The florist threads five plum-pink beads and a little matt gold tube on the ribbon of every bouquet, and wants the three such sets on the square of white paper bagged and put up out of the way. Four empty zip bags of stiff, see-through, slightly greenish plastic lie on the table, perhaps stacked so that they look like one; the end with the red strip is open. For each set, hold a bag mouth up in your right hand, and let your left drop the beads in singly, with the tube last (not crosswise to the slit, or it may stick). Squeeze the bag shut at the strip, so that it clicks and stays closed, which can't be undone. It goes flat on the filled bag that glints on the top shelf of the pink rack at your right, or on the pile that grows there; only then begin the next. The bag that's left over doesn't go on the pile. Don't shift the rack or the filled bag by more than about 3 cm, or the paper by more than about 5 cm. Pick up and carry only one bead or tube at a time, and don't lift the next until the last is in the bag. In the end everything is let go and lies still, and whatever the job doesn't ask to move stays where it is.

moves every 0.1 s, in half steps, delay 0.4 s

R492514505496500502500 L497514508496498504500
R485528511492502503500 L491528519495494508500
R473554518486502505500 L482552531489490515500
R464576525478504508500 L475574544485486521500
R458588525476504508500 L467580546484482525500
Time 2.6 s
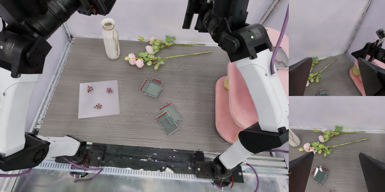C559 R550592388498524597600505501086 L479557366558479579573471438087

R456590523476506508500 L465584543482484527500
R457588519477508510500 L463582539482484527500
R461586517479510510500 L459588541482484529500
R473564512484510507500 L468570532486488523500
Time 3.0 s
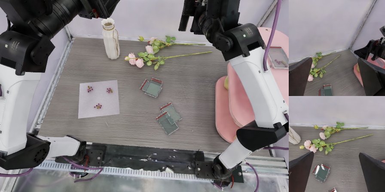C559 R548597390498528596600506500086 L478562369557485581576472442087

R476566508484512505500 L466572530484488523500
R474570508482514505500 L462572529484488523500
R470582508480516505500 L454584531482486527500
R476570508484514503500 L462570527483488521500
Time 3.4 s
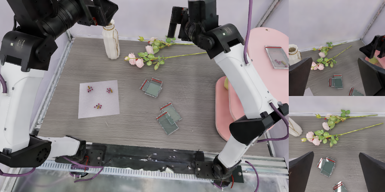C559 R541610393498540592600510498086 L473574375552499586583476450087

R478572504484514501500 L461572523482488523500
R480570501484514501500 L457572519482488523500
R478580500482516501500 L447584520480488525500
R482570501484514501500 L455572517481490521500
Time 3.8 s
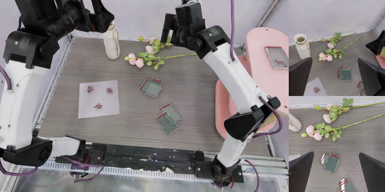C559 R535623395499550587599512494086 L468586379546513588588482457087

R484576497484516499500 L455572511481490521500
R484576495484516499500 L454570507481492521500
R479586493482518497500 L446584506478490524500
R486570495486516497500 L454566503481492519500
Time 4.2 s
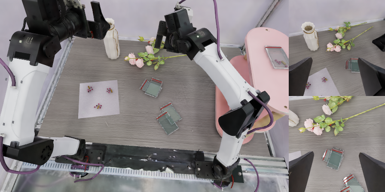C559 R532631395501556583599513490086 L464594381541524588591487461087

R487578491486516495500 L456566499481494521500
R489574489486518495500 L454568495479494521500
R487582487486520495500 L443582494474494524500
R491570491487518493500 L453566493479494519500
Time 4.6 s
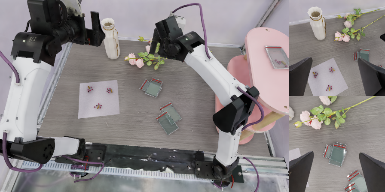C559 R527644395504564577598513483086 L457607382534538586594492467087

R493574486487518493500 L453566489477496518500
R497574482487520491500 L455570483475496518500
R495582480487522491500 L444580480471496520500
R499570484489518489500 L457566483477498516500
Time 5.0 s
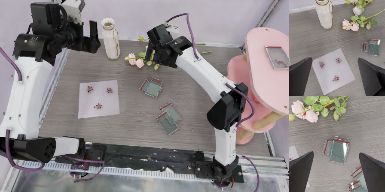C559 R524654394508569572597512478086 L452615381528548583595497470087

R501576480487518489500 L456568477475498516500
R502576476489518487500 L456570471473500516500
R502584474489520487500 L447580466467498518500
R506570477491516487500 L458562471475500516500
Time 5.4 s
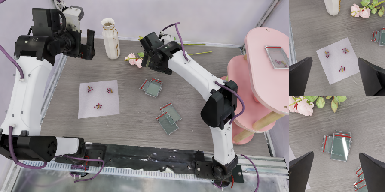C559 R520666391513575565595509471086 L444626379521560577596502473087

R509566481493514486500 L459560465473500514500
R513556485495512488500 L459564459471502514500
R513554489497512488500 L450572451465500514500
R512550493499510488500 L450578441461502513500
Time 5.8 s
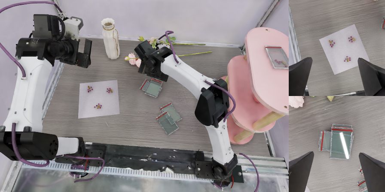C559 R518677388518579559594505465086 L438635376516571569596505473087

R508542497503508490500 L451578435459504513500
R508530501505506492500 L455574431459504511500
R508516505508504493500 L459572425459506509500
R509506507508504493500 L465564424458506507500
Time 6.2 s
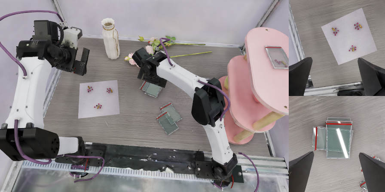C559 R518685386522581554592501461086 L433643371512578561596507473087

R509500507508504493500 L469558428462508505500
R509496507508504493500 L478544441468506504500
R510496505505504492500 L482536447472506502500
R510496505505504492500 L487530453476506502500
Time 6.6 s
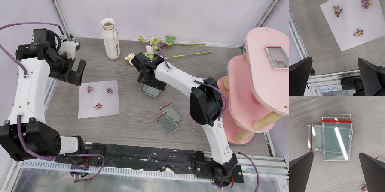C559 R518691385524582552592499460086 L426654362508589544595506471087

R508498503506504494500 L487528455478504500500
R506500502504502494500 L489526457478504500500
L491520461480502499500
L493518464482502499500
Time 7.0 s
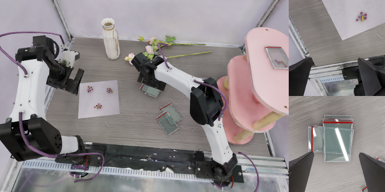C559 R518691385524581553592499460086 L423660355507594533595504468087

R502504498 L494518466482502497500
L493518464482502497500
L494518466482502497500
L496514470486502497500
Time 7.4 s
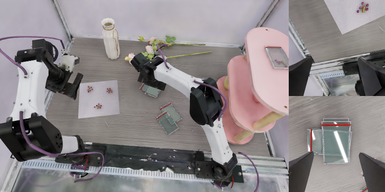C559 R519690386527579555591498459086 L422662351507596527594503466087

L498512476488500499500
L499508480490500499500
L501508482490500499500
L501506482490500499500
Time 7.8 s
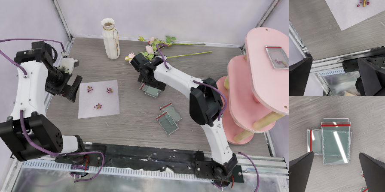C559 R519691386527579555591497458086 L421664349508597523594501465087

L501506482490500499500
L501506484492500499500
L499506488494500498500
L499504492
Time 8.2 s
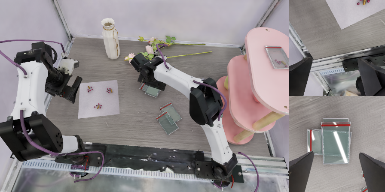C559 R519691386527579555591497458086 L420665348508597522594501465087

hold
hold
hold
hold
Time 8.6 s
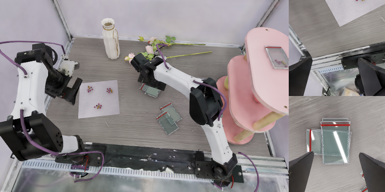C559 R519691386528579555591497458086 L421665346508598518594499465087

R501512508500498502492
R501524514500496502492
R501536518500494502493
R497538518500494502500
R497528518502494504500
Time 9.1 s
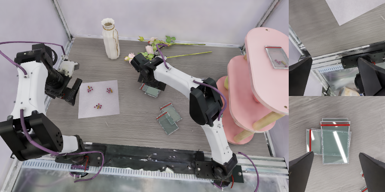C559 R519691386528579555591497458086 L420665346508598518594498465087

R497522518502496504500
R499518516502498506500
R497516518502498506500
R499516516
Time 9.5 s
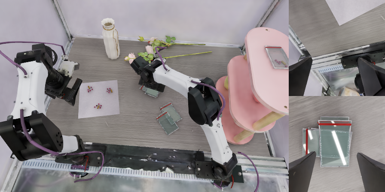C559 R520696385528579554592495460078 L421665345508598517594498465087

R501518516
R503518514
R503518514
R503512514
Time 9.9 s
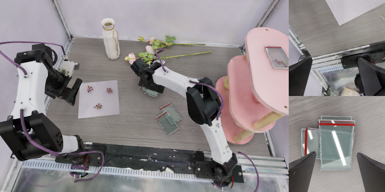C559 R519698386527579555592495461078 L421665345508598517594498465087

R503506516
R503502516
R503502516
R503502514
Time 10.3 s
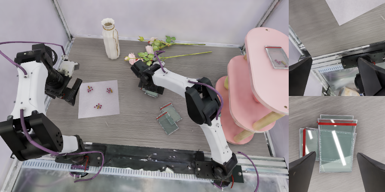C559 R519701385527579555592495461078 L421665345508598517594498465087

R503502514
R505502512
R503502508
hold
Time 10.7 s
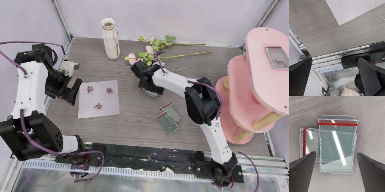C559 R519702386526579555592496462078 L421665345508598517594498465087

hold
hold
hold
hold
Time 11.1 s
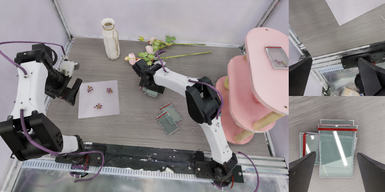C559 R520702387526579555592497461078 L420665346508598518594499465087

R498498498502500500476
R498498498502500500476
R498498498502500500482
R498498498500500500489
R500498498500500500489
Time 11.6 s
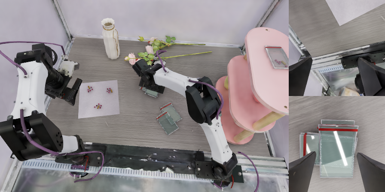C559 R520702388525579555592498462075 L420665346508598518594499465087

R500498500500500500489
hold
hold
hold
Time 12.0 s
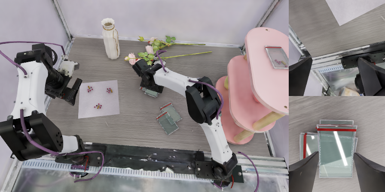C559 R520702388525579555592498462066 L420665346508598518594499465087

hold
R500482500 L505508512496496498460
R500466500 L512516523494490498460
R494444504502498502490 L523534542488482499460
R489420509504494506490 L534546558486476499470
R481406515507492508490 L539548565486472501474
R473416522511484513490 L541550565490468505486
R464428527513478517490 L543548565492466507500
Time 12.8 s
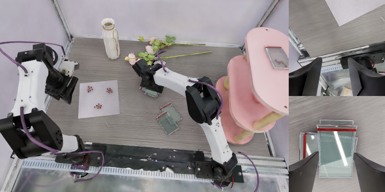C559 R520702387525580555592497462066 L421667347509598515594497467047

R458440531518472521490 L547546567495466508500
R462446529517478519490 L534532552497472508500
R462444533519476521490 L534532552499472510500
R459436539524476522490 L538534549501472510500
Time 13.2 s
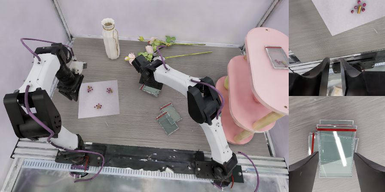C559 R518696389522579557594499465066 L427677354509599505597492477019

R455430543526472524490 L550544555499472512500
R449418550534468528490 L556556550497474510500
R444408558540462529490 L553560544499476510500
R444400560546460531490 L539546535505480510500
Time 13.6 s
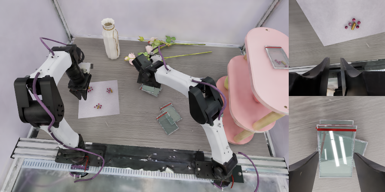C559 R513696391512579561597504475066 L433685359507600500599493489019

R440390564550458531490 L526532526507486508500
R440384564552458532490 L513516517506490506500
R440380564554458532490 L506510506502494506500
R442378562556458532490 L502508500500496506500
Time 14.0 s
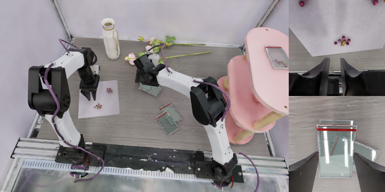C559 R508695394497574567599513490066 L442695364504600495600496498019

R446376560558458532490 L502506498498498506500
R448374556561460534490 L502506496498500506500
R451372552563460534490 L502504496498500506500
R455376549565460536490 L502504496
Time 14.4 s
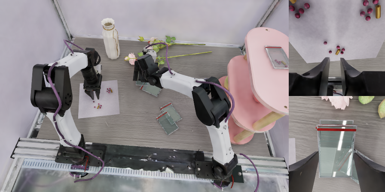C559 R503691399480564574597521508066 L444697367504600499600496503019

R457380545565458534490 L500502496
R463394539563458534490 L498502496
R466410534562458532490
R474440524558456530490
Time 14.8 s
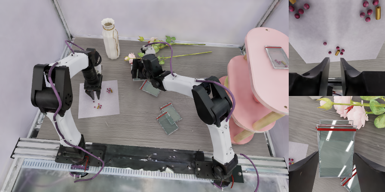C559 R497687404461548579592527529066 L444698367503600500600497503019

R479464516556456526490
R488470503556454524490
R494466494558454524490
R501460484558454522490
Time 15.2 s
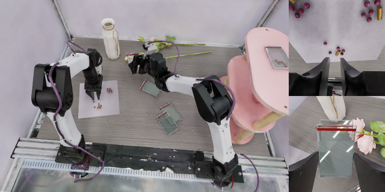C559 R493678410442521578580529552066 L444698367501600499600499504019

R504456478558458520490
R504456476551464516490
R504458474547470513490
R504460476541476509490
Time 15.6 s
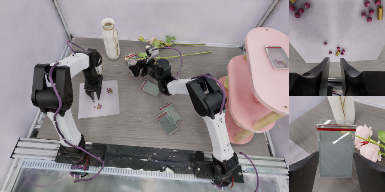C559 R492682412429506570569527567066 L444698367501600499600499504019

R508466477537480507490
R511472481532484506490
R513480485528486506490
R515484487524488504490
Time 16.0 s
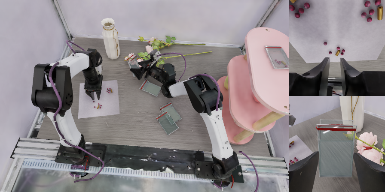C559 R493683410418489557554518582066 L444698367501600499600499504019

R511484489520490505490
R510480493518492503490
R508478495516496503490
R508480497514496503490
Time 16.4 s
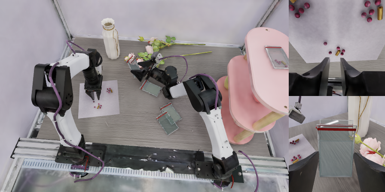C559 R493682407415482550548512587066 L444698367501600499600499504019

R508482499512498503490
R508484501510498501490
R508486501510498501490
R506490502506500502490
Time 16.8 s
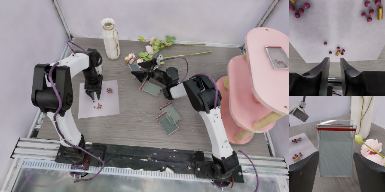C559 R494682406414480546545508589066 L444698367501600499600499504019

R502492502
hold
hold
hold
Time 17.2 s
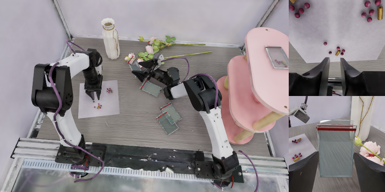C559 R495680406413478545544505589066 L444698367501600499600499504019

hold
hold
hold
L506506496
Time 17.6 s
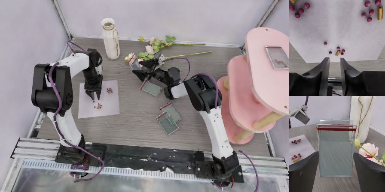C559 R495680406413476544545504589066 L444698367501600499600499504019

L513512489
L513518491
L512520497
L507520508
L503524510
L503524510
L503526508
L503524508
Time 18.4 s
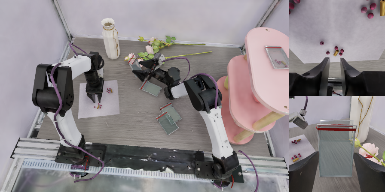C559 R495680406413476544545504589066 L446701364501600497600500502019

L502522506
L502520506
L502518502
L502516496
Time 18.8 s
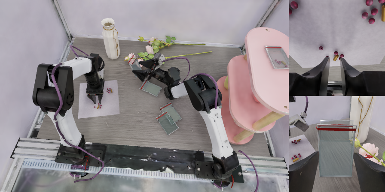C559 R495680406413476544545504589066 L446704364501600498600499502019

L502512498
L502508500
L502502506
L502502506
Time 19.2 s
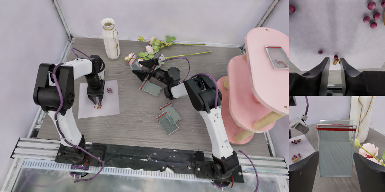C559 R495680406413476544545504589066 L446706364501600498600499502019

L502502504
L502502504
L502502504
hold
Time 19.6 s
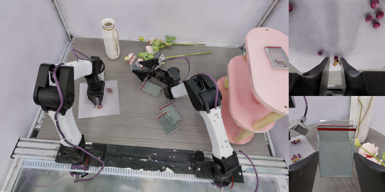C559 R495680406414477545545505589066 L445707364501600498600499502019

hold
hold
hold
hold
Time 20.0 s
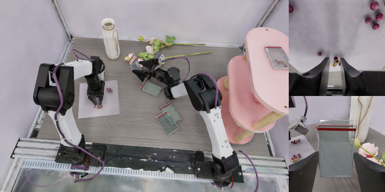C559 R495680406414477545545505589066 L446707364501600499600499503019

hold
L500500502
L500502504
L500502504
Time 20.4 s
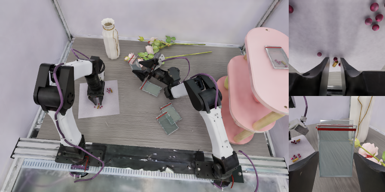C559 R495680406414477545545505589066 L446707364501600499600499504019

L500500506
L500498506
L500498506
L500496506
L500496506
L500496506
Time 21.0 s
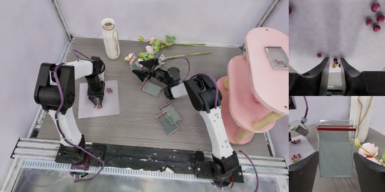C559 R495680406414477545545505589066 L446708364501600498600499504019

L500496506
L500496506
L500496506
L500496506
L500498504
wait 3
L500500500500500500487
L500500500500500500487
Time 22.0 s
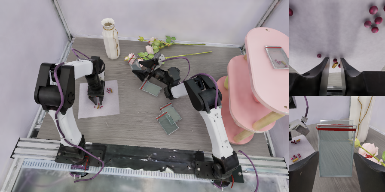C559 R495680406414477545545505589066 L446708365501600499600499504019

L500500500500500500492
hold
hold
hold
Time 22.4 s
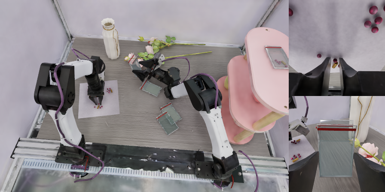C559 R495680406414477545545505589066 L446708365501600499600499504011

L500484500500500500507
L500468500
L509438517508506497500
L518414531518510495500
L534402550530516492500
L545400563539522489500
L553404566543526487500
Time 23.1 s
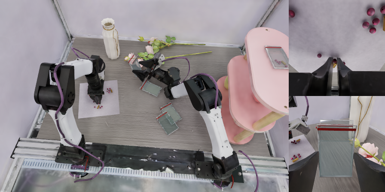C559 R495680406414477545545505589066 L446706366501600500600499504006

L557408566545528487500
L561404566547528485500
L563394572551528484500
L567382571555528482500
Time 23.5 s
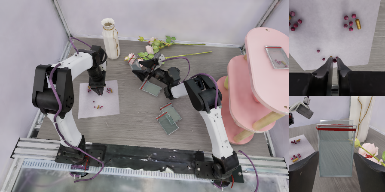C559 R495680406414477545545505589066 L451694374503599513600497497006

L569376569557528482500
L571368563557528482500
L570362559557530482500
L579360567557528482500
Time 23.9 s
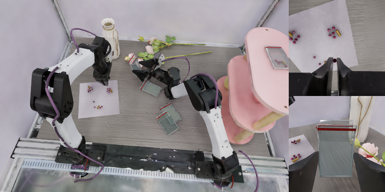C559 R495680406414477545545505589066 L459683382511595529598494484006

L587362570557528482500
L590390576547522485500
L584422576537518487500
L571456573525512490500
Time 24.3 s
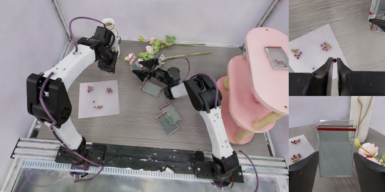C559 R495680406414477545545505589066 L468669390521586547595493470006

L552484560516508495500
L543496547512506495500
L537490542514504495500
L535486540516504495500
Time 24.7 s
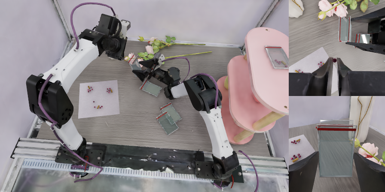C559 R495680406414477545545505589066 L481653399532573561591494459006

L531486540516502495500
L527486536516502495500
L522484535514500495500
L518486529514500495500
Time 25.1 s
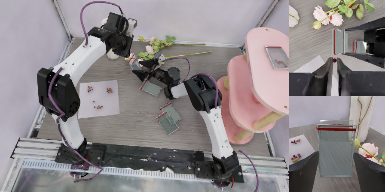C559 R495680406414477545545505589066 L486656404533573560590494457006

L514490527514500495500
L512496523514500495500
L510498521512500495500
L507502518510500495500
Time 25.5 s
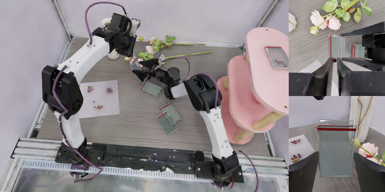C559 R495680406414477545545505589066 L490657406535572560589494455006

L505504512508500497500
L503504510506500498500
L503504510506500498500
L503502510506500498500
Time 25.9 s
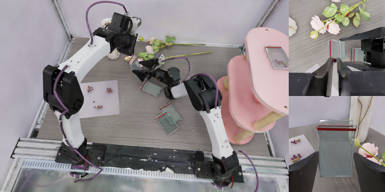C559 R495680406414477545545505589066 L491656408536569562589494455006

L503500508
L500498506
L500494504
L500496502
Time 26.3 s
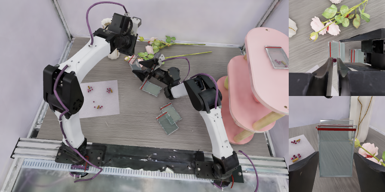C559 R495680406414477545545505589066 L491657409536569563589494455006

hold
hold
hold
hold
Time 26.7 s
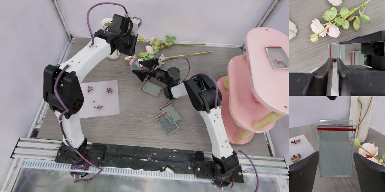C559 R495680406414477545545505589066 L492657410537567564589494455006

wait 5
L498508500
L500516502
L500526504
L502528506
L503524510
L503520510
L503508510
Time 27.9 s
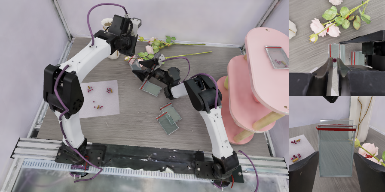C559 R495680406414477545545505589066 L492659409537568564589494455006

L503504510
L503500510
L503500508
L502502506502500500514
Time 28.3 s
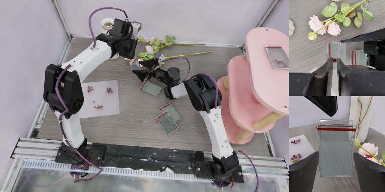C559 R495680406414477545545505589066 L491663409537568563589494455006

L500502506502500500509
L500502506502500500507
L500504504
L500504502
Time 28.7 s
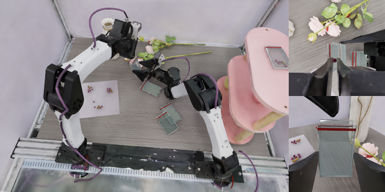C559 R495680406414477545545505589066 L492663410537568564589494455007

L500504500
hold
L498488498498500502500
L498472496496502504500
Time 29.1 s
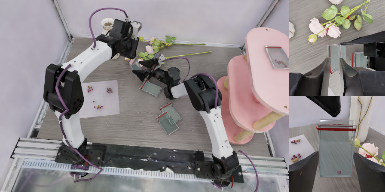C559 R495680406414477545545505589066 L492662410537567565589494455016

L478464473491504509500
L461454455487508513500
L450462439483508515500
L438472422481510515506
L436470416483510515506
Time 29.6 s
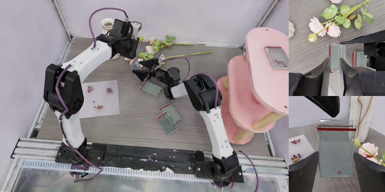C559 R495680406414477545545505589066 L492662410537567564589495454016

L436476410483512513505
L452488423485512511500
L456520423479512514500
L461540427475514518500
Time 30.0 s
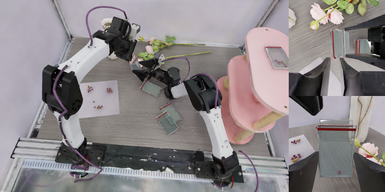C559 R495680406414477545545505589066 L486662404533576557588498452019

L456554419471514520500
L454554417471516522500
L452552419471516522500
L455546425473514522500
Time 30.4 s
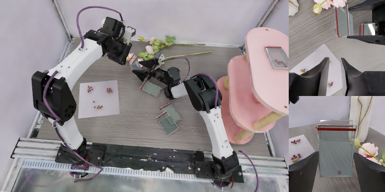C559 R495680406414477545545505589066 L479661395530581551585502448021

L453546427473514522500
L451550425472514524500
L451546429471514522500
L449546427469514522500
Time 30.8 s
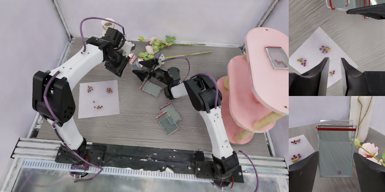C559 R495680406414477545545505589066 L474672385524590537581503441021

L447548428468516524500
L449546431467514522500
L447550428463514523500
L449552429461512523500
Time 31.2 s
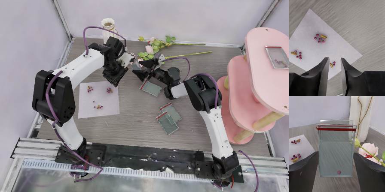C559 R495680406414477545545505589066 L470681377517596524576503435021

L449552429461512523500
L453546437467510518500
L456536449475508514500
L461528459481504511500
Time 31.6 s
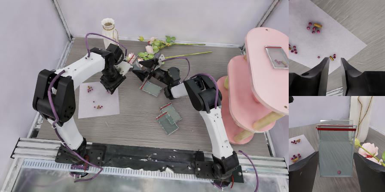C559 R495680406414477545545505589066 L465687370511598515572503430021

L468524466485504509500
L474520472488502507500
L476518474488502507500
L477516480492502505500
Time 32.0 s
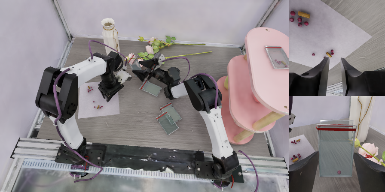C559 R495680406414477545545505589066 L460695363503600501568499426021

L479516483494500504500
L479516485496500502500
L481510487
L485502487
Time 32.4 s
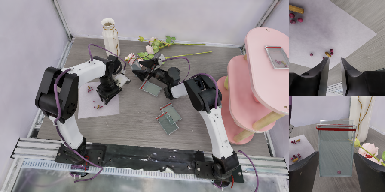C559 R495680406414477545545505589066 L457698361501600499566498425021

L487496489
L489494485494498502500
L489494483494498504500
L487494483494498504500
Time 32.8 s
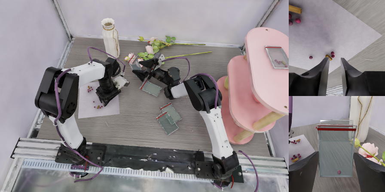C559 R495680406414477545545505589066 L456701361501600500566499425021

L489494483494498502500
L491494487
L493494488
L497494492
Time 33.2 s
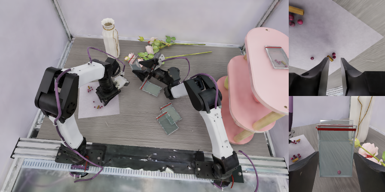C559 R495680406414477545545505589066 L456702361501600501566500425021

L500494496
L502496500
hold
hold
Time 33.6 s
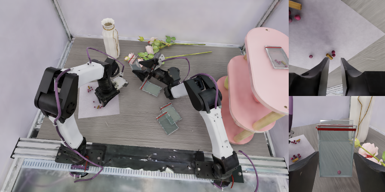C559 R495680406414477545545505589066 L454702360500600499566499425021

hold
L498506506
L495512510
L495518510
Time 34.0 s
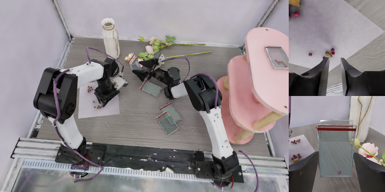C559 R495680406414477545545505589066 L454701359500600499566499425021

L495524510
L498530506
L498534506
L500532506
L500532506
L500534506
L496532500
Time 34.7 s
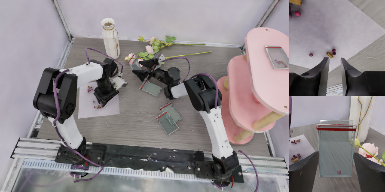C559 R495680406414477545545505589066 L453702359500600499567499426021

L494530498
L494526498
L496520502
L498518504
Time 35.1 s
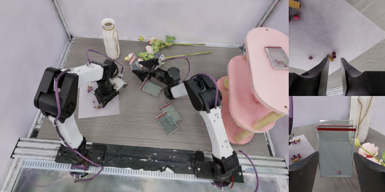C559 R495680406414477545545505589066 L453703360501600499567499425021

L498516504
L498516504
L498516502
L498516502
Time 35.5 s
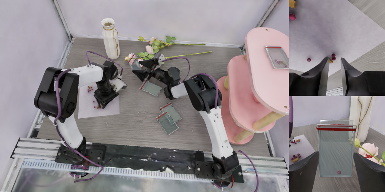C559 R495680406414477545545505589066 L453705359500600499567499425021

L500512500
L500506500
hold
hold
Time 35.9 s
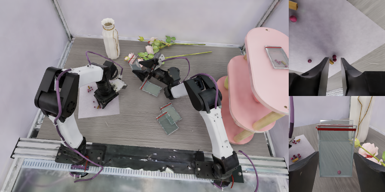C559 R495680406414477545545505589066 L453706359501600499567499425021

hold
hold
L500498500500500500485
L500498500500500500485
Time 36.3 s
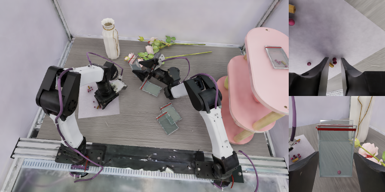C559 R495680406414477545545505589066 L453707359500600498566499425021

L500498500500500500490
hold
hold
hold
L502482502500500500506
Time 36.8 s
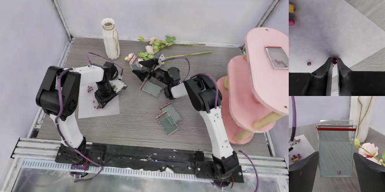C559 R495680406414477545545505589066 L453707359500600498566499425007

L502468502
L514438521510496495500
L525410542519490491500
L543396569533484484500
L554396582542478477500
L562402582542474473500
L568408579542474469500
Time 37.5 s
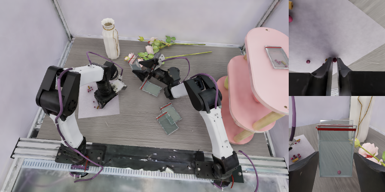C559 R495680406414477545545505589066 L452707359500600496566498425007

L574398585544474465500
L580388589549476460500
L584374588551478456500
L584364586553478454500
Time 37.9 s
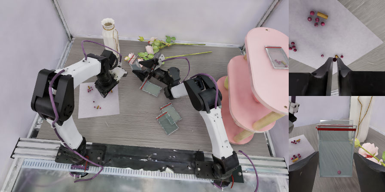C559 R495680406414477545545505589066 L457694369506599513573505432007

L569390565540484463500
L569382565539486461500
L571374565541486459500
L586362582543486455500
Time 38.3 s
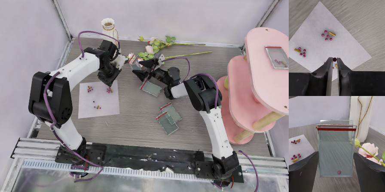C559 R495680406414477545545505589066 L463685378514595529580507440007

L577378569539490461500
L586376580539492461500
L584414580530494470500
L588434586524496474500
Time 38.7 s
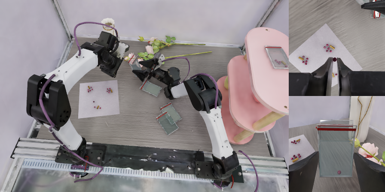C559 R495680406414477545545505589066 L470672387523586545586503449007

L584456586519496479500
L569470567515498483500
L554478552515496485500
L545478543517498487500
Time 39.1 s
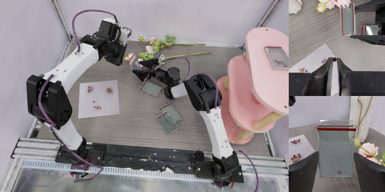C559 R495680406414477545545505589066 L479660397531576558588499453007

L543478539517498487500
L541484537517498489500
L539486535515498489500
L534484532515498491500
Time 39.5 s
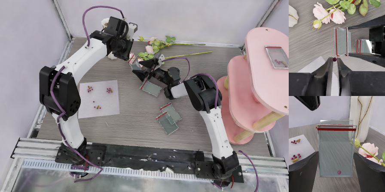C559 R495680406414477545545505589066 L485661405533574559589496454007

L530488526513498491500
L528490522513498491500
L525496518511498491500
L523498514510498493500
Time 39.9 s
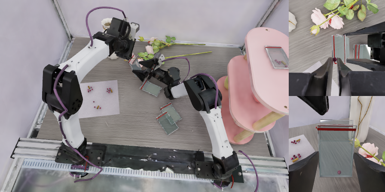C559 R495680406414477545545505589066 L488663407535572560589496454007

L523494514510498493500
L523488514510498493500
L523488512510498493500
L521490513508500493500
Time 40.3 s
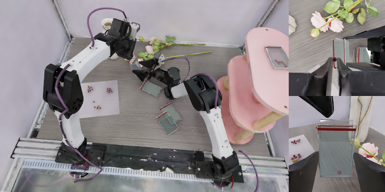C559 R495680406414477545545505589066 L489664409535571561589496454007

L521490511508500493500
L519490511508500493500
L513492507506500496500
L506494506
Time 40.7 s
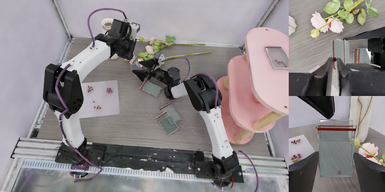C559 R495680406414477545545505589066 L489664409535570562589496454007

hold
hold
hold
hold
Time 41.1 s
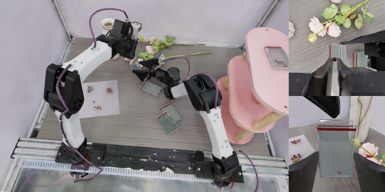C559 R495680406414477545545505589066 L492663410537567564589495454007

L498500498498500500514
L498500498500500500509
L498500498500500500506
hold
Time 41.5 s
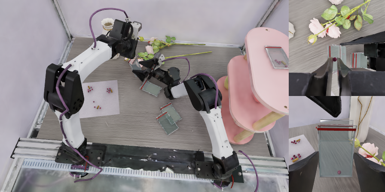C559 R495680406414477545545505589066 L492663410537567565589495454007

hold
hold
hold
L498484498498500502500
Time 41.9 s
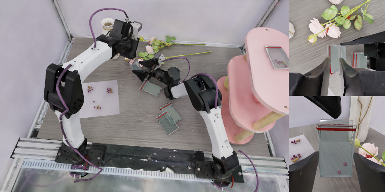C559 R495680406414477545545505589066 L492663410537567565589495454016

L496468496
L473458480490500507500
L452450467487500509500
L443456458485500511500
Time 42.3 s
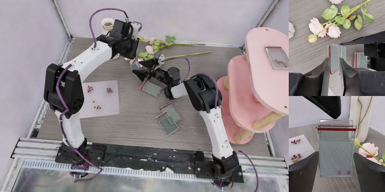C559 R495680406414477545545505589066 L492663410537567564589495454016

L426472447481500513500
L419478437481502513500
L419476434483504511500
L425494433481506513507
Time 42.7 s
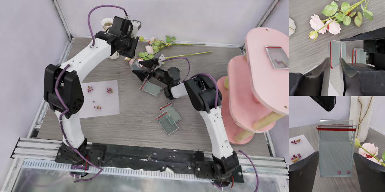C559 R495680406414477545545505589066 L490661408535571561589495455016

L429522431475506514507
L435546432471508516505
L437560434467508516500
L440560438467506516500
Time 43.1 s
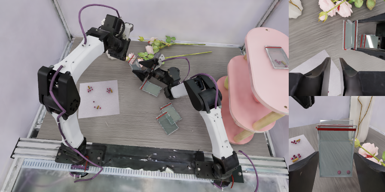C559 R495680406414477545545505589066 L478661402528579555591497458016

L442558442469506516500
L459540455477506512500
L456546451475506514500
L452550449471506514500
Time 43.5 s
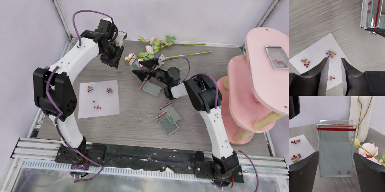C559 R495680406414477545545505589066 L470668396522587545591499458022

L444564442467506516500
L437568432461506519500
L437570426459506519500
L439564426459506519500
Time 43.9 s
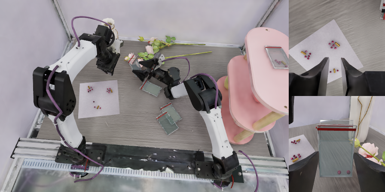C559 R495680406414477545545505589066 L463675390517592534590499457022

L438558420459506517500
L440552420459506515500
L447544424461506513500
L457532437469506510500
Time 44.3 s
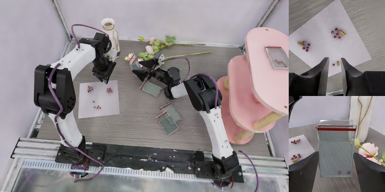C559 R495680406414477545545505589066 L456685382511597520590499457022

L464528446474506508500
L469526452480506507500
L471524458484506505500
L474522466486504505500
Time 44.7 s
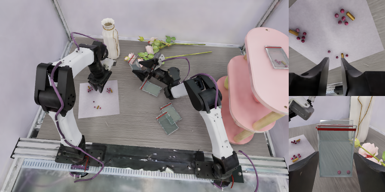C559 R495680406414477545545505589066 L449692375505600507590498456022

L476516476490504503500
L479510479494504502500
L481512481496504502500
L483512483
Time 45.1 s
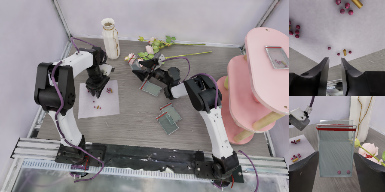C559 R495680406414477545545505589066 L445697369502600499589498455022

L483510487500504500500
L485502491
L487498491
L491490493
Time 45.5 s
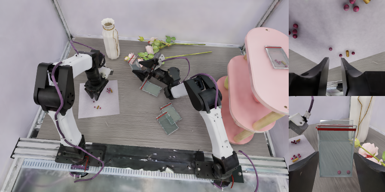C559 R495680406414477545545505589066 L443700367501600498589498455022

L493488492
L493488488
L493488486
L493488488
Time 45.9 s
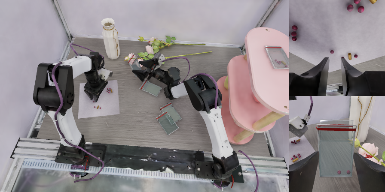C559 R495680406414477545545505589066 L442702367501600499589498455022

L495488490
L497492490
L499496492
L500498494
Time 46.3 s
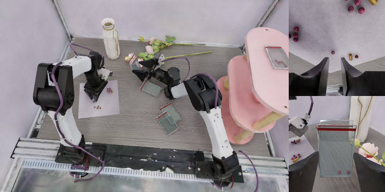C559 R495680406414477545545505589066 L442702368501600499589499454022

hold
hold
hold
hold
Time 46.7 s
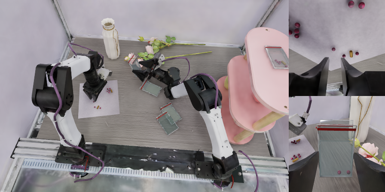C559 R495680406414477545545505589066 L441701367501600499588498453022

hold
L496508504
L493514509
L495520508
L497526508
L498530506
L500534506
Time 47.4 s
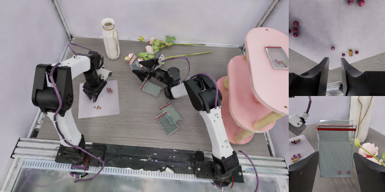C559 R495680406414477545545505589066 L441701366501600498588498453022

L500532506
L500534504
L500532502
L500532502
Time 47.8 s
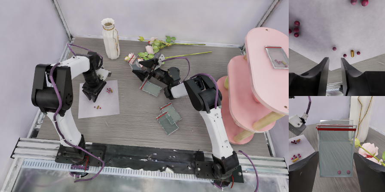C559 R495680406414477545545505589066 L440702366501600499589498454022

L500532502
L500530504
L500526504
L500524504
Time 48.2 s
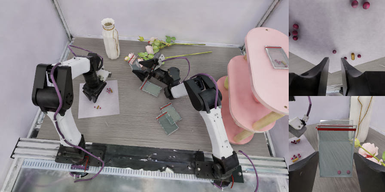C559 R495680406414477545545505589066 L440703366501600499589498454022

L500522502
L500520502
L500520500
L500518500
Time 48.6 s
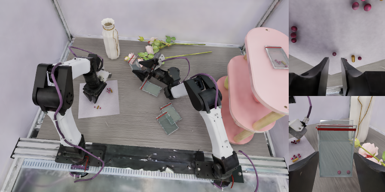C559 R495680406414477545545505589066 L440705366501600499589498454022

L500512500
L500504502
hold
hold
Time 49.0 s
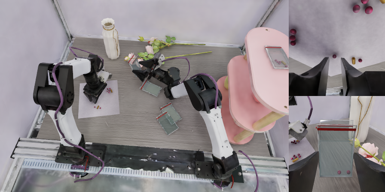C559 R495680406414477545545505589066 L440706367501600499589498454022

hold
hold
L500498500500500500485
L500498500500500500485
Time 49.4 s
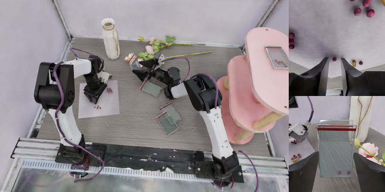C559 R495680406414477545545505589066 L440708367501600498588498453022

L500498500500500500489
hold
hold
hold
L500482502500500500507
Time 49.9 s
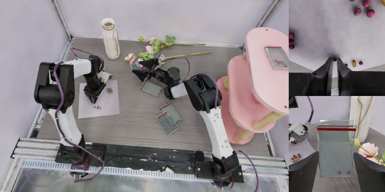C559 R495680406414477545545505589066 L440708367501600498588498453006

L500464502
L516432527514498497500
L532404552526496494500
L556386582543496487500
L573382595553494482500
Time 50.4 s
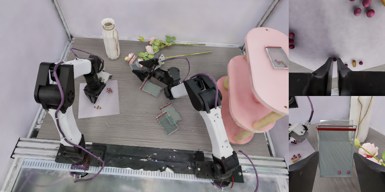C559 R495680406414477545545505589066 L440708367501600498588498453006

L589384594556494476500
L597386591554494470500
L603376593558494466500
L581398574546494471500
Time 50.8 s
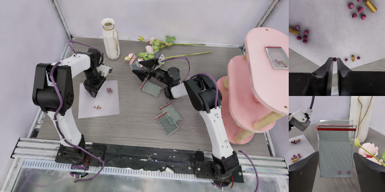C559 R495680406414477545545505589066 L441700371502600504589500454006

L585388570548496469500
L591374568550498464500
L578390557542500469500
L591370562548502465500
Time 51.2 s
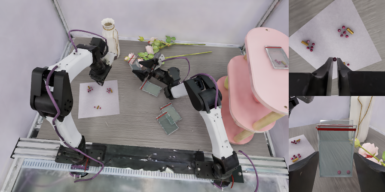C559 R495680406414477545545505589066 L452687382509596525589503455006

L601364567547502463500
L586384556540500469500
L601376563542502467500
L597402563534502472500
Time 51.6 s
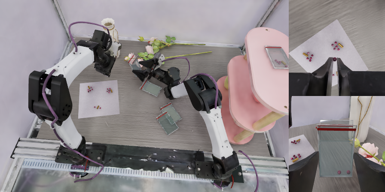C559 R495680406414477545545505589066 L461677389518590540590502456006

L601418571530500474500
L600440575527500478500
L581464565519500483500
L562482552515498487500
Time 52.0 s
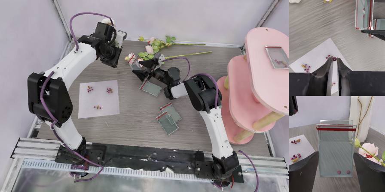C559 R495680406414477545545505589066 L472664396527580554590499456006

L551482545515496487500
L545480541517496487500
L545480539517498487500
L541478537517498489500
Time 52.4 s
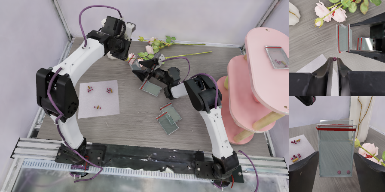C559 R495680406414477545545505589066 L484660404533574558589496454006

L536478534517498489500
L532480530515498489500
L530484524515498489500
L527492520513498491500
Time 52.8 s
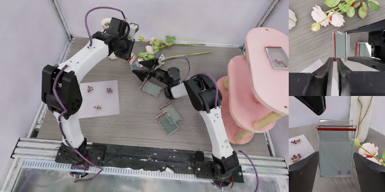C559 R495680406414477545545505589066 L487663406534573559589496454006

L525498516511500491500
L523496514510500493500
L521490515510500493500
L521486515510500493500
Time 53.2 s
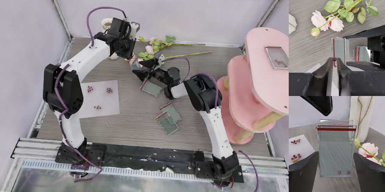C559 R495680406414477545545505589066 L489663409535571561589496455006

L521488513508500493500
L521488513508500493500
L521488513508500493500
L519488511508500493500
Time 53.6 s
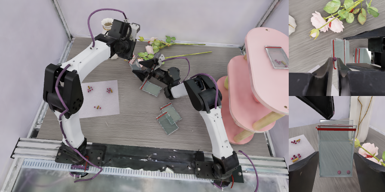C559 R495680406414477545545505589066 L489664409535570562589496455006

L513488509506498494500
L506490506
L500496502
hold
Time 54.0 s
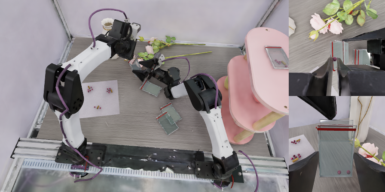C559 R495680406414477545545505589066 L490664410536569563589496454006

hold
hold
hold
hold
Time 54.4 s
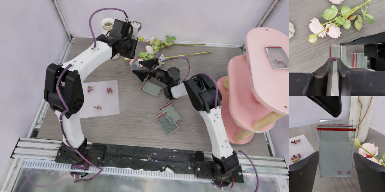C559 R495680406414477545545505589066 L492663411537567565589494455006

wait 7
L500498498500500502514
L500498498500500502509
L500498498500502502507
hold
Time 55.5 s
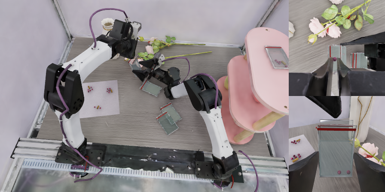C559 R495680406414477545545505589066 L492663411537567564589494455006

hold
hold
L502496500
L500478500500500500500
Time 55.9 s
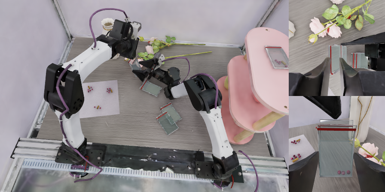C559 R495680406414477545545505589066 L492663411536567565589495455016

L498460498498496500500
L477452480490490499500
L457448465486484499500
L438462446480478499500
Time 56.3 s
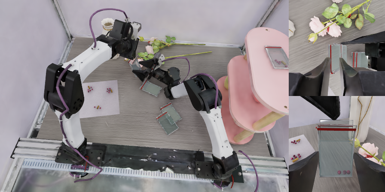C559 R495680406414477545545505589066 L491664410536568564589495455016

L423476435476474500500
L413484438476470500500
L409500438474468500500
L433514453478474500500
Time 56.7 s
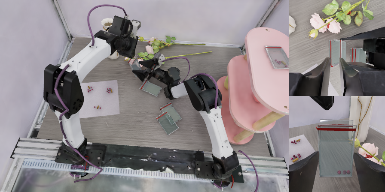C559 R495680406414477545545505589066 L490660407534572561590494457016

L437538456474474502500
L437548460474474502500
L431554461472472502500
L423556459470468504500
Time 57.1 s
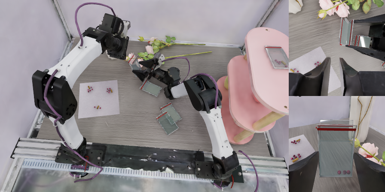C559 R495680406414477545545505589066 L479657399527577557594490468016

L425554461472468502500
L431552461472468502500
L433556455470468502500
L433554453470468502500
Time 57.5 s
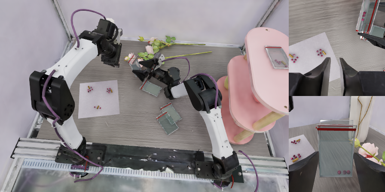C559 R495680406414477545545505589066 L470665394520585548597489479016

L437554452470470504500
L436558446468468504500
L436558442466466504500
L442558442466468502500
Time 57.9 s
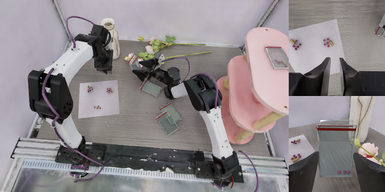C559 R495680406414477545545505589066 L462672390514591540599489492016

L441558436464468503500
L443558430462466503500
L449556431464470503500
L451556425462468503500
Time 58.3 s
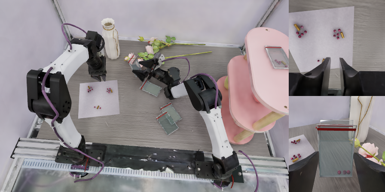C559 R495680406414477545545505589066 L453680384508595530599490505016

L455552425462468503500
L459550427462470503500
L470538442468476502500
L478538449474480502500
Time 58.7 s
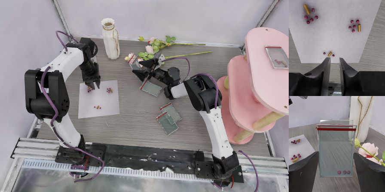C559 R495680406414477545545505589066 L445687375504599517597493522016

L487538453480484501500
L487540453482484501500
L487536461484484503500
L488526473490484503500
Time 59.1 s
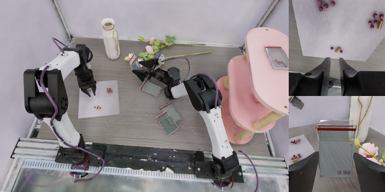C559 R495680406414477545545505589066 L440692368502600505594496533016

L488520479492486503500
L493522482494488502500
L495522486498490502500
L499522488500492502500
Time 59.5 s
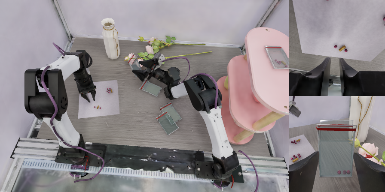C559 R495680406414477545545505589066 L439696363502600499593499537016

L499518488500492502500
L499510492500494502500
L498504494500494502500
L496500494500494502500
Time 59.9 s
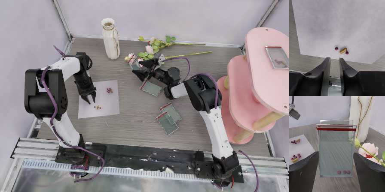C559 R495680406414477545545505589066 L439698362502600498592499539016

L495500490498494502500
L495498488498494502500
L497498488496494502500
L497498488
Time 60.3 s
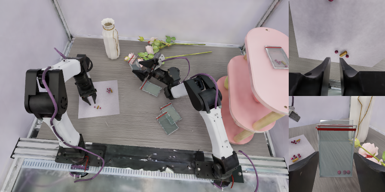C559 R495680406414477545545505589066 L439701362502600500592498540016

L497498492
L498500494
L500500496
L500500496
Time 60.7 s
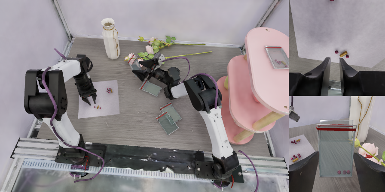C559 R495680406414477545545505589066 L439701361501600500591499541016

L500500496
L500500496
hold
hold
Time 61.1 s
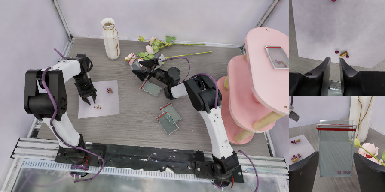C559 R495680406414477545545505589066 L438701361501600500591499542016

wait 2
L504506502
L510512501
L508518503
L506524506
L505526508
L505530508
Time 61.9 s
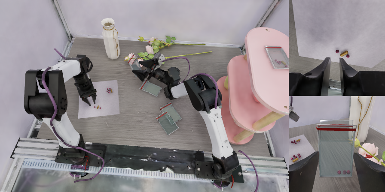C559 R495680406414477545545505589066 L438701361501600499591500542016

L505526508
L505528508
L505530508
L506530502
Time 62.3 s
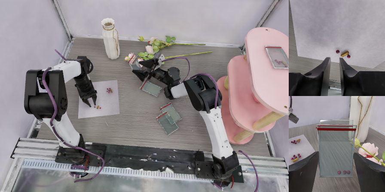C559 R495680406414477545545505589066 L439702360501600499590500543016

L508528495
L508522497
L506518502
L505514508
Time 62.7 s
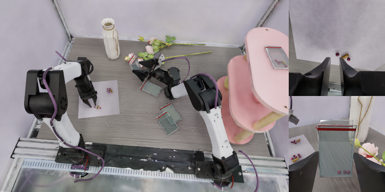C559 R495680406414477545545505589066 L439704360501600499590500543016

L505512508
L504512506
L504512506
L504512504
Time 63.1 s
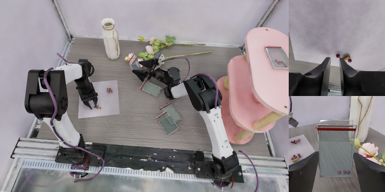C559 R495680406414477545545505589066 L439706358501600498591500543016

L502510502
L500508500
hold
hold
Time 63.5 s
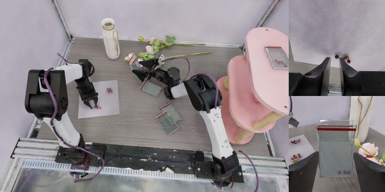C559 R495680406414477545545505589066 L440706359501600499591500543016

hold
hold
L500500498500500498491
L500500498500500498491
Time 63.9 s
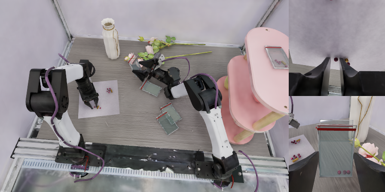C559 R495680406414477545545505589066 L440707359501600499591500542016

L500500500500500498494
hold
hold
hold
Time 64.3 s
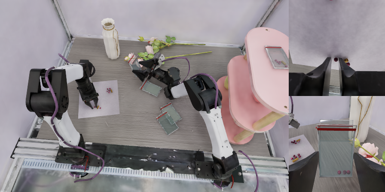C559 R495680406414477545545505589066 L440707359501600499591500542010

L502480502500502500507
L500462502
L510436523510510499500
L517410549522518498500
L531404572534528496500
L542408579542536495500
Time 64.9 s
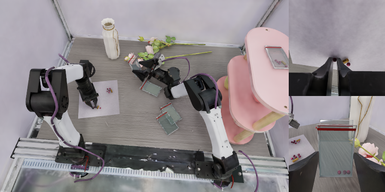C559 R495680406414477545545505589066 L440707359501600498591500542006

L534432560532530496500
L538436559534532496500
L543430571538534495500
L556414586548540495500
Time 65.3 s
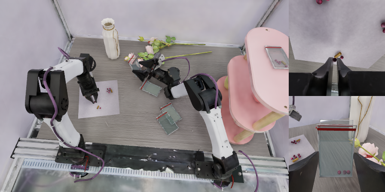C559 R495680406414477545545505589066 L442699365501600506593497536006

L565400598556544492500
L569390595558544492500
L571384591558544492500
L574378585558544492500
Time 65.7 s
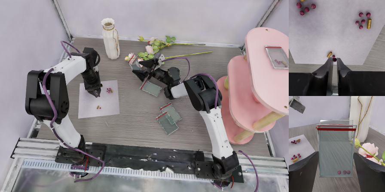C559 R495680406414477545545505589066 L446695369503599513597494524006

L578374581560544492500
L579368575562544492500
L583360572562544492500
L562382558549532491500
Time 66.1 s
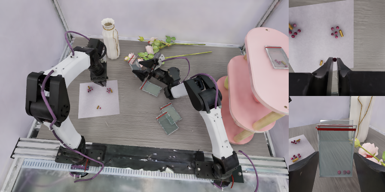C559 R495680406414477545545505589066 L456684381510594533599489500006

L571380567549530491500
L583378574551532490500
L594392586548528493500
L599414591542526493500
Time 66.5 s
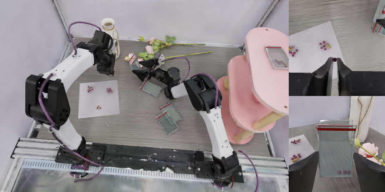C559 R495680406414477545545505589066 L467673389520586547597489478006

L584450584530518494500
L561468570522510496500
L548476559520508495500
L542472549522506494500
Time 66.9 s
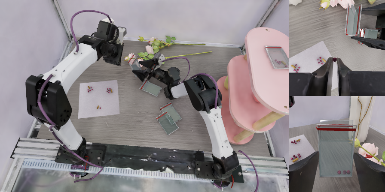C559 R495680406414477545545505589066 L476661395528577557593492465006

L535474546522506494500
L533476544522504494500
L531474542522504494500
L527472538522504494500
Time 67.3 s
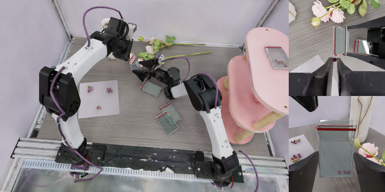C559 R495680406414477545545505589066 L486662404532574558591493458006

L522474535520504495500
L518478529518502495500
L516486525516502495500
L516490523514502495500
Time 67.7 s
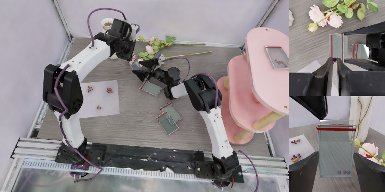C559 R495680406414477545545505589066 L489664406534573559590493457006

L513492519512502497500
L511488517512502497500
L511486515512502497500
L511484515512502497500
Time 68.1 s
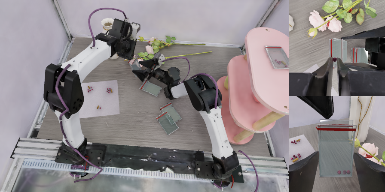C559 R495680406414477545545505589066 L490664408535571561590494456006

L511484515512502497500
L509482513510502497500
L507488510508502499500
L502492504
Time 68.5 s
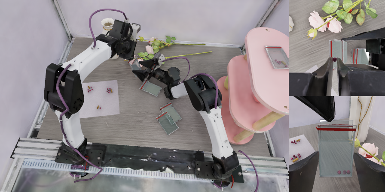C559 R495680406414477545545505589066 L490665409535570562590494456006

L500496502
hold
hold
hold
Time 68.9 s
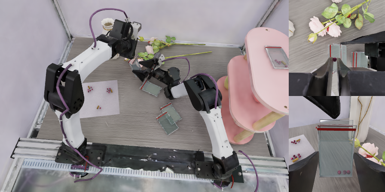C559 R495680406414477545545505589066 L492663410537567564589495455006

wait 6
L498498498500498500514
L498498498500498500509
L498498498500498500507
L500496498
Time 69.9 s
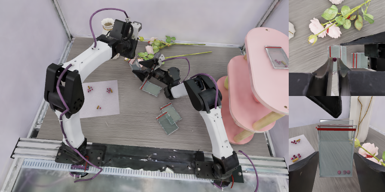C559 R495680406414477545545505589066 L492663411537567564589495454006

L500496498
L502496498
L502496498
L500480496498502500500
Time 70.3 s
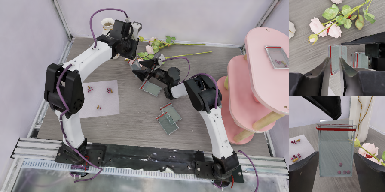C559 R495680406414477545545505589066 L492664411536567565589495455016

L500466496498504500500
L482456473494510506500
L467442458493518513500
L458448449491520515500
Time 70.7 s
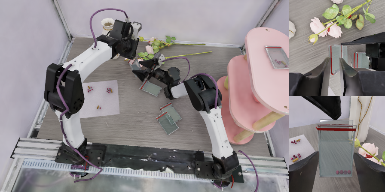C559 R495680406414477545545505589066 L492664411536567565589496455016

L453458435491524517500
L445472430489526517500
L445490426487526517500
L446522422481528521505
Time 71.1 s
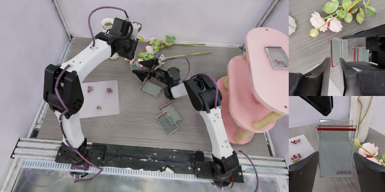C559 R495680406414477545545505589066 L489662407534572560588498452016

L450550421478530526505
L461554437478528524500
L464562442478528524500
L466562446480530523500
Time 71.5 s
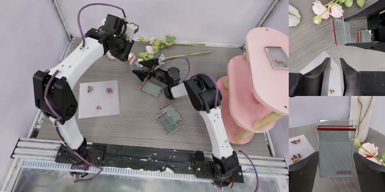C559 R495680406414477545545505589066 L482657398534576555583504444016

L471554454481526519500
L468554450479526521500
L466554448482528523500
L471548454483524519500
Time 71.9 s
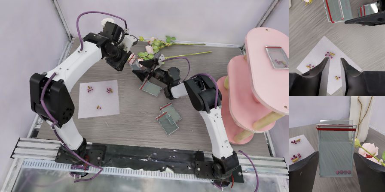C559 R495680406414477545545505589066 L477665389529585543575508434020

L464554444480528523500
L462548445480530523500
L469538454483526519500
L464542444479528521500
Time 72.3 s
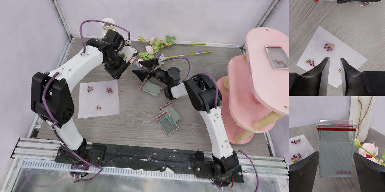C559 R495680406414477545545505589066 L473674382524592532566509425020

L464544440477530522500
L468536446479526519500
L466538438475530520500
L461538435473534522500
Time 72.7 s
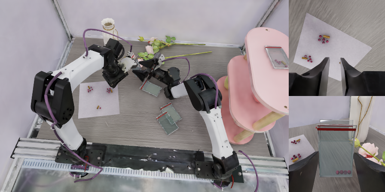C559 R495680406414477545545505589066 L468682376518596522556508418020

L468532444477528518500
L466532438475528518500
L468528442477528516500
L466528442477526516500
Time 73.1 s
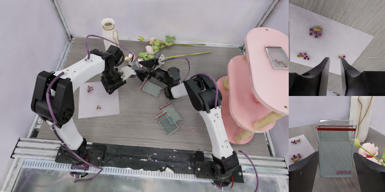C559 R495680406414477545545505589066 L464687369511599512546506411020

L468528450481522513500
L471522462487518509500
L476522470490516507500
L480516477494514504500
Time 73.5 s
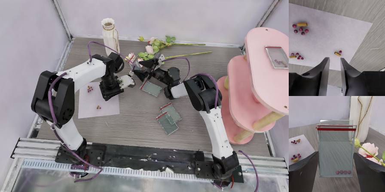C559 R495680406414477545545505589066 L460693362504600503534501406020

L483514485496510502500
L485510489496508502500
L485510491498506500500
L487512493500504500500
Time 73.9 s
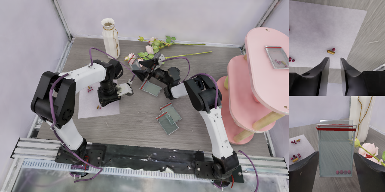C559 R495680406414477545545505589066 L456697357500600497527497404020

L485514493502502500500
L486508495
L488504497
L490500497
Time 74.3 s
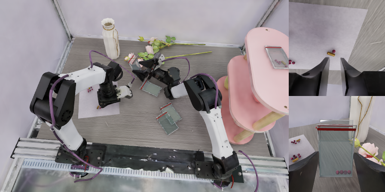C559 R495680406414477545545505589066 L455699356499600498523498403020

L492500495
L489500493
L489500491494500500500
L491500491
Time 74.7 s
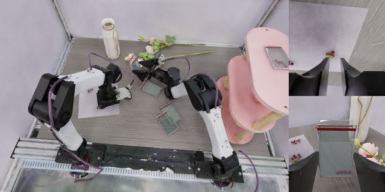C559 R495680406414477545545505589066 L455701356499600500522500403020

L493500492
L497500490
L499500492
L499500492
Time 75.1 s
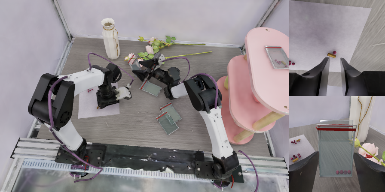C559 R495680406414477545545505589066 L454701356500600500523500403020

L502500494
hold
hold
hold
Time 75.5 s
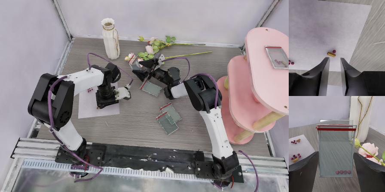C559 R495680406414477545545505589066 L453701356499600499522500403020

hold
L500506506
L497512510
L497518510
L499524510
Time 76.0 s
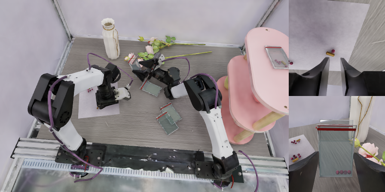C559 R495680406414477545545505589066 L453701355499600499522499403020

L503530508
L503532508
L503528508
L503528508
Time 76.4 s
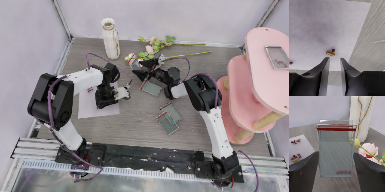C559 R495680406414477545545505589066 L453701356500600498523499403020

L503528510
L498528506
L492528503
L492522503
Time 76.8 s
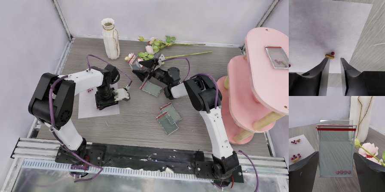C559 R495680406414477545545505589066 L452703355499600498523498403020

L496518504
L500514506
L502512506
L502512506
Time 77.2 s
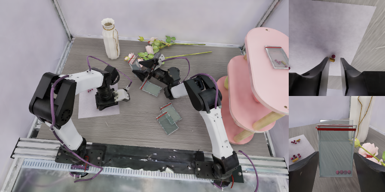C559 R495680406414477545545505589066 L452705356500600499523499403020

L502512506
L500512506
L500510504
L500506502
hold
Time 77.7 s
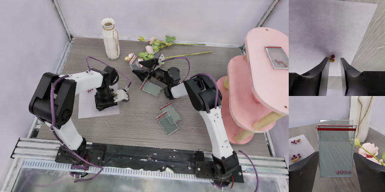C559 R495680406414477545545505589066 L451706355500600498523499403020

hold
L500502502500500500486
L500500502500500500486
L500500500500500500491
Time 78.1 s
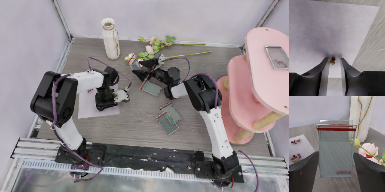C559 R495680406414477545545505589066 L452707356499600498522498403020

hold
hold
hold
L500498498500500500507
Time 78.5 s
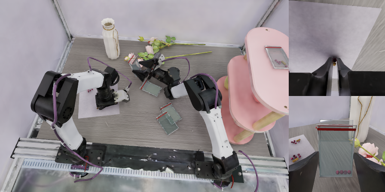C559 R495680406414477545545505589066 L452707356500600498522498403006

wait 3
L500482500
L500466502
L509440515506492498500
L518414531514484493500
L532406554525474486500
L540414561531464480500
L544426561528458476500
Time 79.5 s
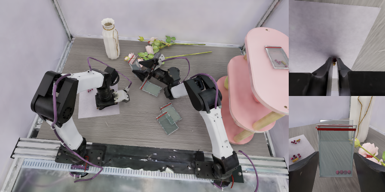C559 R495680406414477545545505589066 L452707356499600497522498403006

L547432563528456474500
L551428569530456472500
L553422574532456468500
L556414578536456465500
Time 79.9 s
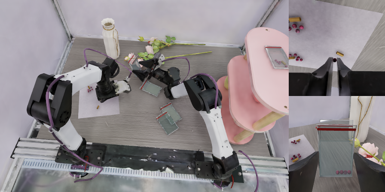C559 R495680406414477545545505589066 L455697362504600507531506405006

L558406580538456463500
L558398580537456459500
L560392580537456457500
L562386578537458455500
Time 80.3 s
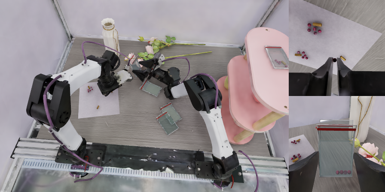C559 R495680406414477545545505589066 L461690369512598518549510414006

L559382576535460453500
L561374576535462451500
L563368576535464449500
L572368589535466449500
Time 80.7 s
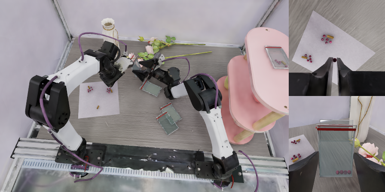C559 R495680406414477545545505589066 L467681378520592533566512426006

L581370601535466451500
L568398583527476462500
L568438583520482473500
L565472574513488481500
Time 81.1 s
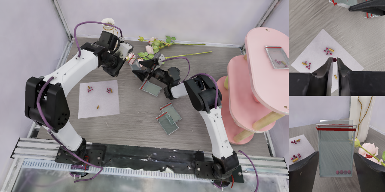C559 R495680406414477545545505589066 L473669387529584546580506440006

L568478577513490485500
L559470570515490487500
L544472559517490489500
L536476550519490489500
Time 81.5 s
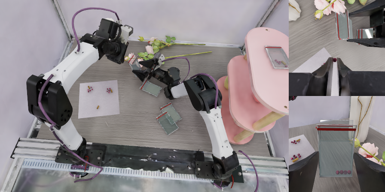C559 R495680406414477545545505589066 L481658398535574557586499450006

L531482546517492491500
L529488542518492493500
L527492538516494493500
L524490534516494493500
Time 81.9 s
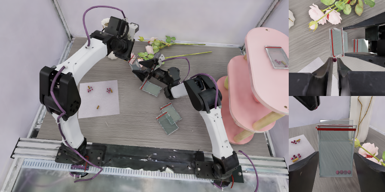C559 R495680406414477545545505589066 L487661404536574557587495451006

L520492529514494493500
L518498523512494495500
L515508519510494497500
L515506517510494497500
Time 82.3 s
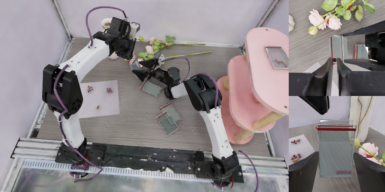C559 R495680406414477545545505589066 L489662407537572559588494452006

L515500517510496497500
L515494519510496497500
L515490519510496497500
L515490517510496497500
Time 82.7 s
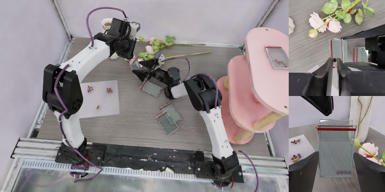C559 R495680406414477545545505589066 L490663408537570561588494453006

L513490517510496497500
L513488515508496497500
L507492512506496498500
L503496508
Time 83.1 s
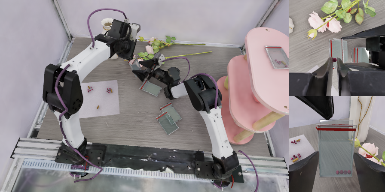C559 R495680406414477545545505589066 L490664408537570561588494453006

L500494504
L500494502
hold
hold
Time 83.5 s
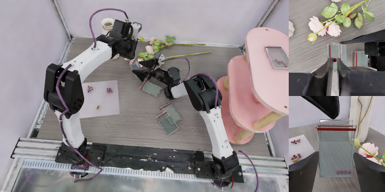C559 R495680406414477545545505589066 L492664410537568564589495454006

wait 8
L500498500500502500514
L500498500500500500509
L500498498500500500507
L498500498
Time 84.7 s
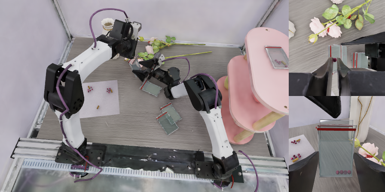C559 R495680406414477545545505589066 L492663411536567565589495455006

hold
hold
hold
L498484498498500500500
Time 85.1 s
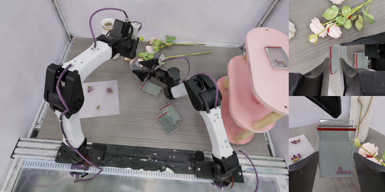C559 R495680406414477545545505589066 L492663411536567565589495455016

L496470496496500502500
L476460478490498505500
L457464457484498507500
L446484444479498510500
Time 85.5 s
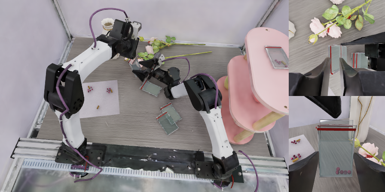C559 R495680406414477545545505589066 L492663411536567565589495455016

L433496429477496512500
L427492425479496510500
L422494421479496510500
L424524419475496512506
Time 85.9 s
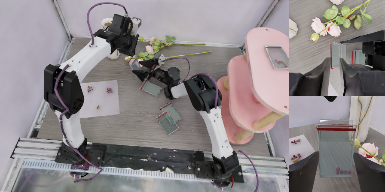C559 R495680406414477545545505589066 L490659408535570562589495455016

L428556421467498514506
L435576424463498517505
L452560443471500512500
L454558445473498512500
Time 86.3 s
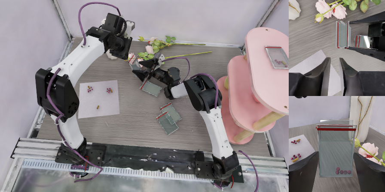C559 R495680406414477545545505589066 L481657400530577556591495459016

L454562445473498512500
L445576438469496514500
L452560447475498512500
L450558445473498512500
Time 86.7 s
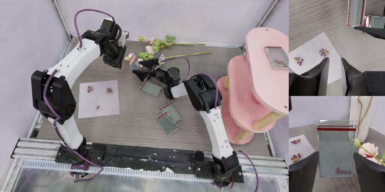C559 R495680406414477545545505589066 L474664392523585546592496461021

L450558441471498514500
L443570432467496516500
L438576418461496519500
L438576414459496517500
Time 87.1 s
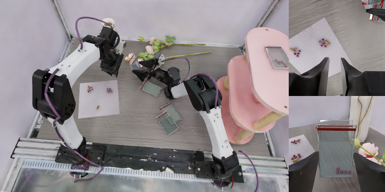C559 R495680406414477545545505589066 L469673386518592535593496463021

L438572414459496517500
L438570410457496517500
L439568408457496517500
L444562410459498517500
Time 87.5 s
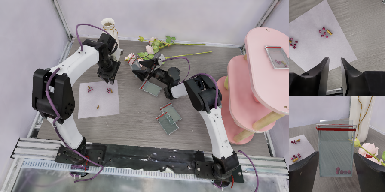C559 R495680406414477545545505589066 L463681379513596524594496465021

L452550423465498514500
L457544435473500512500
L462540447478500508500
L462542449482500507500
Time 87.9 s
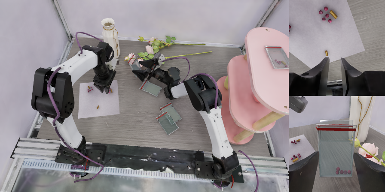C559 R495680406414477545545505589066 L457689370507599510595497468021

L467536458486500505500
L472530466490500505500
L476524470492500505500
L476524474494500504500
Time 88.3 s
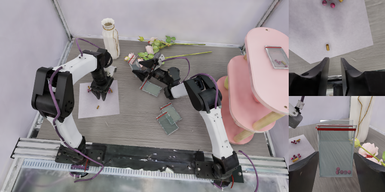C559 R495680406414477545545505589066 L453693364503600502595497469021

L476524476496500502500
L477522480498500502500
L479516481
L483510481
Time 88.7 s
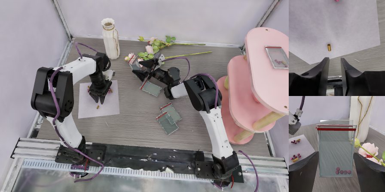C559 R495680406414477545545505589066 L450698361502600499595498470021

L485504481
L484504479
L484502477
L484502477
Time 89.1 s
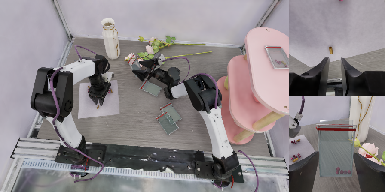C559 R495680406414477545545505589066 L449700360502600499595498470021

L486500479
L491498487
L497498492
L498500494
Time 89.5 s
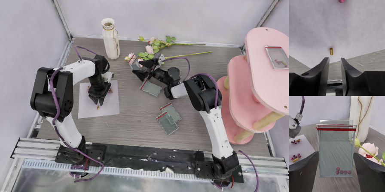C559 R495680406414477545545505589066 L449701360502600499595498470021

L500500494
L500500496
hold
hold
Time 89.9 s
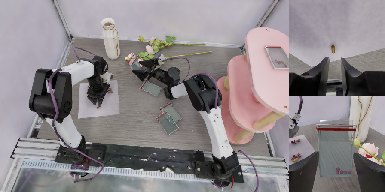C559 R495680406414477545545505589066 L447701359501600499595499469021

hold
hold
hold
hold
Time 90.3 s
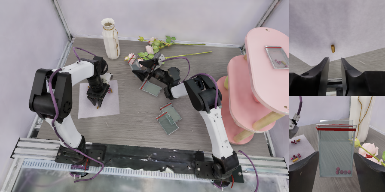C559 R495680406414477545545505589066 L447701359501600499595499469021

L496506504
L493512509
L493518509
L495524508
L498530506
L500536504
L500532504
L500532502
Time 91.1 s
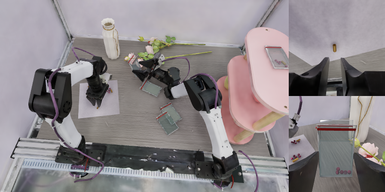C559 R495680406414477545545505589066 L446701359501600498595499470021

L500530502
L500530502
L500530502
L500526502
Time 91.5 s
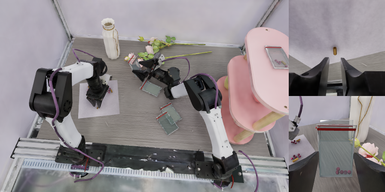C559 R495680406414477545545505589066 L446703358501600498595499470021

L500524502
L500520502
L500520502
L500518500
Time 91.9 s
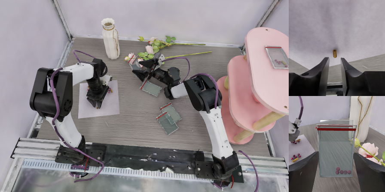C559 R495680406414477545545505589066 L446705358501600499595499470021

L500518500
L500516498
L500510500
L500504502
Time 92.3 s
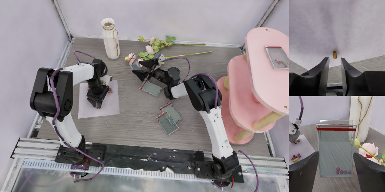C559 R495680406414477545545505589066 L446705359501600499595499470021

hold
hold
hold
hold
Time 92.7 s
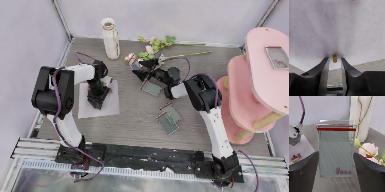C559 R495680406414477545545505589066 L446708358501600497595498470021

L500498500500500500485
L500498500500500500485
L500498500500500500490
hold
hold
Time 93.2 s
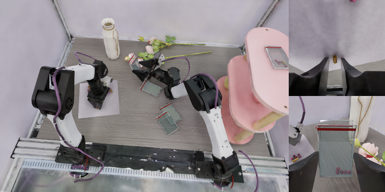C559 R495680406414477545545505589066 L446708359501600498595499469019

hold
L500482502
L500464502
L516434529514502495500
L530404558528502492500
L550388591543504485500
L566386606553506482500
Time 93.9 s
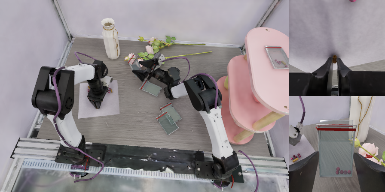C559 R495680406414477545545505589066 L446708358501600498595499469006

L579388603555508478500
L587390598554508474500
L593378600558508470500
L574398579546504475500
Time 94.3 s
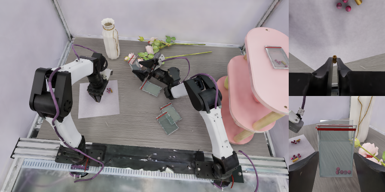C559 R495680406414477545545505589066 L448698366503600508595500468006

L578388579548504473500
L583376574550506470500
L596354581558510466500
L583370566550508468500
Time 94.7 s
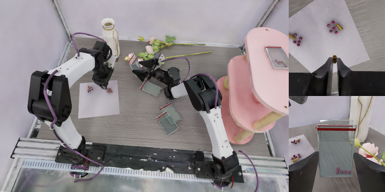C559 R495680406414477545545505589066 L458686378511595528593500464006

L587366572550508468500
L594368578546508469500
L583390566538506473500
L587416570530506476500
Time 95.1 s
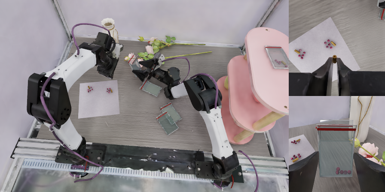C559 R495680406414477545545505589066 L466675387519588543592499460006

L581454568521504482500
L581470572517504485500
L575468567517504485500
L562472556517502485500
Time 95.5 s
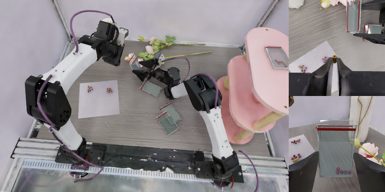C559 R495680406414477545545505589066 L475660396529577558590498457006

L552472549519500487500
L547478543519500487500
L547482537517500487500
L543480535517500487500
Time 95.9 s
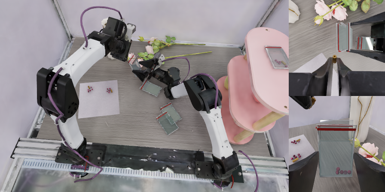C559 R495680406414477545545505589066 L484661403532575558589497455006

L536480532515500489500
L532484526513500489500
L530488522513500491500
L529492518511500491500
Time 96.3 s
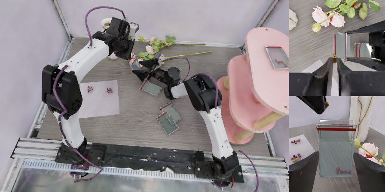C559 R495680406414477545545505589066 L487663406533573560589496455006

L527496514511500491500
L525498512509500491500
L523496510507500491500
L523488512509500491500
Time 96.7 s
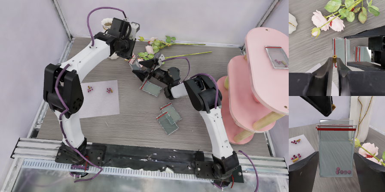C559 R495680406414477545545505589066 L489663409534571561589496455006

L523486510509500491500
L521486511508500493500
L521486509508500493500
L519486509508500493500
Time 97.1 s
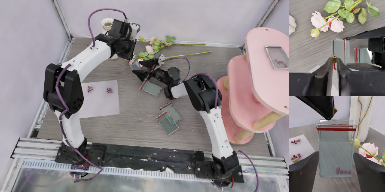C559 R495680406414477545545505589066 L489665409535571562589496454006

L515490507506500496500
L506494506
hold
hold
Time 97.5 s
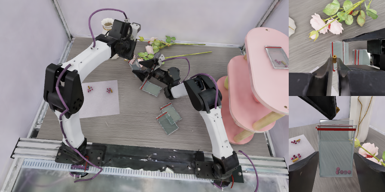C559 R495680406414477545545505589066 L490664410536569563589496454006

hold
hold
L498502498498500500540
L498502498498500500540
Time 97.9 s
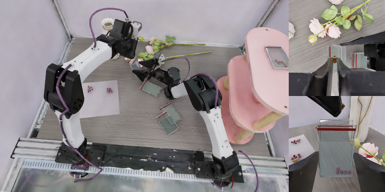C559 R495680406414477545545505589066 L492663411537567565589495454006

L498502498498500500540
L498502498498500500515
L498502498498500500511
hold
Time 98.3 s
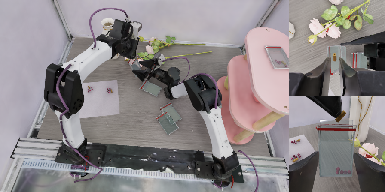C559 R495680406414477545545505589066 L492663411537567565589495454014

hold
hold
hold
L498500500498500496500
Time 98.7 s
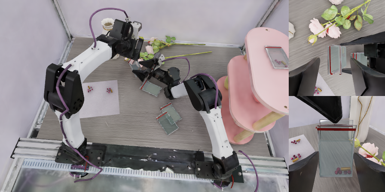C559 R495680406414477545545505589066 L492663411537567565589495454058

L498502502495500492500
L496506504491500481500
L492510507486500469500
L489512509481500459500
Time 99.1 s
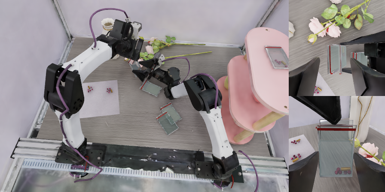C559 R495680406414477545545505589066 L492663410537567564589495454058

L490512507479500455500
L500514502481504457500
L510514495485506461500
L516508493492508470500
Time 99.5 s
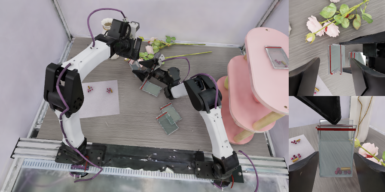C559 R495680406414477545545505589066 L491664411541567562589486456058

L518506495496506478500
L518504499501506486500
L516506499503506490500
L512506499503504492500
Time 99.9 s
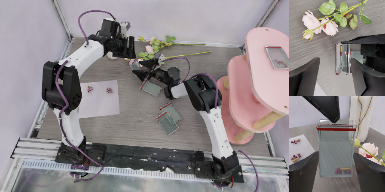C559 R495680406414477545545505589066 L487667412549566557587469461058

L510504499504504494500
L510498501504504494500
L510494501504506496500
L510494499504506496500
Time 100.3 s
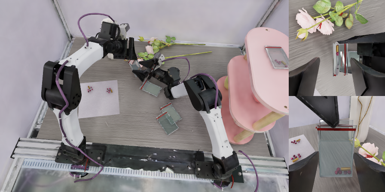C559 R495680406414477545545505589066 L489669411554564555584462461058

L508496499504506496500
L508496499504504496500
L506498500
hold
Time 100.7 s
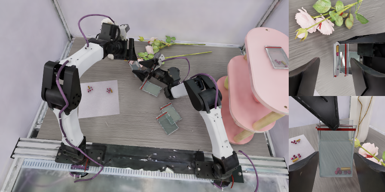C559 R495680406414477545545505589066 L489670411554564555584462461058

hold
hold
hold
hold
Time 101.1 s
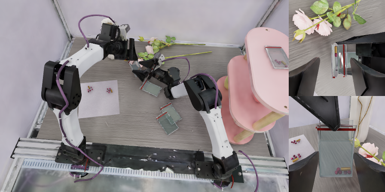C559 R495680406414477545545505589066 L490669411556562554583460460058

L498498498500500500460
L498498500500500500460
L498498500500500500460
L494500502500498504479
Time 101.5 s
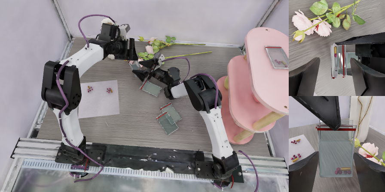C559 R495680406414477545545505589066 L490669411557562555582460459058

R500496498 L494500500500498504483
R500496498 L498500498498500502494
hold
hold
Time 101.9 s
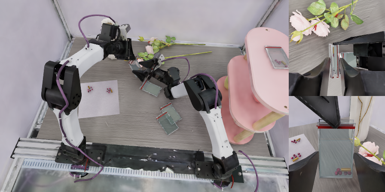C559 R495680406413478545545505589066 L491669411558561554581459458018

hold
hold
hold
hold
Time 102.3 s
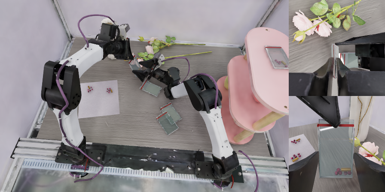C559 R495680406414477545545505589066 L490669411557561555582460459005

hold
hold
hold
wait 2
L500502500500500500531
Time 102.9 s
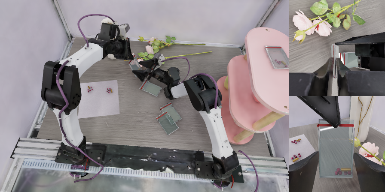C559 R495680406414477545545505589066 L490669411557562554582460459005

L500500502500500500531
L500500502502500500526
R500506502 L503496508
R500508502 L503494510
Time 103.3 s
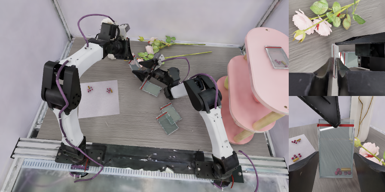C559 R495680406413477544545505589066 L490669411557562554582460459006

R500508502 L503494510
R498508502 L503494508
R500508502 L497480510
R500508502 L491468511
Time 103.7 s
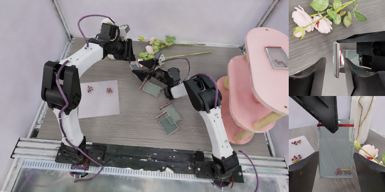C559 R495679406414475544545503589066 L489670410556564553583460460034

R500508502 L474446504498500502500
R500506502 L458426499496500504500
L447430490492500507500
L437460460487500511500
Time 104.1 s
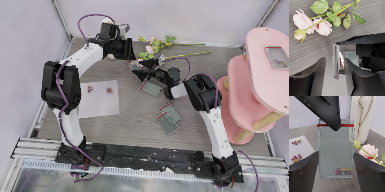C559 R495679406414475544545504589066 L490669411557562554582461459034

L433486431481502515500
L430496411477504518500
L444488422483504513500
R504488506500500498490 L436490422485502515481
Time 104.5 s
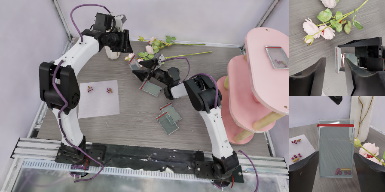C559 R495680406413477544545505589066 L486659414555561557583463459034

R509478509500500494490 L430502423485500517481
R511468513499500492490 L420512415481500519485
R511462513502500494490 L433510429485498517500
R523428516505500492490 L431506431485498517500
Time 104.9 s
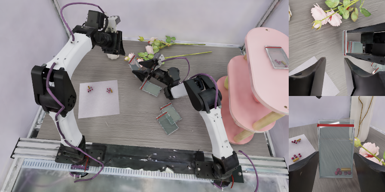C559 R495680406413477544545505589066 L476657407550569552586467461032

R535404520505500488490 L429510429485500519500
R544386521505500484490 L416514422483498521500
R537402515505500488490 L431512433487498517500
R538410505503498486490 L433512429487498517500
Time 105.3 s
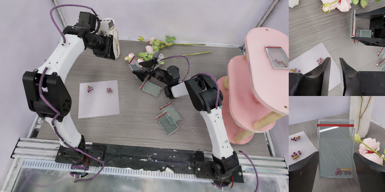C559 R495682407413482546545508589066 L468658400545574549588471463015

R538426497499498484490 L437512426485500517500
R544424493495496480490 L426516419483500519500
R542424495499498484490 L437512428485498517500
R545416485499496486490 L438512422483500517500
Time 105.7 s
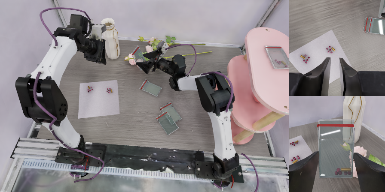C559 R501668410413486547547505588066 L457659393537580547591478465015

R547418479499496486490 L440514416483500515500
R550416470497494484490 L433516406479500518500
R542424473499494486490 L444514418481500513500
R546420471499496488490 L448512415481502513500
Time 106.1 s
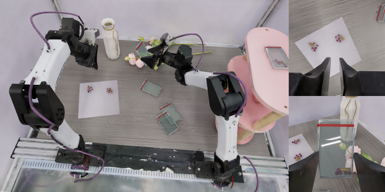C559 R506659410413494548548505588066 L447660387530584545593485467015

R550422468499498488490 L452516409479504514500
R555424462495498486490 L445520396477502516500
R550430468497498490490 L456514409479502514500
R554424468499500490490 L459512407479502512500
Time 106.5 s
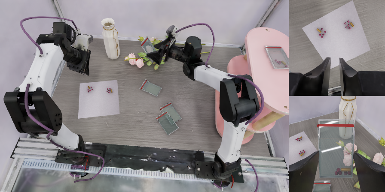C559 R513649407412501548548505587066 L439661379523588541594490468015

R556428468497502490490 L461514404477504512500
R564428465493504490490 L456518391473502512500
R554434470497504492490 L465514404475502510500
R558430470497506492490 L474512412476504508500
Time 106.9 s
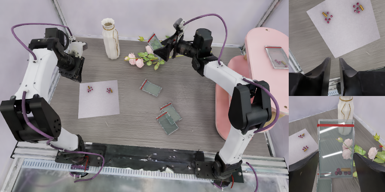C559 R520642404413507549550506586066 L432662370518591536594495468015

R562434470495508492490 L480512415476504506500
R572434469491512493490 L480516411474504506500
R562442474496512494490 L484512421478502504500
R566442475495516492490 L491510430480502501500
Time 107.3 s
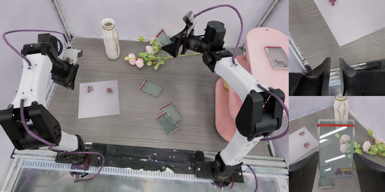C559 R528634401416513553554507584066 L425663361512594531595499467015

R569444477493518492490 L498510440482502499500
R579442480491522491490 L498510444482500499500
R571448483493520492490 L500510448484500499500
R573450481493522492490 L503508454486498499500
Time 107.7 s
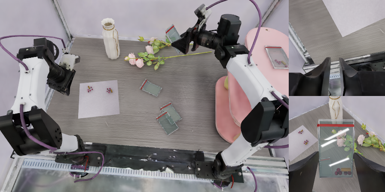C559 R538626398420517558559509580066 L421664354509596526594501466015

R575456479493524492490 L505506460488498497500
R585452480491528493490 L505506462488498497500
R569460483496524494490 L505508464488498497500
R569456481496526494490 L507508463488498497500
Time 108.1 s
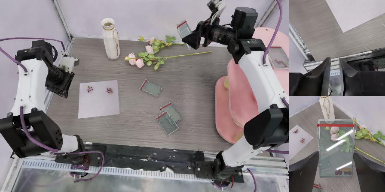C559 R548619397427523565568510573066 L420665351507597523593501464015

R571460479494526494490 L506506468488498497500
R581456482493530492490 L504502478492498497500
R593454483493536492490 L503502488
R595464483491538493490 L502502496
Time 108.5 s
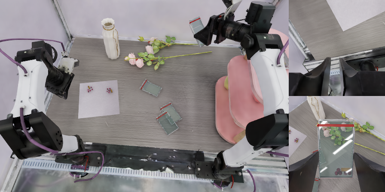C559 R559614396437528573577511562066 L420665350507597522593502464015

R585478486490534495490
R589484484488536497490
R591486486486538497490
R585490488486536497490
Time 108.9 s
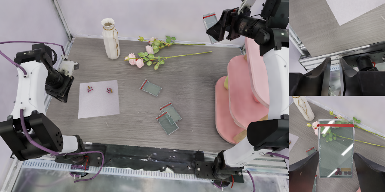C559 R572606393451532581587509548066 L420665346508598517594498465015

R587494484486538499490 L500500504
R589500478484538499490
R585502476484536499490
R586496472486538499490
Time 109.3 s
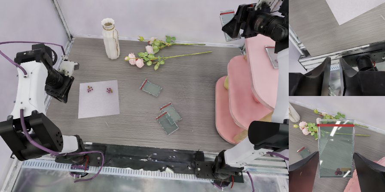C559 R585601390468536588595507531065 L420665345508598517594498465015

R586498466486540499490
R580502464486536501490
R581502458486538499490
R581502454486540499490
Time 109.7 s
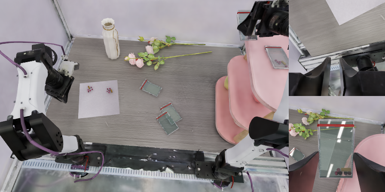C559 R597598386485540590599506513065 L420665345508598517594498465015

R573506457486538499490
R573510451486538501490
R569516453484534501490
R554518464486528503490
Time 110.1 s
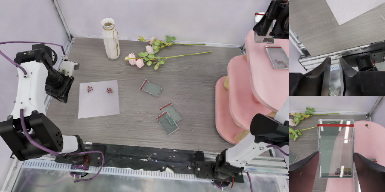C559 R609596380503544590600504495065 L420665345508598517594498465015

R540528477484520503490
R527542488480512505490
R520538495484508505490
R518538503484506505490
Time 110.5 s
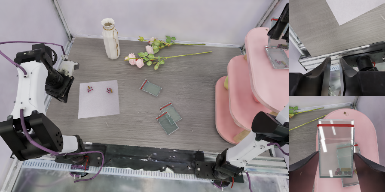C559 R618595373517548586598502479065 L420665346508598517594498465015

R512534505488504505490
R511534507488502505490
R511534509488500505490
R509528509492500505490
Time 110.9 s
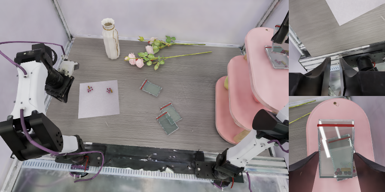C559 R622599369523555580596501471065 L420665346508598518594498465015

R509528509490500505490
R509532509490500505490
R509526509492500505490
R509520507494500502490
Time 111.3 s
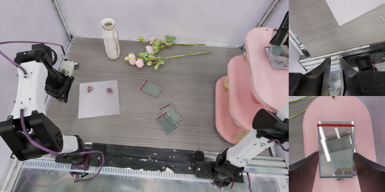C559 R622602369523559577596501470065 L421665346508598518594498465015

R509514507
R509512507
R509512507
R509512507
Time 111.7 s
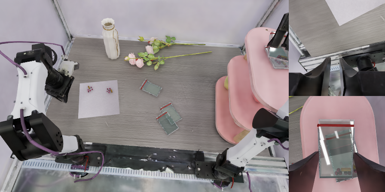C559 R622605369522563575596502470065 L420665346508598518594498465015

R509512507
R507512508
R507512508
R502508506
hold
R500496502
R500494502
R500494502
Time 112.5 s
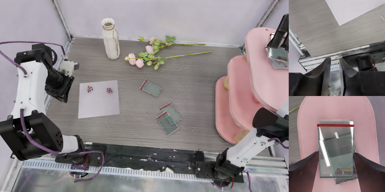C559 R623607370522565573595502470065 L420665346508598517594498465015

R500492502
R500492502
R500492502
R500494502
R500494502
R500494500
R500496500
hold
R500496498
R502490494502502500490
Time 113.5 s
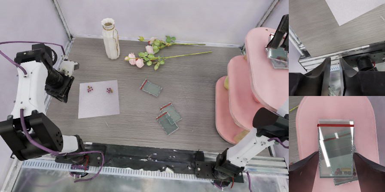C559 R624608370522565573595502470065 L420665346508598517594498465015

R505486492502504500490
R509490485500506500490
R511504479496506502490
R508520475490506505490
R508522473490506507490
R502516474492504505490
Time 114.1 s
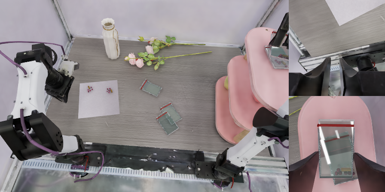C559 R624604370524561576595501469065 L420665346508598517594498465015

R498512472494502504490
R494506474
R490502479
R491498485
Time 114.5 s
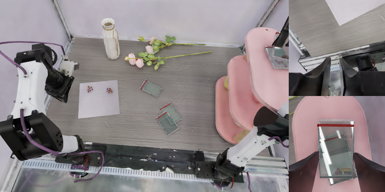C559 R627606369525562574594501467065 L420665346508598517594498465015

R489500487
R491498491
R491498491
R491496491
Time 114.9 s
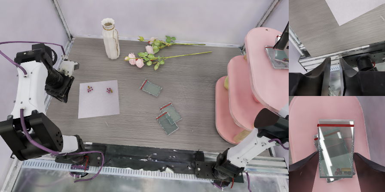C559 R628607367526564572594501465065 L420665346508598517594498465015

R493496492
R498498496
hold
R502504502
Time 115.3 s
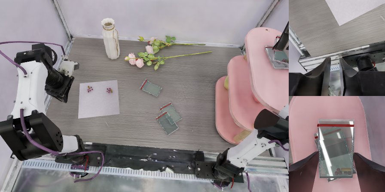C559 R627607366525565572594502466065 L420665346508598517594498465015

R502504502
hold
hold
hold
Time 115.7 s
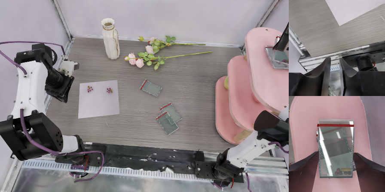C559 R627606366525564573594502466065 L420665346508598517594498465015

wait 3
R500502502500500500522
R500502502500500500522
R500502502498500500519
hold
hold
R500504500
R498506498
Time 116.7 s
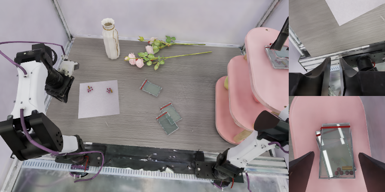C559 R627606366525564573594502466085 L420665346508598517594498465015

R497488492504502498500
R495470488510502495500
R475444480517498489500
R454416473523492480500
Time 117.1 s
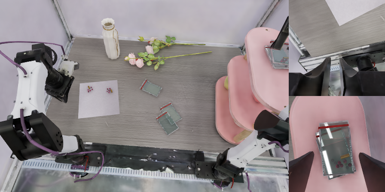C559 R627606366525563573594502466086 L420665346508598518594498465015

R426428473518480475500
R406448473510470469500
R418480476500474474500
R428496481498474472500
R435506489496474470500
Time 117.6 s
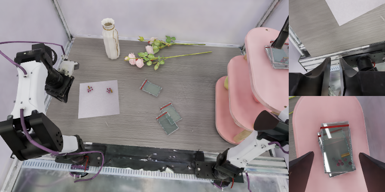C559 R625602365526559576595500468086 L420665346508598518594498465015

R449508494496478474500
R443502488500474472500
R443502482504472470500
R455504481502478474500
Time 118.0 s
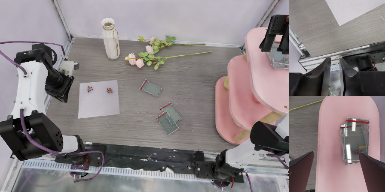C559 R610599361519557580598489484086 L420665346508598518594498465015

R445506482504474474500
R447510486506476474500
R451520489502478476500
R443528494504478478500
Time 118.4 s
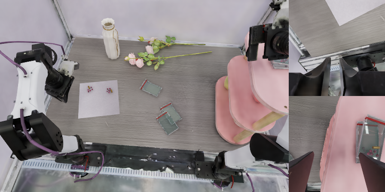C559 R599603359512560579598478502086 L420665346508598518594498465015

R448528500507480479500
R442542500505480482500
R456524503507484485500
R458526507507490489500
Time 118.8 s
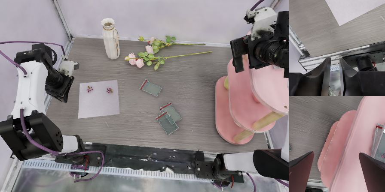C559 R589607356506561579593468518086 L420665346508598518594498465015

R457530509508492493500
R444546508506490494500
R452536505506492498500
R456536507506496500500
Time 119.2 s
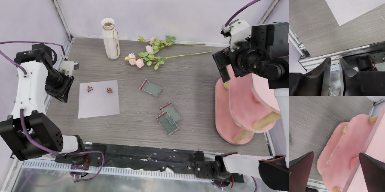C559 R580615355500563578587461531086 L420665346508598518594498465015

R454536507508500503500
R444550506506498504500
R452540503506500506500
R456540505507502508500
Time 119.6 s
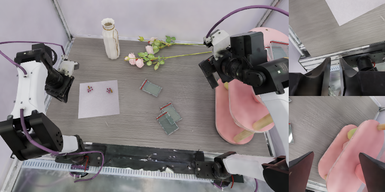C559 R572623355497565576582458540086 L420665346508598518594498465015

R454542505507504510500
R446554502505504510500
R456544501505504508500
R456544499505506510500
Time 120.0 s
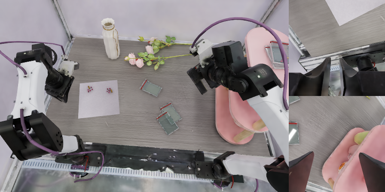C559 R564632355493567574579458545086 L420665346508598518594498465015

R456550499503508510500
R448566496501508510500
R458556497501508510500
R460558495501508510500
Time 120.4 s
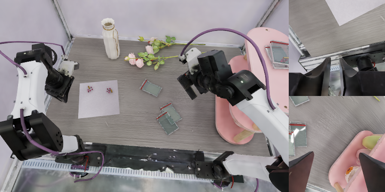C559 R557640354491568573578460548086 L420665346508598518594498465015

R459560493501510510500
R451572485501508510500
R459560489501508508500
R463562487501508508500
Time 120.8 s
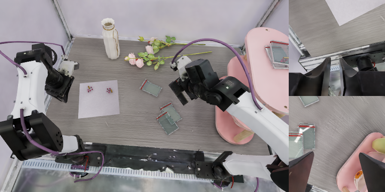C559 R550650353488569571579463549086 L420665346508598518594498465015

R467560484503510510500
R462572475501510510500
R470562478501508508500
R472562478501510508500
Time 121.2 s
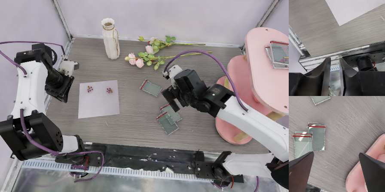C559 R543660350486571569579466551086 L420665346508598518594498465015

R474562476503510508500
R474570470503510508500
R480562473502508506500
R487552483502510506500
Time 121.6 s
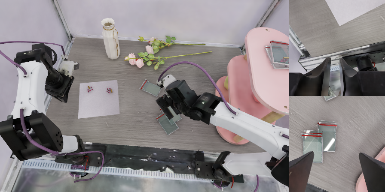C559 R538670345485573567580469552086 L420665346508598518594498465015

R491540491505510508500
R493538492504510506500
R495538490504508504500
R497532492504508502500
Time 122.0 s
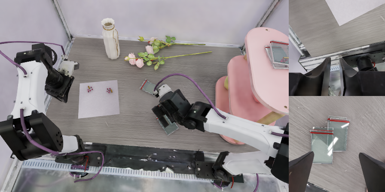C559 R535680340484574565580471552086 L420665346508598518594498465015

R500528494506506502500
R502518496506506502500
R504518498506506502500
R504518500504508502500
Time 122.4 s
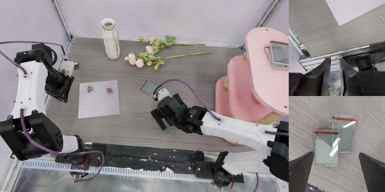C559 R534685339483574565581473552086 L420665346508598518594498465015

R506524500504508500500
R508524499504506500500
R508520497504506500500
R506512500504506500500
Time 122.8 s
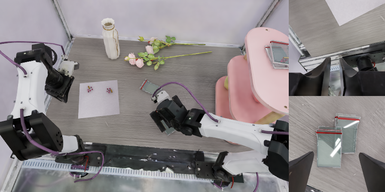C559 R533687338483574565582474551086 L420665346508598518594498465015

R506506500504506500500
R506506500504506500500
R506506500504506500500
R506506498504504500500
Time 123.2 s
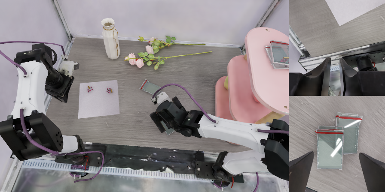C559 R533689338483574565582474551086 L420665346508598518594498465015

R506506498
R504502500
hold
hold
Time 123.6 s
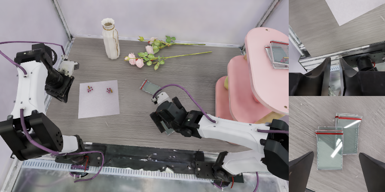C559 R533690338483573566583474550086 L420665346508598518594498465015

hold
hold
R496508494498500500493
R491518491498498502493
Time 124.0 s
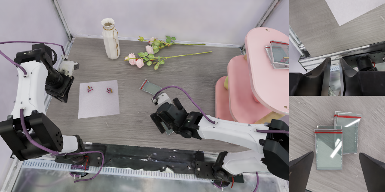C559 R534691338484572567583473549086 L420665346508598518594498465015

R489532485498498504494
R491542483
R493536488
R494528496
R494524502
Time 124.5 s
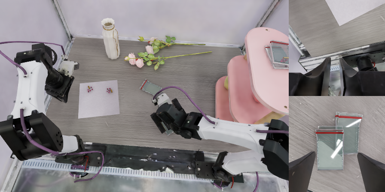C559 R533691337483572567583473549080 L420665346508598518594498465015

R498520504
R500522502
R502520504
R502522504
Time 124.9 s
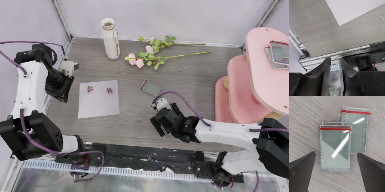C559 R533696335483573566583474550079 L420665346508598518594498465015

R504518504
R504518504
R504518504
R504516504
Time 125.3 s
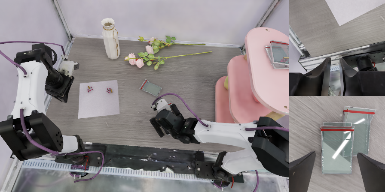C559 R532699336482572567583475549079 L420665346508598518594498465015

R504514504
R504508504
R504508504
R506508502
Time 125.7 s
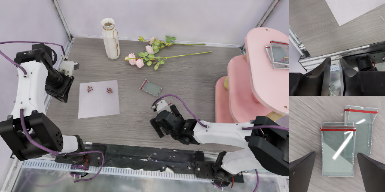C559 R532701336482572567583475549079 L420665346508598518594498465015

R506508502
R506508502
R504506502
hold
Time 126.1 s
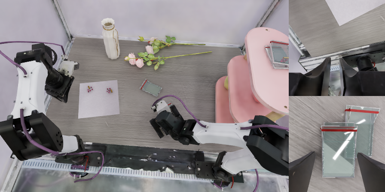C559 R532701336481572567584475549079 L420665346508598518594498465015

hold
hold
hold
R498500498498498502475
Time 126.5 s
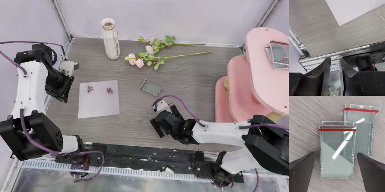C559 R533702336483572567583474549079 L420665346508598518594498465015

R500500498498498502475
R500500500498498502481
R500500498500500500490
R500500498500500500490
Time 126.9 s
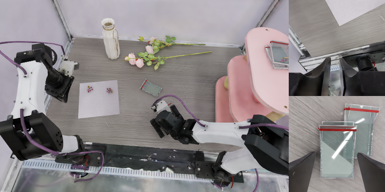C559 R533702336483572567583474549079 L420665346508598518594498465015

R502500498500500500490
hold
hold
hold
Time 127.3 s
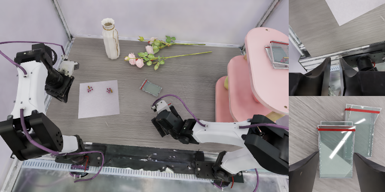C559 R533702336482572566583475550065 L420665346508598518594498465015

hold
R500484498 L499504516498504502507
R498468500 L498508534496506502507
R490446505498500502490 L500516562492512505505
R477424514501500508490 L502524580492514505500
R463404523503500514490 L502528592495518508500
R471424520503500512490 L499520568499512508500
R462446529503500514490 L501522566499512510500
R449464540501500518490 L505526568499514510500
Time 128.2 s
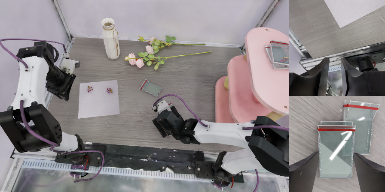C559 R534702335483574565582474551065 L420667349509599514593496464021

R430466553502500524490 L510536582497516510500
R431468551504498524490 L509534570497514508500
R422464556506498530490 L511538565497514508500
R416458560508496532490 L512540563497514510500
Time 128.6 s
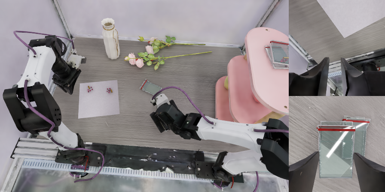C559 R529692338478572566583479551065 L421672361509599509590495457021

R405454573511496535490 L517546573497516510500
R416454566510496533490 L516542559497516510500
R417452568512496535490 L518546555497514510500
R415450570512496535490 L520548553499514510500
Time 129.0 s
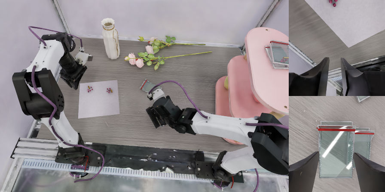C559 R524691342473572565584485551065 L423677370508600504588495453021

R405446581515494539490 L524554562499516510500
R419450570514496533490 L521548549499514508500
R421446572516494535490 L519546539499512508500
R419442576517494537490 L518540531501510508500
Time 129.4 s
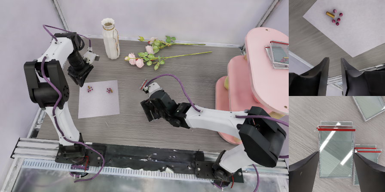C559 R515690350464567565585495552065 L426686380506600500584496447021

R410438589519492541490 L520542533501510508500
R427442575518494535490 L518534525500508506500
R427440575520492535490 L515528517500506506500
R427438579521490537490 L511518509502504506500
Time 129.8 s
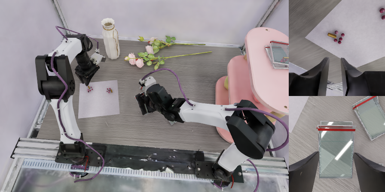C559 R506688358456562566584503554065 L430694386504600498582496442021

R418432594525490540490 L509516507502502506500
R433438579522492535490 L508514503
R437434577524490534490 L506514498
R435428581527488536490 L504512494
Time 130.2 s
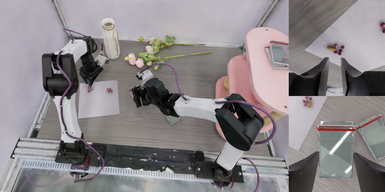C559 R499687366448554567582510556065 L433699389503600497580496440021

R432424593529486540490 L504510494
R437426603533486542490 L503510492
R443428602537484542490 L503510492
R448428588537484540490 L503510492
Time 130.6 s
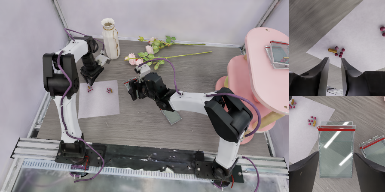C559 R493686375442546568580516558065 L433700391502600499579497439021

R454424589541482539490 L501510492
R460420593547480541490 L499508492
R465422575543482535490 L498504494
R479428572547482535490
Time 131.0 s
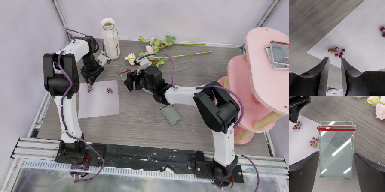C559 R487683388434532568575522562065 L434700391501600499579498439021

R486434561546482533490
R484430551544482529490
R495438548546484527490
R501442538544484523490
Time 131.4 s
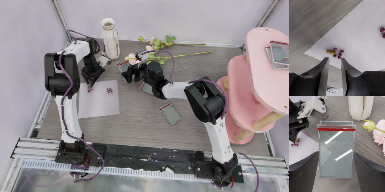C559 R483682401426512567567524570065 L434701390500600497579499439021

R501440536546484523490
R502448528539488519490
R503452520535490516490
R505454516533490514490
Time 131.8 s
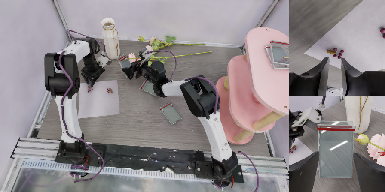C559 R483681409422497563561520577065 L434701390500600497579499439021

R503454514533490514490
R507460518531492512490
R507464514527494510490
R507468512525496510490
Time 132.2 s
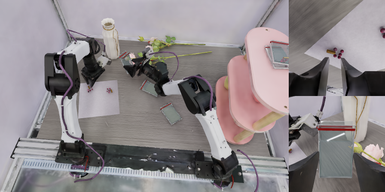C559 R484681413420485558556515582065 L434701390500600497579499439021

R507466510525496510490
R503466508523496508490
R503468508519498507490
R502468506515498507490
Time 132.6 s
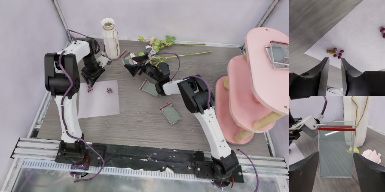C559 R485680415418479553552510585065 L434701390500600497579499439021

R500466506515500507490
R501466508515500507490
R501468508513500507490
R500474506510500505490
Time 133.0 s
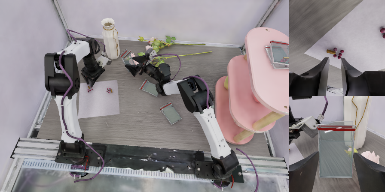C559 R486680415418476551551508586065 L434701390500600497579499439021

R502486504506500504490
R502498502
hold
R500504500
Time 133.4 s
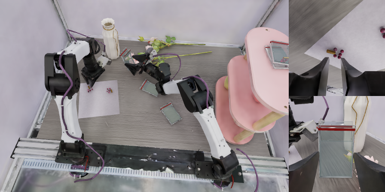C559 R485678415418473550550506586065 L434701390500600497579499439021

hold
hold
hold
L505506508
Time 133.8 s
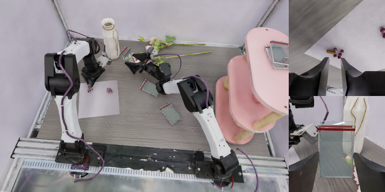C559 R486676416418470549550504586065 L434701390500600497579499439021

L509512515
L509518513
L507522514
L507520516
L507518514
L507516510
L506520506
L506522502
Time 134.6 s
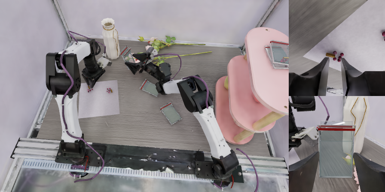C559 R486676416418470549550504586065 L434704390500600496579498439021

L504524494
L501522490
L501518490
L502510496
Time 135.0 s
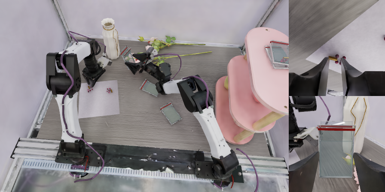C559 R486676416418470549550504586065 L434705392500600498579499439021

L502506498
L500506496
L500506496
L500506496
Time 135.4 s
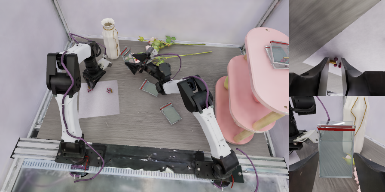C559 R486676416418470549550504586065 L434707391500600498579499439021

L500504496
hold
hold
hold
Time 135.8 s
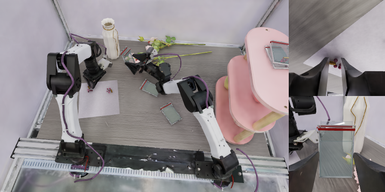C559 R486676416418470549550504586065 L434707391500600498579499439021

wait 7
L502498502500500500485
L502498502500500500485
L500498502502500500489
hold
hold
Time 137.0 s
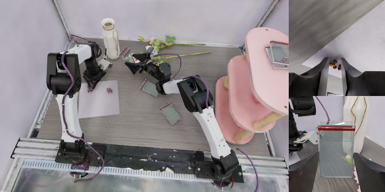C559 R486676416418470549550504586065 L434708390500600498579499439019

hold
L500482504502500500507
L500466504
L513432517510498495500
L526400528517494491500
L545382543529488482500
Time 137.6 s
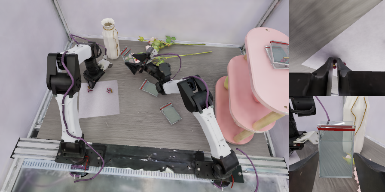C559 R486676416418470549550504586065 L434708390500600498579499439006

L562370552536486475500
L574362555542484469500
L582362554544486465500
L584360548542486463500
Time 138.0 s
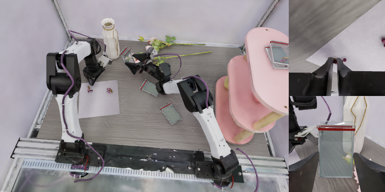C559 R486676416418470549550504586065 L435704393501600499579499439006

L583356546543488461500
L585348544543490459500
L587342538545492457500
L566376529536494467500
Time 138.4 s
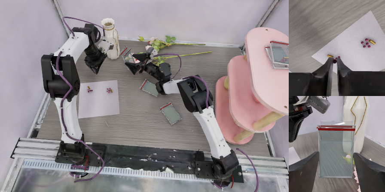C559 R486676416418470549550504586065 L444685401513597519584499445006

L572380533534496468500
L583380538534498468500
L596398551530498472500
L600420553526500476500
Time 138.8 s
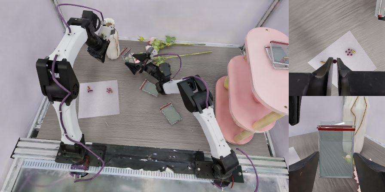C559 R486676416418470549550504586065 L455668406528589535586493449006

L590452552519498483500
L567486545509498487500
L551506541505496492500
L539506537508496493500
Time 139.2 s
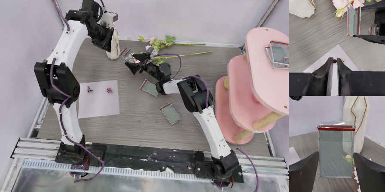C559 R486676416418470549550504586065 L466653411537580547586490449006

L536502534510496495500
L535496536512496495500
L529494536514496497500
L523494537514496497500
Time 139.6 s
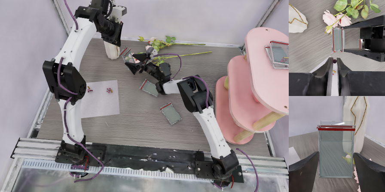C559 R486676416418470549550504586065 L476651415542577549585486449006

L514498533514496499500
L512502529512496499500
L510510527512496499500
L508514524508498499500
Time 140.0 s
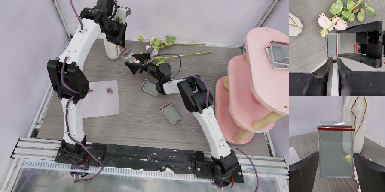C559 R486676416418470549550504586065 L480652416543576548585484449006

L505514520508498501500
L505500518510498501500
L505500518510498501500
L503500516508498501500
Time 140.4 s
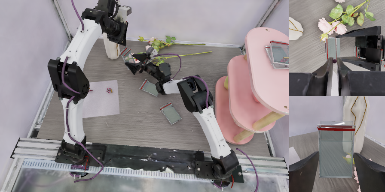C559 R486676416418470549550504586065 L482652418544574551585485449006

L503498516508498501500
L503496512508498499500
L501498510
L500498504
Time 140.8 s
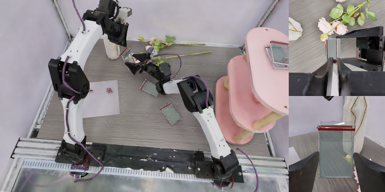C559 R486676416418470549550504586065 L482654418544574551585485449006

L498488502
L500486500
L500488498
L500488496
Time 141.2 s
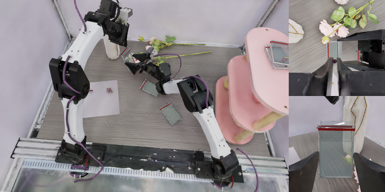C559 R486676416418470549550504586065 L482655420543573552585486449006

L498490496
L500490496
L500490496
L500490498
L500492498
L500496498
hold
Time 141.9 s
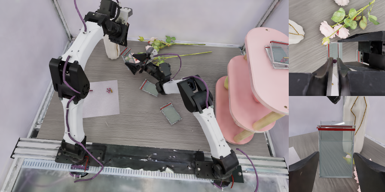C559 R486676416418470549550504586065 L482655421543573553585486450006

hold
L500508500
L500516500
L500526500
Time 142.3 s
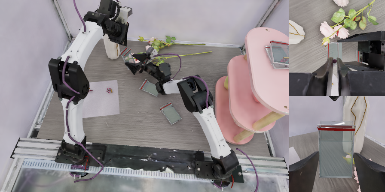C559 R486676416418470549550504586065 L482654420543572554585487450006

L500534500
L500532504
L500526506
L503516508
L503508508
L500502506
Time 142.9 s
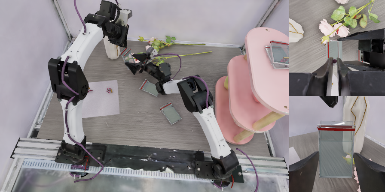C559 R486676416418470549550504586065 L482657419543573553585486450006

L500504504
L500504504500500500514
L500506502500500500509
L500508502500500500507
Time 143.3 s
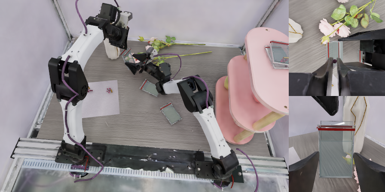C559 R486676416418470549550504586065 L482659420543573553585486450006

L500508502
L500506502
hold
hold
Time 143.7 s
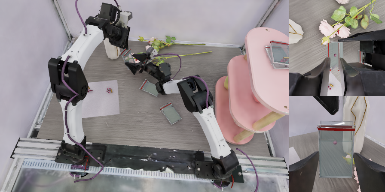C559 R486676416418470549550504586065 L482659420543572554585487450017

L498484500498502502500
L496470500
L473460482495508510500
L452470467489514517500
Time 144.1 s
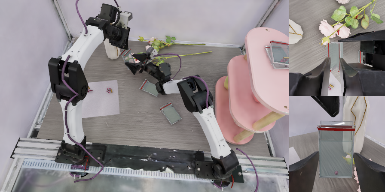C559 R486676416418470549550504586065 L482660420543572554585487450016

L440498452481516519500
L426520441478518524500
L419532434478522524500
L421528427480526523500
L427538425480530527506
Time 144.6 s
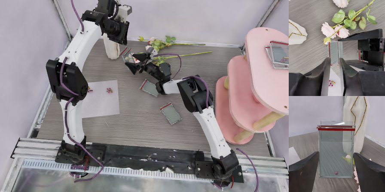C559 R486676416418470549550504586065 L480651419543572554584490447016

L433546427482532529506
L448550440484530525505
L448566444482532529500
L444570452482532531500
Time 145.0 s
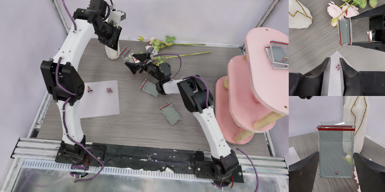C559 R486676416418470549550504586065 L469654412537581545581495442016

L449562457486526529500
L445562454484528529500
L442562450484530531500
L449548457488526527500
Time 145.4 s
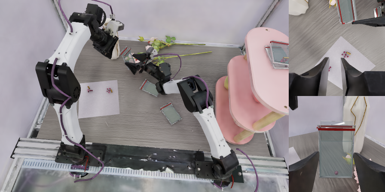C559 R486676416418470549550504586065 L463661404534587535573500432021

L447552454484528527500
L445556454484532527500
L451548459484528523500
L447556454480528525500
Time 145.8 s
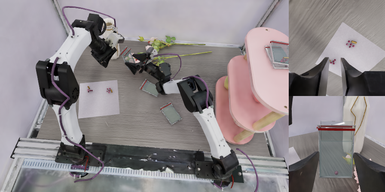C559 R486676416418470549550504586065 L457671398526593525564503423021

L446558452478530526500
L453554453478526524500
L455560455473524522500
L457560463471520522500
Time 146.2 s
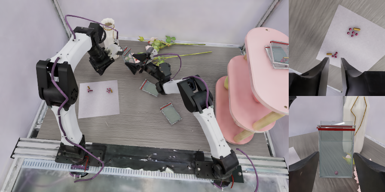C559 R486676416418470549550504586065 L451678393519597517553504415021

L459568461469518522500
L461576463469512520500
L463576462471510516500
L468566470477506514500
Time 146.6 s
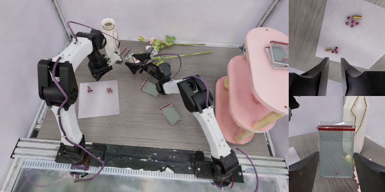C559 R486676416418470549550504586065 L447684389512599510544503410021

L470556476483506511500
L474550478483504509500
L474548478482504507500
L478540477482502507500
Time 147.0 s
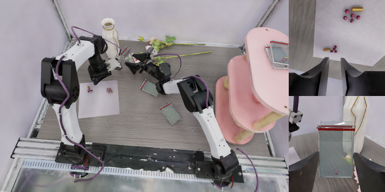C559 R486676416418470549550504586065 L444691386504600502538501407021

L478542475484502507500
L478544473486502505500
L476546474486502505500
L478536475488502505500
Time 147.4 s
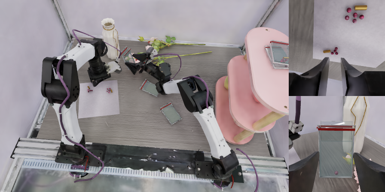C559 R486676416418470549550504586065 L442695386502600503537502407021

L481526481488502505500
L485520481488502505500
L486516479486502505500
L486516477486502505500
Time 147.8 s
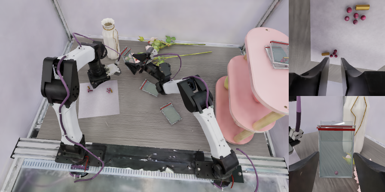C559 R486676416418470549550504586065 L441698385502600503537502407021

L486516475484502503500
L486516477486502503500
L488516479486502503500
L493516482488502503500
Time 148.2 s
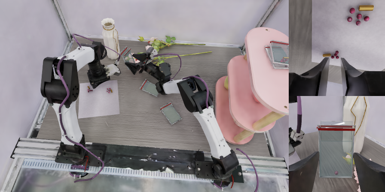C559 R486676416418470549550504586065 L440699386501600504537503407021

L499512486492502501500
L501504492
hold
L502496502
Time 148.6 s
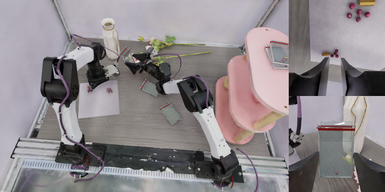C559 R486676416418470549550504586065 L439700385500600501536501407021

L502496502
L502496504
L502496504
L502496502
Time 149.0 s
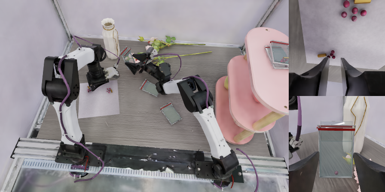C559 R486676416418470549550504586065 L439701383500600498535498407021

L502496502
L502496502
L502496504
L502496504
L496502506
L489510511
L489516511
L491522511
L497526508
L500532504
L502530502
L502532502
L502532504
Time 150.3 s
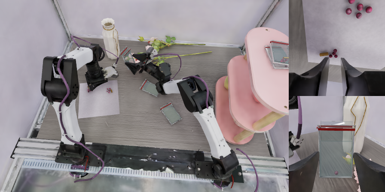C559 R486676416418470549550504586065 L437702384500600499536499407021

L498532500
L496530498
L496526496
L496520500
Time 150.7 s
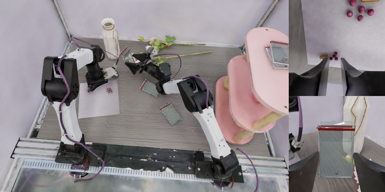C559 R486676416418470549550504586065 L437703384500600499536499407021

L498516502
L500516502
L500516502
L500516502
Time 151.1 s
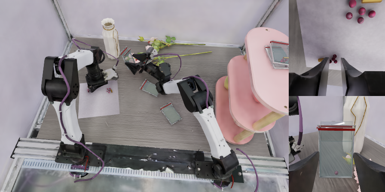C559 R486676416418470549550504586065 L437705383500600499535499406021

L500516500
L500512500
L500506498
hold
hold
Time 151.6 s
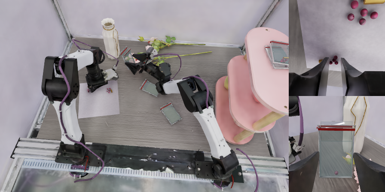C559 R486676416418470549550504586065 L436706384500600499535499406021

hold
hold
L500498500500500500485
L500498500500500500485
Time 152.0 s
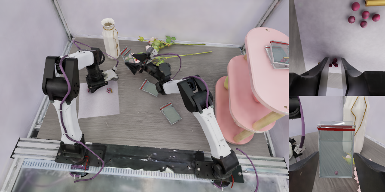C559 R486676416418470549550504586065 L436708384500600498535498407021

L500498500500500500490
hold
hold
hold
L500482500500498500506
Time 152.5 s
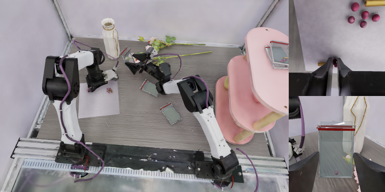C559 R486676416418470549550504586065 L436708384500600498535498407007

L500466500
L509436507506492496500
L518406521515486491500
L531390538529478484500
L541386543537470479500
L549388545540466473500
L553396546538464469500
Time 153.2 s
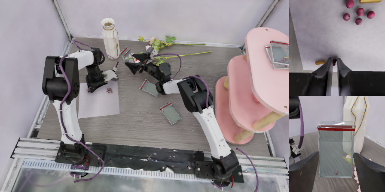C559 R486676416418470549550504586065 L436707382500600496535496407007

L560396550538464465500
L564390558540462463500
L569380563539462461500
L571372567539462459500
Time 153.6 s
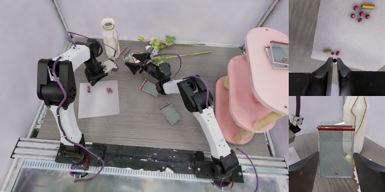C559 R486676416418470549550504586065 L440694386508599509546504412007

L577366571535462455500
L581364568533462454500
L583362568527464452500
L587362566523464450500
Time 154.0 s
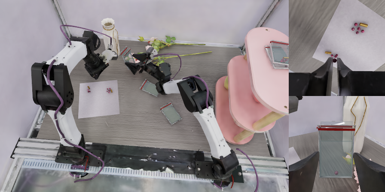C559 R486676416418470549550504586065 L446684391519595523562506422007

L589380566519470455500
L590410560511474461500
L590440556504478466500
L594464558500482474500
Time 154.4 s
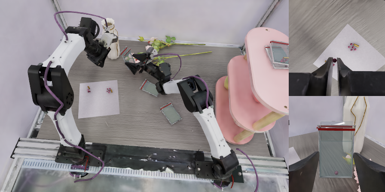C559 R486676416418470549550504586065 L455668401531587539575503434007

L590472558502486478500
L584476552505488484500
L567480541507490487500
L549488535507490491500
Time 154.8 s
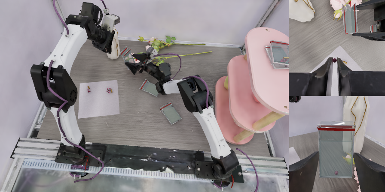C559 R486676416418470549550504586065 L466655410539578548582494444007

L536494532510490493500
L528496534514492495500
L527496536516492495500
L526500534514494497500
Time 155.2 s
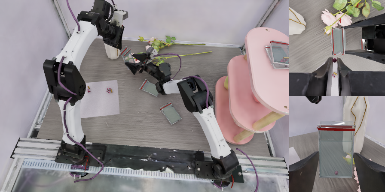C559 R486676416418470549550504586065 L477656415543577547583487446007

L524502528512494497500
L522502527512494497500
L518506525510494497500
L516508521510494499500
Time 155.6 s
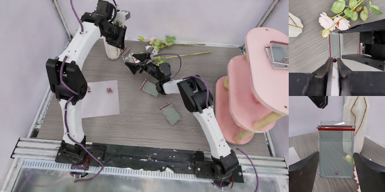C559 R486676416418470549550504586065 L479657417544576549584485448007

L514500521512494499500
L514496521512496499500
L514486521512496497500
L516478521514496497500
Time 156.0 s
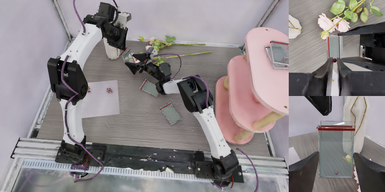C559 R486676416418470549550504586065 L480660418544575549584485448007

L514478521512496497500
L513478519512496497500
L513482517510496499500
L509484513510498499500
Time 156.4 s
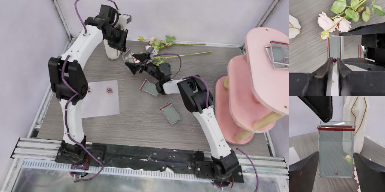C559 R486676416418470549550504586065 L480662418543576549585485449007

L505486510506498500500
L500488506
L496492502
L498492502
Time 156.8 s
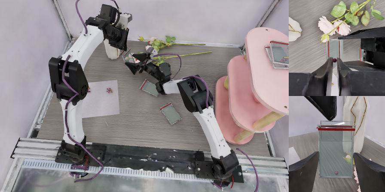C559 R486676416418470549550504586065 L482661419543574551585486449007

L498492500
L498492500
hold
hold
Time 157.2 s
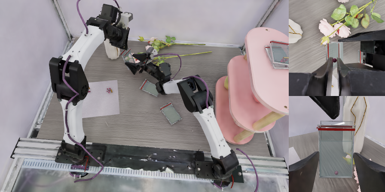C559 R486676416418470549550504586065 L482661420543573553585486450007

hold
L498502496
L500502496
L500502496
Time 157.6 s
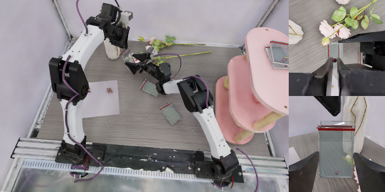C559 R486676416418470549550504586065 L483659421543572554585487450007

hold
hold
hold
hold
hold
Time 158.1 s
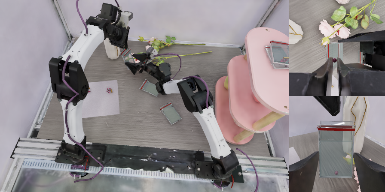C559 R486676416418470549550504586065 L483659420543573553585487450007

L500500500500500500514
L500500500500500500509
L500500500500500500506
hold
hold
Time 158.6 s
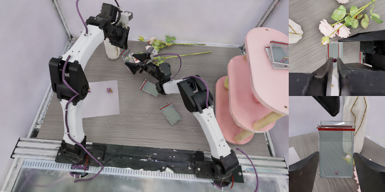C559 R486676416418470549550504586065 L482660420543573553585487450007

hold
hold
L500486500500502502500
L498470498500504502500
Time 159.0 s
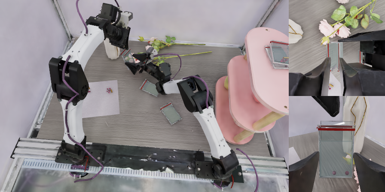C559 R486676416418470549550504586065 L482660420543573553585487450015

L475462484497510508500
L451476465491514515500
L440500452483516519500
L426522441479520521500
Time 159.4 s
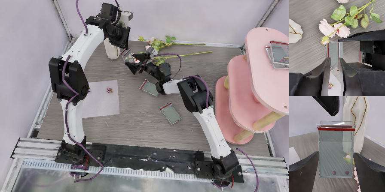C559 R486676416418470549550504586065 L482658420543573554585487450015

L423524435482524523500
L425524431484526523500
L429534429486530525500
L433544429486534527500
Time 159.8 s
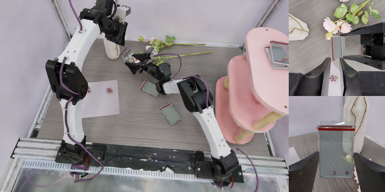C559 R486676416418470549550504586065 L477652417541575551584491446015

L446542440490530523500
L450554447490532525500
L448564451490532527500
L453556459492528525500
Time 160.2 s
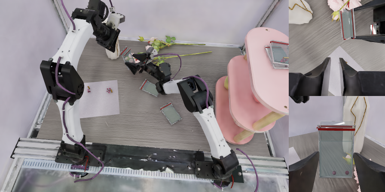C559 R486676416418470549550504586065 L468656411536583543580496440015

L447558460492530527500
L445556460492530527500
L449550461494528525500
L449552457492528525500
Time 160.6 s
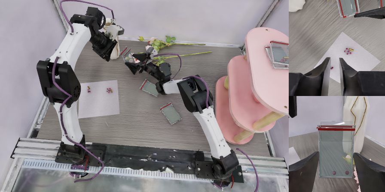C559 R486676416418470549550504586065 L460665403532590530569500428015

L447554456490530525500
L451546459492526523500
L449552455486528523500
L446556452484528525500
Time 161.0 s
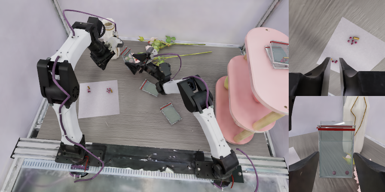C559 R486676416418470549550504586065 L455674398526594521560502420015

L453548453483524521500
L450556447478522524500
L450552451478520524500
L452556449474518524500
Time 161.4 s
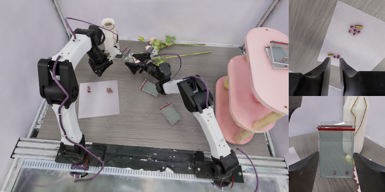C559 R486676416418470549550504586065 L449683392518598512548502412015

L454560451475514520500
L459560455479510518500
L463558456481508513500
L467550464485506511500
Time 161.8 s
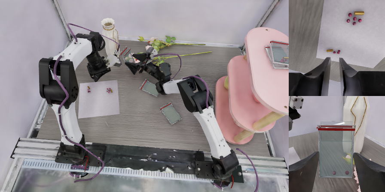C559 R486676416418470549550504586065 L444688388510599505538501408015

L472542472489506509500
L474540472489504509500
L476540472490504507500
L476540474492502507500
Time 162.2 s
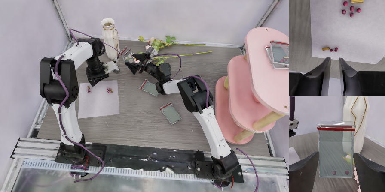C559 R486676416418470549550504586065 L440694385504600500533499406015

L476538474494502504500
L480530477494500504500
L482520479494500504500
L487512481494500504500
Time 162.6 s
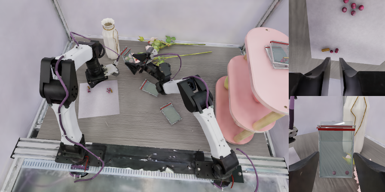C559 R486676416418470549550504586065 L439696384502600500532499405015

L486512477492500505500
L488512473490500503500
L488512473490500503500
L488510475492500503500
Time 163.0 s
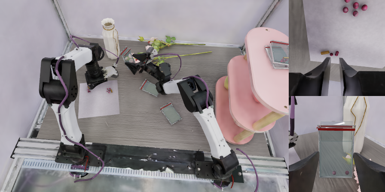C559 R486676416418470549550504586065 L438700384501600501532501405015

L491506483494500502500
L495502490
L500496496
L500496498
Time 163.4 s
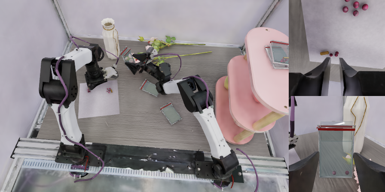C559 R486676416418470549550504586065 L437701383501600500532500405015

L500496498
L500496498
hold
hold
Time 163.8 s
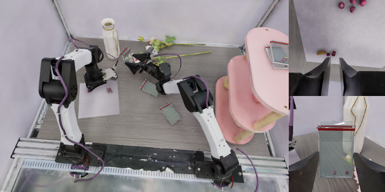C559 R486676416418470549550504586065 L436702382500600499532499405015

hold
hold
L502496502
L502498502
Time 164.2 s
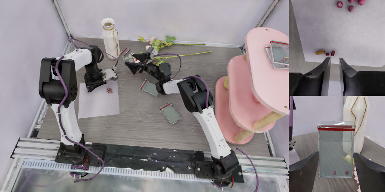C559 R486676416418470549550504586065 L436702381499600498532498405015

L499504508
L495510512
L495516512
L495522512
L499528512
L501532510
L500538506
L500542502
L498542496
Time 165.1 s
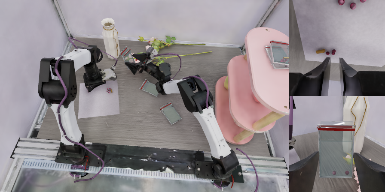C559 R486676416418470549550504586065 L435701382500600498532499405015

L496542494
L496540494494502500500
L496536494494502500500
L498532496
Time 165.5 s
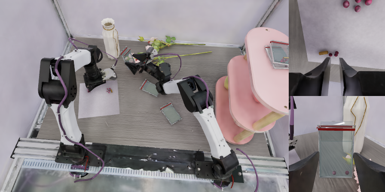C559 R486676416418470549550504586065 L435702383500600500532500405015

L500532496
L500532496494500500500
L500532496494500500500
L500528494494500500500
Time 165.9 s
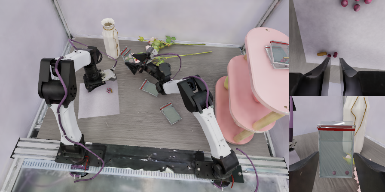C559 R486676416418470549550504586065 L434703382500600500531500405015

L500518496
L500506500
hold
hold
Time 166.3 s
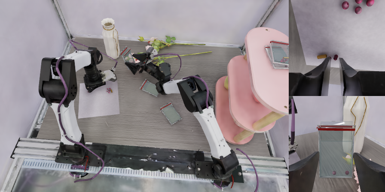C559 R486676416418470549550504586065 L434706382500600499531499405015

hold
hold
hold
L500498500500500500491
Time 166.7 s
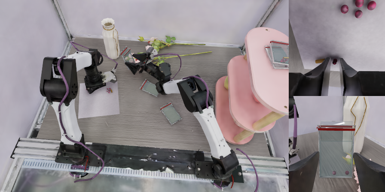C559 R486676416418470549550504586065 L434707382500600498531498405015

L500498500500500500491
L500498500500500500495
hold
hold
hold
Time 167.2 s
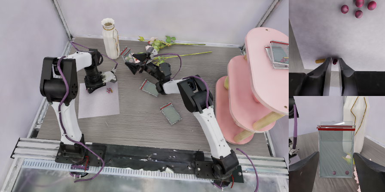C559 R486676416418470549550504586065 L434707382500600498531498405009

L500482500
L500466502
L511434509506492496500
L520404523515484491507
L534392534525474484500
L549388537533464478500
L563392538534460472500
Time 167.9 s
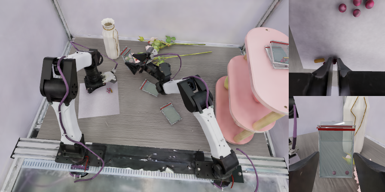C559 R486676416418470549550504586065 L434707381499600497531497405006

L571398537532458468500
L575398541532458464500
L581396544531460462500
L583390546531460458500
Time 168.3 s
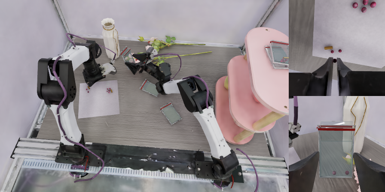C559 R486676416418470549550504586065 L436695386503600506541505409006

L584384552531462454500
L586380556531462452500
L586376558529464450500
L590372558526466446500
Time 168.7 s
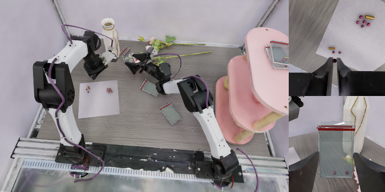C559 R486676416418470549550504586065 L443685391512597519558509419006

L592370558526468444500
L605378565522470444500
L617390574518474447500
L624422578515480457500
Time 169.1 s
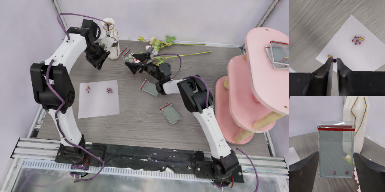C559 R486676416418470549550504586065 L450674398522592531572506430006

L617458570510486467500
L600484555504490476500
L578482549507492481500
L559484542509494485500
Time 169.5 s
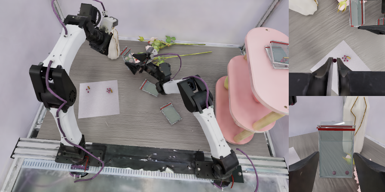C559 R486676416418470549550504586065 L460657407534582546582498443006

L547488535511494487500
L540494531513496489500
L538496531513496491500
L536502528512496493500
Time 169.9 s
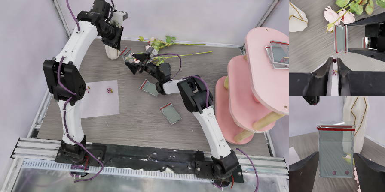C559 R486676416418470549550504586065 L475656415540578548584489447006

L532506524510496493500
L527510520508498493500
L525512518508498493500
L523512518510498495500
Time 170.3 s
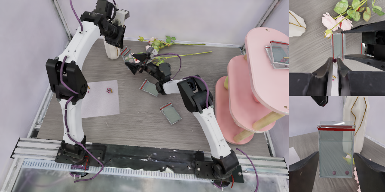C559 R486676416418470549550504586065 L478656417542576550585487449006

L523508516510498495500
L521498517510500495500
L521484517512500493500
L521480517512500493500
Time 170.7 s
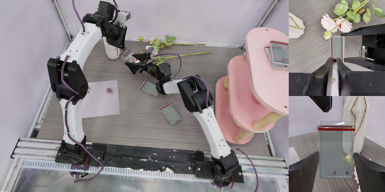C559 R486676416418470549550504586065 L479658418542576550585487450006

L521482515512500493500
L521482513510500493500
L519484511508500495500
L514486505506500496500
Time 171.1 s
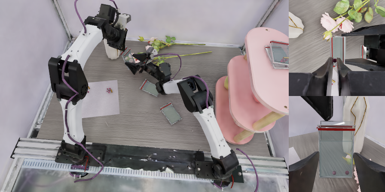C559 R486676416418470549550504586065 L479662419541576550586487450006

L508488503
L502490502
L498494500
L498496498
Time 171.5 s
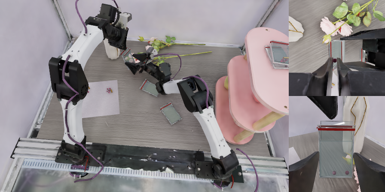C559 R486676416418470549550504586065 L481661420542574552585487450006

L498496498
L498496498
L498496498
L498496498
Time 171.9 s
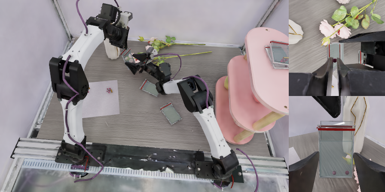C559 R486676416418470549550504586065 L482660421543573553585486450006

L498496498
L498496498
L500496498
L500496496
L500496496500500500514
L500496498500500500509
L500496498500500500507
L500496498
L500496498
L500496498
L500496498
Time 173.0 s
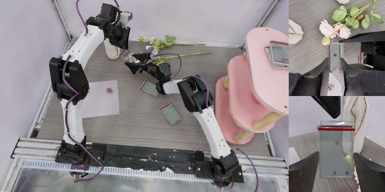C559 R486676416418470549550504586065 L482660421543573553585486450017

L498482498
L496466498498498502500
L473456484492492503500
L450454473488486505500
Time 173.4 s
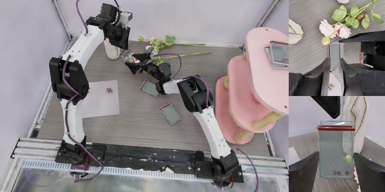C559 R486676416418470549550504586065 L482660421543573553585486450016

L439484466480484507500
L421508455475478510500
L413514454475476510500
L410516450475476510500
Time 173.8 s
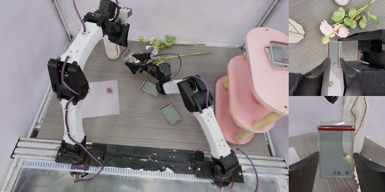C559 R486676416418470549550504586065 L482654419543573554585486450016

L412538450471474510506
L417562456467472510506
L431574465467474510505
L436584468465474512500
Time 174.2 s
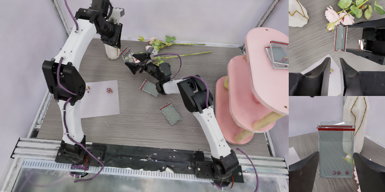C559 R486676416418470549550504586065 L474653415538578550589484457016

L438586470467472512500
L442584474469474512500
L438592470465472512500
L438592468465472512500
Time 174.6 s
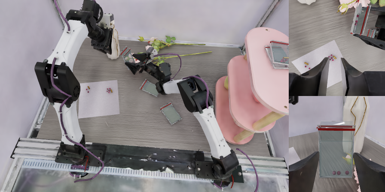C559 R486676416418470549550504586065 L462656408530585544594482469021

L444590470465474512500
L441600462461474513500
L439604458459472513500
L443604458461474513500
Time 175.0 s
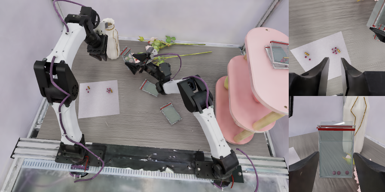C559 R486676416418470549550504586065 L454665404522591535597483483021

L442606448457474513500
L442604444455474513500
L448594447459476513500
L446596440457476513500
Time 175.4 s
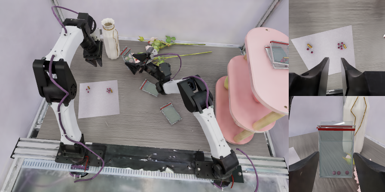C559 R486676416418470549550504586065 L448671400516594529599485494021

L447592436459476513500
L449586435459478513500
L460570449465482511500
L465566458473486510500
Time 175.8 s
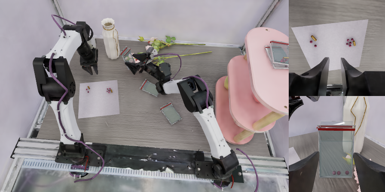C559 R486676416418470549550504586065 L441682394510598515599489509021

L471564460477490510500
L471566460478490508500
L470558470484492507500
L472550478488492507500
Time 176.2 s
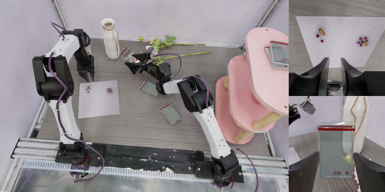C559 R486676416418470549550504586065 L436688389506600506598493518021

L475544480488494507500
L477542484492496507500
L477540486494496506500
L477540484496496506500
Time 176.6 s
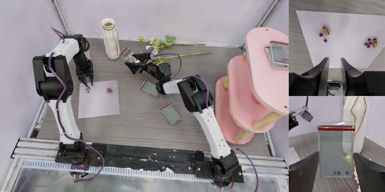C559 R486676416418470549550504586065 L433694385505600500597495522021

L479532485494498506500
L481522489496498506500
L483514493496498506500
L485512489494498506500
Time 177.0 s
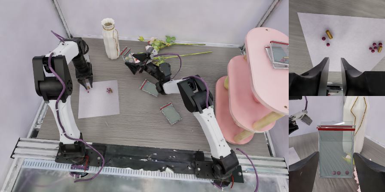C559 R486676416418470549550504586065 L432698384504600500597496524021

L485512485492498507500
L485512485492498507500
L487510485492498505500
L491510487494500502500
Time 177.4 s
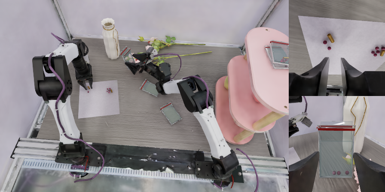C559 R486676416418470549550504586065 L431700384504600502597496524021

L495508490
L500506494
L502504498
hold
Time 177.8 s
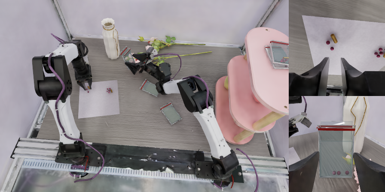C559 R486676416418470549550504586065 L430700383502600501597498525021

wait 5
L498508502
L496514502
L496520502
L496526500
L498530498
L498530496
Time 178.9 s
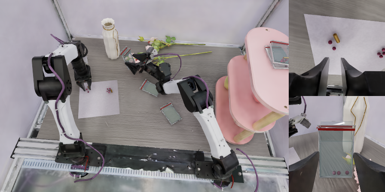C559 R486676416418470549550504586065 L429701382501600500597499525021

L498528496
L498526498
L498524498
L498524498
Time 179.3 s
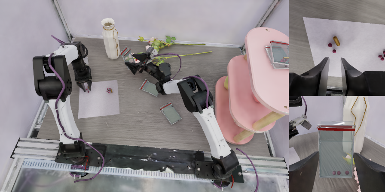C559 R486676416418470549550504586065 L429703382501600499597499524021

L498520498
L498516498
L498512498
L498512496
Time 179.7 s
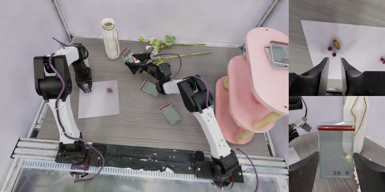C559 R486676416418470549550504586065 L429705382501600499597499524021

L498510496
L500506496
hold
hold
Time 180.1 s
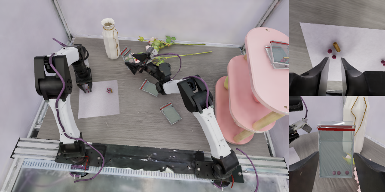C559 R486676416418470549550504586065 L429706382501600500597499524021

hold
L500500500500500500485
L500500500500500500485
L500500500500500500490
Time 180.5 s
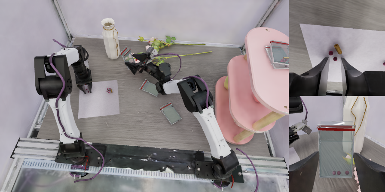C559 R486676416418470549550504586065 L429707382501600499597499525021

hold
hold
hold
L500484502
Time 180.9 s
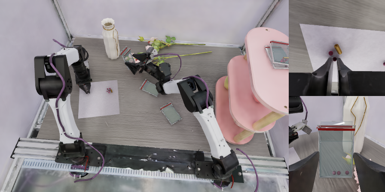C559 R486676416418470549550504586065 L429707382501600499597499525006

L500468502
L511438517508504497500
L520406535516510495500
L538390559530520492500
L553384570537528487500
L569382571543534485500
L577384571545538483500
L579382569547538483500
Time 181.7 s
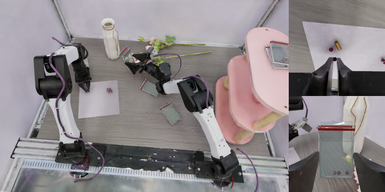C559 R486676416418470549550504586065 L429704384501600500597499523006

L579378567547540483500
L581372566551540482500
L585366566553540482500
L586362558555540482500
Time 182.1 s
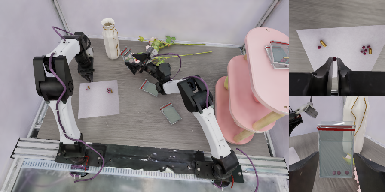C559 R486676416418470549550504586065 L435694392506599512599492511006

L586356556555542484500
L567380543545532487500
L569376543547532487500
L575374539547532485500
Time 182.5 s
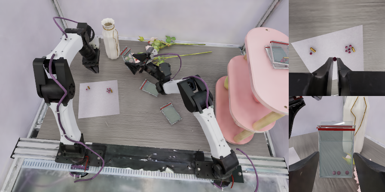C559 R486676416418470549550504586065 L446681399517595527598485490006

L587372546547532485500
L598370553547532485500
L598378555545530485500
L598410559537524487500
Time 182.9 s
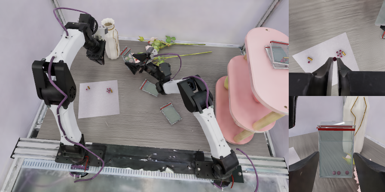C559 R486676416418470549550504586065 L453671404525590537596484475006

L594446558527518490500
L588474558517514491500
L573484547514510493500
L555484538514506493500
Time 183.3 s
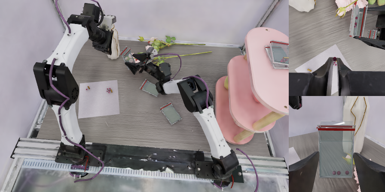C559 R486676416418470549550504586065 L465657410535581548590486459006

L542484527513502491500
L536484526515502491500
L534488528515500491500
L534496524514502493500
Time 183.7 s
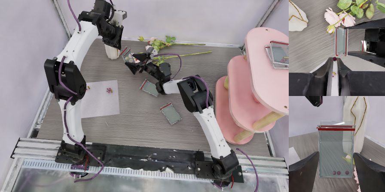C559 R486676416418470549550504586065 L475657416539578549587487452006

L531496518512502493500
L529496516510502493500
L525498514510500493500
L523498514510500493500
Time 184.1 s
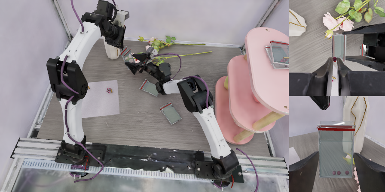C559 R486676416418470549550504586065 L478658418540576550586487451006

L523496512510500493500
L523484512510500493500
L523476512512500493500
L521474511512500493500
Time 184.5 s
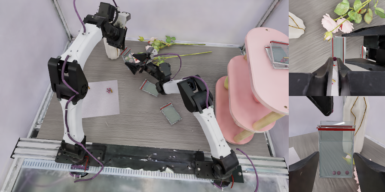C559 R486676416418470549550504586065 L479661419541576550586487450006

L521474511510500493500
L521474509510500493500
L519474507510500495500
L513476507508500495500
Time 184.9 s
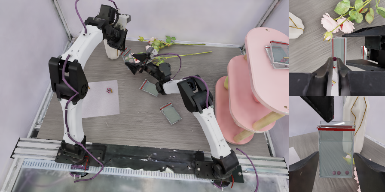C559 R486676416418470549550504586065 L479663419541576550586487450006

L504480506506500498500
L498482502
L496484502
L496484502
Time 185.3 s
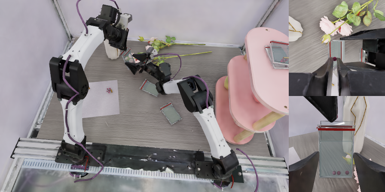C559 R486676416418470549550504586065 L481662420542575552586486450006

L496484502
L498486502
L500486500
L500492498
L498494498
L498496496
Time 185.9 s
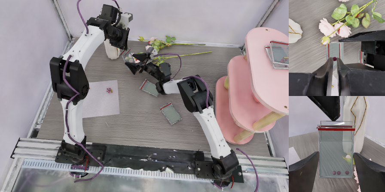C559 R486676416418470549550504586065 L482661420543574553585486450006

L500496496
hold
hold
L498504498
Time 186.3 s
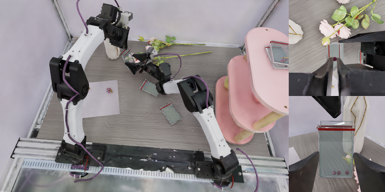C559 R486676416418470549550504586065 L482660421543573553585487450006

L498506498
L500506498
L500504498
L500504500
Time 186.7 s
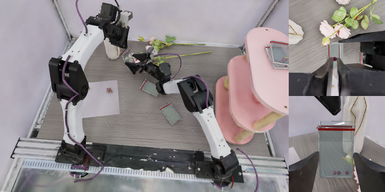C559 R486676416418470549550504586065 L482659420543573554585487450006

L498504500
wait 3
L502502500500500500509
L502502500500500500509
L500502500500500500508
L500502502
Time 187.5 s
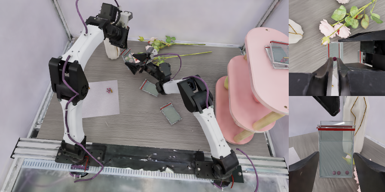C559 R486676416418470549550504586065 L482659420543573553585487450006

hold
hold
L498486500500502502500
L496470500498502502500
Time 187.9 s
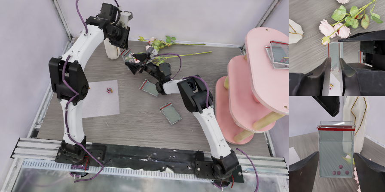C559 R486676416418470549550504586065 L482659420543573553585487450014

L471464486495506508500
L448476472489510513500
L433510459479510518500
L418538448471510522500
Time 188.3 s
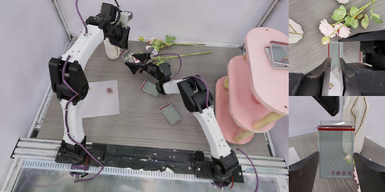C559 R486676416418470549550504586065 L482658420543573554585487450014

L418542442473512522500
L419546437473516522500
L442536450479514516500
L444546448477512516507
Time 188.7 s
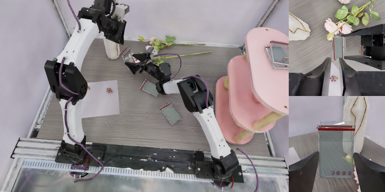C559 R486676416418470549550504586065 L476650418541574553585491448014

L448558449477512518507
L442572444473512520506
L451558455477508518500
L447560458479508519500
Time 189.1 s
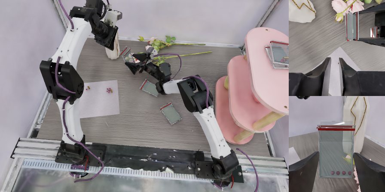C559 R486676416418470549550504586065 L465654412535583544583494445015

L445564456477508522500
L438582448474510526500
L447564460477506522500
L445564456477508522500
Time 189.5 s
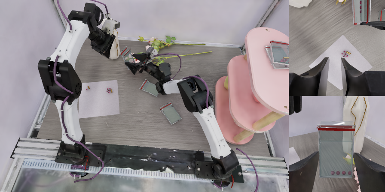C559 R486676416418470549550504586065 L459662407531589534581494442021

L442564452477512522500
L436580442472514524500
L447562454477510520500
L445556456477514520500
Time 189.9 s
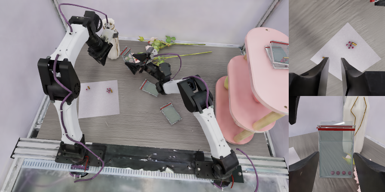C559 R486676416418470549550504586065 L453670402524594526579496439021

L444560452475518522500
L442570444471520522500
L436578440469524522500
L436576444469528520500
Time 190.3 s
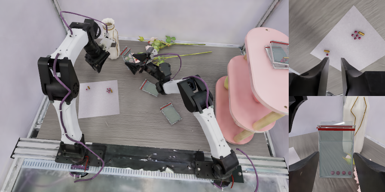C559 R486676416418470549550504586065 L447679397517597516576497435021

L440570450471528518500
L449568457477524516500
L457566463481518513500
L466566466483514511500
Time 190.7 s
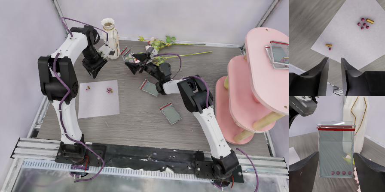C559 R486676416418470549550504586065 L440685392510599507570498429022

L468556472485512509500
L472548474486508507500
L474546474486508507500
L476546472488504507500
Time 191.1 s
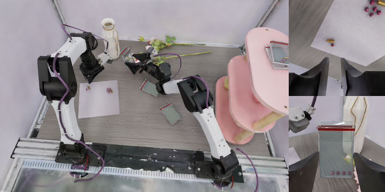C559 R486676416418470549550504586065 L435691388505600501563498423022

L478544471490504505500
L478542473492502505500
L480532475492500505500
L482522479492500505500
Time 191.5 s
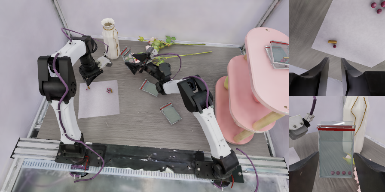C559 R486676416418470549550504586065 L432695388502600501559499420022

L486514479492500503500
L488514477490500503500
L488514475490500503500
L488514473490500503500
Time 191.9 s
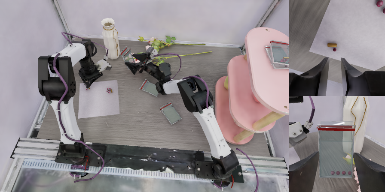C559 R486676416418470549550504586065 L431699387501600501559500419022

L490512475490500503500
L493506482492500503500
L497500492
L500500496
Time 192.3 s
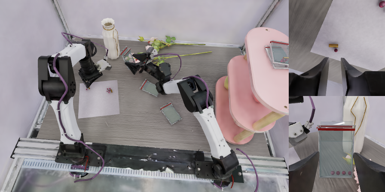C559 R486676416418470549550504586065 L430699387501600502559501419022

L500500496
L500500496
hold
hold
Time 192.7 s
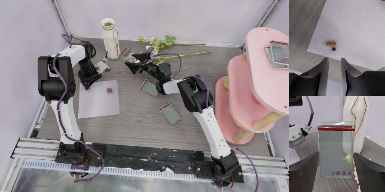C559 R486676416418470549550504586065 L429701385500600499559499419022

hold
hold
hold
L500502504
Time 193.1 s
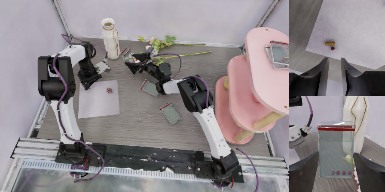C559 R486676416418470549550504586065 L429701384500600498559498419022

L497508510
L493514515
L493518515
L495524512
L497528510
L499528512
L499530508
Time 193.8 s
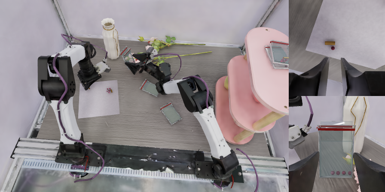C559 R486676416418470549550504586065 L429701384500600498559498419022

L500532504
L500532500
L500534494
L499530492
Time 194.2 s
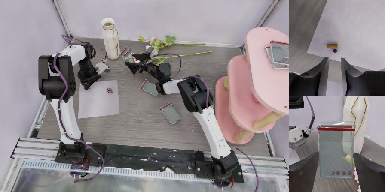C559 R486676416418470549550504586065 L428703386500600498559498419022

L499528492
L500524494
L499522492
L499522492
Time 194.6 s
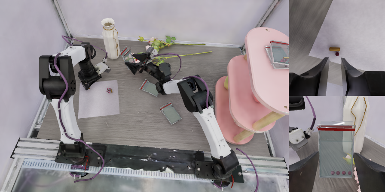C559 R486676416418470549550504586065 L428704386500600499559499419022

L499522492
L500520494
L500514496
L500504500
hold
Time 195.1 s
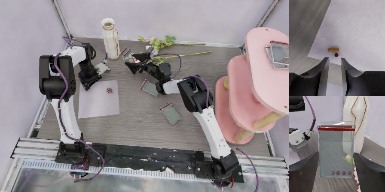C559 R486676416418470549550504586065 L428705386500600499559499419022

hold
hold
hold
L500498500502500500485
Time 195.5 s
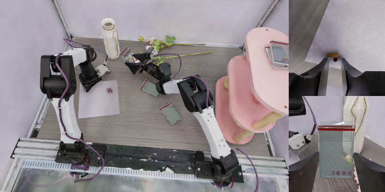C559 R486676416418470549550504586065 L428708386500600498559498419022

L500498500502500500485
L500498500502500500489
L500496500
L500496500
L500496500
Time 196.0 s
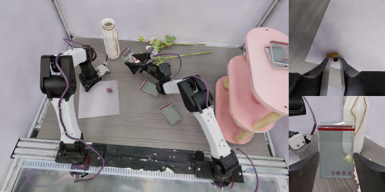C559 R486676416418470549550504586065 L428708386500600498559498419012

L500480500500500500507
L500464500
L513432515508494495500
L526402530515488491500
L546382557529480484500
L565380570537472477500
L581386568538470469500
L593394566536470465500
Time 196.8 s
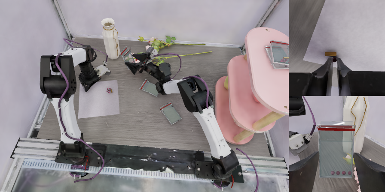C559 R486676416418470549550504586065 L428706385500600496559497419006

L601390563535470459500
L605380563535470457500
L607366561537472453500
L583392546530480464500
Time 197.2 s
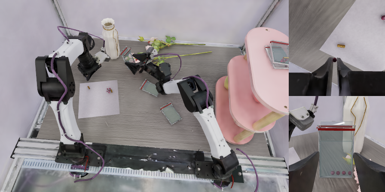C559 R486676416418470549550504586065 L432693393505599511567505426006

L585388542529480460500
L591380542529482458500
L606360551533480452500
L591376544531488460500
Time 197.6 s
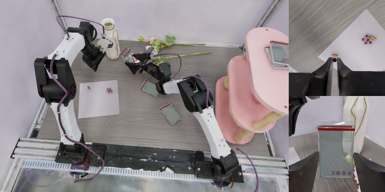C559 R486676416418470549550504586065 L444680401518595527577503437006

L602378547531490462500
L610384550527490462500
L621404564524490466500
L621430566520494471500
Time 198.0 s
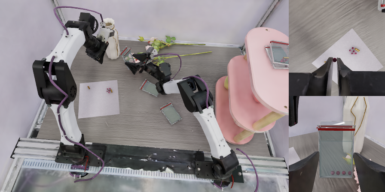C559 R486676416418470549550504586065 L453669406528588537583497444006

L607474561510496477500
L582502548503496484500
L561508542505496488500
L549502537509496489500
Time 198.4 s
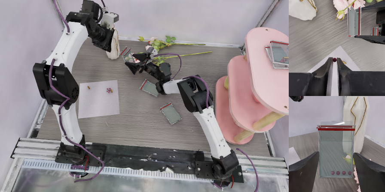C559 R486676416418470549550504586065 L464655410536580548585493447006

L542498533513496489500
L540502531511496491500
L536510528510496493500
L534502526510498493500
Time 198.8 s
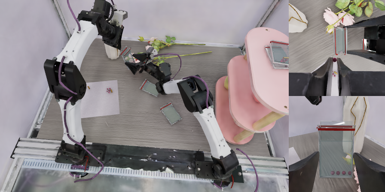C559 R486676416418470549550504586065 L476656416541578548585488448006

L530508524508498493500
L525510520508498495500
L523514518508498495500
L523510516508498495500
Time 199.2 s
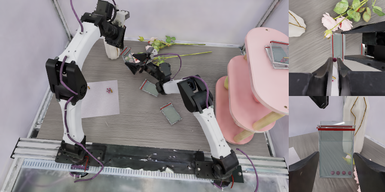C559 R486676416418470549550504586065 L478657417542576550585487449006

L523496518508498495500
L523482520512500493500
L523478518512500493500
L523480518512500495500
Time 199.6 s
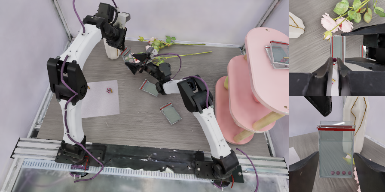C559 R486676416418470549550504586065 L479660418542576551585487450006

L521480517510500495500
L519482513508500495500
L513486511506500496500
L505488510
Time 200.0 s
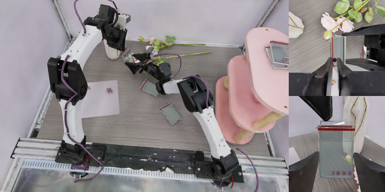C559 R486676416418470549550504586065 L479662419541576551586487450006

L503490508
L500492506
L500496504
hold
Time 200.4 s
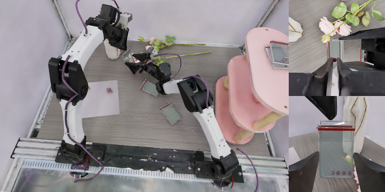C559 R486676416418470549550504586065 L482661419543574552585487449006

L498506500
L498508498
L498508498
L500508498
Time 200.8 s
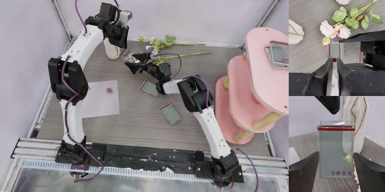C559 R486676416418470549550504586065 L482659421543572554585487449006

L500508498
L500506498
L500504498
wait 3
L502500496500500500514
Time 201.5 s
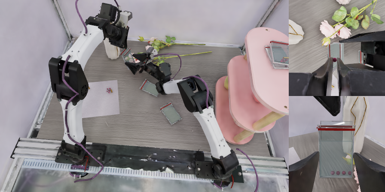C559 R486676416418470549550504586065 L482660421543572554585487449006

L502500496500500500509
L500500496500500500506
hold
hold
hold
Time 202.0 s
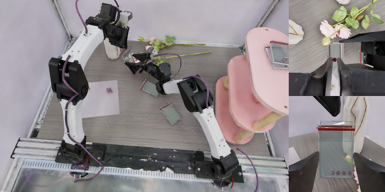C559 R486676416418470549550504586065 L482660421543573554585487449013

hold
L498484496498498500500
L496466496496496500500
L469456486490486503500
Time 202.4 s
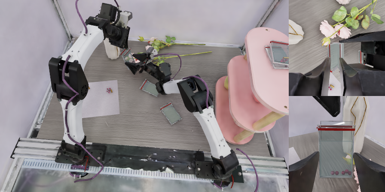C559 R486676416418470549550504586065 L482660421543573554585487449015

L444452478486478503500
L429476465478474504500
L407500456472468506500
L400502453472464506500
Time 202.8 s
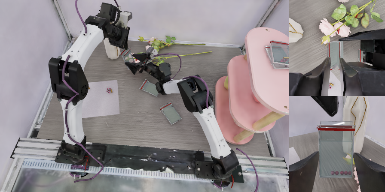C559 R486676416418470549550504586065 L482658420543573553585486450015

L411494456478466506500
L415508454474464506507
L419524454472460506507
L435524462476468506505
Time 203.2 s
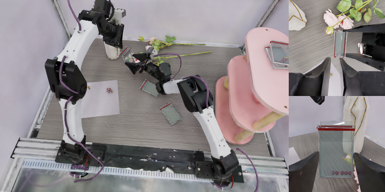C559 R486676416418470549550504586065 L474656417538578549590482459015

L435540466472466506500
L438544470472464506500
L448540478476468506500
L442556472470464508500
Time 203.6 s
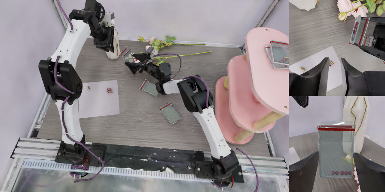C559 R486676416418470549550504586065 L463659412530584544595479476021

L440566470468462508500
L450562473470468508500
L444574468465464509500
L439578466463462509500
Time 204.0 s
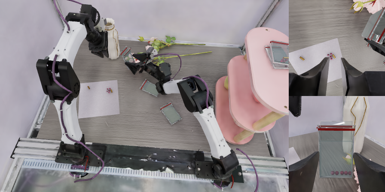C559 R486676416418470549550504586065 L456664409524589539597478491021

L450566469468468508500
L443574460465466511500
L441576456463462511500
L451562461469470510500
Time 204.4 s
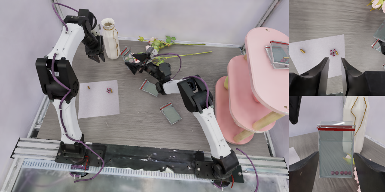C559 R486676416418470549550504586065 L451671406518593532597478507021

L447568454463466511500
L442570448461464513500
L440574438457460513500
L437576434457460513500
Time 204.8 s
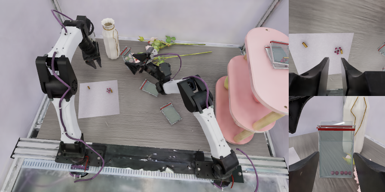C559 R486676416418470549550504586065 L445679402514597522595481523021

L448562440461466513500
L456552449471472512500
L463544458479480512500
L467542464483484511500
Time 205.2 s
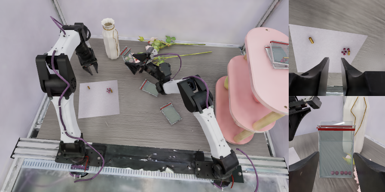C559 R486676416418470549550504586065 L438687398509599511591488539021

L466534472487486511500
L469528480491488511500
L471524482493490509500
L473524482495492508500
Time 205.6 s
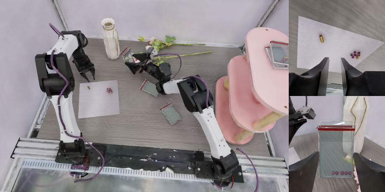C559 R486676416418470549550504586065 L434694392506600500586495551021

L473522486497494508500
L473520488501494508500
L475512490501496508500
L477504492501496508500
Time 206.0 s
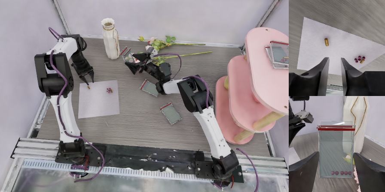C559 R486676416418470549550504586065 L432698391505600499584496554021

L479492493501496508500
L481488493501498508500
L481488489499498508500
L481488487497496508500
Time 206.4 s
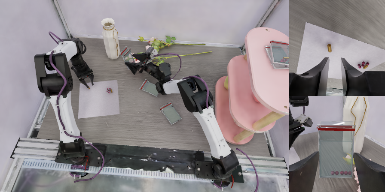C559 R486676416418470549550504586065 L431702389505600499583497555021

L483486489497498508500
L489488493498498506500
L496492494
L500496494
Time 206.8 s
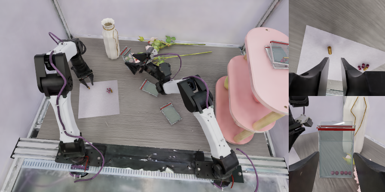C559 R486676416418470549550504586065 L430703390505600500583496555021

L502498496
L502502496
hold
hold
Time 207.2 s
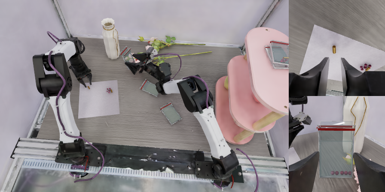C559 R486676416418470549550504586065 L428701390501600501583499556021

hold
L500508502
L500514504
L500520504
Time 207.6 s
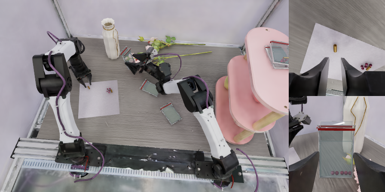C559 R486676416418470549550504586065 L428701389501600500583500556021

L500526504
L500530504
L500532504
L500534506
L500536504
L500536504
L500536504
L500532504
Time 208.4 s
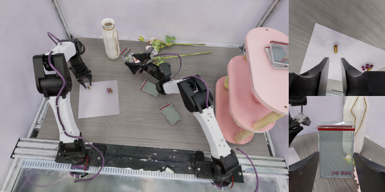C559 R486676416418470549550504586065 L428702388501600499583500556021

L500530504
L500528504
L500526502
L500526502
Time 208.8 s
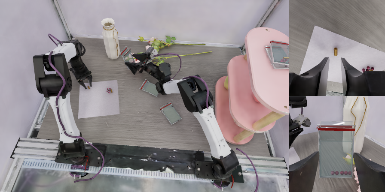C559 R486676416418470549550504586065 L428704388501600500583500556021

L500526500
L500526500
L500522498
L500512498
hold
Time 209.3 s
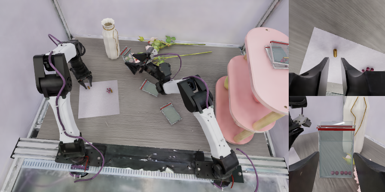C559 R486676416418470549550504586065 L428704389501600501583499556021

L500496502
hold
L500496502
hold
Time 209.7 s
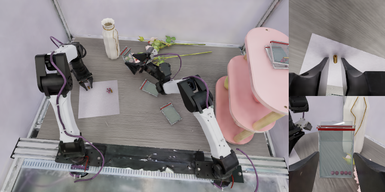C559 R486676416418470549550504586065 L428708388501600499583500556021

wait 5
L500496502500500500485
L500496502500500500485
L500498502500500500489
L498498504
L498498504
L498498504
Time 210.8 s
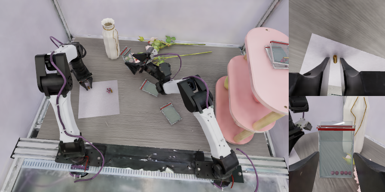C559 R486676416418470549550504586065 L428708388501600499582500557017

L500480506502500500507
L500464506
L511436515508510497500
L521414519514518495500
L536406528522530492500
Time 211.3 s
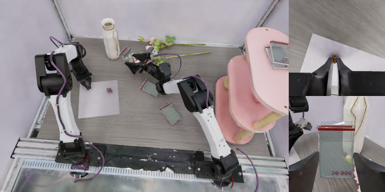C559 R486676416418470549550504586065 L428708389501600499582500557006

L551402535530540492500
L563402540533546490500
L571406543535550489500
L569410541537552489500
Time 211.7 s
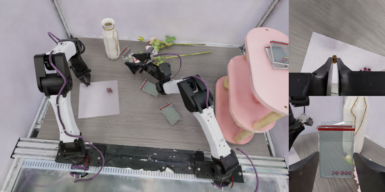C559 R486676416418470549550504586065 L427702392501600502584498555006

L567410539539550491500
L567406539541550491500
L569398545545552491500
L571394547548552493500
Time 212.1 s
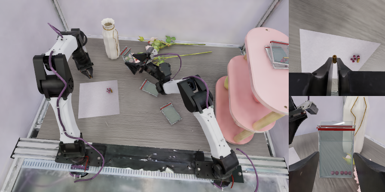C559 R486676416418470549550504586065 L434691398506599514592489537006

L573394543548552493500
L575392537548552493500
L575390535550552493500
L576386533550552495500
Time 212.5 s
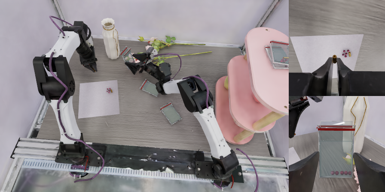C559 R486676416418470549550504586065 L442682402514596526597482515006

L578382531552552494500
L593382538552552494500
L605386545552550494500
L612408550544542493500
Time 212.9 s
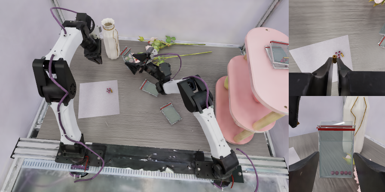C559 R486676416418470549550504586065 L449672406522591536598479493006

L610436552536532493500
L600470551524524494500
L579500545514516497500
L563518536508512497500
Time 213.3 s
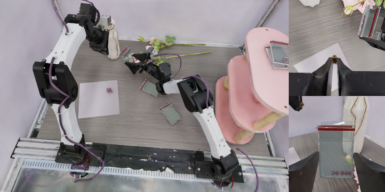C559 R486676416418470549550504586065 L461658411533582548593483466006

L548518529510510497500
L542512527512508495500
L538508525514506495500
L538516521510506497500
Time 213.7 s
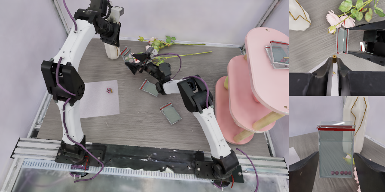C559 R486676416418470549550504586065 L474653416539576551588485455006

L535524516506506498500
L529524514506506498500
L525530512504504498500
L521532511
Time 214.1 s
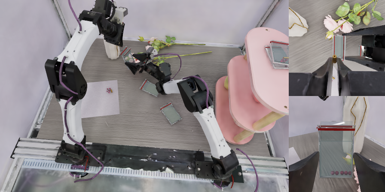C559 R486676416418470549550504586065 L477654419541575553587486452006

L521526509504504498500
L521518509506504498500
L521512509506504498500
L521504509506504498500
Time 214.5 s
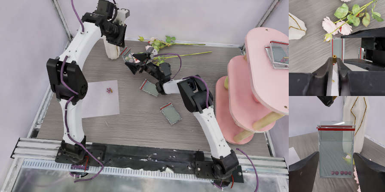C559 R486676416418470549550504586065 L479657419541574553586486451006

L521502507506504498500
L519502507506504498500
L519502507506504498500
L518502505506504498500
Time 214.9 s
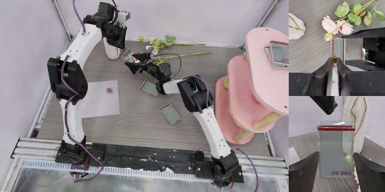C559 R486676416418470549550504586065 L479659420541575552586486452006

L512502501
L506500502
L500494500
L500492500
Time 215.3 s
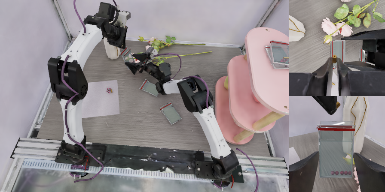C559 R486676416418470549550504586065 L480659420542574553586487451006

L498492498
L498494498
L498494498
L500494496
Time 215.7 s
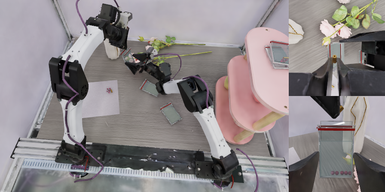C559 R486676416418470549550504586065 L482660421543573554585487450006

L500494496
L500494496
L500494498
L500494498500500500540
L500496498500500500540
L498494498500500500540
L498496498500500500515
L500496498500500500511
L500496498
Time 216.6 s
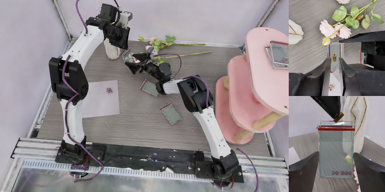C559 R486676416418470549550504586065 L482660421543573553585487449014

L500494498
L498494500
L500494500
L498496502498500496500
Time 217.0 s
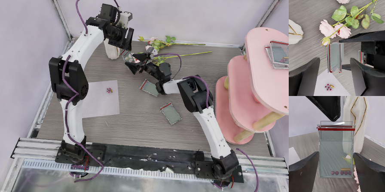C559 R486676416418470549550504586065 L482660421543573553585486449058

L498500504495500490500
L494504506488500479500
L489512511482498467500
L485520513477496463500
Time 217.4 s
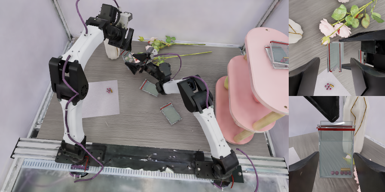C559 R486676416418470549550504586065 L482661420543573553585486449058

L487532513475498464500
L499540510478500473500
L513550507483502481500
L516552505487502489500
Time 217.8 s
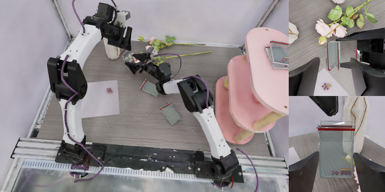C559 R486676416418470549550504586065 L482659420549571550583479449058

L514552505489500493500
L510556505490500497500
L508550505490500499500
L507544508492500499500
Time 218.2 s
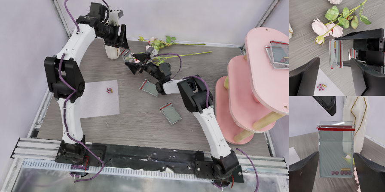C559 R486676416418470549550504586065 L479659420557567547580465452058

L505542508492500499500
L505542508492500499500
L505542508492500499500
L505542508492500499500
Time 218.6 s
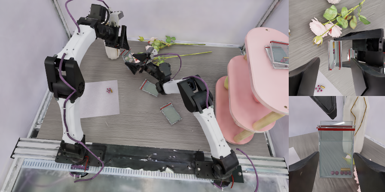C559 R486676416418470549550504586065 L480660420559567546580462452058

L502538504492500499500
L502526500
L500506498
L500494500
L500490502
L500492500
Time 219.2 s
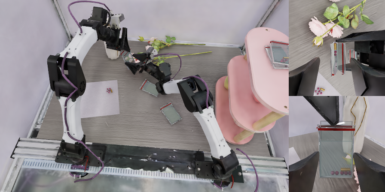C559 R486676416418470549550504586065 L480665421559568544579461453058

L500492500
L500492500
L500492500
L500492500
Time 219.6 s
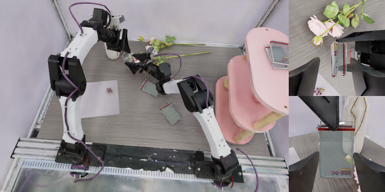C559 R486676416418470549550504586065 L481667421560568543579460454058

L500494500
L500494500
L500494500502500500460
L500494500502498502460
L498494500502498502460
R500496500 L494496502502498504479
R500494500 L492496503502498504483
R500496500 L498494498502500502494
L500494498
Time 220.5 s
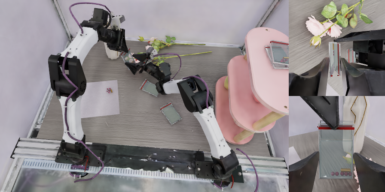C559 R486677416418471550550505586065 L482666421561567542578459454020

L498494498
L498494498
L500496498
L498496498
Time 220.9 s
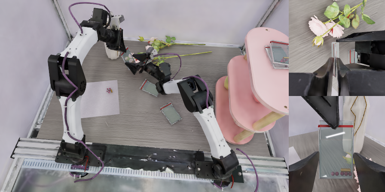C559 R486677416418471550550505586065 L480666421559568543579460454005

L498496498
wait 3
L498504500
R500504500 L498504500
R500504500 L498504500
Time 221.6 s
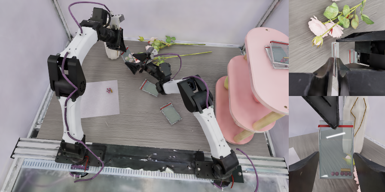C559 R486676416418470549551504586065 L481666421559568544579460454005

R500504500 L498504500
R500504500 L498504500
R500504500 L498504500
R500504500
R500504500 L500504500500500500530
L500504500500500500530
L500502500500500500526
L502496502
L504494502
L504494502
L504494502
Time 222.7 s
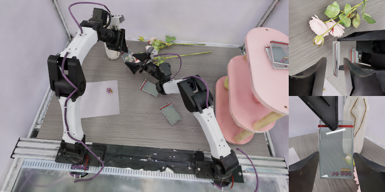C559 R486676416418470549550504586065 L480666421558569544580461454033

L498478506
L495464512
L478440506500500500500
L464430497496500502500
L453454485488500505500
L443492458479500510500
L441530436471500514500
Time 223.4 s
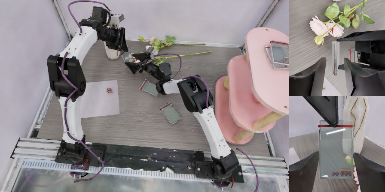C559 R486676416418470549550504586065 L480662421558567545580462453034

L442550416467500518500
L453536425475500516500
R502492504498500498490 L445510428485498517481
R507484508494502496490 L435500434491498519481
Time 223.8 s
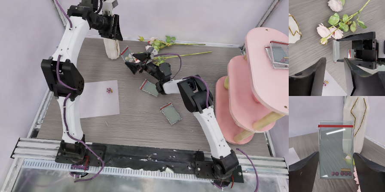C559 R486676416418470549550504586065 L474648421557566549581466453034

R509474513492502495490 L425510427489496521486
R511466511494502496490 L436516442489496517500
R523432514490502495490 L436522442487496519500
R533404516485504493490 L434524442487496519500
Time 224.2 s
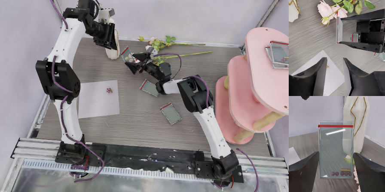C559 R486676416418470549550504586065 L468653412552575541583466456030

R541386517479504489490 L425528431485496521500
R537400513483502493490 L436522442487496517500
R540414501479502491490 L436520440487496517500
R543436491471502488490 L437522436487498519500
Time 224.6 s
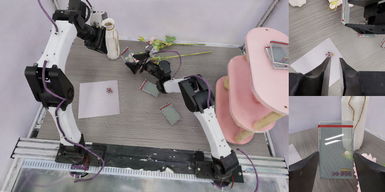C559 R486677418417478552551509585065 L459651402545579541586473458015

R547440485465502486490 L430532423483496521500
R541442483471500490490 L441528436485496517500
R546434475473500492490 L443524434485498517500
R550440466471500490490 L445526432483498517500
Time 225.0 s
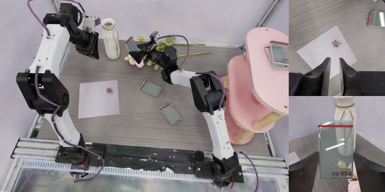C559 R492662420418483555554512584065 L451652396539583541589478460015

R555440456465500488490 L438534418479498518500
R547448461473500492490 L449530429481498515500
R551446454474502494490 L451530427481498515500
R553454450474502494490 L454532423481500515500
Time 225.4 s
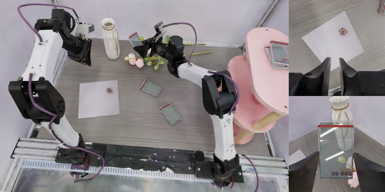C559 R498654419419495558556520580065 L442653387532586539591484462015

R560458442469502492490 L448536409477500516500
R551464448475502494490 L457530425479498514500
R554458448477504494490 L459530425479500514500
R556462448475504494490 L462534420479500514500
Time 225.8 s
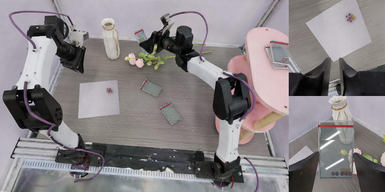C559 R506644415420507560559527576065 L434656376524590536593490464015

R564464443474506494490 L459540405475500514500
R557464452480506495490 L464532420477500512500
R559454452484508497490 L471528430479500510500
R561450452484508497490 L475530436478502508500
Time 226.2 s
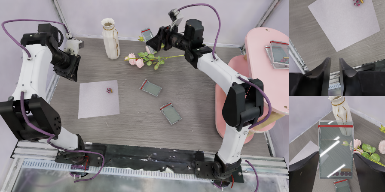C559 R513637409422516561562533571065 L429658366518593532593494465015

R571448449484510495490 L477536429476500508500
R559450460488510497490 L482528439478500506500
R563444459490512497490 L487522451480500505500
R563444459492514497490 L489520461480500503500
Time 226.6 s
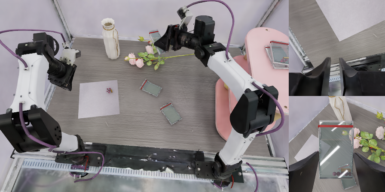C559 R522634403426525562566538564065 L424661357512595529594498465015

R575444457490516495490 L489524461480500501500
R566450465494514494490 L491522465480500501500
R570448467496516494490 L494518468482500499500
R570452467497518492490 L496514474484500499500
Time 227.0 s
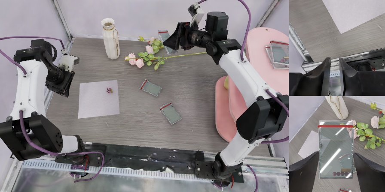C559 R532629397430532564571542557065 L422662351509596526594501465015

R580454466495520490490 L496516478484498499500
R568458473499516490490 L498516478484498499500
R572454473501518490490 L498516478484498499500
R574458473501518488490 L499514480486498497500
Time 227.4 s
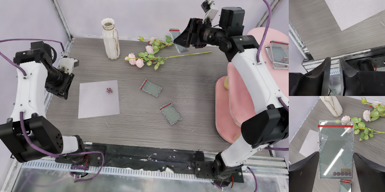C559 R542622393436537568576543549065 L421663349508597524593501464015

R584456472499522488490 L499512488490498499500
R571460477501518488490 L500510494492498499500
R573460477503520488490 L500508500
R575462477503520486490 L500502502
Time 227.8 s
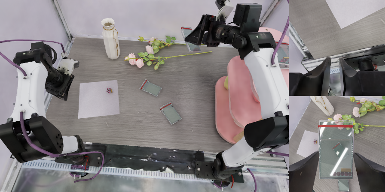C559 R552618390444541572582541540065 L421664347508597521593501464015

R587460478505524486490 L502500502
R573462481505520486490
R573464483505520486490
R575464483505520484490
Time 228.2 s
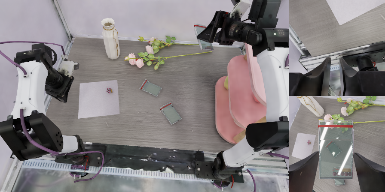C559 R562613388453544577587538531065 L420665346508598517594499465015

R589462484505524484490
R575474489503522486490
R575482489501522484490
R575488489499522484490
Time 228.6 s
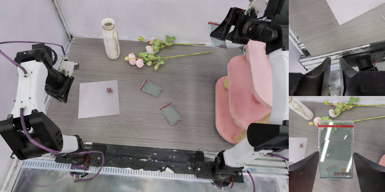C559 R574609386465546582592534521065 L420666346508598517594498465015

R589482486499526482490
R578486493499522484490
R577490489497522484490
R577494483495522484490
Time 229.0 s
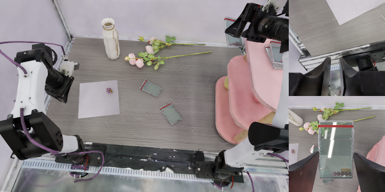C559 R586602383478545587596527510065 L420666346508598517594498465015

R589492478495526484490
R575492481497522486490
R573492477495522484490
R572494471493522484490
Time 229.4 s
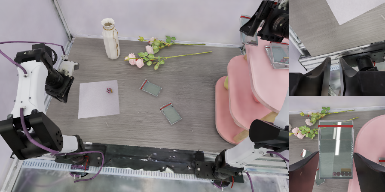C559 R597598380492545589598521499065 L420666346508598517594498465015

R584488464495526482490
R570494471495522486490
R570500465491522487490
R564504465489522487490
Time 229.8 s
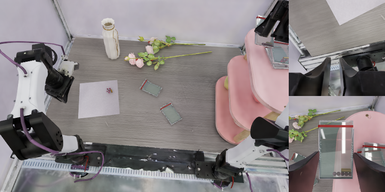C559 R608595376505545589598515487065 L420665345508598517594498465015

R562506470489520487490
R552526476483516491490
R539538487482510495490
R530536496482506497490
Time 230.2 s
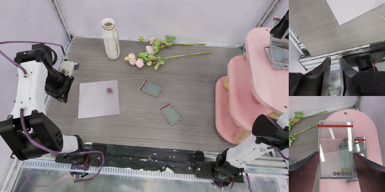C559 R618592370519545587596509475065 L420665345508598517594498465015

R522540502484502499490
R517540507484500501490
R515538507486500501490
R512528505488500501490
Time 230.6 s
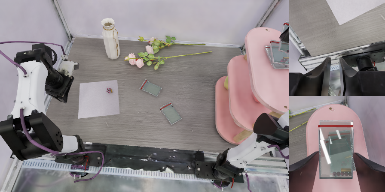C559 R624594365527549583594504467065 L420665345508598517594498465015

R513526507490500501490
R513530507490500501490
R513528507490500501490
R511528507490500501490
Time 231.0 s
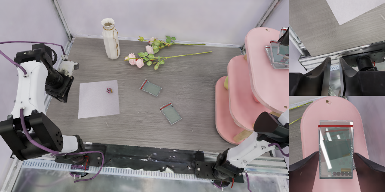C559 R625598365526554580594503467065 L420665345508598517594498465015

R510514505
R510512505
R510512505
R510512505
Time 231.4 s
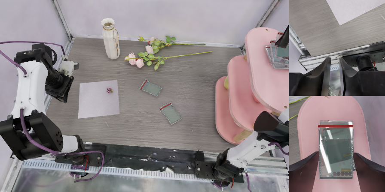C559 R625602366525559577594504467065 L420665346508598517594498465015

R510512505
R510512505
R508508505
R506506506
R504502506
hold
R500496502
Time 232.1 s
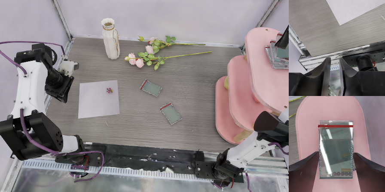C559 R626602366525559576594503467065 L420665346508598517594498465015

R500496502
R500496502
R500496502
R500496502
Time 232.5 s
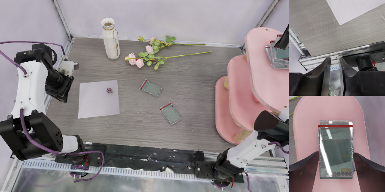C559 R627604366525561575594502467065 L420665346508598517594498465015

R500496502
R500496500
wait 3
R500498500500500500522
R500498500500500500522
R500498500500500500519
hold
hold
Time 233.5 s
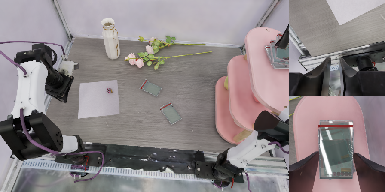C559 R627603366525560576594502467065 L420665346508598517594498465015

hold
R498504498
R497488492504500500500
R495472488510502497500
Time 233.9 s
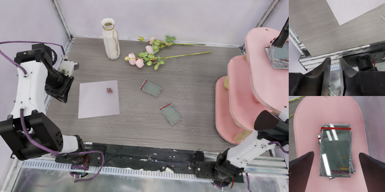C559 R627603367526560576594502467086 L420665346508598517594498465015

R479446483517496491500
R460420479527492486500
R433436485521480484500
R409456492515468483500
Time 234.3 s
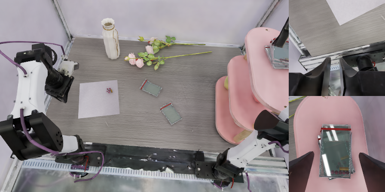C559 R627603367526559576594502467086 L420665346508598517594498465015

R408480502507466485500
R410506508499464486500
R417518514495464486500
R423518511495466486500
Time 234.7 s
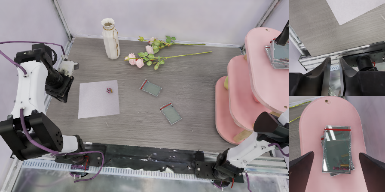C559 R623597365526553581595500470086 L420665346508598517594498465015

R420514502499464484500
R417512494501462484500
R423510489503466484500
R419512490503464484500
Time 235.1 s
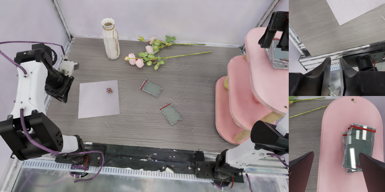C559 R610598366513554583599495487086 L420665346508598517594498465015

R419520492503464486500
R425526493501466486500
R423532493501466488500
R423534493503466488500
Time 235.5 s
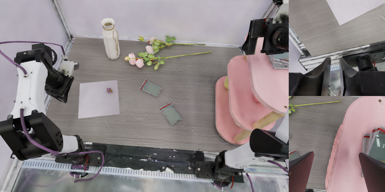C559 R598603366502556582599489505086 L420665346508598517594498465015

R419540494503466490500
R441524494505474492500
R446526498506478494500
R444534500504480496500
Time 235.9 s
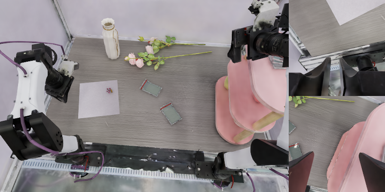C559 R586609365491559580596485523086 L420665346508598517594498465015

R432550497502476496500
R440538496502480498500
R448538498504484498500
R448540500504486500500
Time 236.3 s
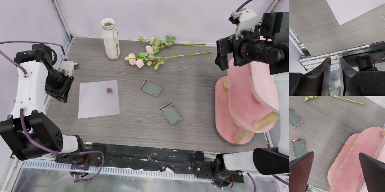C559 R577615365482561577592482535086 L420665346508598517594498465015

R440556496502484500500
R450542496502488502500
R452546497502492504500
R452546497502494506500
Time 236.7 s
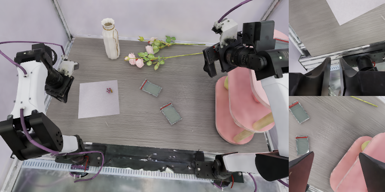C559 R569624365476564573588482544086 L420665346508598517594498465015

R446562496501494508500
R456546495501496508500
R458548497501500508500
R458550495501502510500
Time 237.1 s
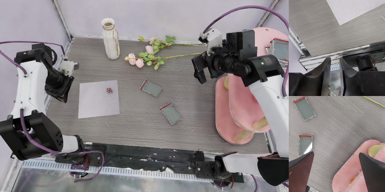C559 R562633364472566569584482551086 L420665346508598517594499465015

R449566492497502510500
R459554491497502508500
R463550491499502510500
R463556493499504510500
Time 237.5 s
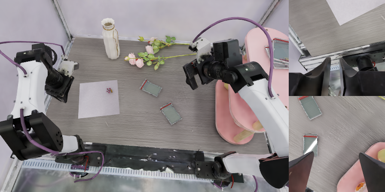C559 R556643364470568567583485553086 L420665346508598517594499465015

R459578485495504510500
R465560484497504508500
R465558484499504510500
R467560482499506510500
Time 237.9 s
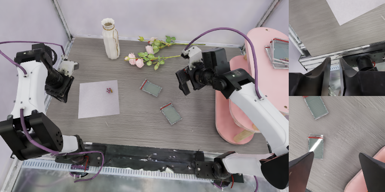C559 R551653363468570564583488554086 L420665346508598517594499465015

R462578475495506510500
R470560478497504508500
R472558478497504510500
R474560476497506510500
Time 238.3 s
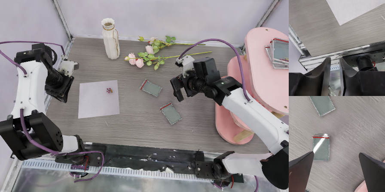C559 R546663360467571562584492553086 L420665346508598517594499465015

R474572468495504508500
R476564470494504506500
R481552479498504506500
R485544487500504506500
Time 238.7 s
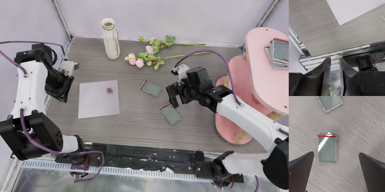C559 R543673357466572560585496552086 L420665346508598517594499465015

R489544485
R489540485
R489534487498502502500
R491530487
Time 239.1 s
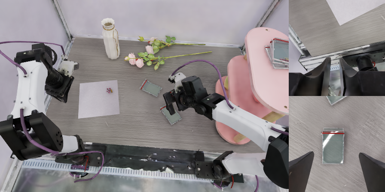C559 R541683353465573558586499552086 L420665346508598517594499465015

R493528488
R495532486
R497532486
R497528488
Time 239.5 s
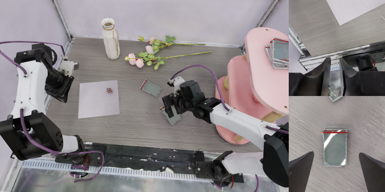C559 R540687352465573559586500551086 L420665346508598517594499465015

R497522488
R495514488
R495514488
R497514486
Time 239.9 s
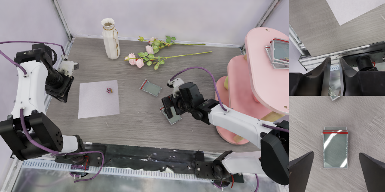C559 R540690352465573559586500550086 L420665346508598517594499465015

R497514486
R499514486
R499508492
hold
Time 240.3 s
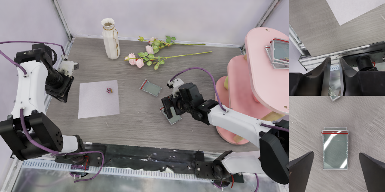C559 R540690352465573559586500550086 L420665346508598517594499465015

hold
hold
hold
hold
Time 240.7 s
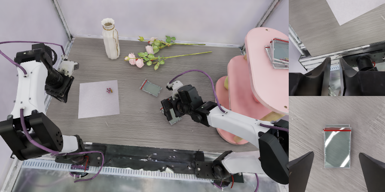C559 R539692350465574558586501550086 L420665346508598517594499465015

R500516500500498502500
R500532502502496502500
R500544502
R498544504
R495526508504494504500
R493514511506494506500
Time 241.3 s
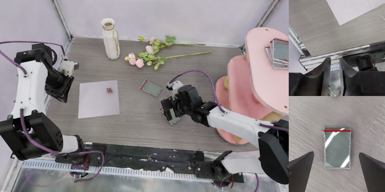C559 R539693350465573559587501550086 L420665346508598517594499465015

R493510511506494504500
R493512509504494504500
R494514506502494502500
R496514504
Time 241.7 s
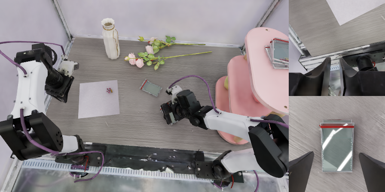C559 R540701349466574558587501550086 L420665346508598517594499465015

R498514504
R498514502
R500510502
R500506502
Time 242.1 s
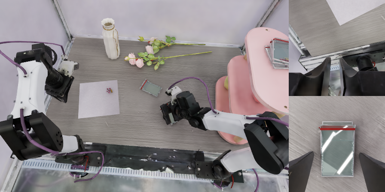C559 R540703350465573559586501550086 L420665346508598517594499465015

hold
hold
hold
hold
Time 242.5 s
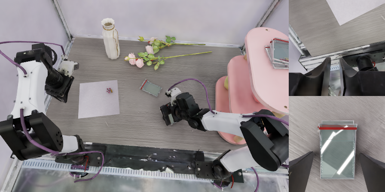C559 R540705350465573559586501551086 L420665346508598517594499465015

hold
hold
hold
R500500502500500500468
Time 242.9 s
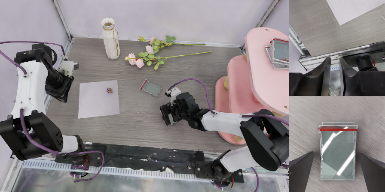C559 R539705350464572559586501551086 L420665346508598517594499465015

R500500500500500500468
R500500500500502500476
R500498500500502500490
R500500500500502500489
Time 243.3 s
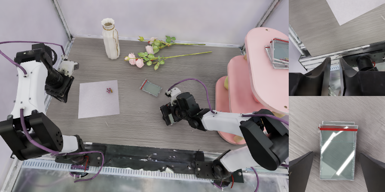C559 R539705350463572558585501553086 L420665346508598517594499465015

R500500500500502500489
hold
hold
hold
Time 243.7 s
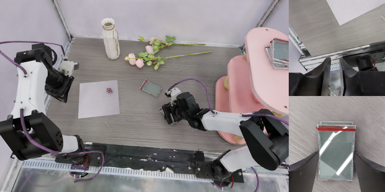C559 R539705350463572558585501553066 L420665346508598517594499465015

hold
R498484502 L503502516
R498468502 L506504534496498498500
R492442507502500504490 L516510561492496499500
R485418513504498506490 L524520579490494499500
R477398522509498509490 L530526586488492501500
R479418518507498510490 L518520559492490503500
R471440520509496513490 L518520557492488505500
R462458525509494517490 L522526557492488505500
R446456536514492523490 L531532570490488505500
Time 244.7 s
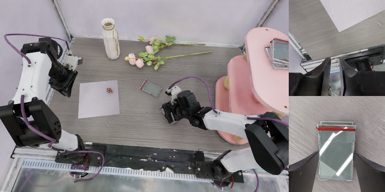C559 R539702350463573558585501553066 L422666353509598514593496464015

R447454540516494523490 L528532558492490505500
R439444548522492527490 L530536554492490507500
R433434551526490530490 L532536552493488509500
R426428557528490534490 L543542563493490509500
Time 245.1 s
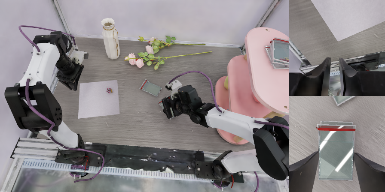C559 R536693353459568561585503553066 L427669364510599510594494467015

R435432549526490530490 L534540550492490507500
R435426549526490530490 L533546544492490507500
R435422547528488532490 L535544542493488509500
R429416549530488534490 L546550551495490508500
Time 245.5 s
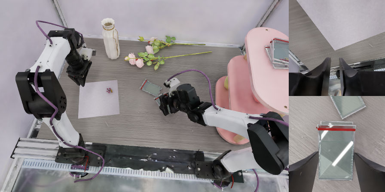C559 R532692357454563563583506555066 L432673372509599507595494469015

R439426540526488528490 L541546541495492508500
R439420538528488530490 L542552533493492509500
R436414537530486530490 L540552531495490508500
R433410539532486534490 L549558539495490510500
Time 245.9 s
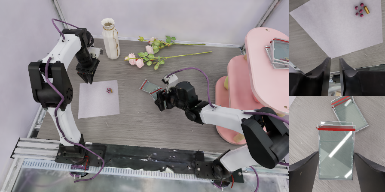C559 R525688363445551566581511558066 L440680381507600503596494472015

R442420530528486528490 L538550527495492508500
R436408529532484534490 L540558521495492508500
R430396529537480538490 L539562515497492508500
R438404524534482534490 L529548514499492508500
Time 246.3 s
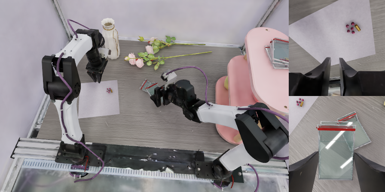C559 R519683367439540568577513562066 L448688386505600501596495473015

R435396521539480535490 L521544509499494508500
R435388515541480537490 L512536503500496506500
R431378511547476541490 L502524502500496506500
R434378507549474543490 L498522498498496506500
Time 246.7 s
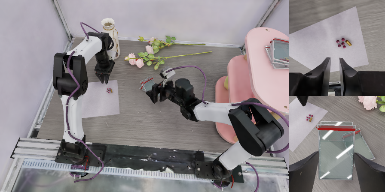C559 R513678371432526568573516567066 L455696390504600498597496475015

R448390502543478535490 L495520490497496508500
R458396495540480533490 L495520488495498508500
R463400491538482529490 L493520488495498508500
R465406488536482528490 L493520486494498506500
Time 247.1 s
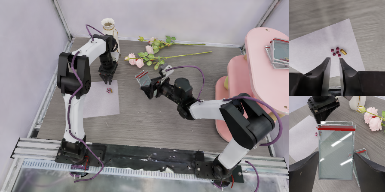C559 R508672374426511566567516573066 L458699391504600500597496476015

R469418488532484524490 L493518486494498506500
R473426486527486520490 L495516488494498504500
R477432486525488518490 L497510492
R479436485525488518490 L500504496
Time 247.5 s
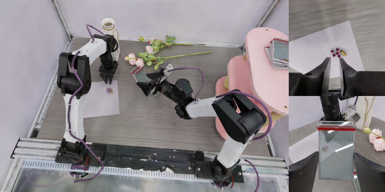C559 R502663374421490560559512580066 L458699392503600501597497476015

R479440485523488518490
R481444487523488516490
R481446487521490515490
R483448487519492513490
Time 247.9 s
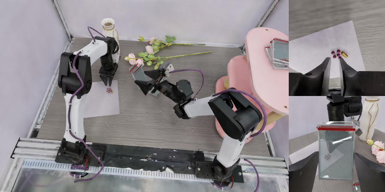C559 R500658374419481556555509583066 L458701390501600498597499477015

R485454491515494509490
R487462491511494507490
R488466495509494507490
R488468495508496505490
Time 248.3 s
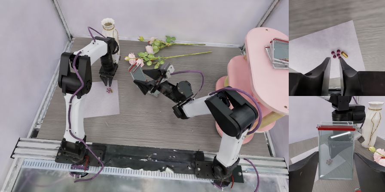C559 R499655372418473551551506586066 L457702390501600498597499477015

R488468495508496505490
R490472495508496505490
R494482496506498504490
R498490498
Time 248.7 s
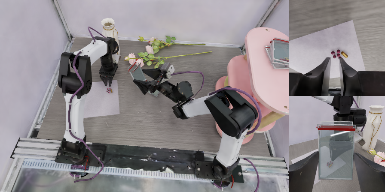C559 R499654372418471549550505586066 L457702390501600498597499477015

hold
hold
hold
hold
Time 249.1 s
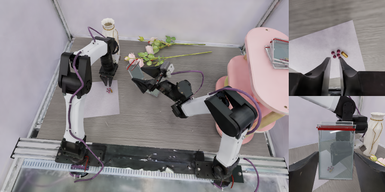C559 R497650371418467547549503587066 L457702390501600498597499477015

L506504504
L515510507
L515516507
L512520505
L509524507
L502524506
L502526504
L500530500
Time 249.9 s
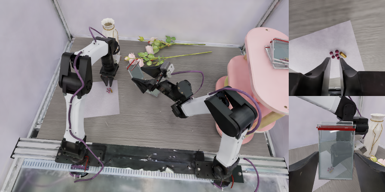C559 R497650371418467547548503587066 L458702390501600498597499477015

L499528492
L497528486
L497522488
L500512494
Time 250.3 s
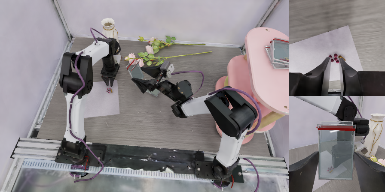C559 R497650371418467547548503587066 L459703391501600499597499477015

L500504502
L500504498
hold
L500504498
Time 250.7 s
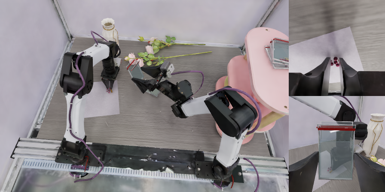C559 R497650371418467547548503587066 L459707389501600498597499477015

hold
hold
hold
hold
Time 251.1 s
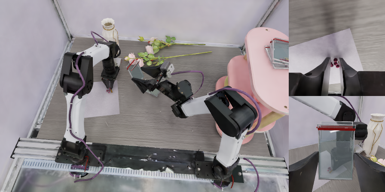C559 R497650371418467547548503587066 L459707389501600498597499477015

hold
L500498500500500500491
L500498500500500500491
L500498500500502500494
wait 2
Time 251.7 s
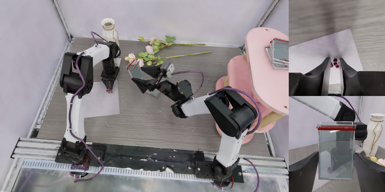C559 R497650371418467547548503587066 L459707389501600498597499477015

hold
L500482500500500500507
L500466500
L509426509508502497500
L519386519516504493500
L536348530527506488500
L546324533537508483500
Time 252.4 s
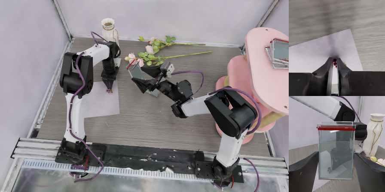C559 R497650371418467547549503587066 L459707389501600498597499477006

L538362521529508486500
L539368511529508484500
L538374503527510482500
L544356499531510480500
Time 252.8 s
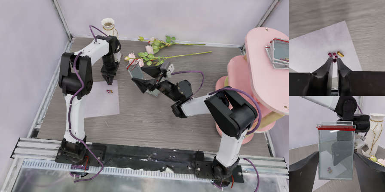C559 R497650371418467547549503587066 L461696392502600503597499476006

L550330498538512475500
L540360499533510480500
L535362488533512478500
L533366480531512480500
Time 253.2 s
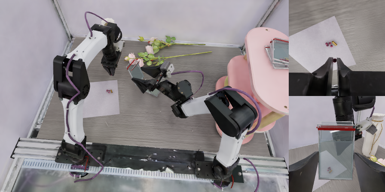C559 R497650371418467547549503587066 L466679394508598516596497472006

L536354469533514478500
L540332465538516475500
L543324451542516473500
L542330441542516473500
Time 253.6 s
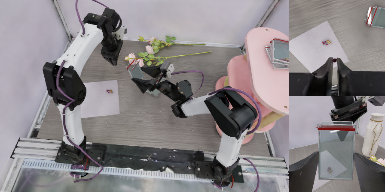C559 R497650371418467547549503587066 L471660393517594530594494467006

L554370438535514478500
L564406443527512480500
L567436455519508485500
L552456474515502487500
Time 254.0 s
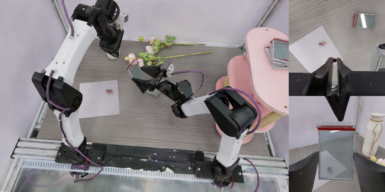C559 R497650371418467547549503587066 L476639388527586544592491461006

L541474489513498489500
L532480496513496491500
L530484498515496491500
L530480500515496491500
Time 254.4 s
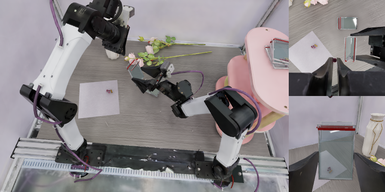C559 R497650371418467547549503587066 L485626377538578549587489451006

L526480504515496489500
L523476508515494489500
L517482511515496491500
L513486511515496491500
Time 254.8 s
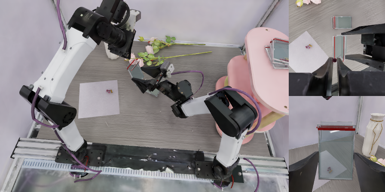C559 R497650371418467547549503587066 L490628374539578549586489451006

L511490511513496491500
L509484513513496491500
L509476515513496491500
L509474515513498491500
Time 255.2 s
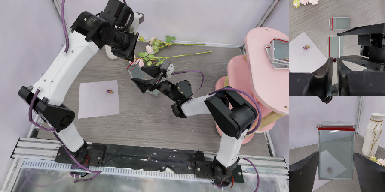C559 R497650371418467547549503587066 L493628373539577550586489451006

L509474513513498491500
L509476511511498491500
L507476512511498491500
L507476510512498493500
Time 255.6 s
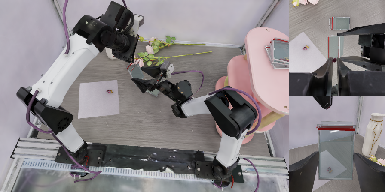C559 R497650371418467547549503587066 L493630372539577551587489451006

L505482508508498495500
L502492506
hold
hold
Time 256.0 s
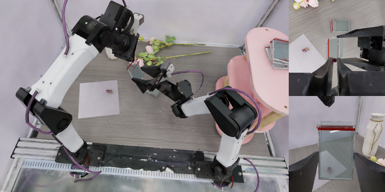C559 R497650371418467547549503587066 L493629373540575553587488451006

hold
hold
hold
hold
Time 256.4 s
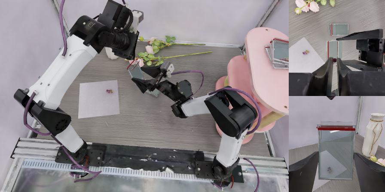C559 R497650371418467547549503587066 L494627374541572556587488452006

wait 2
L500512504
L503520508
L503530510
L503540510
L501534508
L498522506
L498504504506502496500
L496496500506502496500
L494490498506502496500
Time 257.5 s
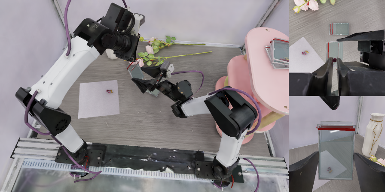C559 R497650371418467547549503587066 L494631375540573555587488452006

L494488496506502496500
L492490497504502498514
L492494497502502498509
L492494497502502500507
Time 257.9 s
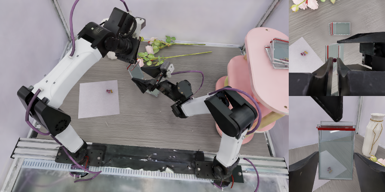C559 R497650371418467547549503587066 L495635376540574554587489452006

L496498496
hold
hold
L504502500
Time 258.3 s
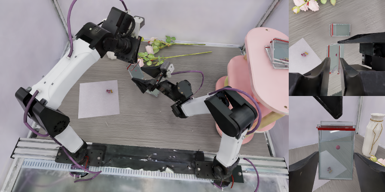C559 R497650371418467547549503587066 L495634376540573555587488452017

L502486500498500500500
L500472502496498500500
L473462512490492503500
L447462522480486507500
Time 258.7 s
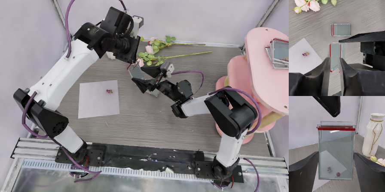C559 R497650371418467547549503587066 L494633376540572556587489451016

L433486523475484510500
L425524519465484514500
L427556511459486517500
L433564511459486515500
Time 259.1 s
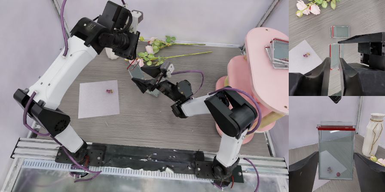C559 R497650371418467547549503587066 L494628376542571557586488451016

L445576516461486513500
L457584517463486513500
L467590520465486511500
L471598520465484511500
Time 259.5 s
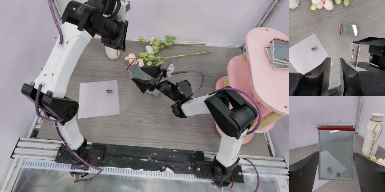C559 R497650371418467547549503587066 L481626383533578554592487463016

L471606520465482511500
L471612518465482511500
L471610520467480510500
L469608522469478510500
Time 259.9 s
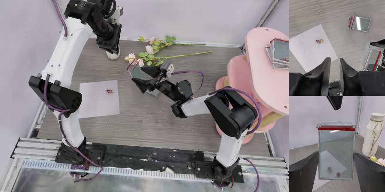C559 R497650371418467547549503587066 L474636388525586545595487472016

L467608520469478510500
L475582514476482508500
L472582508477482510500
L470584502477480510500
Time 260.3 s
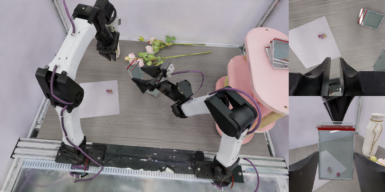C559 R497650371418467547549503587066 L470648390519592534597488479016

L464598501473478512500
L456612497469476514500
L454616495467476514500
L453612491467476514500
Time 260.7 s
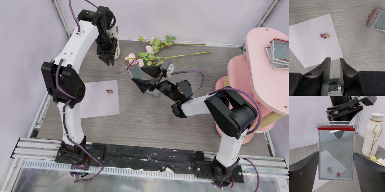C559 R497650371418467547549503587066 L466661393514596525599489488016

L465580490475482512500
L467578484475482512500
L466578478475484512500
L464584474473482514500
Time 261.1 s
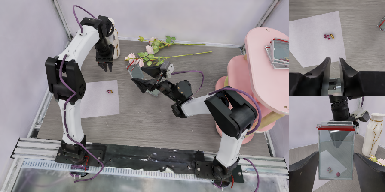C559 R497650371418467547549503587066 L461674393510599514600491497016

L464580474475484514500
L472572476479486512500
L480558477485488511500
L486552479487490509500
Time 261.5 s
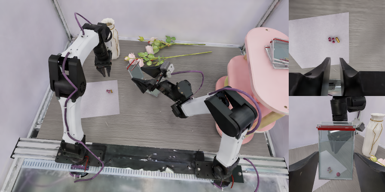C559 R497650371418467547549503587066 L458682392507599508600493503016

L489548481489490509500
L489542481489490509500
L487538481489490509500
L491536483491492509500
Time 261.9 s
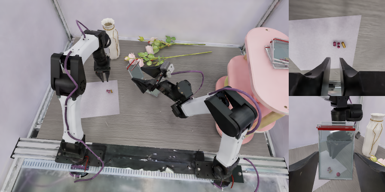C559 R497650371418467547549503587066 L454692391505600501600495508016

L493534482490494507500
L495534480492494507500
L495526482492494507500
L495520482492494507500
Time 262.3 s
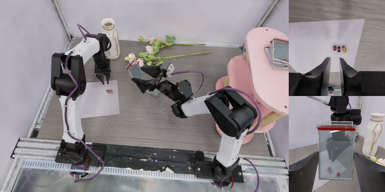C559 R497650371418467547549503587066 L454696390504600501599496510016

L495510486492494507500
L495508484492496507500
L495508480490496507500
L495508480490496507500
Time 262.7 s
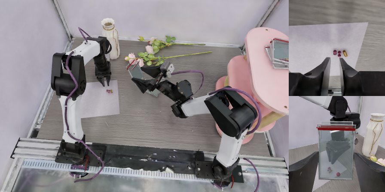C559 R497650371418467547549503587066 L454700389504600501599496511016

L495506480490496507500
L495506482490498507500
L495506486492498505500
L497506488494500502500
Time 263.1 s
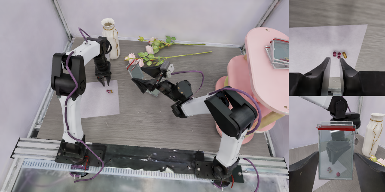C559 R497650371418467547549503587066 L454700390504600502599496512016

L500506494
L502506496
L502506498
L502504500
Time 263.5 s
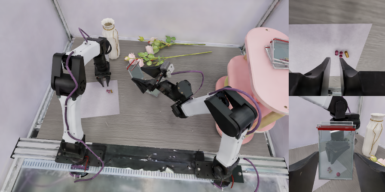C559 R497650371418467547549503587066 L453700389502600501599498513016

hold
hold
hold
hold
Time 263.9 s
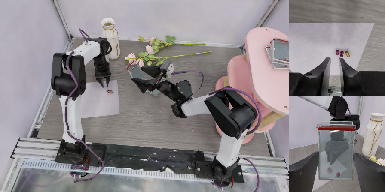C559 R497650371418467547549503587066 L453701388501600499599499514016

L506506504
L511512507
L511516507
L507518510
L505516512
L503516512
L501518510
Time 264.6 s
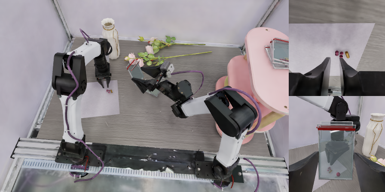C559 R497650371418467547549503587066 L453702388501600499599499513016

L501520508
L502516504
L502512500
L504508496
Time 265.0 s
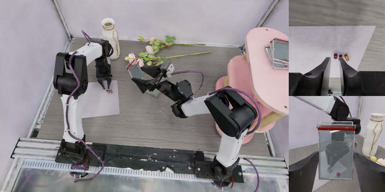C559 R497650371418467547549503587066 L454704387501600497599500513016

L504500502
L505494508508498499500
L505492508506498500500
L505492508506498500500
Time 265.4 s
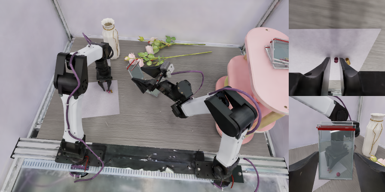C559 R497650371418467547549503587066 L454707386500600496599500513016

L505492508506498500500
L505492508506498500500
L505492508506498498500
L505492508506498498500
L505492508506500498500
L505492508
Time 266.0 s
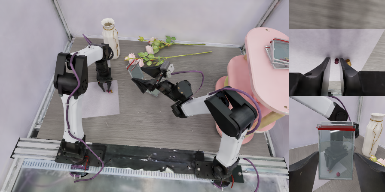C559 R497650371418467547549503587066 L454708385500600495599500513016

L505494508
L503494508
L503494508
L500494506
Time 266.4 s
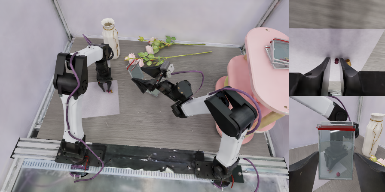C559 R497650371418467547549503587066 L454708385500600496599501513016

L498494504
L498494502
L498494500
L498496498
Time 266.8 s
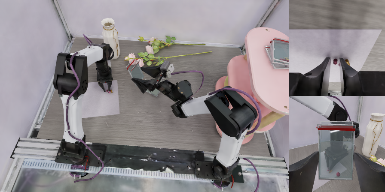C559 R497650371418467547549503587066 L454708386500600498599500513016

L498496496
L498496496
L498498498
hold
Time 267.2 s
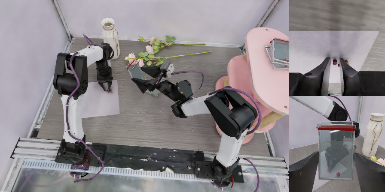C559 R497650371418467547549503587066 L454708387500600499599500513016

hold
hold
L500500500500500500491
L500500500500500500491
L500500500500500500494
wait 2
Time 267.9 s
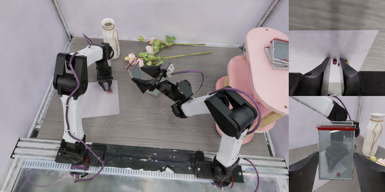C559 R497650371418467547549503587066 L454707387500600499599500513014

hold
L500484500500500500507
L500466500
L509426507506504498500
L519388519514510495500
L534360528525518490500
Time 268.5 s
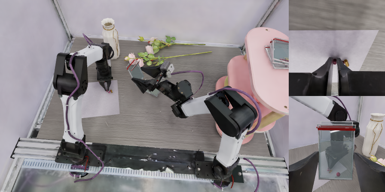C559 R497650371418467547549503587066 L454707387500600499599500513006

L548352527533526486500
L557354514535532486500
L559360506535534486500
L556364500535536486500
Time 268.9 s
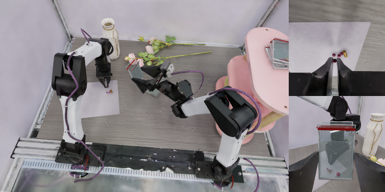C559 R497650371418467547549503587066 L455698389501600503599499512006

L554362498535536486500
L551360490537536485500
L549360485537536485500
L546360473539536487500
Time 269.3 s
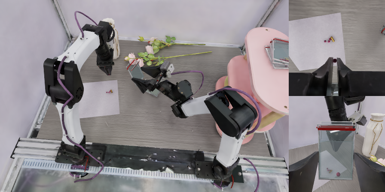C559 R497650371418467547549503587066 L462677391508598519600492500006

L546360467539536487500
L553366460541536487500
L563372453539536487500
L577412458531530490500
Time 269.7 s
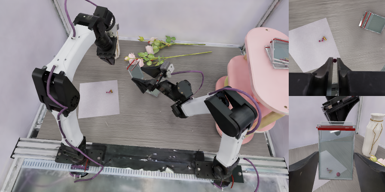C559 R497650371418467547549503587066 L469653390520590538597486481006

L586446468524522492500
L583478480516516495500
L566492499512506497500
L549508513512500497500
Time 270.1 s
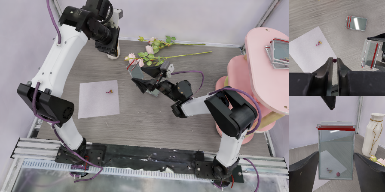C559 R497650371418467547549503587066 L476631382532580551592487463006

L537518519510496497500
L532526522510496497500
L532520522510496495500
L530514524512496493500
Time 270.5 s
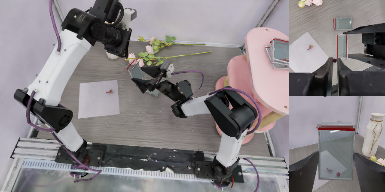C559 R497650371418467547549503587066 L488626374541576551586487451006

L528508524512496493500
L524508524512496493500
L520510525510496495500
L518516523510496495500
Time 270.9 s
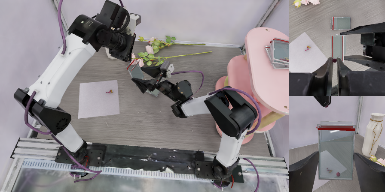C559 R497650371418467547549503587066 L491630373540576551586488450006

L518512523508496495500
L516508521508496495500
L516500523508496495500
L516500523508498495500
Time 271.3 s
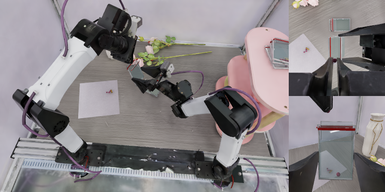C559 R497650371418467547549503587066 L492632373541575552586488450006

L516500521508498495500
L516502521508498495500
L513502517506498498500
L509500513
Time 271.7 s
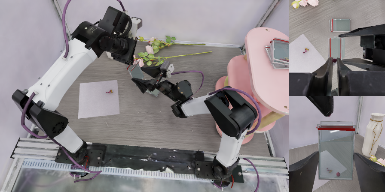C559 R497650371418467547549503587066 L492633373541575553586488451006

L505498510
L502500506
L500502504
L500504502
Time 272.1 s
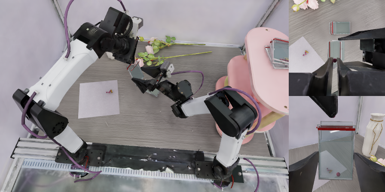C559 R497650371418467547549503587066 L493634375541573554586488451006

L500504502
L500504502
L500504502
L500504502
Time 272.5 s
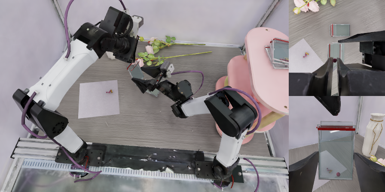C559 R497650371418467547549503587066 L494633376541572556586488451006

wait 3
L498496498
L500496498
hold
hold
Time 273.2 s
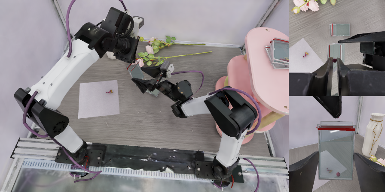C559 R497650371418467547549503587066 L494634376541573555586488451006

hold
hold
hold
hold
hold
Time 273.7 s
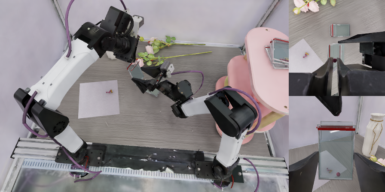C559 R497650371418467547549503587066 L494633376541572556586488451006

L500502500500500500514
L500502500500500500509
L500500500500500500507
hold
hold
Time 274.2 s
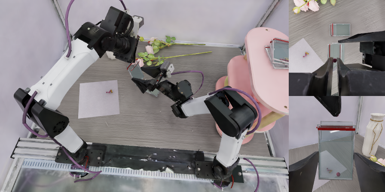C559 R497650371418467547549503587066 L494633376541572555586488451007

hold
hold
L498486502498498500500
L496468502
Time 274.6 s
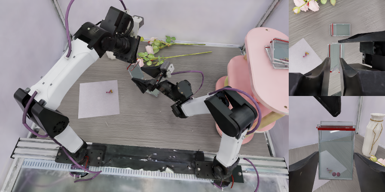C559 R497650371418467547549503587066 L494633376541572555586488451016

L468462508490488503500
L441466512482482503500
L420482510476478506500
L411514512468474508500
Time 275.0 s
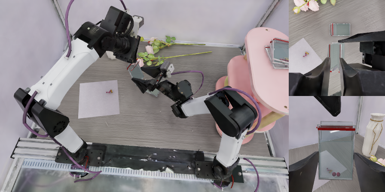C559 R497650371418467547549503587066 L494632376541572555586488451016

L416542506461476509500
L434548501462480505500
L448564506464480503500
L458572507466480502500
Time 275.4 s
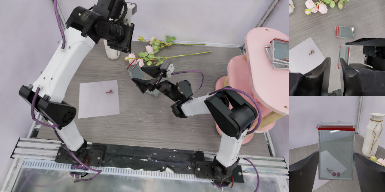C559 R497650371418467547549503587066 L489625380537573558590488458016

L469572510468480500500
L471590514466478502500
L471602516464476503500
L473606516466476502500
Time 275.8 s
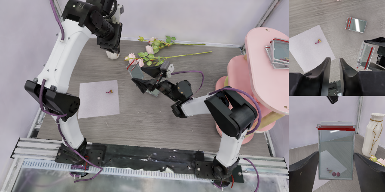C559 R497650371418467547549503587066 L476630384526583550595487472016

L481574513476482500500
L479572514480480499500
L475574514480480501500
L469590512476476502500
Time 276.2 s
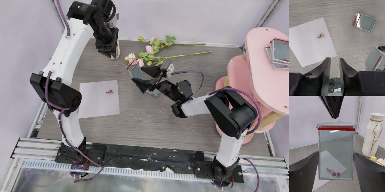C559 R497650371418467547549503587066 L471642387518590539598486486016

L475576510480480501500
L472580506478480504500
L470580502478478504500
L464590501476476504500
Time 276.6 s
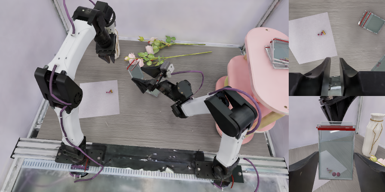C559 R497650371418467547549503587066 L468652389514594532599487496016

L468578498478478504500
L466580494476478504500
L465580490478478506500
L461592485474474506500
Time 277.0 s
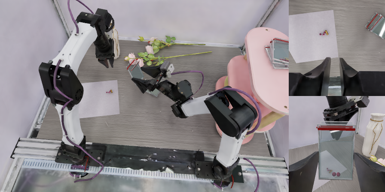C559 R497650371418467547549503587066 L464663391510597524599488506016

L465576484478480506500
L465578480476478506500
L464576476478478508500
L462578471476478508500
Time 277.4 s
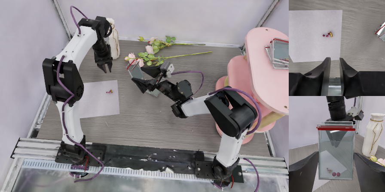C559 R497650371418467547549503587066 L460674391507599515598490516016

L464572472476480508500
L472564474482482505500
L480556475486486505500
L486550473488488505500
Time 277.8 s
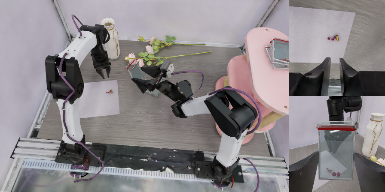C559 R497650371418467547549503587066 L456684390504600507596494526016

L486542477490490505500
L486538479492492503500
L486536479490492503500
L488534479492494503500
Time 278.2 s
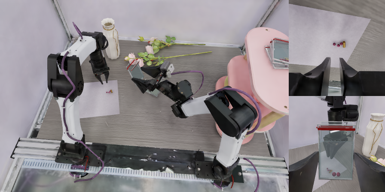C559 R497650371418467547549503587066 L453693388502600500594498533016

L492530478494494502500
L496532476494496502500
L496526476494496502500
L497516482
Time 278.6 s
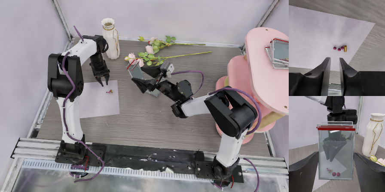C559 R497650371418467547549503587066 L452696387502600500594498535016

L497510482
L495506480494498502500
L494506478494498502500
L494506476492498503500
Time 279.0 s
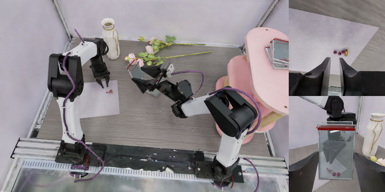C559 R497650371418467547549503587066 L452700387502600500593498536016

L494504478494498502500
L497498488
L497494492
L500492498
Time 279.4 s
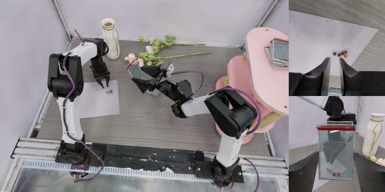C559 R497650371418467547549503587066 L452701387502600501593498537016

L500492500
L500492500
L500492502
L500492502
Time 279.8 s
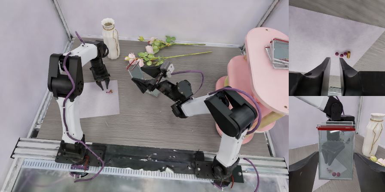C559 R497650371418467547549503587066 L452702385501600498593500538016

L500494502
hold
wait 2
L504506504
L507512508
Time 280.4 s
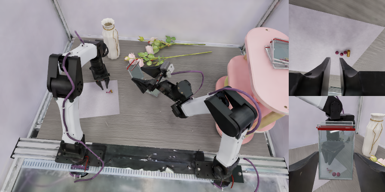C559 R497650371418467547549503587066 L452701385501600499593499538016

L507518508
L505524508
L505530508
L504534504
L504538502
L504542498
L506540494
L507540487
L507536487494500500500
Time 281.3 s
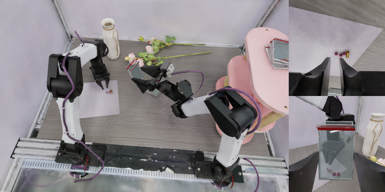C559 R497650371418467547549503587066 L452701386501600501592499538016

L509530485
L509524487
L509522489
L508516495
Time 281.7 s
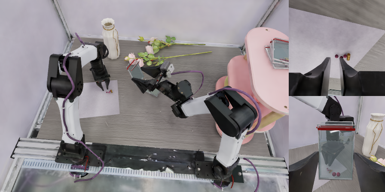C559 R497650371418467547549503587066 L452704385501600500592499538016

L508510501
L506508504
L506508502
L506508502
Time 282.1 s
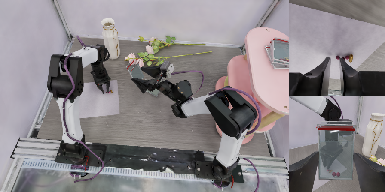C559 R497650371418467547549503587066 L452706382501600498592500538016

L504508500
L502508500
L502508498
L500506498
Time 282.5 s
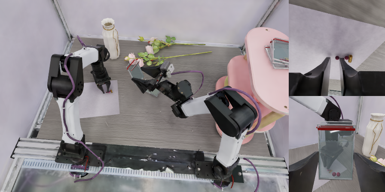C559 R497650371418467547549503587066 L453706382501600498592500539016

L500506498
L500504498
L500504498
L500504498
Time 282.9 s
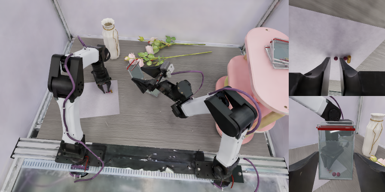C559 R497650371418467547549503587066 L453706383501600499592499538016

L500504498
L500504498
L500504498
L500504498
L500504498
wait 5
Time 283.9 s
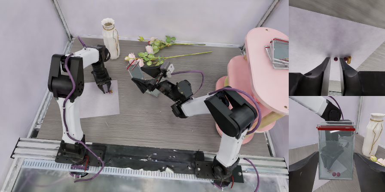C559 R497650371418467547549503587066 L453707383501600499592500538016

hold
L500500500500500500491
L500500500500500500491
L500500500500500500494
hold
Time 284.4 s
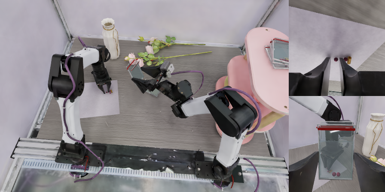C559 R497650371418467547549503587066 L453707383501600499592500538016

hold
hold
L500500500500500500507
hold
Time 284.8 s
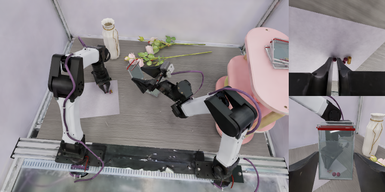C559 R497650371418467547549503587066 L453707383501600499592500538006

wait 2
L500484500
L500468502
L509428511508508497500
L518390521514514495500
L532360534528524492500
L543342537537534489500
L546334529541540487500
L548334525543544487500
L545340517541544487500
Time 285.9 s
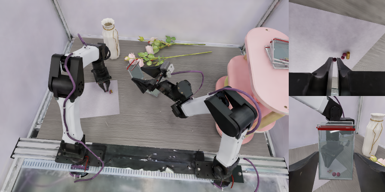C559 R497650371418467547549503587066 L454702384501600499593500537006

L545342509541544487500
L544340501543544487500
L544336495545544489500
L541334485547546489500
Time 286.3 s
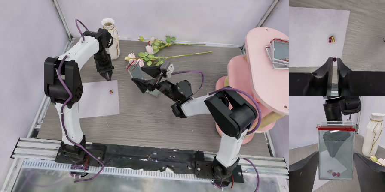C559 R497650371418467547549503587066 L460685388506599514597492522006

L541332481547546489500
L536334471547546491500
L534336468547544491500
L543344457549544491500
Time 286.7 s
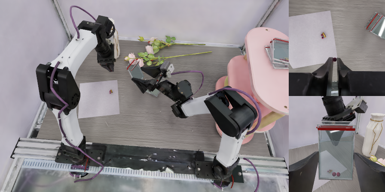C559 R497650371418467547549503587066 L467664389515594529599485499006

L553348448549544491500
L571380451542536493500
L580408462535528491500
L576438475528520494500
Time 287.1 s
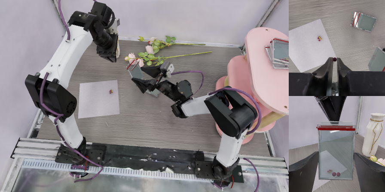C559 R497650371418467547549503587066 L472647387524588541596483479006

L555454488522510494500
L538466501522502492500
L527476510522498492500
L523482512521498490500
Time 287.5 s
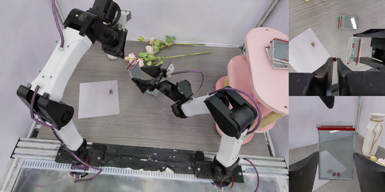C559 R497650371418467547549503587066 L484632378537580548589485457006

L519484509519498491500
L519474509521498488500
L515464511521498488500
L511464509521498488500
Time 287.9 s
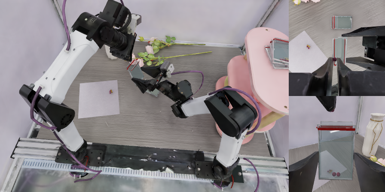C559 R497650371418467547549503587066 L491633375538579548587488452006

L507470510519498489500
L505476508517498489500
L505470508517498489500
L507464510519498489500
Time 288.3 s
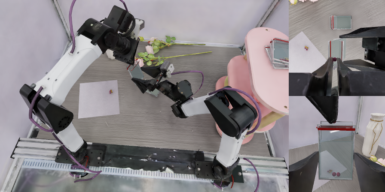C559 R497650371418467547549503587066 L493636375538579549587488451006

L507460510517498489500
L505458510517498491500
L505458510517498491500
L503458510517498491500
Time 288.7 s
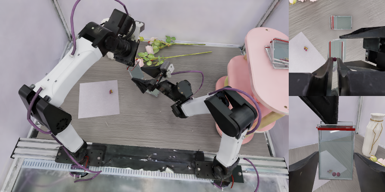C559 R497650371418467547549503587066 L493639374538578549587488451006

L503460508515498491500
L502470506512498493500
L502486504506500496500
L502500504
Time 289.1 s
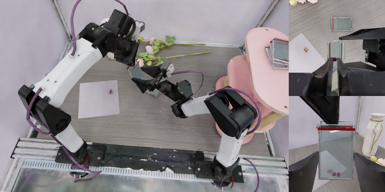C559 R497650371418467547549503587066 L494638375539577551587488451006

L502506502
L500508500
L500508500
L500508500
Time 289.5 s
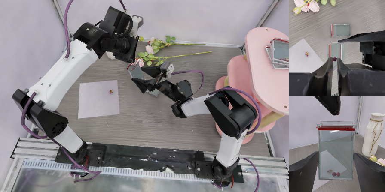C559 R497650371418467547549503587066 L494633376541572556587488451006

L500508500
L500508500
L498508500
L500508500
L500506500
L500504500
L500504500
L500504500498500502514
L502504498498500502509
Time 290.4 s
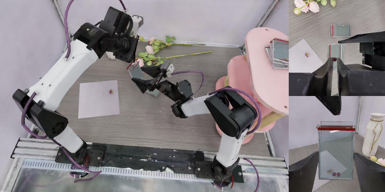C559 R497650371418467547549503587066 L494633376542571556586488451006

L500504500498500502507
hold
hold
hold
L500496498
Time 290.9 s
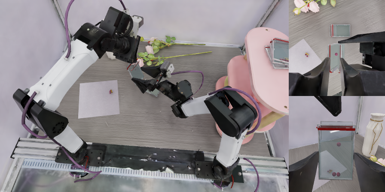C559 R497650371418467547549503587066 L494633376541572556587488451017

L498478500500496498500
L496462502498492498500
L475450510492478495500
L455452511485466493500
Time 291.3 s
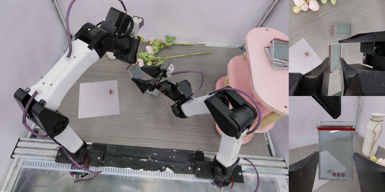C559 R497650371418467547549503587066 L494634376541573555587488451016

L429476511477454494500
L411496510472448494500
L412516508470446494500
L422524507469448492500
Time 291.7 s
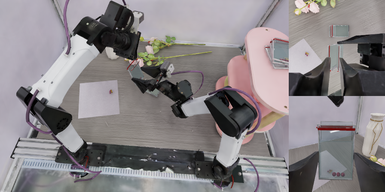C559 R497650371418467547549503587066 L494628377541572556588486454016

L439536510469448490500
L451544515471448488500
L463556521471448488500
L471568522471448486500
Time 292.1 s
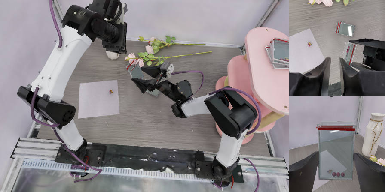C559 R497650371418467547549503587066 L482627380530577556595480477016

L473584522467448488500
L476590524467448488500
L476586526471446488500
L476584526475446488500
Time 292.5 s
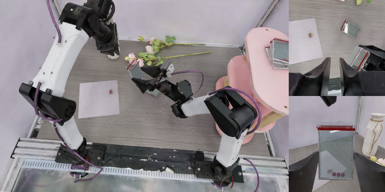C559 R497650371418467547549503587066 L475632383522583551596474502016

L473582522477444488500
L473582522477444490500
L471582520477444490500
L471584518477444492500
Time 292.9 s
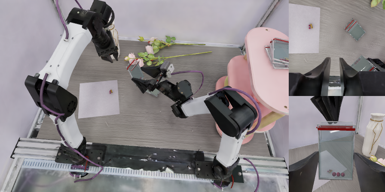C559 R497650371418467547549503587066 L471645385514591540592473529016

L467586512475444492500
L467584508475444494500
L464584503475442494500
L464584499475442494500
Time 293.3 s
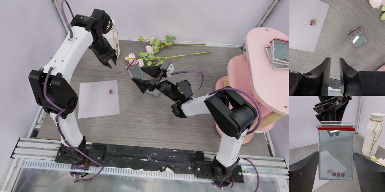C559 R497650371418467547549503587066 L467657387509595531580475554016

L463584493476442496500
L463584491476442496500
L465584486476442498500
L463584483476442498500
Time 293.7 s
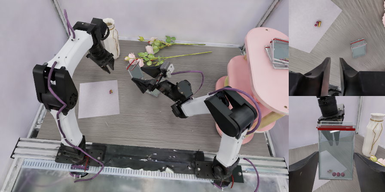C559 R497650371418467547549503587066 L462669388505598521564481575016

L464582478476444500500
L466574476478448500500
L472558478482458499500
L482550479486466501500
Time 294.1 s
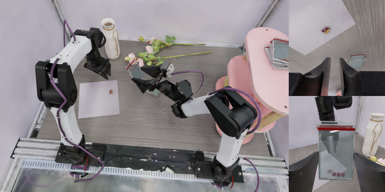C559 R497650371418467547549503587066 L457681387502599511542489590016

L489544481490474501500
L492544478490478501500
L493540480492482501500
L493536480492484501500
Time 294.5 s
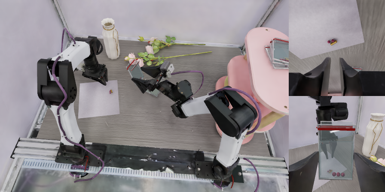C559 R497650371418467547549503587066 L453691385500600503522497597016

L493528482492486501500
L497526482492490499500
L499526482494492498500
L501530480494494498500
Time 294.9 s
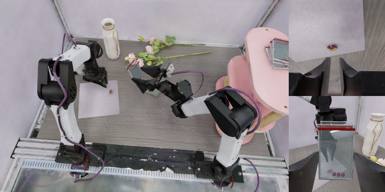C559 R497650371418467547549503587066 L452695384500600502515498599016

L500528478494494498500
L501518482494494498500
L501512482494494498500
L501510482494496498500
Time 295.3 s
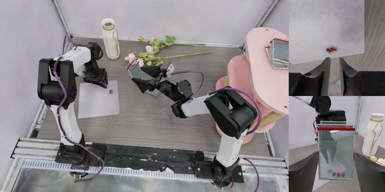C559 R497650371418467547549503587066 L452698384500600503511497599016

L501510480492496499500
L500508478492496501500
L501506480492496501500
L501504484494498500500
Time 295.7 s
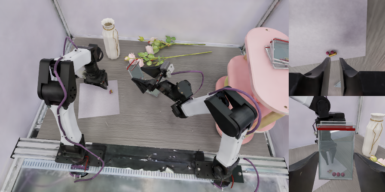C559 R497650371418467547549503587066 L452700384500600504510496599016

L499500488
L499500492
L500498494
hold
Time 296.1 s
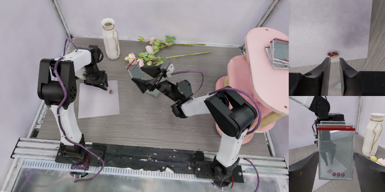C559 R497650371418467547549503587066 L452701383500600502509498600016

hold
hold
hold
hold
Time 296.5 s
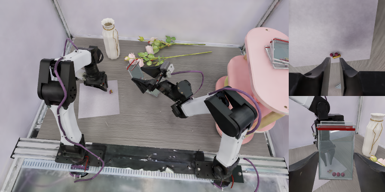C559 R497650371418467547549503587066 L452701382500600500508500600016

L502498500500496500500
L502498498500492500500
L504498494500480500500
L505496490502470500500
L507492487504462500500
L510486493506460500500
L512482503510462499500
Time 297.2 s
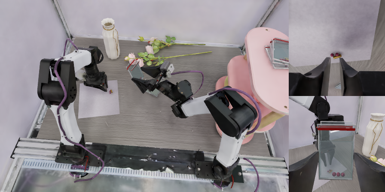C559 R497650371418467547549503587066 L452701381499600499506501600016

L511486507510466499500
L509490507508474499500
L507490510508480499500
L507488514510488499500
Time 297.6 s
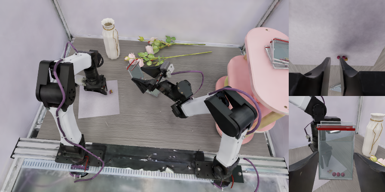C559 R497650371418467547549503587066 L452702377499600496490504599016

L507488514510492499500
L505486514510496499500
L505488514508498499500
L505490512506500500500
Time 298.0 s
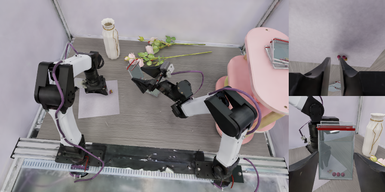C559 R497650371418467547549503587066 L453702376499600496478504597016

L503494508
L502496506
L500496506
L500496506
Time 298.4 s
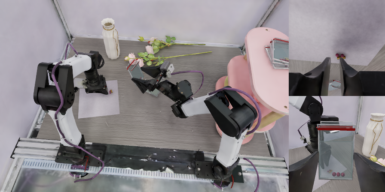C559 R497650371418467547549503587066 L453701377499600498475501597016

L500496504
L500496504
L500496506
L500496504
L500496504
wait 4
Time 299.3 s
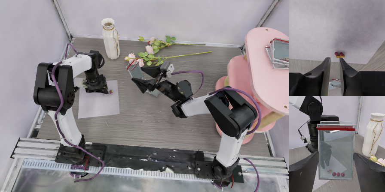C559 R497650371418467547549503587066 L454701377499600500475500597016

hold
L500506502
L502512504
L502518504
L502524504
L502530502
L502536498
L502542494
L499546488494500500500
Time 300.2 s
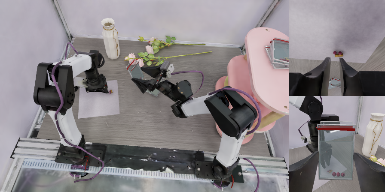C559 R497650371418467547549503587066 L454701378499600501475499597016

L503548484492500501500
L507548479490500501500
L511544483490500501500
L513542483490500501500
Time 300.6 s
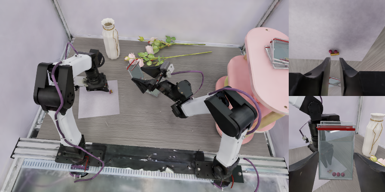C559 R497650371418467547549503587066 L454701380500600504475496597016

L507540481488498501500
L503538482488498501500
L499536482488496503500
L499534482490496503500
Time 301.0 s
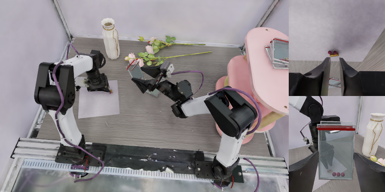C559 R497650371418467547549503587066 L455702381500600505476495597016

L499532482490496503500
L499532482490498501500
L497530482490498501500
L497524484492498501500
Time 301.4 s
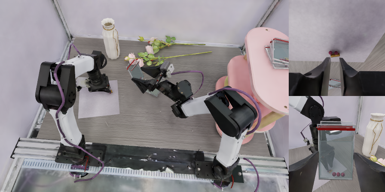C559 R497650371418467547549503587066 L456703380500600504477496597016

L497510492
L498506496
L498506496
L498506496
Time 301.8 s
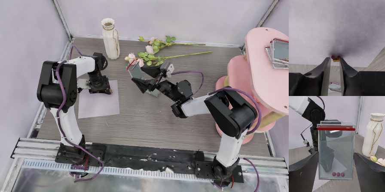C559 R497650371418467547549503587066 L456706379500600501476499597016

L498506496
L498506496
L498506496
L500504496
L500506496
L500506496
L498506496
L496506496
L494506496
L494506496
L496506496
L496506496
L498506496
L498506496
L498506496
L498506496
L498506496
L498506496
L498506496
L498506496
L498506496
L498506496
L496506496
L494506496
L494506496
L494506496
L494506496
L494506496
L494506496
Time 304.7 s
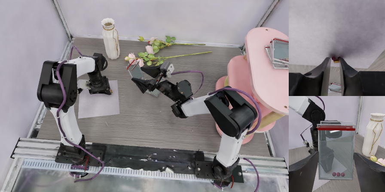C559 R497650371418467547549503587066 L456706379500600501475499597016

L494506496
L494506496
L494506496
L494506496
L494506496
L494506496
L494506496
L494506496
L492506497
L492506497
L492506497
L492506497
L492506497
L492506497
L492506497
L492506497
L492506497
L492506497
L492506497
L492506497
L492506497
L492506497
L492506497
L490506497
L490506497
L492506497
L492506497
L490506497
L490506497
L492506497
L492506497
L492506497
L492506497
L492506497
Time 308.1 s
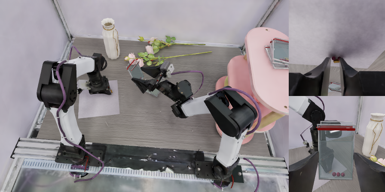C559 R497650371418467547549503587066 L456706379501600501475500597016

L492506497
L492506497
L492506497
L492506497
L492490497
L492476499
L492466497
L492456497
L492456499
L492458503
L493458513506502502500
L493460519510502501500
L496460522510502501500
L496460522510502501500
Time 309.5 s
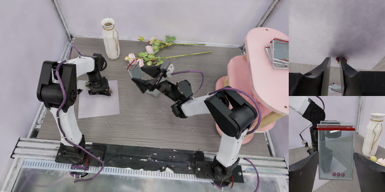C559 R497650371418467547549503587066 L456706376501600497475504597016

L495462520510502501500
L495470514508502501500
L494482504
L496494502
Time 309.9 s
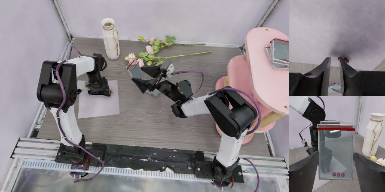C559 R497650371418467547549503587066 L456705376501600496475504597016

hold
L500504500
L500504502
L502504502
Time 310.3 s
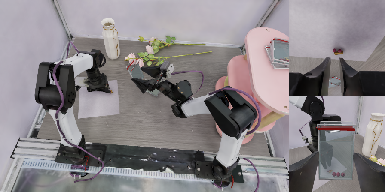C559 R497650371418467547549503587066 L455701378500600500476500597016

L500504502
L502504502
L502504502
L500504502
L500504502
hold
L496510500
L490516499
L490522497
L492528495
L497534488
L499538484
L499540482494502500500
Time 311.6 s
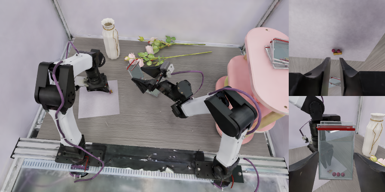C559 R497650371418467547549503587066 L454700379500600501476499597016

L499540480494502500500
L503536482494502500500
L507532483494500500500
L511528485492500501500
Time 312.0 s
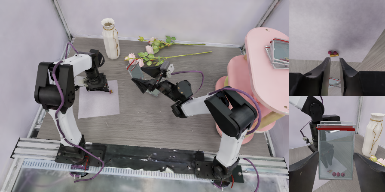C559 R497650371418467547549503587066 L454702380500600503475497597016

L513526483492500501500
L511524481492500501500
L511520483494500500500
L509518483
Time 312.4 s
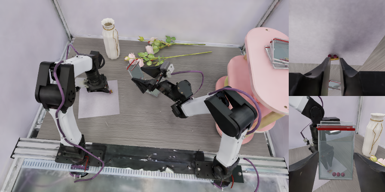C559 R497650371418467547549503587066 L454704381500600503475497597016

L509518483494500500500
L507518483494500500500
L507518481494500500500
L507518481494500500500
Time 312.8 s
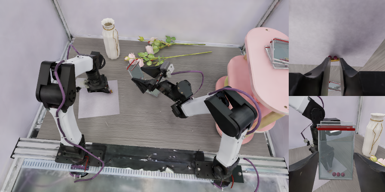C559 R497650371418467547549503587066 L454705381500600503476497597016

L503514486494498500500
L502508494
L502506496
L502504496
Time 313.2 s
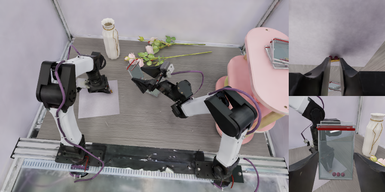C559 R497650371418467547549503587066 L455706380500600502476498597016

L502504496
L502504496
L502504494
L502502494
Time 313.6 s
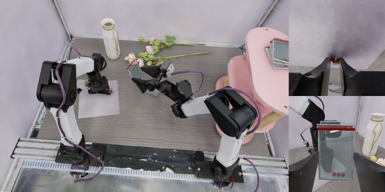C559 R497650371418467547549503587066 L455707379500600501475499597016

L502502494
L502502494
L502502494
L502502494
L502502494498502500491
L502502494498502500491
L502502494498502500494
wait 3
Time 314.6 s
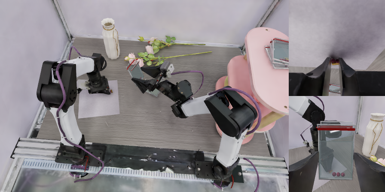C559 R497650371418467547549503587066 L455707379500600502475498597013

L500482498
L500464500
L506436504502512500500
L513406509506522498500
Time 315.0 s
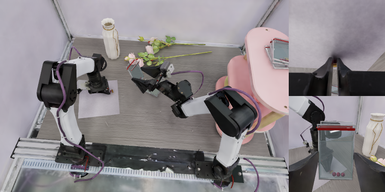C559 R497650371418467547549503587066 L455707379499600501475499597006

L520390531520534497500
L523386544530542494500
L525390542534548494500
L525392542534550494500
L525392542536552493500
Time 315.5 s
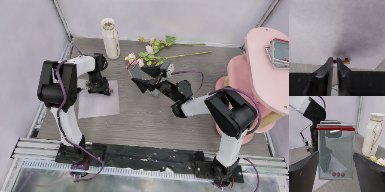C559 R497650371418467547549503587066 L456704376499600496481504598006

L523390542538552495500
L523388539540554495500
L523386539542554495500
L521386537542554497500
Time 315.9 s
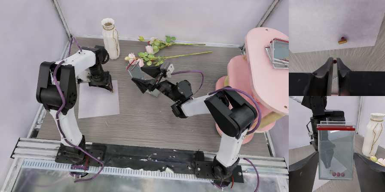C559 R497650371418467547549503587066 L460696378501600501501499600006

L521384537542554497500
L518384535542552499500
L518382533544552499500
L518382527544552499500
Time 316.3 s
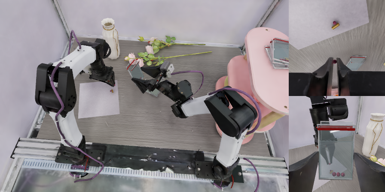C559 R497650371418467547549503587066 L464686380505599510530489595006

L516380525546552499500
L516378525546552499500
L514378525548552501500
L514378523548552501500
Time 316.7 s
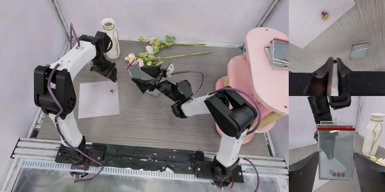C559 R497650371418467547549503587066 L467678381508598517553481583006

L514378521548552503500
L511376519550552502500
L511376517550550502500
L509376513550550502500
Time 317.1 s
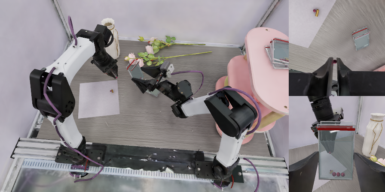C559 R497650371418467547549503587066 L470668381513596524572474564006

L509374513552550502500
L507372512552550502500
L507372510554550504500
L507372508554548504500
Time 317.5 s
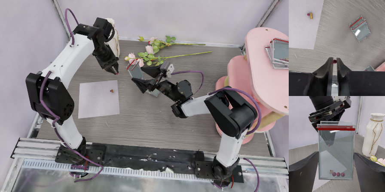C559 R497650371418467547549503587066 L472661381516594530585471544006

L506372506554548504500
L504372504557548506500
L504372504557548506500
L516374501557548506500
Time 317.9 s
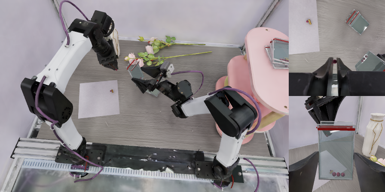C559 R497650371418467547549503587066 L473652380521591537594471518006

L528374500556548504500
L554392500552542502500
L568408499546534499500
L570420503540524495500
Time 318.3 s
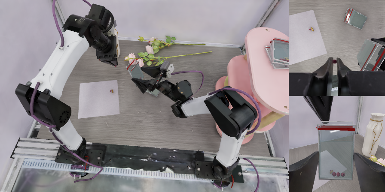C559 R497650371418467547549503587066 L475641378527586544596476487006

L553424514538514493500
L538438527535506491500
L528456534531502490500
L527466536529500490500
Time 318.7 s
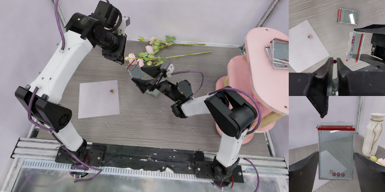C559 R497650371418467547549503587066 L484635374534582545591483462006

L524472534527498490500
L520466533529498488500
L518458533529498486500
L512456533529496486500
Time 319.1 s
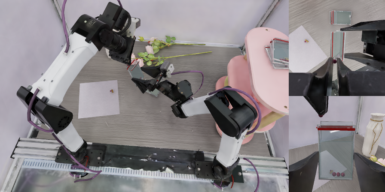C559 R497650371418467547549503587066 L490634372537581546588486454006

L508450533531496484500
L506450530531496484500
L506446528531496484500
L506436528531496482500
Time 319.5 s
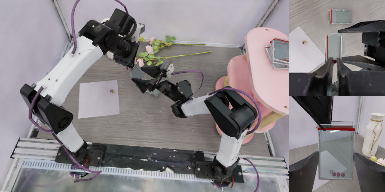C559 R497650371418467547549503587066 L493639372537582544587487452006

L506432528529496482500
L506432528529496482500
L506432528527496484500
L506432528527496484500
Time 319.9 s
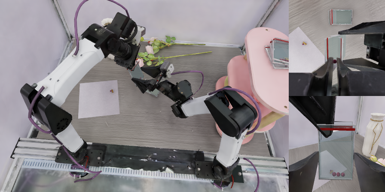C559 R497650371418467547549503587066 L493642372536582545587488451006

L506432526527496484500
L506434526527496484500
L504440524523496486500
L503458520517496489500
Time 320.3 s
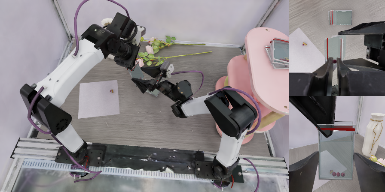C559 R497650371418467547549503587066 L493642372536581545587488451006

L505478516510498493500
L505500510
L500508504
L500510502
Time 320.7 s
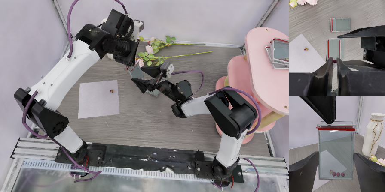C559 R497650371418467547549503587066 L494635374541574553586488451006

L498510500
L498510500
L498510500
L498510500
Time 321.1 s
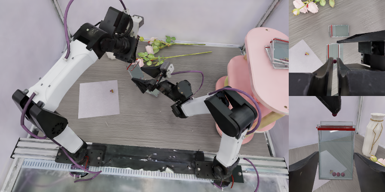C559 R497650371418467547549503587066 L494632375543571556586488450006

L498510500
L498510500
L500510500
L500510498
L500510498
L500506498
L500506496
L500506498
L498504498
L500504498
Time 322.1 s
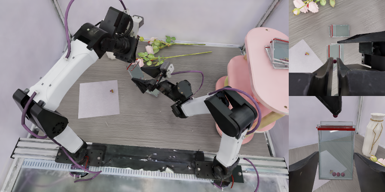C559 R497650371418467547549503587066 L494633376542571556586488451006

L500504498498500502510
L500504498498500502510
L500502498500500502508
hold
L502496500
L502496500
L498480500500496498500
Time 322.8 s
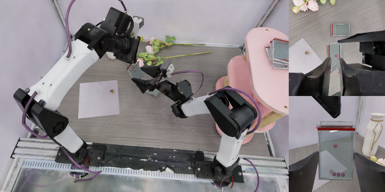C559 R497650371418467547549503587066 L494634375541572555586488451014

L496464502498492498500
L477452510492478497500
L457446515485466493500
L431468515479456491500
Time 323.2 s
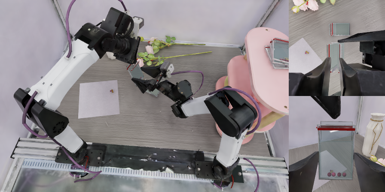C559 R497650371418467547549503587066 L494634375541573555586488451015

L413490512473450492500
L416512508471448492507
L428518509471448492507
L445530512471450490506
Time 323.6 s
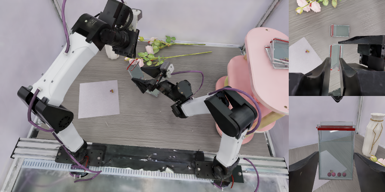C559 R497650371418467547549503587066 L492627378539573556590485458015

L455538517471450488500
L465552520471450486500
L475562522471450486500
L479576519469450486500
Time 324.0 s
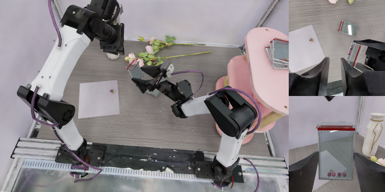C559 R497650371418467547549503587066 L480629380527579554596479484021

L483584521469448486500
L482584523471448486500
L482580527475446486500
L480576525477446488500
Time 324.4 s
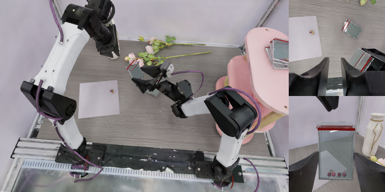C559 R497650371418467547549503587066 L474636383519586548596474509022

L480576523477446488500
L477578520477446490500
L475580516477446490500
L475580512477444492500
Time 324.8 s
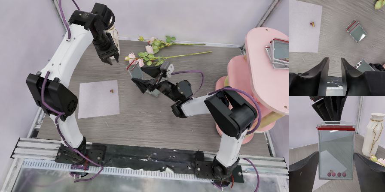C559 R497650371418467547549503587066 L471648385513591538591474532022

L473580510477444492500
L472578506477444492500
L470580502477444494500
L470580498477444494500
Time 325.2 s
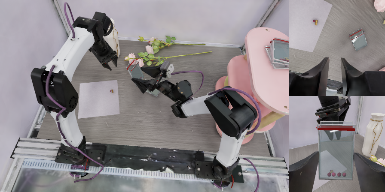C559 R497650371418467547549503587066 L467661387507596528577477559022

L470580494478444496500
L469580490476444496500
L467580486476442498500
L469576484476444498500
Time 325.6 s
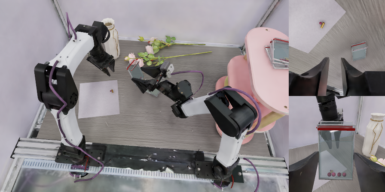C559 R497650371418467547549503587066 L462673387503598519559483579022

L471570480478448500500
L477554484482458499500
L487546483488466499500
L493540484490474499500
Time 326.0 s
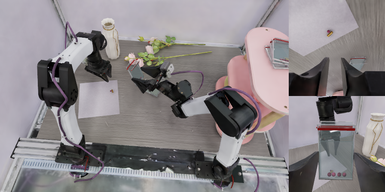C559 R497650371418467547549503587066 L457685386501600508538492592022

L497538484492478499500
L497532486492482499500
L497530486494484498500
L497524486492488499500
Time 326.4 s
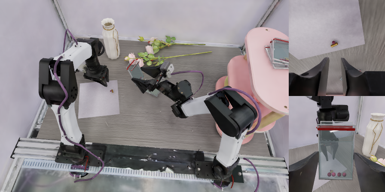C559 R497650371418467547549503587066 L454693385499600502520498598022

L499524486494490498500
L503520488496492498500
L505524484496494498500
L505520484496496498500
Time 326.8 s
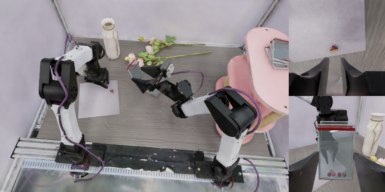C559 R497650371418467547549503587066 L454696384499600502514498599022

L505512488
L503506490
L503502488496496498500
L503502486494496498500
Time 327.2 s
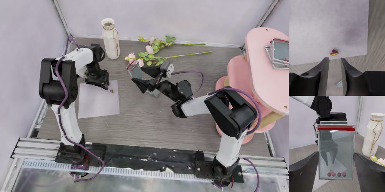C559 R497650371418467547549503587066 L454700384499600502511498599022

L503502484494496498500
L503502486494498498500
L501500486494498498500
L501498488
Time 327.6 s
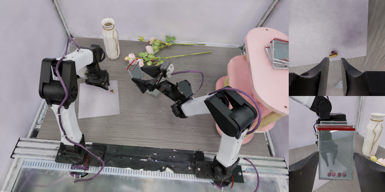C559 R497650371418467547549503587066 L454701384499600503511497599022

L501498492
L500500494
hold
hold
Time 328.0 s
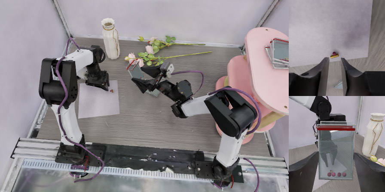C559 R497650371418467547549503587066 L454701383499600502509498600022

hold
hold
L506506504
L513512507
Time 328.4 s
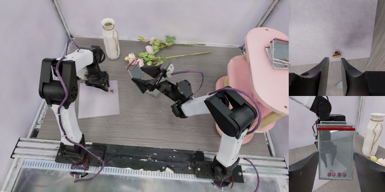C559 R497650371418467547549503587066 L454701382500600500509500600022

L513518507
L511524507
L507528510
L505530508
L505526510
L505524510
L505524512
L507522508
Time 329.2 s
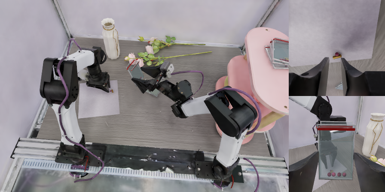C559 R497650371418467547549503587066 L455702382500600500509501600022

L510522505
L509518507
L509514507
L507512510
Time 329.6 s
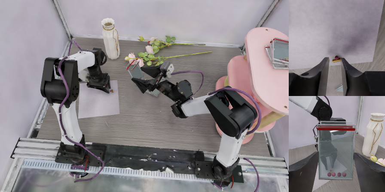C559 R497650371418467547549503587066 L455705382500600499509501600022

L505512508
L505510508
L505510508
L504510506
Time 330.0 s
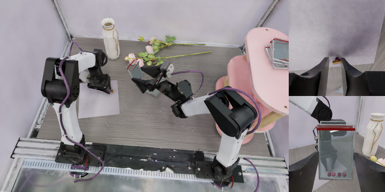C559 R497650371418467547549503587066 L456706382500600500509500600022

L504506506
L502502504
hold
hold
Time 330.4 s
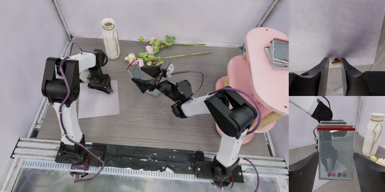C559 R497650371418467547549503587066 L456707382500600500509500600022

hold
hold
L500498498500500500485
L500498498500500500485
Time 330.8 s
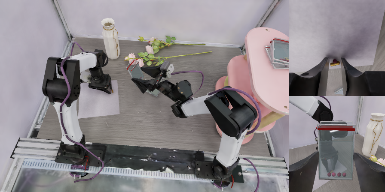C559 R497650371418467547549503587066 L456708383500600500509500600022

L500498498500500500489
hold
hold
hold
L500482500500500500507
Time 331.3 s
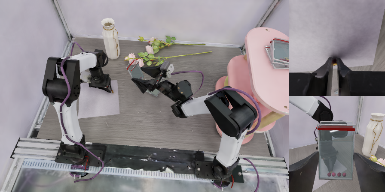C559 R497650371418467547549503587066 L456708383500600500509500600006

L500466500
L506434506504510498500
L513402513510522497500
L522386525520536495500
L528382526526546494500
L527392518526552496500
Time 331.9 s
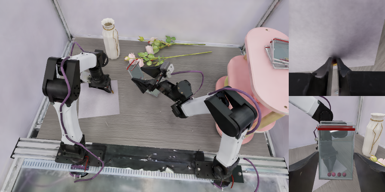C559 R497650371418467547549503587066 L456707382500600499509501600006

L527402516524556496500
L525404514526558498500
L525402516528558498500
L525398514530558498500
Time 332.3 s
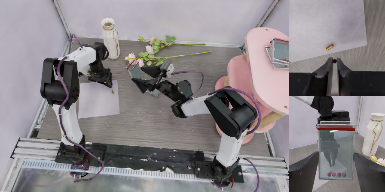C559 R497650371418467547549503587066 L459696385501600505522495597006

L525394514532560500500
L523394512532560500500
L523394508534560502500
L521394507534558502500
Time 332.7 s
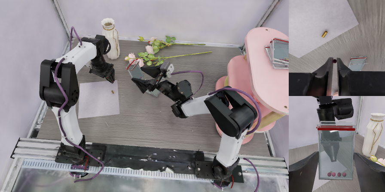C559 R497650371418467547549503587066 L463687386505599512544487589006

L520394505536558501500
L518392505536558503500
L518392505536558503500
L518392503538556505500
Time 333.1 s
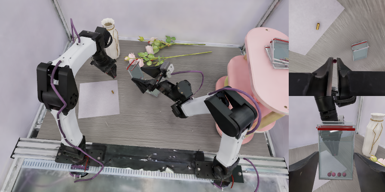C559 R497650371418467547549503587066 L467676387509597521565479573006

L518392499538556505500
L516392495540556505500
L514390495541556507500
L512390495543556507500
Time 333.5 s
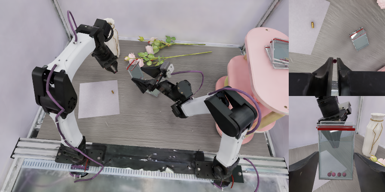C559 R497650371418467547549503587066 L469665387514595529581472551006

L514390493543556509500
L513390489543554509500
L511390487545554509500
L509390487545552509500
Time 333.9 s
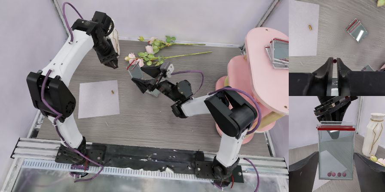C559 R497650371418467547549503587066 L472656386519591536591470530006

L509390485547552511500
L521390484547552511500
L533396480547552511500
L557414478541548509500
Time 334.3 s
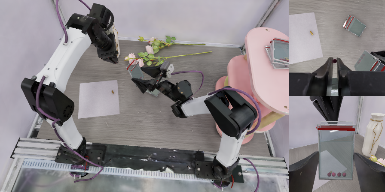C559 R497650371418467547549503587066 L474644384525586544596472500006

L567432479536538505500
L569446485530530504500
L552452496528520502500
L535462508528512498500
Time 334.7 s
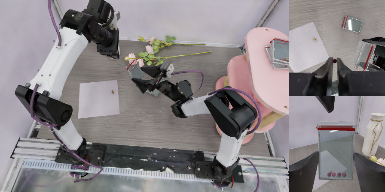C559 R497650371418467547549503587066 L477635381530581550595478477006

L525472516526506496500
L521480519526504496500
L521484515524504496500
L519478517524504494500
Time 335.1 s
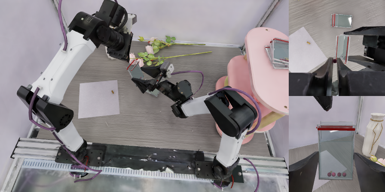C559 R497650371418467547549503587066 L489632374538579548589484457006

L515470517524504492500
L509470519524502492500
L507472518522502492500
L505476518522502494500
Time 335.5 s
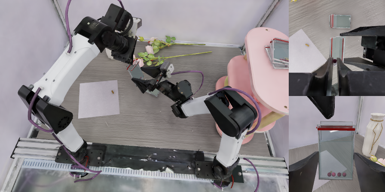C559 R497650371418467547549503587066 L492635374538579548588486454006

L505474518522502494500
L505470518522502494500
L505464518522502492500
L503460518520502493500
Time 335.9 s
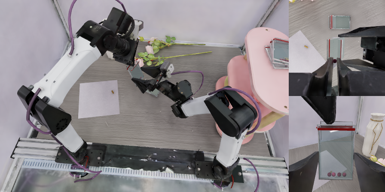C559 R497650371418467547549503587066 L493637374539578549587486453006

L503460518520500493500
L503460516520500495500
L503460516520502495500
L503464514518502495500
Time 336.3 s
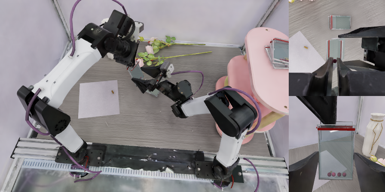C559 R497650371418467547549503587066 L493638374539578549587486453006

L501470512514502495500
L501484508508500497500
L500494506
hold
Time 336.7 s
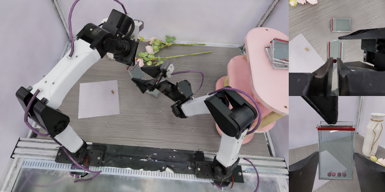C559 R497650371418467547549503587066 L493636375540575552587487452006

hold
hold
L500502500498500500514
L500502500498500500509
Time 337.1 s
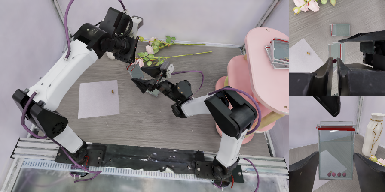C559 R497650371418467547549503587066 L494633376541572556586488451006

L500502500498500500507
L502502500
hold
L502504500
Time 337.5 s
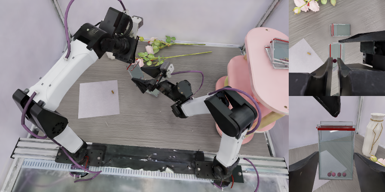C559 R497650371418467547549503587066 L494633376541572556586488451012

L500506500
L498492500494498502500
L496476500492496503500
L469470510486488503500
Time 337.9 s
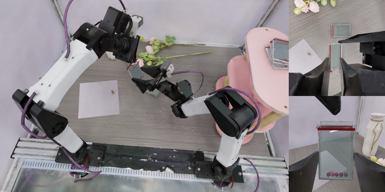C559 R497650371418467547549503587066 L494633376542571556586488451016

L439474512478482506500
L421490512472476506500
L415522512464472507506
L422552505456472507506
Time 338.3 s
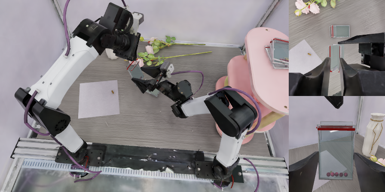C559 R497650371418467547549503587066 L494629377542571556586488451016

L444556498460478505505
L462570503460478503500
L476580502462478499500
L486574503468478498500
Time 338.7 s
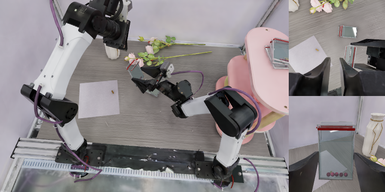C559 R497650371418467547549503587066 L485624382534574558591488461017

L486588507466476498500
L491600509464474501500
L493606511466474500500
L491610513466470500500
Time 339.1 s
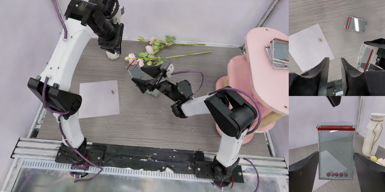C559 R497650371418467547549503587066 L477633385525585547596486476021

L489608511468470500500
L489602511472468502500
L484604505472468504500
L484608499470468504500
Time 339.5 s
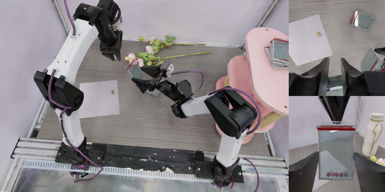C559 R497650371418467547549503587066 L475646386519592536598485488021

L480606495470468504500
L475608492470468506500
L475608488470466508500
L475604482470468508500
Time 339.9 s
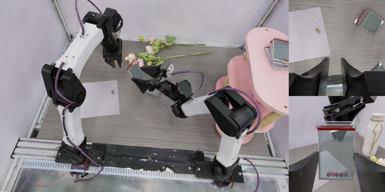C559 R497650371418467547549503587066 L474660388514596525599485502021

L472604476471468510500
L468602472473468512500
L468596470473468512500
L472576474479474512500
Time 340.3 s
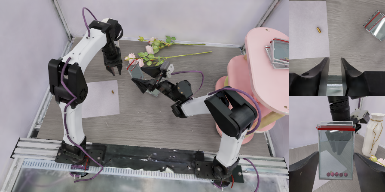C559 R497650371418467547549503587066 L472674387509599514598489517021

L474564478485478509500
L474556478488484507500
L472552476488486507500
L472546478488486507500
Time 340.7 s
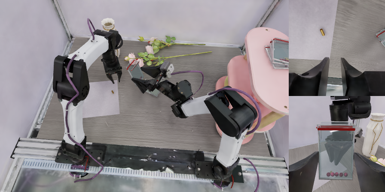C559 R497650371418467547549503587066 L469687385504600504595495530021

L475540480490488507500
L476540478490490507500
L480534475488492507500
L478532477490492505500
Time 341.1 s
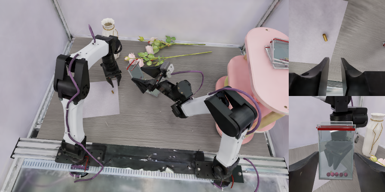C559 R497650371418467547549503587066 L467693384503600501594497535021

L479532479492494505500
L475536480492494505500
L476530478492494505500
L481522479492496505500
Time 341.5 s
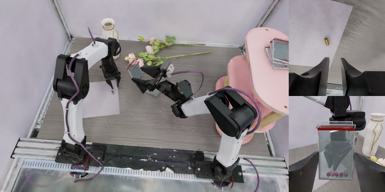C559 R497650371418467547549503587066 L466696384503600501593497537021

L482518479492496505500
L484514477492496505500
L484514475490496505500
L484514473490496505500
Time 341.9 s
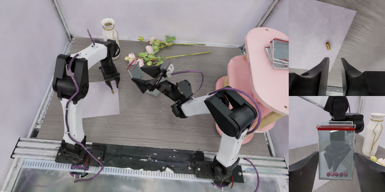C559 R497650371418467547549503587066 L465699384503600502592497539021

L484510477492496505500
L489504485494498504500
L493498492
L498496498
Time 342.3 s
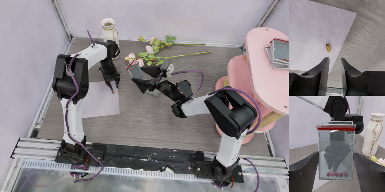C559 R497650371418467547549503587066 L465700384503600502592497539021

L500496498
L502496498
L502496498
L502496498
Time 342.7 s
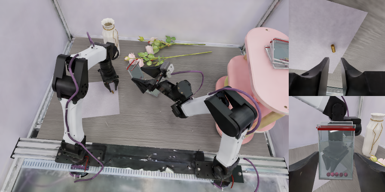C559 R497650371418467547549503587066 L463702382501600499592499540021

L502496500
L502496502
L502496502
L502496502
L502496504
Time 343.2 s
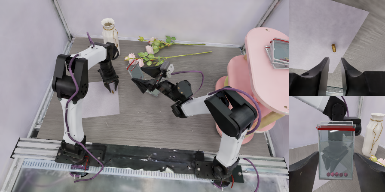C559 R497650371418467547549503587066 L463702382500600499592500540021

L502496504
L499502508
L493508515
L493514515
L493520513
L495526512
L497532510
L497532508
L496536502
L494540498
L494542494
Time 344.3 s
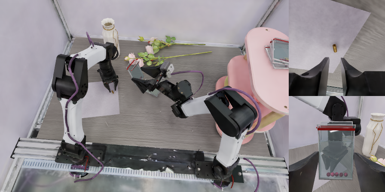C559 R497650371418467547549503587066 L462702382501600499591500541021

L494544494
L494540494
L494536496
L494534496
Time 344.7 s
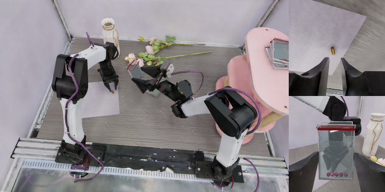C559 R497650371418467547549503587066 L463702383501600501591499541021

L494532496
L494532494
L494530494
L494528494
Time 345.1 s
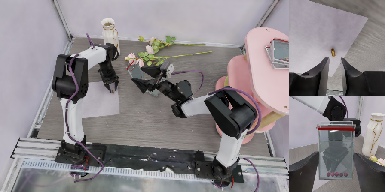C559 R497650371418467547549503587066 L463704383501600501591499541021

L494518496
L498506500
hold
hold
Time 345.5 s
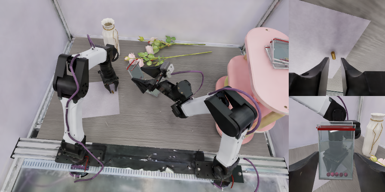C559 R497650371418467547549503587066 L462706383501600499591500541021

hold
hold
hold
hold
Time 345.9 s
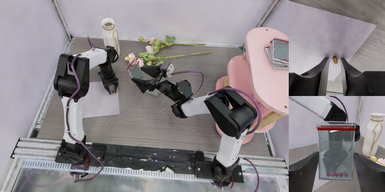C559 R497650371418467547549503587066 L462708382500600498592500540021

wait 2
L500498500500498498485
L500498502500498498485
L500498500500500500490
L496498500
L496498500
L496498500
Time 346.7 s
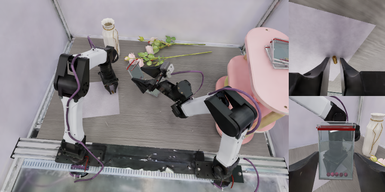C559 R497650371418467547549503587066 L462708383501600499592499540012

L496480500
L498464500
L505426508506506498500
L513388519516514495500
L526360530527524488500
L536344532535534486500
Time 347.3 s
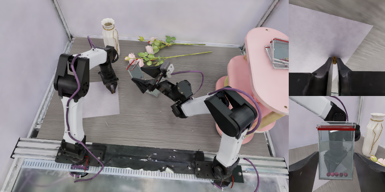C559 R497650371418467547549503587066 L462708383501600499592500540006

L542342527537540483500
L547350519537544483500
L551356508537548485500
L550358500537548485500
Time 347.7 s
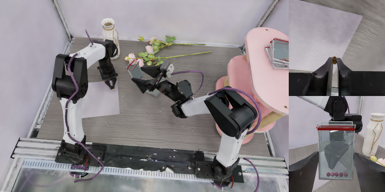C559 R497650371418467547549503587066 L462700385501600501593498537006

L550352495539548485500
L548346493541548485500
L545344485543550485500
L545346479543550487500
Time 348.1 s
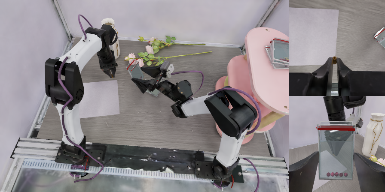C559 R497650371418467547549503587066 L465677389507598520598489518006

L542348471543550487500
L542350467543550489500
L549354458545548489500
L559358452545548491500
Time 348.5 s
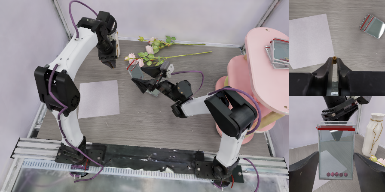C559 R497650371418467547549503587066 L469658389516592535599484496006

L581390450537542491500
L593420455531534490500
L592450465523526490500
L573464481520516493500
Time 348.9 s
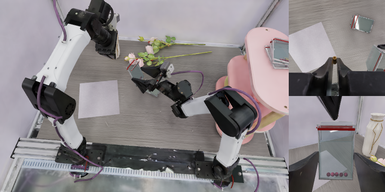C559 R497650371418467547549503587066 L472641386524585546596485477006

L556482492517510491500
L544492499515504491500
L540498499513502489500
L540490501515502487500
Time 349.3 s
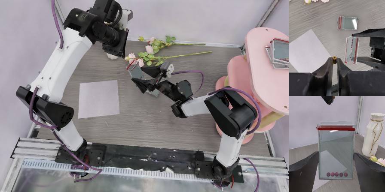C559 R497650371418467547549503587066 L485630377536578551589488456006

L538484503515502485500
L534480504515502485500
L530480506515502485500
L528484504513502487500
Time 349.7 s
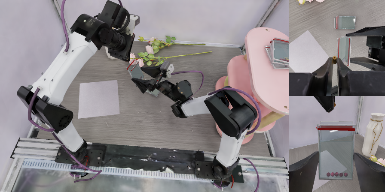C559 R497650371418467547549503587066 L489633375536579551588490453006

L526486502513504487500
L526484502513504487500
L524478502513504487500
L524474502511502487500
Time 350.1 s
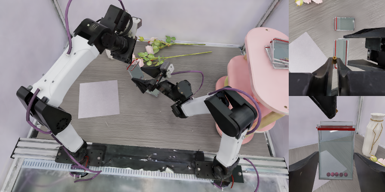C559 R497650371418467547549503587066 L491635375536578552588490453006

L524474504509502489500
L522476502509504489500
L522476502509504489500
L520476503509502489500
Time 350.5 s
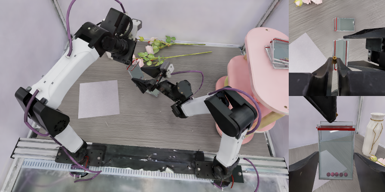C559 R497650371418467547549503587066 L491637375537577553588490453006

L516480501507502491500
L508486499504502494500
L502494500
hold
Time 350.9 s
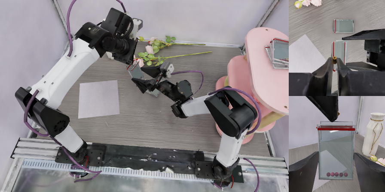C559 R497650371418467547549503587066 L492636376538575554587490452006

hold
hold
hold
hold
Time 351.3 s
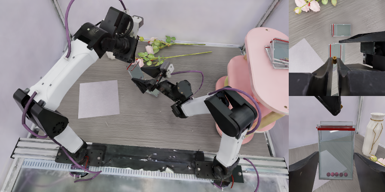C559 R497650371418467547549503587066 L494633376541572556587489451006

hold
hold
hold
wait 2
L500502500500500500540
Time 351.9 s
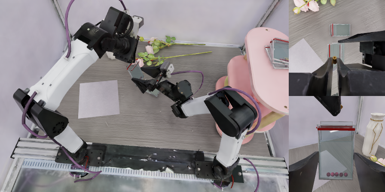C559 R497650371418467547549503587066 L494633376541572556586488451006

L500502500500500500540
L500504500500500500540
L500502500500500500515
L500502500500500500511
hold
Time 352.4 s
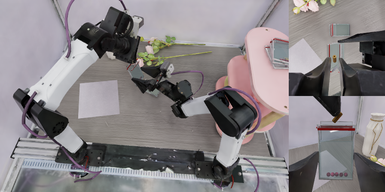C559 R497650371418467547549503587066 L494633375541572555586488451015

hold
hold
hold
L498504502498500498500
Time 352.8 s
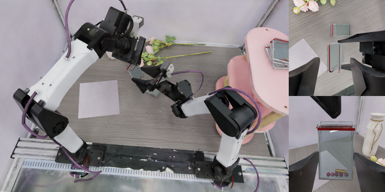C559 R497650371418467547549503587066 L494633375541572555586488451058

L498506502496498494500
L494510504491498485500
L491512509486498475500
L491508509484498467500
L492498507485500461500
L504492500489502463500
L512494495492504468500
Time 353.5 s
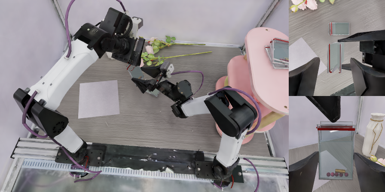C559 R497650371418467547549503587066 L493635376543573553586485451058

L512494495496502476500
L514498497499502482500
L514500497501500488500
L510494499503500492500
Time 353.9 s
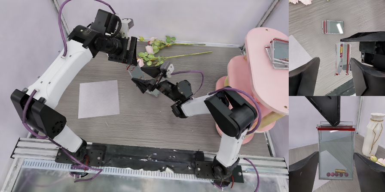C559 R497650371418467547549503587066 L490639377552571547584468456058

L508490499504500494500
L506486500504500494500
L506486500504500494500
L506488498504500494500
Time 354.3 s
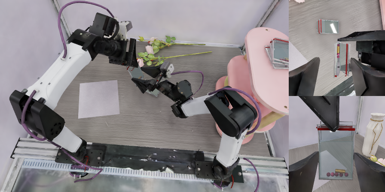C559 R497650371418467547549503587066 L491641376557569545581462456058

L504488498
L504490498
L504492500
hold
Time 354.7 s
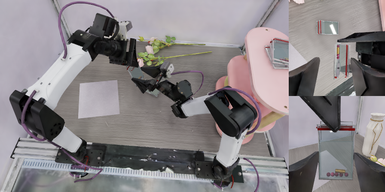C559 R497650371418467547549503587066 L492641377557569545581461456058

hold
hold
hold
hold
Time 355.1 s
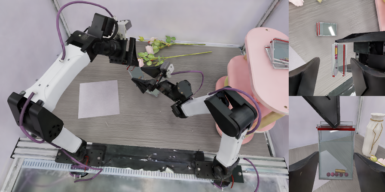C559 R497650371418467547549503587066 L492639376559566546580460455058

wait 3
L498502500498500502460
L498502500498500502460
L500502500498500502460
R502496500 L494504502500498504478
R502496498 L492504503500498504483
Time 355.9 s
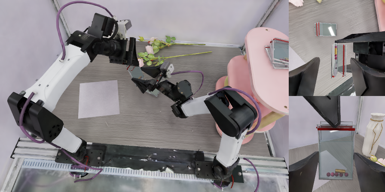C559 R497650371418467547549503587066 L492639376559566546580460455053

R500496498 L498504500498500502494
R500496498
R500496498
R500496498
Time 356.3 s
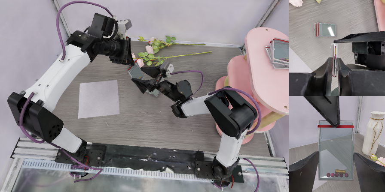C559 R497651371418468547549504587066 L492639376559566546580460455006

R500496498
R500496498
R502496498
R500496498
R502496498
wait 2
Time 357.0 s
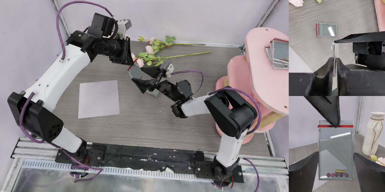C559 R497651371418468547549504587066 L492639376559566546580460455004

R500496498
R500496498
R500494500
R502494500
R502494500
R500494500
R500496498 L498500500500500500531
R500494500 L498500500500500500531
R500496500 L500500500500500500526
L502494504
R498508502 L502490506506500498500
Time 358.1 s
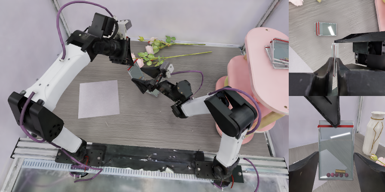C559 R497651371418468547549504587066 L492639376559567546580460456006

R498510502 L502490506506500498500
R498512502496500496490 L502490506506500498500
R498512502494500496490 L497474510506500498500
R498512504494500496490 L491458513506500498500
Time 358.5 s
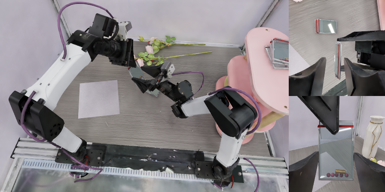C559 R497649371419465546548502587066 L492641375558569544581460457034

R498512502494500496490 L471438512504500502500
R498512502496500496490 L450432507498500504500
R498510502 L440444496493500509500
R498508502 L428476473485502513500
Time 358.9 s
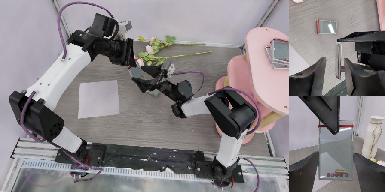C559 R497648371419465546548502587066 L492641376558568544581460457034

R498506502 L421504453479502518500
L412520442475504522500
L430516447479504518500
R503496512500502500490 L430516451483504517540
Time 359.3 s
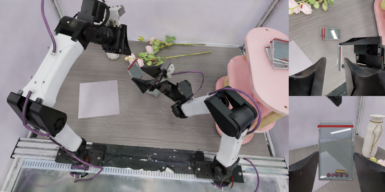C559 R497649371418466546548503587066 L486627380557565551582463456034

R506492522498504498490 L431524453485504517540
R508490530498506498490 L417532454485500521540
R508486528 L431526459489500517515
R519478549500510498490 L431536457487500519511
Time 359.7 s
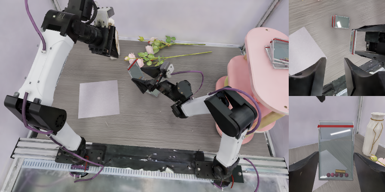C559 R497650371418467547549503587066 L474628376549574546586468459039

R531472568498516498490 L429544459487500521500
R536464586498520496490 L415556460488498523500
R533470572498518496490 L429546465489498519500
R537470572496518494490 L431546461489498519500
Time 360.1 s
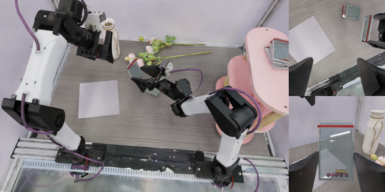C559 R496651373418470548549504587066 L464631374543579543588473461084

R543470573494520494490 L433544461489500521500
R550460585494524494490 L423554455488498523500
R547460571498522496490 L435544462489498519500
R551460567498522496490 L437544456489500519500
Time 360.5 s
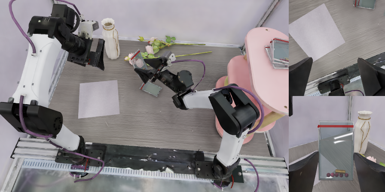C559 R500648383421472554555505583066 L453639370535585539591479463086

R555462564496522494490 L437546454489502519500
R563456574494524494490 L428554447487500521500
R557454564498520496490 L441542456489500517500
R562450560498522496490 L443542454489502517500
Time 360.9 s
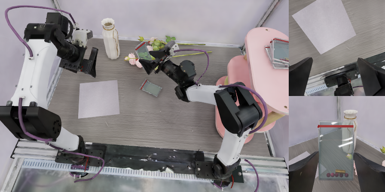C559 R505645393424477561561507579066 L445645367528589536593485465086

R564454556496522496490 L444542450487502515500
R572450561494524494490 L438552438483502517500
R564452552498520496490 L450540445485502515500
R569448547498522496490 L458536451487502513500
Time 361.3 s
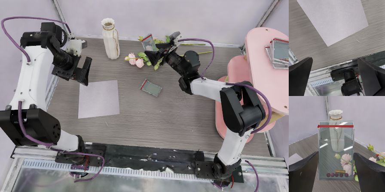C559 R513642403430482569569508572066 L435652361520593531594491466086

R573448543496522496490 L465534452489504511500
R581444546494522494490 L462538447487502511500
R571444539498520496490 L471530452487502509500
R577442535498520496490 L479522459488502507500
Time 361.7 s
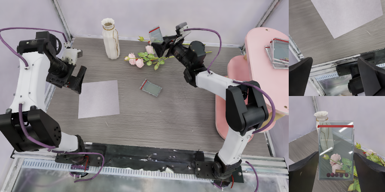C559 R521638411436486576575509565066 L427659355514596526594495466086

R578446529496522494490 L484516467490502505500
R586444530494522494490 L486518465490500503500
R576446525498520496490 L490514469492498503500
R582442520498520496490 L494510472492498503500
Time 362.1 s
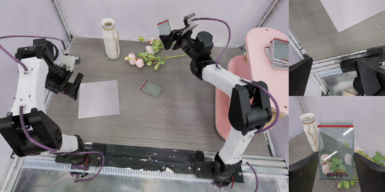C559 R531633417443491581581509558066 L422663350510597522594498465086

R583444514496520494490 L498508476494498500500
R591438516496522494490 L498506478494498500500
R579442510498520494490 L500506478494498500500
R582442504498520494490 L500506478492498501500
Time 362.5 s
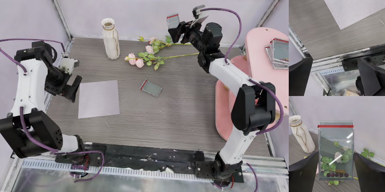C559 R541629422450496586586510551066 L421665349509598520593499464086

R582444498496520494490 L500506478494498500500
R592440498494522494490 L501504482494498498500
R582444498498520496490 L501504486494498498500
R584442490498520496490 L501500492
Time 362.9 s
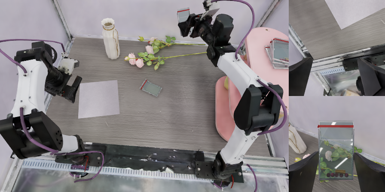C559 R552624425457501590590510542066 L420665348508598520593499464086

R583446484496520494490 L502500496
R591442482494522494490
R581444482498520494490
R582444474498520494490
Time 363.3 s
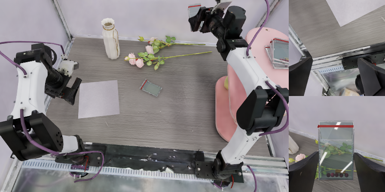C559 R563619425465506594593510534066 L420665346508598518594499465086

R580448468496520494490
R588444464494522494490
R576448469496518496490
R577448460496520496490
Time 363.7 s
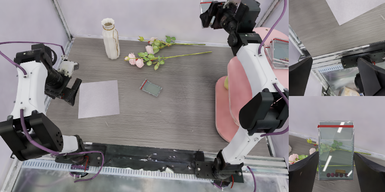C559 R574614424474511596596509525066 L420665345508598517594498465086

R575452455494520496490
R583452448492522495490
R571454455496518494490
R571456449494518494490
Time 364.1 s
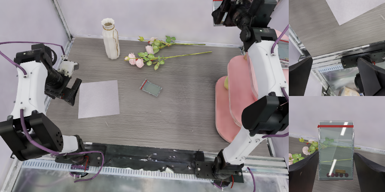C559 R585609421482515597598509517066 L420665345508598517594498465086

R568458443494518494490
R574458435492520495490
R562464445494518496490
R560464438494518496490
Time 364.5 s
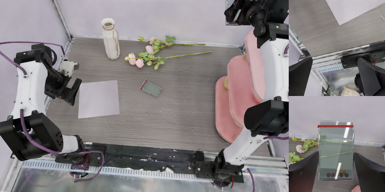C559 R595604415491520597599508508066 L420665345508598517594498465086

R557466432492518497490
R565466423490520497490
R556466434494518496490
R551470428492518497490
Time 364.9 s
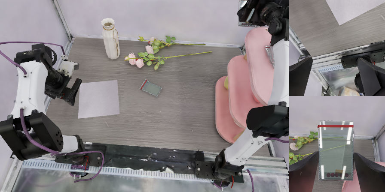C559 R604600408499525597600507499066 L420666345508598517594498465086

R547476423490518497490
R552476414488520497490
R545478429492518497490
R541482423490518497490
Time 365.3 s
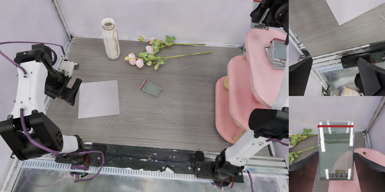C559 R612596399507530595599507490066 L420666345508598517594498465086

R534486417490518497490
R540486407488520497490
R535488423490518497490
R530490420490518497490
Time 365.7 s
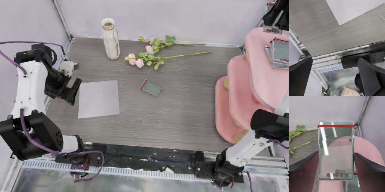C559 R618593389515534593598506482066 L420665346508598517594498465086

R525502424486516499490
R525510432486514501490
R522518444484512501490
R517528461482508501490
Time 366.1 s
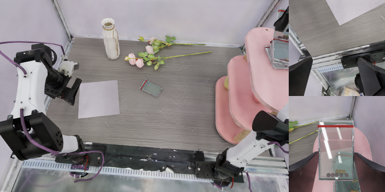C559 R623591378523539589596504474066 L420665346508598517594498465086

R512526473486504501490
R511524485488504501490
R512524493490502501490
R510526497488502503490
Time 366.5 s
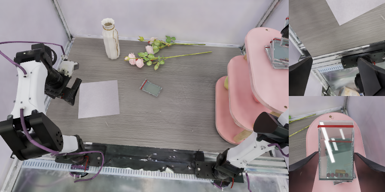C559 R625592369527545585595503468066 L420665346508598517594498465086

R510530499488500503490
R510524501490502503490
R513526507492500501490
R515528509490500503490
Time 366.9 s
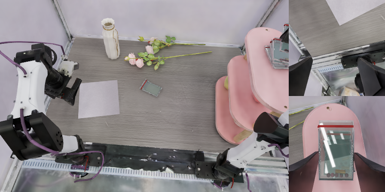C559 R626595367527550582594503467066 L420665346508598517594498465086

R515532509490500503490
R513518507
R515516509
R515510509
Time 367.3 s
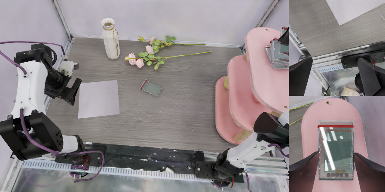C559 R625598365526554580595503467066 L420665346508598517594498465086

R513506507
R513504507
R513504507
R513502507
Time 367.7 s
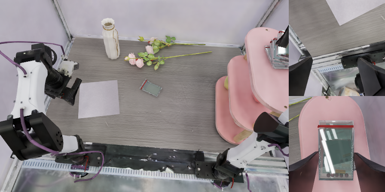C559 R625600366525557578595503468066 L420665346508598517594498465086

R509502507
R507502510
R505498508
R502496506
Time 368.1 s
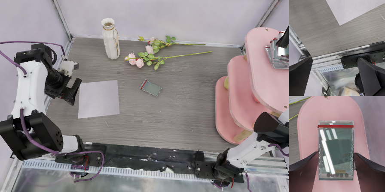C559 R626601365526557578594502467066 L420665346508598517594498465086

R502498504
hold
hold
hold
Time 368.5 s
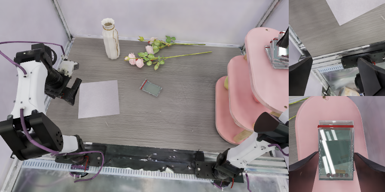C559 R627601366526557578594502467066 L420665346508598517594498465086

hold
hold
R498496498
R498496498
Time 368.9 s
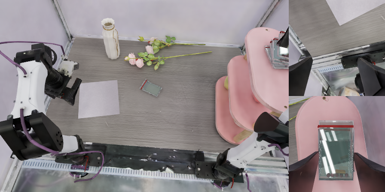C559 R627601366526557578594502467066 L420665346508598517594498465086

hold
hold
hold
R500500498498500500522
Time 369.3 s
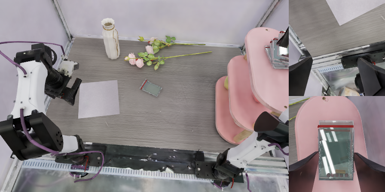C559 R627601367526557578594502467066 L420665346508598517594498465086

R498500498498500500522
R498502498498500500519
R498512494
R496516496494500502500
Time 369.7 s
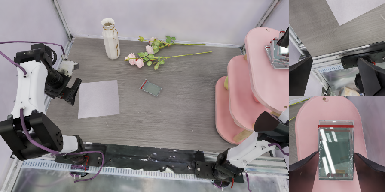C559 R627601367526556578594502467066 L420665346508598517594498465086

R496514496494500502500
R496510494
R495486490504500500500
R495472490510502497500
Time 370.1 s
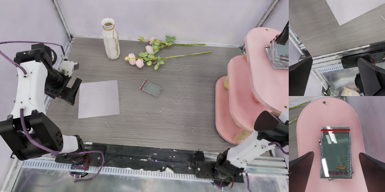C559 R627599367527555579594502467086 L420665346508598517594498465086

R490438479522502492500
R488404467531504488500
R474382444539504485500
R466376422541506485500
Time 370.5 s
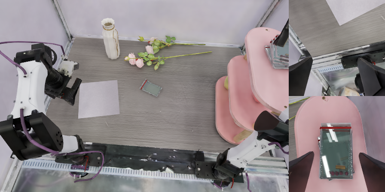C559 R627602367526558578594502467086 L420665346508598517594498465086

R464408420531506490500
R467426430526504494500
R479452455518504499500
R490474477512504501500
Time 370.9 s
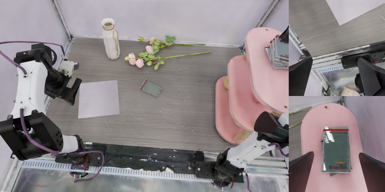C559 R625592363529547583594500467086 L420665346508598517594498465086

R495490490506502504500
R498494494504502504500
R500486496508502501500
R500486498506502502500
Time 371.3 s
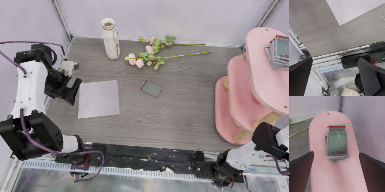C559 R620580352533535588594499465086 L420665346508598517594498465086

R500486498506502502500
R500484500508502501500
R500494502
R502502506
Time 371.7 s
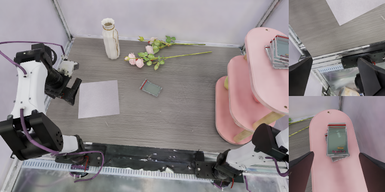C559 R620581351533535587594499465086 L420665346508598517594498465086

R502496504
R500488502
R500488500
R498492500
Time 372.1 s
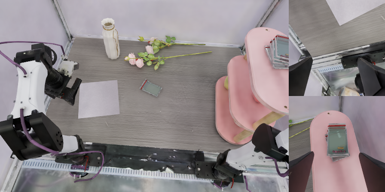C559 R620580351533535588593501464086 L420665346508598517594498465086

R498496500
hold
hold
hold
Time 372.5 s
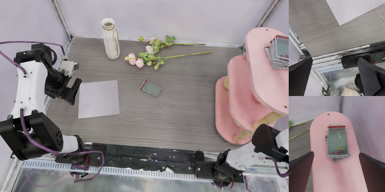C559 R620579351534533588593501464086 L420665346508598517594498465086

hold
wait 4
R500504500
R500504500
R500504500
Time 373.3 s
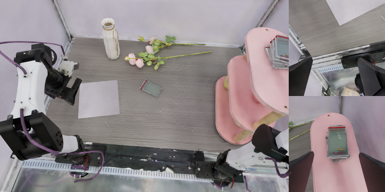C559 R620578351534532588593501464086 L420665346508598517594498465086

R500504500
R500504500
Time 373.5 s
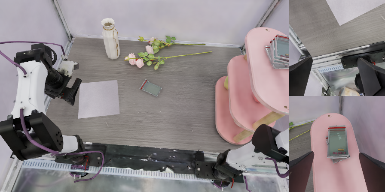C559 R620578351534532589593501464086 L420665346508598517594498465086

done
